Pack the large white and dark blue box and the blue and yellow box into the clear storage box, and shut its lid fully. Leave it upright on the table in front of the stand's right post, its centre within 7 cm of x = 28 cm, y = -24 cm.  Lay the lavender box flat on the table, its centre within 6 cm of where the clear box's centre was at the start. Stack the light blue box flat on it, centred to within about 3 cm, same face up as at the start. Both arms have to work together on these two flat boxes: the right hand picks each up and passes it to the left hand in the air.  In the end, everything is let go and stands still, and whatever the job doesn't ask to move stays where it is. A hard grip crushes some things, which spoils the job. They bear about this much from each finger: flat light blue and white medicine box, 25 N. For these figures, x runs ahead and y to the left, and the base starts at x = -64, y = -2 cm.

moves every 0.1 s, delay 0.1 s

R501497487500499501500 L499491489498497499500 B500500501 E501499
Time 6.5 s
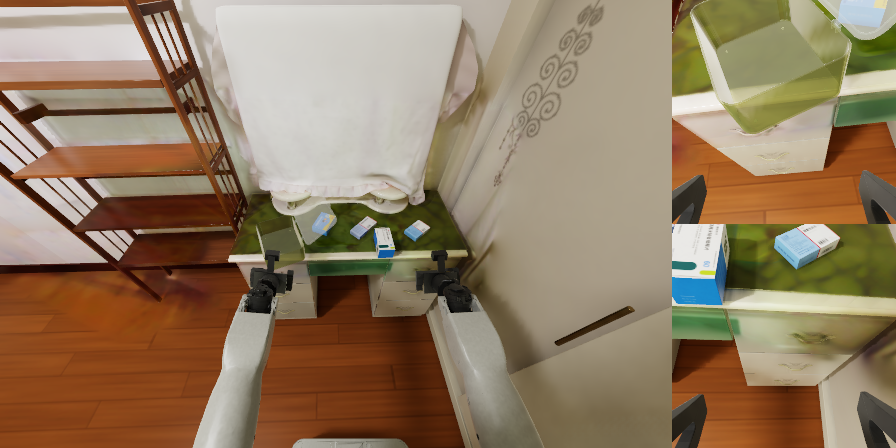C547 R587685364505561579599489502089e582656211 L449684363494559580599513498089e456656210 E500547

R502495474500498501500 L498478480497493497500
R504495464499497501500 L498471474496491496500
R506500460498496500500 L502474472496492495500
R507498461498497500500 L503475473496492495500
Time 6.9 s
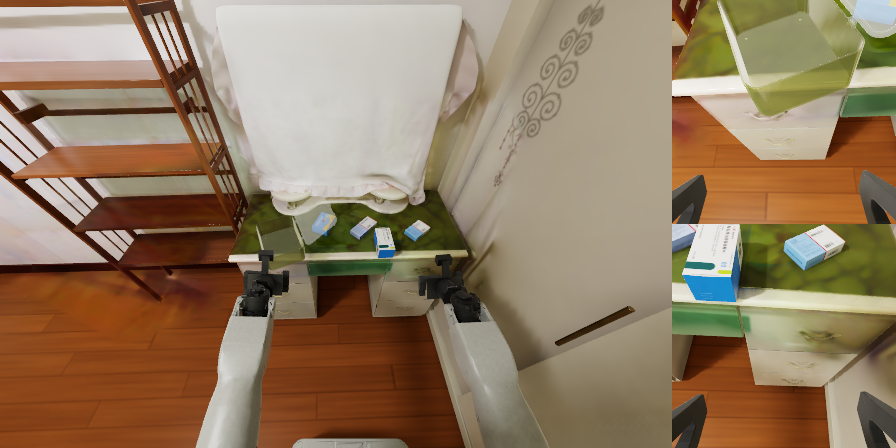C547 R587682354500561580599492506089e584656203 L448676354487564575599511508089e461656206 E500547

R505499474 L502482483498495496500
R504497475499498500500 L501481483498495496500
R503495470499496501500 L499478479496493496500
R504492463499496501500 L496474471494491496500e401480488
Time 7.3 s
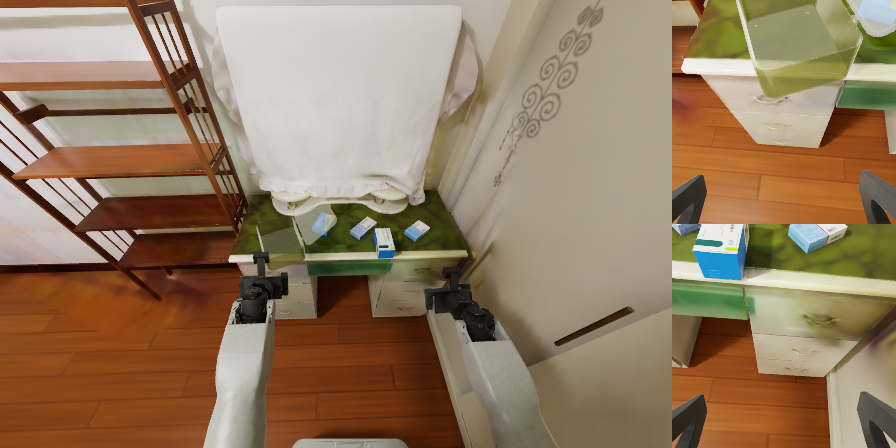C547 R587680344495561579599494511089e588654192 L447671346484567572598506517089e462656201 E500547

R506496471 L498476477495495498500e400484494
R504497473499498500500 L490472468493492499500e407484494
R502494471500497501500 L491468461491491498500e422484493
R503490465500496501500 L496465456490490496500e441485491
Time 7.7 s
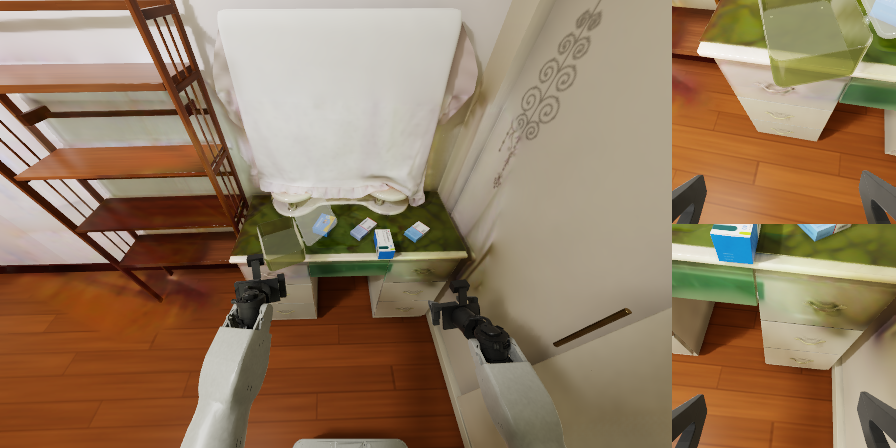C546 R585679333492560579599496514089e586651181 L444666342482570569597503523089e442654199 E500547

R505498472 L497472463492493497500e462489491
R503499472498498500500 L497471464496494497500e489483481
R502496484 L499479480496496499500
R502492478500498500500e511460479 L499482481498495498500
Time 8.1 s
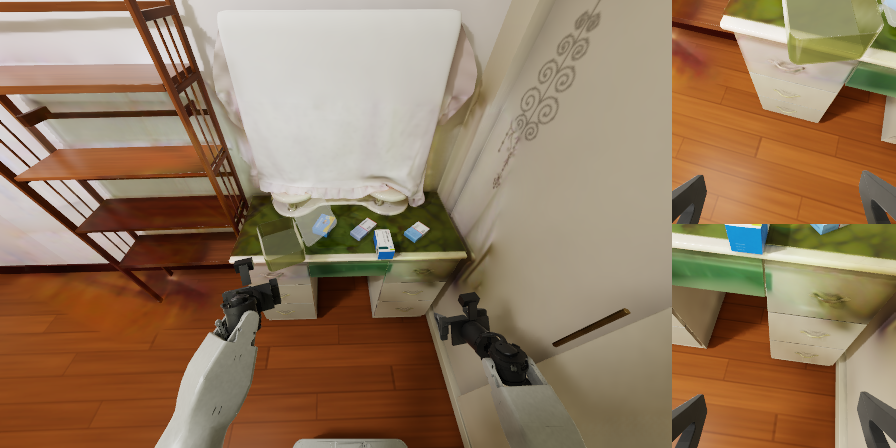C546 R586678322488560579599497517089e590643171 L442658328478576562595502532089e434648194 E500547

R503493483e509461486 L503486489496496497500
R505494475498497500500 L500480484498495497500
R503497482 L500481490496496498500
R502496488 L500488493496497498500
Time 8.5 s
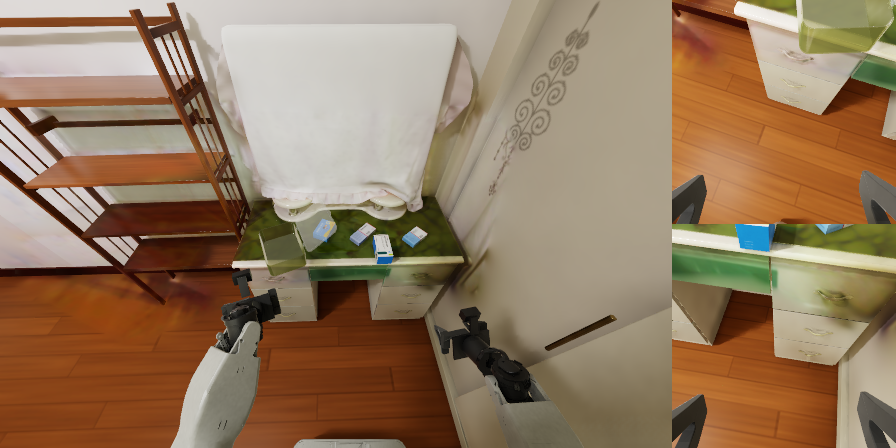C547 R587683315485560578598498520089e592639165 L442661322477578558593500536089e440648188 E500547

R503493481499499500500 L501483492497496498500
R503490474499498500500 L500481488497495498500
R503492469498497500500 L501481488498496498500
R504494472 L501484489498497498500
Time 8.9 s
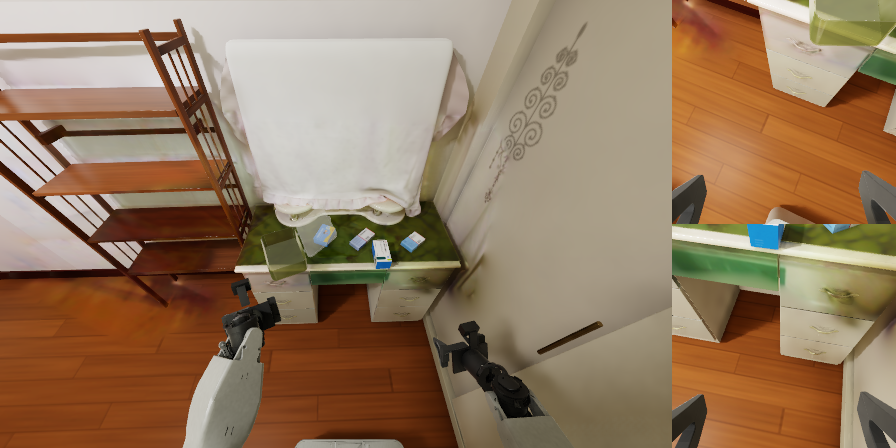C547 R584693309482560578597499523089e590639161 L440668319476581553591500541089e444650185 E500547

R505495483 L500488493499498499500
R503496487500499500500 L499492498
R501496489e502483492 L501496501e504490503
R502496489e502484493 L501496503e503490504
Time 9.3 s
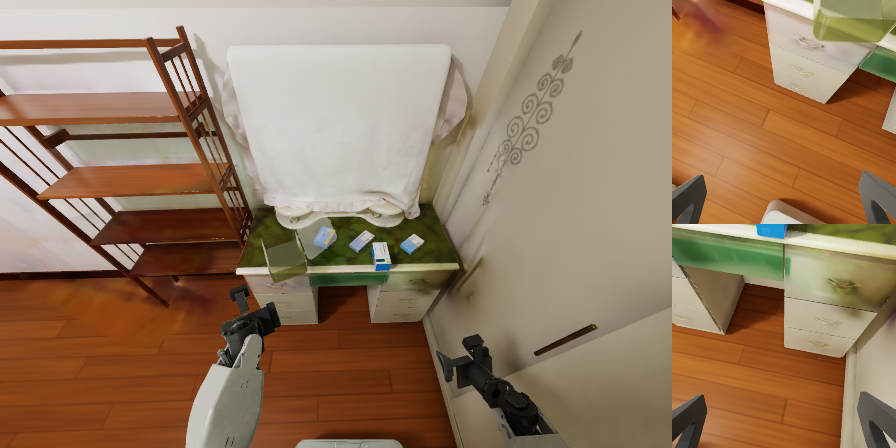C547 R585695301481560578597500524089e592635153 L440669314475581553591500542089e447649180 E500547

R503496489499499500500 L501495503
R503498489 L501495503
R504498490 L501497503
R503499490 L500497503
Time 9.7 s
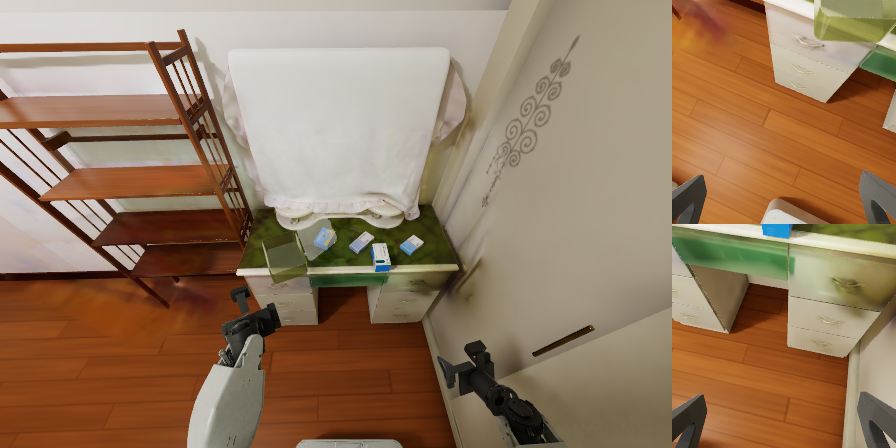C547 R586696297480561577597501525089e593633150 L440670313475581552591500542089e448649179 E500547

R501499492 L500498502
R501499495
R502499498
R502499499
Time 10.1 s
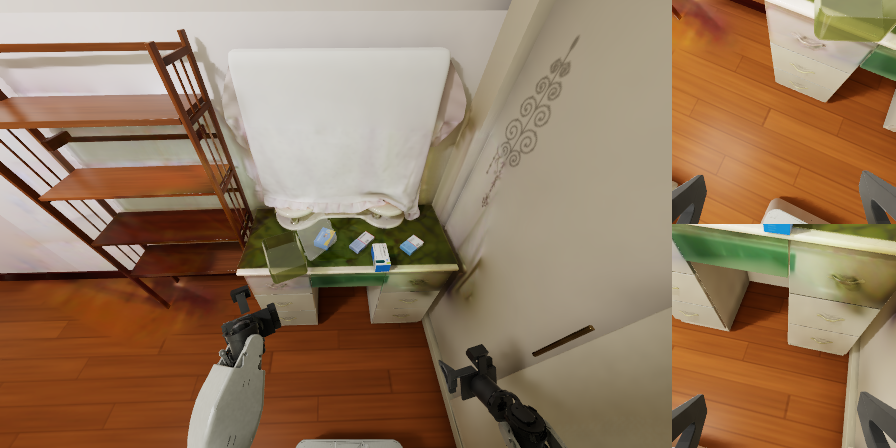C547 R586695295479561576597501525089e594632149 L440670313475582552591500542089e448649179 E500547

R502499499
hold
B505501500
B510502500
B514503500
B518505500
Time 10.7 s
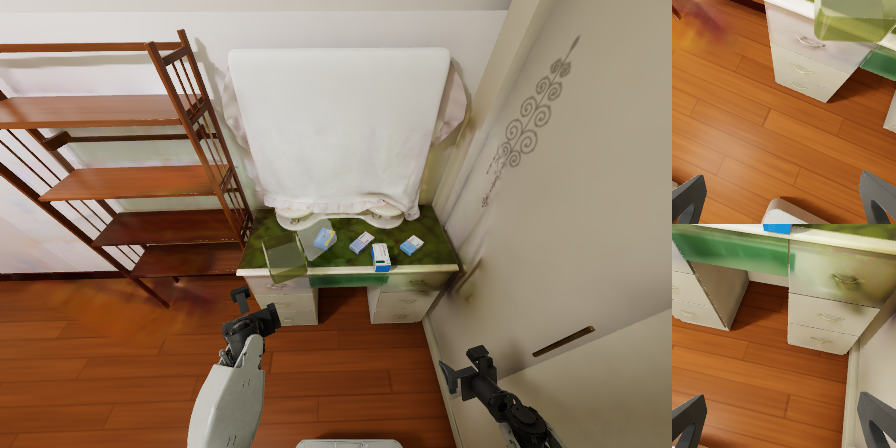C547 R586696296480561576597501526089e593632150 L440670314475582552591500542089e447649180 E500547

R500498501 B519505500
B519506500
B519506500
B519505500
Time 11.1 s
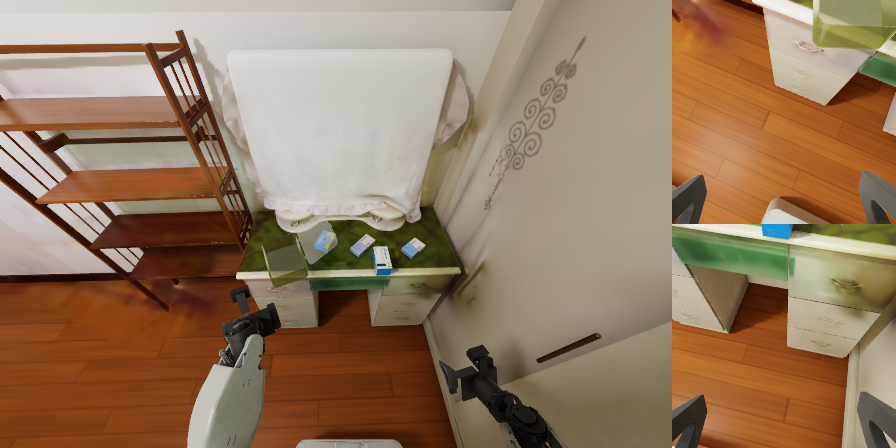C546 R585691301480561576597501525089e592628155 L438666320475582552591500542089e446645185 E500547

B519505500
B519505500
B519505500
B519506500
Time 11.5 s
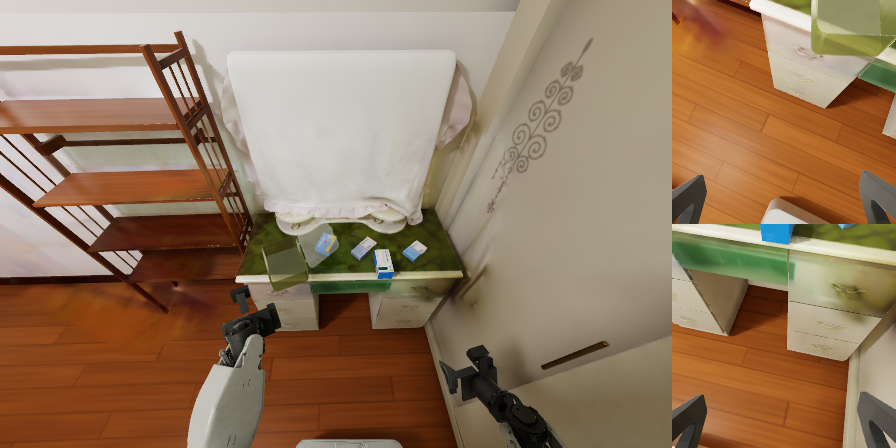C547 R586697299479561576597501526089e593634153 L439672317475582552590500543089e447651183 E500547

B519506500
B519506500
B519505500
B519505500
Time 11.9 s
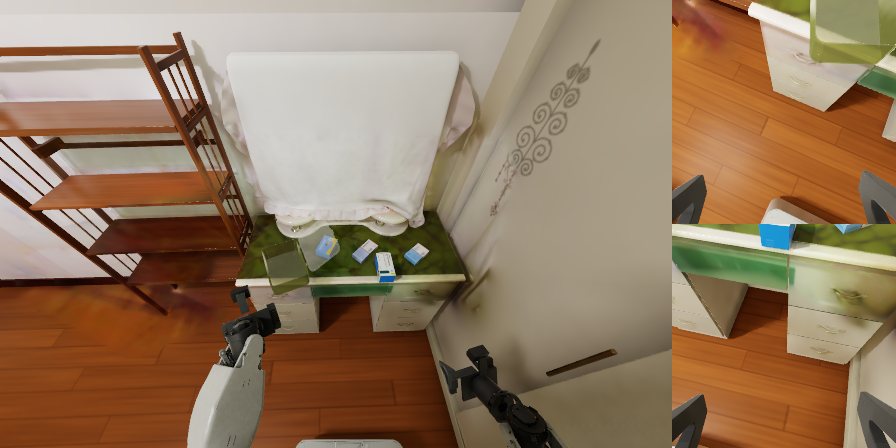C546 R588696300480561576597501525089e595632154 L442670319475582552591500542089e450649185 E500547

B519505500
B519505500
B520505500
B520505500
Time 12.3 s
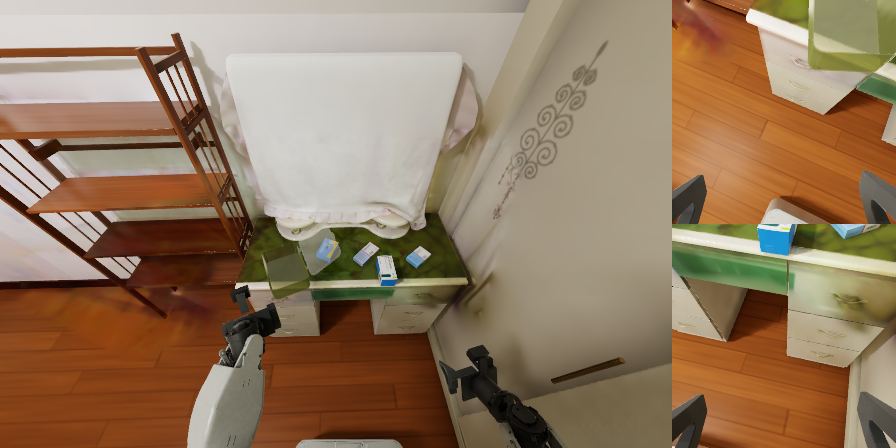C546 R583697298480561576597500525089e590634151 L436672316475582552591500542089e444651182 E500547

B520506500
B519506500
B519506500
B519505500
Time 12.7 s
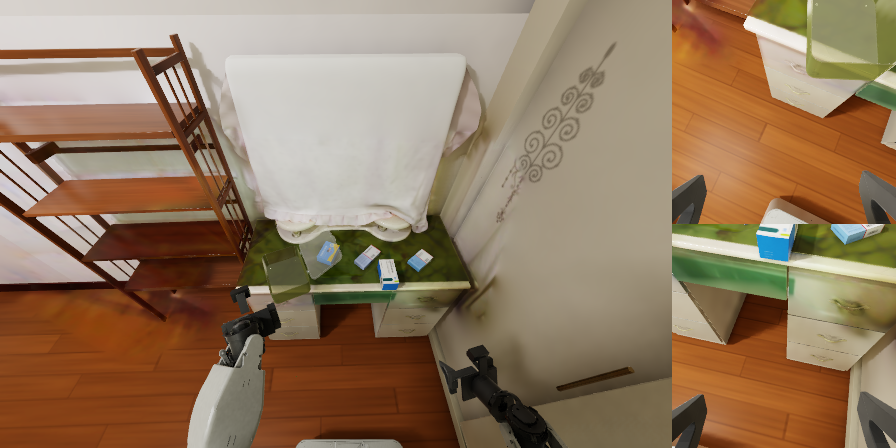C546 R587697299480561576597500525089e593634153 L441672319476582552591500542089e448651184 E500547

B519505500
B519505500
B519505500
B519506500
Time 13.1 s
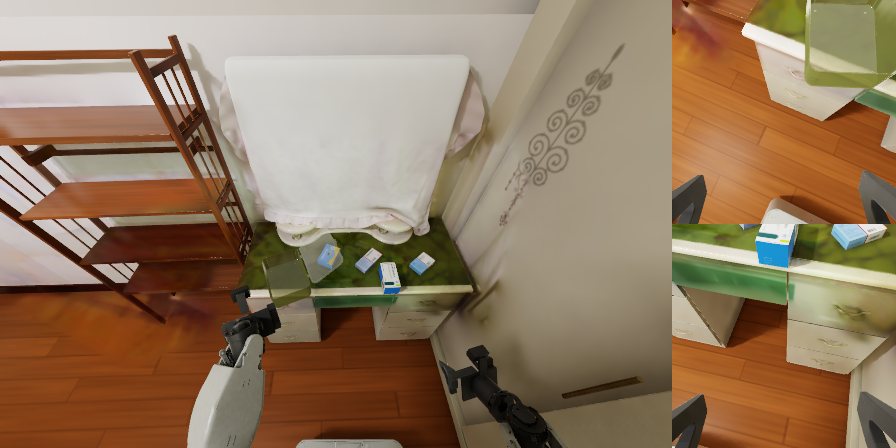C546 R588696300480561576597500525089e595633154 L442671319476582552591500542089e449650185 E500547

B519506500
B519506500
B519505500
B519505500
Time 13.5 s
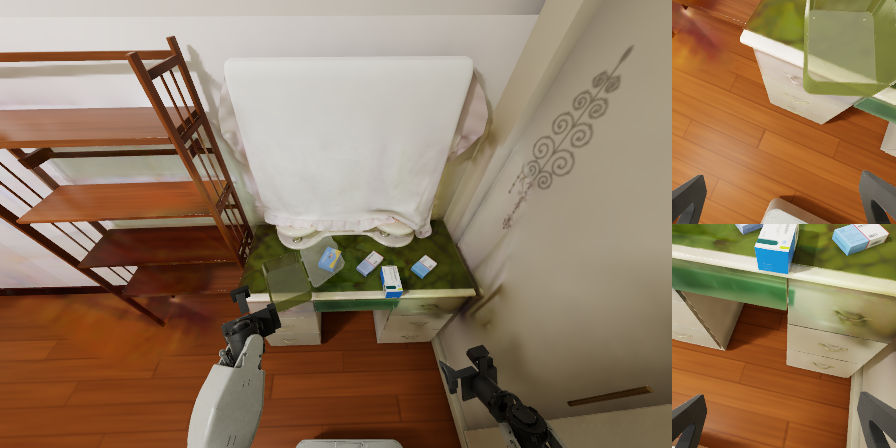C546 R589696302479561576596500526089e598632156 L443670319475582552590500543089e452649185 E500547

B519505500
B519505500
B519506500
B519506500
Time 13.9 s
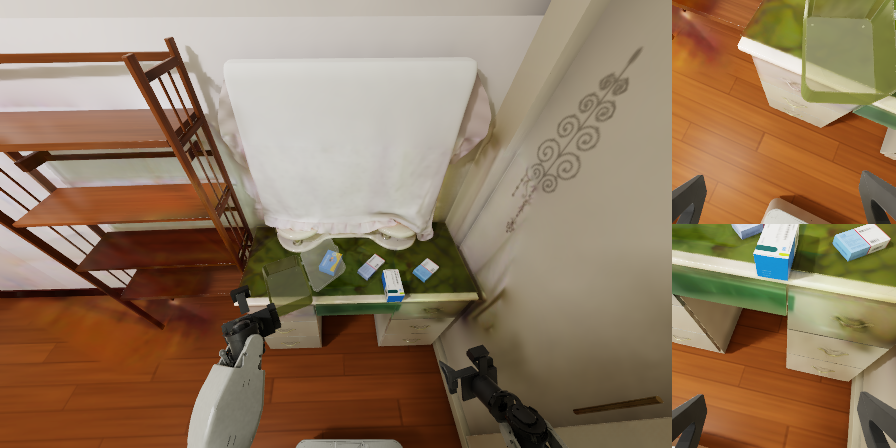C547 R585694298480561576597500525089e592630152 L438668317475582552591500542089e446647183 E500547

B519506500
B520505500
B520505500
B520505500
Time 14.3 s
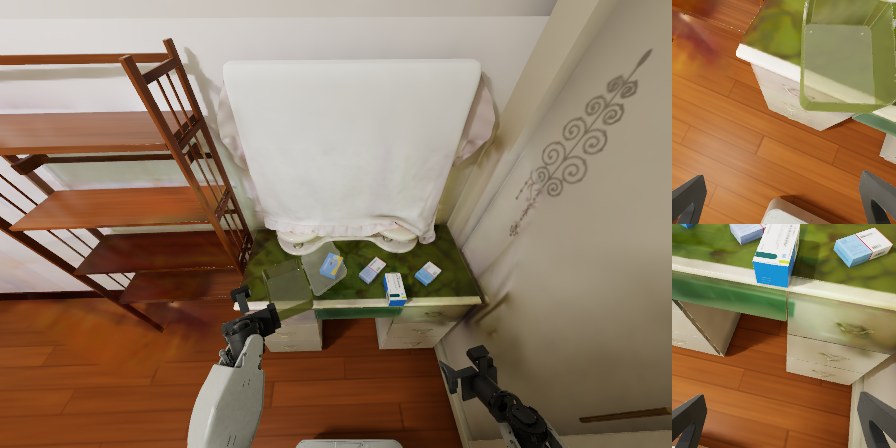C546 R589698301479561576597500526089e597635155 L442673319475582552590500543089e451651185 E500547

B519505500
B519505500
B519505500
B519506500
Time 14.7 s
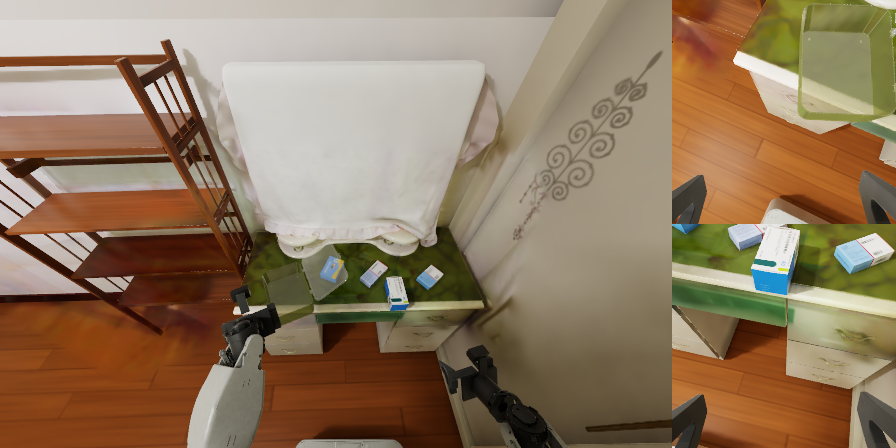C547 R585700300479561576597500526089e593636154 L438674317475582552590500543089e447653183 E500547

B519506500
B519506500
B519505500
B519505500
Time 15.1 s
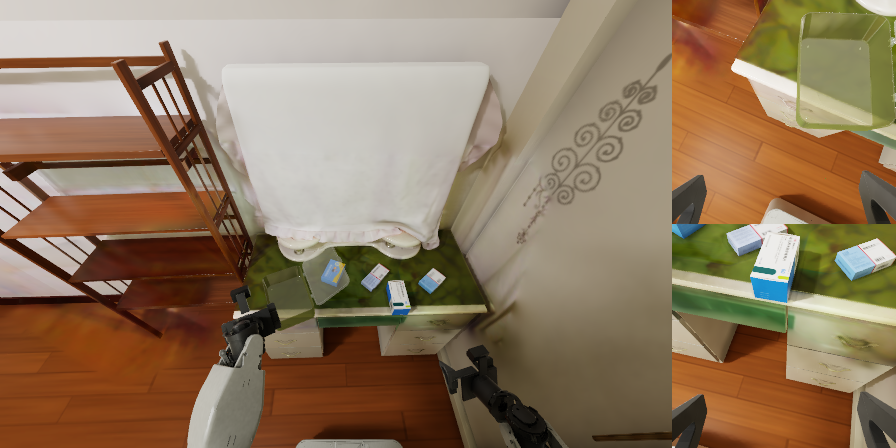C546 R588697300479561576597500526089e597633154 L442671318475582552590500543089e450650184 E500547

B519505500
B519505500
B519506500
B519506500
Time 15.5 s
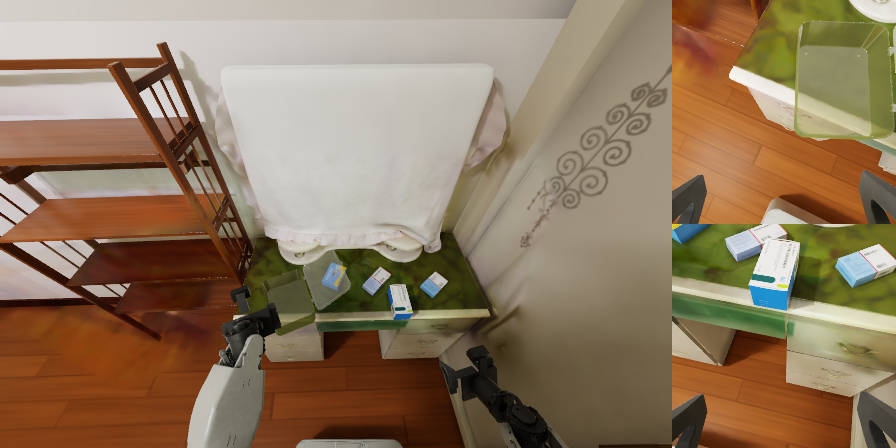C546 R588697301479561576597500526089e596634155 L442672318475582552590500543089e450651184 E500547

B519506500
B519505500
B519505500
B519505500
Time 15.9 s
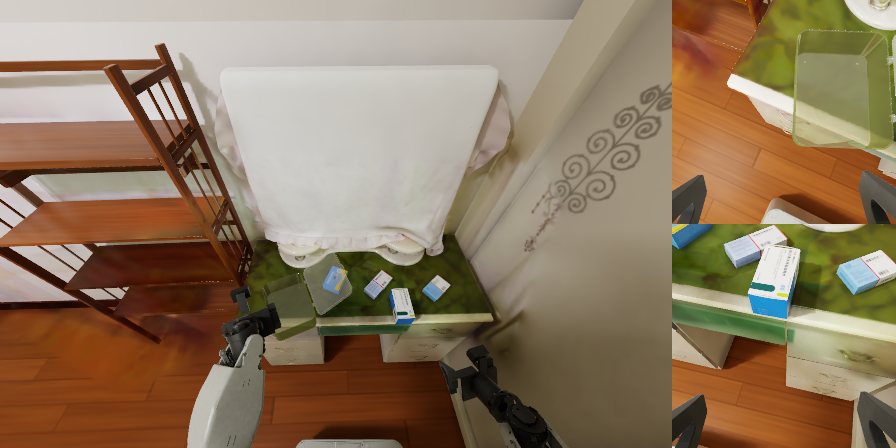C547 R585700304479561576596500527089e594636158 L439674321475582552590500543089e448653187 E500547

B519505500
B520505500
B520506500
B520506500
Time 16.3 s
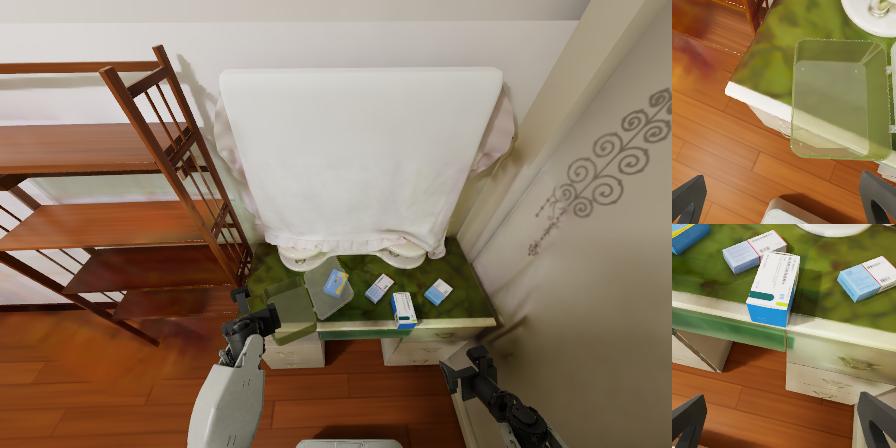C547 R588697298479561576597500526089e596633152 L441671316475582552590500543089e450650182 E500547

B519506500
B519505500
B519505500
B519505500
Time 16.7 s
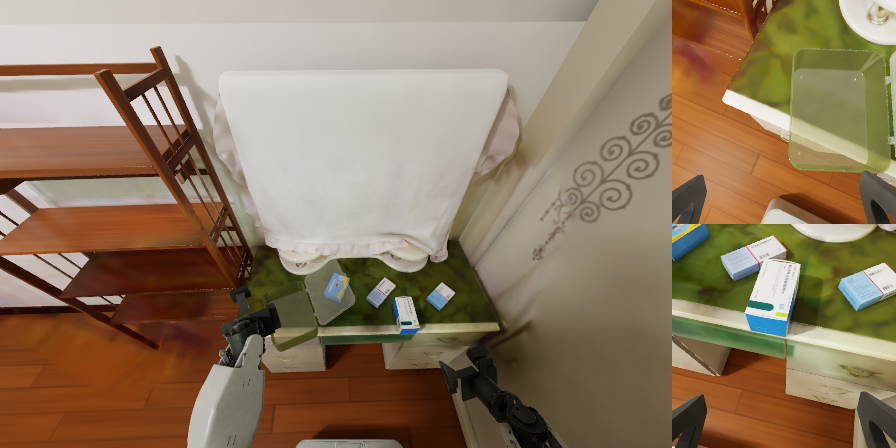C545 R589693302480561576597500526089e596629156 L442667320475582552591500542089e450646186 E500547

B519505500
B519506500
B519506500
B519506500
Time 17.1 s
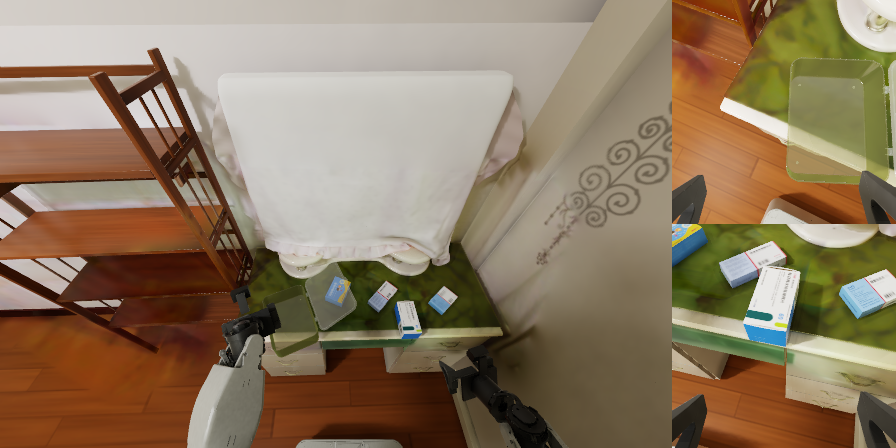C546 R587695301479561576596500527089e596631155 L440669317475582552590500544089e450648184 E500547

B519505500
B519505500
B519505500
B519505500
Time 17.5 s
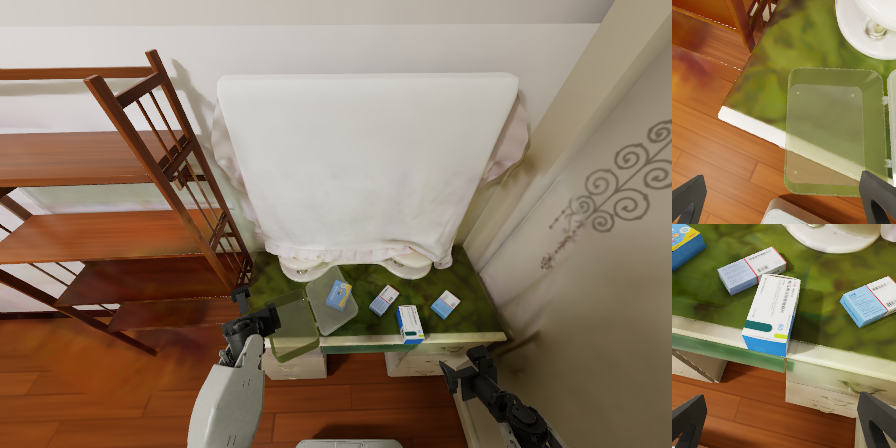C547 R588694303479561576597500526089e596630157 L441668320475582552590500543089e450647186 E500547

B519505500
B519506500
B519506500
B519506500
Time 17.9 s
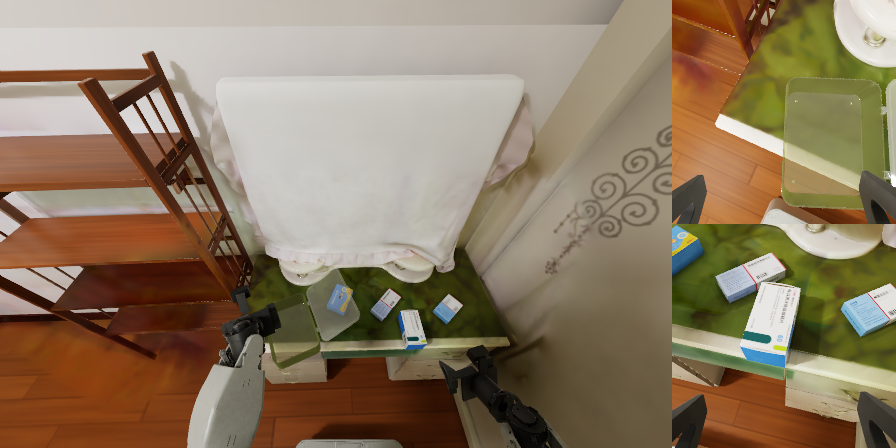C547 R587699302479561576597500526089e595635156 L440673320475582552590500543089e449652186 E500547

B520505500
B520505500
B520505500
B519505500
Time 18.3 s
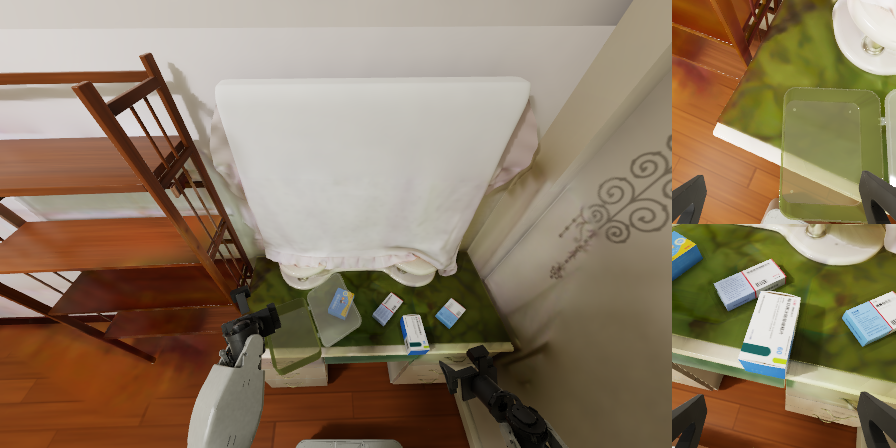C547 R589699300479561576597500526089e596635154 L442673318475582552591500542089e450652184 E500547

B519505500
B519505500
B519506500
B519506500
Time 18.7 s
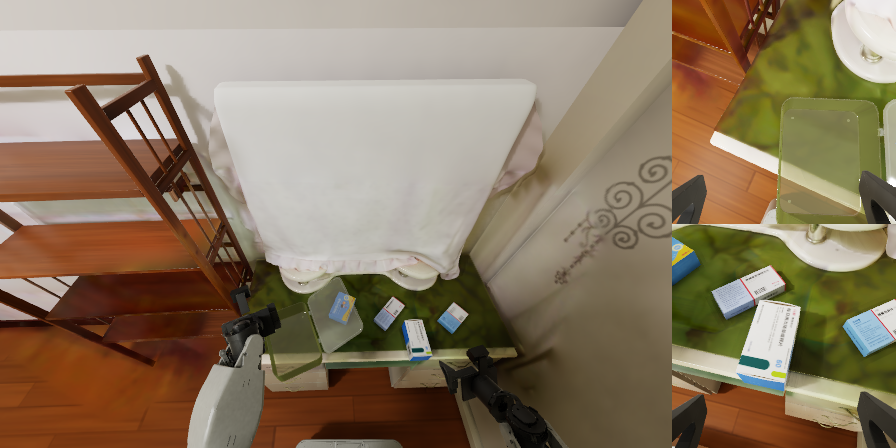C547 R589697299479561576597500526089e597634153 L443672317475582552590500543089e451651183 E500547

B519506500
B519505500
B519505500
B519505500
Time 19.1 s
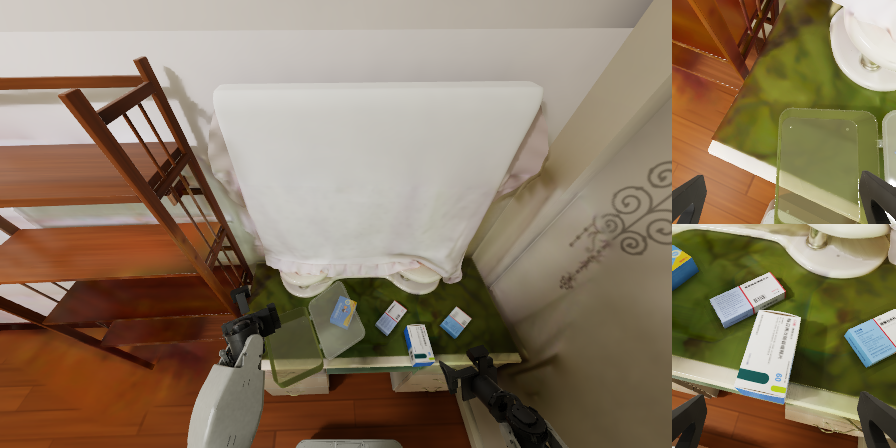C547 R591697300479561576596500527089e601633154 L445671317475582552590500543089e454650183 E500547

B519505500
B519506500
B519506500
B515505500
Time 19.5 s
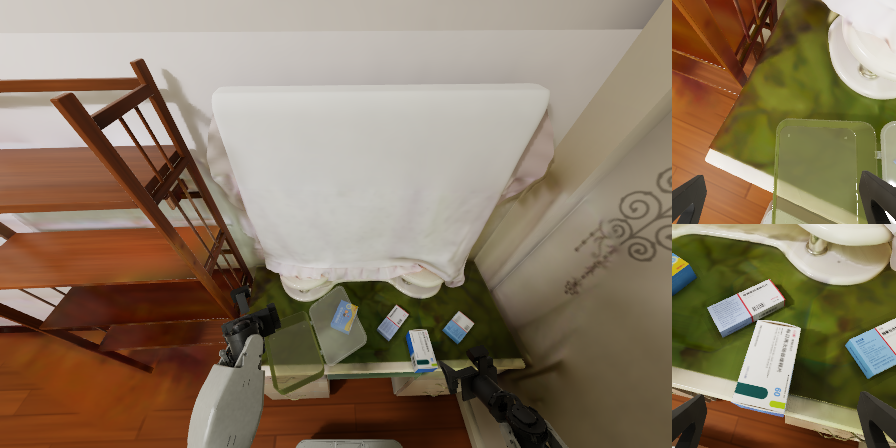C547 R589698298480561576597500525089e595635151 L442673317476582552591500542089e449651183 E500547

B510503500
B505502500
hold
hold
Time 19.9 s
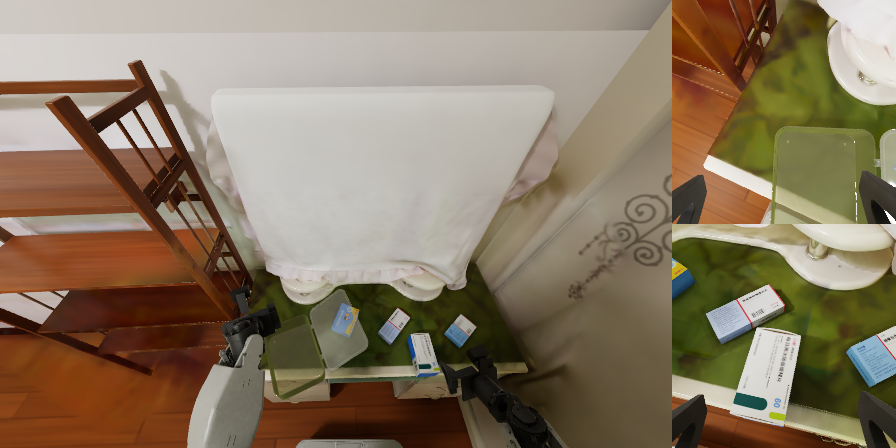C546 R590694301479561576597500526089e597631155 L443669319475582552590500543089e451648185 E500547

hold
L501511494498500499495
L502524488497500498495
L503533483496501498487
L503537480495501499490
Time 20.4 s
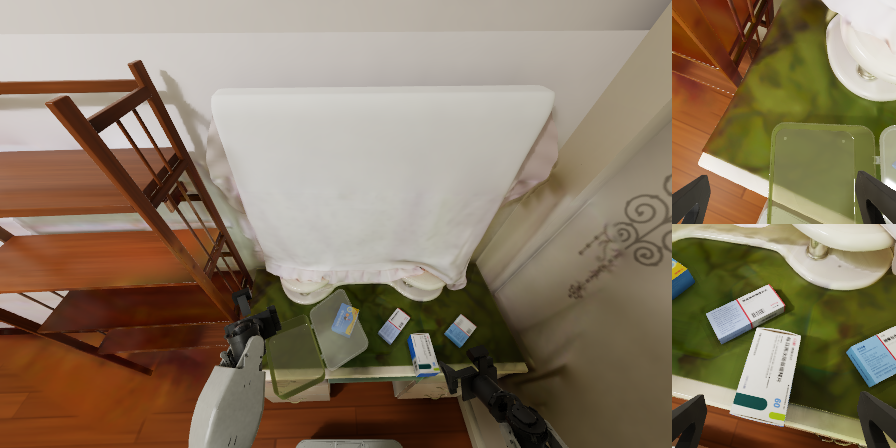C546 R590694301479561576597500526089e597631155 L445675317478583551591498542080e451647183 E500547

L500536480495501500495e498493483
L498521488e502496490
L500521487497501500491
L502527486497501498491
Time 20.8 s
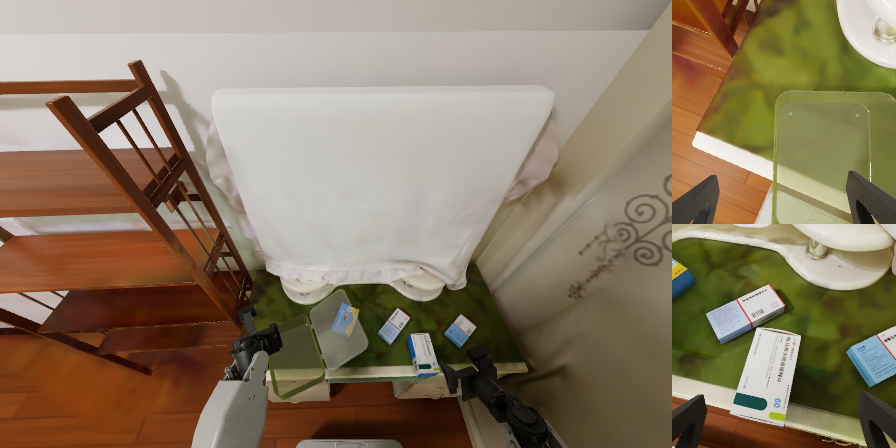C546 R590694301479561576597500526089e597631155 L446687311480586546591500541071e450645177 E500547

L501532483497501499495
L498523485497500500500
L498522486497501500490
L501524487497501499490
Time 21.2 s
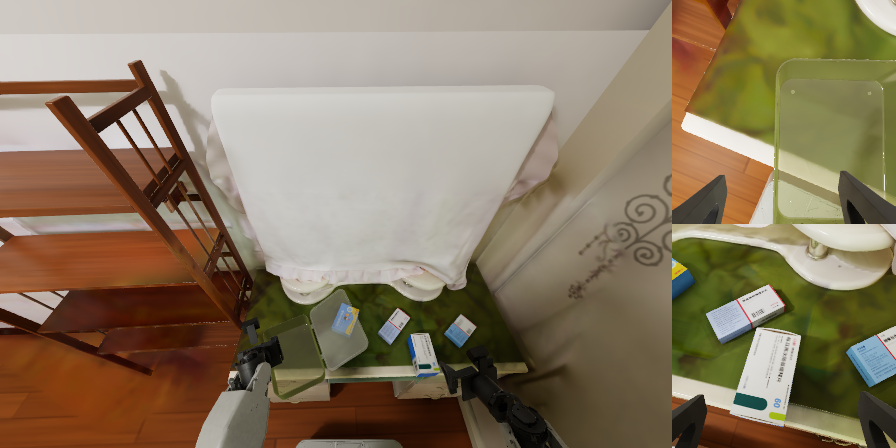C546 R590694301479561576597500526089e597631155 L447698305482589543592499540061e448644174 E500547

L500523488497501500495
L499521488
L499513492
L499510493499501500495
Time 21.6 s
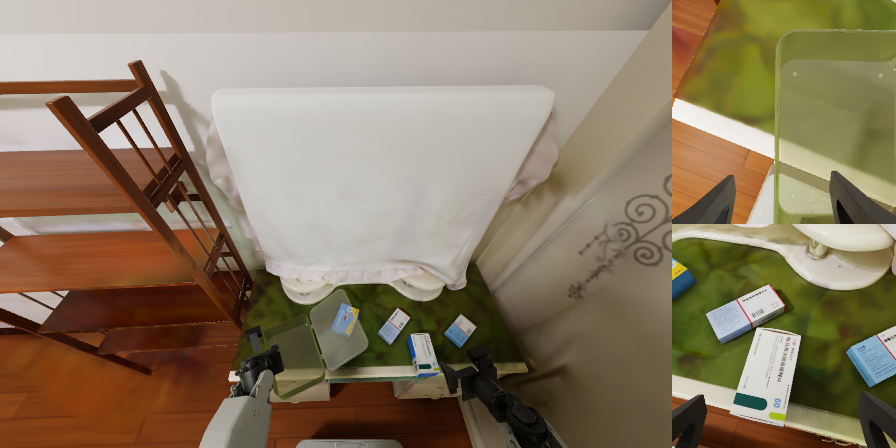C546 R590694301479561576597500526089e597631155 L448705302483590541592499539055e447643173 E500547

L498509495499501500495
L498509495
L498507495499500500500
L499506495
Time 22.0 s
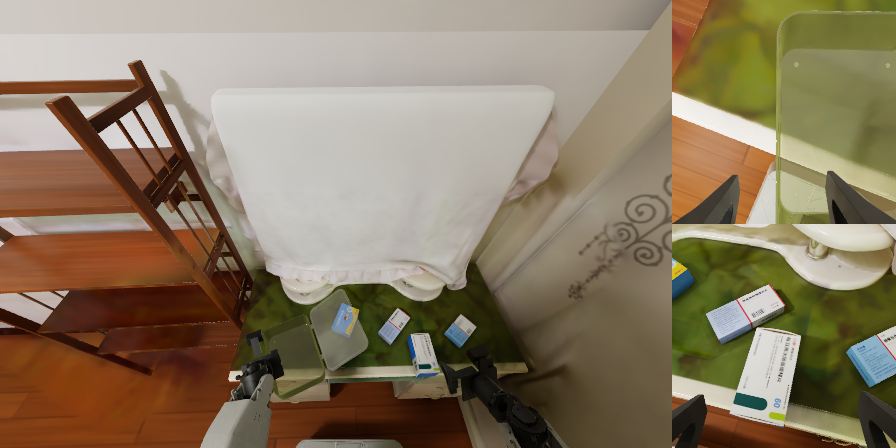C546 R590694301479561576597500526089e597631155 L448709300484590540592499539050e446642172 E500547

L500506495499500500500
L499506495
L500506496499501500500e492497500
L499503497e492498500
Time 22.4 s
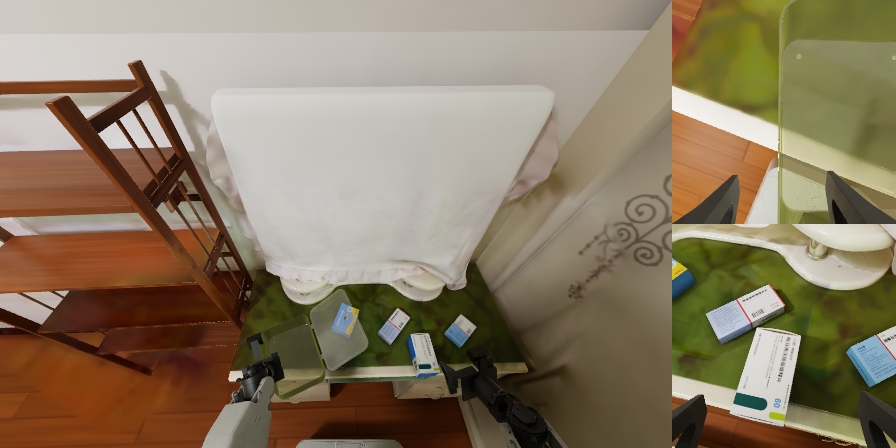C546 R590694301479561576597500526089e597631155 L448711299485591539592499539050e446642172 E500547

L497500499
L497498500
L498499500
L498499500
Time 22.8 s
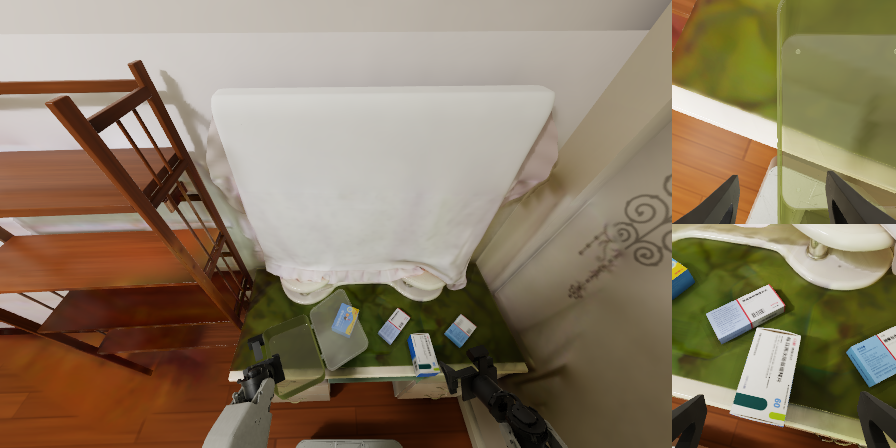C546 R590694301479561576597500526089e597631155 L448712299485591539592499538050e444642172 E500547

L498499500
L498499500
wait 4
L499510502
L497522504
L496528506
L496524510
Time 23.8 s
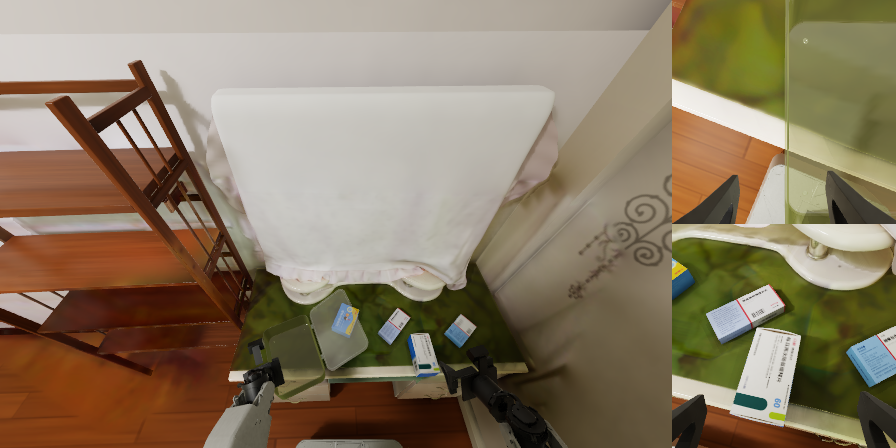C546 R590694301479561576597500526089e597631155 L446723297485592537592500539050e443642174 E500547

L496518514
L496516514
L497515513
L497515511
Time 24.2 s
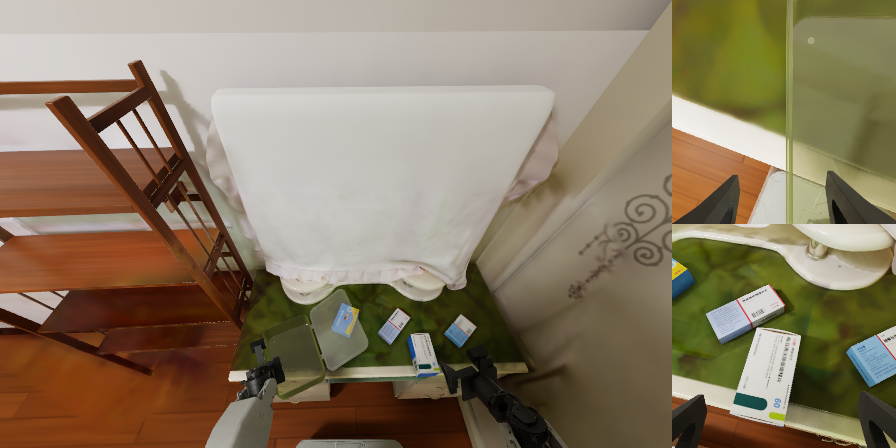C546 R590694301479561576597500526089e597631155 L445730301485591538592499539050e442644178 E500547

L498510508
L499506507
L500501505500501501460e494499506
L501499504500501501460e494499504
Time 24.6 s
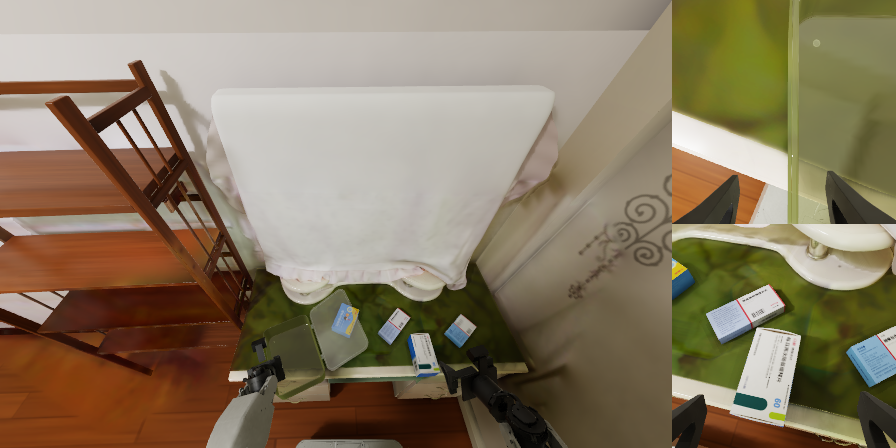C546 R590694301479561576597500526089e597631155 L445733303484591538592500538036e442645181 E500547

L500497503501500500464
L499497503501500500485
L499498501
L499498502
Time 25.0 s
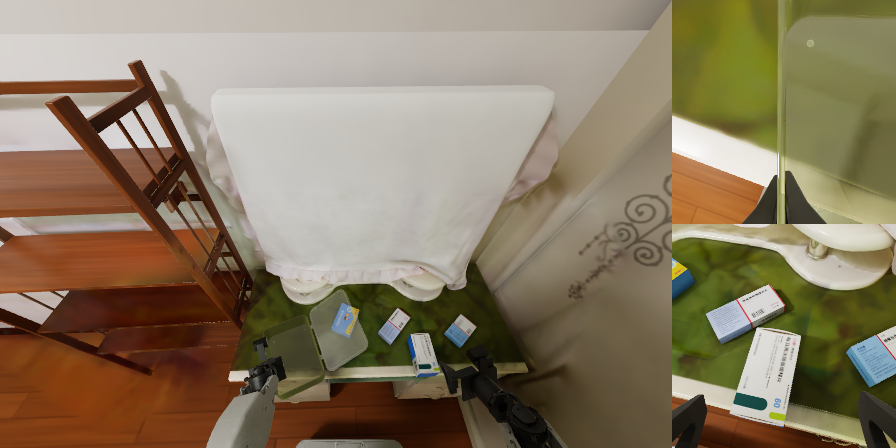C546 R590694301479561576597500526089e597631155 L445733303485591538593499538003e440645181 E500547

L499498501
L500498501
L500498501
L499486503
L498474504500502500497
L495476511500509500497
L495483521502516498497
L492491524501519499497e445487524
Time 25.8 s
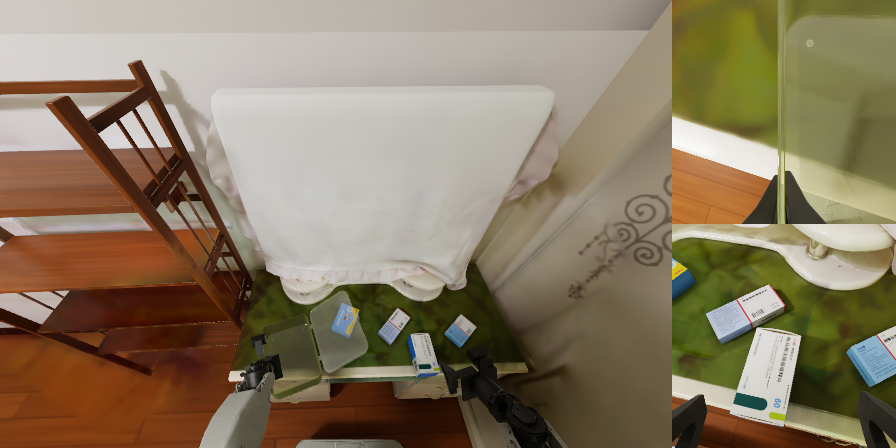C546 R590694301479561576597500526089e597631155 L444728305489592537596501526003e433643183 E500547

L488492527502518499497e442485530
L486492530502519499497e444482534
L487493530502520499497e446480537
L487493530502520500497e450479539
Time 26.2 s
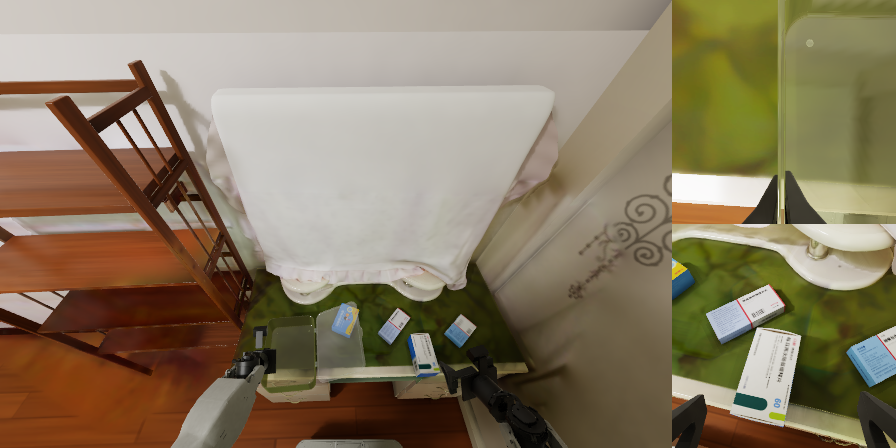C546 R590694301479561576597500526089e597631155 L441728312499592539600501502003e415638194 E500547

L486492531502519499497e455478539
L486491532502518499497
L485490532503518500497
L489490531503518499497
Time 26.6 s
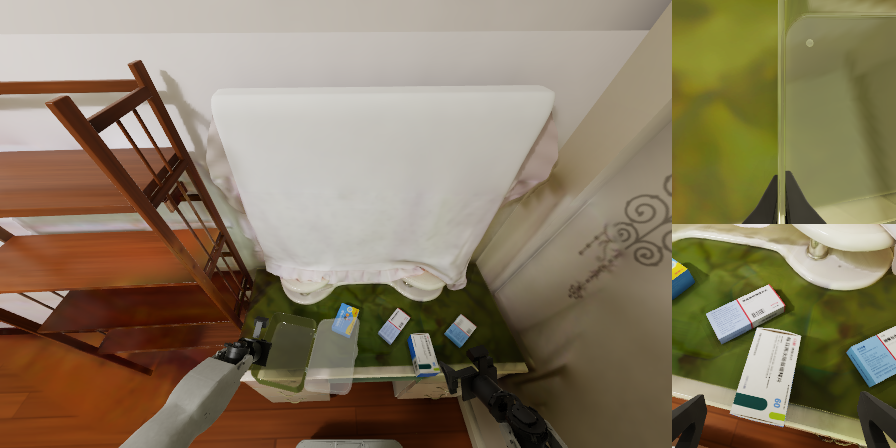C546 R590694301479561576597500526089e597631155 L435728321510592537596501471003e399630209 E500547

L491492529502517498497
L491492527501515499497
L492491527502514499497e485484532
L495493526502513498497
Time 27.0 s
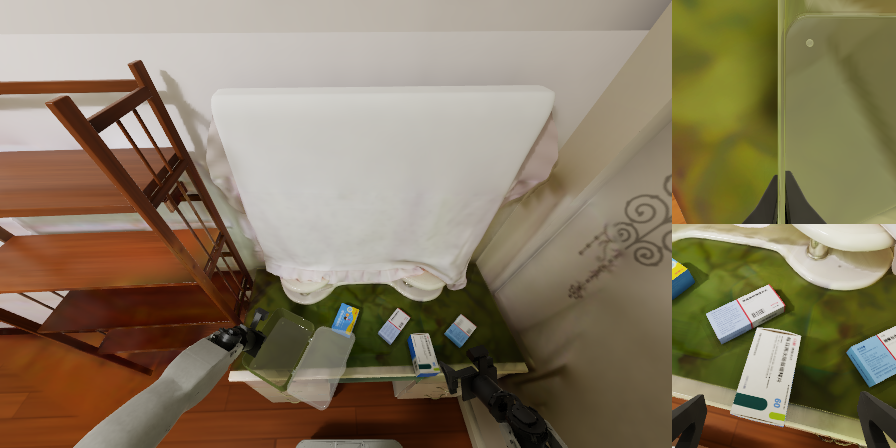C546 R590694301479561576597500526089e597631155 L432729328519592534587500451003e392625220 E500547

L495495524502512498497
L496502518501506498497
L502508510501502497497
L507509504
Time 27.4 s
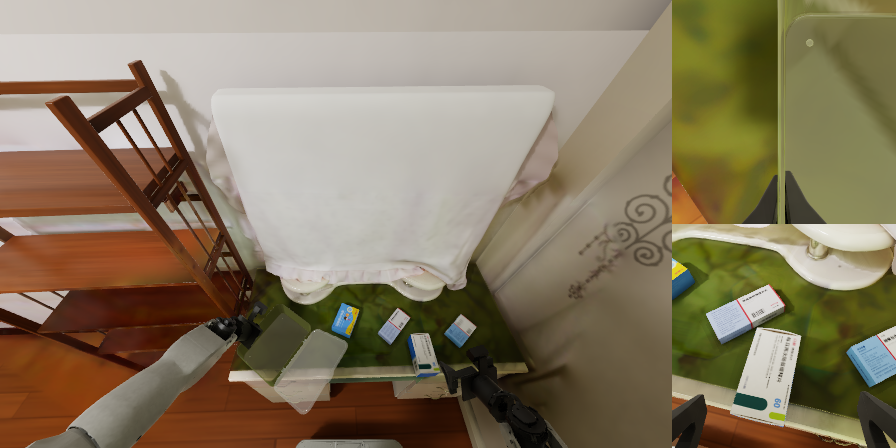C546 R590694301479561576597500526089e597631155 L427731334521592534583502444003e391623226 E500547

L513508500500501497497
L513504499499501498527
L511502498499500498527
L509501498499500498521
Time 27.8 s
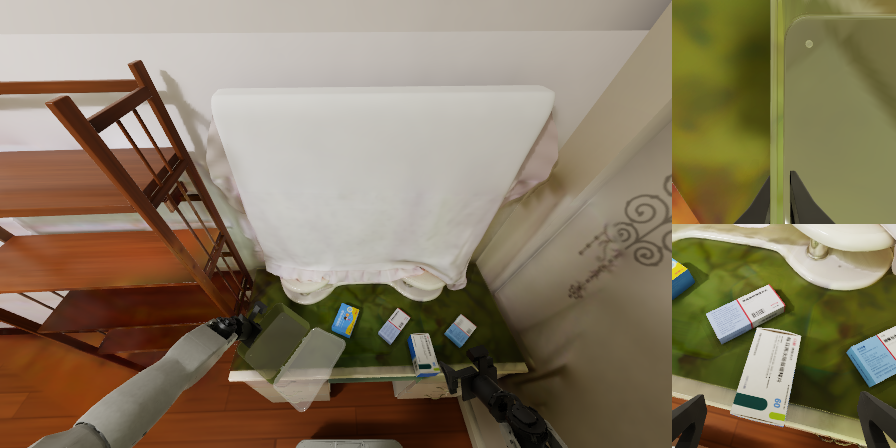C546 R590694301479561576597500526089e597631155 L430732334522591534583501444026e392624227 E500547

L506501498
L506500498
L507500498
L505500498
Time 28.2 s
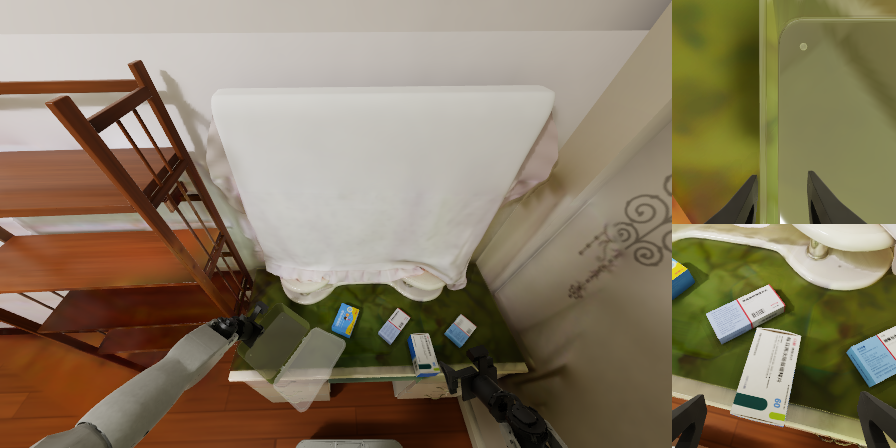C546 R590694301479561576597500526089e597631155 L430732334523591534583500444029e392624227 E500547

L500488494
L495476489
L489458486
L481452479
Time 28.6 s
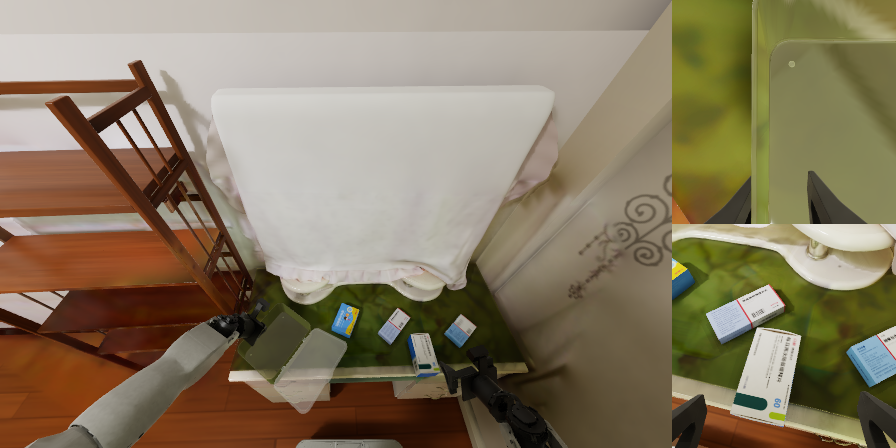C546 R590694301479561576597500526089e597631155 L432723334525590535583499444029e389621225 E500547

L501457483499499502500
L524464492498498502500
L543477500498498500500
L549485503498499498500
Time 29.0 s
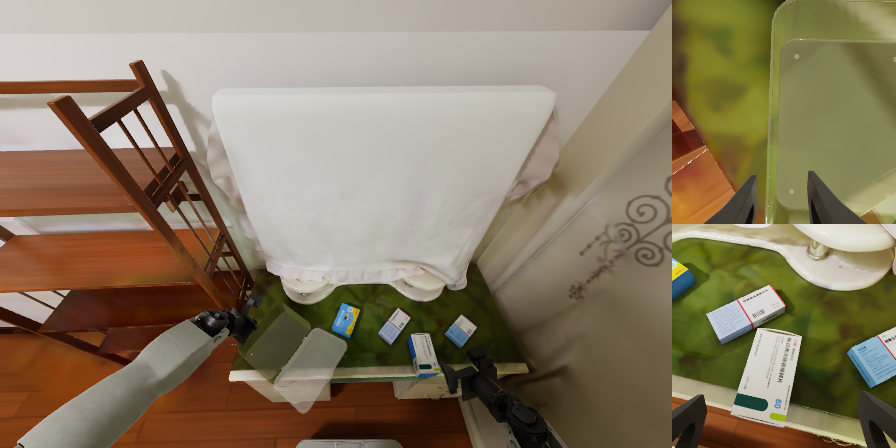C546 R590694301479561576597500526089e597631155 L436708330521592534584501446029e384616221 E500547

L543489506499498499500
L538492508499497500500
L538492510e517514514
L542492510499498499500e517512517
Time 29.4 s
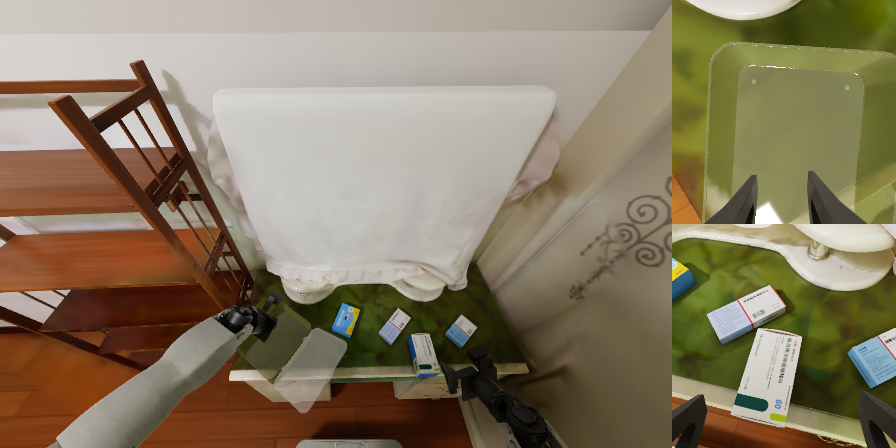C546 R590694301479561576597500526089e597631155 L451707332519593533586500449029e391623223 E500547

L540493510
L538494513500498500500
L540497510499497499500
L542500508498497499500e518508523
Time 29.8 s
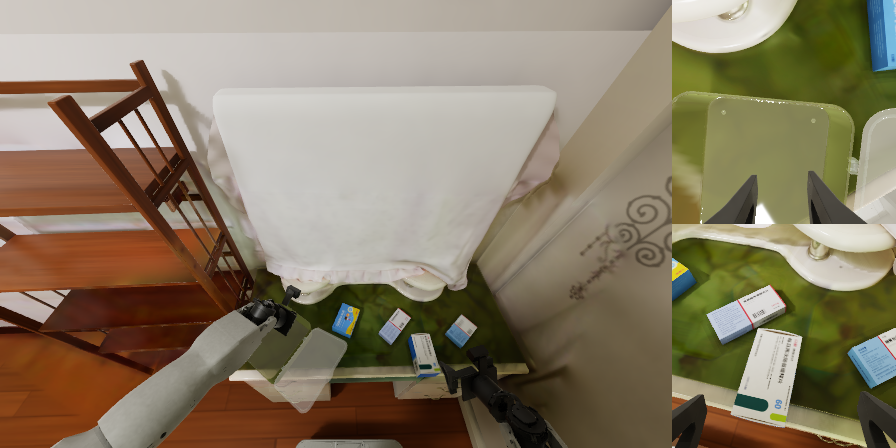C546 R590694301479561576597500526089e597631155 L466706335518593532588500452029e399629229 E500547

L541501508e514503528
L536497514500498501500
L530497519501497502512
L539503512499498500512e525508523
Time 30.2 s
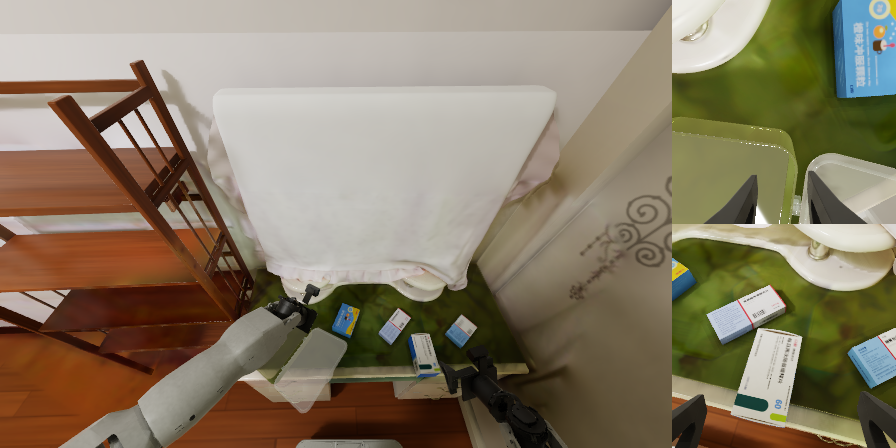C546 R590694301479561576597500526089e597631155 L479707339515594531589501455034e407633237 E500547

L542507506498498499507
L537508509499498500519
L535511511500497500518e527506520
L533514507499498500510e523502523
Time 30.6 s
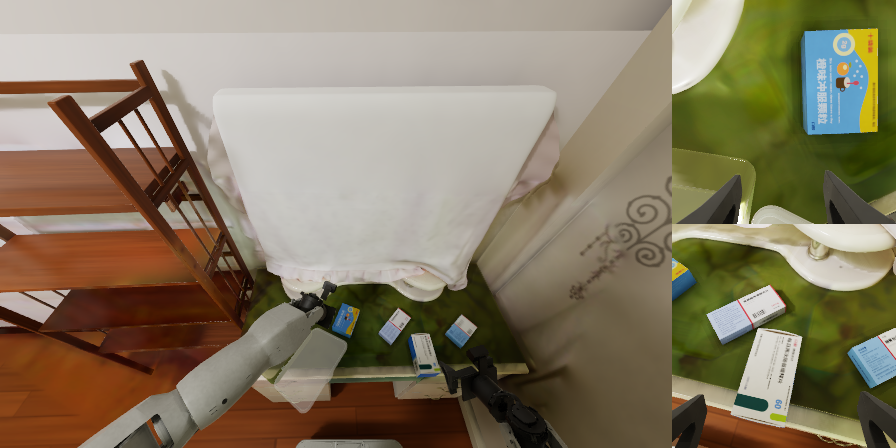C546 R590694301479561576597500526089e597631155 L496714339514595528590499457057e419637244 E500547

L528511510499498500521
L520508513501497501521
L518508508500498500512e512497519
L516508504e505493520
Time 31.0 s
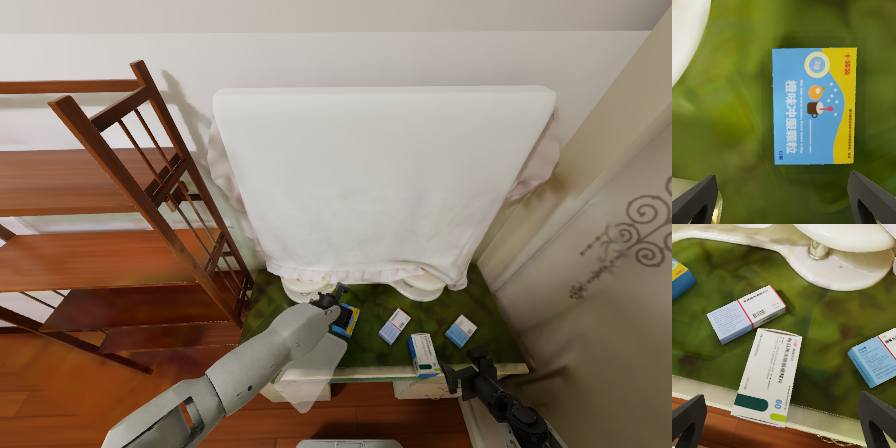C546 R590694301479561576597500526089e597631155 L505718341513595528591500460077e425638250 E500547

L508503506
L500498514502498501513
L503501508501498501513e500492515
L507504502500499500508e499491516
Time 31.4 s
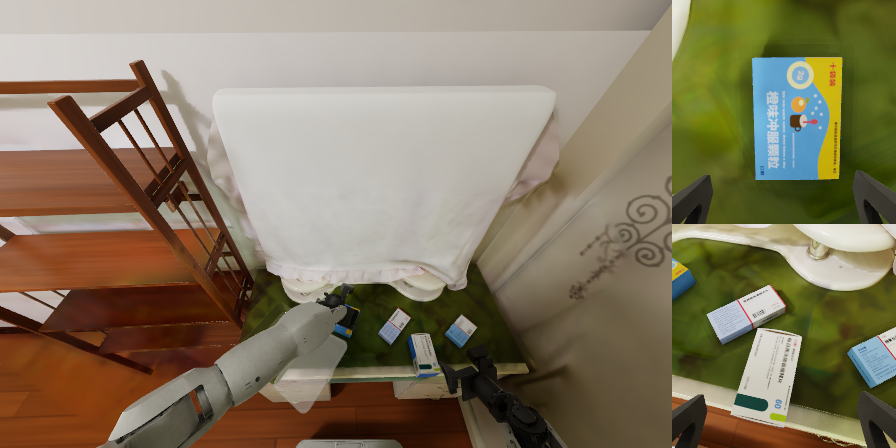C546 R590694301479561576597500526089e597631155 L508721341512596527592499460088e427636255 E500547

L507501503
L502498510
L502501507
L505502502e500492514
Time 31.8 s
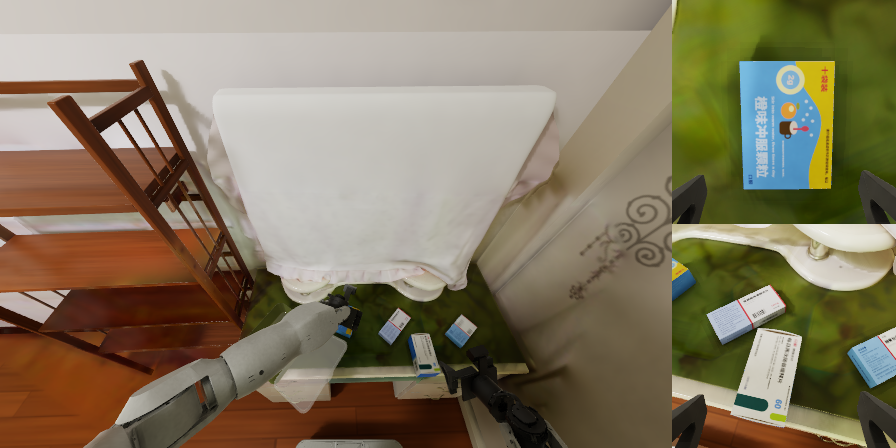C546 R590694301479561576597500526089e597631155 L509722343513595527592499461089e427635258 E500547

L505501500e498491513
L499496505
L493493511
L494497506
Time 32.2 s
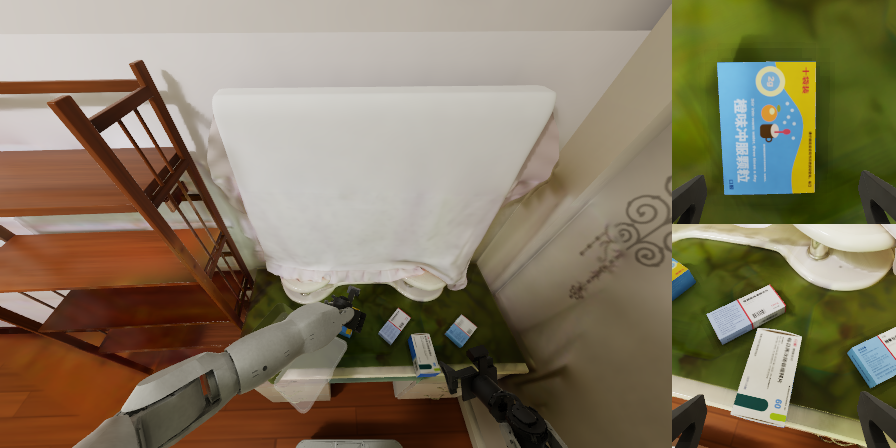C546 R590694301479561576597500526089e597631155 L512722343514595527592498460089e428634261 E500547

L495500502
L497500500
hold
hold
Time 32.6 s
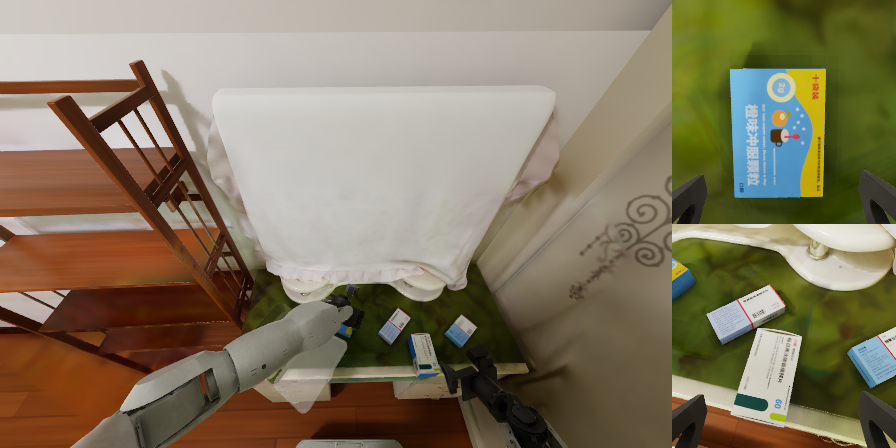C546 R590694301479561576597500526089e597631155 L511722343513595527592499460089e428633261 E500547

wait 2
L500509503
L501520507
L500525508
L507520507
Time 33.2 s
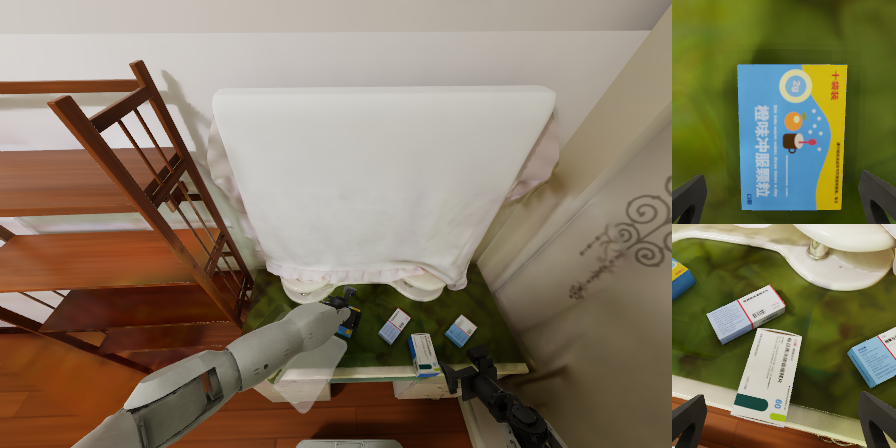C546 R590694301479561576597500526089e597631155 L508730345511596527592500461089e429633262 E500547

L509515507e514496514
L509512506e512495514
L507509508
L504509509
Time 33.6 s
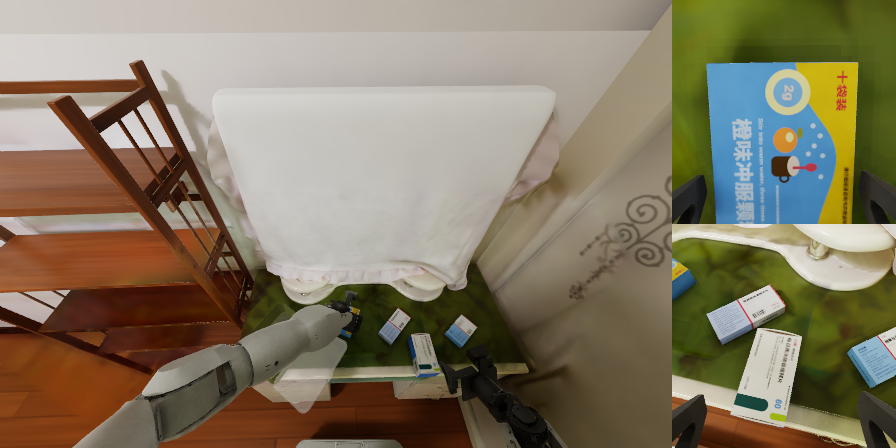C546 R590694301479561576597500526089e597631155 L511737346513595527592499461089e434633265 E500547

L504508505
L505507501
L506502501500501500495
L505498502500501500495
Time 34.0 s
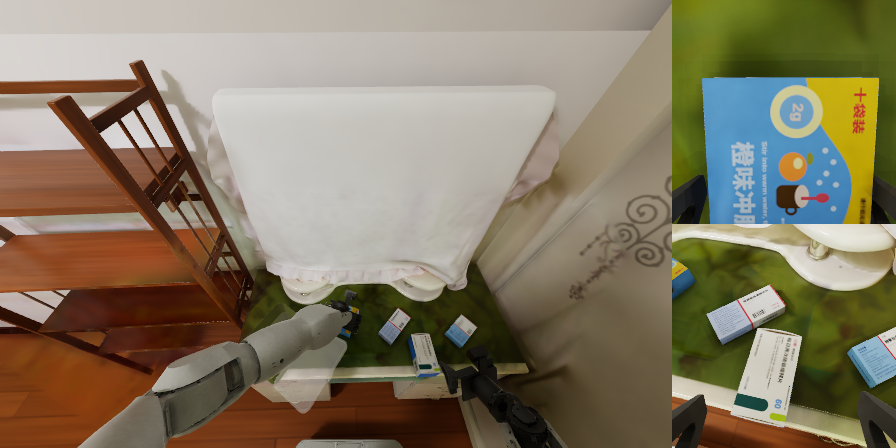C546 R590694301479561576597500526089e597631155 L510740347512595527592500461088e436634266 E500547

L505497502500500500492
L504497502500500500492
L504497501500500500492
L503497501500500500492
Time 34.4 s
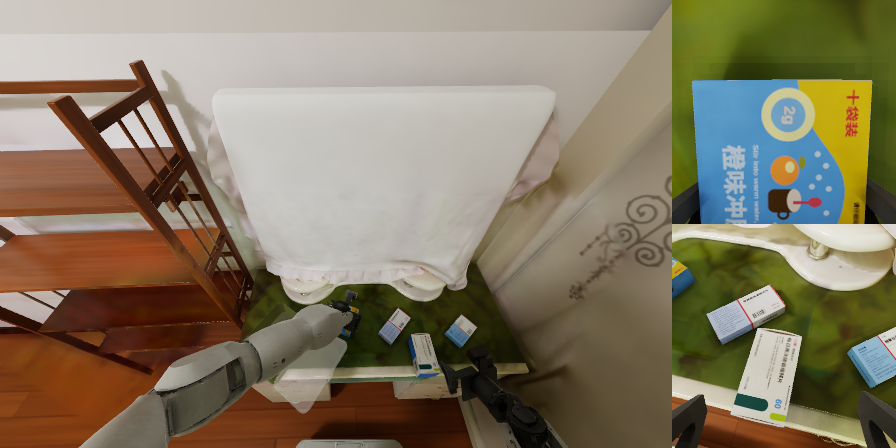C546 R590694301479561576597500526089e597631155 L511740347512595527592500460076e437634267 E500547

L503498500500500500492
L503498500500500499492
L502498501500500499492
L500498500500500500495
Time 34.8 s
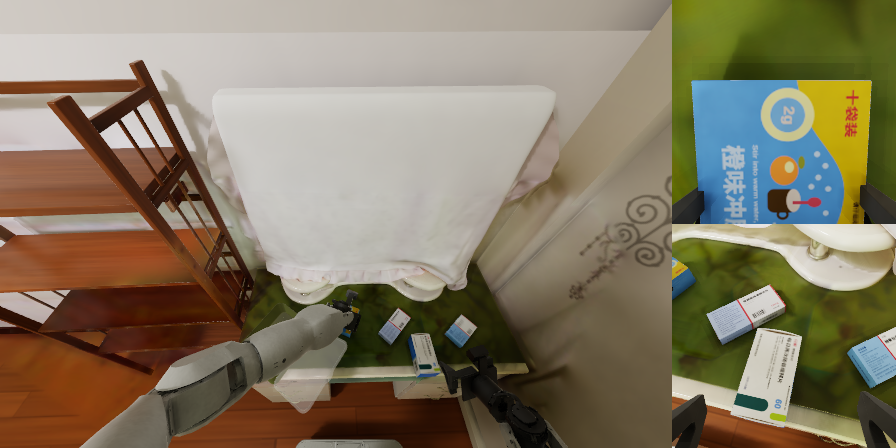C546 R590694301479561576597500526089e597631155 L512740347512595527592499460071e437634267 E500547

L500498500500500500495
L500499501500500500506
L499499500
L499483500
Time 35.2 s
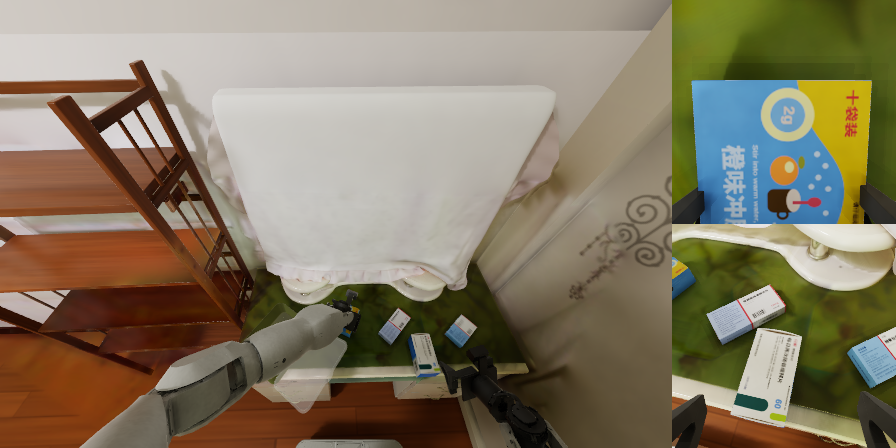C546 R590694301479561576597500526089e597631155 L512739347512595528592500460071e435633267 E500547

L499469500500501500500
L494455499500509499500
L484452498500516500500
L476451500500519501500e451463519
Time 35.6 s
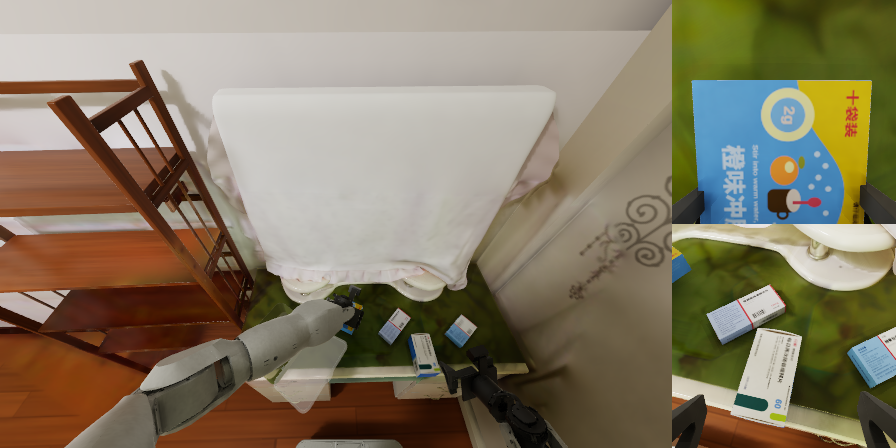C546 R590694301479561576597500526089e597631155 L514726345518595524586497449071e428628269 E500547

L474452504502518502500e454457523
L477450505502519501500
L479449505502519501500
L478452504502519501500
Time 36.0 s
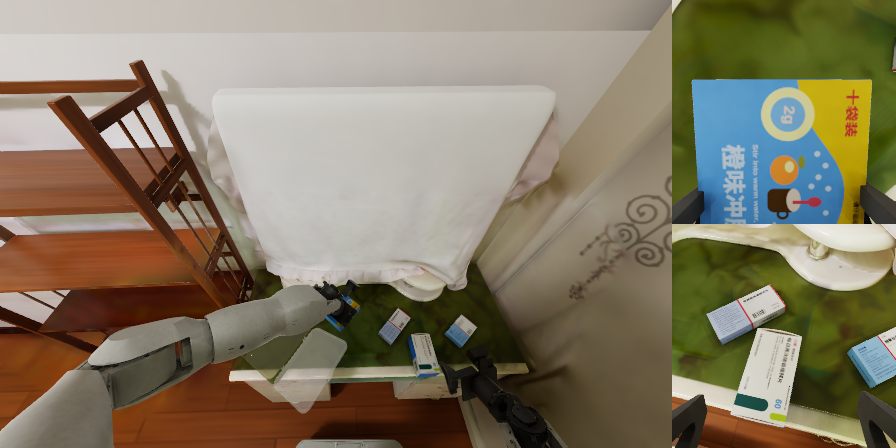C546 R590694301479561576597500526089e597631155 L506708344523595519570498428071e412614276 E500547

L477456502502519501500e467451517
L474460499501518501500e468452513
L472459500501519500500e469454508
L468461500502520500500
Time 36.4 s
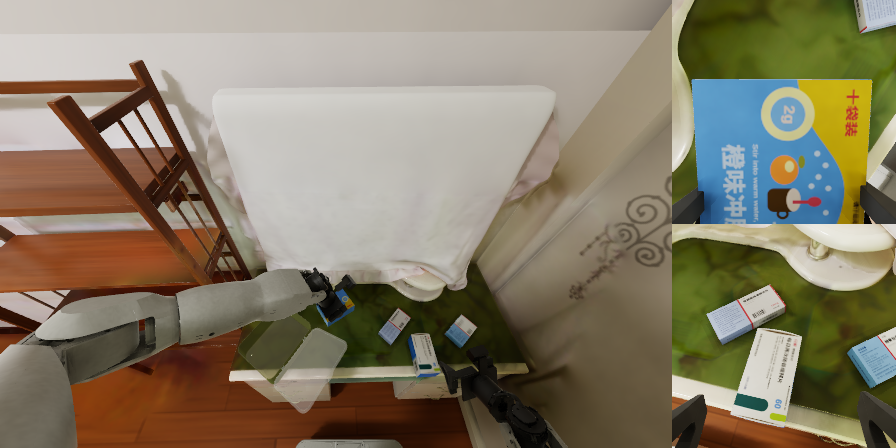C546 R590694301479561576597500526089e597631155 L499695340528596510547496412071e401598281 E500547

L464466502503518501500
L462475499502517501500
L462481495501517500500e474482482
L473487498501511500500e481499480
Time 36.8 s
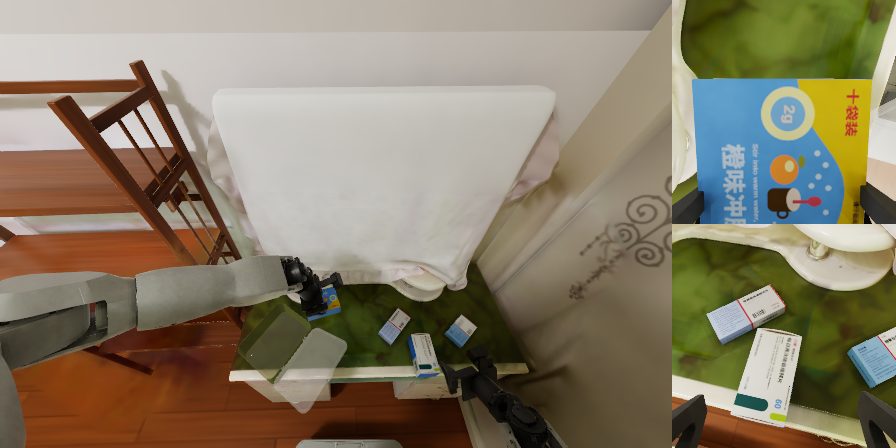C546 R590694301479561576597500526089e597631155 L486684340530595504521498402071e391586280 E500547

L471497495501510500500
L466512478497515501500
L473508485499511501500e487501482
L472505497501510500500e489507481
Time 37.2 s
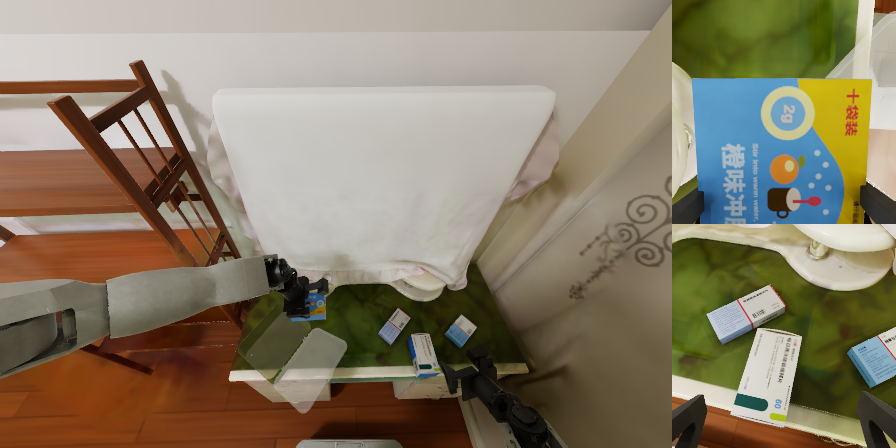C546 R590694301479561576597500526089e597631155 L475684336530595499502499400071e385584274 E500547

L472509498502515499500
L469528483498519500500
L467533485498518501500e498513487
L479519495500510501500e499517486
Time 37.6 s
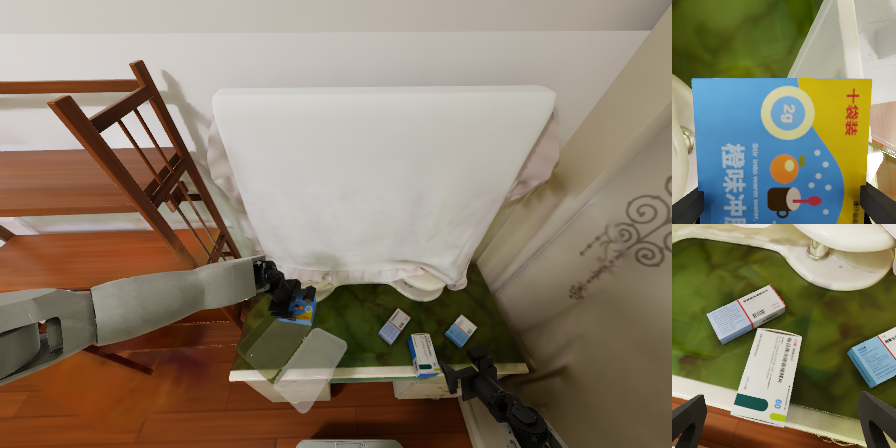C546 R590694301479561576597500526089e597631155 L467690334530595493479499402071e383585271 E500547

L485522496500510500500
L483535485497514500500
L485530488498512501500e506519493
L489525493499510501500e507521491
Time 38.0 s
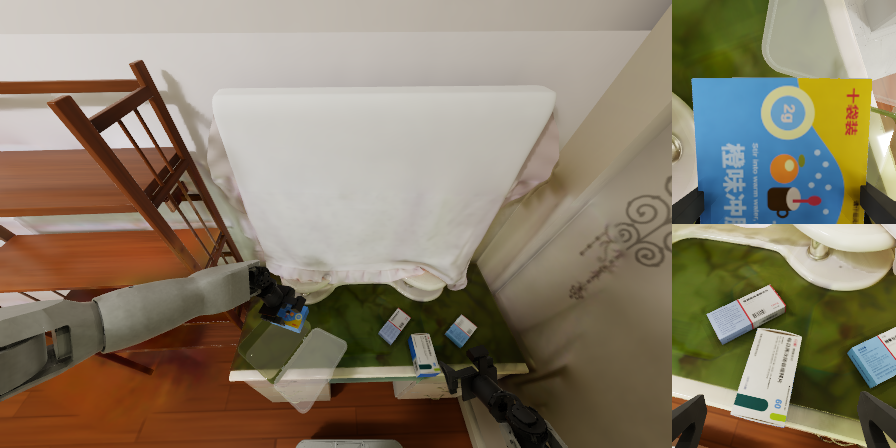C546 R590694301479561576597500526089e597631155 L459699334527595489465499406071e384591268 E500547

L493524493500510499500
L494528485498510500500
L493521491498508500500
L495512496499505500500e505511495
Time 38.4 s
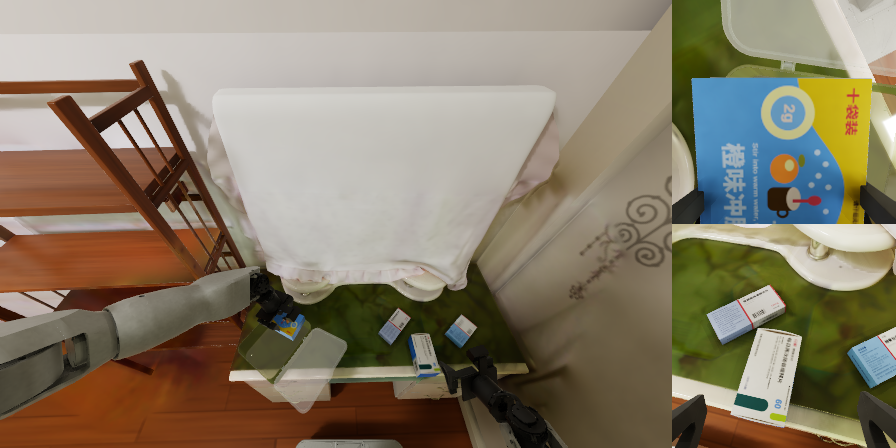C546 R590694301479561576597500526089e597631155 L457707332527595485452499412071e387596267 E500547

L497509498500504500500e504511494
L498511494500504500500
L497513490498504500500
L496512492498504500500
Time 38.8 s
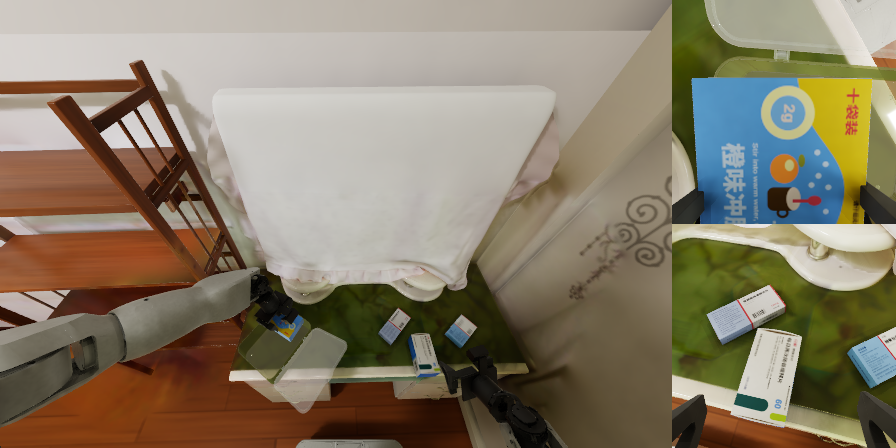C546 R590694301479561576597500526089e597631155 L456710331526595484448500415071e388599266 E500547

L496509496499503500500
L497508497500503501500
L498507497500503500500
L499504497e502506496
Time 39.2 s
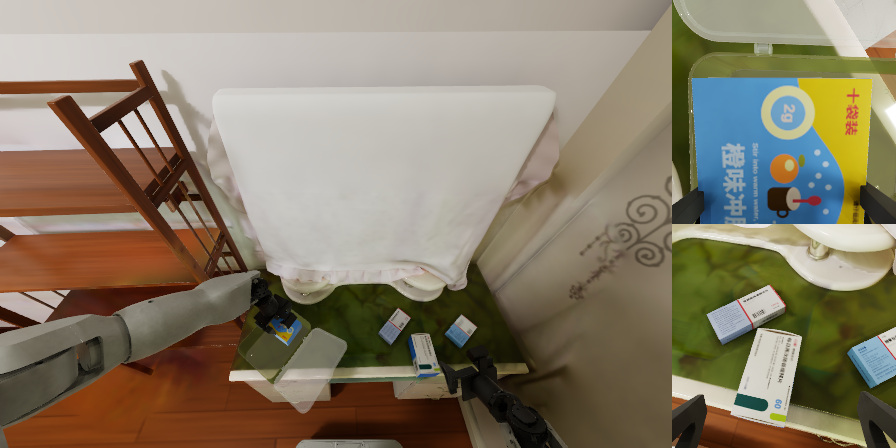C546 R590694301479561576597500526089e597631155 L455712331526595483445500417071e389600266 E500547

L499503497e502505495
L500503495
L499504493
L500502495
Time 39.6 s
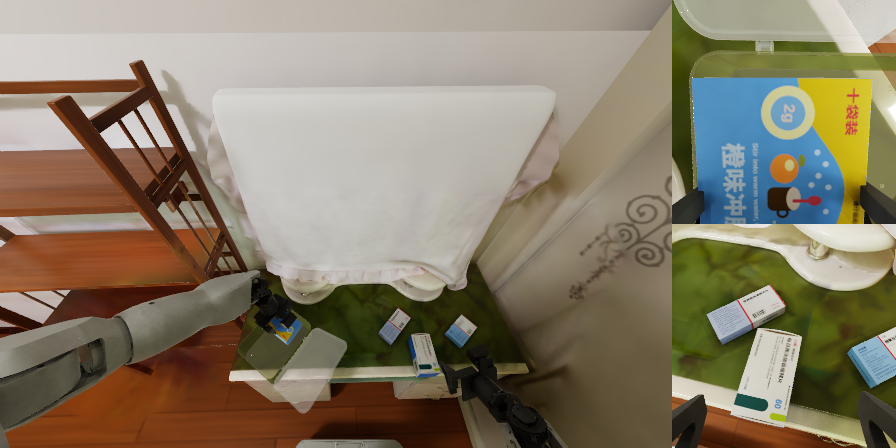C546 R590694301479561576597501526089e597631155 L455713332526595483444500417071e389601266 E500547

L500502496
L500501497
hold
hold
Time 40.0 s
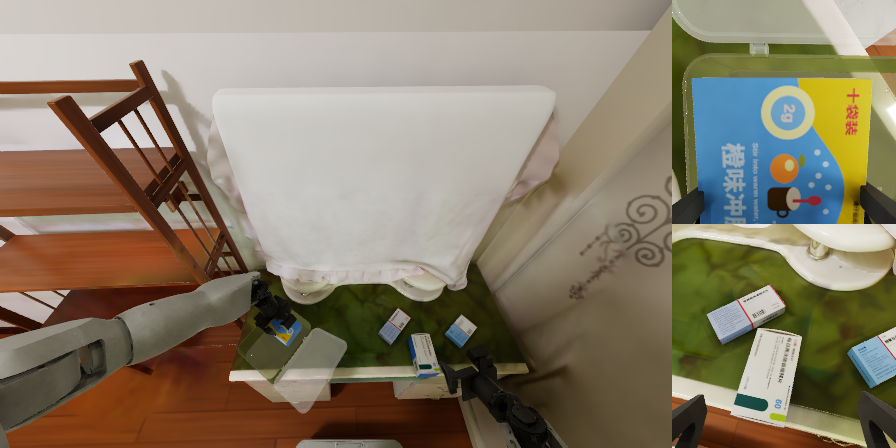C546 R590694301479561576597501526089e598630155 L455713331526595483444500417071e390602266 E500547

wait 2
R514498495500501500500 L496509506500502500500
R527498491499503500500 L492519513500503500500
R538498486499505499500 L494527510
R535499484498505500500 L501527504
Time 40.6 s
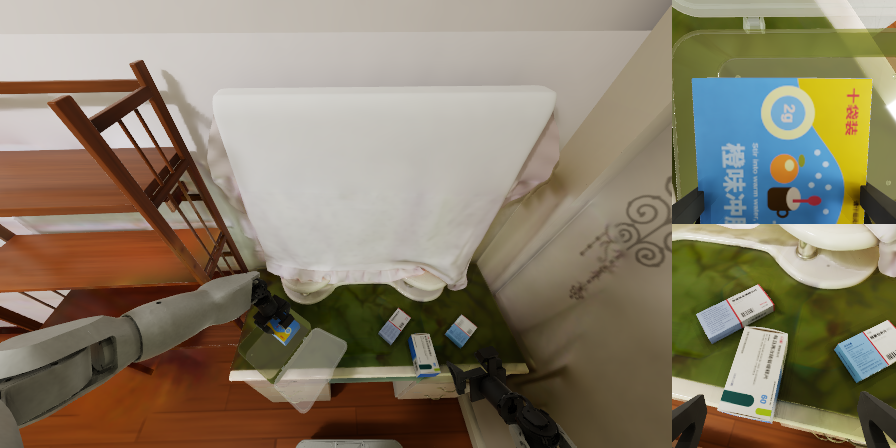C546 R601693298484562577598500521089e599629153 L451721335525595482442500418071e394605268 E500547

R533499484498506500500 L503528498
R521500489499504500500e493496494 L504519497
R522500490499503500500e491498494 L503516499
R527500488499504501500 L500516501
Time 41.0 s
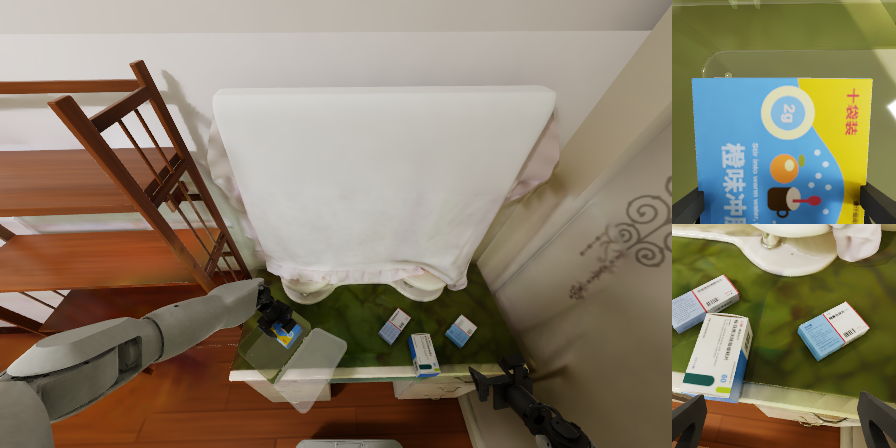C546 R610692295487562577599500516089e599627150 L454729332526595481441499419071e399609269 E500547

R533499486499506500500 L497520501e513513498
R524501488499505500500 L501512501e510510498
R521501488499504500500 L503512497
R526500487499504501500e490500497 L500512497
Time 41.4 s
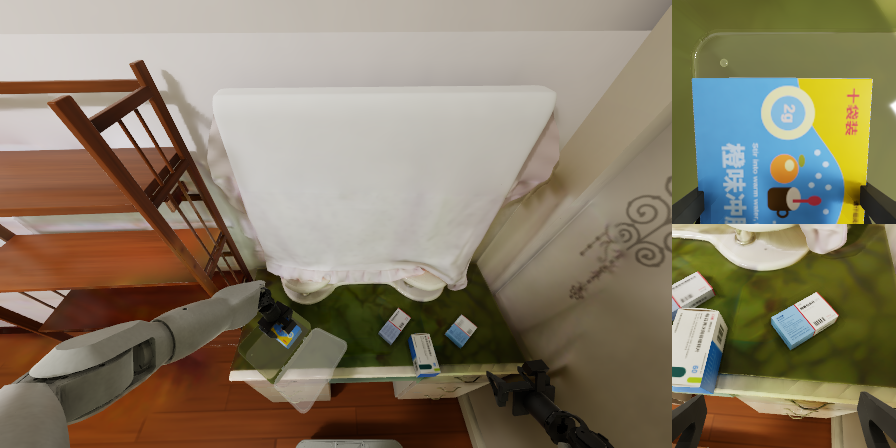C546 R620691292492563578599500510089e597626149 L452734334525595481442499419071e402613269 E500547

R536499485499506500500e488501498 L502511500
R525501489499505500500 L500507500
R517502490499503501500 L501505501
R524501488499504501500 L500505501
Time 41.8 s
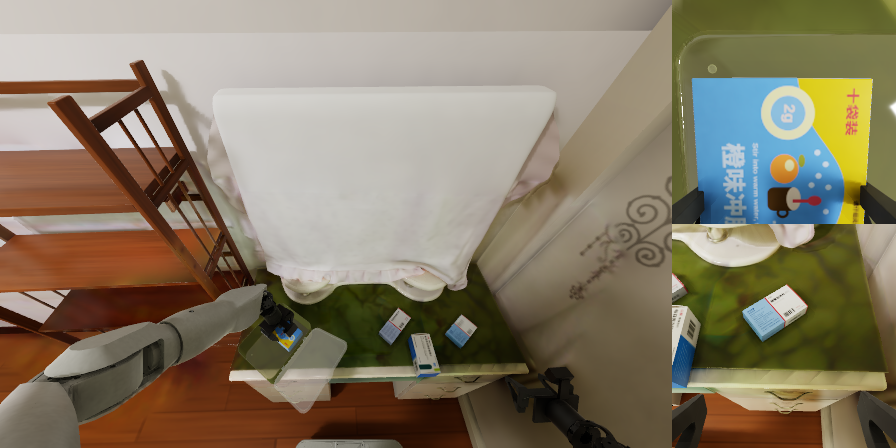C546 R632690288496563578600501504089e595626148 L453738334525595482442500419071e405615269 E500547

R522501489499504500500e491502501 L500504501500500500514
R509502493e490503501 L501501499500500500513
R496503498 L500500499500500500509
R495502501 L500500500
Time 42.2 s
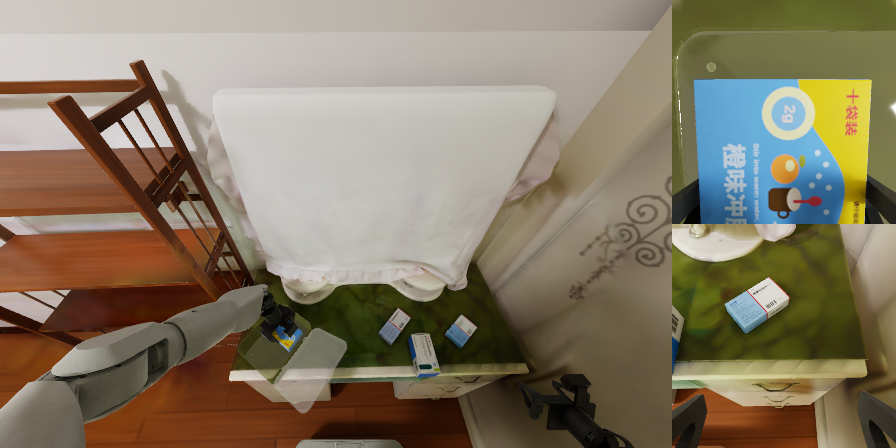C546 R637691285499564577600500501089e594626148 L453739334525595481442500419083e406615270 E500547

hold
hold
L500484500
L500470500
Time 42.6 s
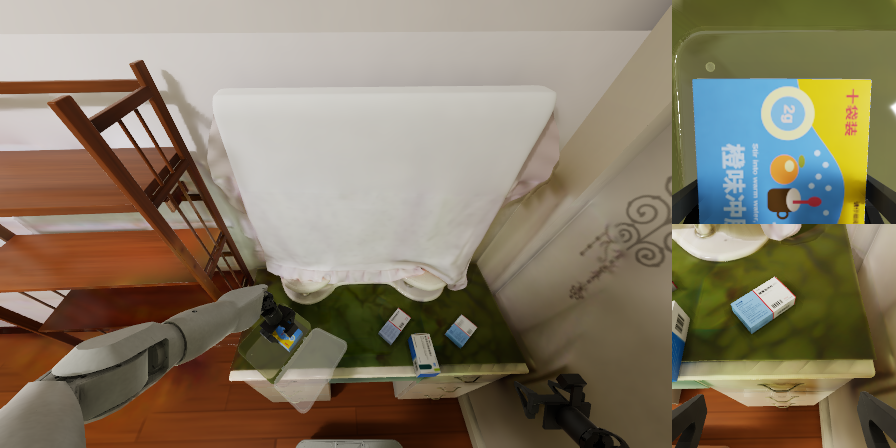C546 R637691285499563577600500501089e593627148 L453739333525595481441499419083e404614269 E500547

L497460501
Re487506504 L492458505
Re484507505 L492455509
L493469507
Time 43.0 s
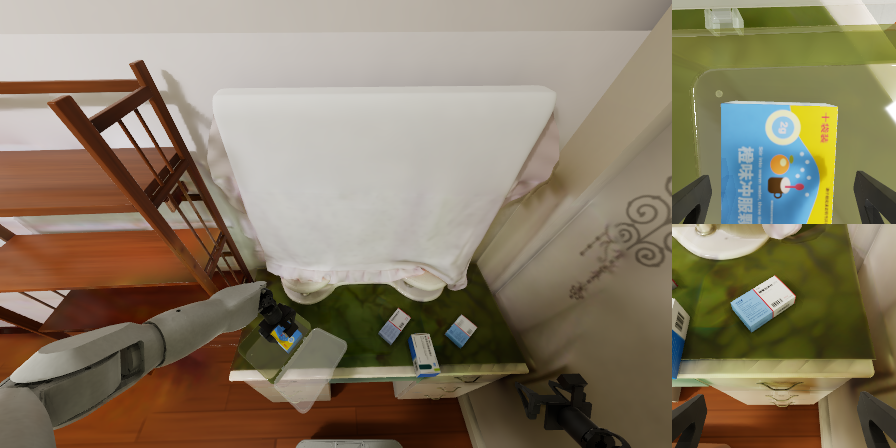C546 R638690285499563577600500501089e592627148 L454725331525595480441498420083e397609267 E500547

R497500500 L502471505501496499500e487491493
L511469504500493498500
R501498499e487505505 L517465502499492495500
Re485506506 L518473500498489495500
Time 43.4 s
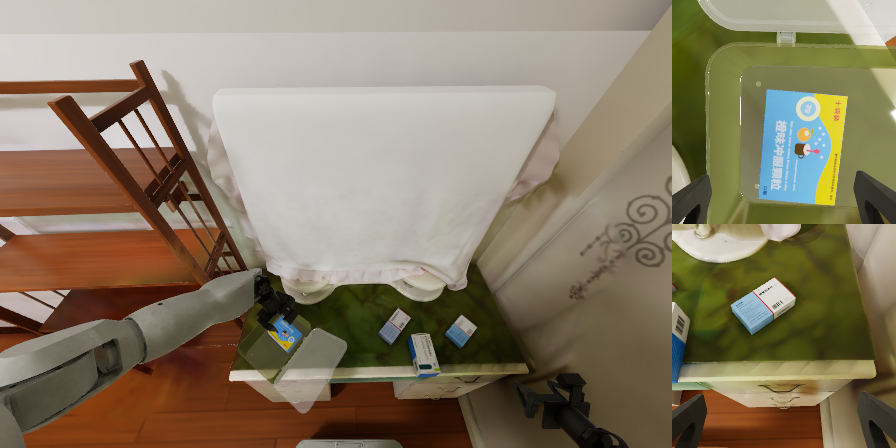C546 R637691285498564577600500502089e589629149 L458712335530594483447502415083e392605266 E500547

L521476504499485494500
R497500501 L516483504500489495500
L519485501499490495500
R502498500e488505506 L524483501498486494500
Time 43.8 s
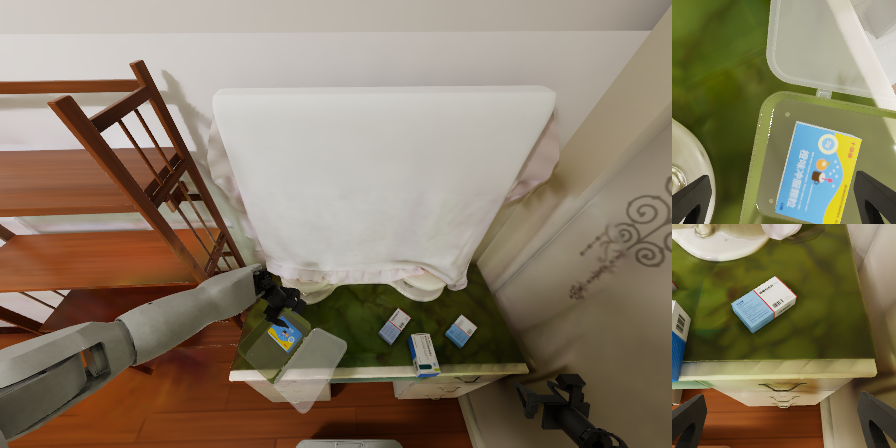C546 R636691285499563577600501501089e586630150 L466705337539591488462504408083e390605264 E500547

R501498500e486506506 L518486501498489495500
L521487500499489495500
R497500500 L526485502499484495500
L517491500499489496500
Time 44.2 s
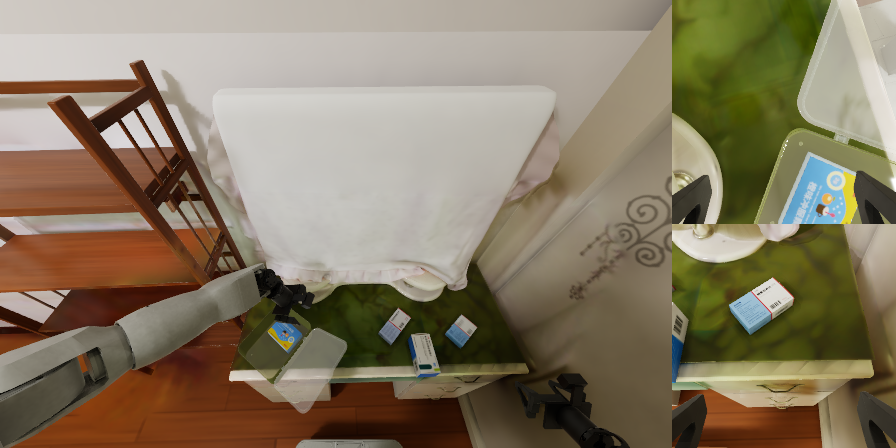C546 R637691285499563577600501501089e584631152 L476699339548588496482506402083e390606262 E500547

L521493496499490496500
R501499499e489504505 L526492499499485496500
Re488504506 L532493497499481495500e507518485
R499499502 L539493492499483495500e510522483
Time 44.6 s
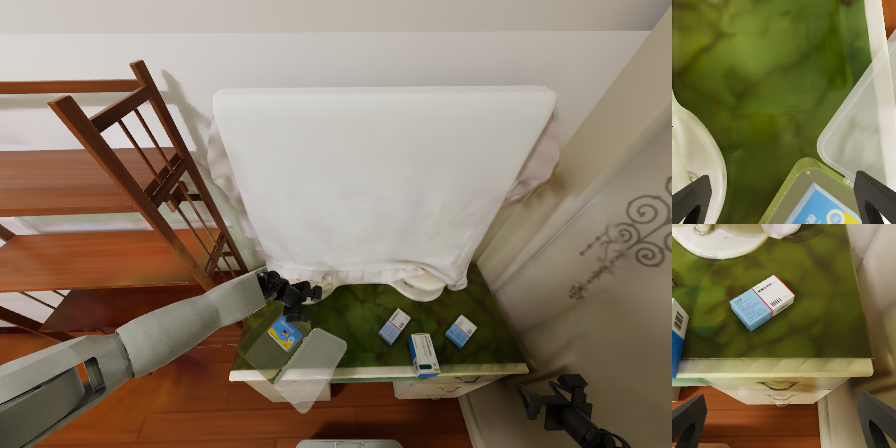C546 R637691284499564577600500501089e582632152 L486694341553584509506507400083e392611257 E500547

R498499501 L541499489499482495500
L540503486498483495500
L538503488499482496500
L537502490499482497500
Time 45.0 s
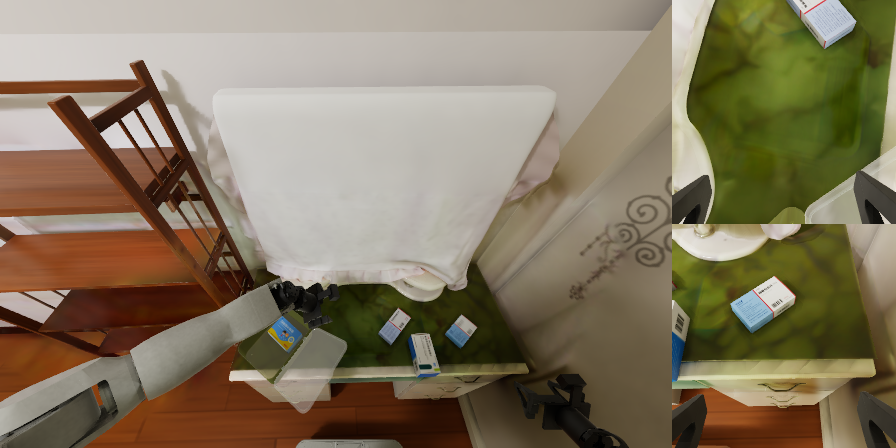C546 R637691285499564577600501501089e581633153 L500695339553581524532507406083e398621251 E500547

L539503488499482497500
Re494502504 L540505487499482496500
Re493502504 L541507485499483496500
L541508484499483497500
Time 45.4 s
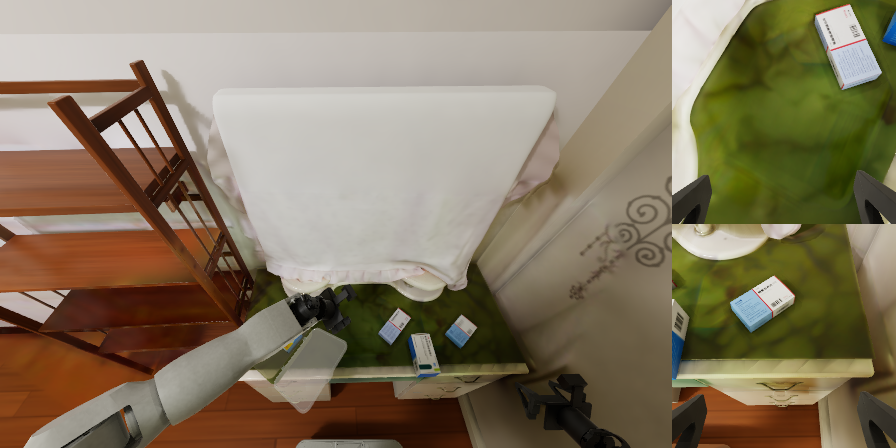C546 R637691285499563577600500501089e580633153 L513697337547579540557508418083e410632242 E500547

L541507485499482497500
L543506485499482496500
L544507484498482496500
L544509484498482497500
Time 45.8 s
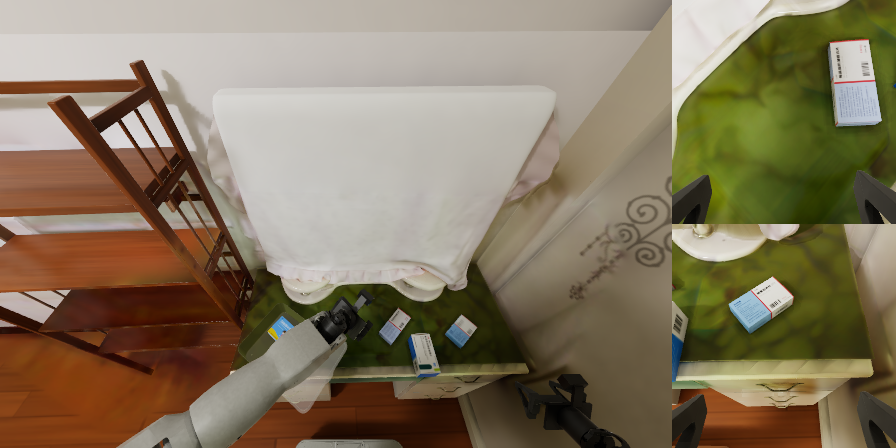C546 R637691285499564577600500501089e579633154 L527698334537577552576507435083e429644231 E500547

L544508485498482497500
L543509485498481497500
L532506488498487497500
L535507487497487497500
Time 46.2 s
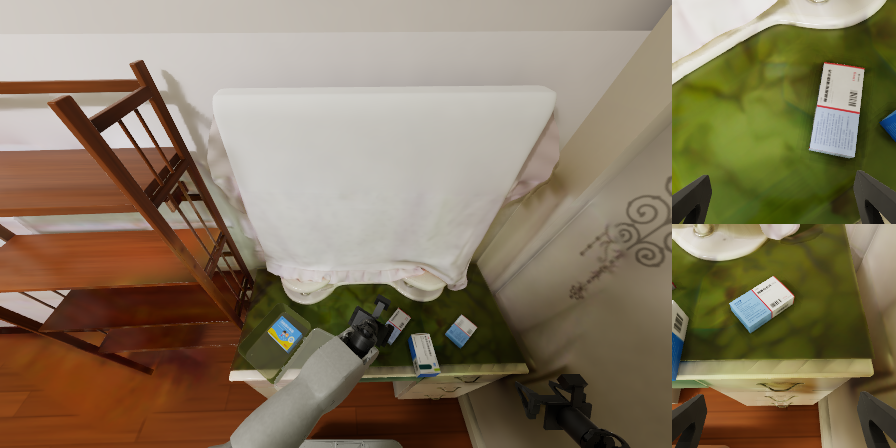C546 R637691285499564577600500501089e579633154 L538701330528577557587505451083e446650223 E500547

L536507488497485498500e545504489
L528506491498487498500e534502495
Re497501502 L521501493499496498500e512499504
Re497500502 L503498502e495498510
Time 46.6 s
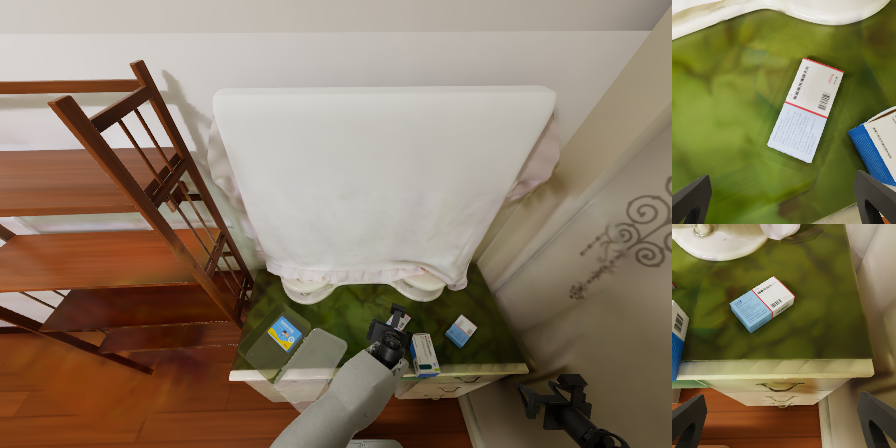C546 R637691285499564577600500501089e579634154 L550704324521578558593501464083e459652219 E500547

L506504500499494501500
Re500499500 L505502503500494500500e512499503
Re500499500 L510499499499497498500e505499506
Re500499500 L508496499e493498512
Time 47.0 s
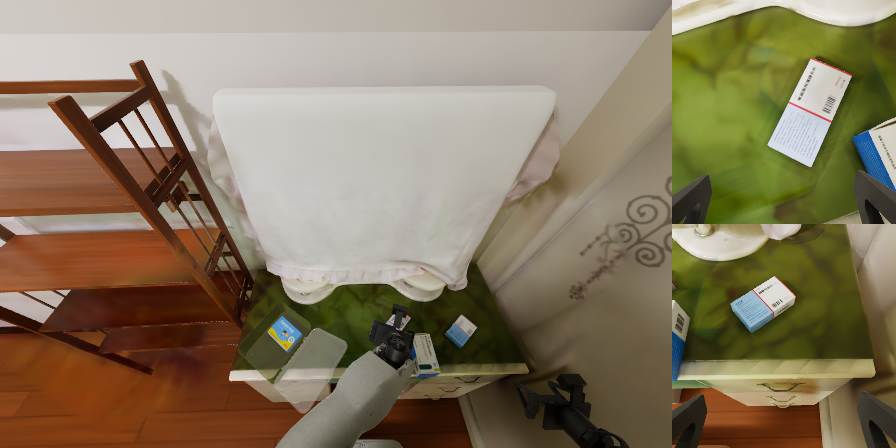C546 R637691285499564577600501501089e578634154 L551706324518579558595501469083e462652220 E500547

L511503498499494501500
Re500499500 L505500505500494501500e512498506
Re500499501 L509498501e503498509
L516499496499497498500
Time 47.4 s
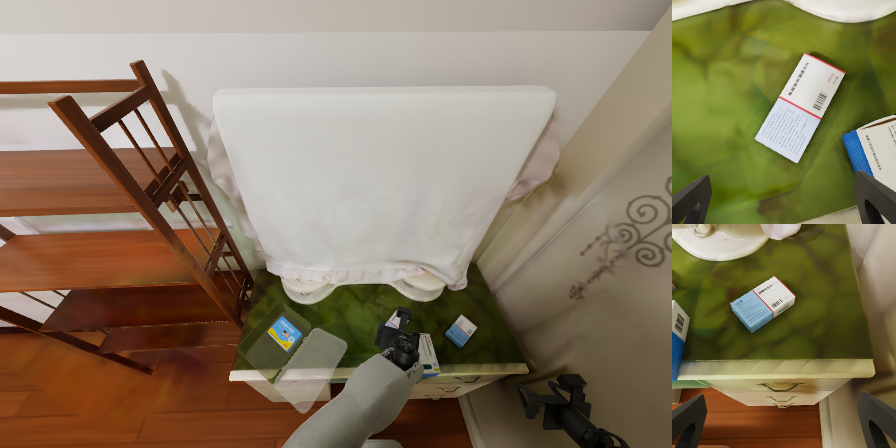C546 R637691285499564577600501501089e578634154 L555707322515580558596501473083e464652222 E500547

Re500499501 L504500503501496501505e505498507
Re500499500 L502499504501498500505e498498512
Re500499500 L503497501e490497516
L507503500498495501500
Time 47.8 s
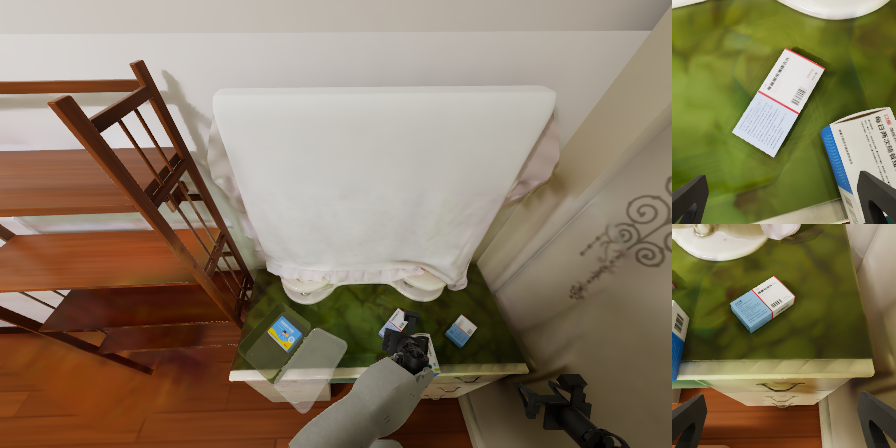C546 R637691285499564577600500501089e578634154 L558708321513580558597501478087e466651224 E500547

Re500499500 L504503502499494501500e510498507
Re500499500 L510499499e503497511
Re500499501 L507497498e493497515
L509501501499496501500
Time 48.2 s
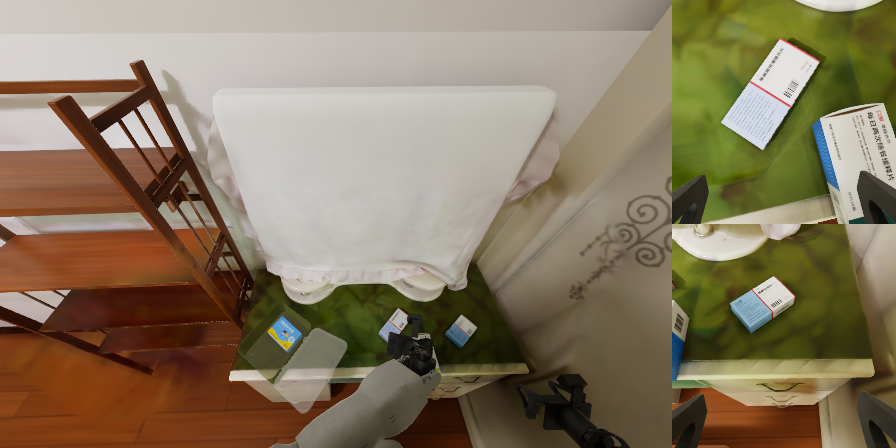C546 R637691285499564577600500501089e578634154 L562709318512582557598499480087e467651227 E500547

Re500499500 L503501505499495501500e513498503
Re500499500 L508500500e506498506
Re500499500 L506496499e496497511
L500498502
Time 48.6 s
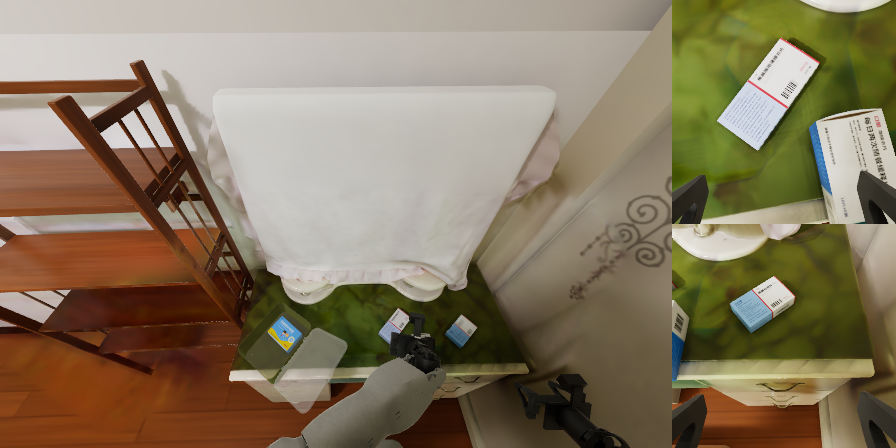C546 R637691285499564577600500501089e578634154 L564710317509583556599500484087e469651229 E500547

L494497509
L494498508
L498499501
hold
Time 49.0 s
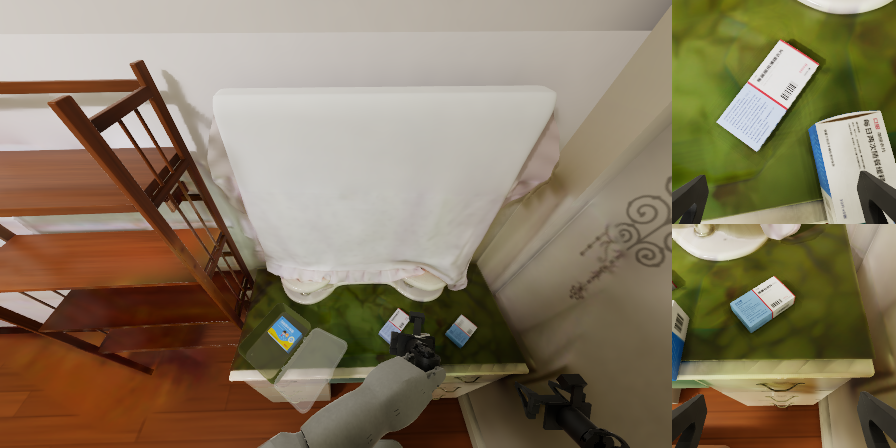C546 R637691285499564577600500501089e578634154 L563710320509582556599500485087e468650230 E500547

hold
hold
hold
L489491501500501501500
L477484502499502501500
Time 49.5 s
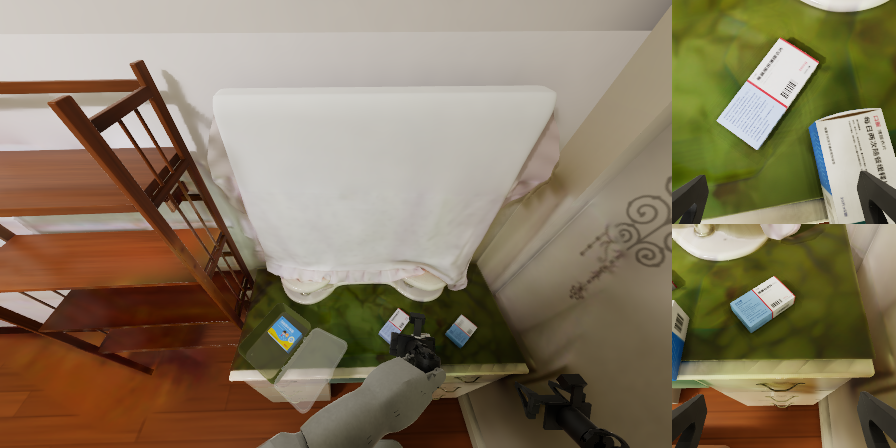C546 R637691285499564577600500501089e578634154 L562709320509582557599500484087e466650230 E500547

L468480502499503501500
L464483500499503501500e481502474
L465484497498504501500e485502469
L479493491497502500500
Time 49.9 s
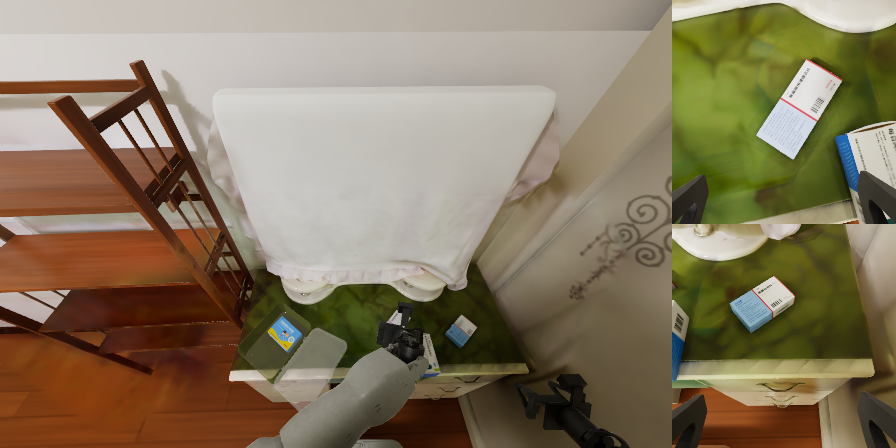C546 R637691285499564577600500501089e578634154 L547699324509582557598502481087e459651225 E500547

L486491489497503499500
L476487496498503500500e487499484
L465482501499504501500e482499483
L475490500
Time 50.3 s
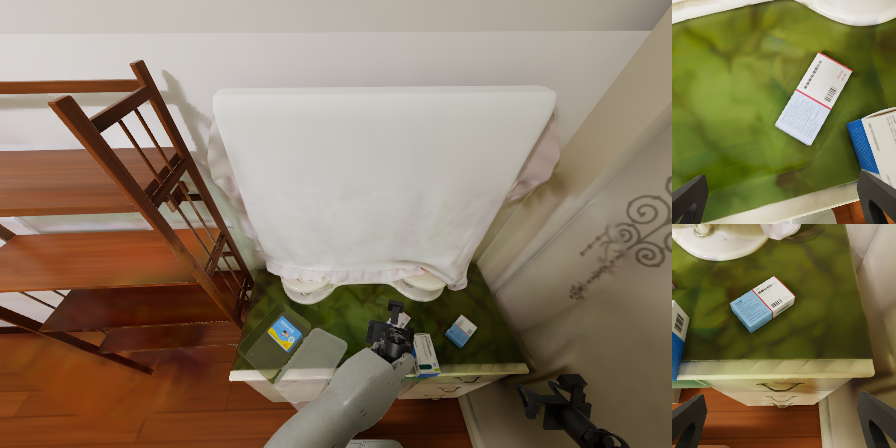C546 R637691285499564577600500501089e578634154 L537693325511582555597502477087e454651220 E500547

L480496494498503501500
L476493495497504500500
L465489498498504500500
L470493502e482496494
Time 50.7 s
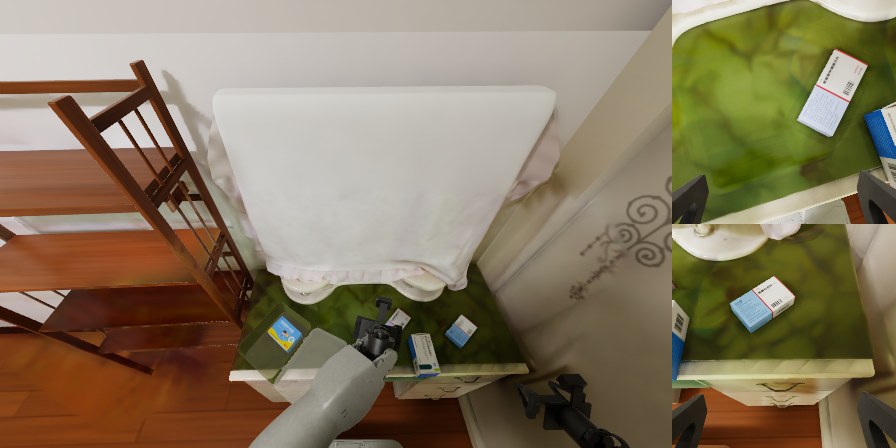C546 R637691285499564577600500501089e578634154 L527689324514584553596501473087e446650217 E500547

R493502504498500500500 L472497500499502502500e482496494
R486505508497500500500 L475496495497503500500
R481507510497499500500 L468495495497504500500
R487503507 L470497501
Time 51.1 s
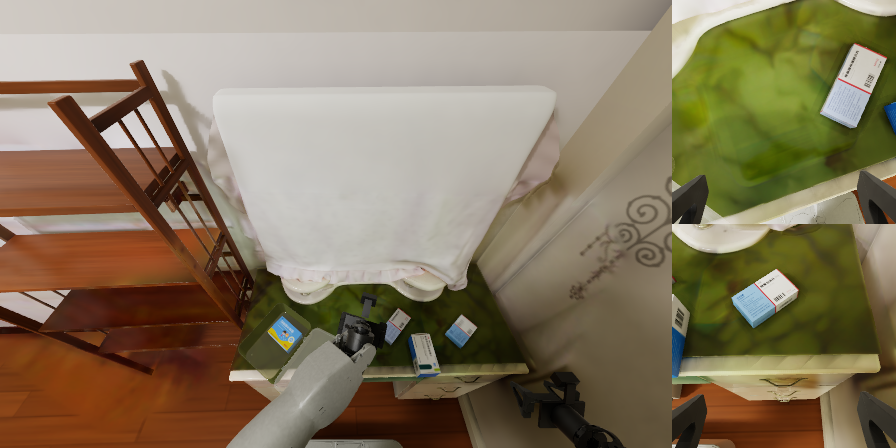C546 R633694286498567575600501502089e578635155 L519688324516585551595500470087e438649217 E500547

R485505509497500499500 L470499501499502502500
R479509512495500499500 L472498498498504500500e461486508
R468511517495499500500 L465497499498504500500e451480511
R479504513 L467499503500502503500
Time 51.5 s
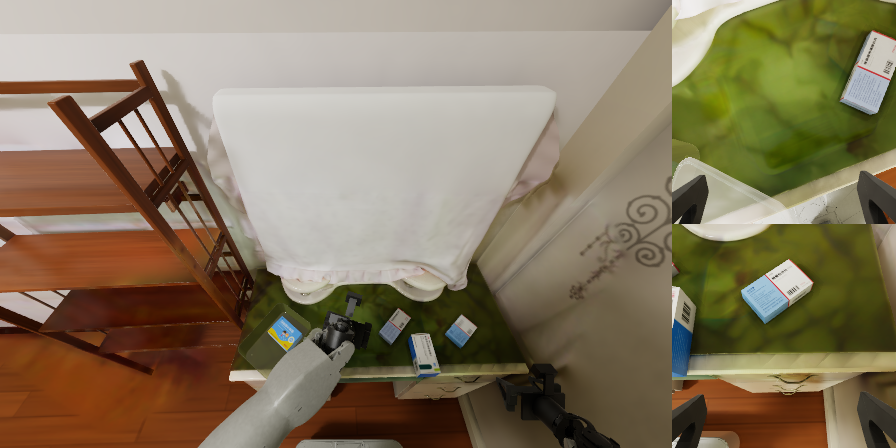C546 R623698291497571570600501502089e576636158 L507689322517587547594500465087e425644218 E500547

R483504511497500500500e503502505 L466496508501501502500
R480508512495500499500e505502506 L470497504500503500500e461479511
R470511515494498500500 L466499500498504500500e452471514
R482505511497499500500 L467499504499502502500e460475515
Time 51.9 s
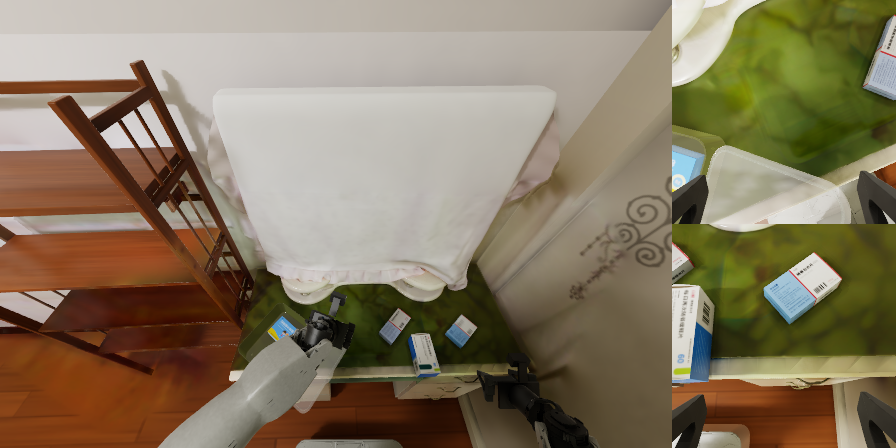C546 R613701296497575566600501503089e575638161 L496689322519587545592500462087e410637221 E500547

R485505512497500499500 L464496509501501502500
R480510512495500499500 L466498505500503501500
R469514515494499500500 L463501501499504501500e460466511
R478507513e500504510 L471501501e467470514
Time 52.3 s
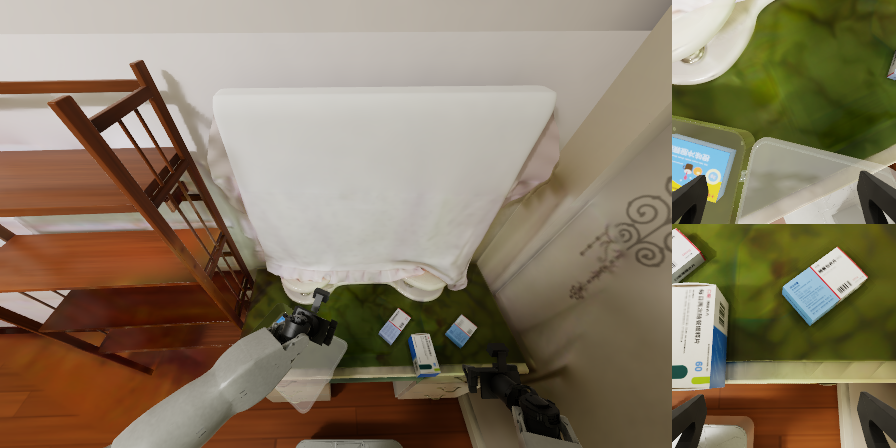C546 R606705300498579561600501503089e574640165 L485689324520587545591500459087e398629225 E500547

R482506512497500500500e502504510 L469500504499502502500e469469513
R481509512495500499500 L464497510500502501500
R475513514494499499500 L460500507500503501500
R480505514 L469503502
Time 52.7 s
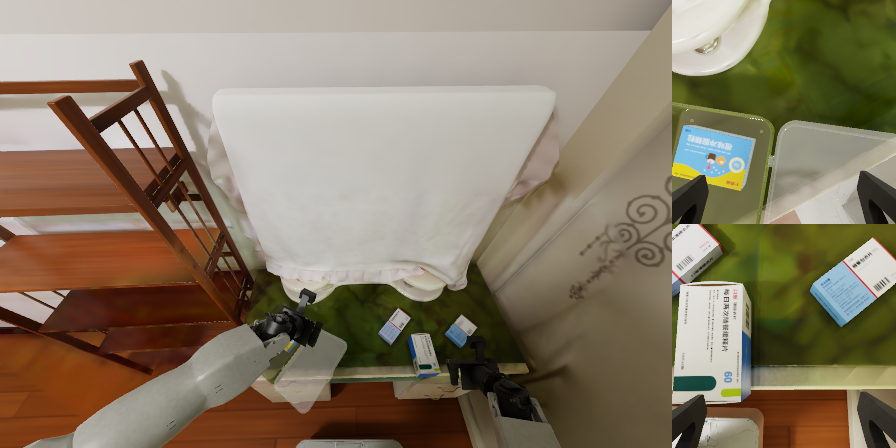C546 R596709305497583556600501504089e572643171 L472689326521588543589501455087e386618228 E500547

R481505513498500500500 L470505502499501502496e480475506
R480510512495500499500 L471507501498503500500e480473507
R471515513493499500500e494506520 L462505504499504501500
R477506513497499501500 L464499513502500503500
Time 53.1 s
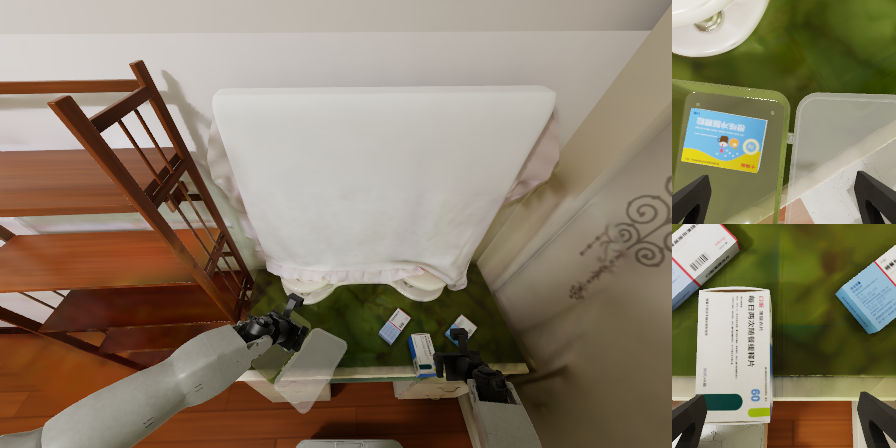C546 R588714308498586550600500504089e570645176 L464692324523589540587499452084e380610229 E500547

R487502511499500500500 L470505506500501502495
R491506507497501499500 L473511501498503500495
R484509507496500500500 L466514500498503501495
R485505506 L471508504
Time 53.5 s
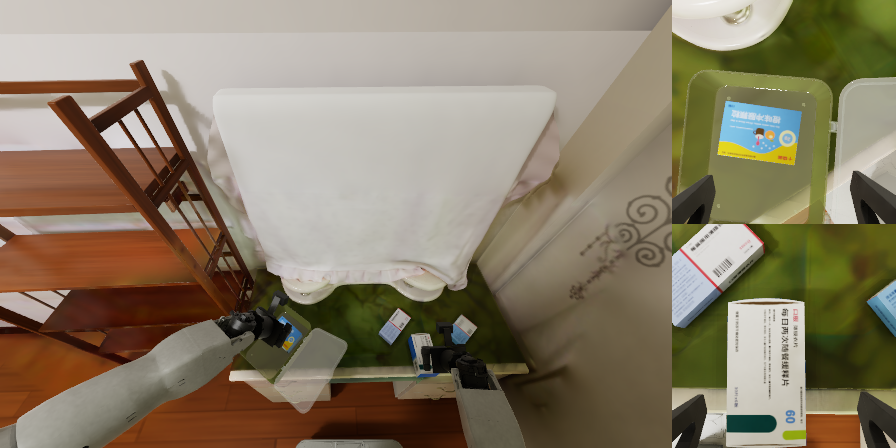C546 R583716312498588547600500504089e567647180 L453696325524589537586498449078e376605229 E500547

R493499505 L472509505500501502495
Re508499500 L474515503499503500492e494488503
R503499499e510499499 L470519502499504501492e495489503
R503500499 L473511504
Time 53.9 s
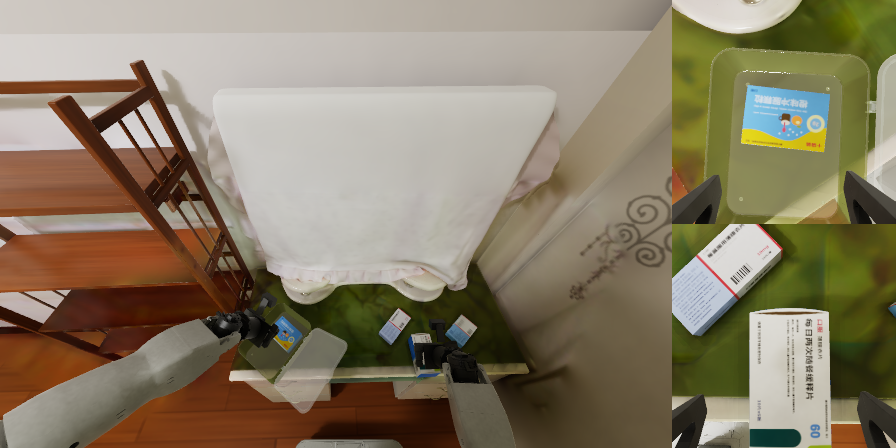C546 R581716314497588548600501504089e567647182 L441703325524591535584499446068e373601229 E500547

R502500498 L474509506501501502492
L478512504500502500495
L478515502499502500492
L478514501499501501495
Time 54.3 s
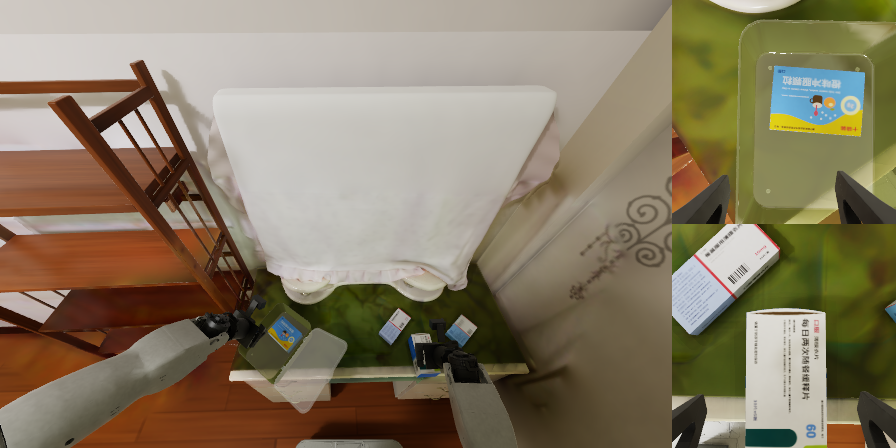C546 R581716314497588548600501504089e568647182 L433707327524591535583500444060e373599229 E500547

L488507502
L491505502500501500493
L491505501499501500495
Re507499499 L492506501
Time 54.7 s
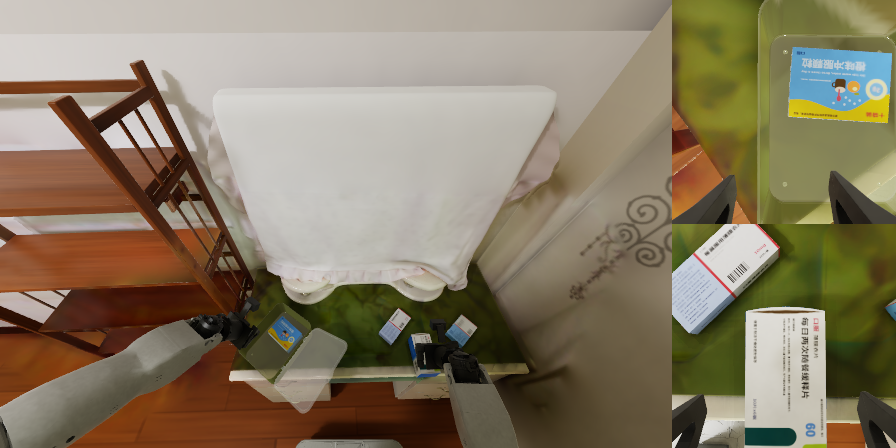C546 R581716314497588548600501504089e569647182 L429710327524591534582499443051e373599230 E500547

Re508499500 L492505501
L495504501500501500500
L495504501
L494504501
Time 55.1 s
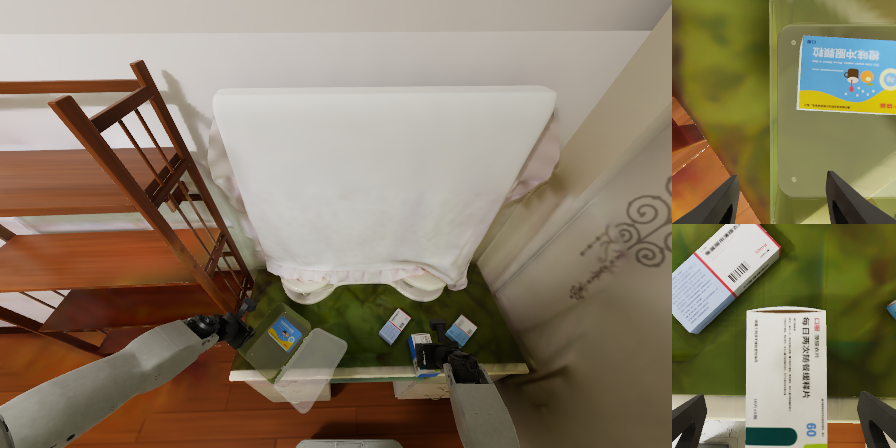C546 R581716314497588548600501504089e570647182 L425712327524591534582500442051e373599230 E500547

L495503501500501500500
L499502500
hold
hold
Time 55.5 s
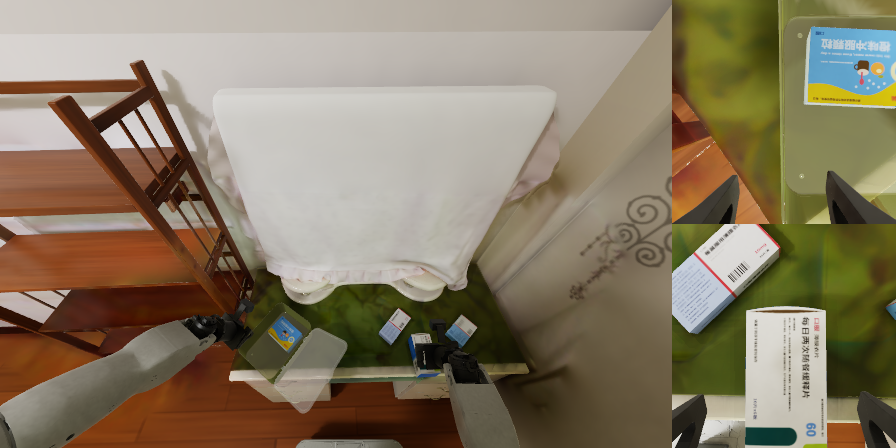C546 R581716314497588548600501504089e570647182 L424713328524591533581500441051e373599230 E500547

L502499501
L502499501
hold
hold
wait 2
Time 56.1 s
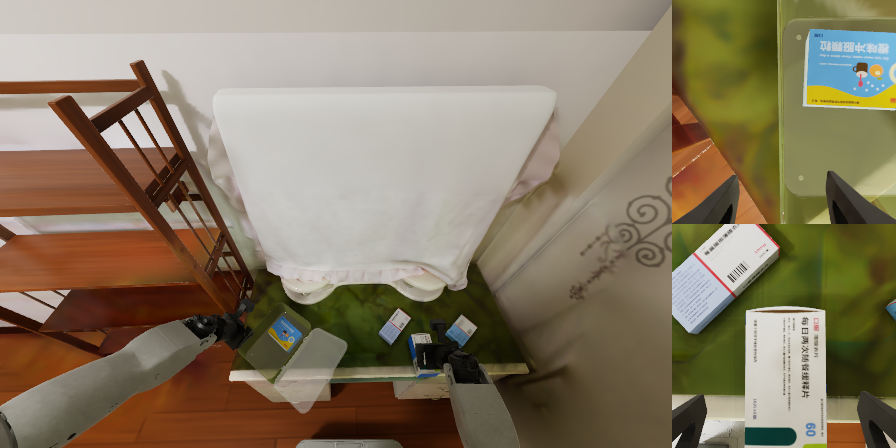C546 R581716314497588548600501504089e570647182 L424713328524591533581500441051e374601231 E500547

hold
L503509506
L506519511
R501512500 L511524513
R502525501 L514522511
R502532504 L510520510
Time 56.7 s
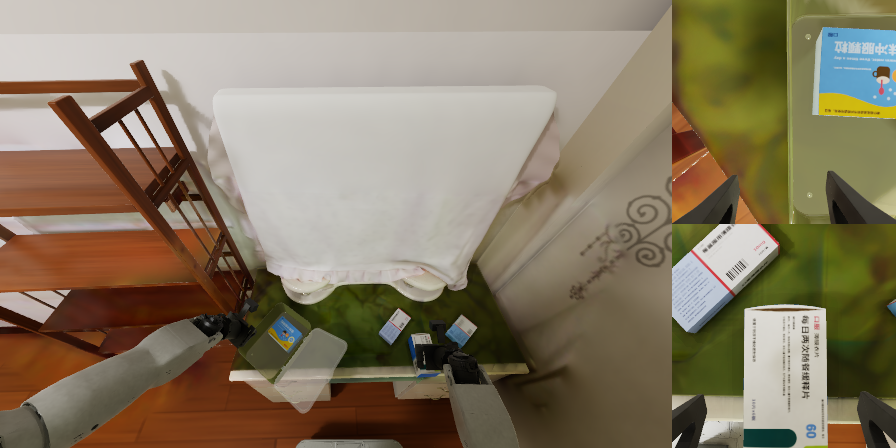C546 R581721312497588547600501504089e570648183 L427721331524591533581500441051e378606234 E500547

R501529508 L507519510
R500521513e506503516 L505518509
R499517513e506503515 L507516508
R500512509 L506511505
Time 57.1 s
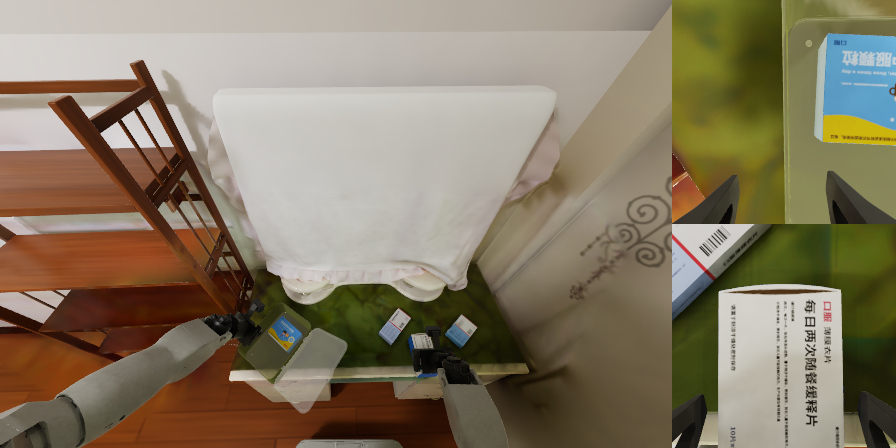C546 R581733314497589546600501504089e571649187 L429730335524591533581500441051e383612237 E500547

R501507507 L505507504
R500502506501499500491 L502503502500499500491
R500499505501499500491 L499500501500499500491
R501497504501500500482 L500499500500500500482
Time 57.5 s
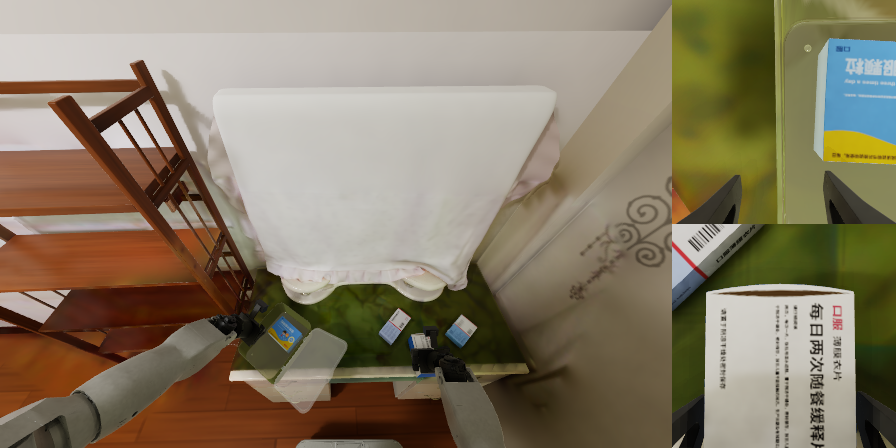C546 R582735315497589546600501504077e572649189 L430731336524591533581500442039e385614238 E500547

R499497504501500500482 L500499499500500500482
R498497504501500500482 L499499500500500500482
R499497504501500500482 L500499500500500500483
R500497503501500500482 L500499500500500500486
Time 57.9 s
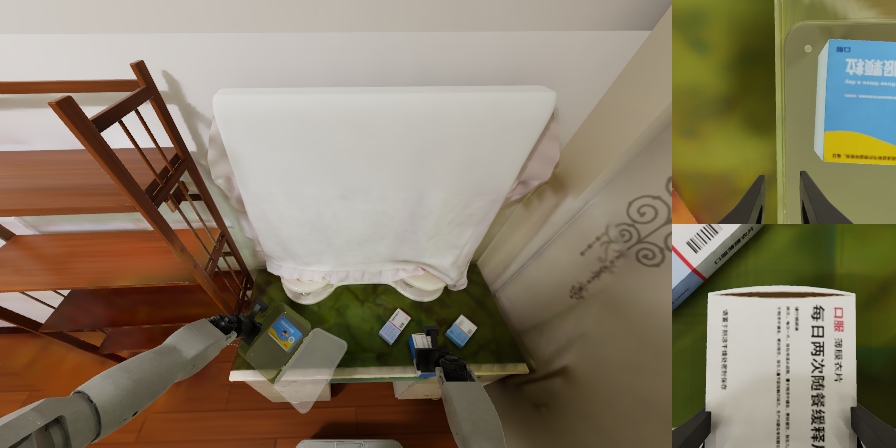C546 R582735316497588547600501505063e572649189 L430731336524591533581500442008e385614238 E500547

R500498502500500500491 L500498500500500500490
R500499500500500500491
R500499500500500500491
hold
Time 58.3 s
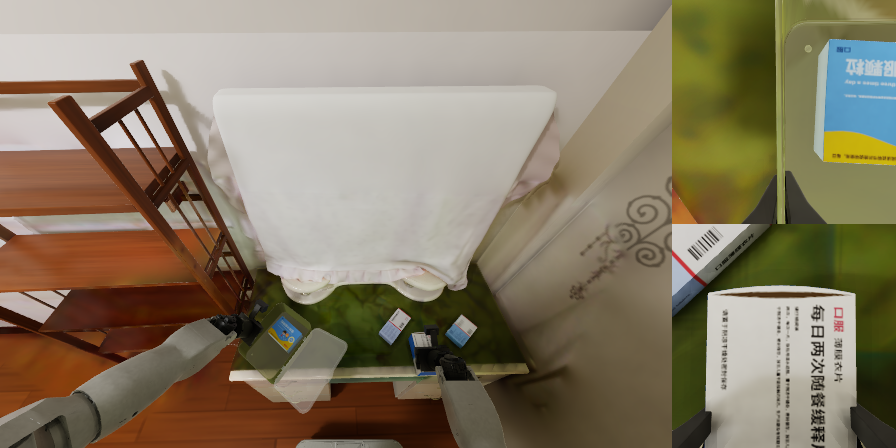C546 R582734316497588547600501505063e572649188 L430731336524591533581500442003e385614238 E500547

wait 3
R500485499
R500471500
R500461501
R500460500
R500461497500499500490
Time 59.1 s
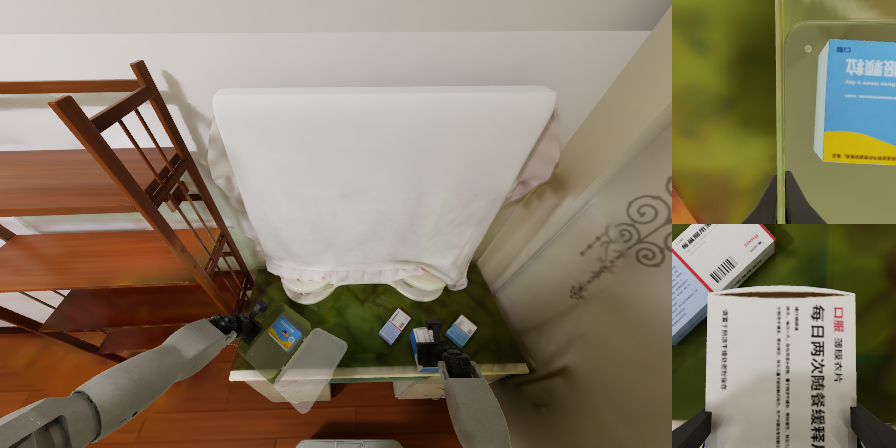C546 R581722317497588547600501504063e573649187 L430731336524591533581500442003e385614238 E500547

R502477497
R504476498500497499490
R505469497500494500490
R507467497500494499490
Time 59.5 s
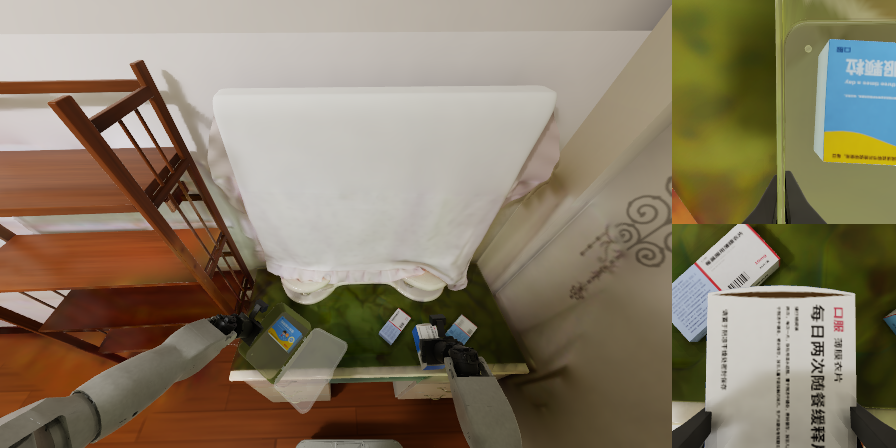C546 R581712316494589546600502509063e576647184 L430731336524591533581500442003e385613238 E500547

R510465498501491499490 L500487500
R509461495500488499490e451503503 L500474500e488490492
R511460494499486499490e456509503 L511469497500496499497e486494487
R512461492498487499490e471509503 L521470496501491498497
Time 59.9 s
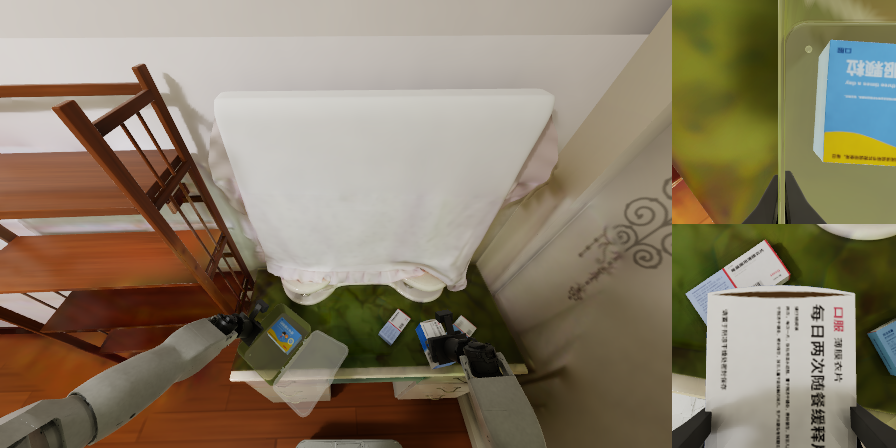C546 R588703315492588547598498521063e581647182 L429726336521592534582502443003e384614236 E500547

R501460492498484502490e496503502 L533486490500488498497
R508460495500485500490 L548497485499489495497
R518469499501489497490 L547504485499490495497
R517478498501490497490e523499502 L547506483498490496497
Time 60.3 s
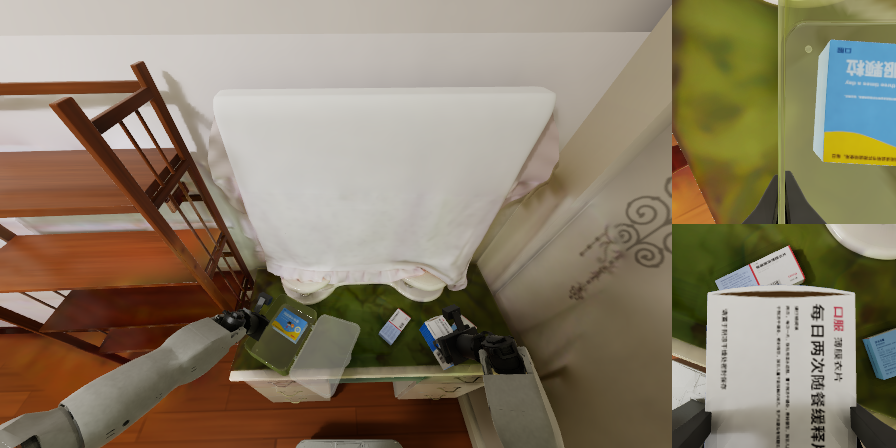C546 R588687313480588542591501541063e581647183 L441721333513591539591504460003e386616231 E500547

R510481496500490499490e512500503 L546502487499488496497
R504483498501491500490 L543501490500489496497
R501482498500490501490 L546498493500489495497
R508481498500490499490e517499504 L546498492500488496497
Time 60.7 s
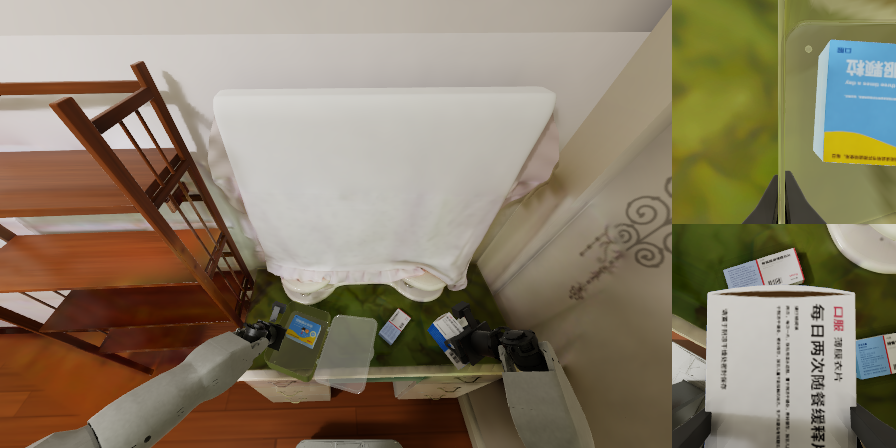C546 R589682311474588539586503551063e588646184 L452722328507592539596504473003e393624227 E500547

R511482499501491498490e509501505 L544499491500489496497
R506489502502496499490 L547501489500489495497
R497497501 L548501489501487495497
R498500500e481505503 L543499492501488496497
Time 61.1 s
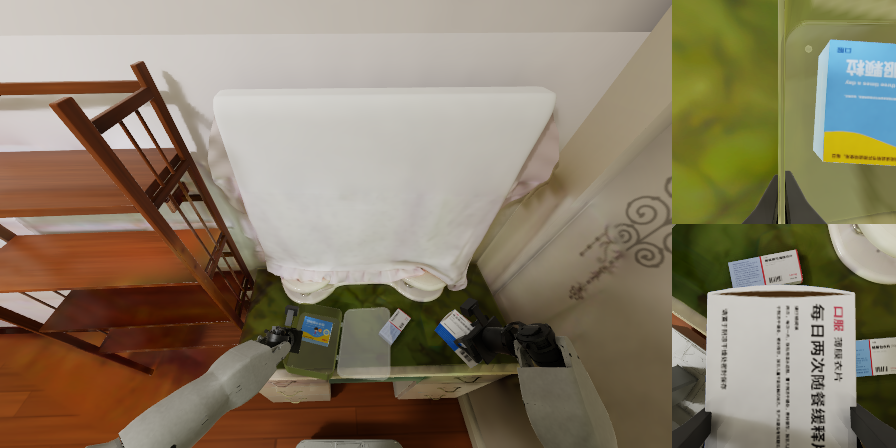C546 R593677311473589537581500558063e590646185 L466722324498591540600505492003e405634223 E500547

Re476507505 L546499492501489495497
R496500502 L546500492501488495497e545527482
R496499502 L534500496501491496497e538522483
Re480505505 L529509495500494496497e533518487
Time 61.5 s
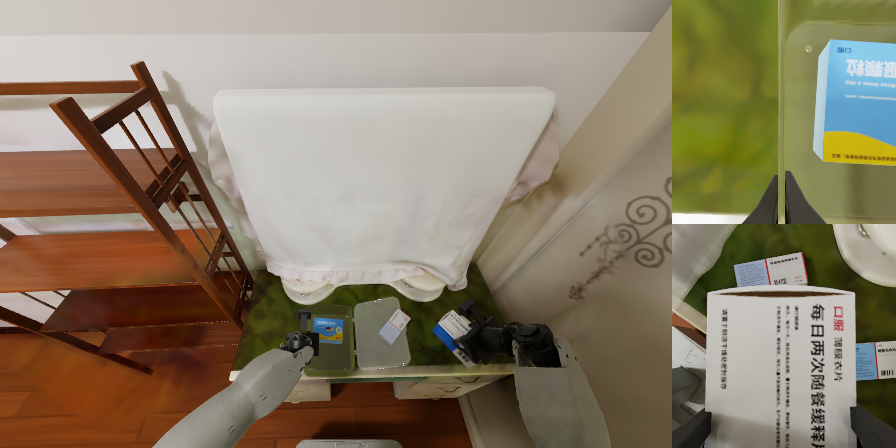C546 R591677311472588537581501559063e584648186 L479723322495591541600503505003e416641218 E500547

R503500500e474506507 L524519494500495497497
R498501501 L512521498500496498497
R493502500 L507518501501498498497
R488498499499496500490e485503505 L505511504e514506495
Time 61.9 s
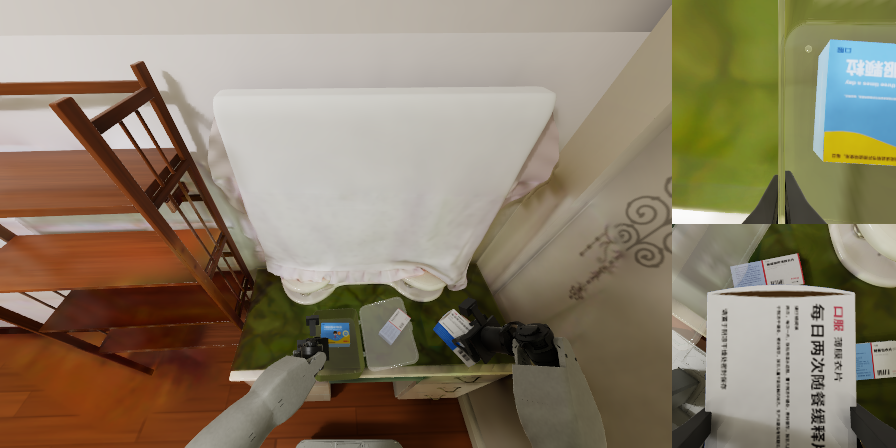C546 R590677311471588538581502558063e580648187 L482730319495592540600502508003e424644216 E500547

R479494499500493499490e485503505 L504506505e515507494
R465491502501491500490 L505504501500499499527
R459492502500489501490 L505504497499499498527
R466493502500490499490 L504503498499500499520
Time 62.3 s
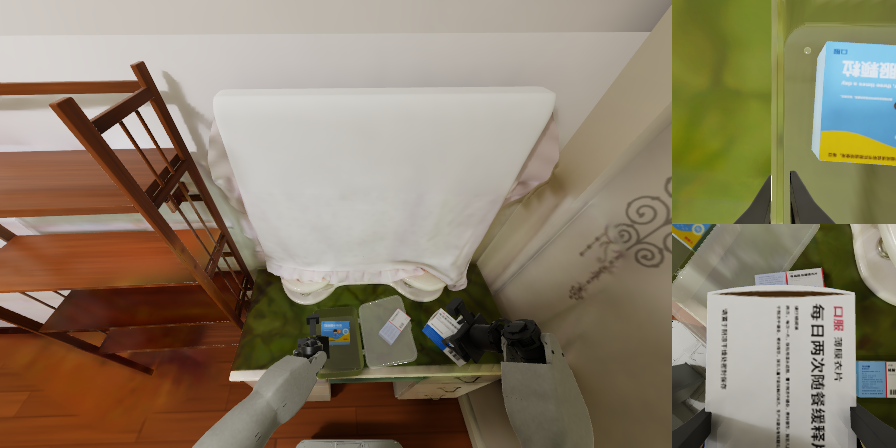C546 R576674311466588533572502569063e579649188 L483731322495591541600501508027e427646215 E500547

R469495502500490499490 L503495494
R468498502500489499490 L503486491e507503481
R467500502500489499490e493503509 L503482489e508504476
R466502503500489499490e491504510 L503480480500500498500
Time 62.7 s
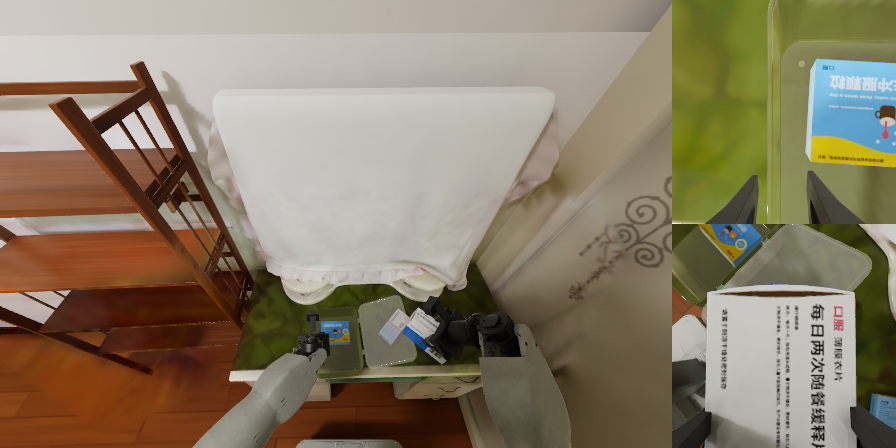C546 R564673311463588529562501578063e579649190 L481723324494589544600502510028e427646212 E500547

R466504504500490499490 L510478472498502497500
R464504503500490500490 L504473474499502498500
R465507502500490500490 L493479483501506499509e486494478
R467508503500490499490 L488487486503509499509e476489482
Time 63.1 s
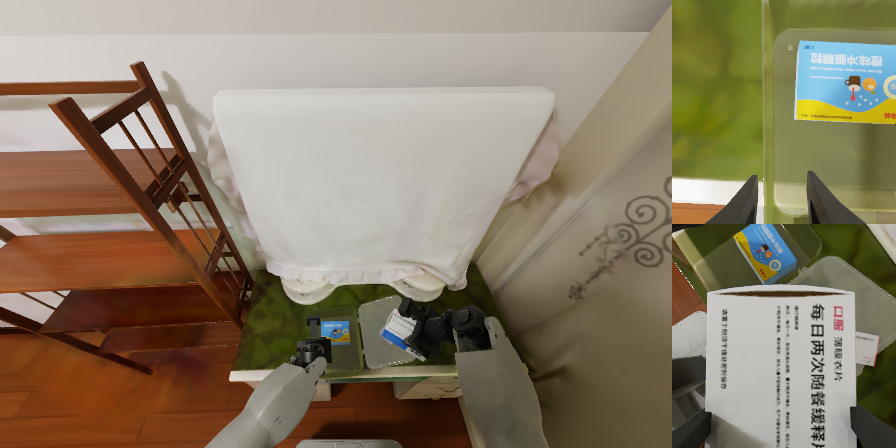C546 R549673312459588524550500586063e578650194 L485713315500590544600498504032e424644204 E500547

R466508504500490499490 L486491486503510499505
R465509504500489500490 L486497484502511499507
R467511504500489500490e500503516 L485499488503511499507
R467513504500489499490e502503517 L484499491504511499505
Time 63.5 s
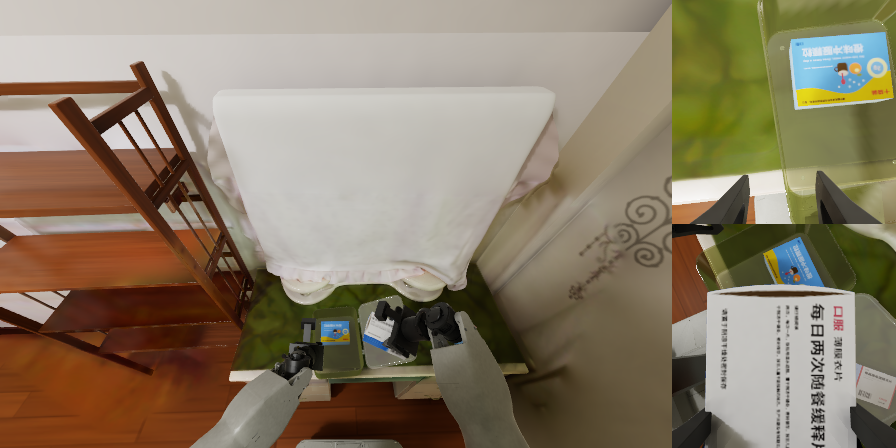C546 R534677312455588517537501593063e576651198 L480710311509588548599496489042e412638201 E500547

R469516504500489499490 L485498492503511498508
R472518506501489499490 L485499491503511499507
R471519505500489499490 L484500492504511499500
R470522504500489500490e500502519 L486500491504511498507
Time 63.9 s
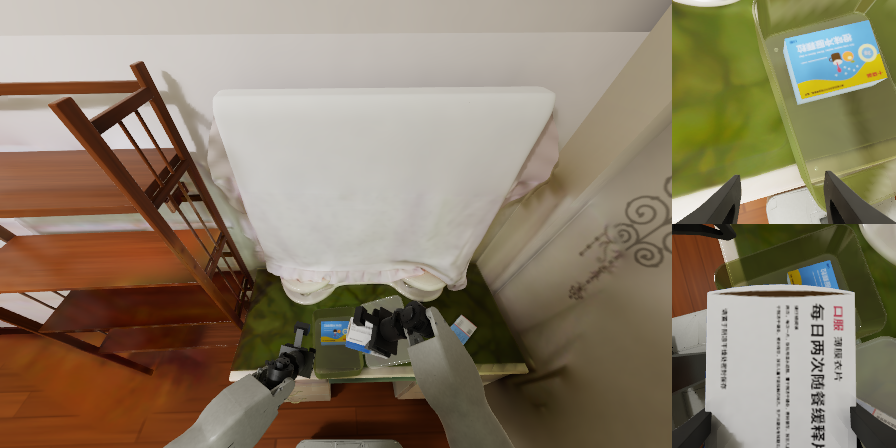C546 R523684312454588510522500598063e577651203 L477708309520584550596494472048e400630202 E500547

R471524505500489500490e500502520 L485499492503511499507
R476526505500489499490 L484499492503511499505
R481528506500490499490 L486499493503511499508
R478528505501490500490 L486499493504511499507
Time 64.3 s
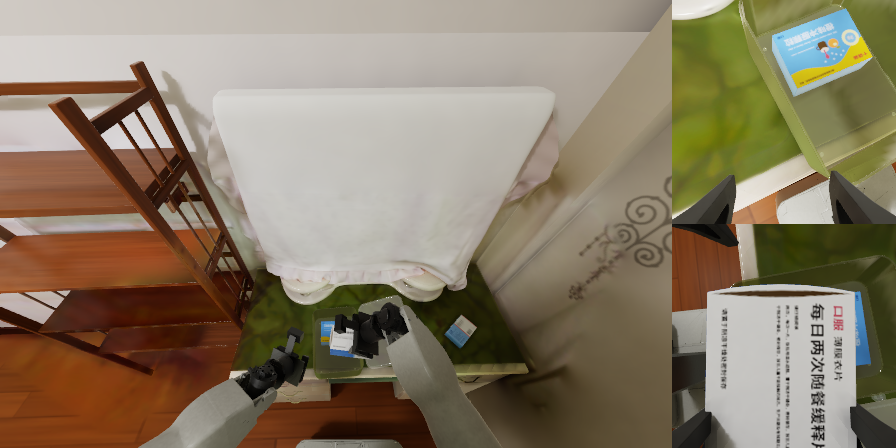C546 R511696313453588502506501600063e576652210 L472707305531581550589493455059e388621203 E500547

R475528503500489500490 L486499493504511498500
R474527502500489500490e491501520 L483498492504513498507
R476525505500490500490e491501521 L480498491505515498507
R488514506500494500490 L478497492506516498511
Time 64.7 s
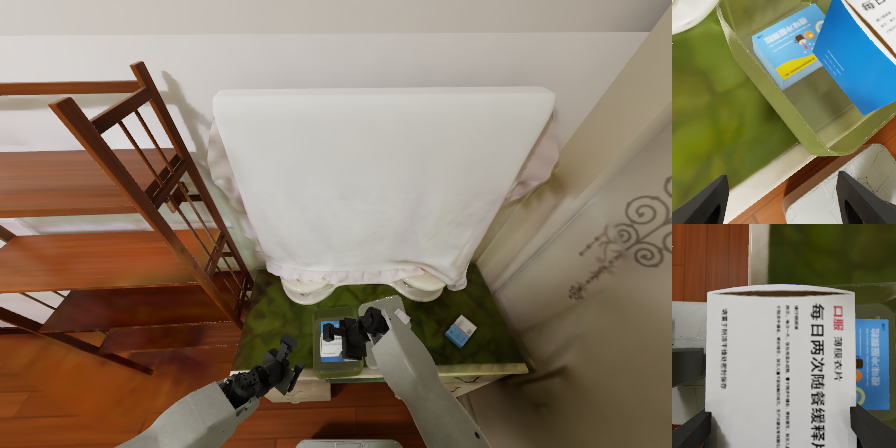C546 R502707311453588495492501600063e574652215 L469705301544576548579492440066e381613204 E500547

R496503506 L476498493506515498508
R498497505 L478497492505515498511
R497497503 L480498493505515498507
R497497503 L485499496503509499500
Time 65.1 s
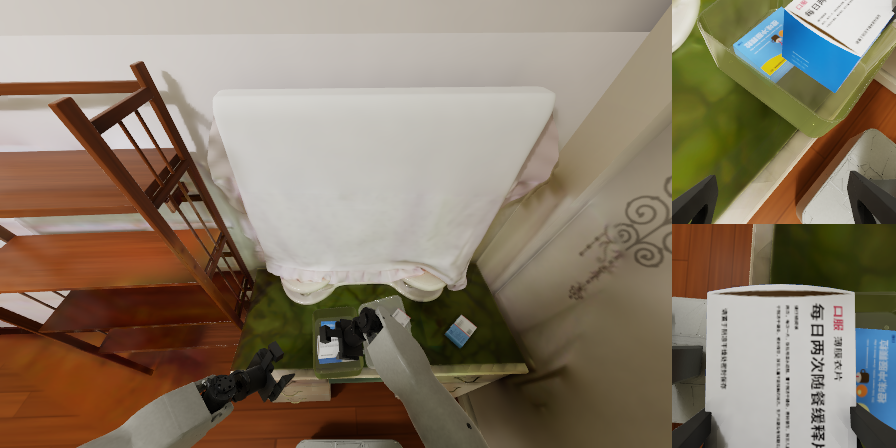C546 R502708312453588494491502600063e573652217 L463703298558570542563494423079e374604206 E500547

R498498503 L487500498503507500507
R499500502 L490499496503508499507
L491499495503508498505
L489500497502506499500
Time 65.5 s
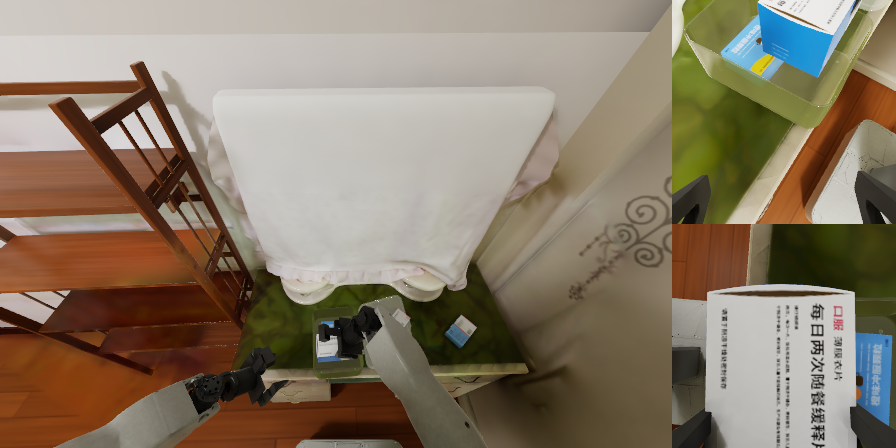C546 R501707313453588495491501600063e573652217 L460702296564567539554497416085e371599208 E500547

L491501499501504500500
L494500499501504500505
L494500497502505499505
L492500496502506499500
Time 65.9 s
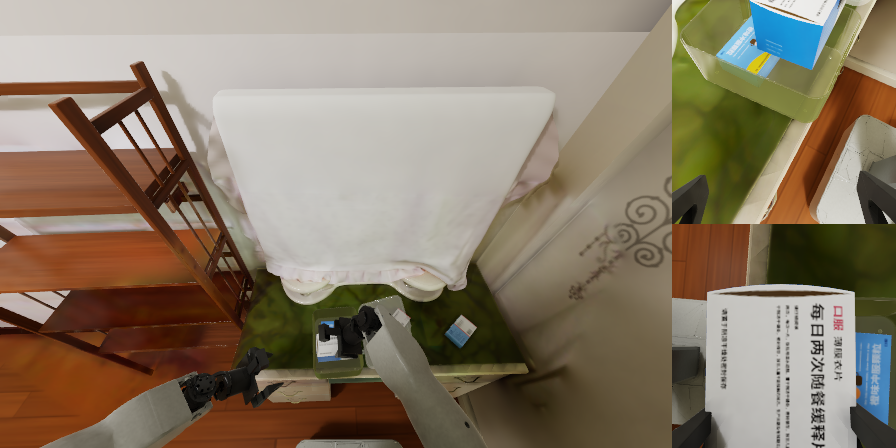C546 R501707313453588495491501600063e572652217 L457702295567565535547498412089e370597208 E500547

L492502498501504499500
L495501500
L498501501
hold
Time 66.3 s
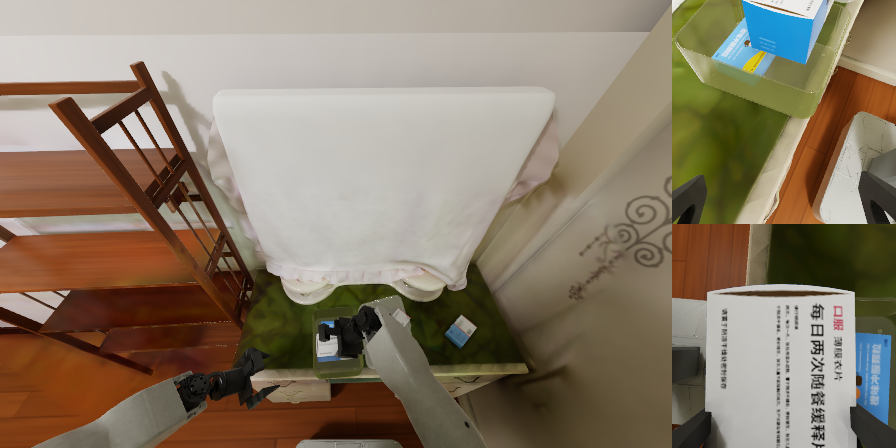C546 R501707313453588495491501600063e572652217 L456702295568565534545499411089e370596209 E500547

hold
R501514498
R502527496501501500490
R502537495
R500539495
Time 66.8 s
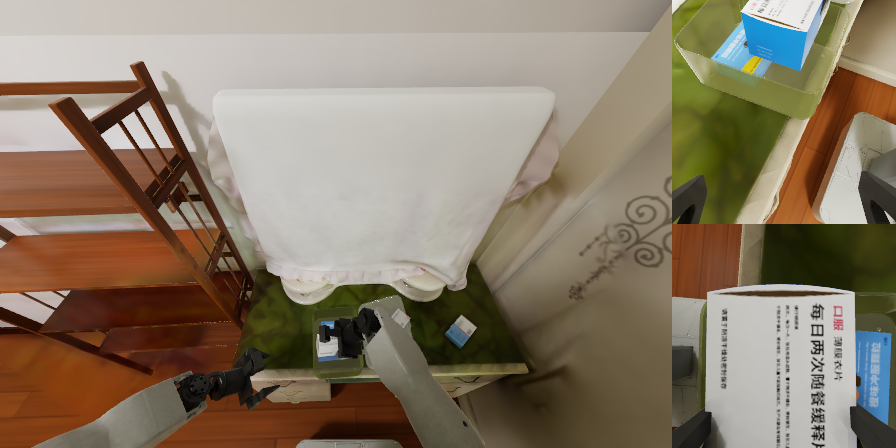C546 R502714314453588498491498600063e572652217 L456702295569565534545499411089e369596209 E500547

R499530494
R498525496
R498526498
R498524500
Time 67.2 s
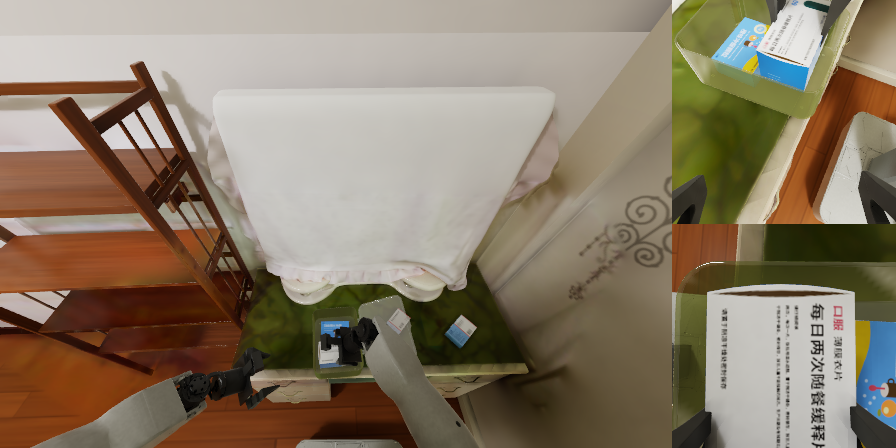C546 R502726312453588497491499600063e570652218 L456702295568565534545499411089e369596209 E500547

R499522499
R499515499
R499510501
R498504501500500500514e503501505
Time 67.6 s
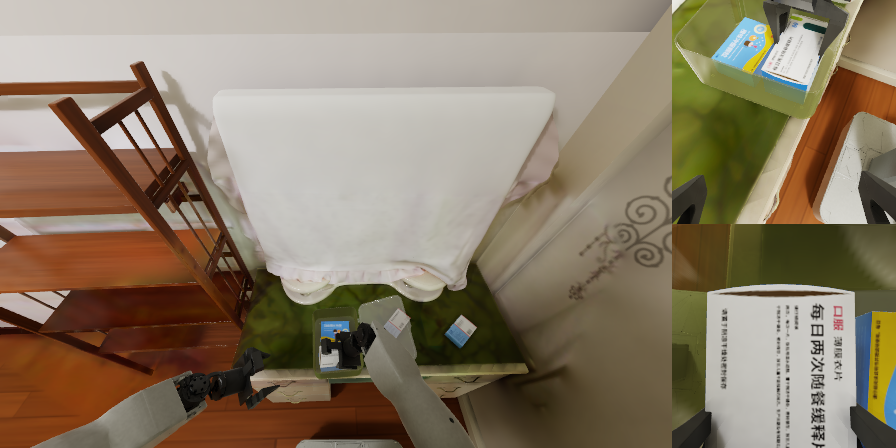C546 R502733311453588495491500600063e569652219 L456702295568565534545499411089e369596209 E500547

R498501501500500500513e504501504
R500501501500500500510
R503502500
R503503498
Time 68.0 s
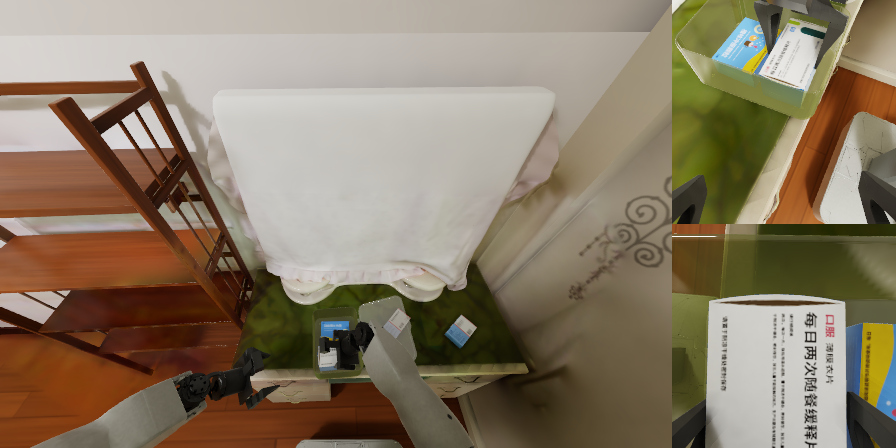C546 R501733312453588496491500600074e569652220 L456702295568565534545499411089e369596209 E500547

R503503498
R502503498
R501488499
R500473499
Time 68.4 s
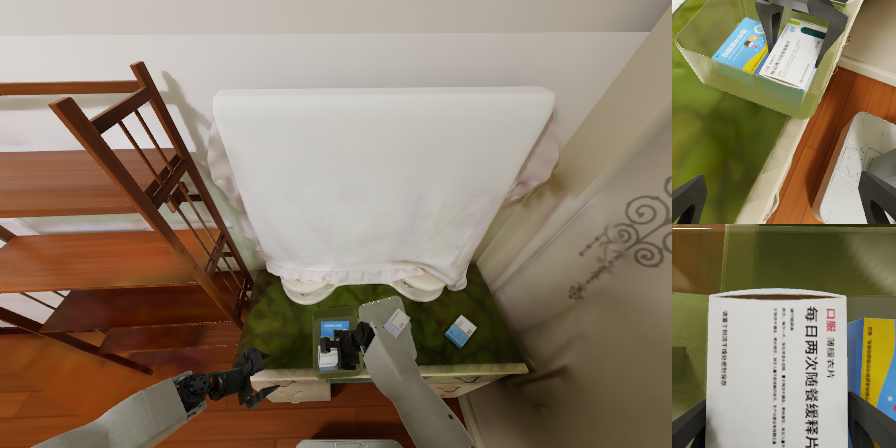C546 R502732312453588496492500600074e570652219 L456702295568565534545499411089e369596209 E500547

R502455499
R503448497501501500500
R513462486501504501500
R521480478501507501500
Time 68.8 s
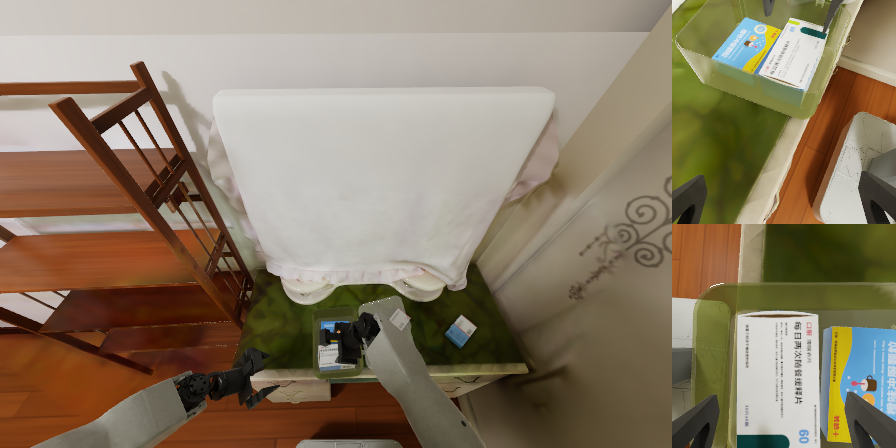C546 R502711313452587498493498600074e574652214 L456702295568565534545499411089e369596209 E500547

R526492468500508501500
R517501474499504500500
R516501475499505501500e516497472
R520494479501507502500
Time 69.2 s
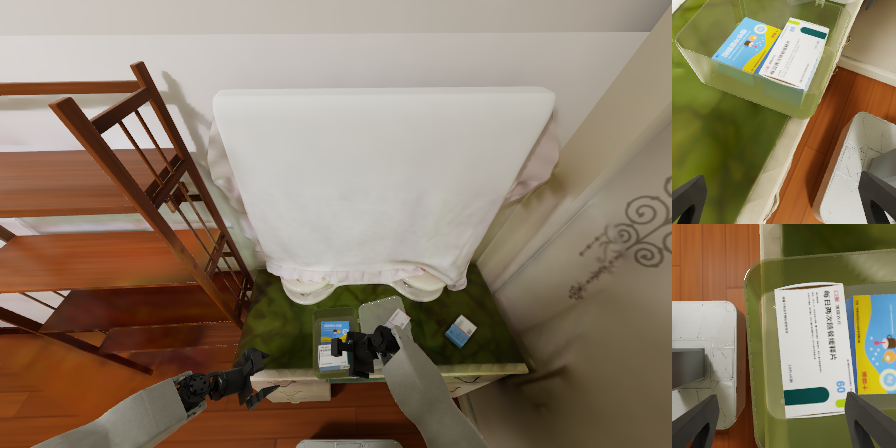C546 R510710303451587502503500600074e580651201 L456702295568565534545499411089e369596209 E500547

R524491474502508503500
R520502475499505501500
R517503472498505501500
R518496473500506502500
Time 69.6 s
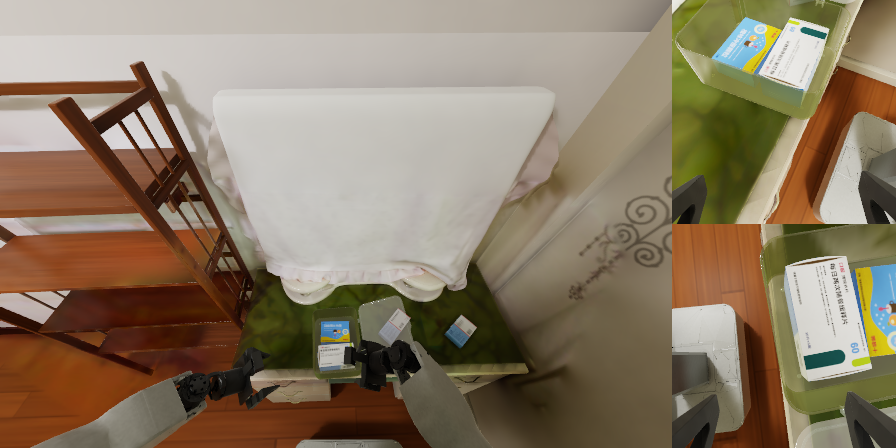C546 R519708295449586507511499599074e585648189 L456702295568565534545499411089e369596209 E500547

R524492473502508502500
R517500474499505501500
R517501475499505501500
R521497478501507502500
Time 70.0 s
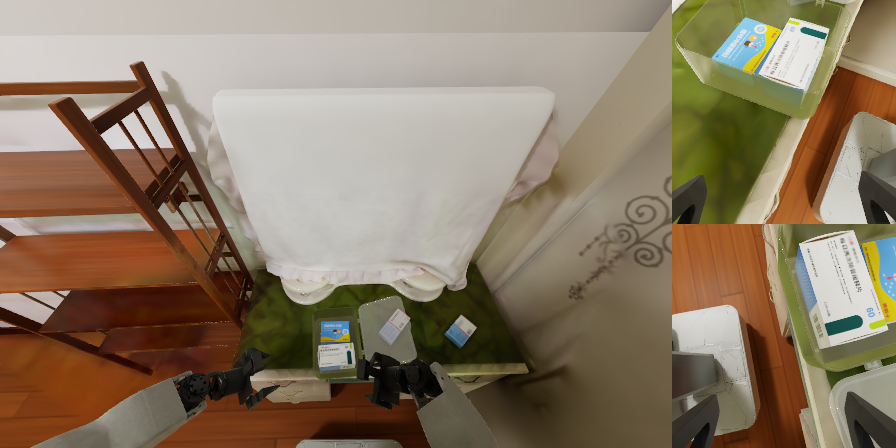C546 R528705287448584515522497597074e588643175 L456702295568565534545499411089e369596209 E500547

R529494477502509502500
R518501476499505501500
R519503480499505502500
R526500488501508503500
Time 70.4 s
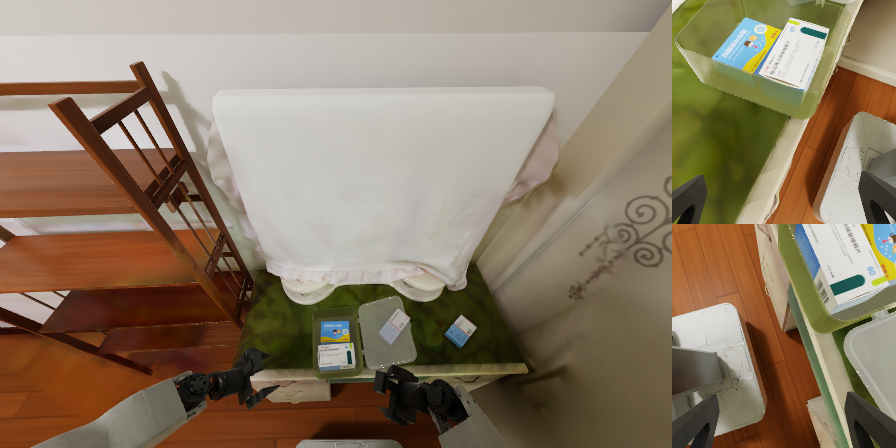C546 R535704280447583519530497595074e590639165 L456702295568565534545499411089e369596209 E500547

R537500489502510502500e508485474
R521503486500506501500e507489482
R518505490499504502500
R528504499500507502500
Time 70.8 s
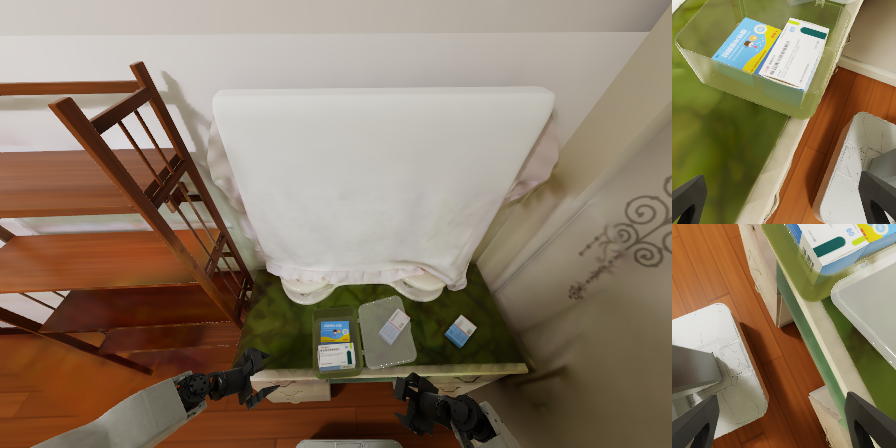C546 R546704277447581526540497592074e592635159 L456702295568565534545499411089e369596209 E500547

R539504504502509501500
R524504500501506501500
R518508497499505502500
R522508501500506503500
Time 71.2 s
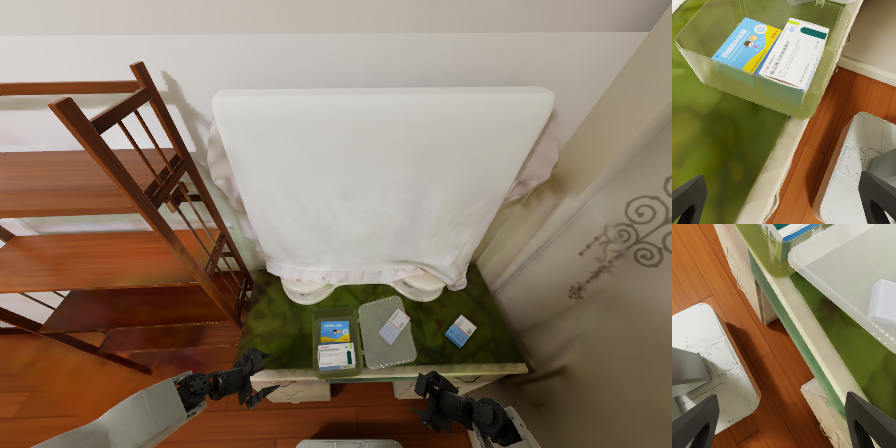C546 R558704280449580533549495587074e593633157 L456702295568565534545499411089e369596209 E500547

R536508507501509502500
R525507503500506501500
R519507506500506502500
R521507512501507503500
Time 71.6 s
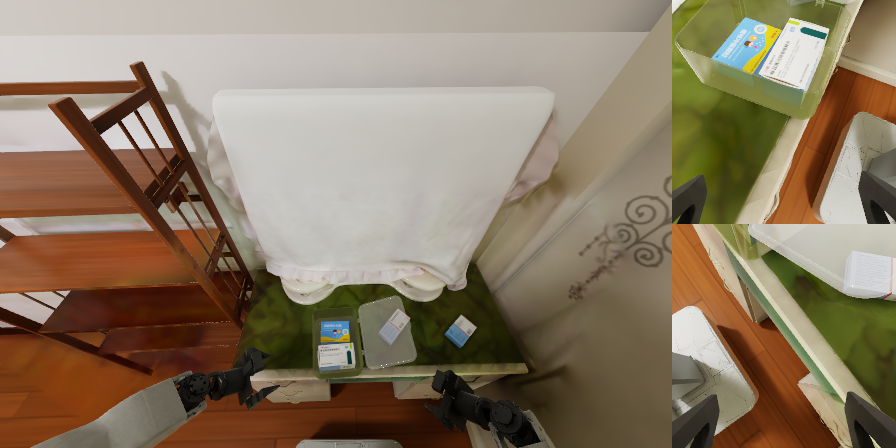C546 R571706283451578539559496581074e592634158 L456702295568565534545499411089e369596209 E500547

R531508517501510503500e499507510
R521504514502507501500
R512503520502506502491
R511504528501508503491
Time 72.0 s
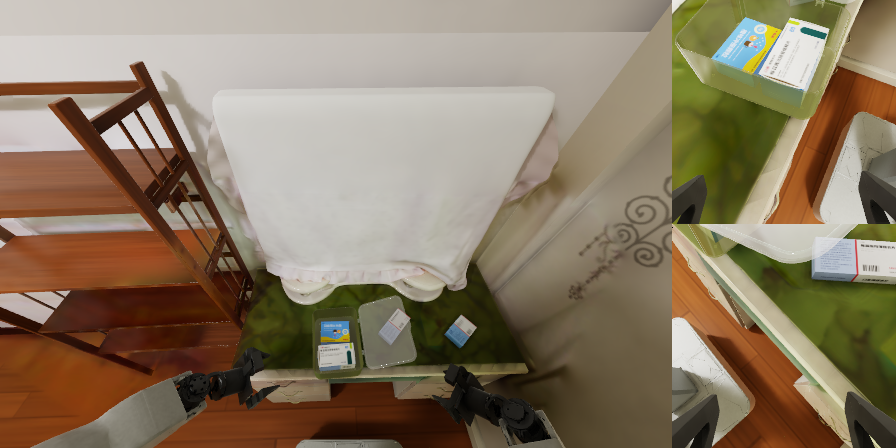C546 R579708288453576545566496575071e591636161 L456702295568565534545499411089e369596209 E500547

R514504537501511503483
R509500528502508502488
R500500527502506502482
R498503530501507502482
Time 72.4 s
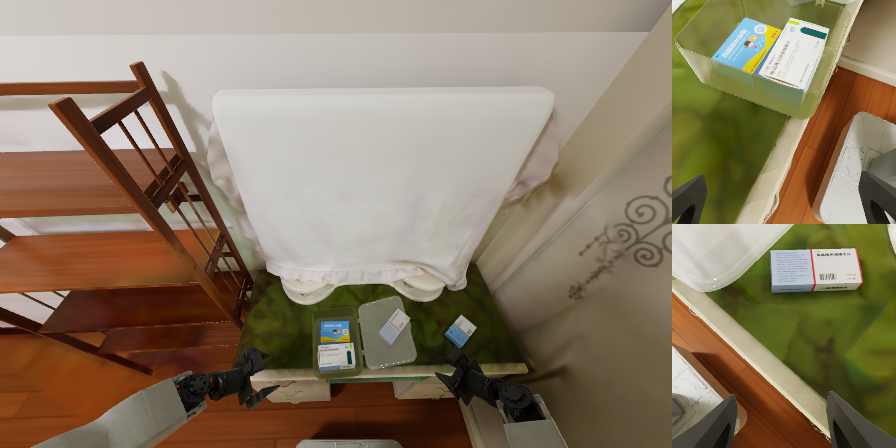C546 R583708299457574551574497567047e588641169 L456702295568565534545499411089e369596209 E500547

R498504535500509503486
R496498542502509503482
R495498538502508502482
R495500531502506502486
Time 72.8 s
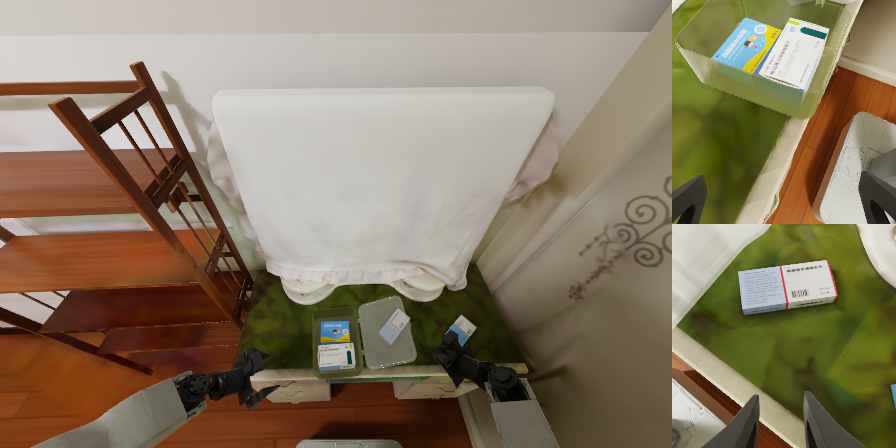C546 R583708315461572557582498557015e583645178 L456702295568565534545499411089e369596209 E500547

R496502523501505502500
R497502514500503501500
R497501512500503501490e498504509
R498502512500503501494
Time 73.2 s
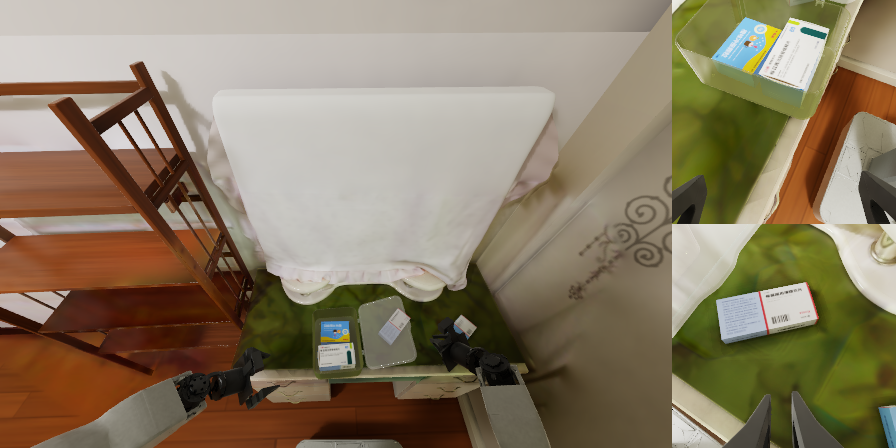C546 R582708320463571559584499554003e580647183 L456702295568565534545499411089e369596209 E500547

R498502511501502501496
R498501510
R498501509500502501500
R498501509
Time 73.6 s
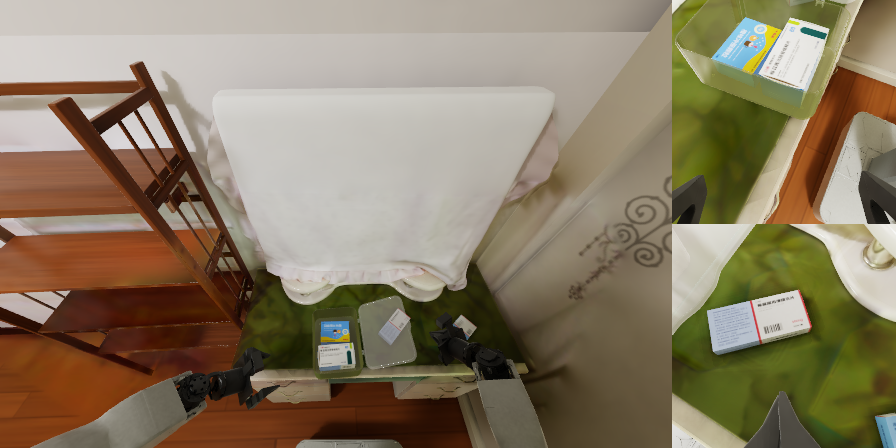C546 R582708323464571560586499552000e580648186 L456702295568565534545499411089e369596209 E500547

R497501509500502501500
R497501508
R498502504
R499502501
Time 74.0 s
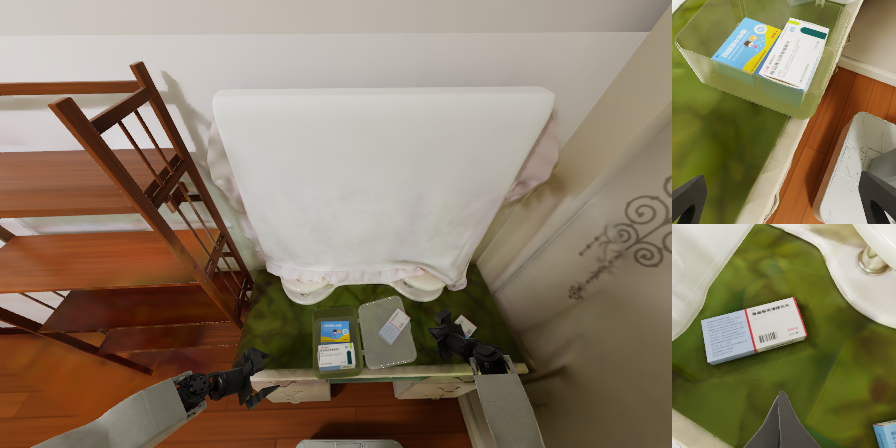C546 R582708326464571561586500550000e579649188 L456702295568565534545499411089e369596209 E500547

R499502500
R498502500
R499502500
hold
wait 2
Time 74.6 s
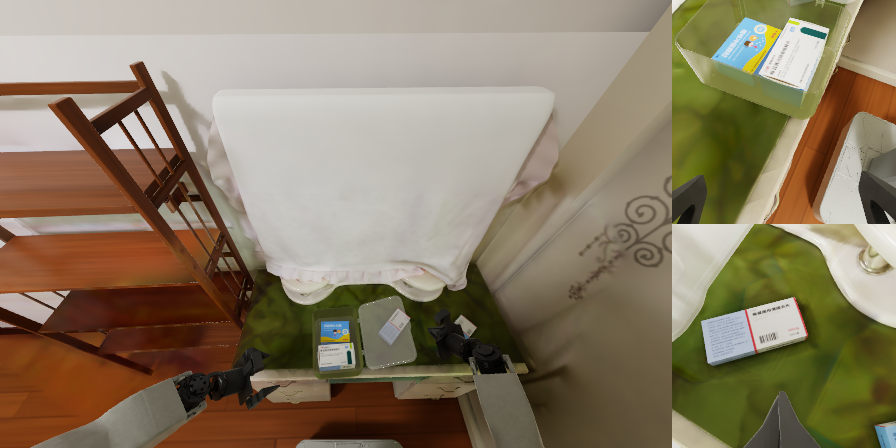C546 R582708326465571562587500550000e576649188 L456702295568565534545499411089e369596209 E500547

hold
R486502499501501500500
R473504498
R460502496
R457497495
R471496495
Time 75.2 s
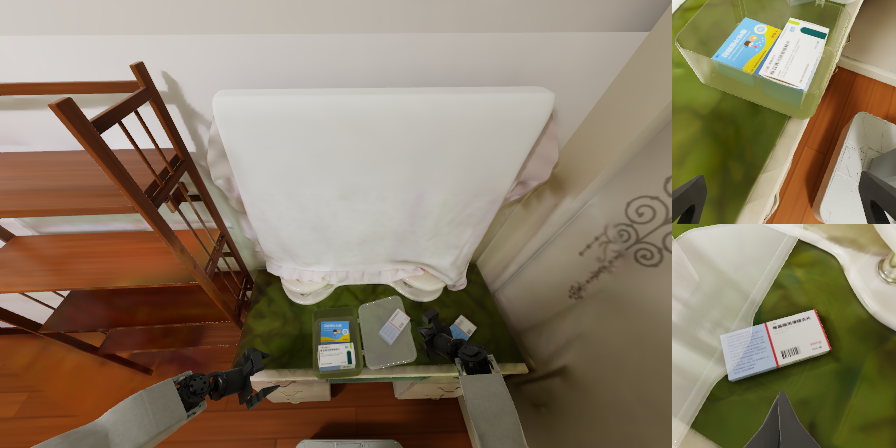C546 R567708326464570562587500550000e573649187 L456702295568565534545499411089e369596209 E500547

R474485496500497500500e504499492
R471475496499495500500e512499493
R466466496500491500500
R467465497500491500500
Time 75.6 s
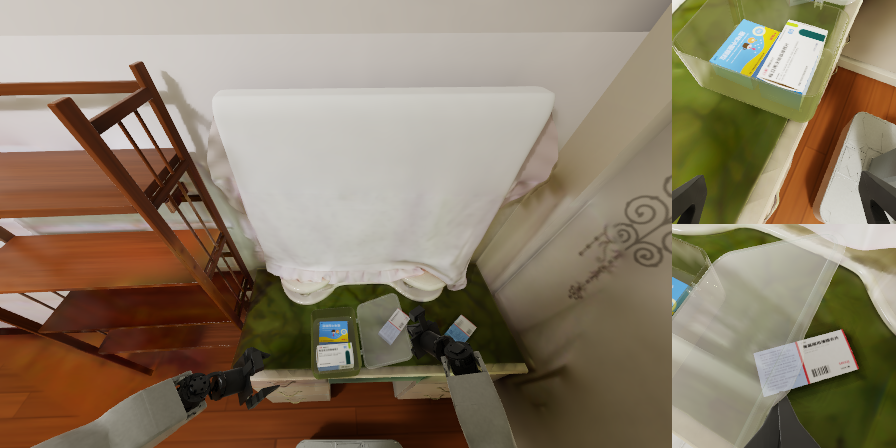C546 R558699326462570560585500553000e572648185 L456702295568565534545499411089e369596209 E500547

R462470496500490500500
R459474497500490500500
R462481497500491500500
R468485500501493499500
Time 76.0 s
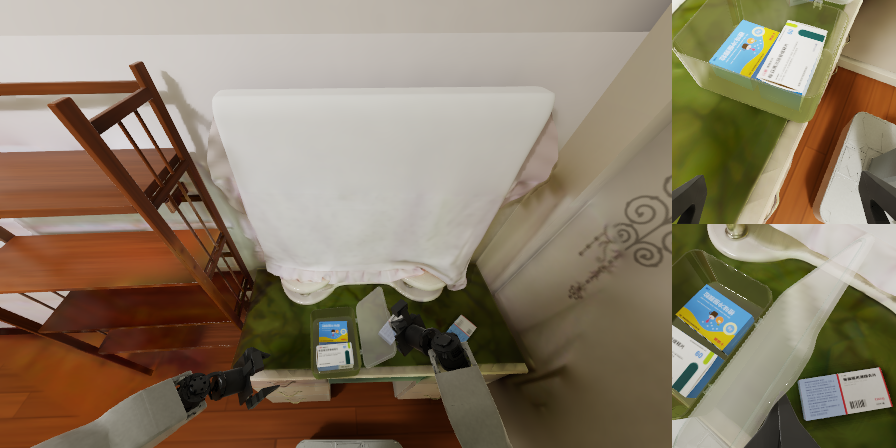C546 R541689324454570554577502564000e573648186 L456702295568565534545499411089e369596209 E500547

R476489501501494499500
R473493500501494499500
R469495500501493499500
R471497499500494499500
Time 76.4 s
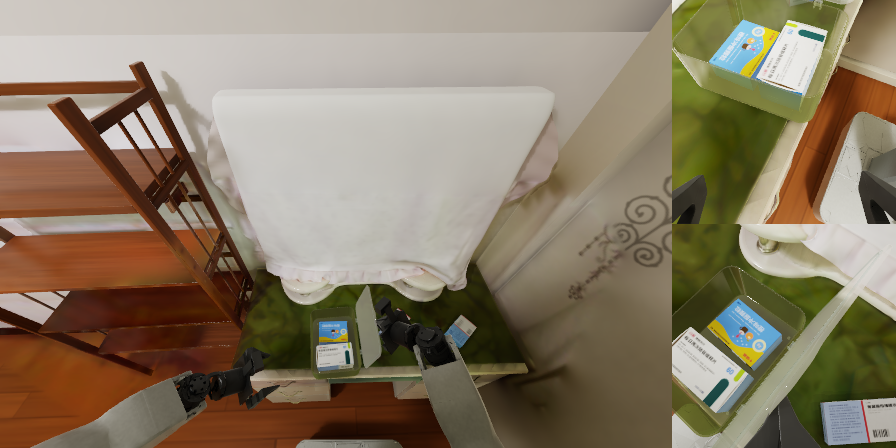C546 R529686323450570551571500570000e573649189 L456702295568565534545499411089e369596209 E500547

R471501500500494500500
R469504500500494499500
R473506500500494499500e490503508
R468508499500493500500e488503508
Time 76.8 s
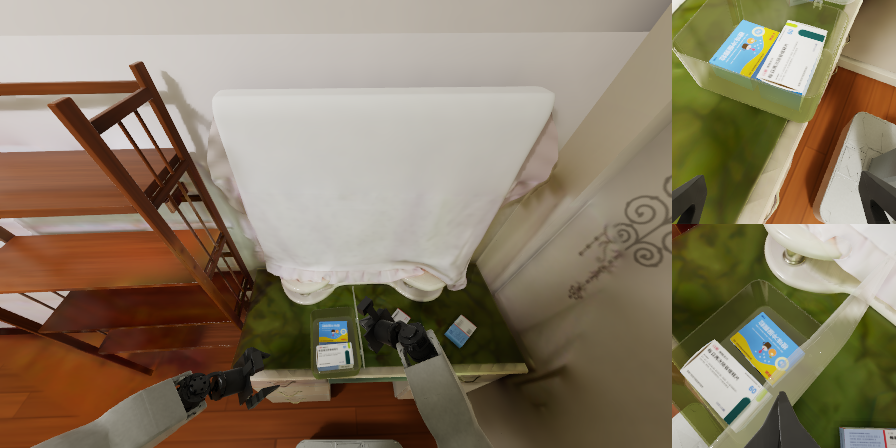C546 R517686323446571546565500576000e571650192 L456702295568565534545499411089e369596209 E500547

R467512500501493501500
R472513500501494500500
R473515500500494500500
R472519500500493499500
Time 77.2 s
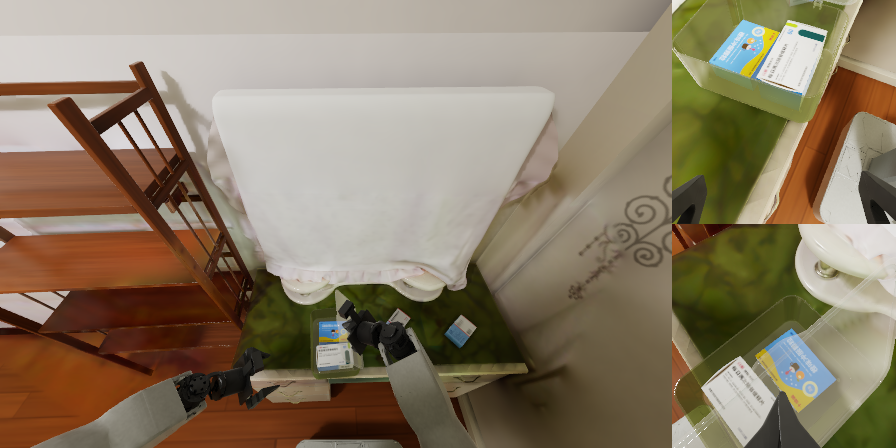C546 R504692322441570540557501582000e567651196 L456702295568565534545499411089e369596209 E500547

R475518500500494499500
R477520501501494500500
R478525501501493500500e503503517
R482525501500494499500e506503517
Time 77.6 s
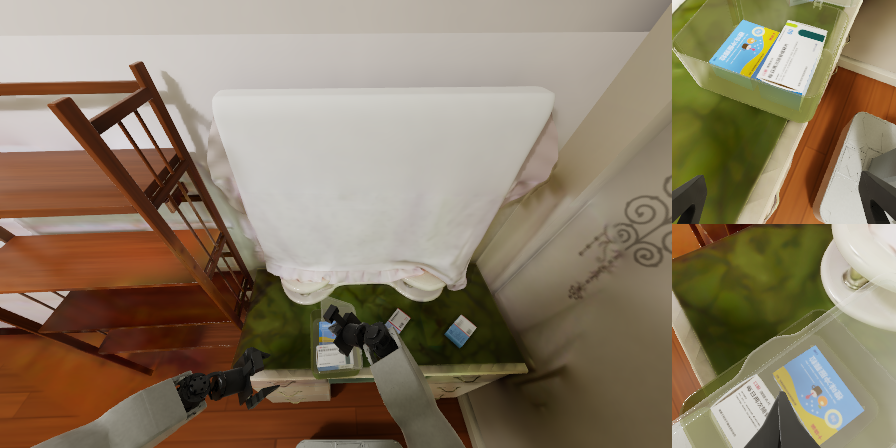C546 R494699322438570536551501586000e565651201 L456702295568565534545499411089e369596209 E500546

R484526501500493499500
R488531502501493499500
R491526502500495499500
R491524500500496500500
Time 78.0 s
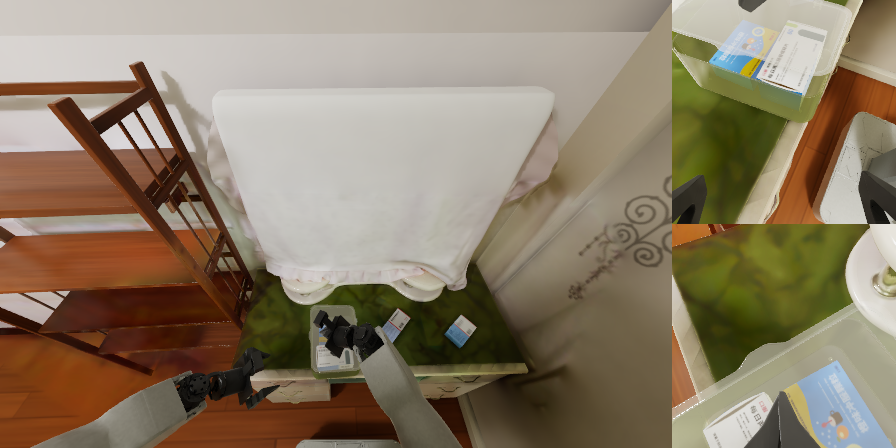C546 R488710322436571530543500590000e565652208 L456702295568565534545499411089e369596209 E500546

R490526501500496500500
R490524503e501502515
R492521503e502501513
R497515502
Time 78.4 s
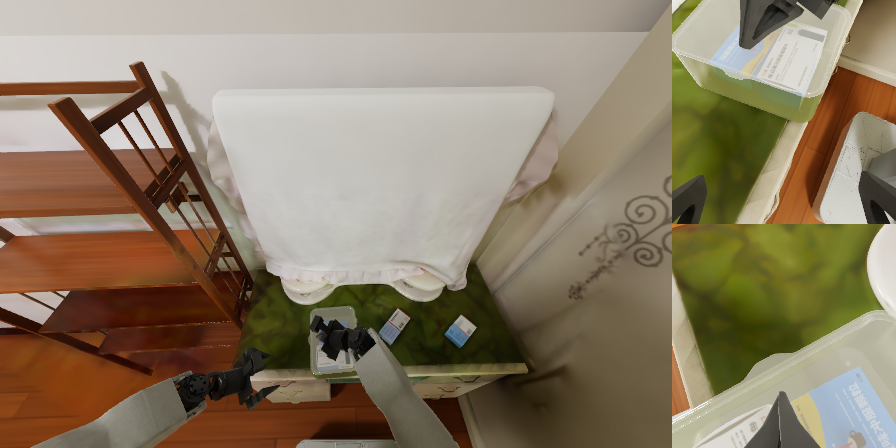C546 R483718322434570527540501592000e564652211 L456702295568565534545499411089e369596209 E500546

R502512502
R512496503
R519481503
R532480505501504500500
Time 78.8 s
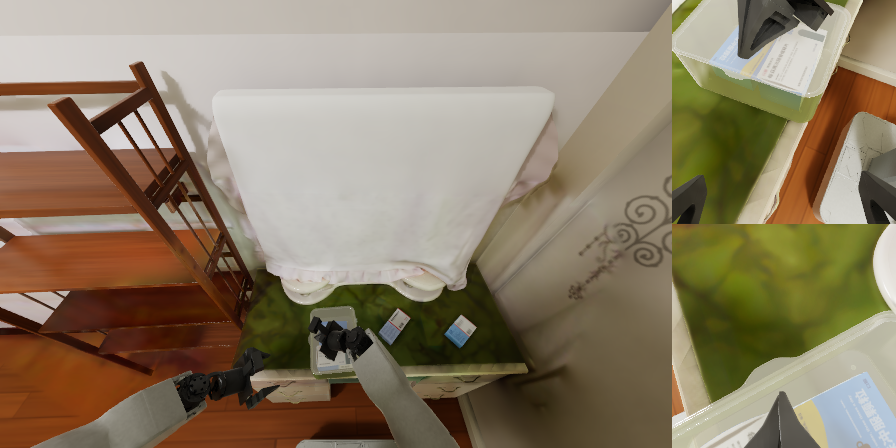C546 R485716323434570527539501592000e566652212 L456702295568565534545499411089e369596209 E500546

R540488506501507499500e523501487
R541495501499508499500e521501485
R539501499499509499500
R540504502499512500500
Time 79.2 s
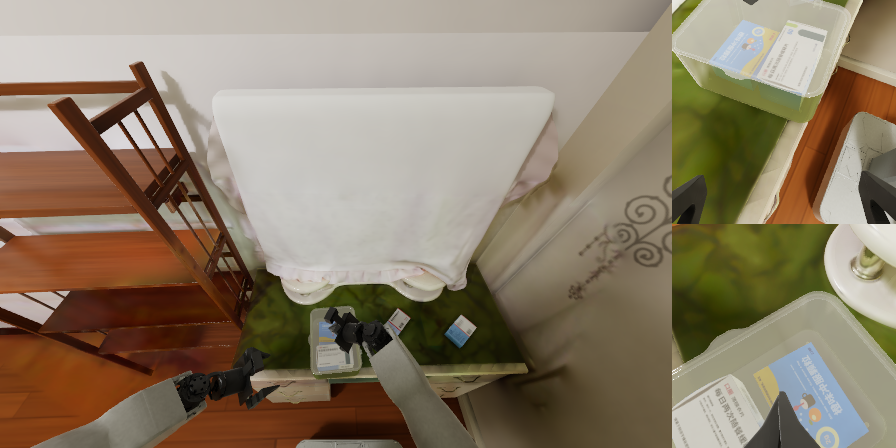C546 R503711328439570537552500585000e572652208 L456702295568565534545499411089e369596209 E500546

R538503502499512500500
R523504499499507500500
R522503499500507500514
R529503502500510500507
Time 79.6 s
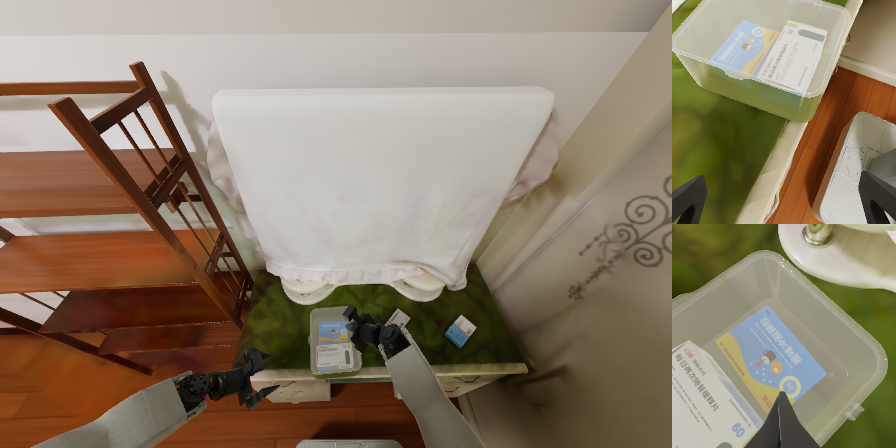C546 R512711329443570543561500579001e573651203 L456702295568565534545499411089e369596209 E500546

R536504503500513500505
R536507500499514500505
R532507498499515500508
R520506497499511500506
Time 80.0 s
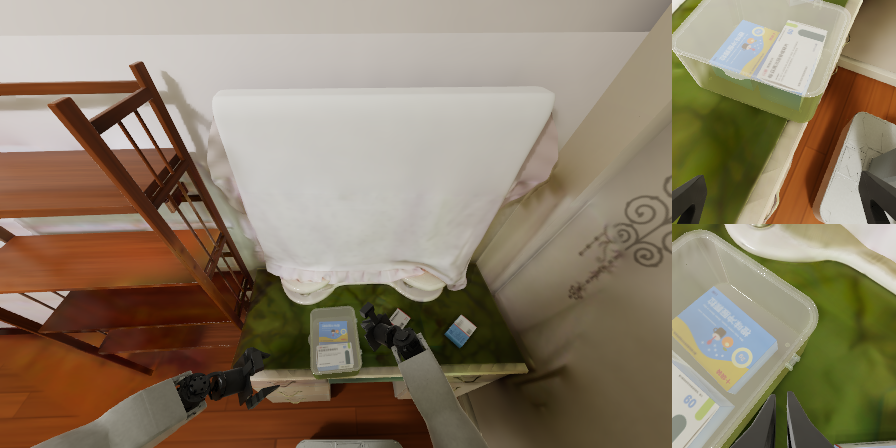C546 R530713332456571555578499563011e571651198 L456702295568565534545499411089e369596209 E500546

R519507496499512501515
R525508498500515501515e491499486
R531510497500519500525e488498485
R529513494499518500518
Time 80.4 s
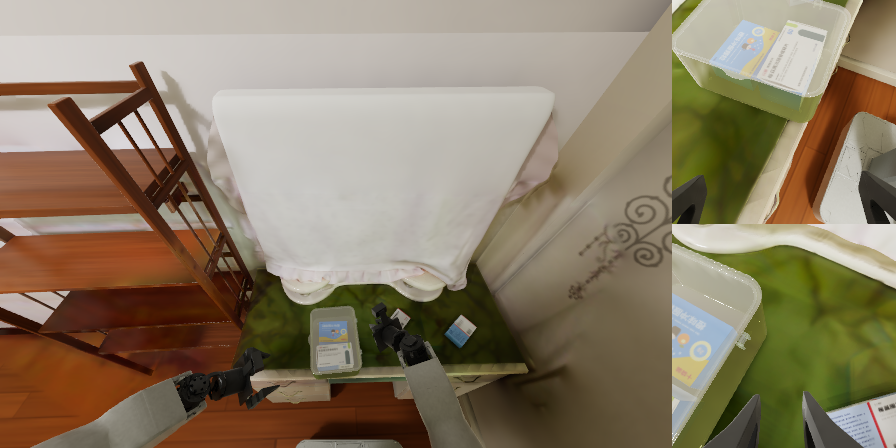C546 R541715333469570564590499544037e565650193 L456702295568565534545499411089e369596209 E500546

R528513494499519501527
R520511495499517502518
R509508496499510501510e497500495
R507508496500511501513e499500495
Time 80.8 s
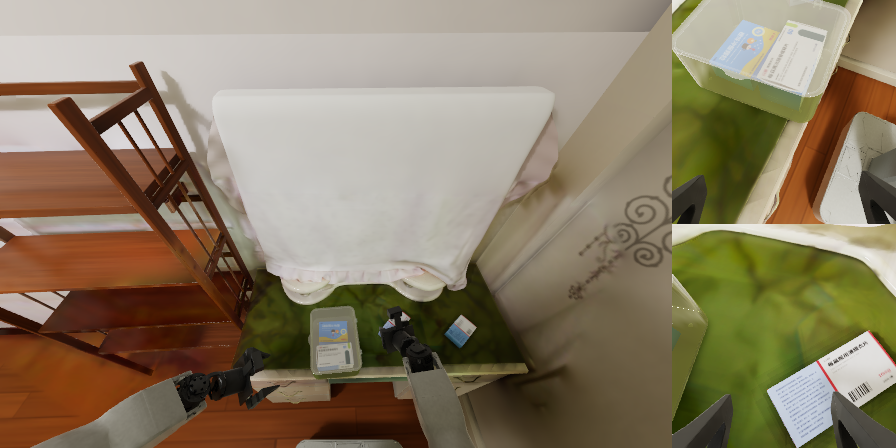C546 R548717333482570569597501524058e559649191 L456702295568565534545499411089e369596209 E500546

R514510495500514500513
R517509495500511499507
R500509493499511501509e492499496
R498509494500515501508e489499497
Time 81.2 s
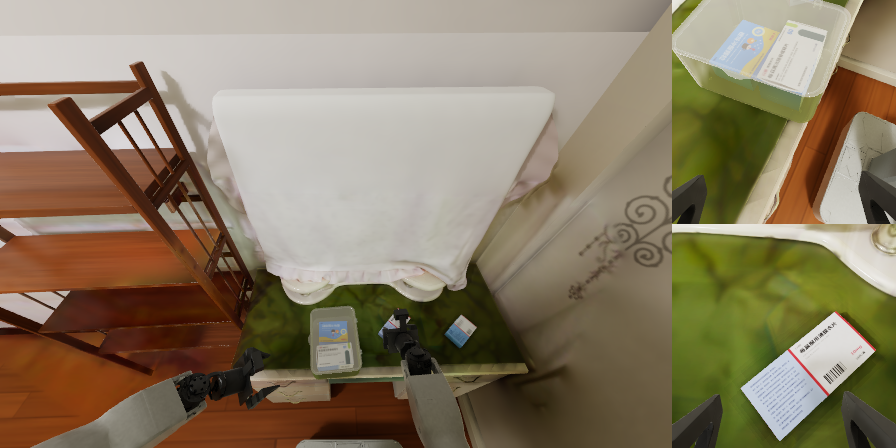C546 R553720332494570571600500508074e557648190 L456702295568565534545499411089e369596209 E500546

R501507496500510500510e497500498 Le500501500
R499504497500503500506e508502499 Le500501500
R501505496500507500500
R507505497500507499500e504502500 Le500501500
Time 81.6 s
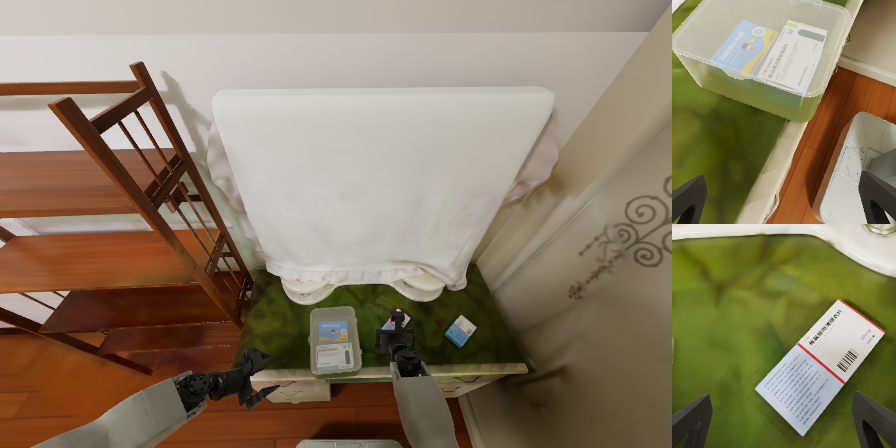C546 R553721331503570571600500496083e556648189 L456702295568565534545499411089e369596209 E500546

R501504498500503500500e512503500 Le500501500
R494502499e520504500 Le500501500
R506505498500507499500
R510504499500508498500
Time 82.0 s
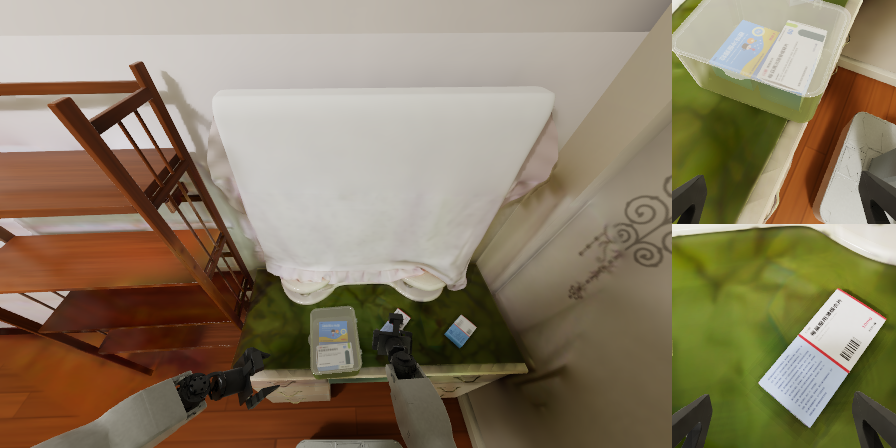C546 R555723329510571570599499487083e559648189 L456702295568565534545499411089e369596209 E500546

R498502499500504501500e509502502 Le500501500
R491500501e522504502 Le500501500
R502502501501505499500
R515503501501507497500e506502503 Le500501500
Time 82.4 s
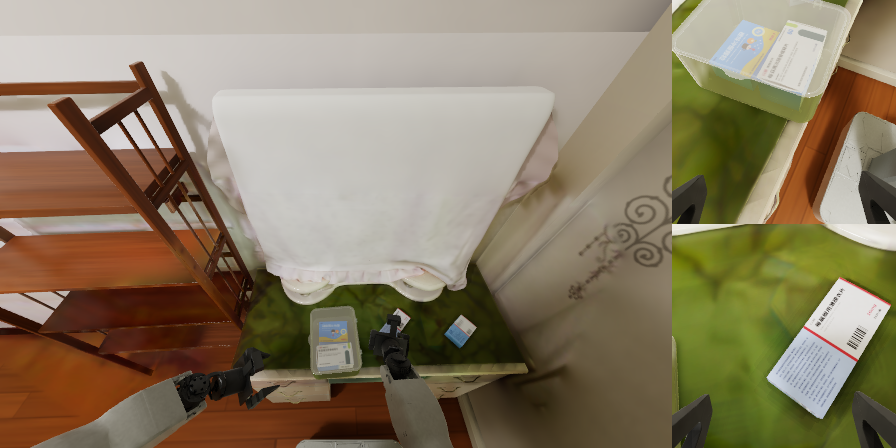C546 R552723329511571570598501483083e560649190 L456702295568565534545499411089e369596209 E500546

R502502500e512503503 Le500501500
R492503499500505501500
R504503499500508499500
R503503500500506499507e505502504 Le500501500
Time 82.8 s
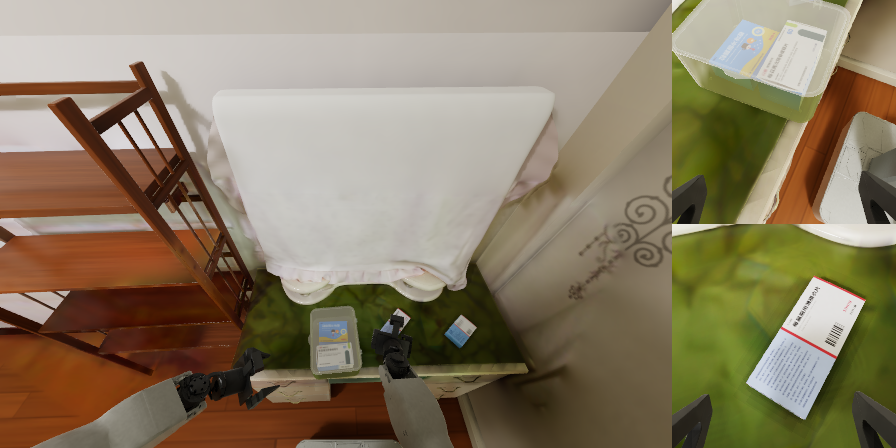C546 R555724328520571568596500473083e561649191 L456702294568565534545499411089e369596209 E500546

R495502500501505500507e506503504
R499502501501503500500e511503504 Le500501500
R509502501501503499500e515503504 Le500501500
R505503500501505499500
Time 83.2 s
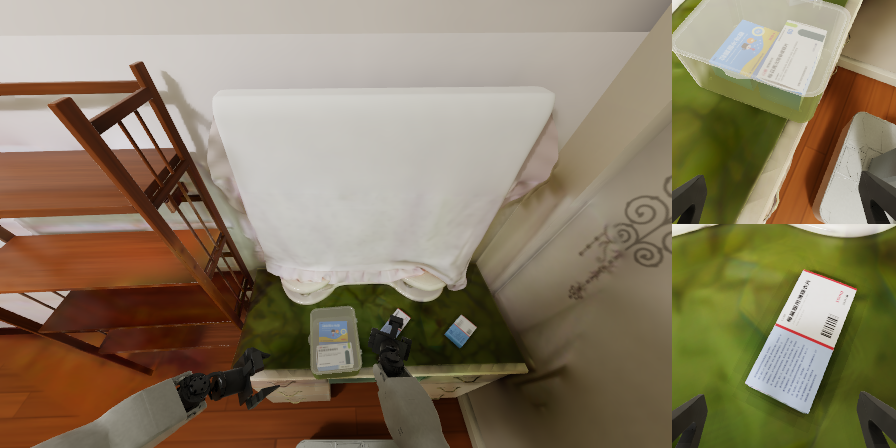C546 R551725328521571567595502468088e561649192 L456702295568565534545499411089e369596209 E500546

R504502500500504499500
hold
R497500501
R499501500
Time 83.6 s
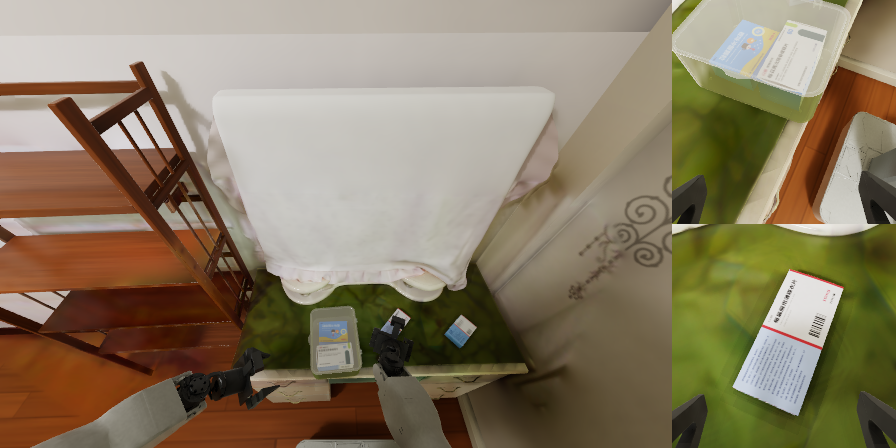C546 R553725328525571566593500464088e563650193 L456702295568565534545499411089e369596209 E500546

hold
Re507502501 Le500501500
Re514503503 Le500501500
R502512507501505499500
R508512508501506498500e503504515 Le500501500
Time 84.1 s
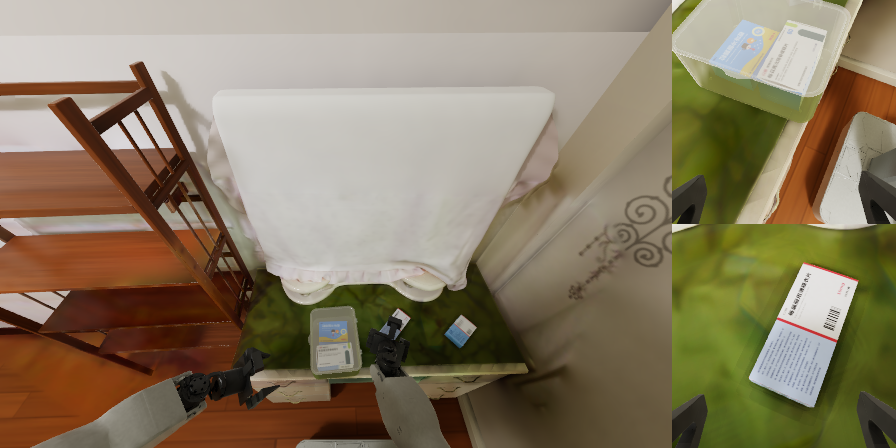C546 R551726328525571566593502463088e563650195 L456702295568565534545499411089e369596209 E500546

R503519511500509499500
R496522514500507501500
R498529515499506501500
R501524513500503501500
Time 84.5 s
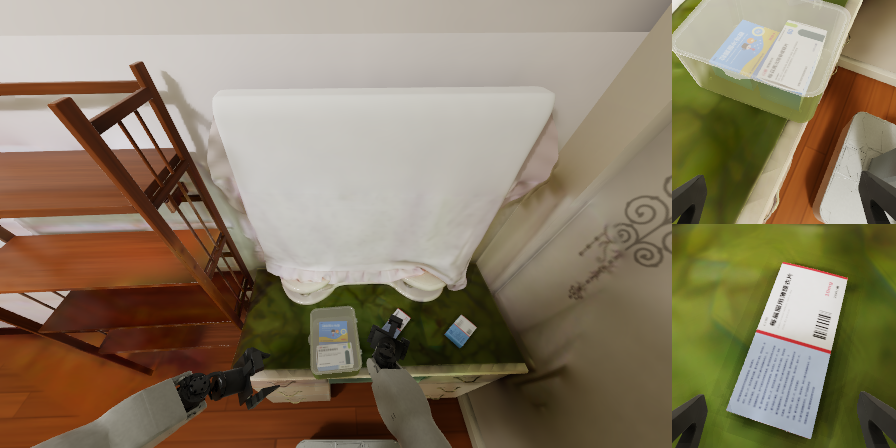C546 R553736334533571563589500454088e561651204 L456702295568565534545499411089e369596209 E500546

R504520511
R503515506
R503512503e509502511
R506506496500501500495e514502501
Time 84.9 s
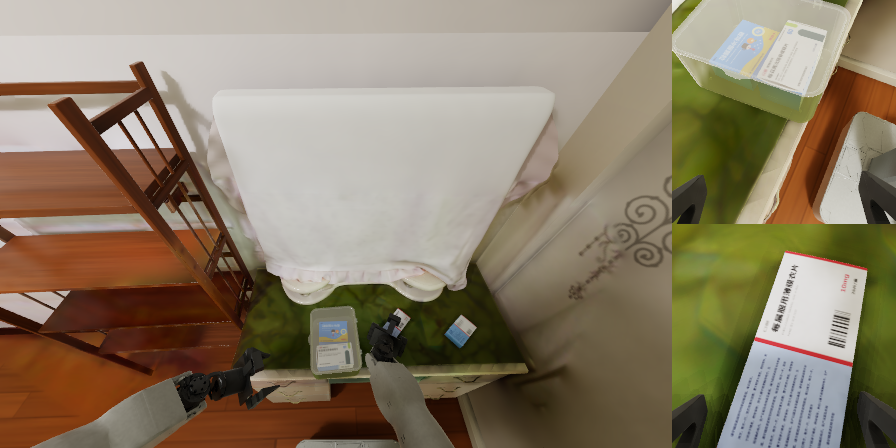C546 R553741336532571563588501453088e561651208 L456702295568565534545499411089e369596209 E500546

R513503490500500500495
R518502486500501499492
R516505483499501499492
R509505485499501500492
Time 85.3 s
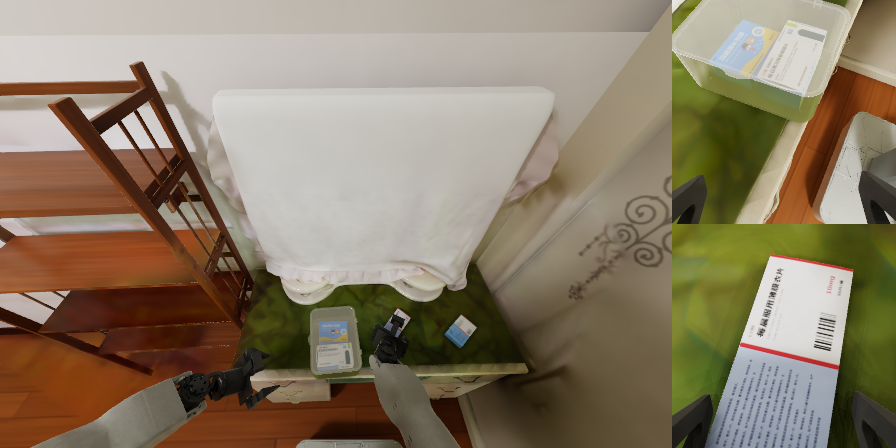C546 R559741333533570563588500453076e564652207 L456702295568565534545499411089e369596209 E500546

R506504489499500500492
R503502494500500500492
R502502496500500500492
R501503497499501500492
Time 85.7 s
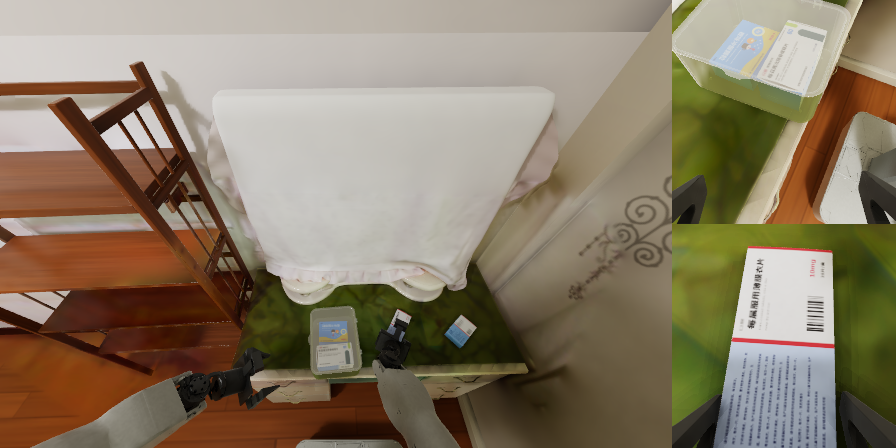C546 R560741332533570563588501453065e565651205 L456702295568565534545499411089e369596209 E500546

R501503497499501500492
R500503497500500501492
R500503497500500501492
R501503497499500500492
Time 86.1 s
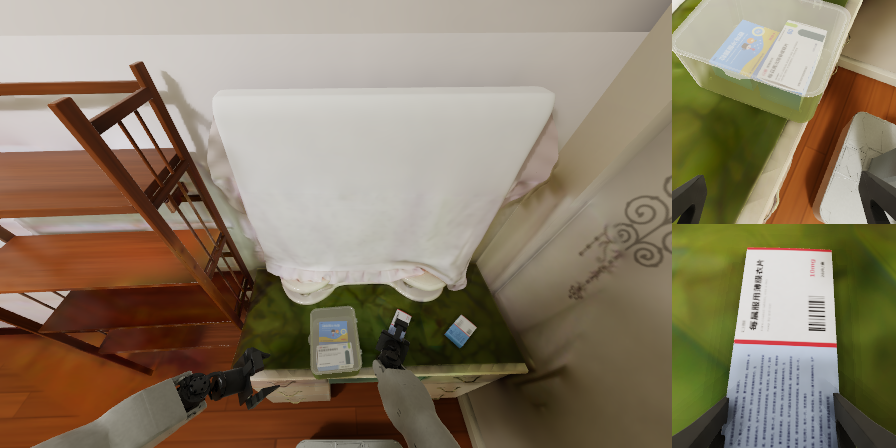C546 R560741332533570563588501453055e565651205 L456702295568565534545499411089e369596209 E500546

R501503497499500500492
R500502498500500500495
R500502498500500500506
R500502498
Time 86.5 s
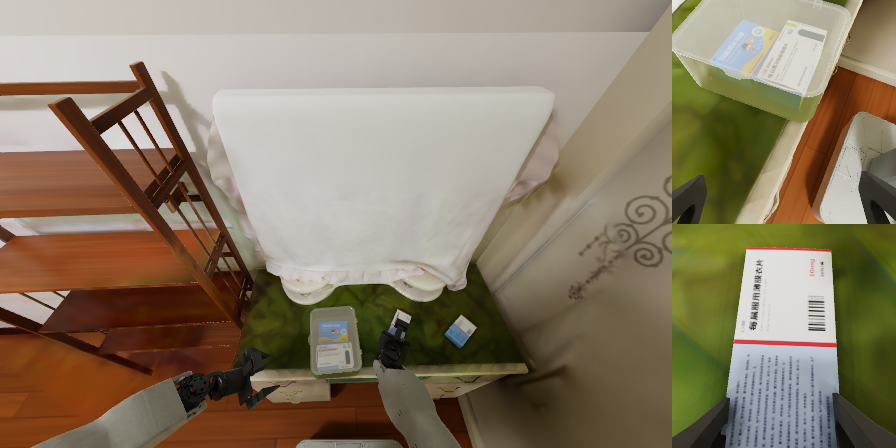C546 R560741332533570563588501453055e566651204 L456702295568565534545499411089e369596209 E500546

hold
R497487495
R495473491
R490466488500494500500
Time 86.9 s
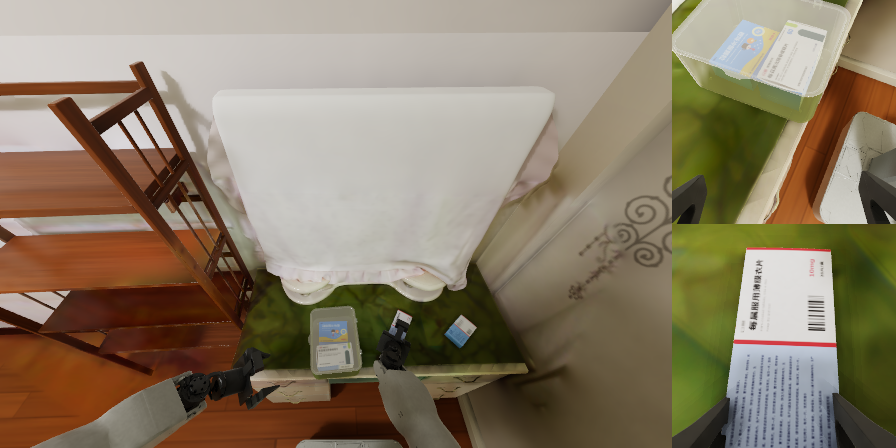C546 R559735329532571563589501454055e568651200 L456702295568565534545499411089e369596209 E500546

R487466488500488500500
R494475491501490499500
R497481493501488499500
R493481494501483499500
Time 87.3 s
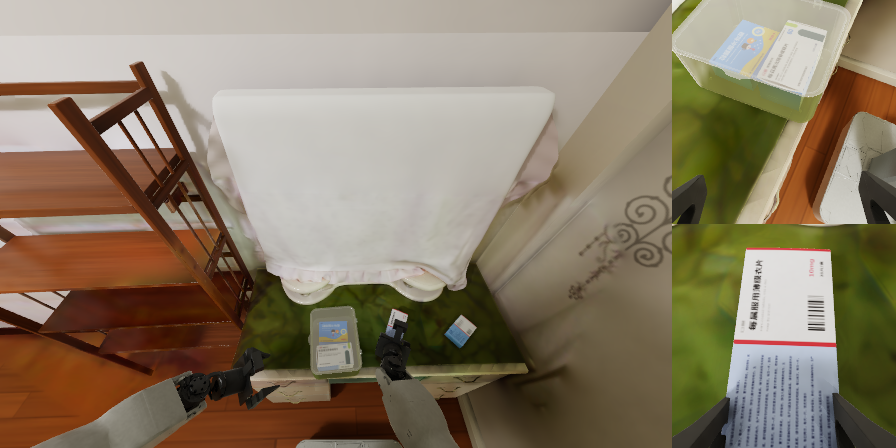C546 R555727325523572566594501466055e574650192 L456702295568565534545499411089e369596209 E500546

R492479495501480499500
R495482494501480498500e535495490
R495484494501480498500
R493484494501481499500
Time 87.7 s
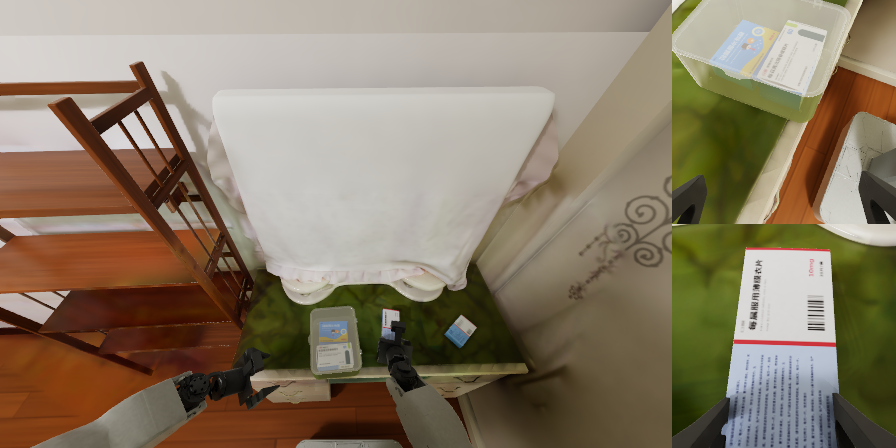C546 R550719322504571570600501494055e587648188 L456702295568565534545499411089e369596209 E500546

R491484495501481499500
R494484496501481498500
R495484497501480498500
R494485497502480499500
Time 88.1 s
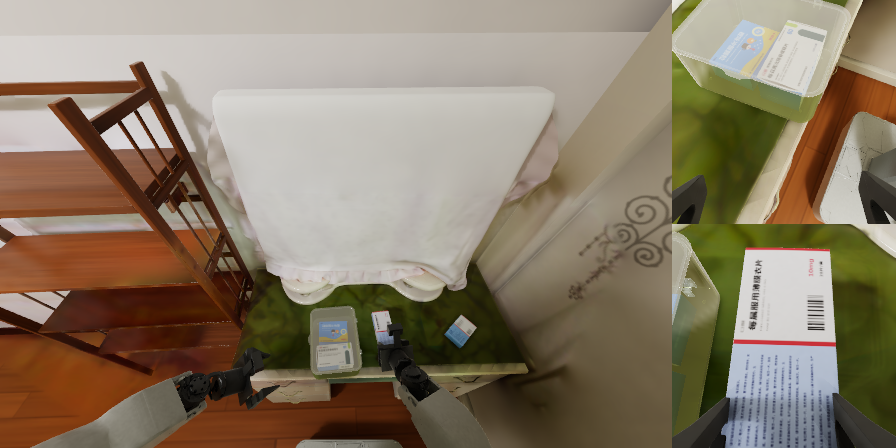C546 R544715317483572568598502522055e602644189 L456702295568565534545499411089e369596209 E500546

R495483500502481499500
R494483501502481498500
R492484500502480499500
R492485500502480499500
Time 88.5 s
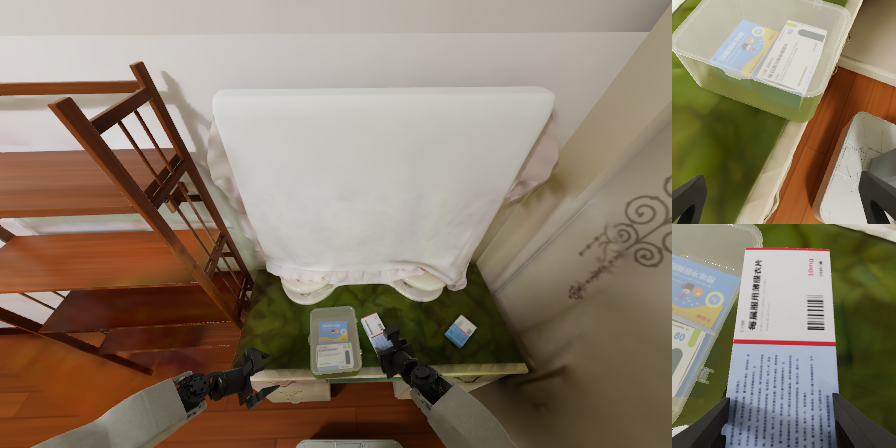C546 R540710314465571561588503548055e616640194 L456702295568565534545499411089e369596209 E500546

R494487500503481498500
R493487500503481498500
R491489499502481499500
R490489500502481500500
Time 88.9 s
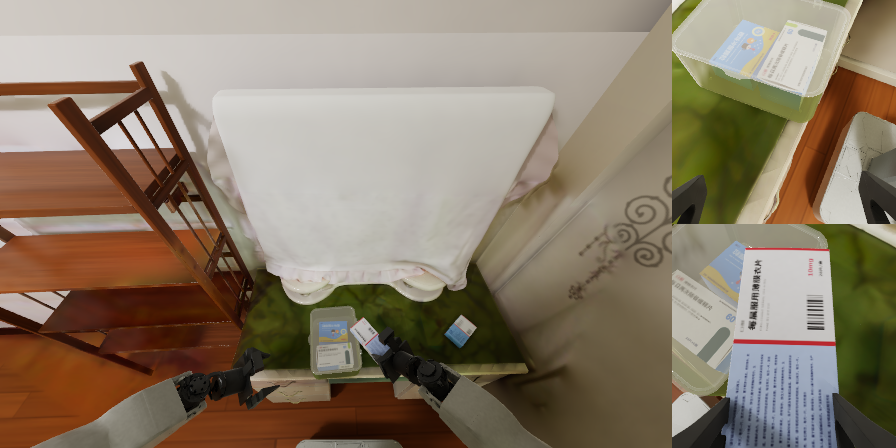C546 R534707309448571547569503573055e628635203 L456702295568565534545499411089e369596209 E500546

R490490502503481500500 L511498500500504501500
R491491501503481499500 L523496499500508502500
R491494501503483499500 L533493501500511503500
R492495502502485500500 L542489503500512501500
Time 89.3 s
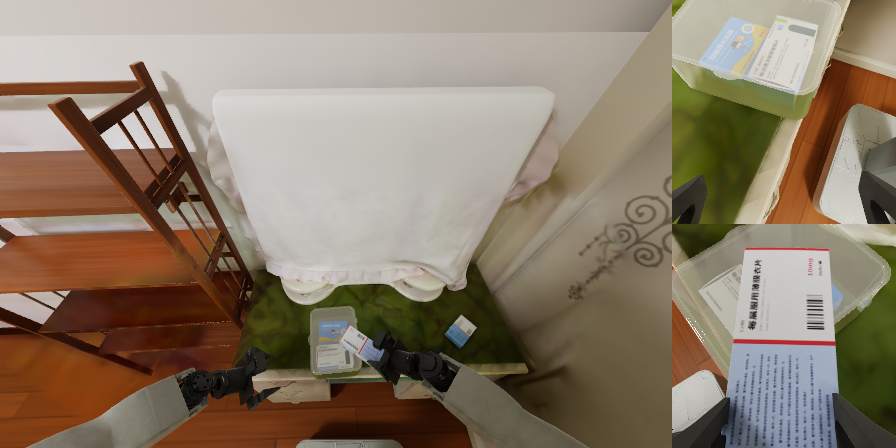C546 R529704306437570533548502588055e633632211 L462701294569568525534500406089e371599211 E500546

R493497503502488500500 L540490503500511501500
R493498502502488499500 L538490503500510501500
R491499500502486499500 L538491502499511502500
R490500500502487500500 L537491502500511502500
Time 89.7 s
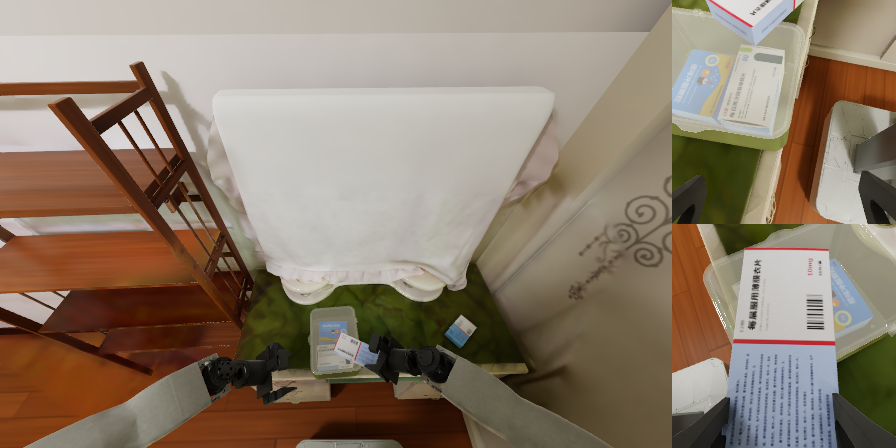C546 R526704303432571521532502595055e635631217 L474698293570570514521498402089e374604215 E500546

R491499503503487500500 L533491505501509501500
R491500500502487500500 L527492504500507500500
R491500501502488500500 L522495502500506501500
R495499505502494500500 L514497501500503500500
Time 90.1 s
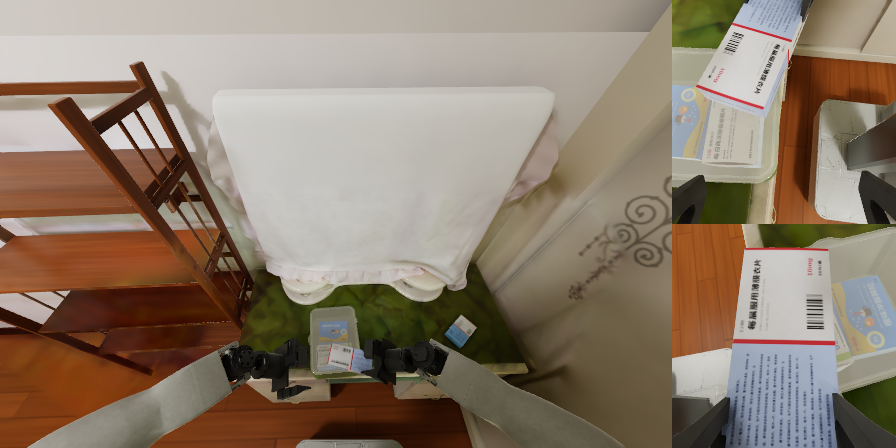C546 R522705300430570510515501599055e635630224 L485695294570571506510499400089e378609219 E500546

R494499504502493500500 L508498501
R491500499501490500500 L503500500
R490500500501490500500 L502501499
R490498504502492501500 L502501499
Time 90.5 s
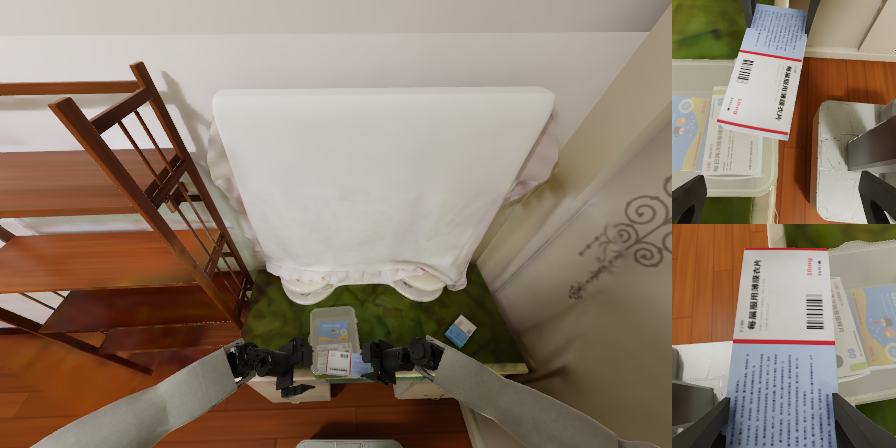C546 R520706298429571501503501600055e634630228 L486695294570571506509499400089e379610220 E500546

R493498505502495501500
R494499503502495500500
R492500500501493500500
R491500499501491500500
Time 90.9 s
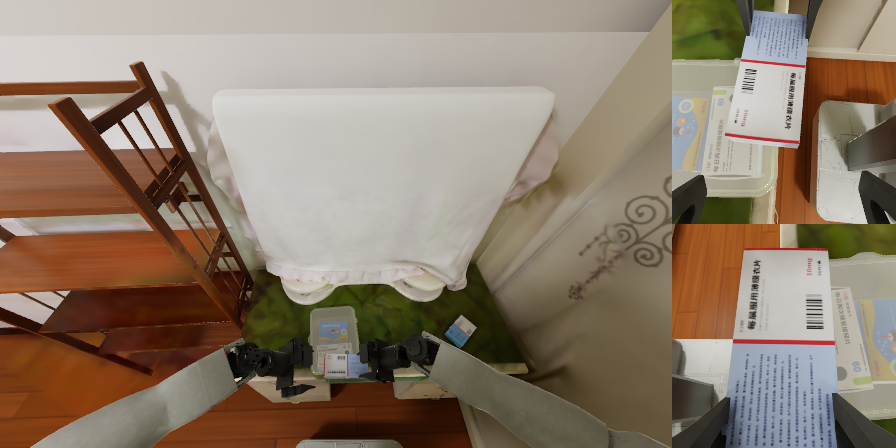C546 R519706297429571496496501600055e633630230 L486695294570571506509499400089e379610220 E500546

R492498504502494501500
R495497507
R498498505
R498499504
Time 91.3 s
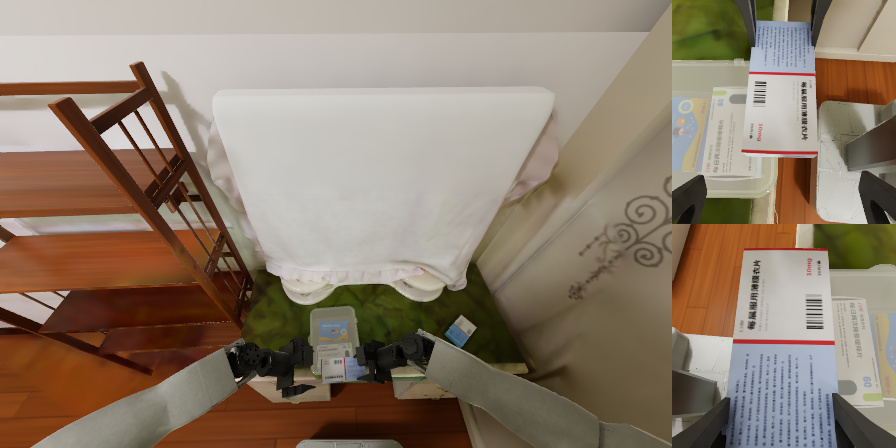C546 R517706297429570493491501600055e632631232 L486695294570571506509499400089e379610220 E500546

R498499504
R498499503
R498499502
hold
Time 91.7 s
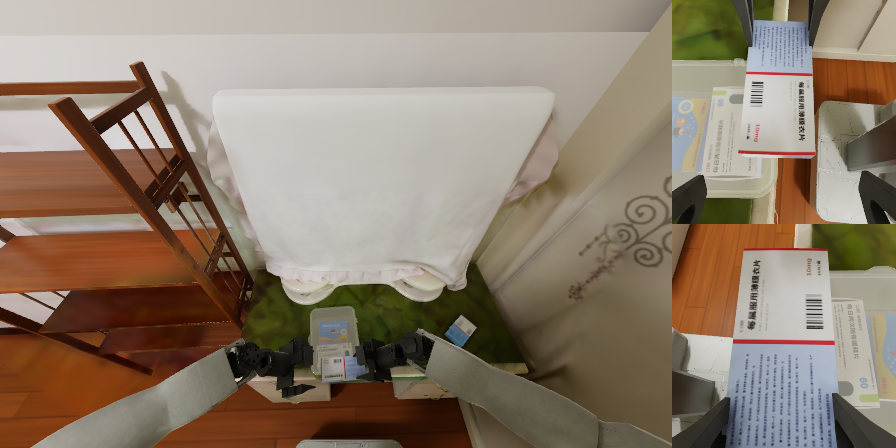C546 R517706297429570493490500600055e632631233 L486695294570571506509499400089e379611220 E500546

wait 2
L508509502501501500500
L517517505502502500500
L525521505502503499500
L525520506
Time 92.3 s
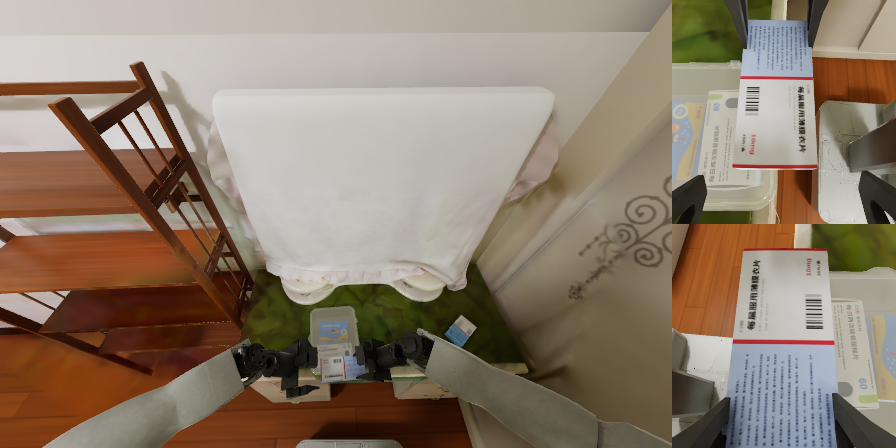C546 R517706297429570493490500600055e632631233 L491700294570571505507500400089e383615221 E500546

L520516506
L516514505
L511511503
L508508503
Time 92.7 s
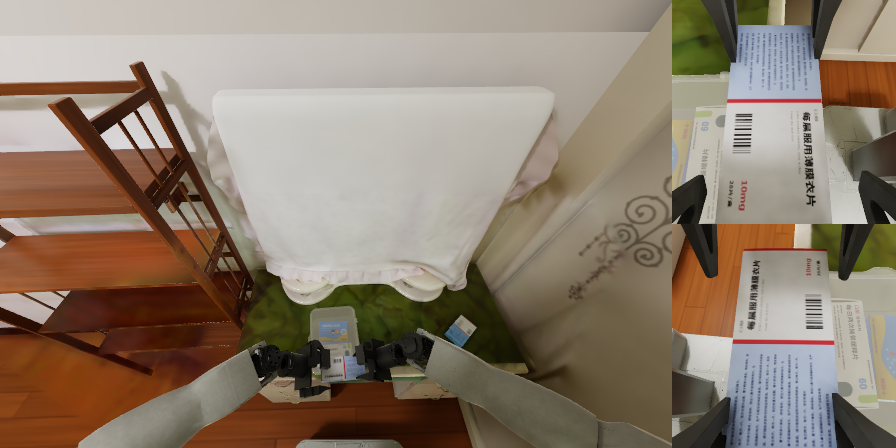C546 R517706297429570493490500600055e632631233 L498706295571571504506500400089e389621223 E500546

L503504503501500500495
L500501503501500500495
L499500502501500500492
L499501502501500500492
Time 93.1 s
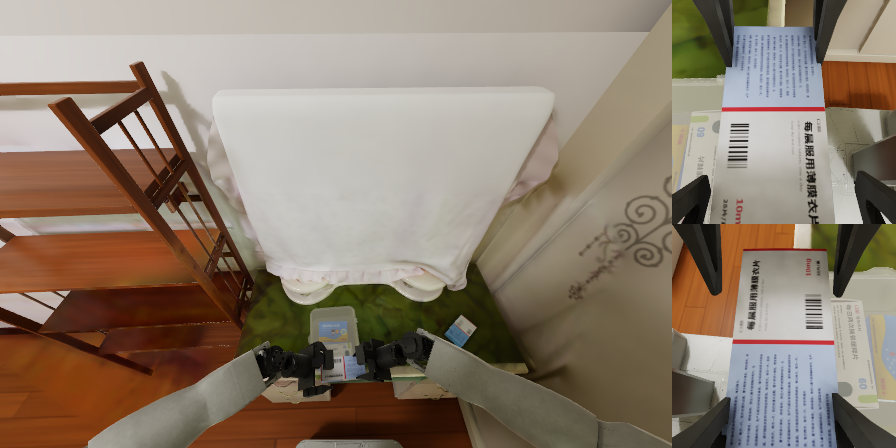C546 R517706297429570493490500600055e632631233 L499706295571571505507500400082e390622223 E500546

L499501502501500500492
L499500502501500500492
L499501501500500500492
L500501501500500500492
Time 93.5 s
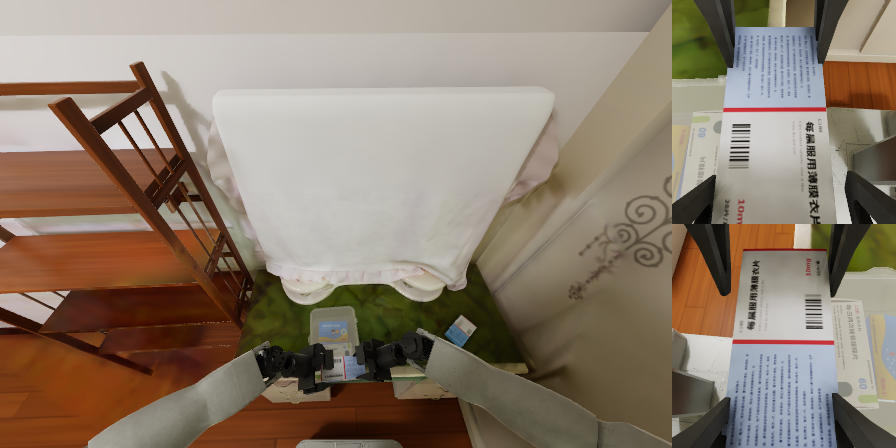C546 R517706297429570493490500600055e632631233 L499706295571571505507500400068e390622223 E500546

L500501501500500500492
L499501501500500500492
L499501500500500500492
L500501500500500500492
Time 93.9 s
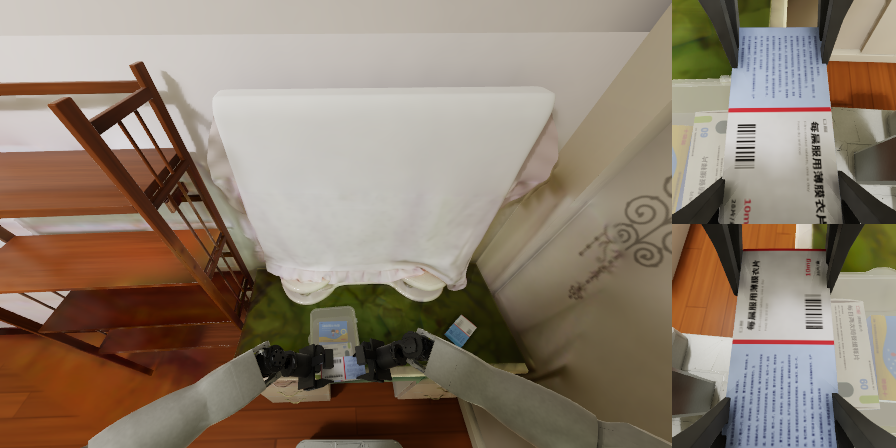C546 R517706297429570493490500600055e632631233 L499706296571571505507501400057e390622223 E500546

L500501500500500500492
L500501500500500500492
L500501500500500500495
L500501500500500500495
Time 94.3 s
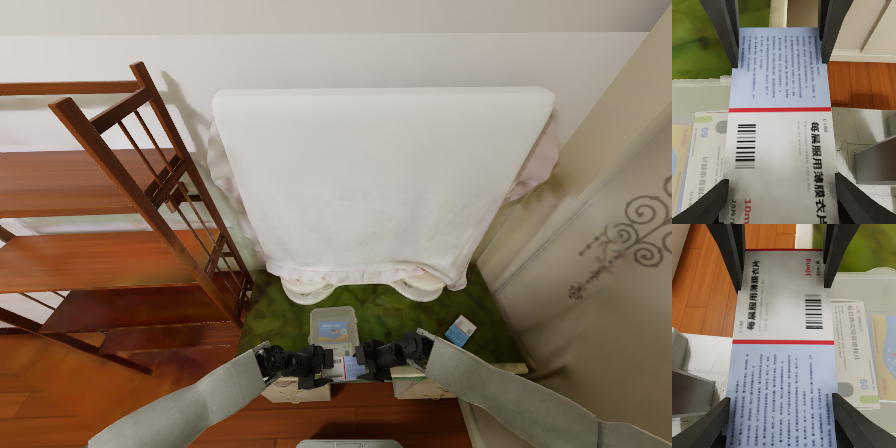C546 R517706297429570493490500600055e632631233 L499706296571571505507501400056e390622223 E500546

R500501500500501500523 L500501500500500500506
R501502500500501500523
R501502500499500500515
R500502499
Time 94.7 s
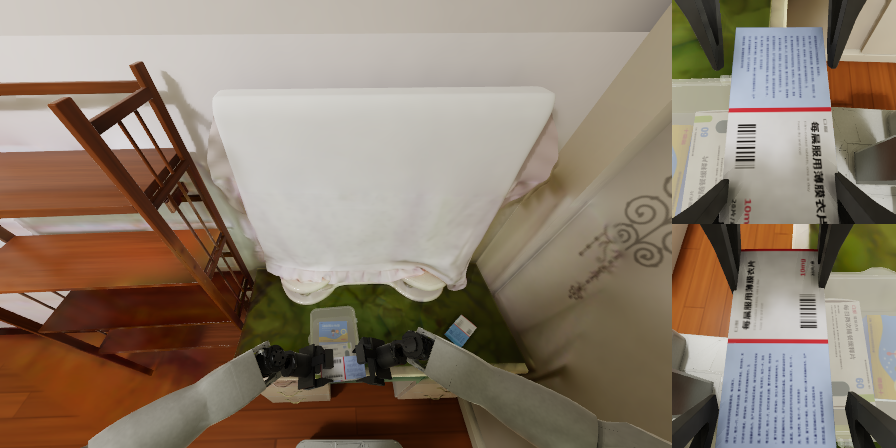C546 R517705298429570494491499600076e632631233 L499706296571571505507501400056e390622223 E500546

R500502499
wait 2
R510491500 L488498497500498500500
R520480502 L476496494500496500500
R533480505500506499500 L466498489500490501500
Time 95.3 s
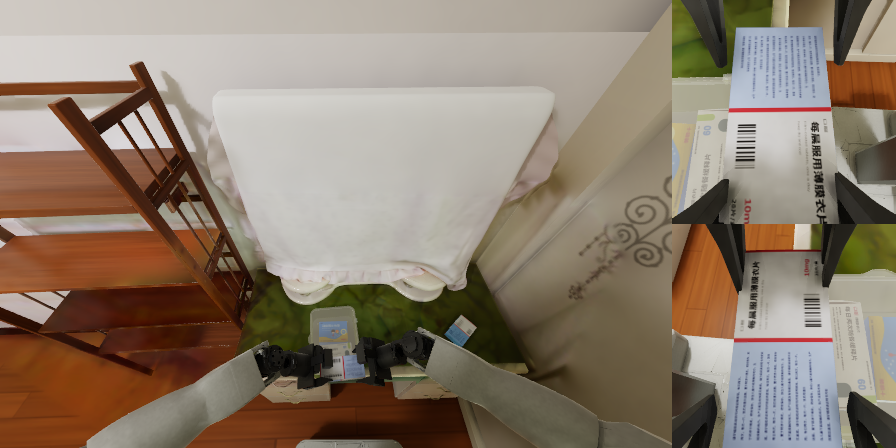C546 R520700299428569494492500600077e636628231 L494704298571570510511503401056e386619220 E500546

R542487508500512498500 L464503481499486501500
R533497500499510498500 L476506477497489501500
R527507493498511498500 L478507475497488500500
R522509499498516500500 L474503482498484500500
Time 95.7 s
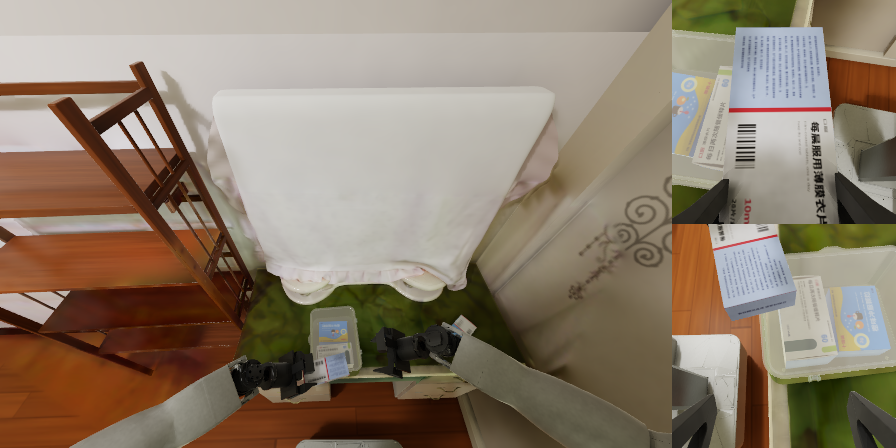C546 R532698302430571505507499600077e642623226 L484705292568571520527502404056e380612213 E500546

R524509501499519500500 L469502487499482500500
R527513500498519499500 L466508486498483501500
R527514498497518499500 L471510493498483500500e495492477
R524512499498518499500 L473510500498483500500e499497480
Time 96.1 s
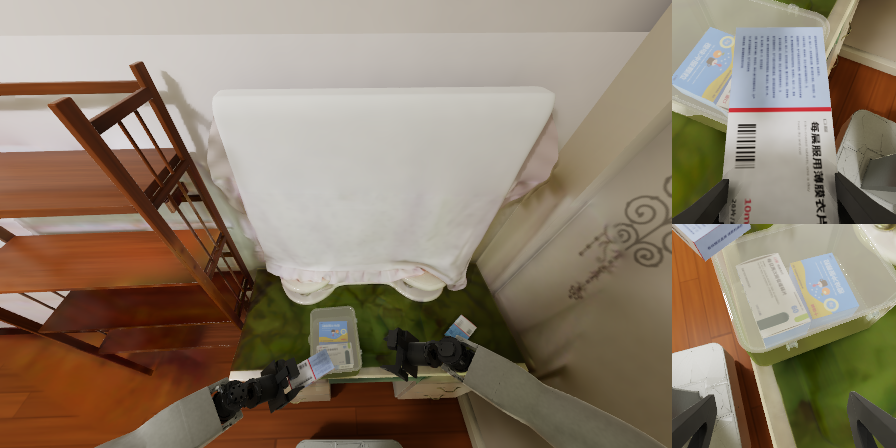C546 R542701307434570526537500593077e645622216 L470706292559571539554502416056e377608205 E500546

R524511500499518499500 L474510508499482500500
R524511500498518500500 L477512509498482499500
R524513499498518500500 L477513517499482499500
R523513500498519500500e493506473 L477514520499482499500
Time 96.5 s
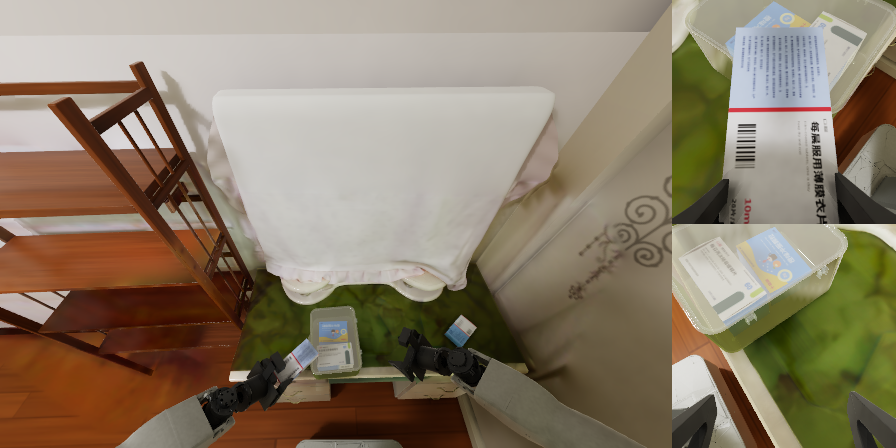C546 R551703310442571541558500582077e644623209 L462708297549571551571501430056e378608201 E500546

R521512499498518500505e490508473 L479516522499482499500
R518513498498518501505 L480518522499482499500
R509510495498511501500 L489514511499489500500
R508509496498510501500 L495521505499493500500
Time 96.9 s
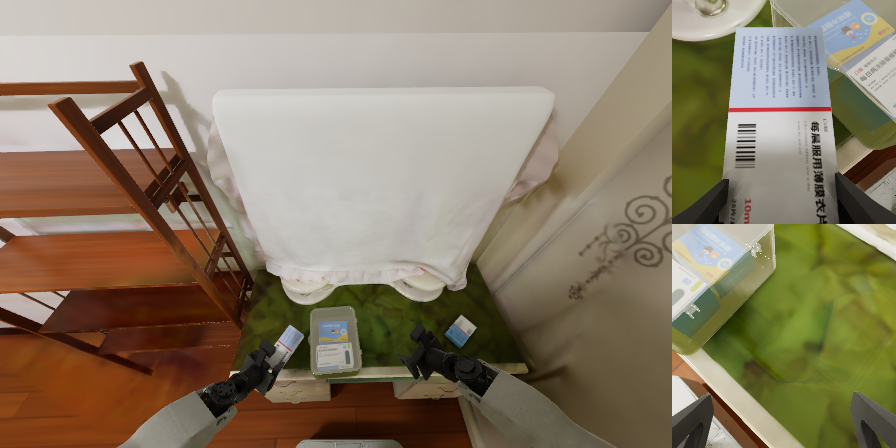C546 R559706311453571553576502565081e641625200 L453714307536570561586501448056e383615199 E500546

R515507502499513500500 L494532504499494500500
R515507504499512500500 L494532506499494499500
R514510499498512500500 L500533502499497499500
R517511500498515500500 L502532504
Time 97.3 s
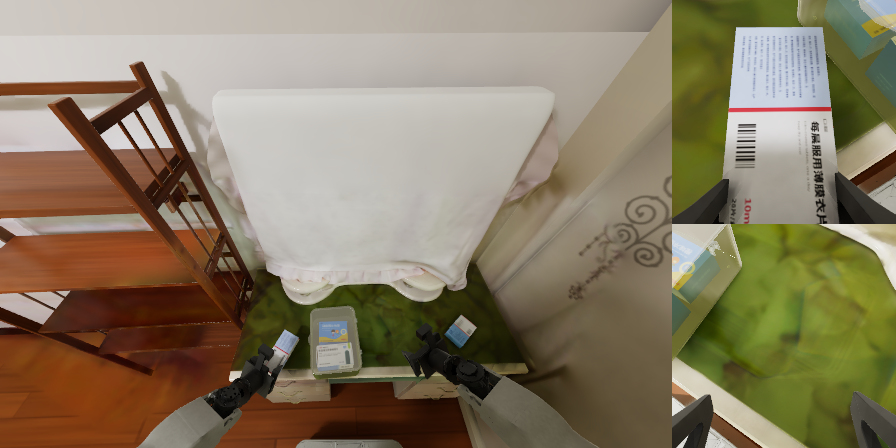C546 R566708314464571560587502549081e637627195 L451727305533572561588499453056e389621198 E500546

R512509499499512500500 L502523505e518518500
R513510500499512500500 L501523503e518517500
R519510503499516500500 L502526501
R523511504499520501500 L504528498
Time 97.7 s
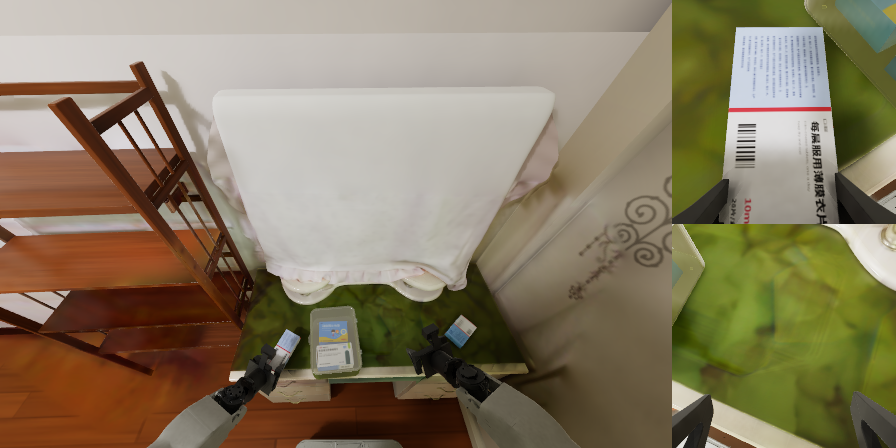C546 R575710317479572566596501530081e631630191 L450736307533572562588500453056e395626199 E500546

R520513502498519501500 L502526497
R518513501498519501500 L502514502
R519511503499519501500 L501508505
R520511504499519501505 L501505503500500500530
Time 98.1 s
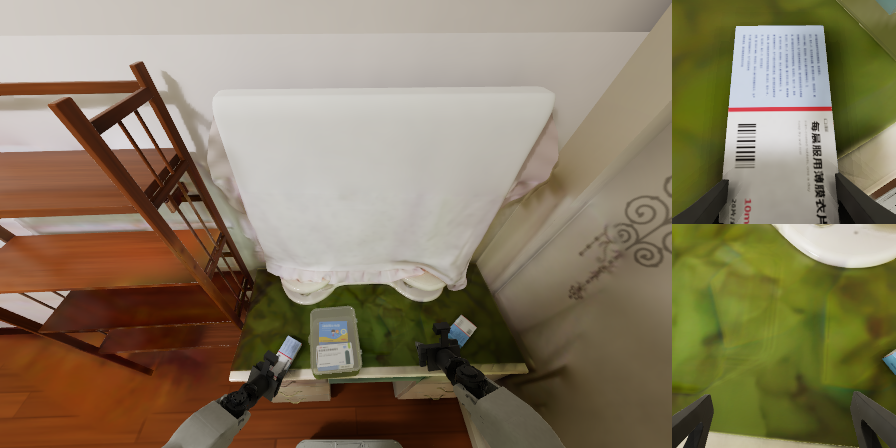C546 R583713319495572569600502506081e622635187 L451741306533571562588499453056e398629200 E500546

R520511504499519501505e465517492 L501503501500500500531
R519511504500519501500e463517494 L501502499500500500520
R518512503499520501500 L501502499
R518513503499519501500 L501502499
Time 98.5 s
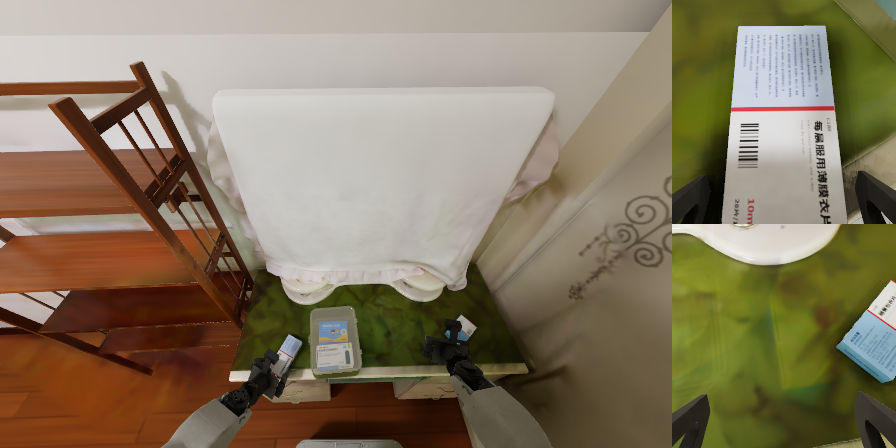C546 R593717321514573567598501478085e610641186 L451742307533571562589500453085e399630200 E500546

R518511506499519501500 L501502499
R521507510500519500500 L499493496
R521506512501519500500 L497483492
R517507510501517501500 L494473490
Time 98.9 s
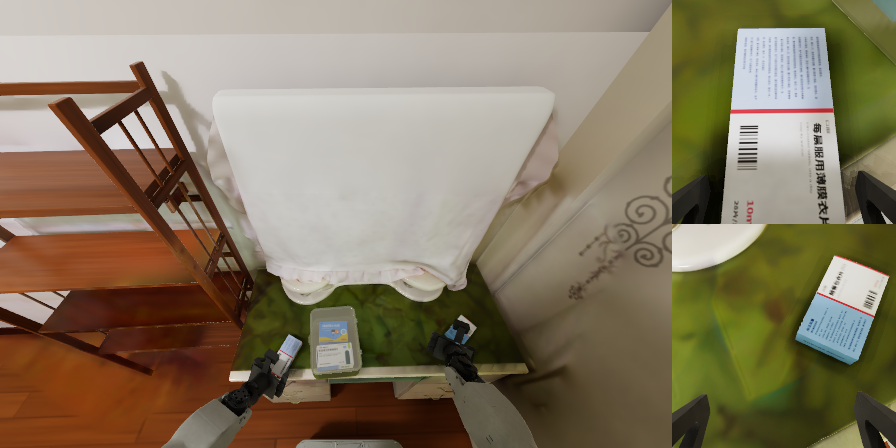C546 R602720322531574560588500453085e599645188 L452738308534570563588500453085e397628199 E500546

R514507507500515501500 L489474486
R511506505500512501500e471509510 L489479485
R506503505501507501500e475507507 L493488488
R505504504500508500500 L496489491
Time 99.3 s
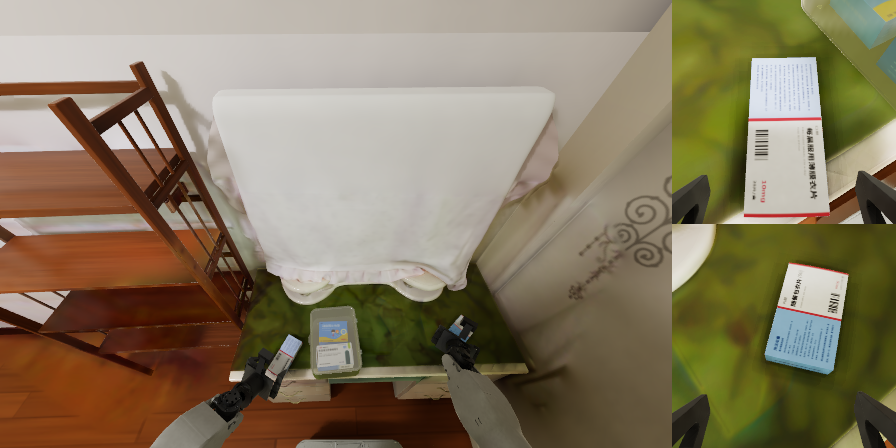C546 R609722324542574553578501437085e589648193 L449728304533570563588500453085e390621196 E500546

R505506503500508500500 L496489494
R509505505500509500500 L497489494
R509502506501507500500e477505511 L494492494
R506501505501505500500e477505508 L495496495
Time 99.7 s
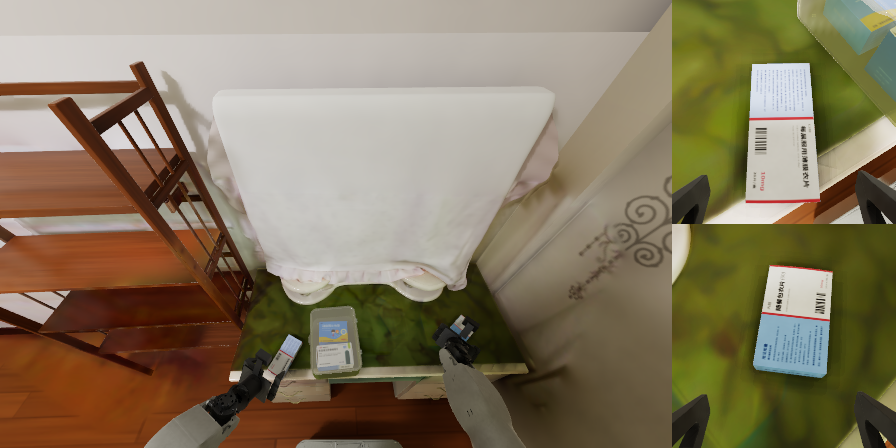C546 R613724325547574548571501430085e583650195 L449724303533570563588500453085e388619195 E500546

R500503502500504501500 L497500496
R498505502499504501500 L498501498
R505504503500505500500 L498501499
R508502504500506500500e480503512 L498501498
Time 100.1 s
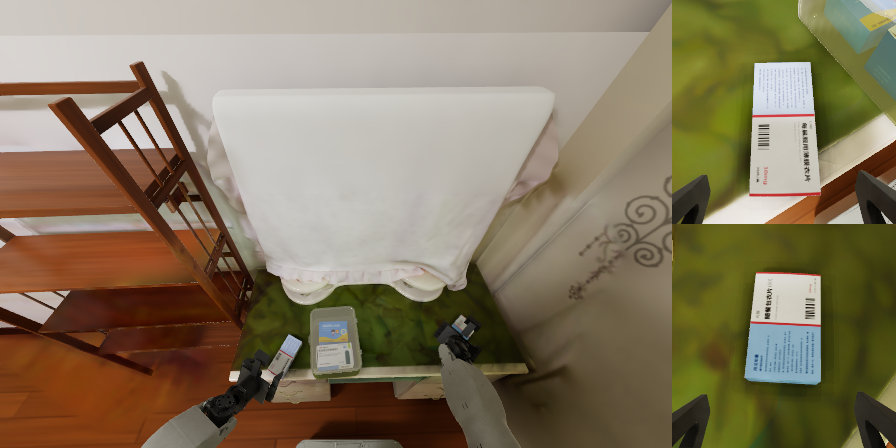C546 R613725326549574545567501426085e576651198 L448724302533570563588500453085e387618194 E500546

R506501503500505500500e479503510 L498501499
R498502502 L498501499
R492502503
R498501501
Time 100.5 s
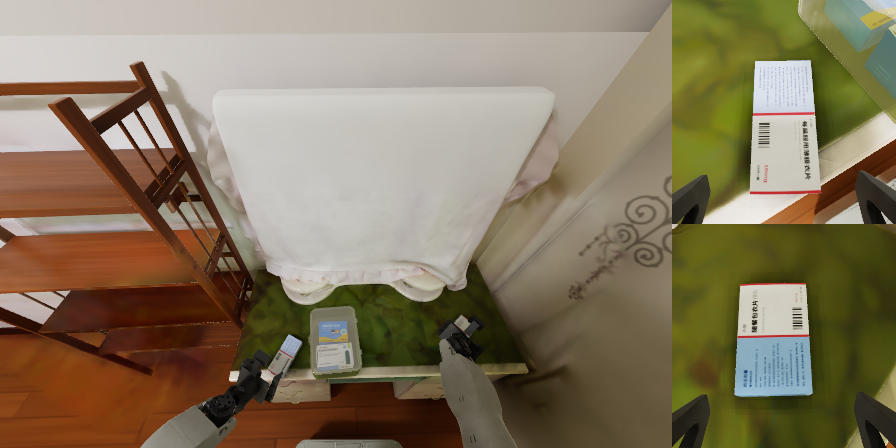C546 R615725326551574543563501422085e572651201 L448724302533571563588500453085e387618194 E500546

hold
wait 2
R504512505
R507524510500499500500
R509529512
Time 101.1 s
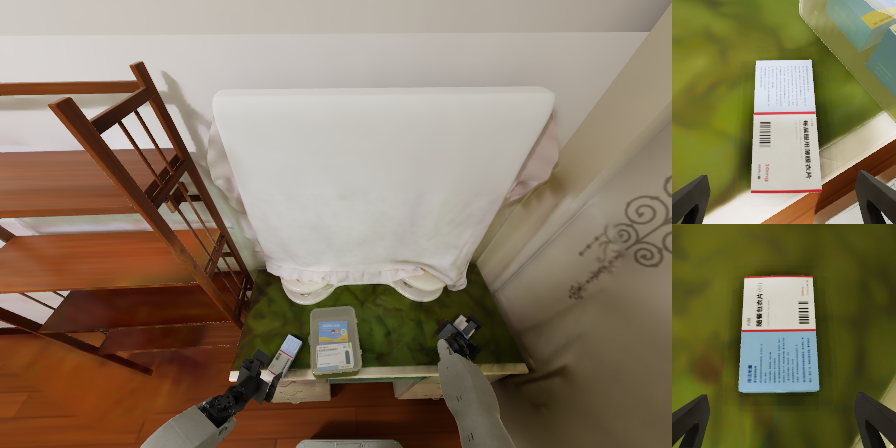C546 R615730327550575543564501423085e572651204 L448724302533571563588500453085e387617194 E500546

R513526512
R512522510
R510520508
R507514506
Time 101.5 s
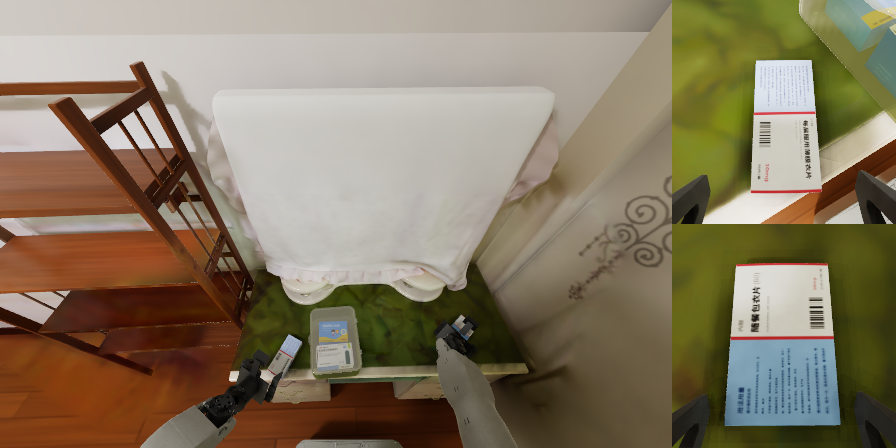C546 R619740331550575543564501423085e574652211 L448724302533571563588500453085e387617194 E500546

R505509505
R503504503501499499495
R502501502501499499495
R503500500500500499494e497501500
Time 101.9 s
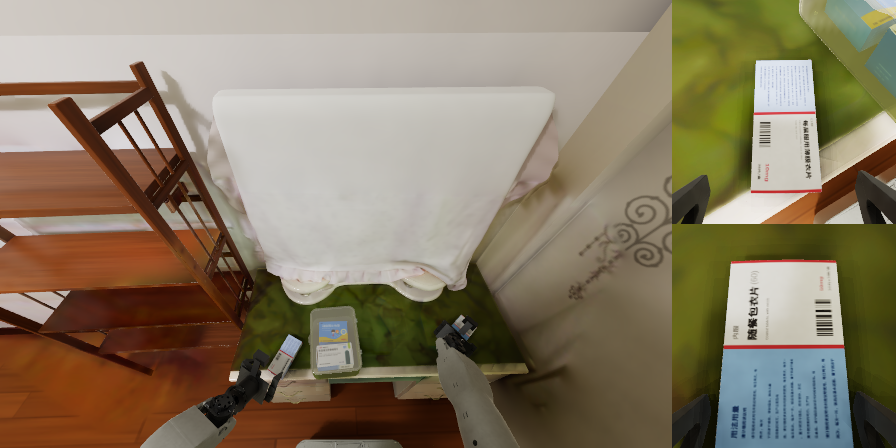C546 R620742332551575543564501423081e575652213 L448724302533571563588500453085e387617194 E500546

R502501499500500500494e496501500
R500501499500500500494
R496502500500500500494
R497502500500500500494
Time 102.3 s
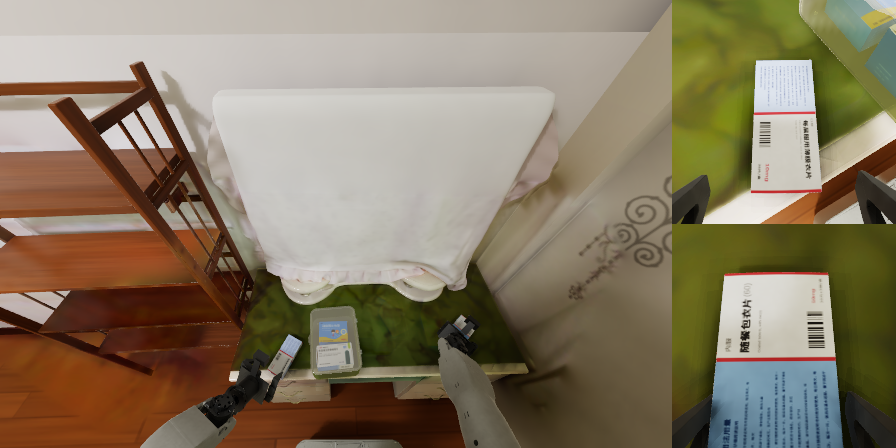C546 R621741332551574544564501423072e575652213 L448724302533571563588500453085e387617194 E500546

R499501500500500500494
R501501500500500500494
R501500500500500500494
R501501500500500500494
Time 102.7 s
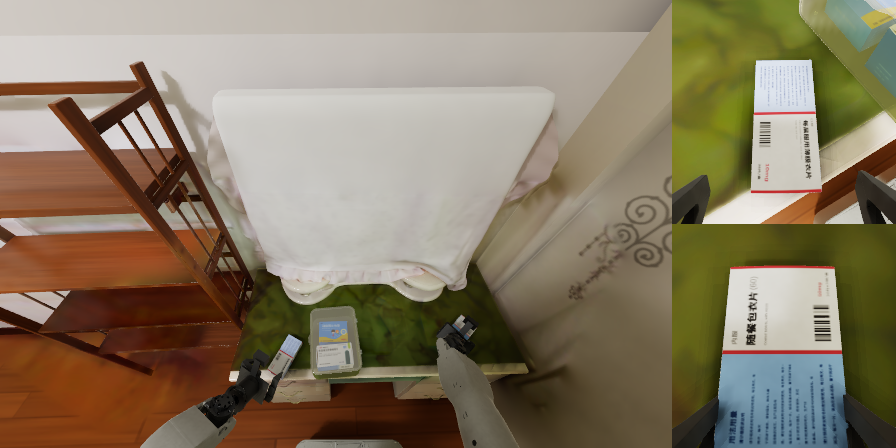C546 R621741332551574544564501424063e575652213 L448724302533571563588500453085e387617194 E500546

R500501500500500500494
R500501500500500500494
R500501500500500500495
R501501500500500500495
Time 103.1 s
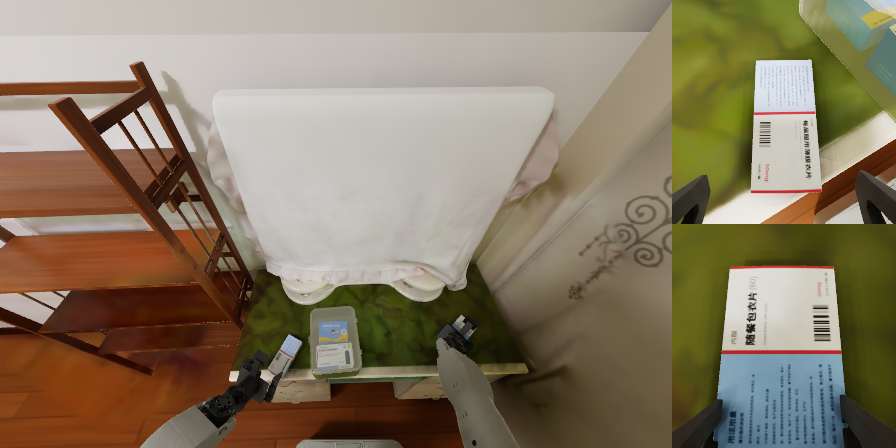C546 R621741332551574544564501424062e575652213 L448724302533571563588500453085e387617194 E500546

R501501500500500500507
hold
R496487497
R492473494
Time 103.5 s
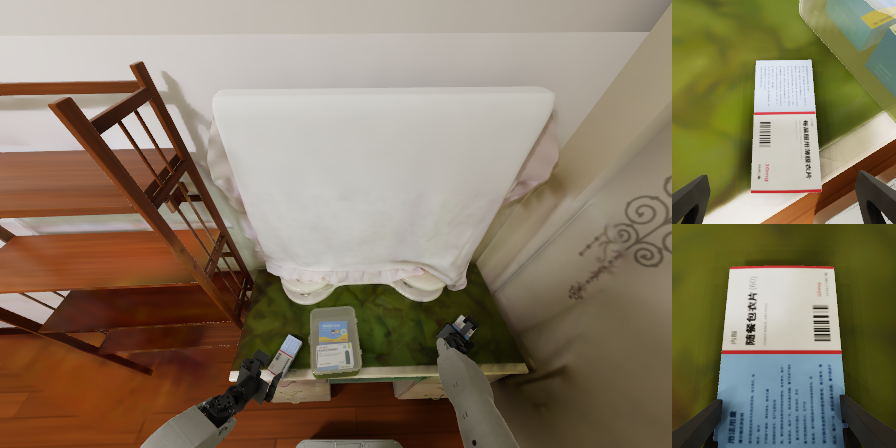C546 R620740332551575543565500424062e574652211 L448724302533571563588500453085e387617194 E500546

R483468491501495500500
R477474486500490501500
R480483484499490500500
R480489485499487499500
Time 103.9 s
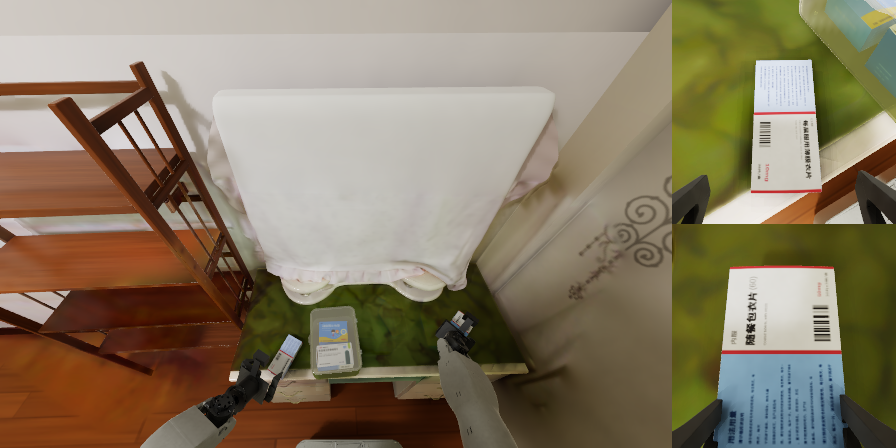C546 R611728329545575549572502430062e575651202 L448724302533571563588500453085e387617194 E500546

R479490489500483499500
R479491490500481499500
R479494488500481499500
R478497487499481499500
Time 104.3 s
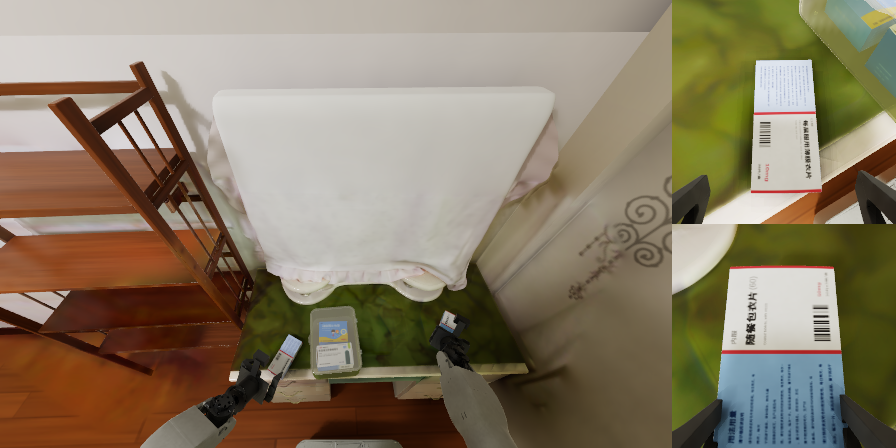C546 R600725326530574560588502453062e582649191 L448724302533571563588500453085e387617194 E500546

R478496488500481498500e524493480
R478495490500481498500e525493483
R477495490500481499500
R476495489499480499500
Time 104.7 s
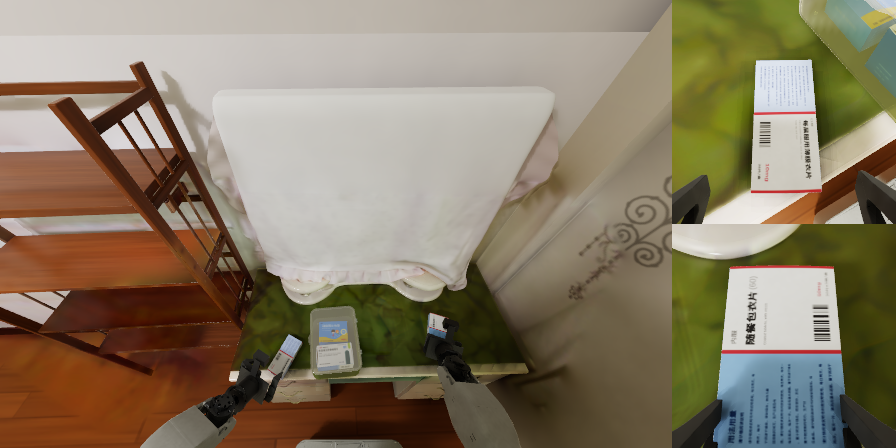C546 R590723323515574566597502476062e591646186 L448724302533571563588500453085e387617194 E500546

R479494489500481499500
R479494490500481499500
R478495491500481499500
R477495491500480499500
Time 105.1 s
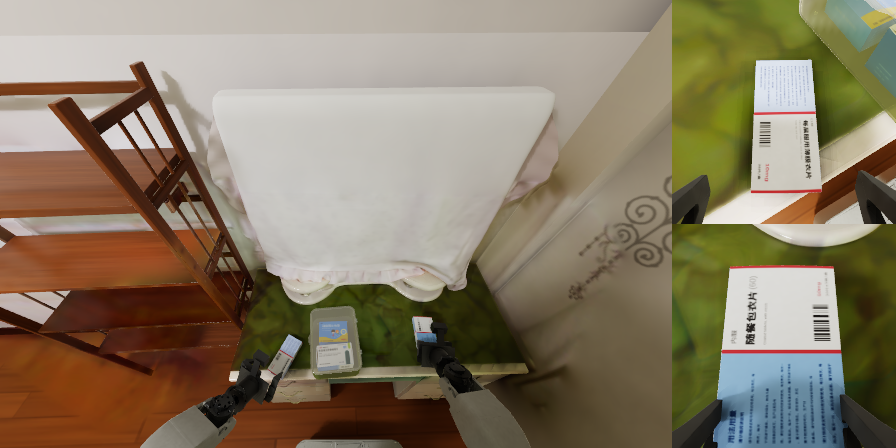C546 R579720319497574567600502503062e602643183 L448724302533571563588500453085e387617194 E500546

R478494491500480498500
R478494491500481498500
R478494492500481499500
R476493495501481499500 L507496499500505500500
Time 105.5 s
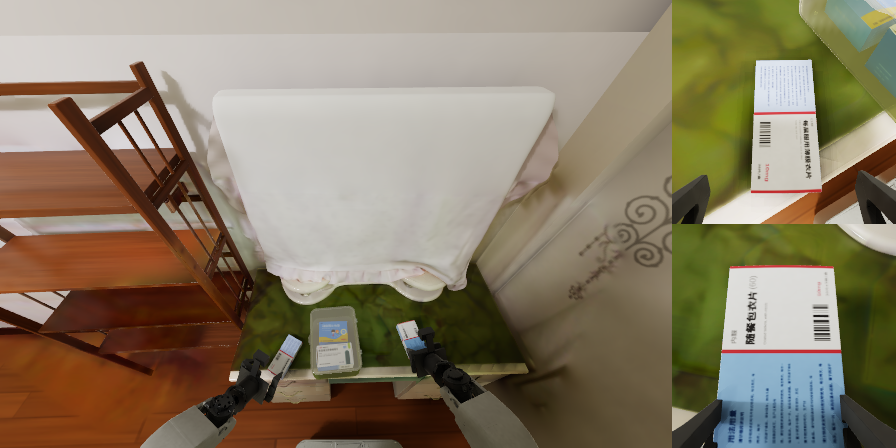C546 R568719314479575563595502530062e613639185 L448724302533571563588500453085e386617194 E500546

R478492497501481499500 L514492498500510499500
R478491497501481499500 L522485498501516499500
R478491496501481499500 L524482499502518499500
R478492496501481499500 L525476504503519499500
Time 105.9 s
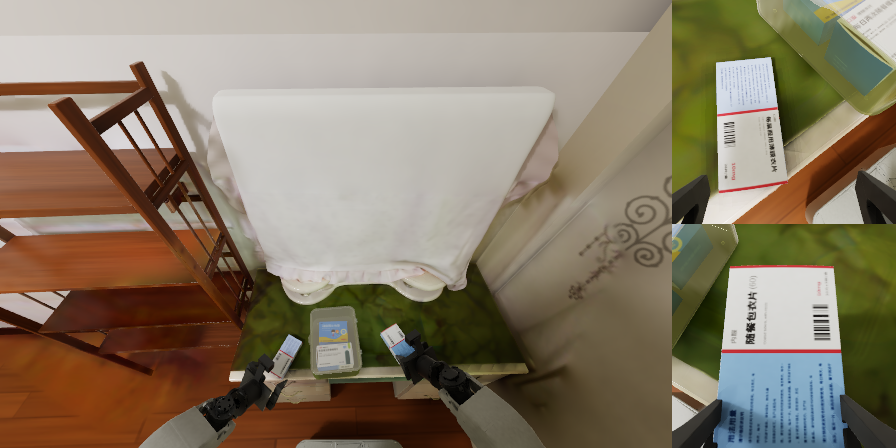C546 R557716311463575555584501555062e622636191 L456721297546571554578497437085e384615197 E500546

R476492496501480500500 L524476504503519499500
R476491497502481500500 L525478502502519499500
R478491498502481499500e511498521 L526480501502519499500
R477491497502481500500 L527479501502519499500
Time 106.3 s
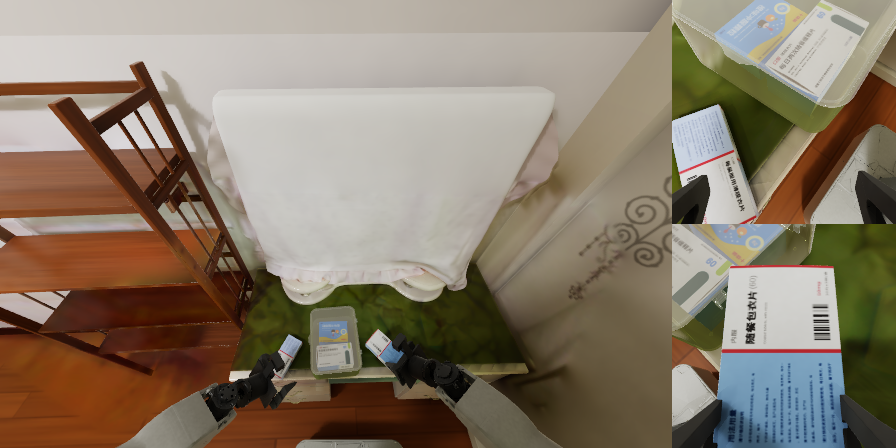C546 R546714307449575542565501576062e628634199 L467712296561569540558496419085e380612203 E500546

R475492497501481500500 L526478503503519499500
R474492496501481500500 L526477503503519499500
R476491499502481500500 L526478503503519499500
R476492499502481500500 L527478503503519498500
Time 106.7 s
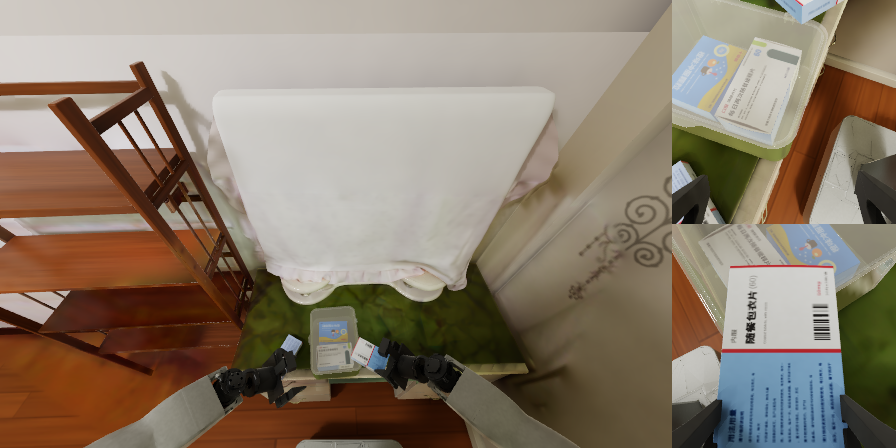C546 R532711302437574525538501592062e630634209 L479703294572567521531497405085e380612210 E500546

R477492499502481500500 L527478503503519498500
R477492498501482500500 L523481504502516498505
R479493499501483500500 L521483505502512498505
R486496502502489500500 L514490504502507499500
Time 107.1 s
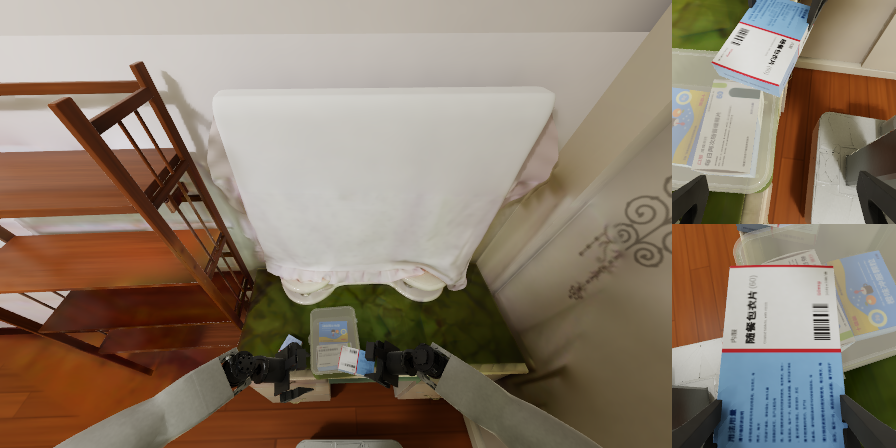C546 R524708299433574510516501599062e630634218 L485698294575566508512497401088e380612215 E500546

R489496503502491500500 L508496502502503499500
R486497498500491500500 L503500501
R485498495499491500500 L502501501
R487496500501493501500 L502501501
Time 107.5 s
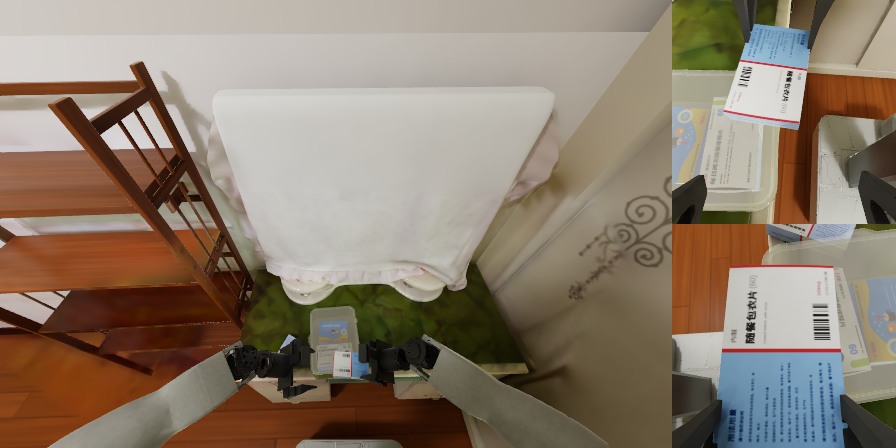C546 R519707298433575501503501600062e629634223 L487696294576565507510499401089e381613217 E500546

R493497502501496501500 L503500500
R496500501501496500500 L502501500
R494501499500495500500
R492499498500495501500
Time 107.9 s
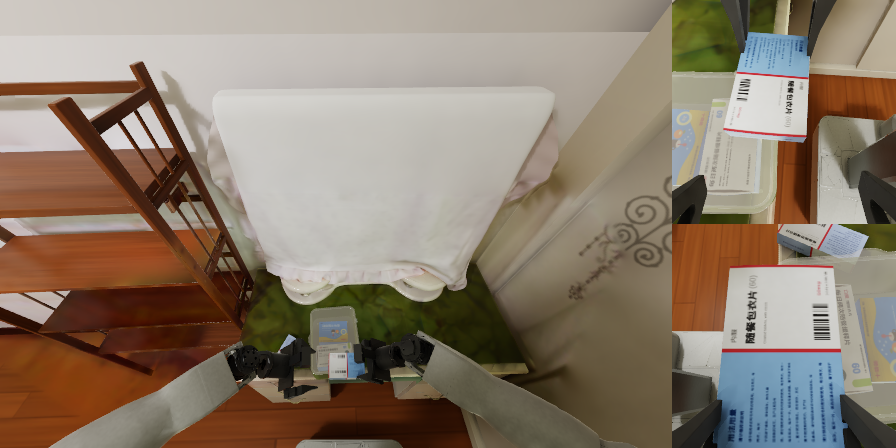C546 R517707298433574497496500600062e628634227 L488696294576565507510499400089e381613217 E500546

R491498499500495501500
R492499499501495500500
R495499500501497500500
R497499501
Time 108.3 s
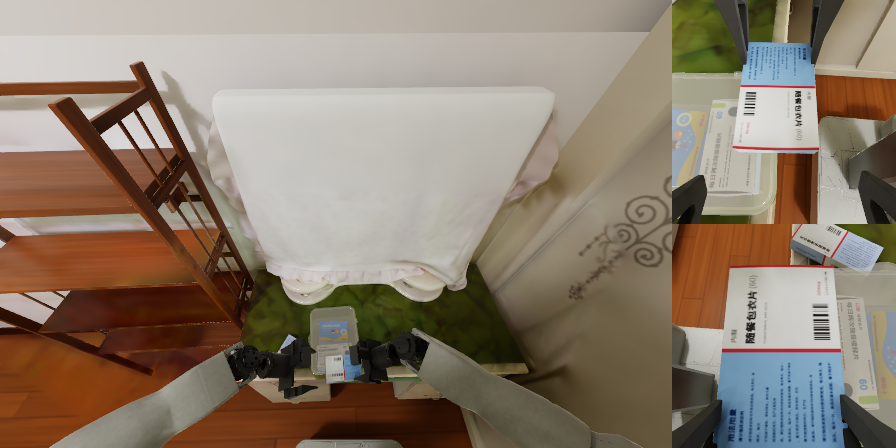C546 R514706298433574495491500600062e627635229 L488696294576565507509499400089e381614217 E500546

hold
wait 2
L510507503500501502500
L520513506501501504500
L527515508501501503500
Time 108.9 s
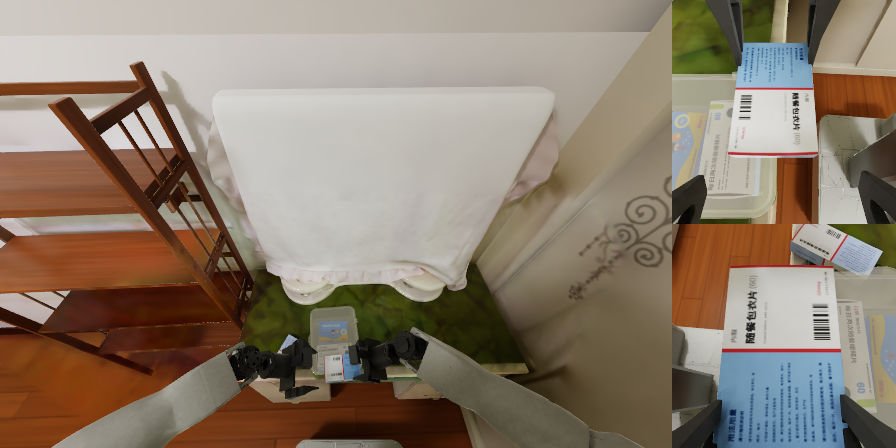C546 R514706298433574494491499600062e627635229 L491699294574567506508500400089e383616218 E500546

L528515508
L520515507
L515515505
L510511504
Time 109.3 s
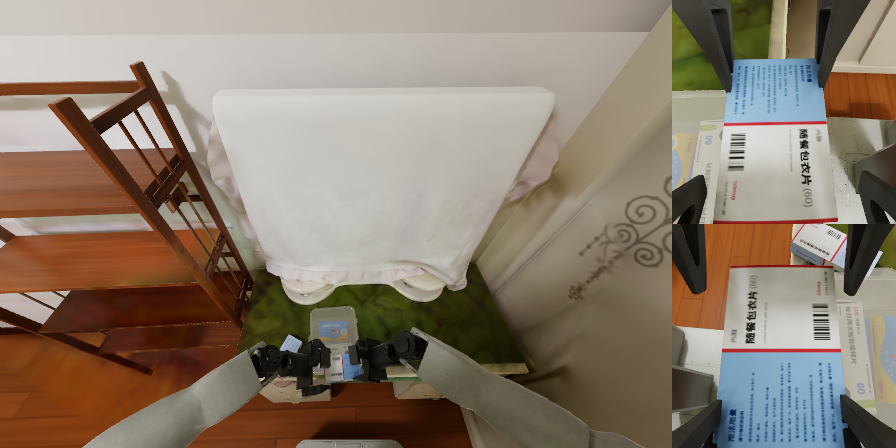C546 R514706298433574494491499600062e627635229 L500704296574567505507500400089e390623221 E500546

L506508503
L502504503500500501495
L499502503500500501495
L498502503500499501494
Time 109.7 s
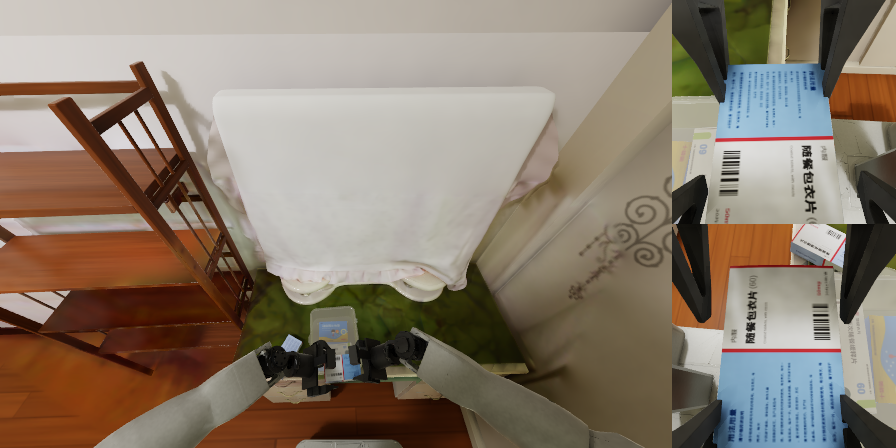C546 R514706298433574494491499600062e627635229 L502705296574567505507501400084e392625221 E500546

L498502502500499501494
L498502501500500501494
L499501501500500501494
L499501502500500500494
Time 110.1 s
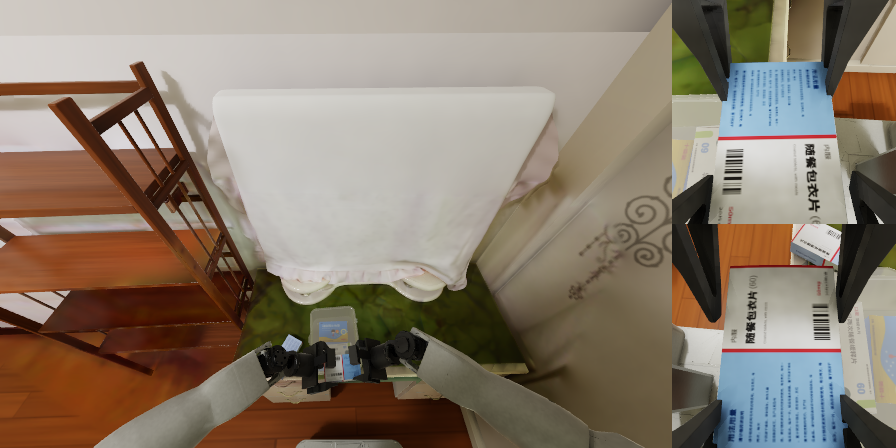C546 R514706298433574494491499600062e627635229 L502706296574567506507501400076e392625221 E500546

L499501501500500500494
L500501500500500500494
L500501500500500500494
L500500500500500500494
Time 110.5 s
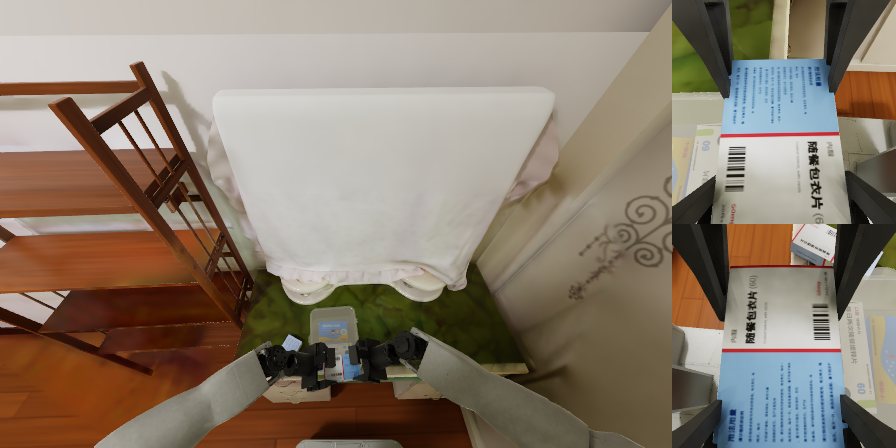C546 R514706298433574494491499600062e627635229 L501706296573568506507501400067e392625222 E500546

L500500501500500500494
L500501500500500500494
L500501500500500500494
L500501500500500500495
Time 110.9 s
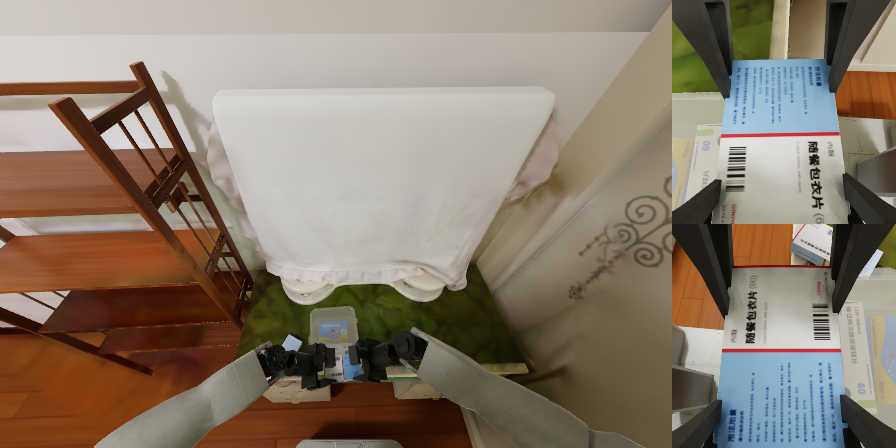C546 R514706298433574494491499600062e627635229 L501706296573568506507501400063e392625222 E500546

L500501500500500500495
R500501500500500500522 L500501500500500500507
R500501500500500500522
R500501500500500500514
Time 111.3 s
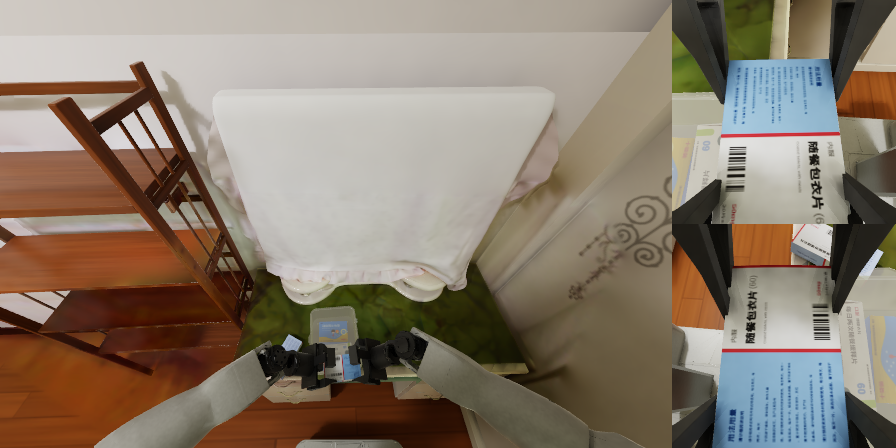C546 R514706298433574494491499600082e627635229 L501706296573568506507501400063e392625222 E500546

hold
hold
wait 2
R509491501 L488499500500497500500
R518481502 L475498501500495500500
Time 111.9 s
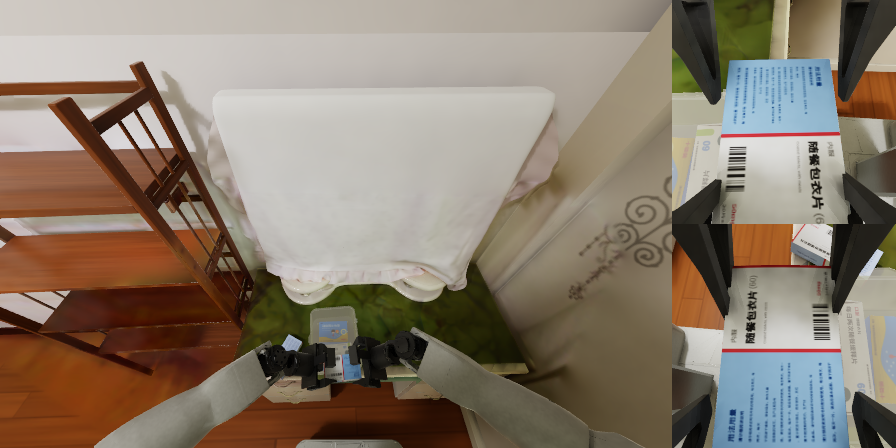C546 R515704298432573494491499600083e629633229 L500705298574567507508501400063e391623220 E500546

R528478505 L468502502500491500500
R537482508499501499500 L468507503500487501500
R536485507 L474510500499487501500
R535490510500501501500 L480510495498488500500
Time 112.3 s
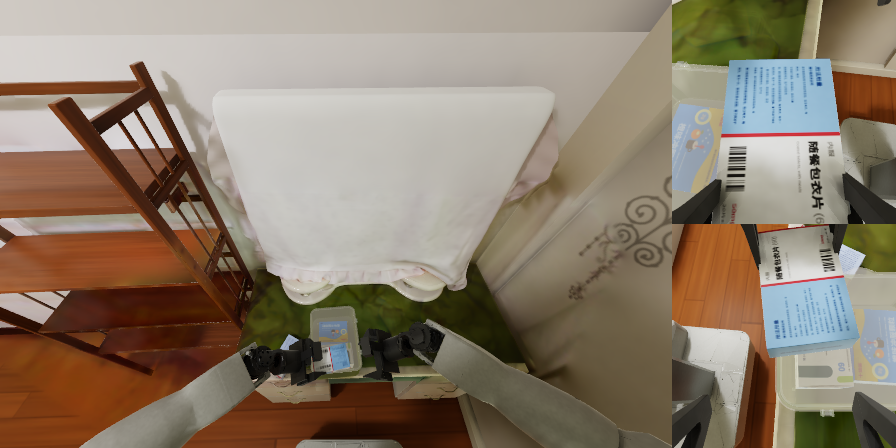C546 R527695302432573495492500600083e636628229 L489705301572567521525503403063e387620216 E500546

R534493514 L480509497499488499500
R535497516500501501500 L479509498499488499500
R535498516499502501500 L478508499499488500500
R537499517499502501500 L479507499499488500500
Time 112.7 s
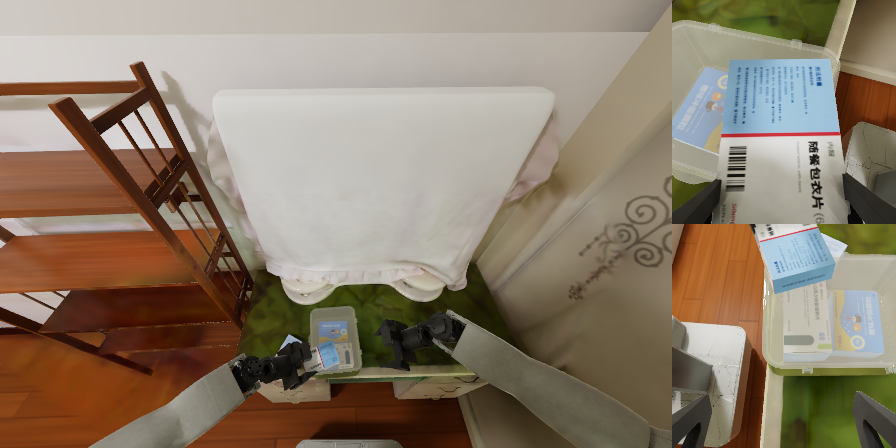C546 R538692308429570495493499600083e642623229 L481707303567566533542502409063e386619210 E500546

R537498518500502501500 L479508499499488500500e499499481
R537499517500502501500 L480508498499488499500e500500480
R536498517500502501500 L481508497499487499500
R536497518500501501500 L483509496498488499500
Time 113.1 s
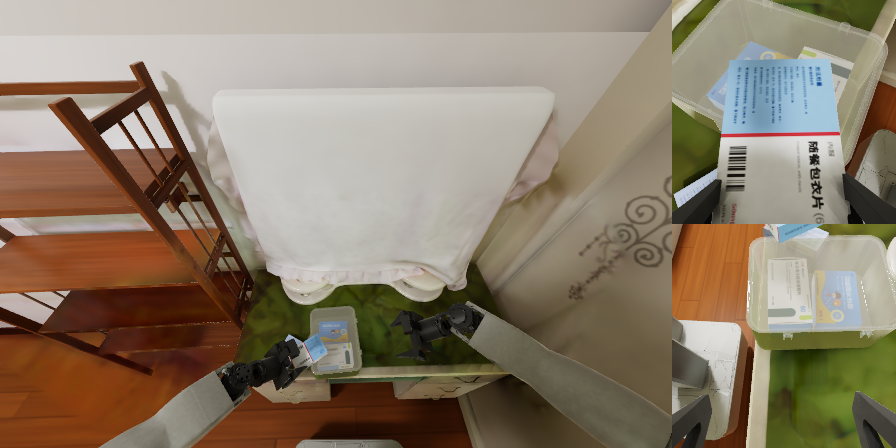C546 R550691314427569497495499600083e646620229 L473708305561566543556503417063e385617205 E500546

R536497519500501501505 L483509497499488499500
R536496521500502502505 L482507501500487499500
R536496520 L483506500499488499500
R536497519500502501500 L484508498499488498500
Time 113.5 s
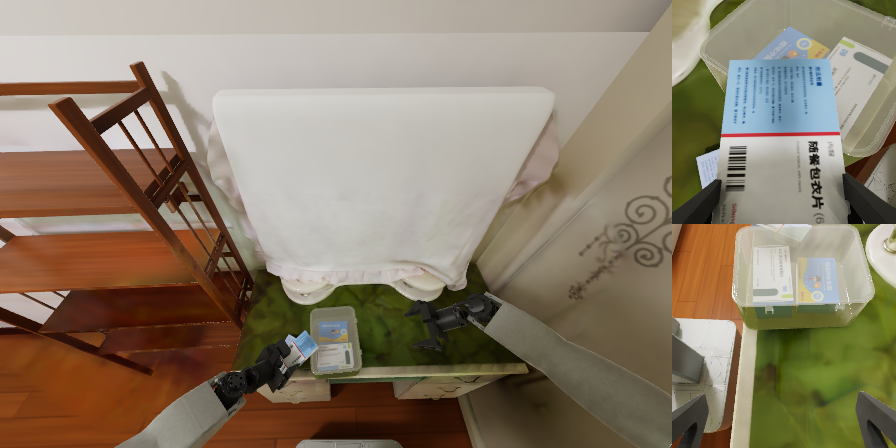C546 R563689321425566497496500600087e649616231 L466710306554566553569502428063e385617200 E500546

R536496519500502501500 L482508499499488499500
R535496519500502502500 L482508500499488499500
R534496519e501499504 L479514500499485499500
R533496518500502501500 L474520502500482499500
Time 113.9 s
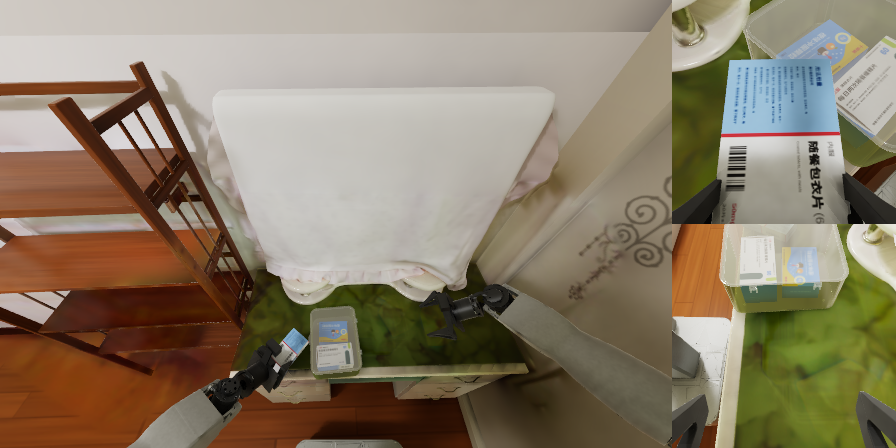C546 R578686329423564499498499600087e650614232 L456712309541565564583502445063e388619195 E500546

R519499511 L482532498499487498500
R506502502 L492539495499493498500
R500503498 L498530497499496499500
R499502498 L502526498e518517498
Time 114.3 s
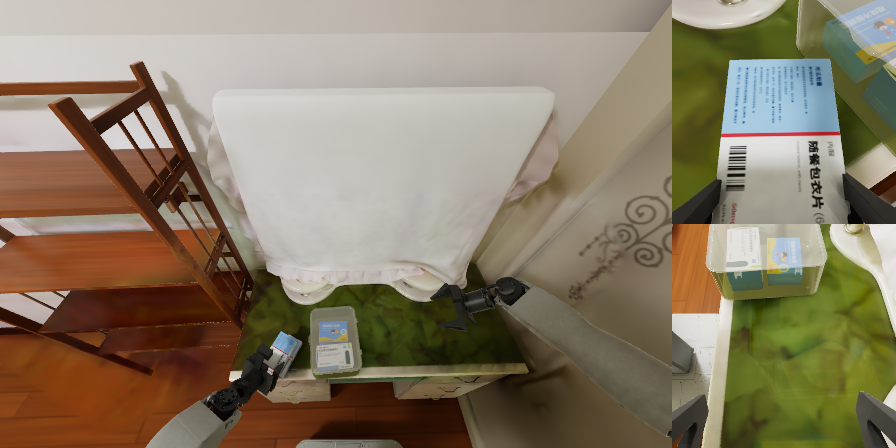C546 R582686332423564501500499600087e650614233 L451726305535566566589499454063e394624193 E500546

R499502499 L502525503e519517501
R500501499 L501524506
L501524501
L502516500
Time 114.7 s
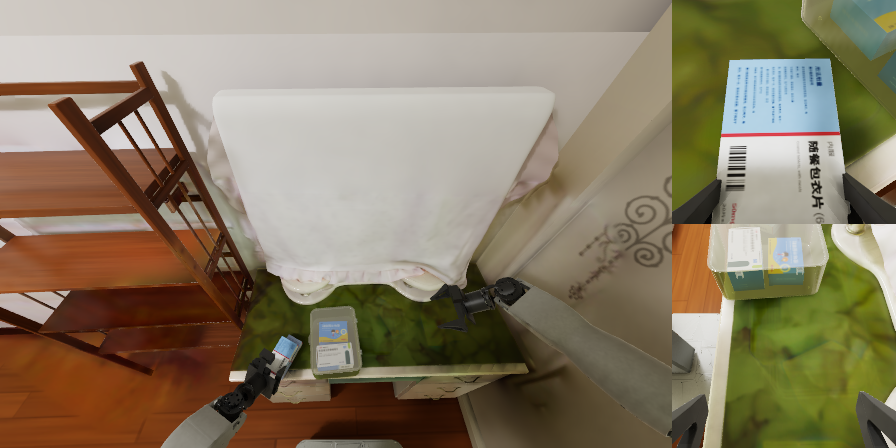C546 R582686332423564500500499600087e650614233 L451734307535566567589500454063e398628193 E500546

L502510501
L502504502501500500527
L501502501501500500527
L501502500500500500517
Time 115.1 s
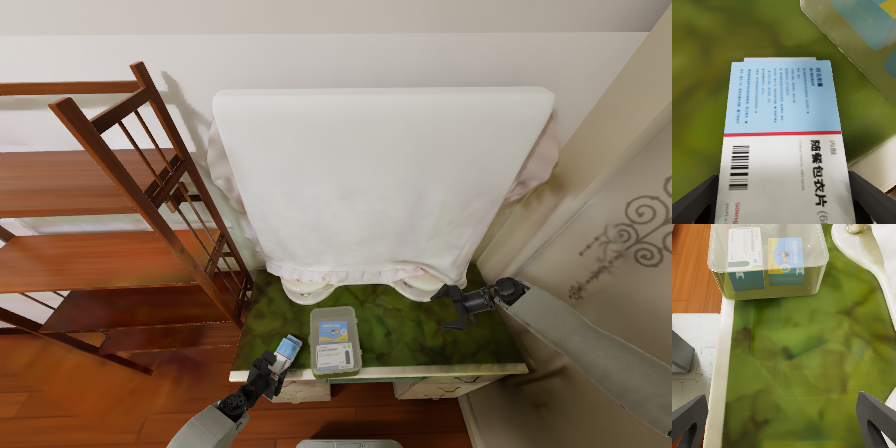C546 R582686332423564500500499600087e650614233 L452736307535565567589500454087e400630194 E500546

L501502499
L501502499
hold
L500502499
L498489495
L495476490
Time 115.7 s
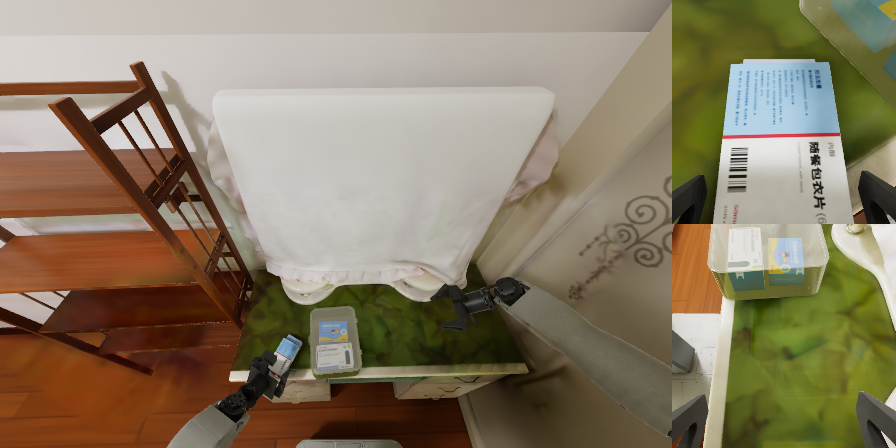C546 R582686332423564500500499600087e650614233 L452735307535565568589500454089e399628193 E500546

L494465488500504501500
L490468483498506502500
L491475487498505502500
L498485497497510504500
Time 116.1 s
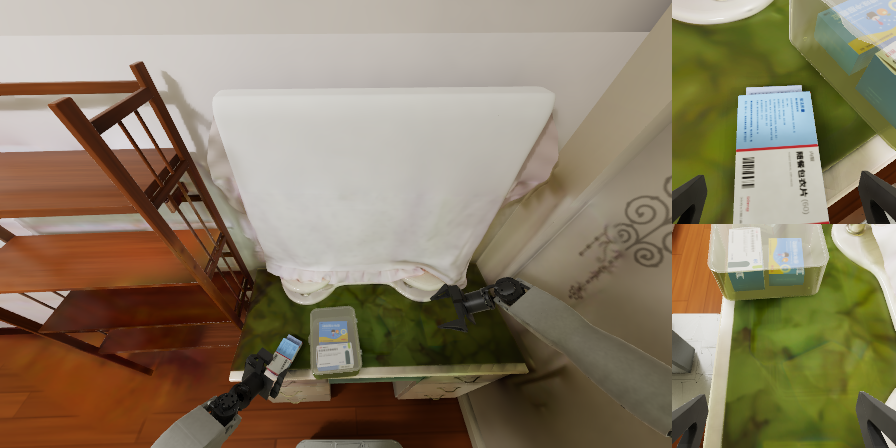C546 R582686332423564500500499600087e650614233 L450721304538566564585501448089e391621193 E500546

L506492504496515505500
L510497510496518506500
L508493523499517506500
L506495525499517506500
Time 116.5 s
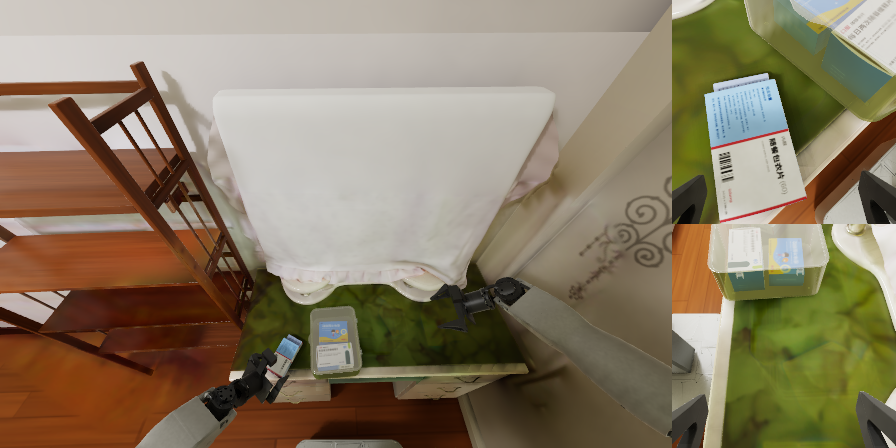C546 R582686332423564500500499600087e650614233 L457720305549572549570502428089e387619200 E500546

L506497523498517506500
L506501519497517506496
L506500520498516506500e504506529
L506499522498516506495
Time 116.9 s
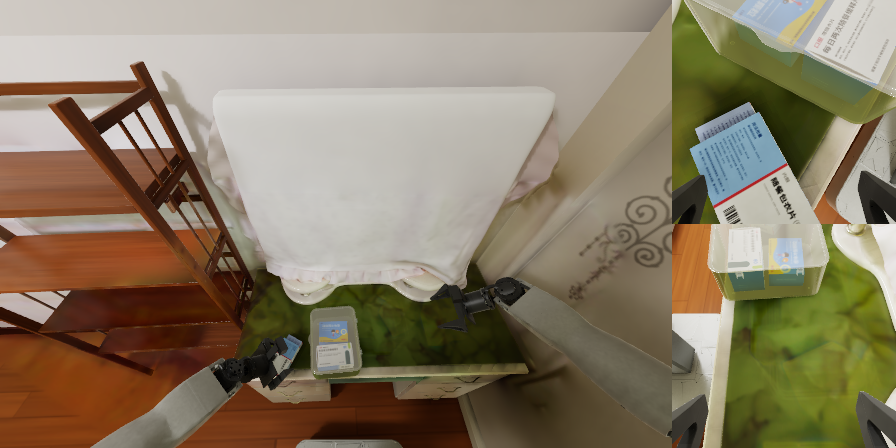C546 R582686332423564500500499600087e650614233 L460721309553578534552502414085e387620211 E500546

L509499521498516506500
L513499520498517505500
L512498521498515504500
L506497518499509503500
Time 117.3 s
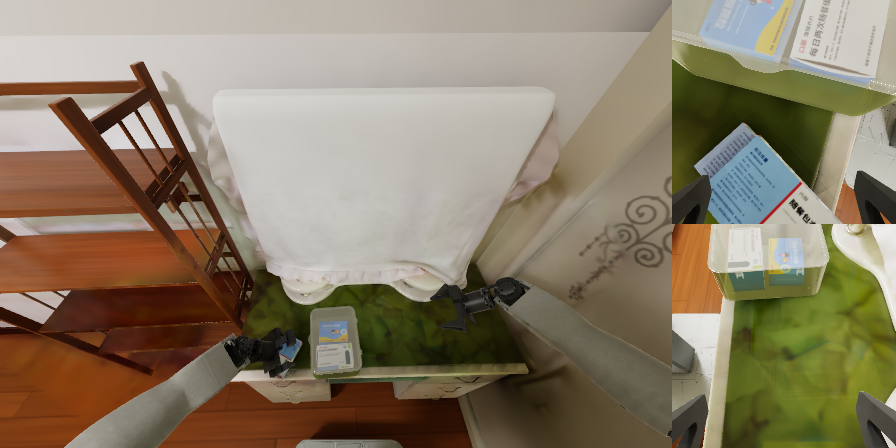C546 R582686332423564500500499600087e650614233 L465721316553583517529501404083e389622223 E500546

L505498515500508503500
L505500509499509503500
L505502507498508503500
L506500509499507502500
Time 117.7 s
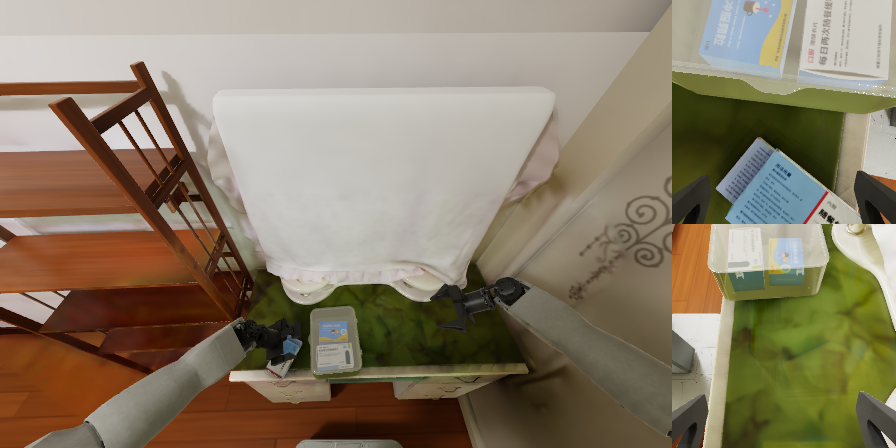C546 R582686332423564500500499600087e650614233 L466722318551586509518500402083e391623230 E500546

L503500507500504501500
L503499508500504501500
L503500506499506501500
L504501507499507502500
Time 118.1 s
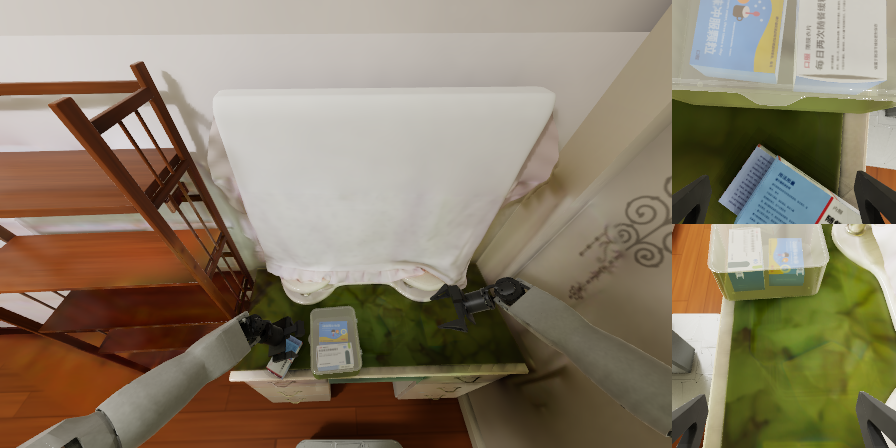C546 R582686332423564500500499600087e650614233 L467722320550587504510498401083e393623234 E500546

L504499508500504501500
L503499505
hold
L499502498
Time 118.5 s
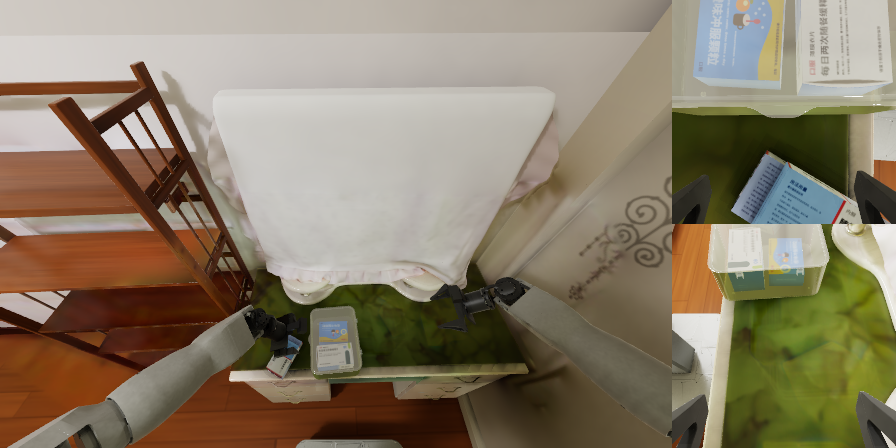C546 R582686332423564500500499600087e650614233 L468721322549587503508499400083e395624236 E500546

L499502498
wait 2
L505513500
L510526499
L517534498
L524534498
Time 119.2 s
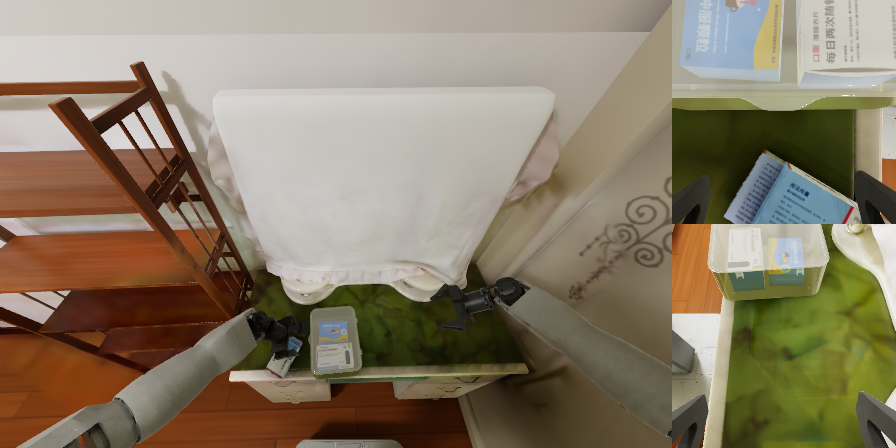C546 R582686332423564500500499600087e650614233 L470730321549587502508499400083e398627237 E500546

L518522500
L520511503
L524505506
L532501508
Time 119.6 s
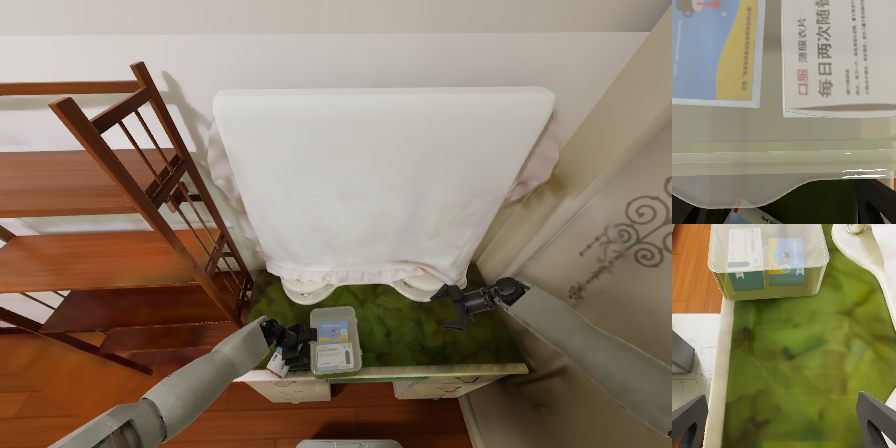C546 R582686332423564500500499600087e650614233 L477737320549587502507498400083e406631238 E500546

L542499506
L534499503
L538498503501499498500
L541499503
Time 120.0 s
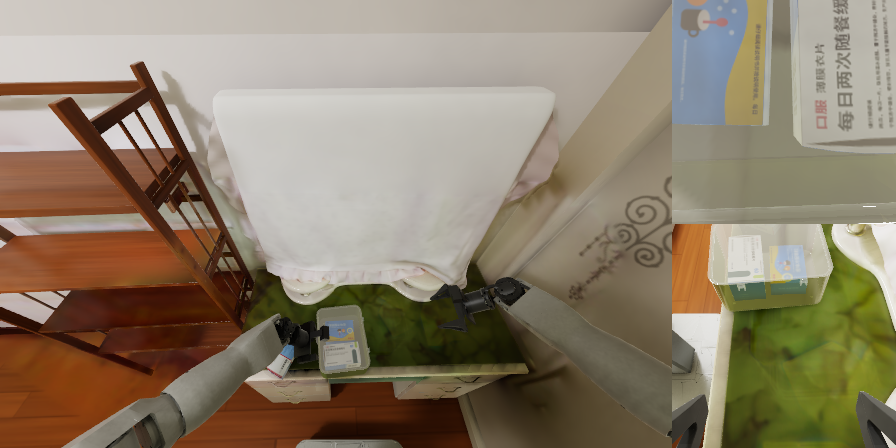C546 R582686332423564500500499600087e650614233 L488738322547588503509499400083e412635241 E500546

L534498503
L539497503
L540497504
L534498504
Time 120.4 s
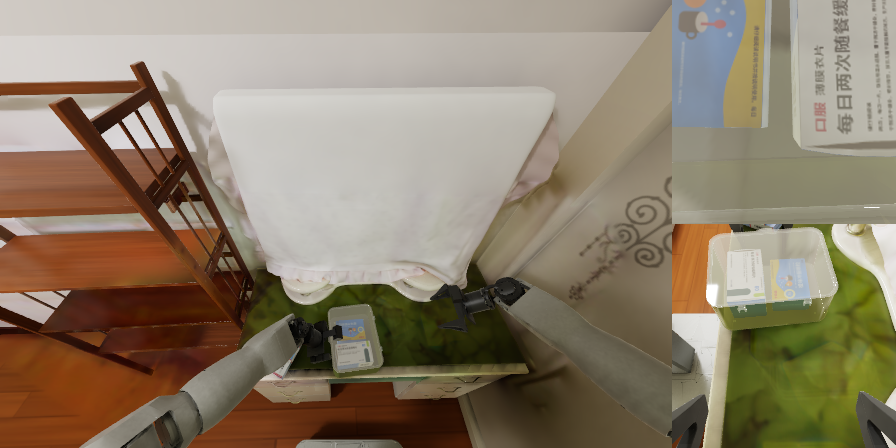C546 R582686332423564500500499600087e650614233 L498738322547588503509499400083e418637242 E500546

L539496504
L541497504500499498500
L533497504e522509502
L538497504
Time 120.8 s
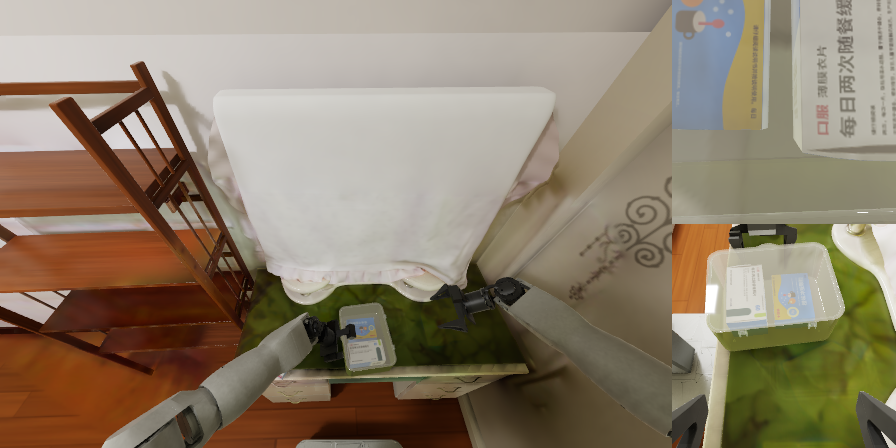C546 R582686332423564500500499600087e650614233 L510738323548588504510499401083e425640245 E500546

L541498503
L534498503
L537497502
L539497504
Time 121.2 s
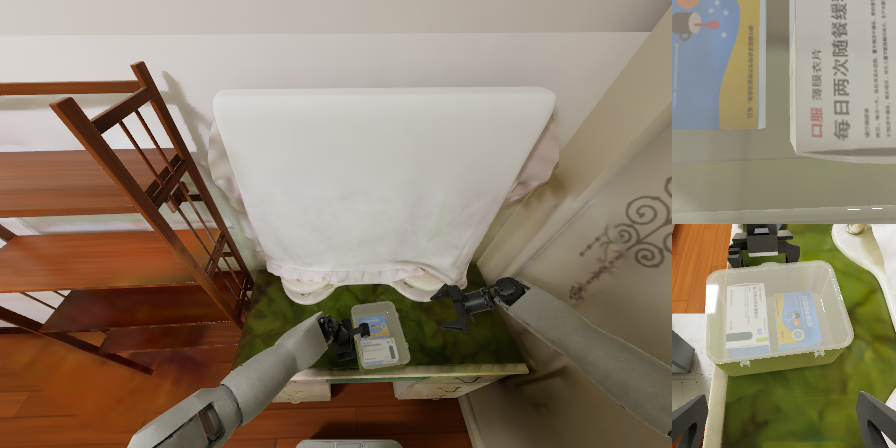C546 R582686332423564500500499600087e650614233 L522738324548588504510498401083e435642246 E500546

L534496505
L538495504501499498500
L541496504
L534497503
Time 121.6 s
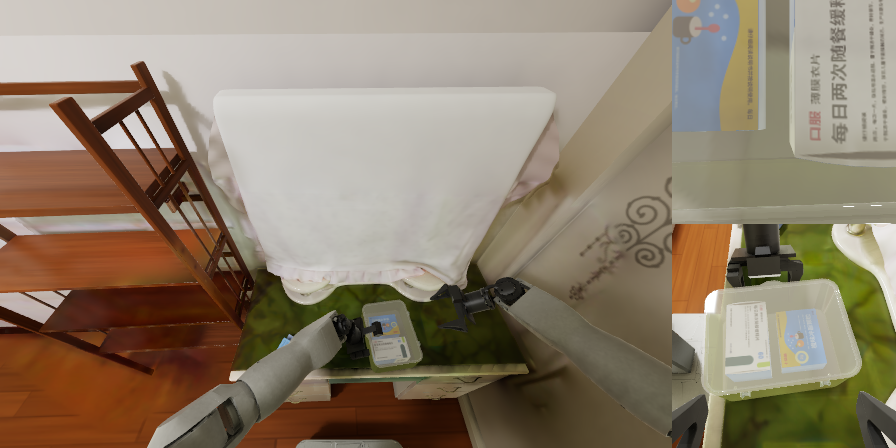C546 R582686332423564500500499600087e650614233 L533738325548588505512499401083e442644248 E500546

L538495504
L539497505
L534496505
L538494504501499499500
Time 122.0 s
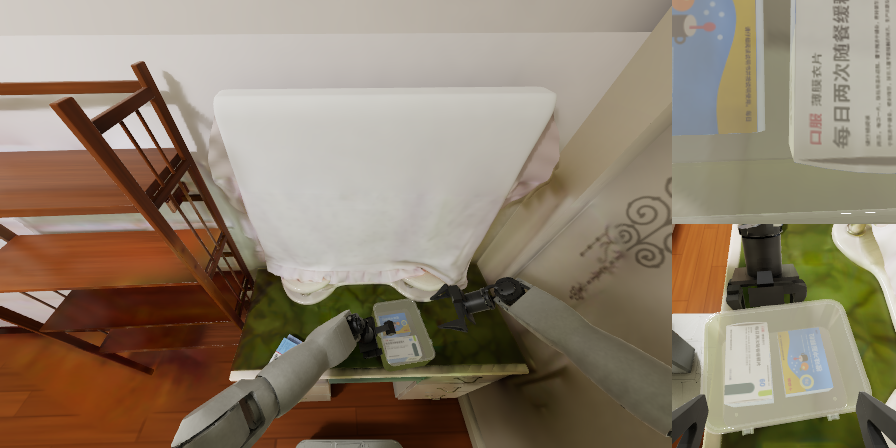C546 R582686332423564500500499600087e650614233 L544738327548588505512499401083e451644251 E500546

L539496503
L543496505
L543495504
L537495504
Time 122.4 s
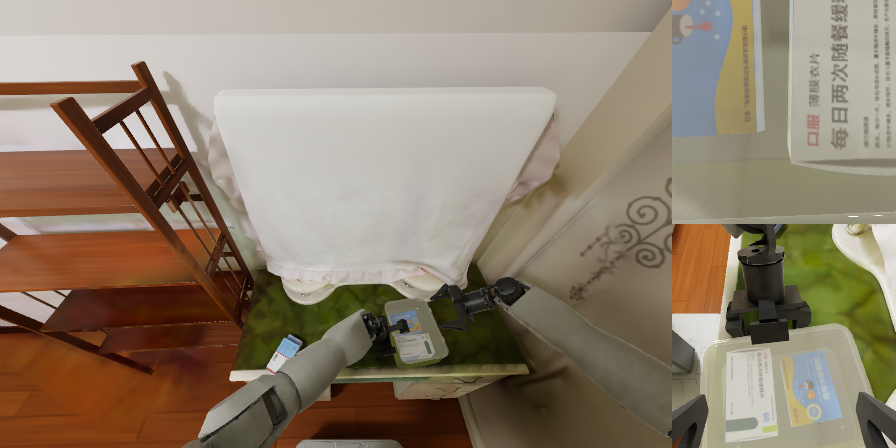C546 R582686332423564500500499600087e650614233 L556739328547588505513499401083e462644253 E500546

L533495504
L524496504
L518496503
L500487500
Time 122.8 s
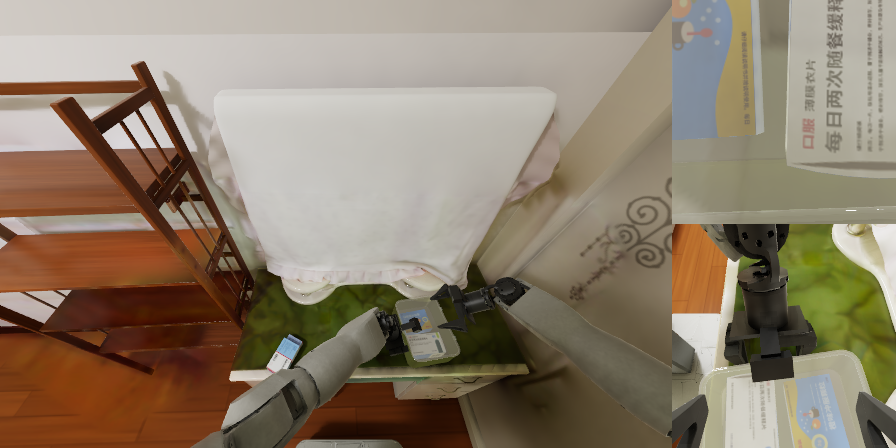C546 R582686332423564500500499600087e650614233 L564737328548588505513499401083e466643255 E500546

L485479498500499498500
L475464495501495493500
L465460493502491490500
L465462483502489489500
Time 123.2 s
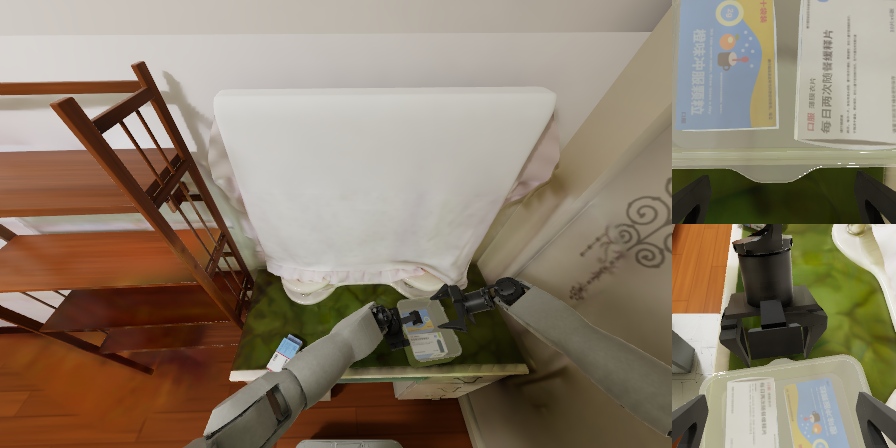C546 R582686332423564500500499600087e650614233 L558718331558580514520502402083e455645247 E500546

L470466476501489488500
L478472478501490489500
L484475482501492490500e480507459
L493486489501496494500
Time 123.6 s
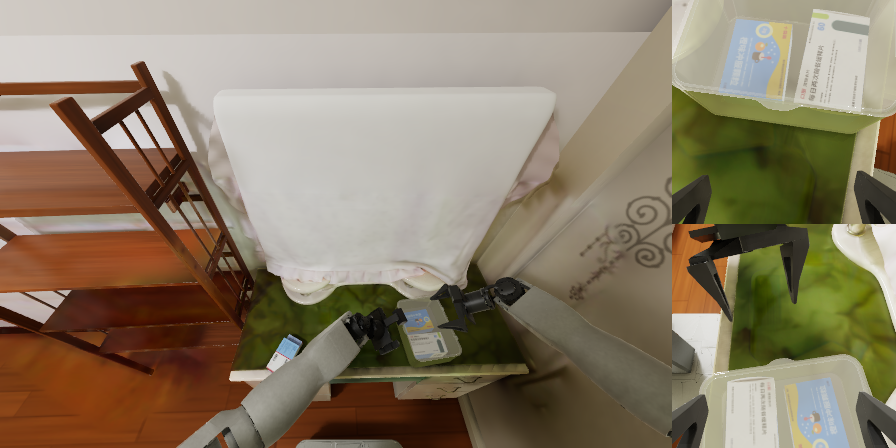C546 R582686332423564500500499600087e650614233 L549709324565573522532500405083e443648235 E500546

L498496493
L501501497
hold
hold
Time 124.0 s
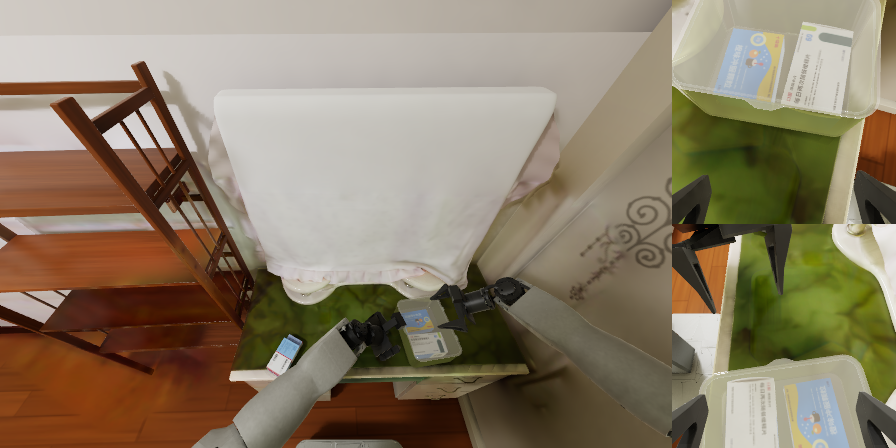C546 R582686332423564500500499600087e650614233 L550707322567571523533500405083e442648230 E500546

hold
hold
hold
hold
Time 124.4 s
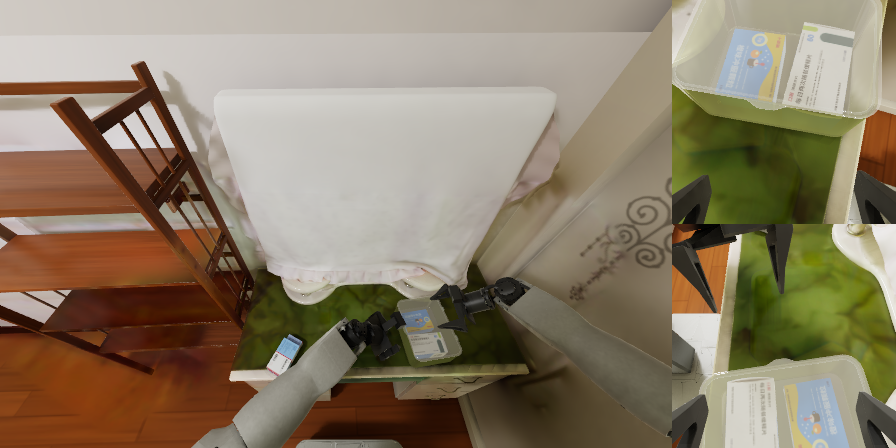C546 R582686332423564500500499600087e650614233 L550707322567571523533499406083e442648230 E500546

hold
hold
hold
hold
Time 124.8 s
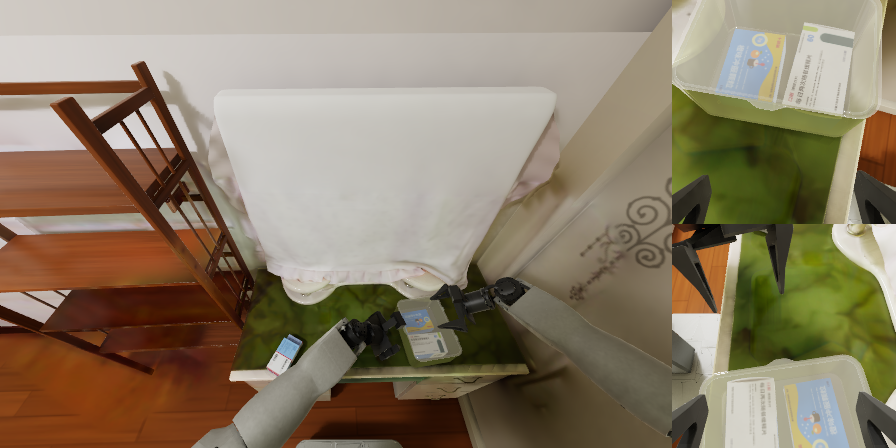C546 R582686332423564500500499600087e650614233 L550707322567571523533499406083e442648230 E500546

hold
hold
hold
hold
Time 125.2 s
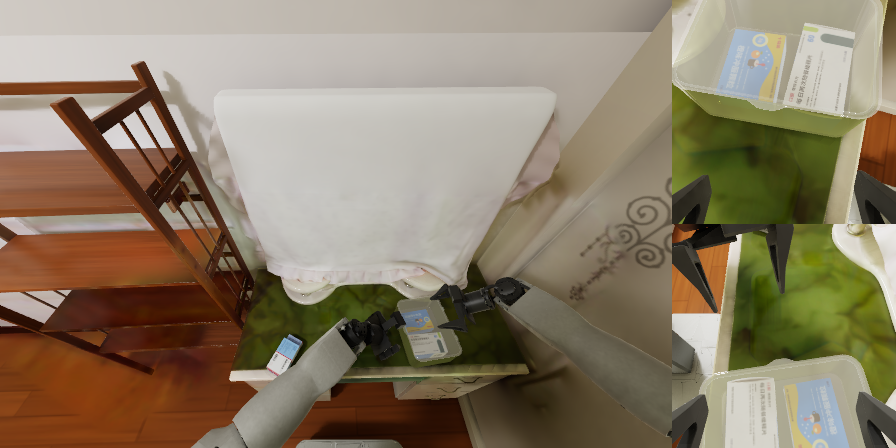C546 R582686332423564500500499600087e650614233 L550707322567571523533499406083e442648230 E500546

done
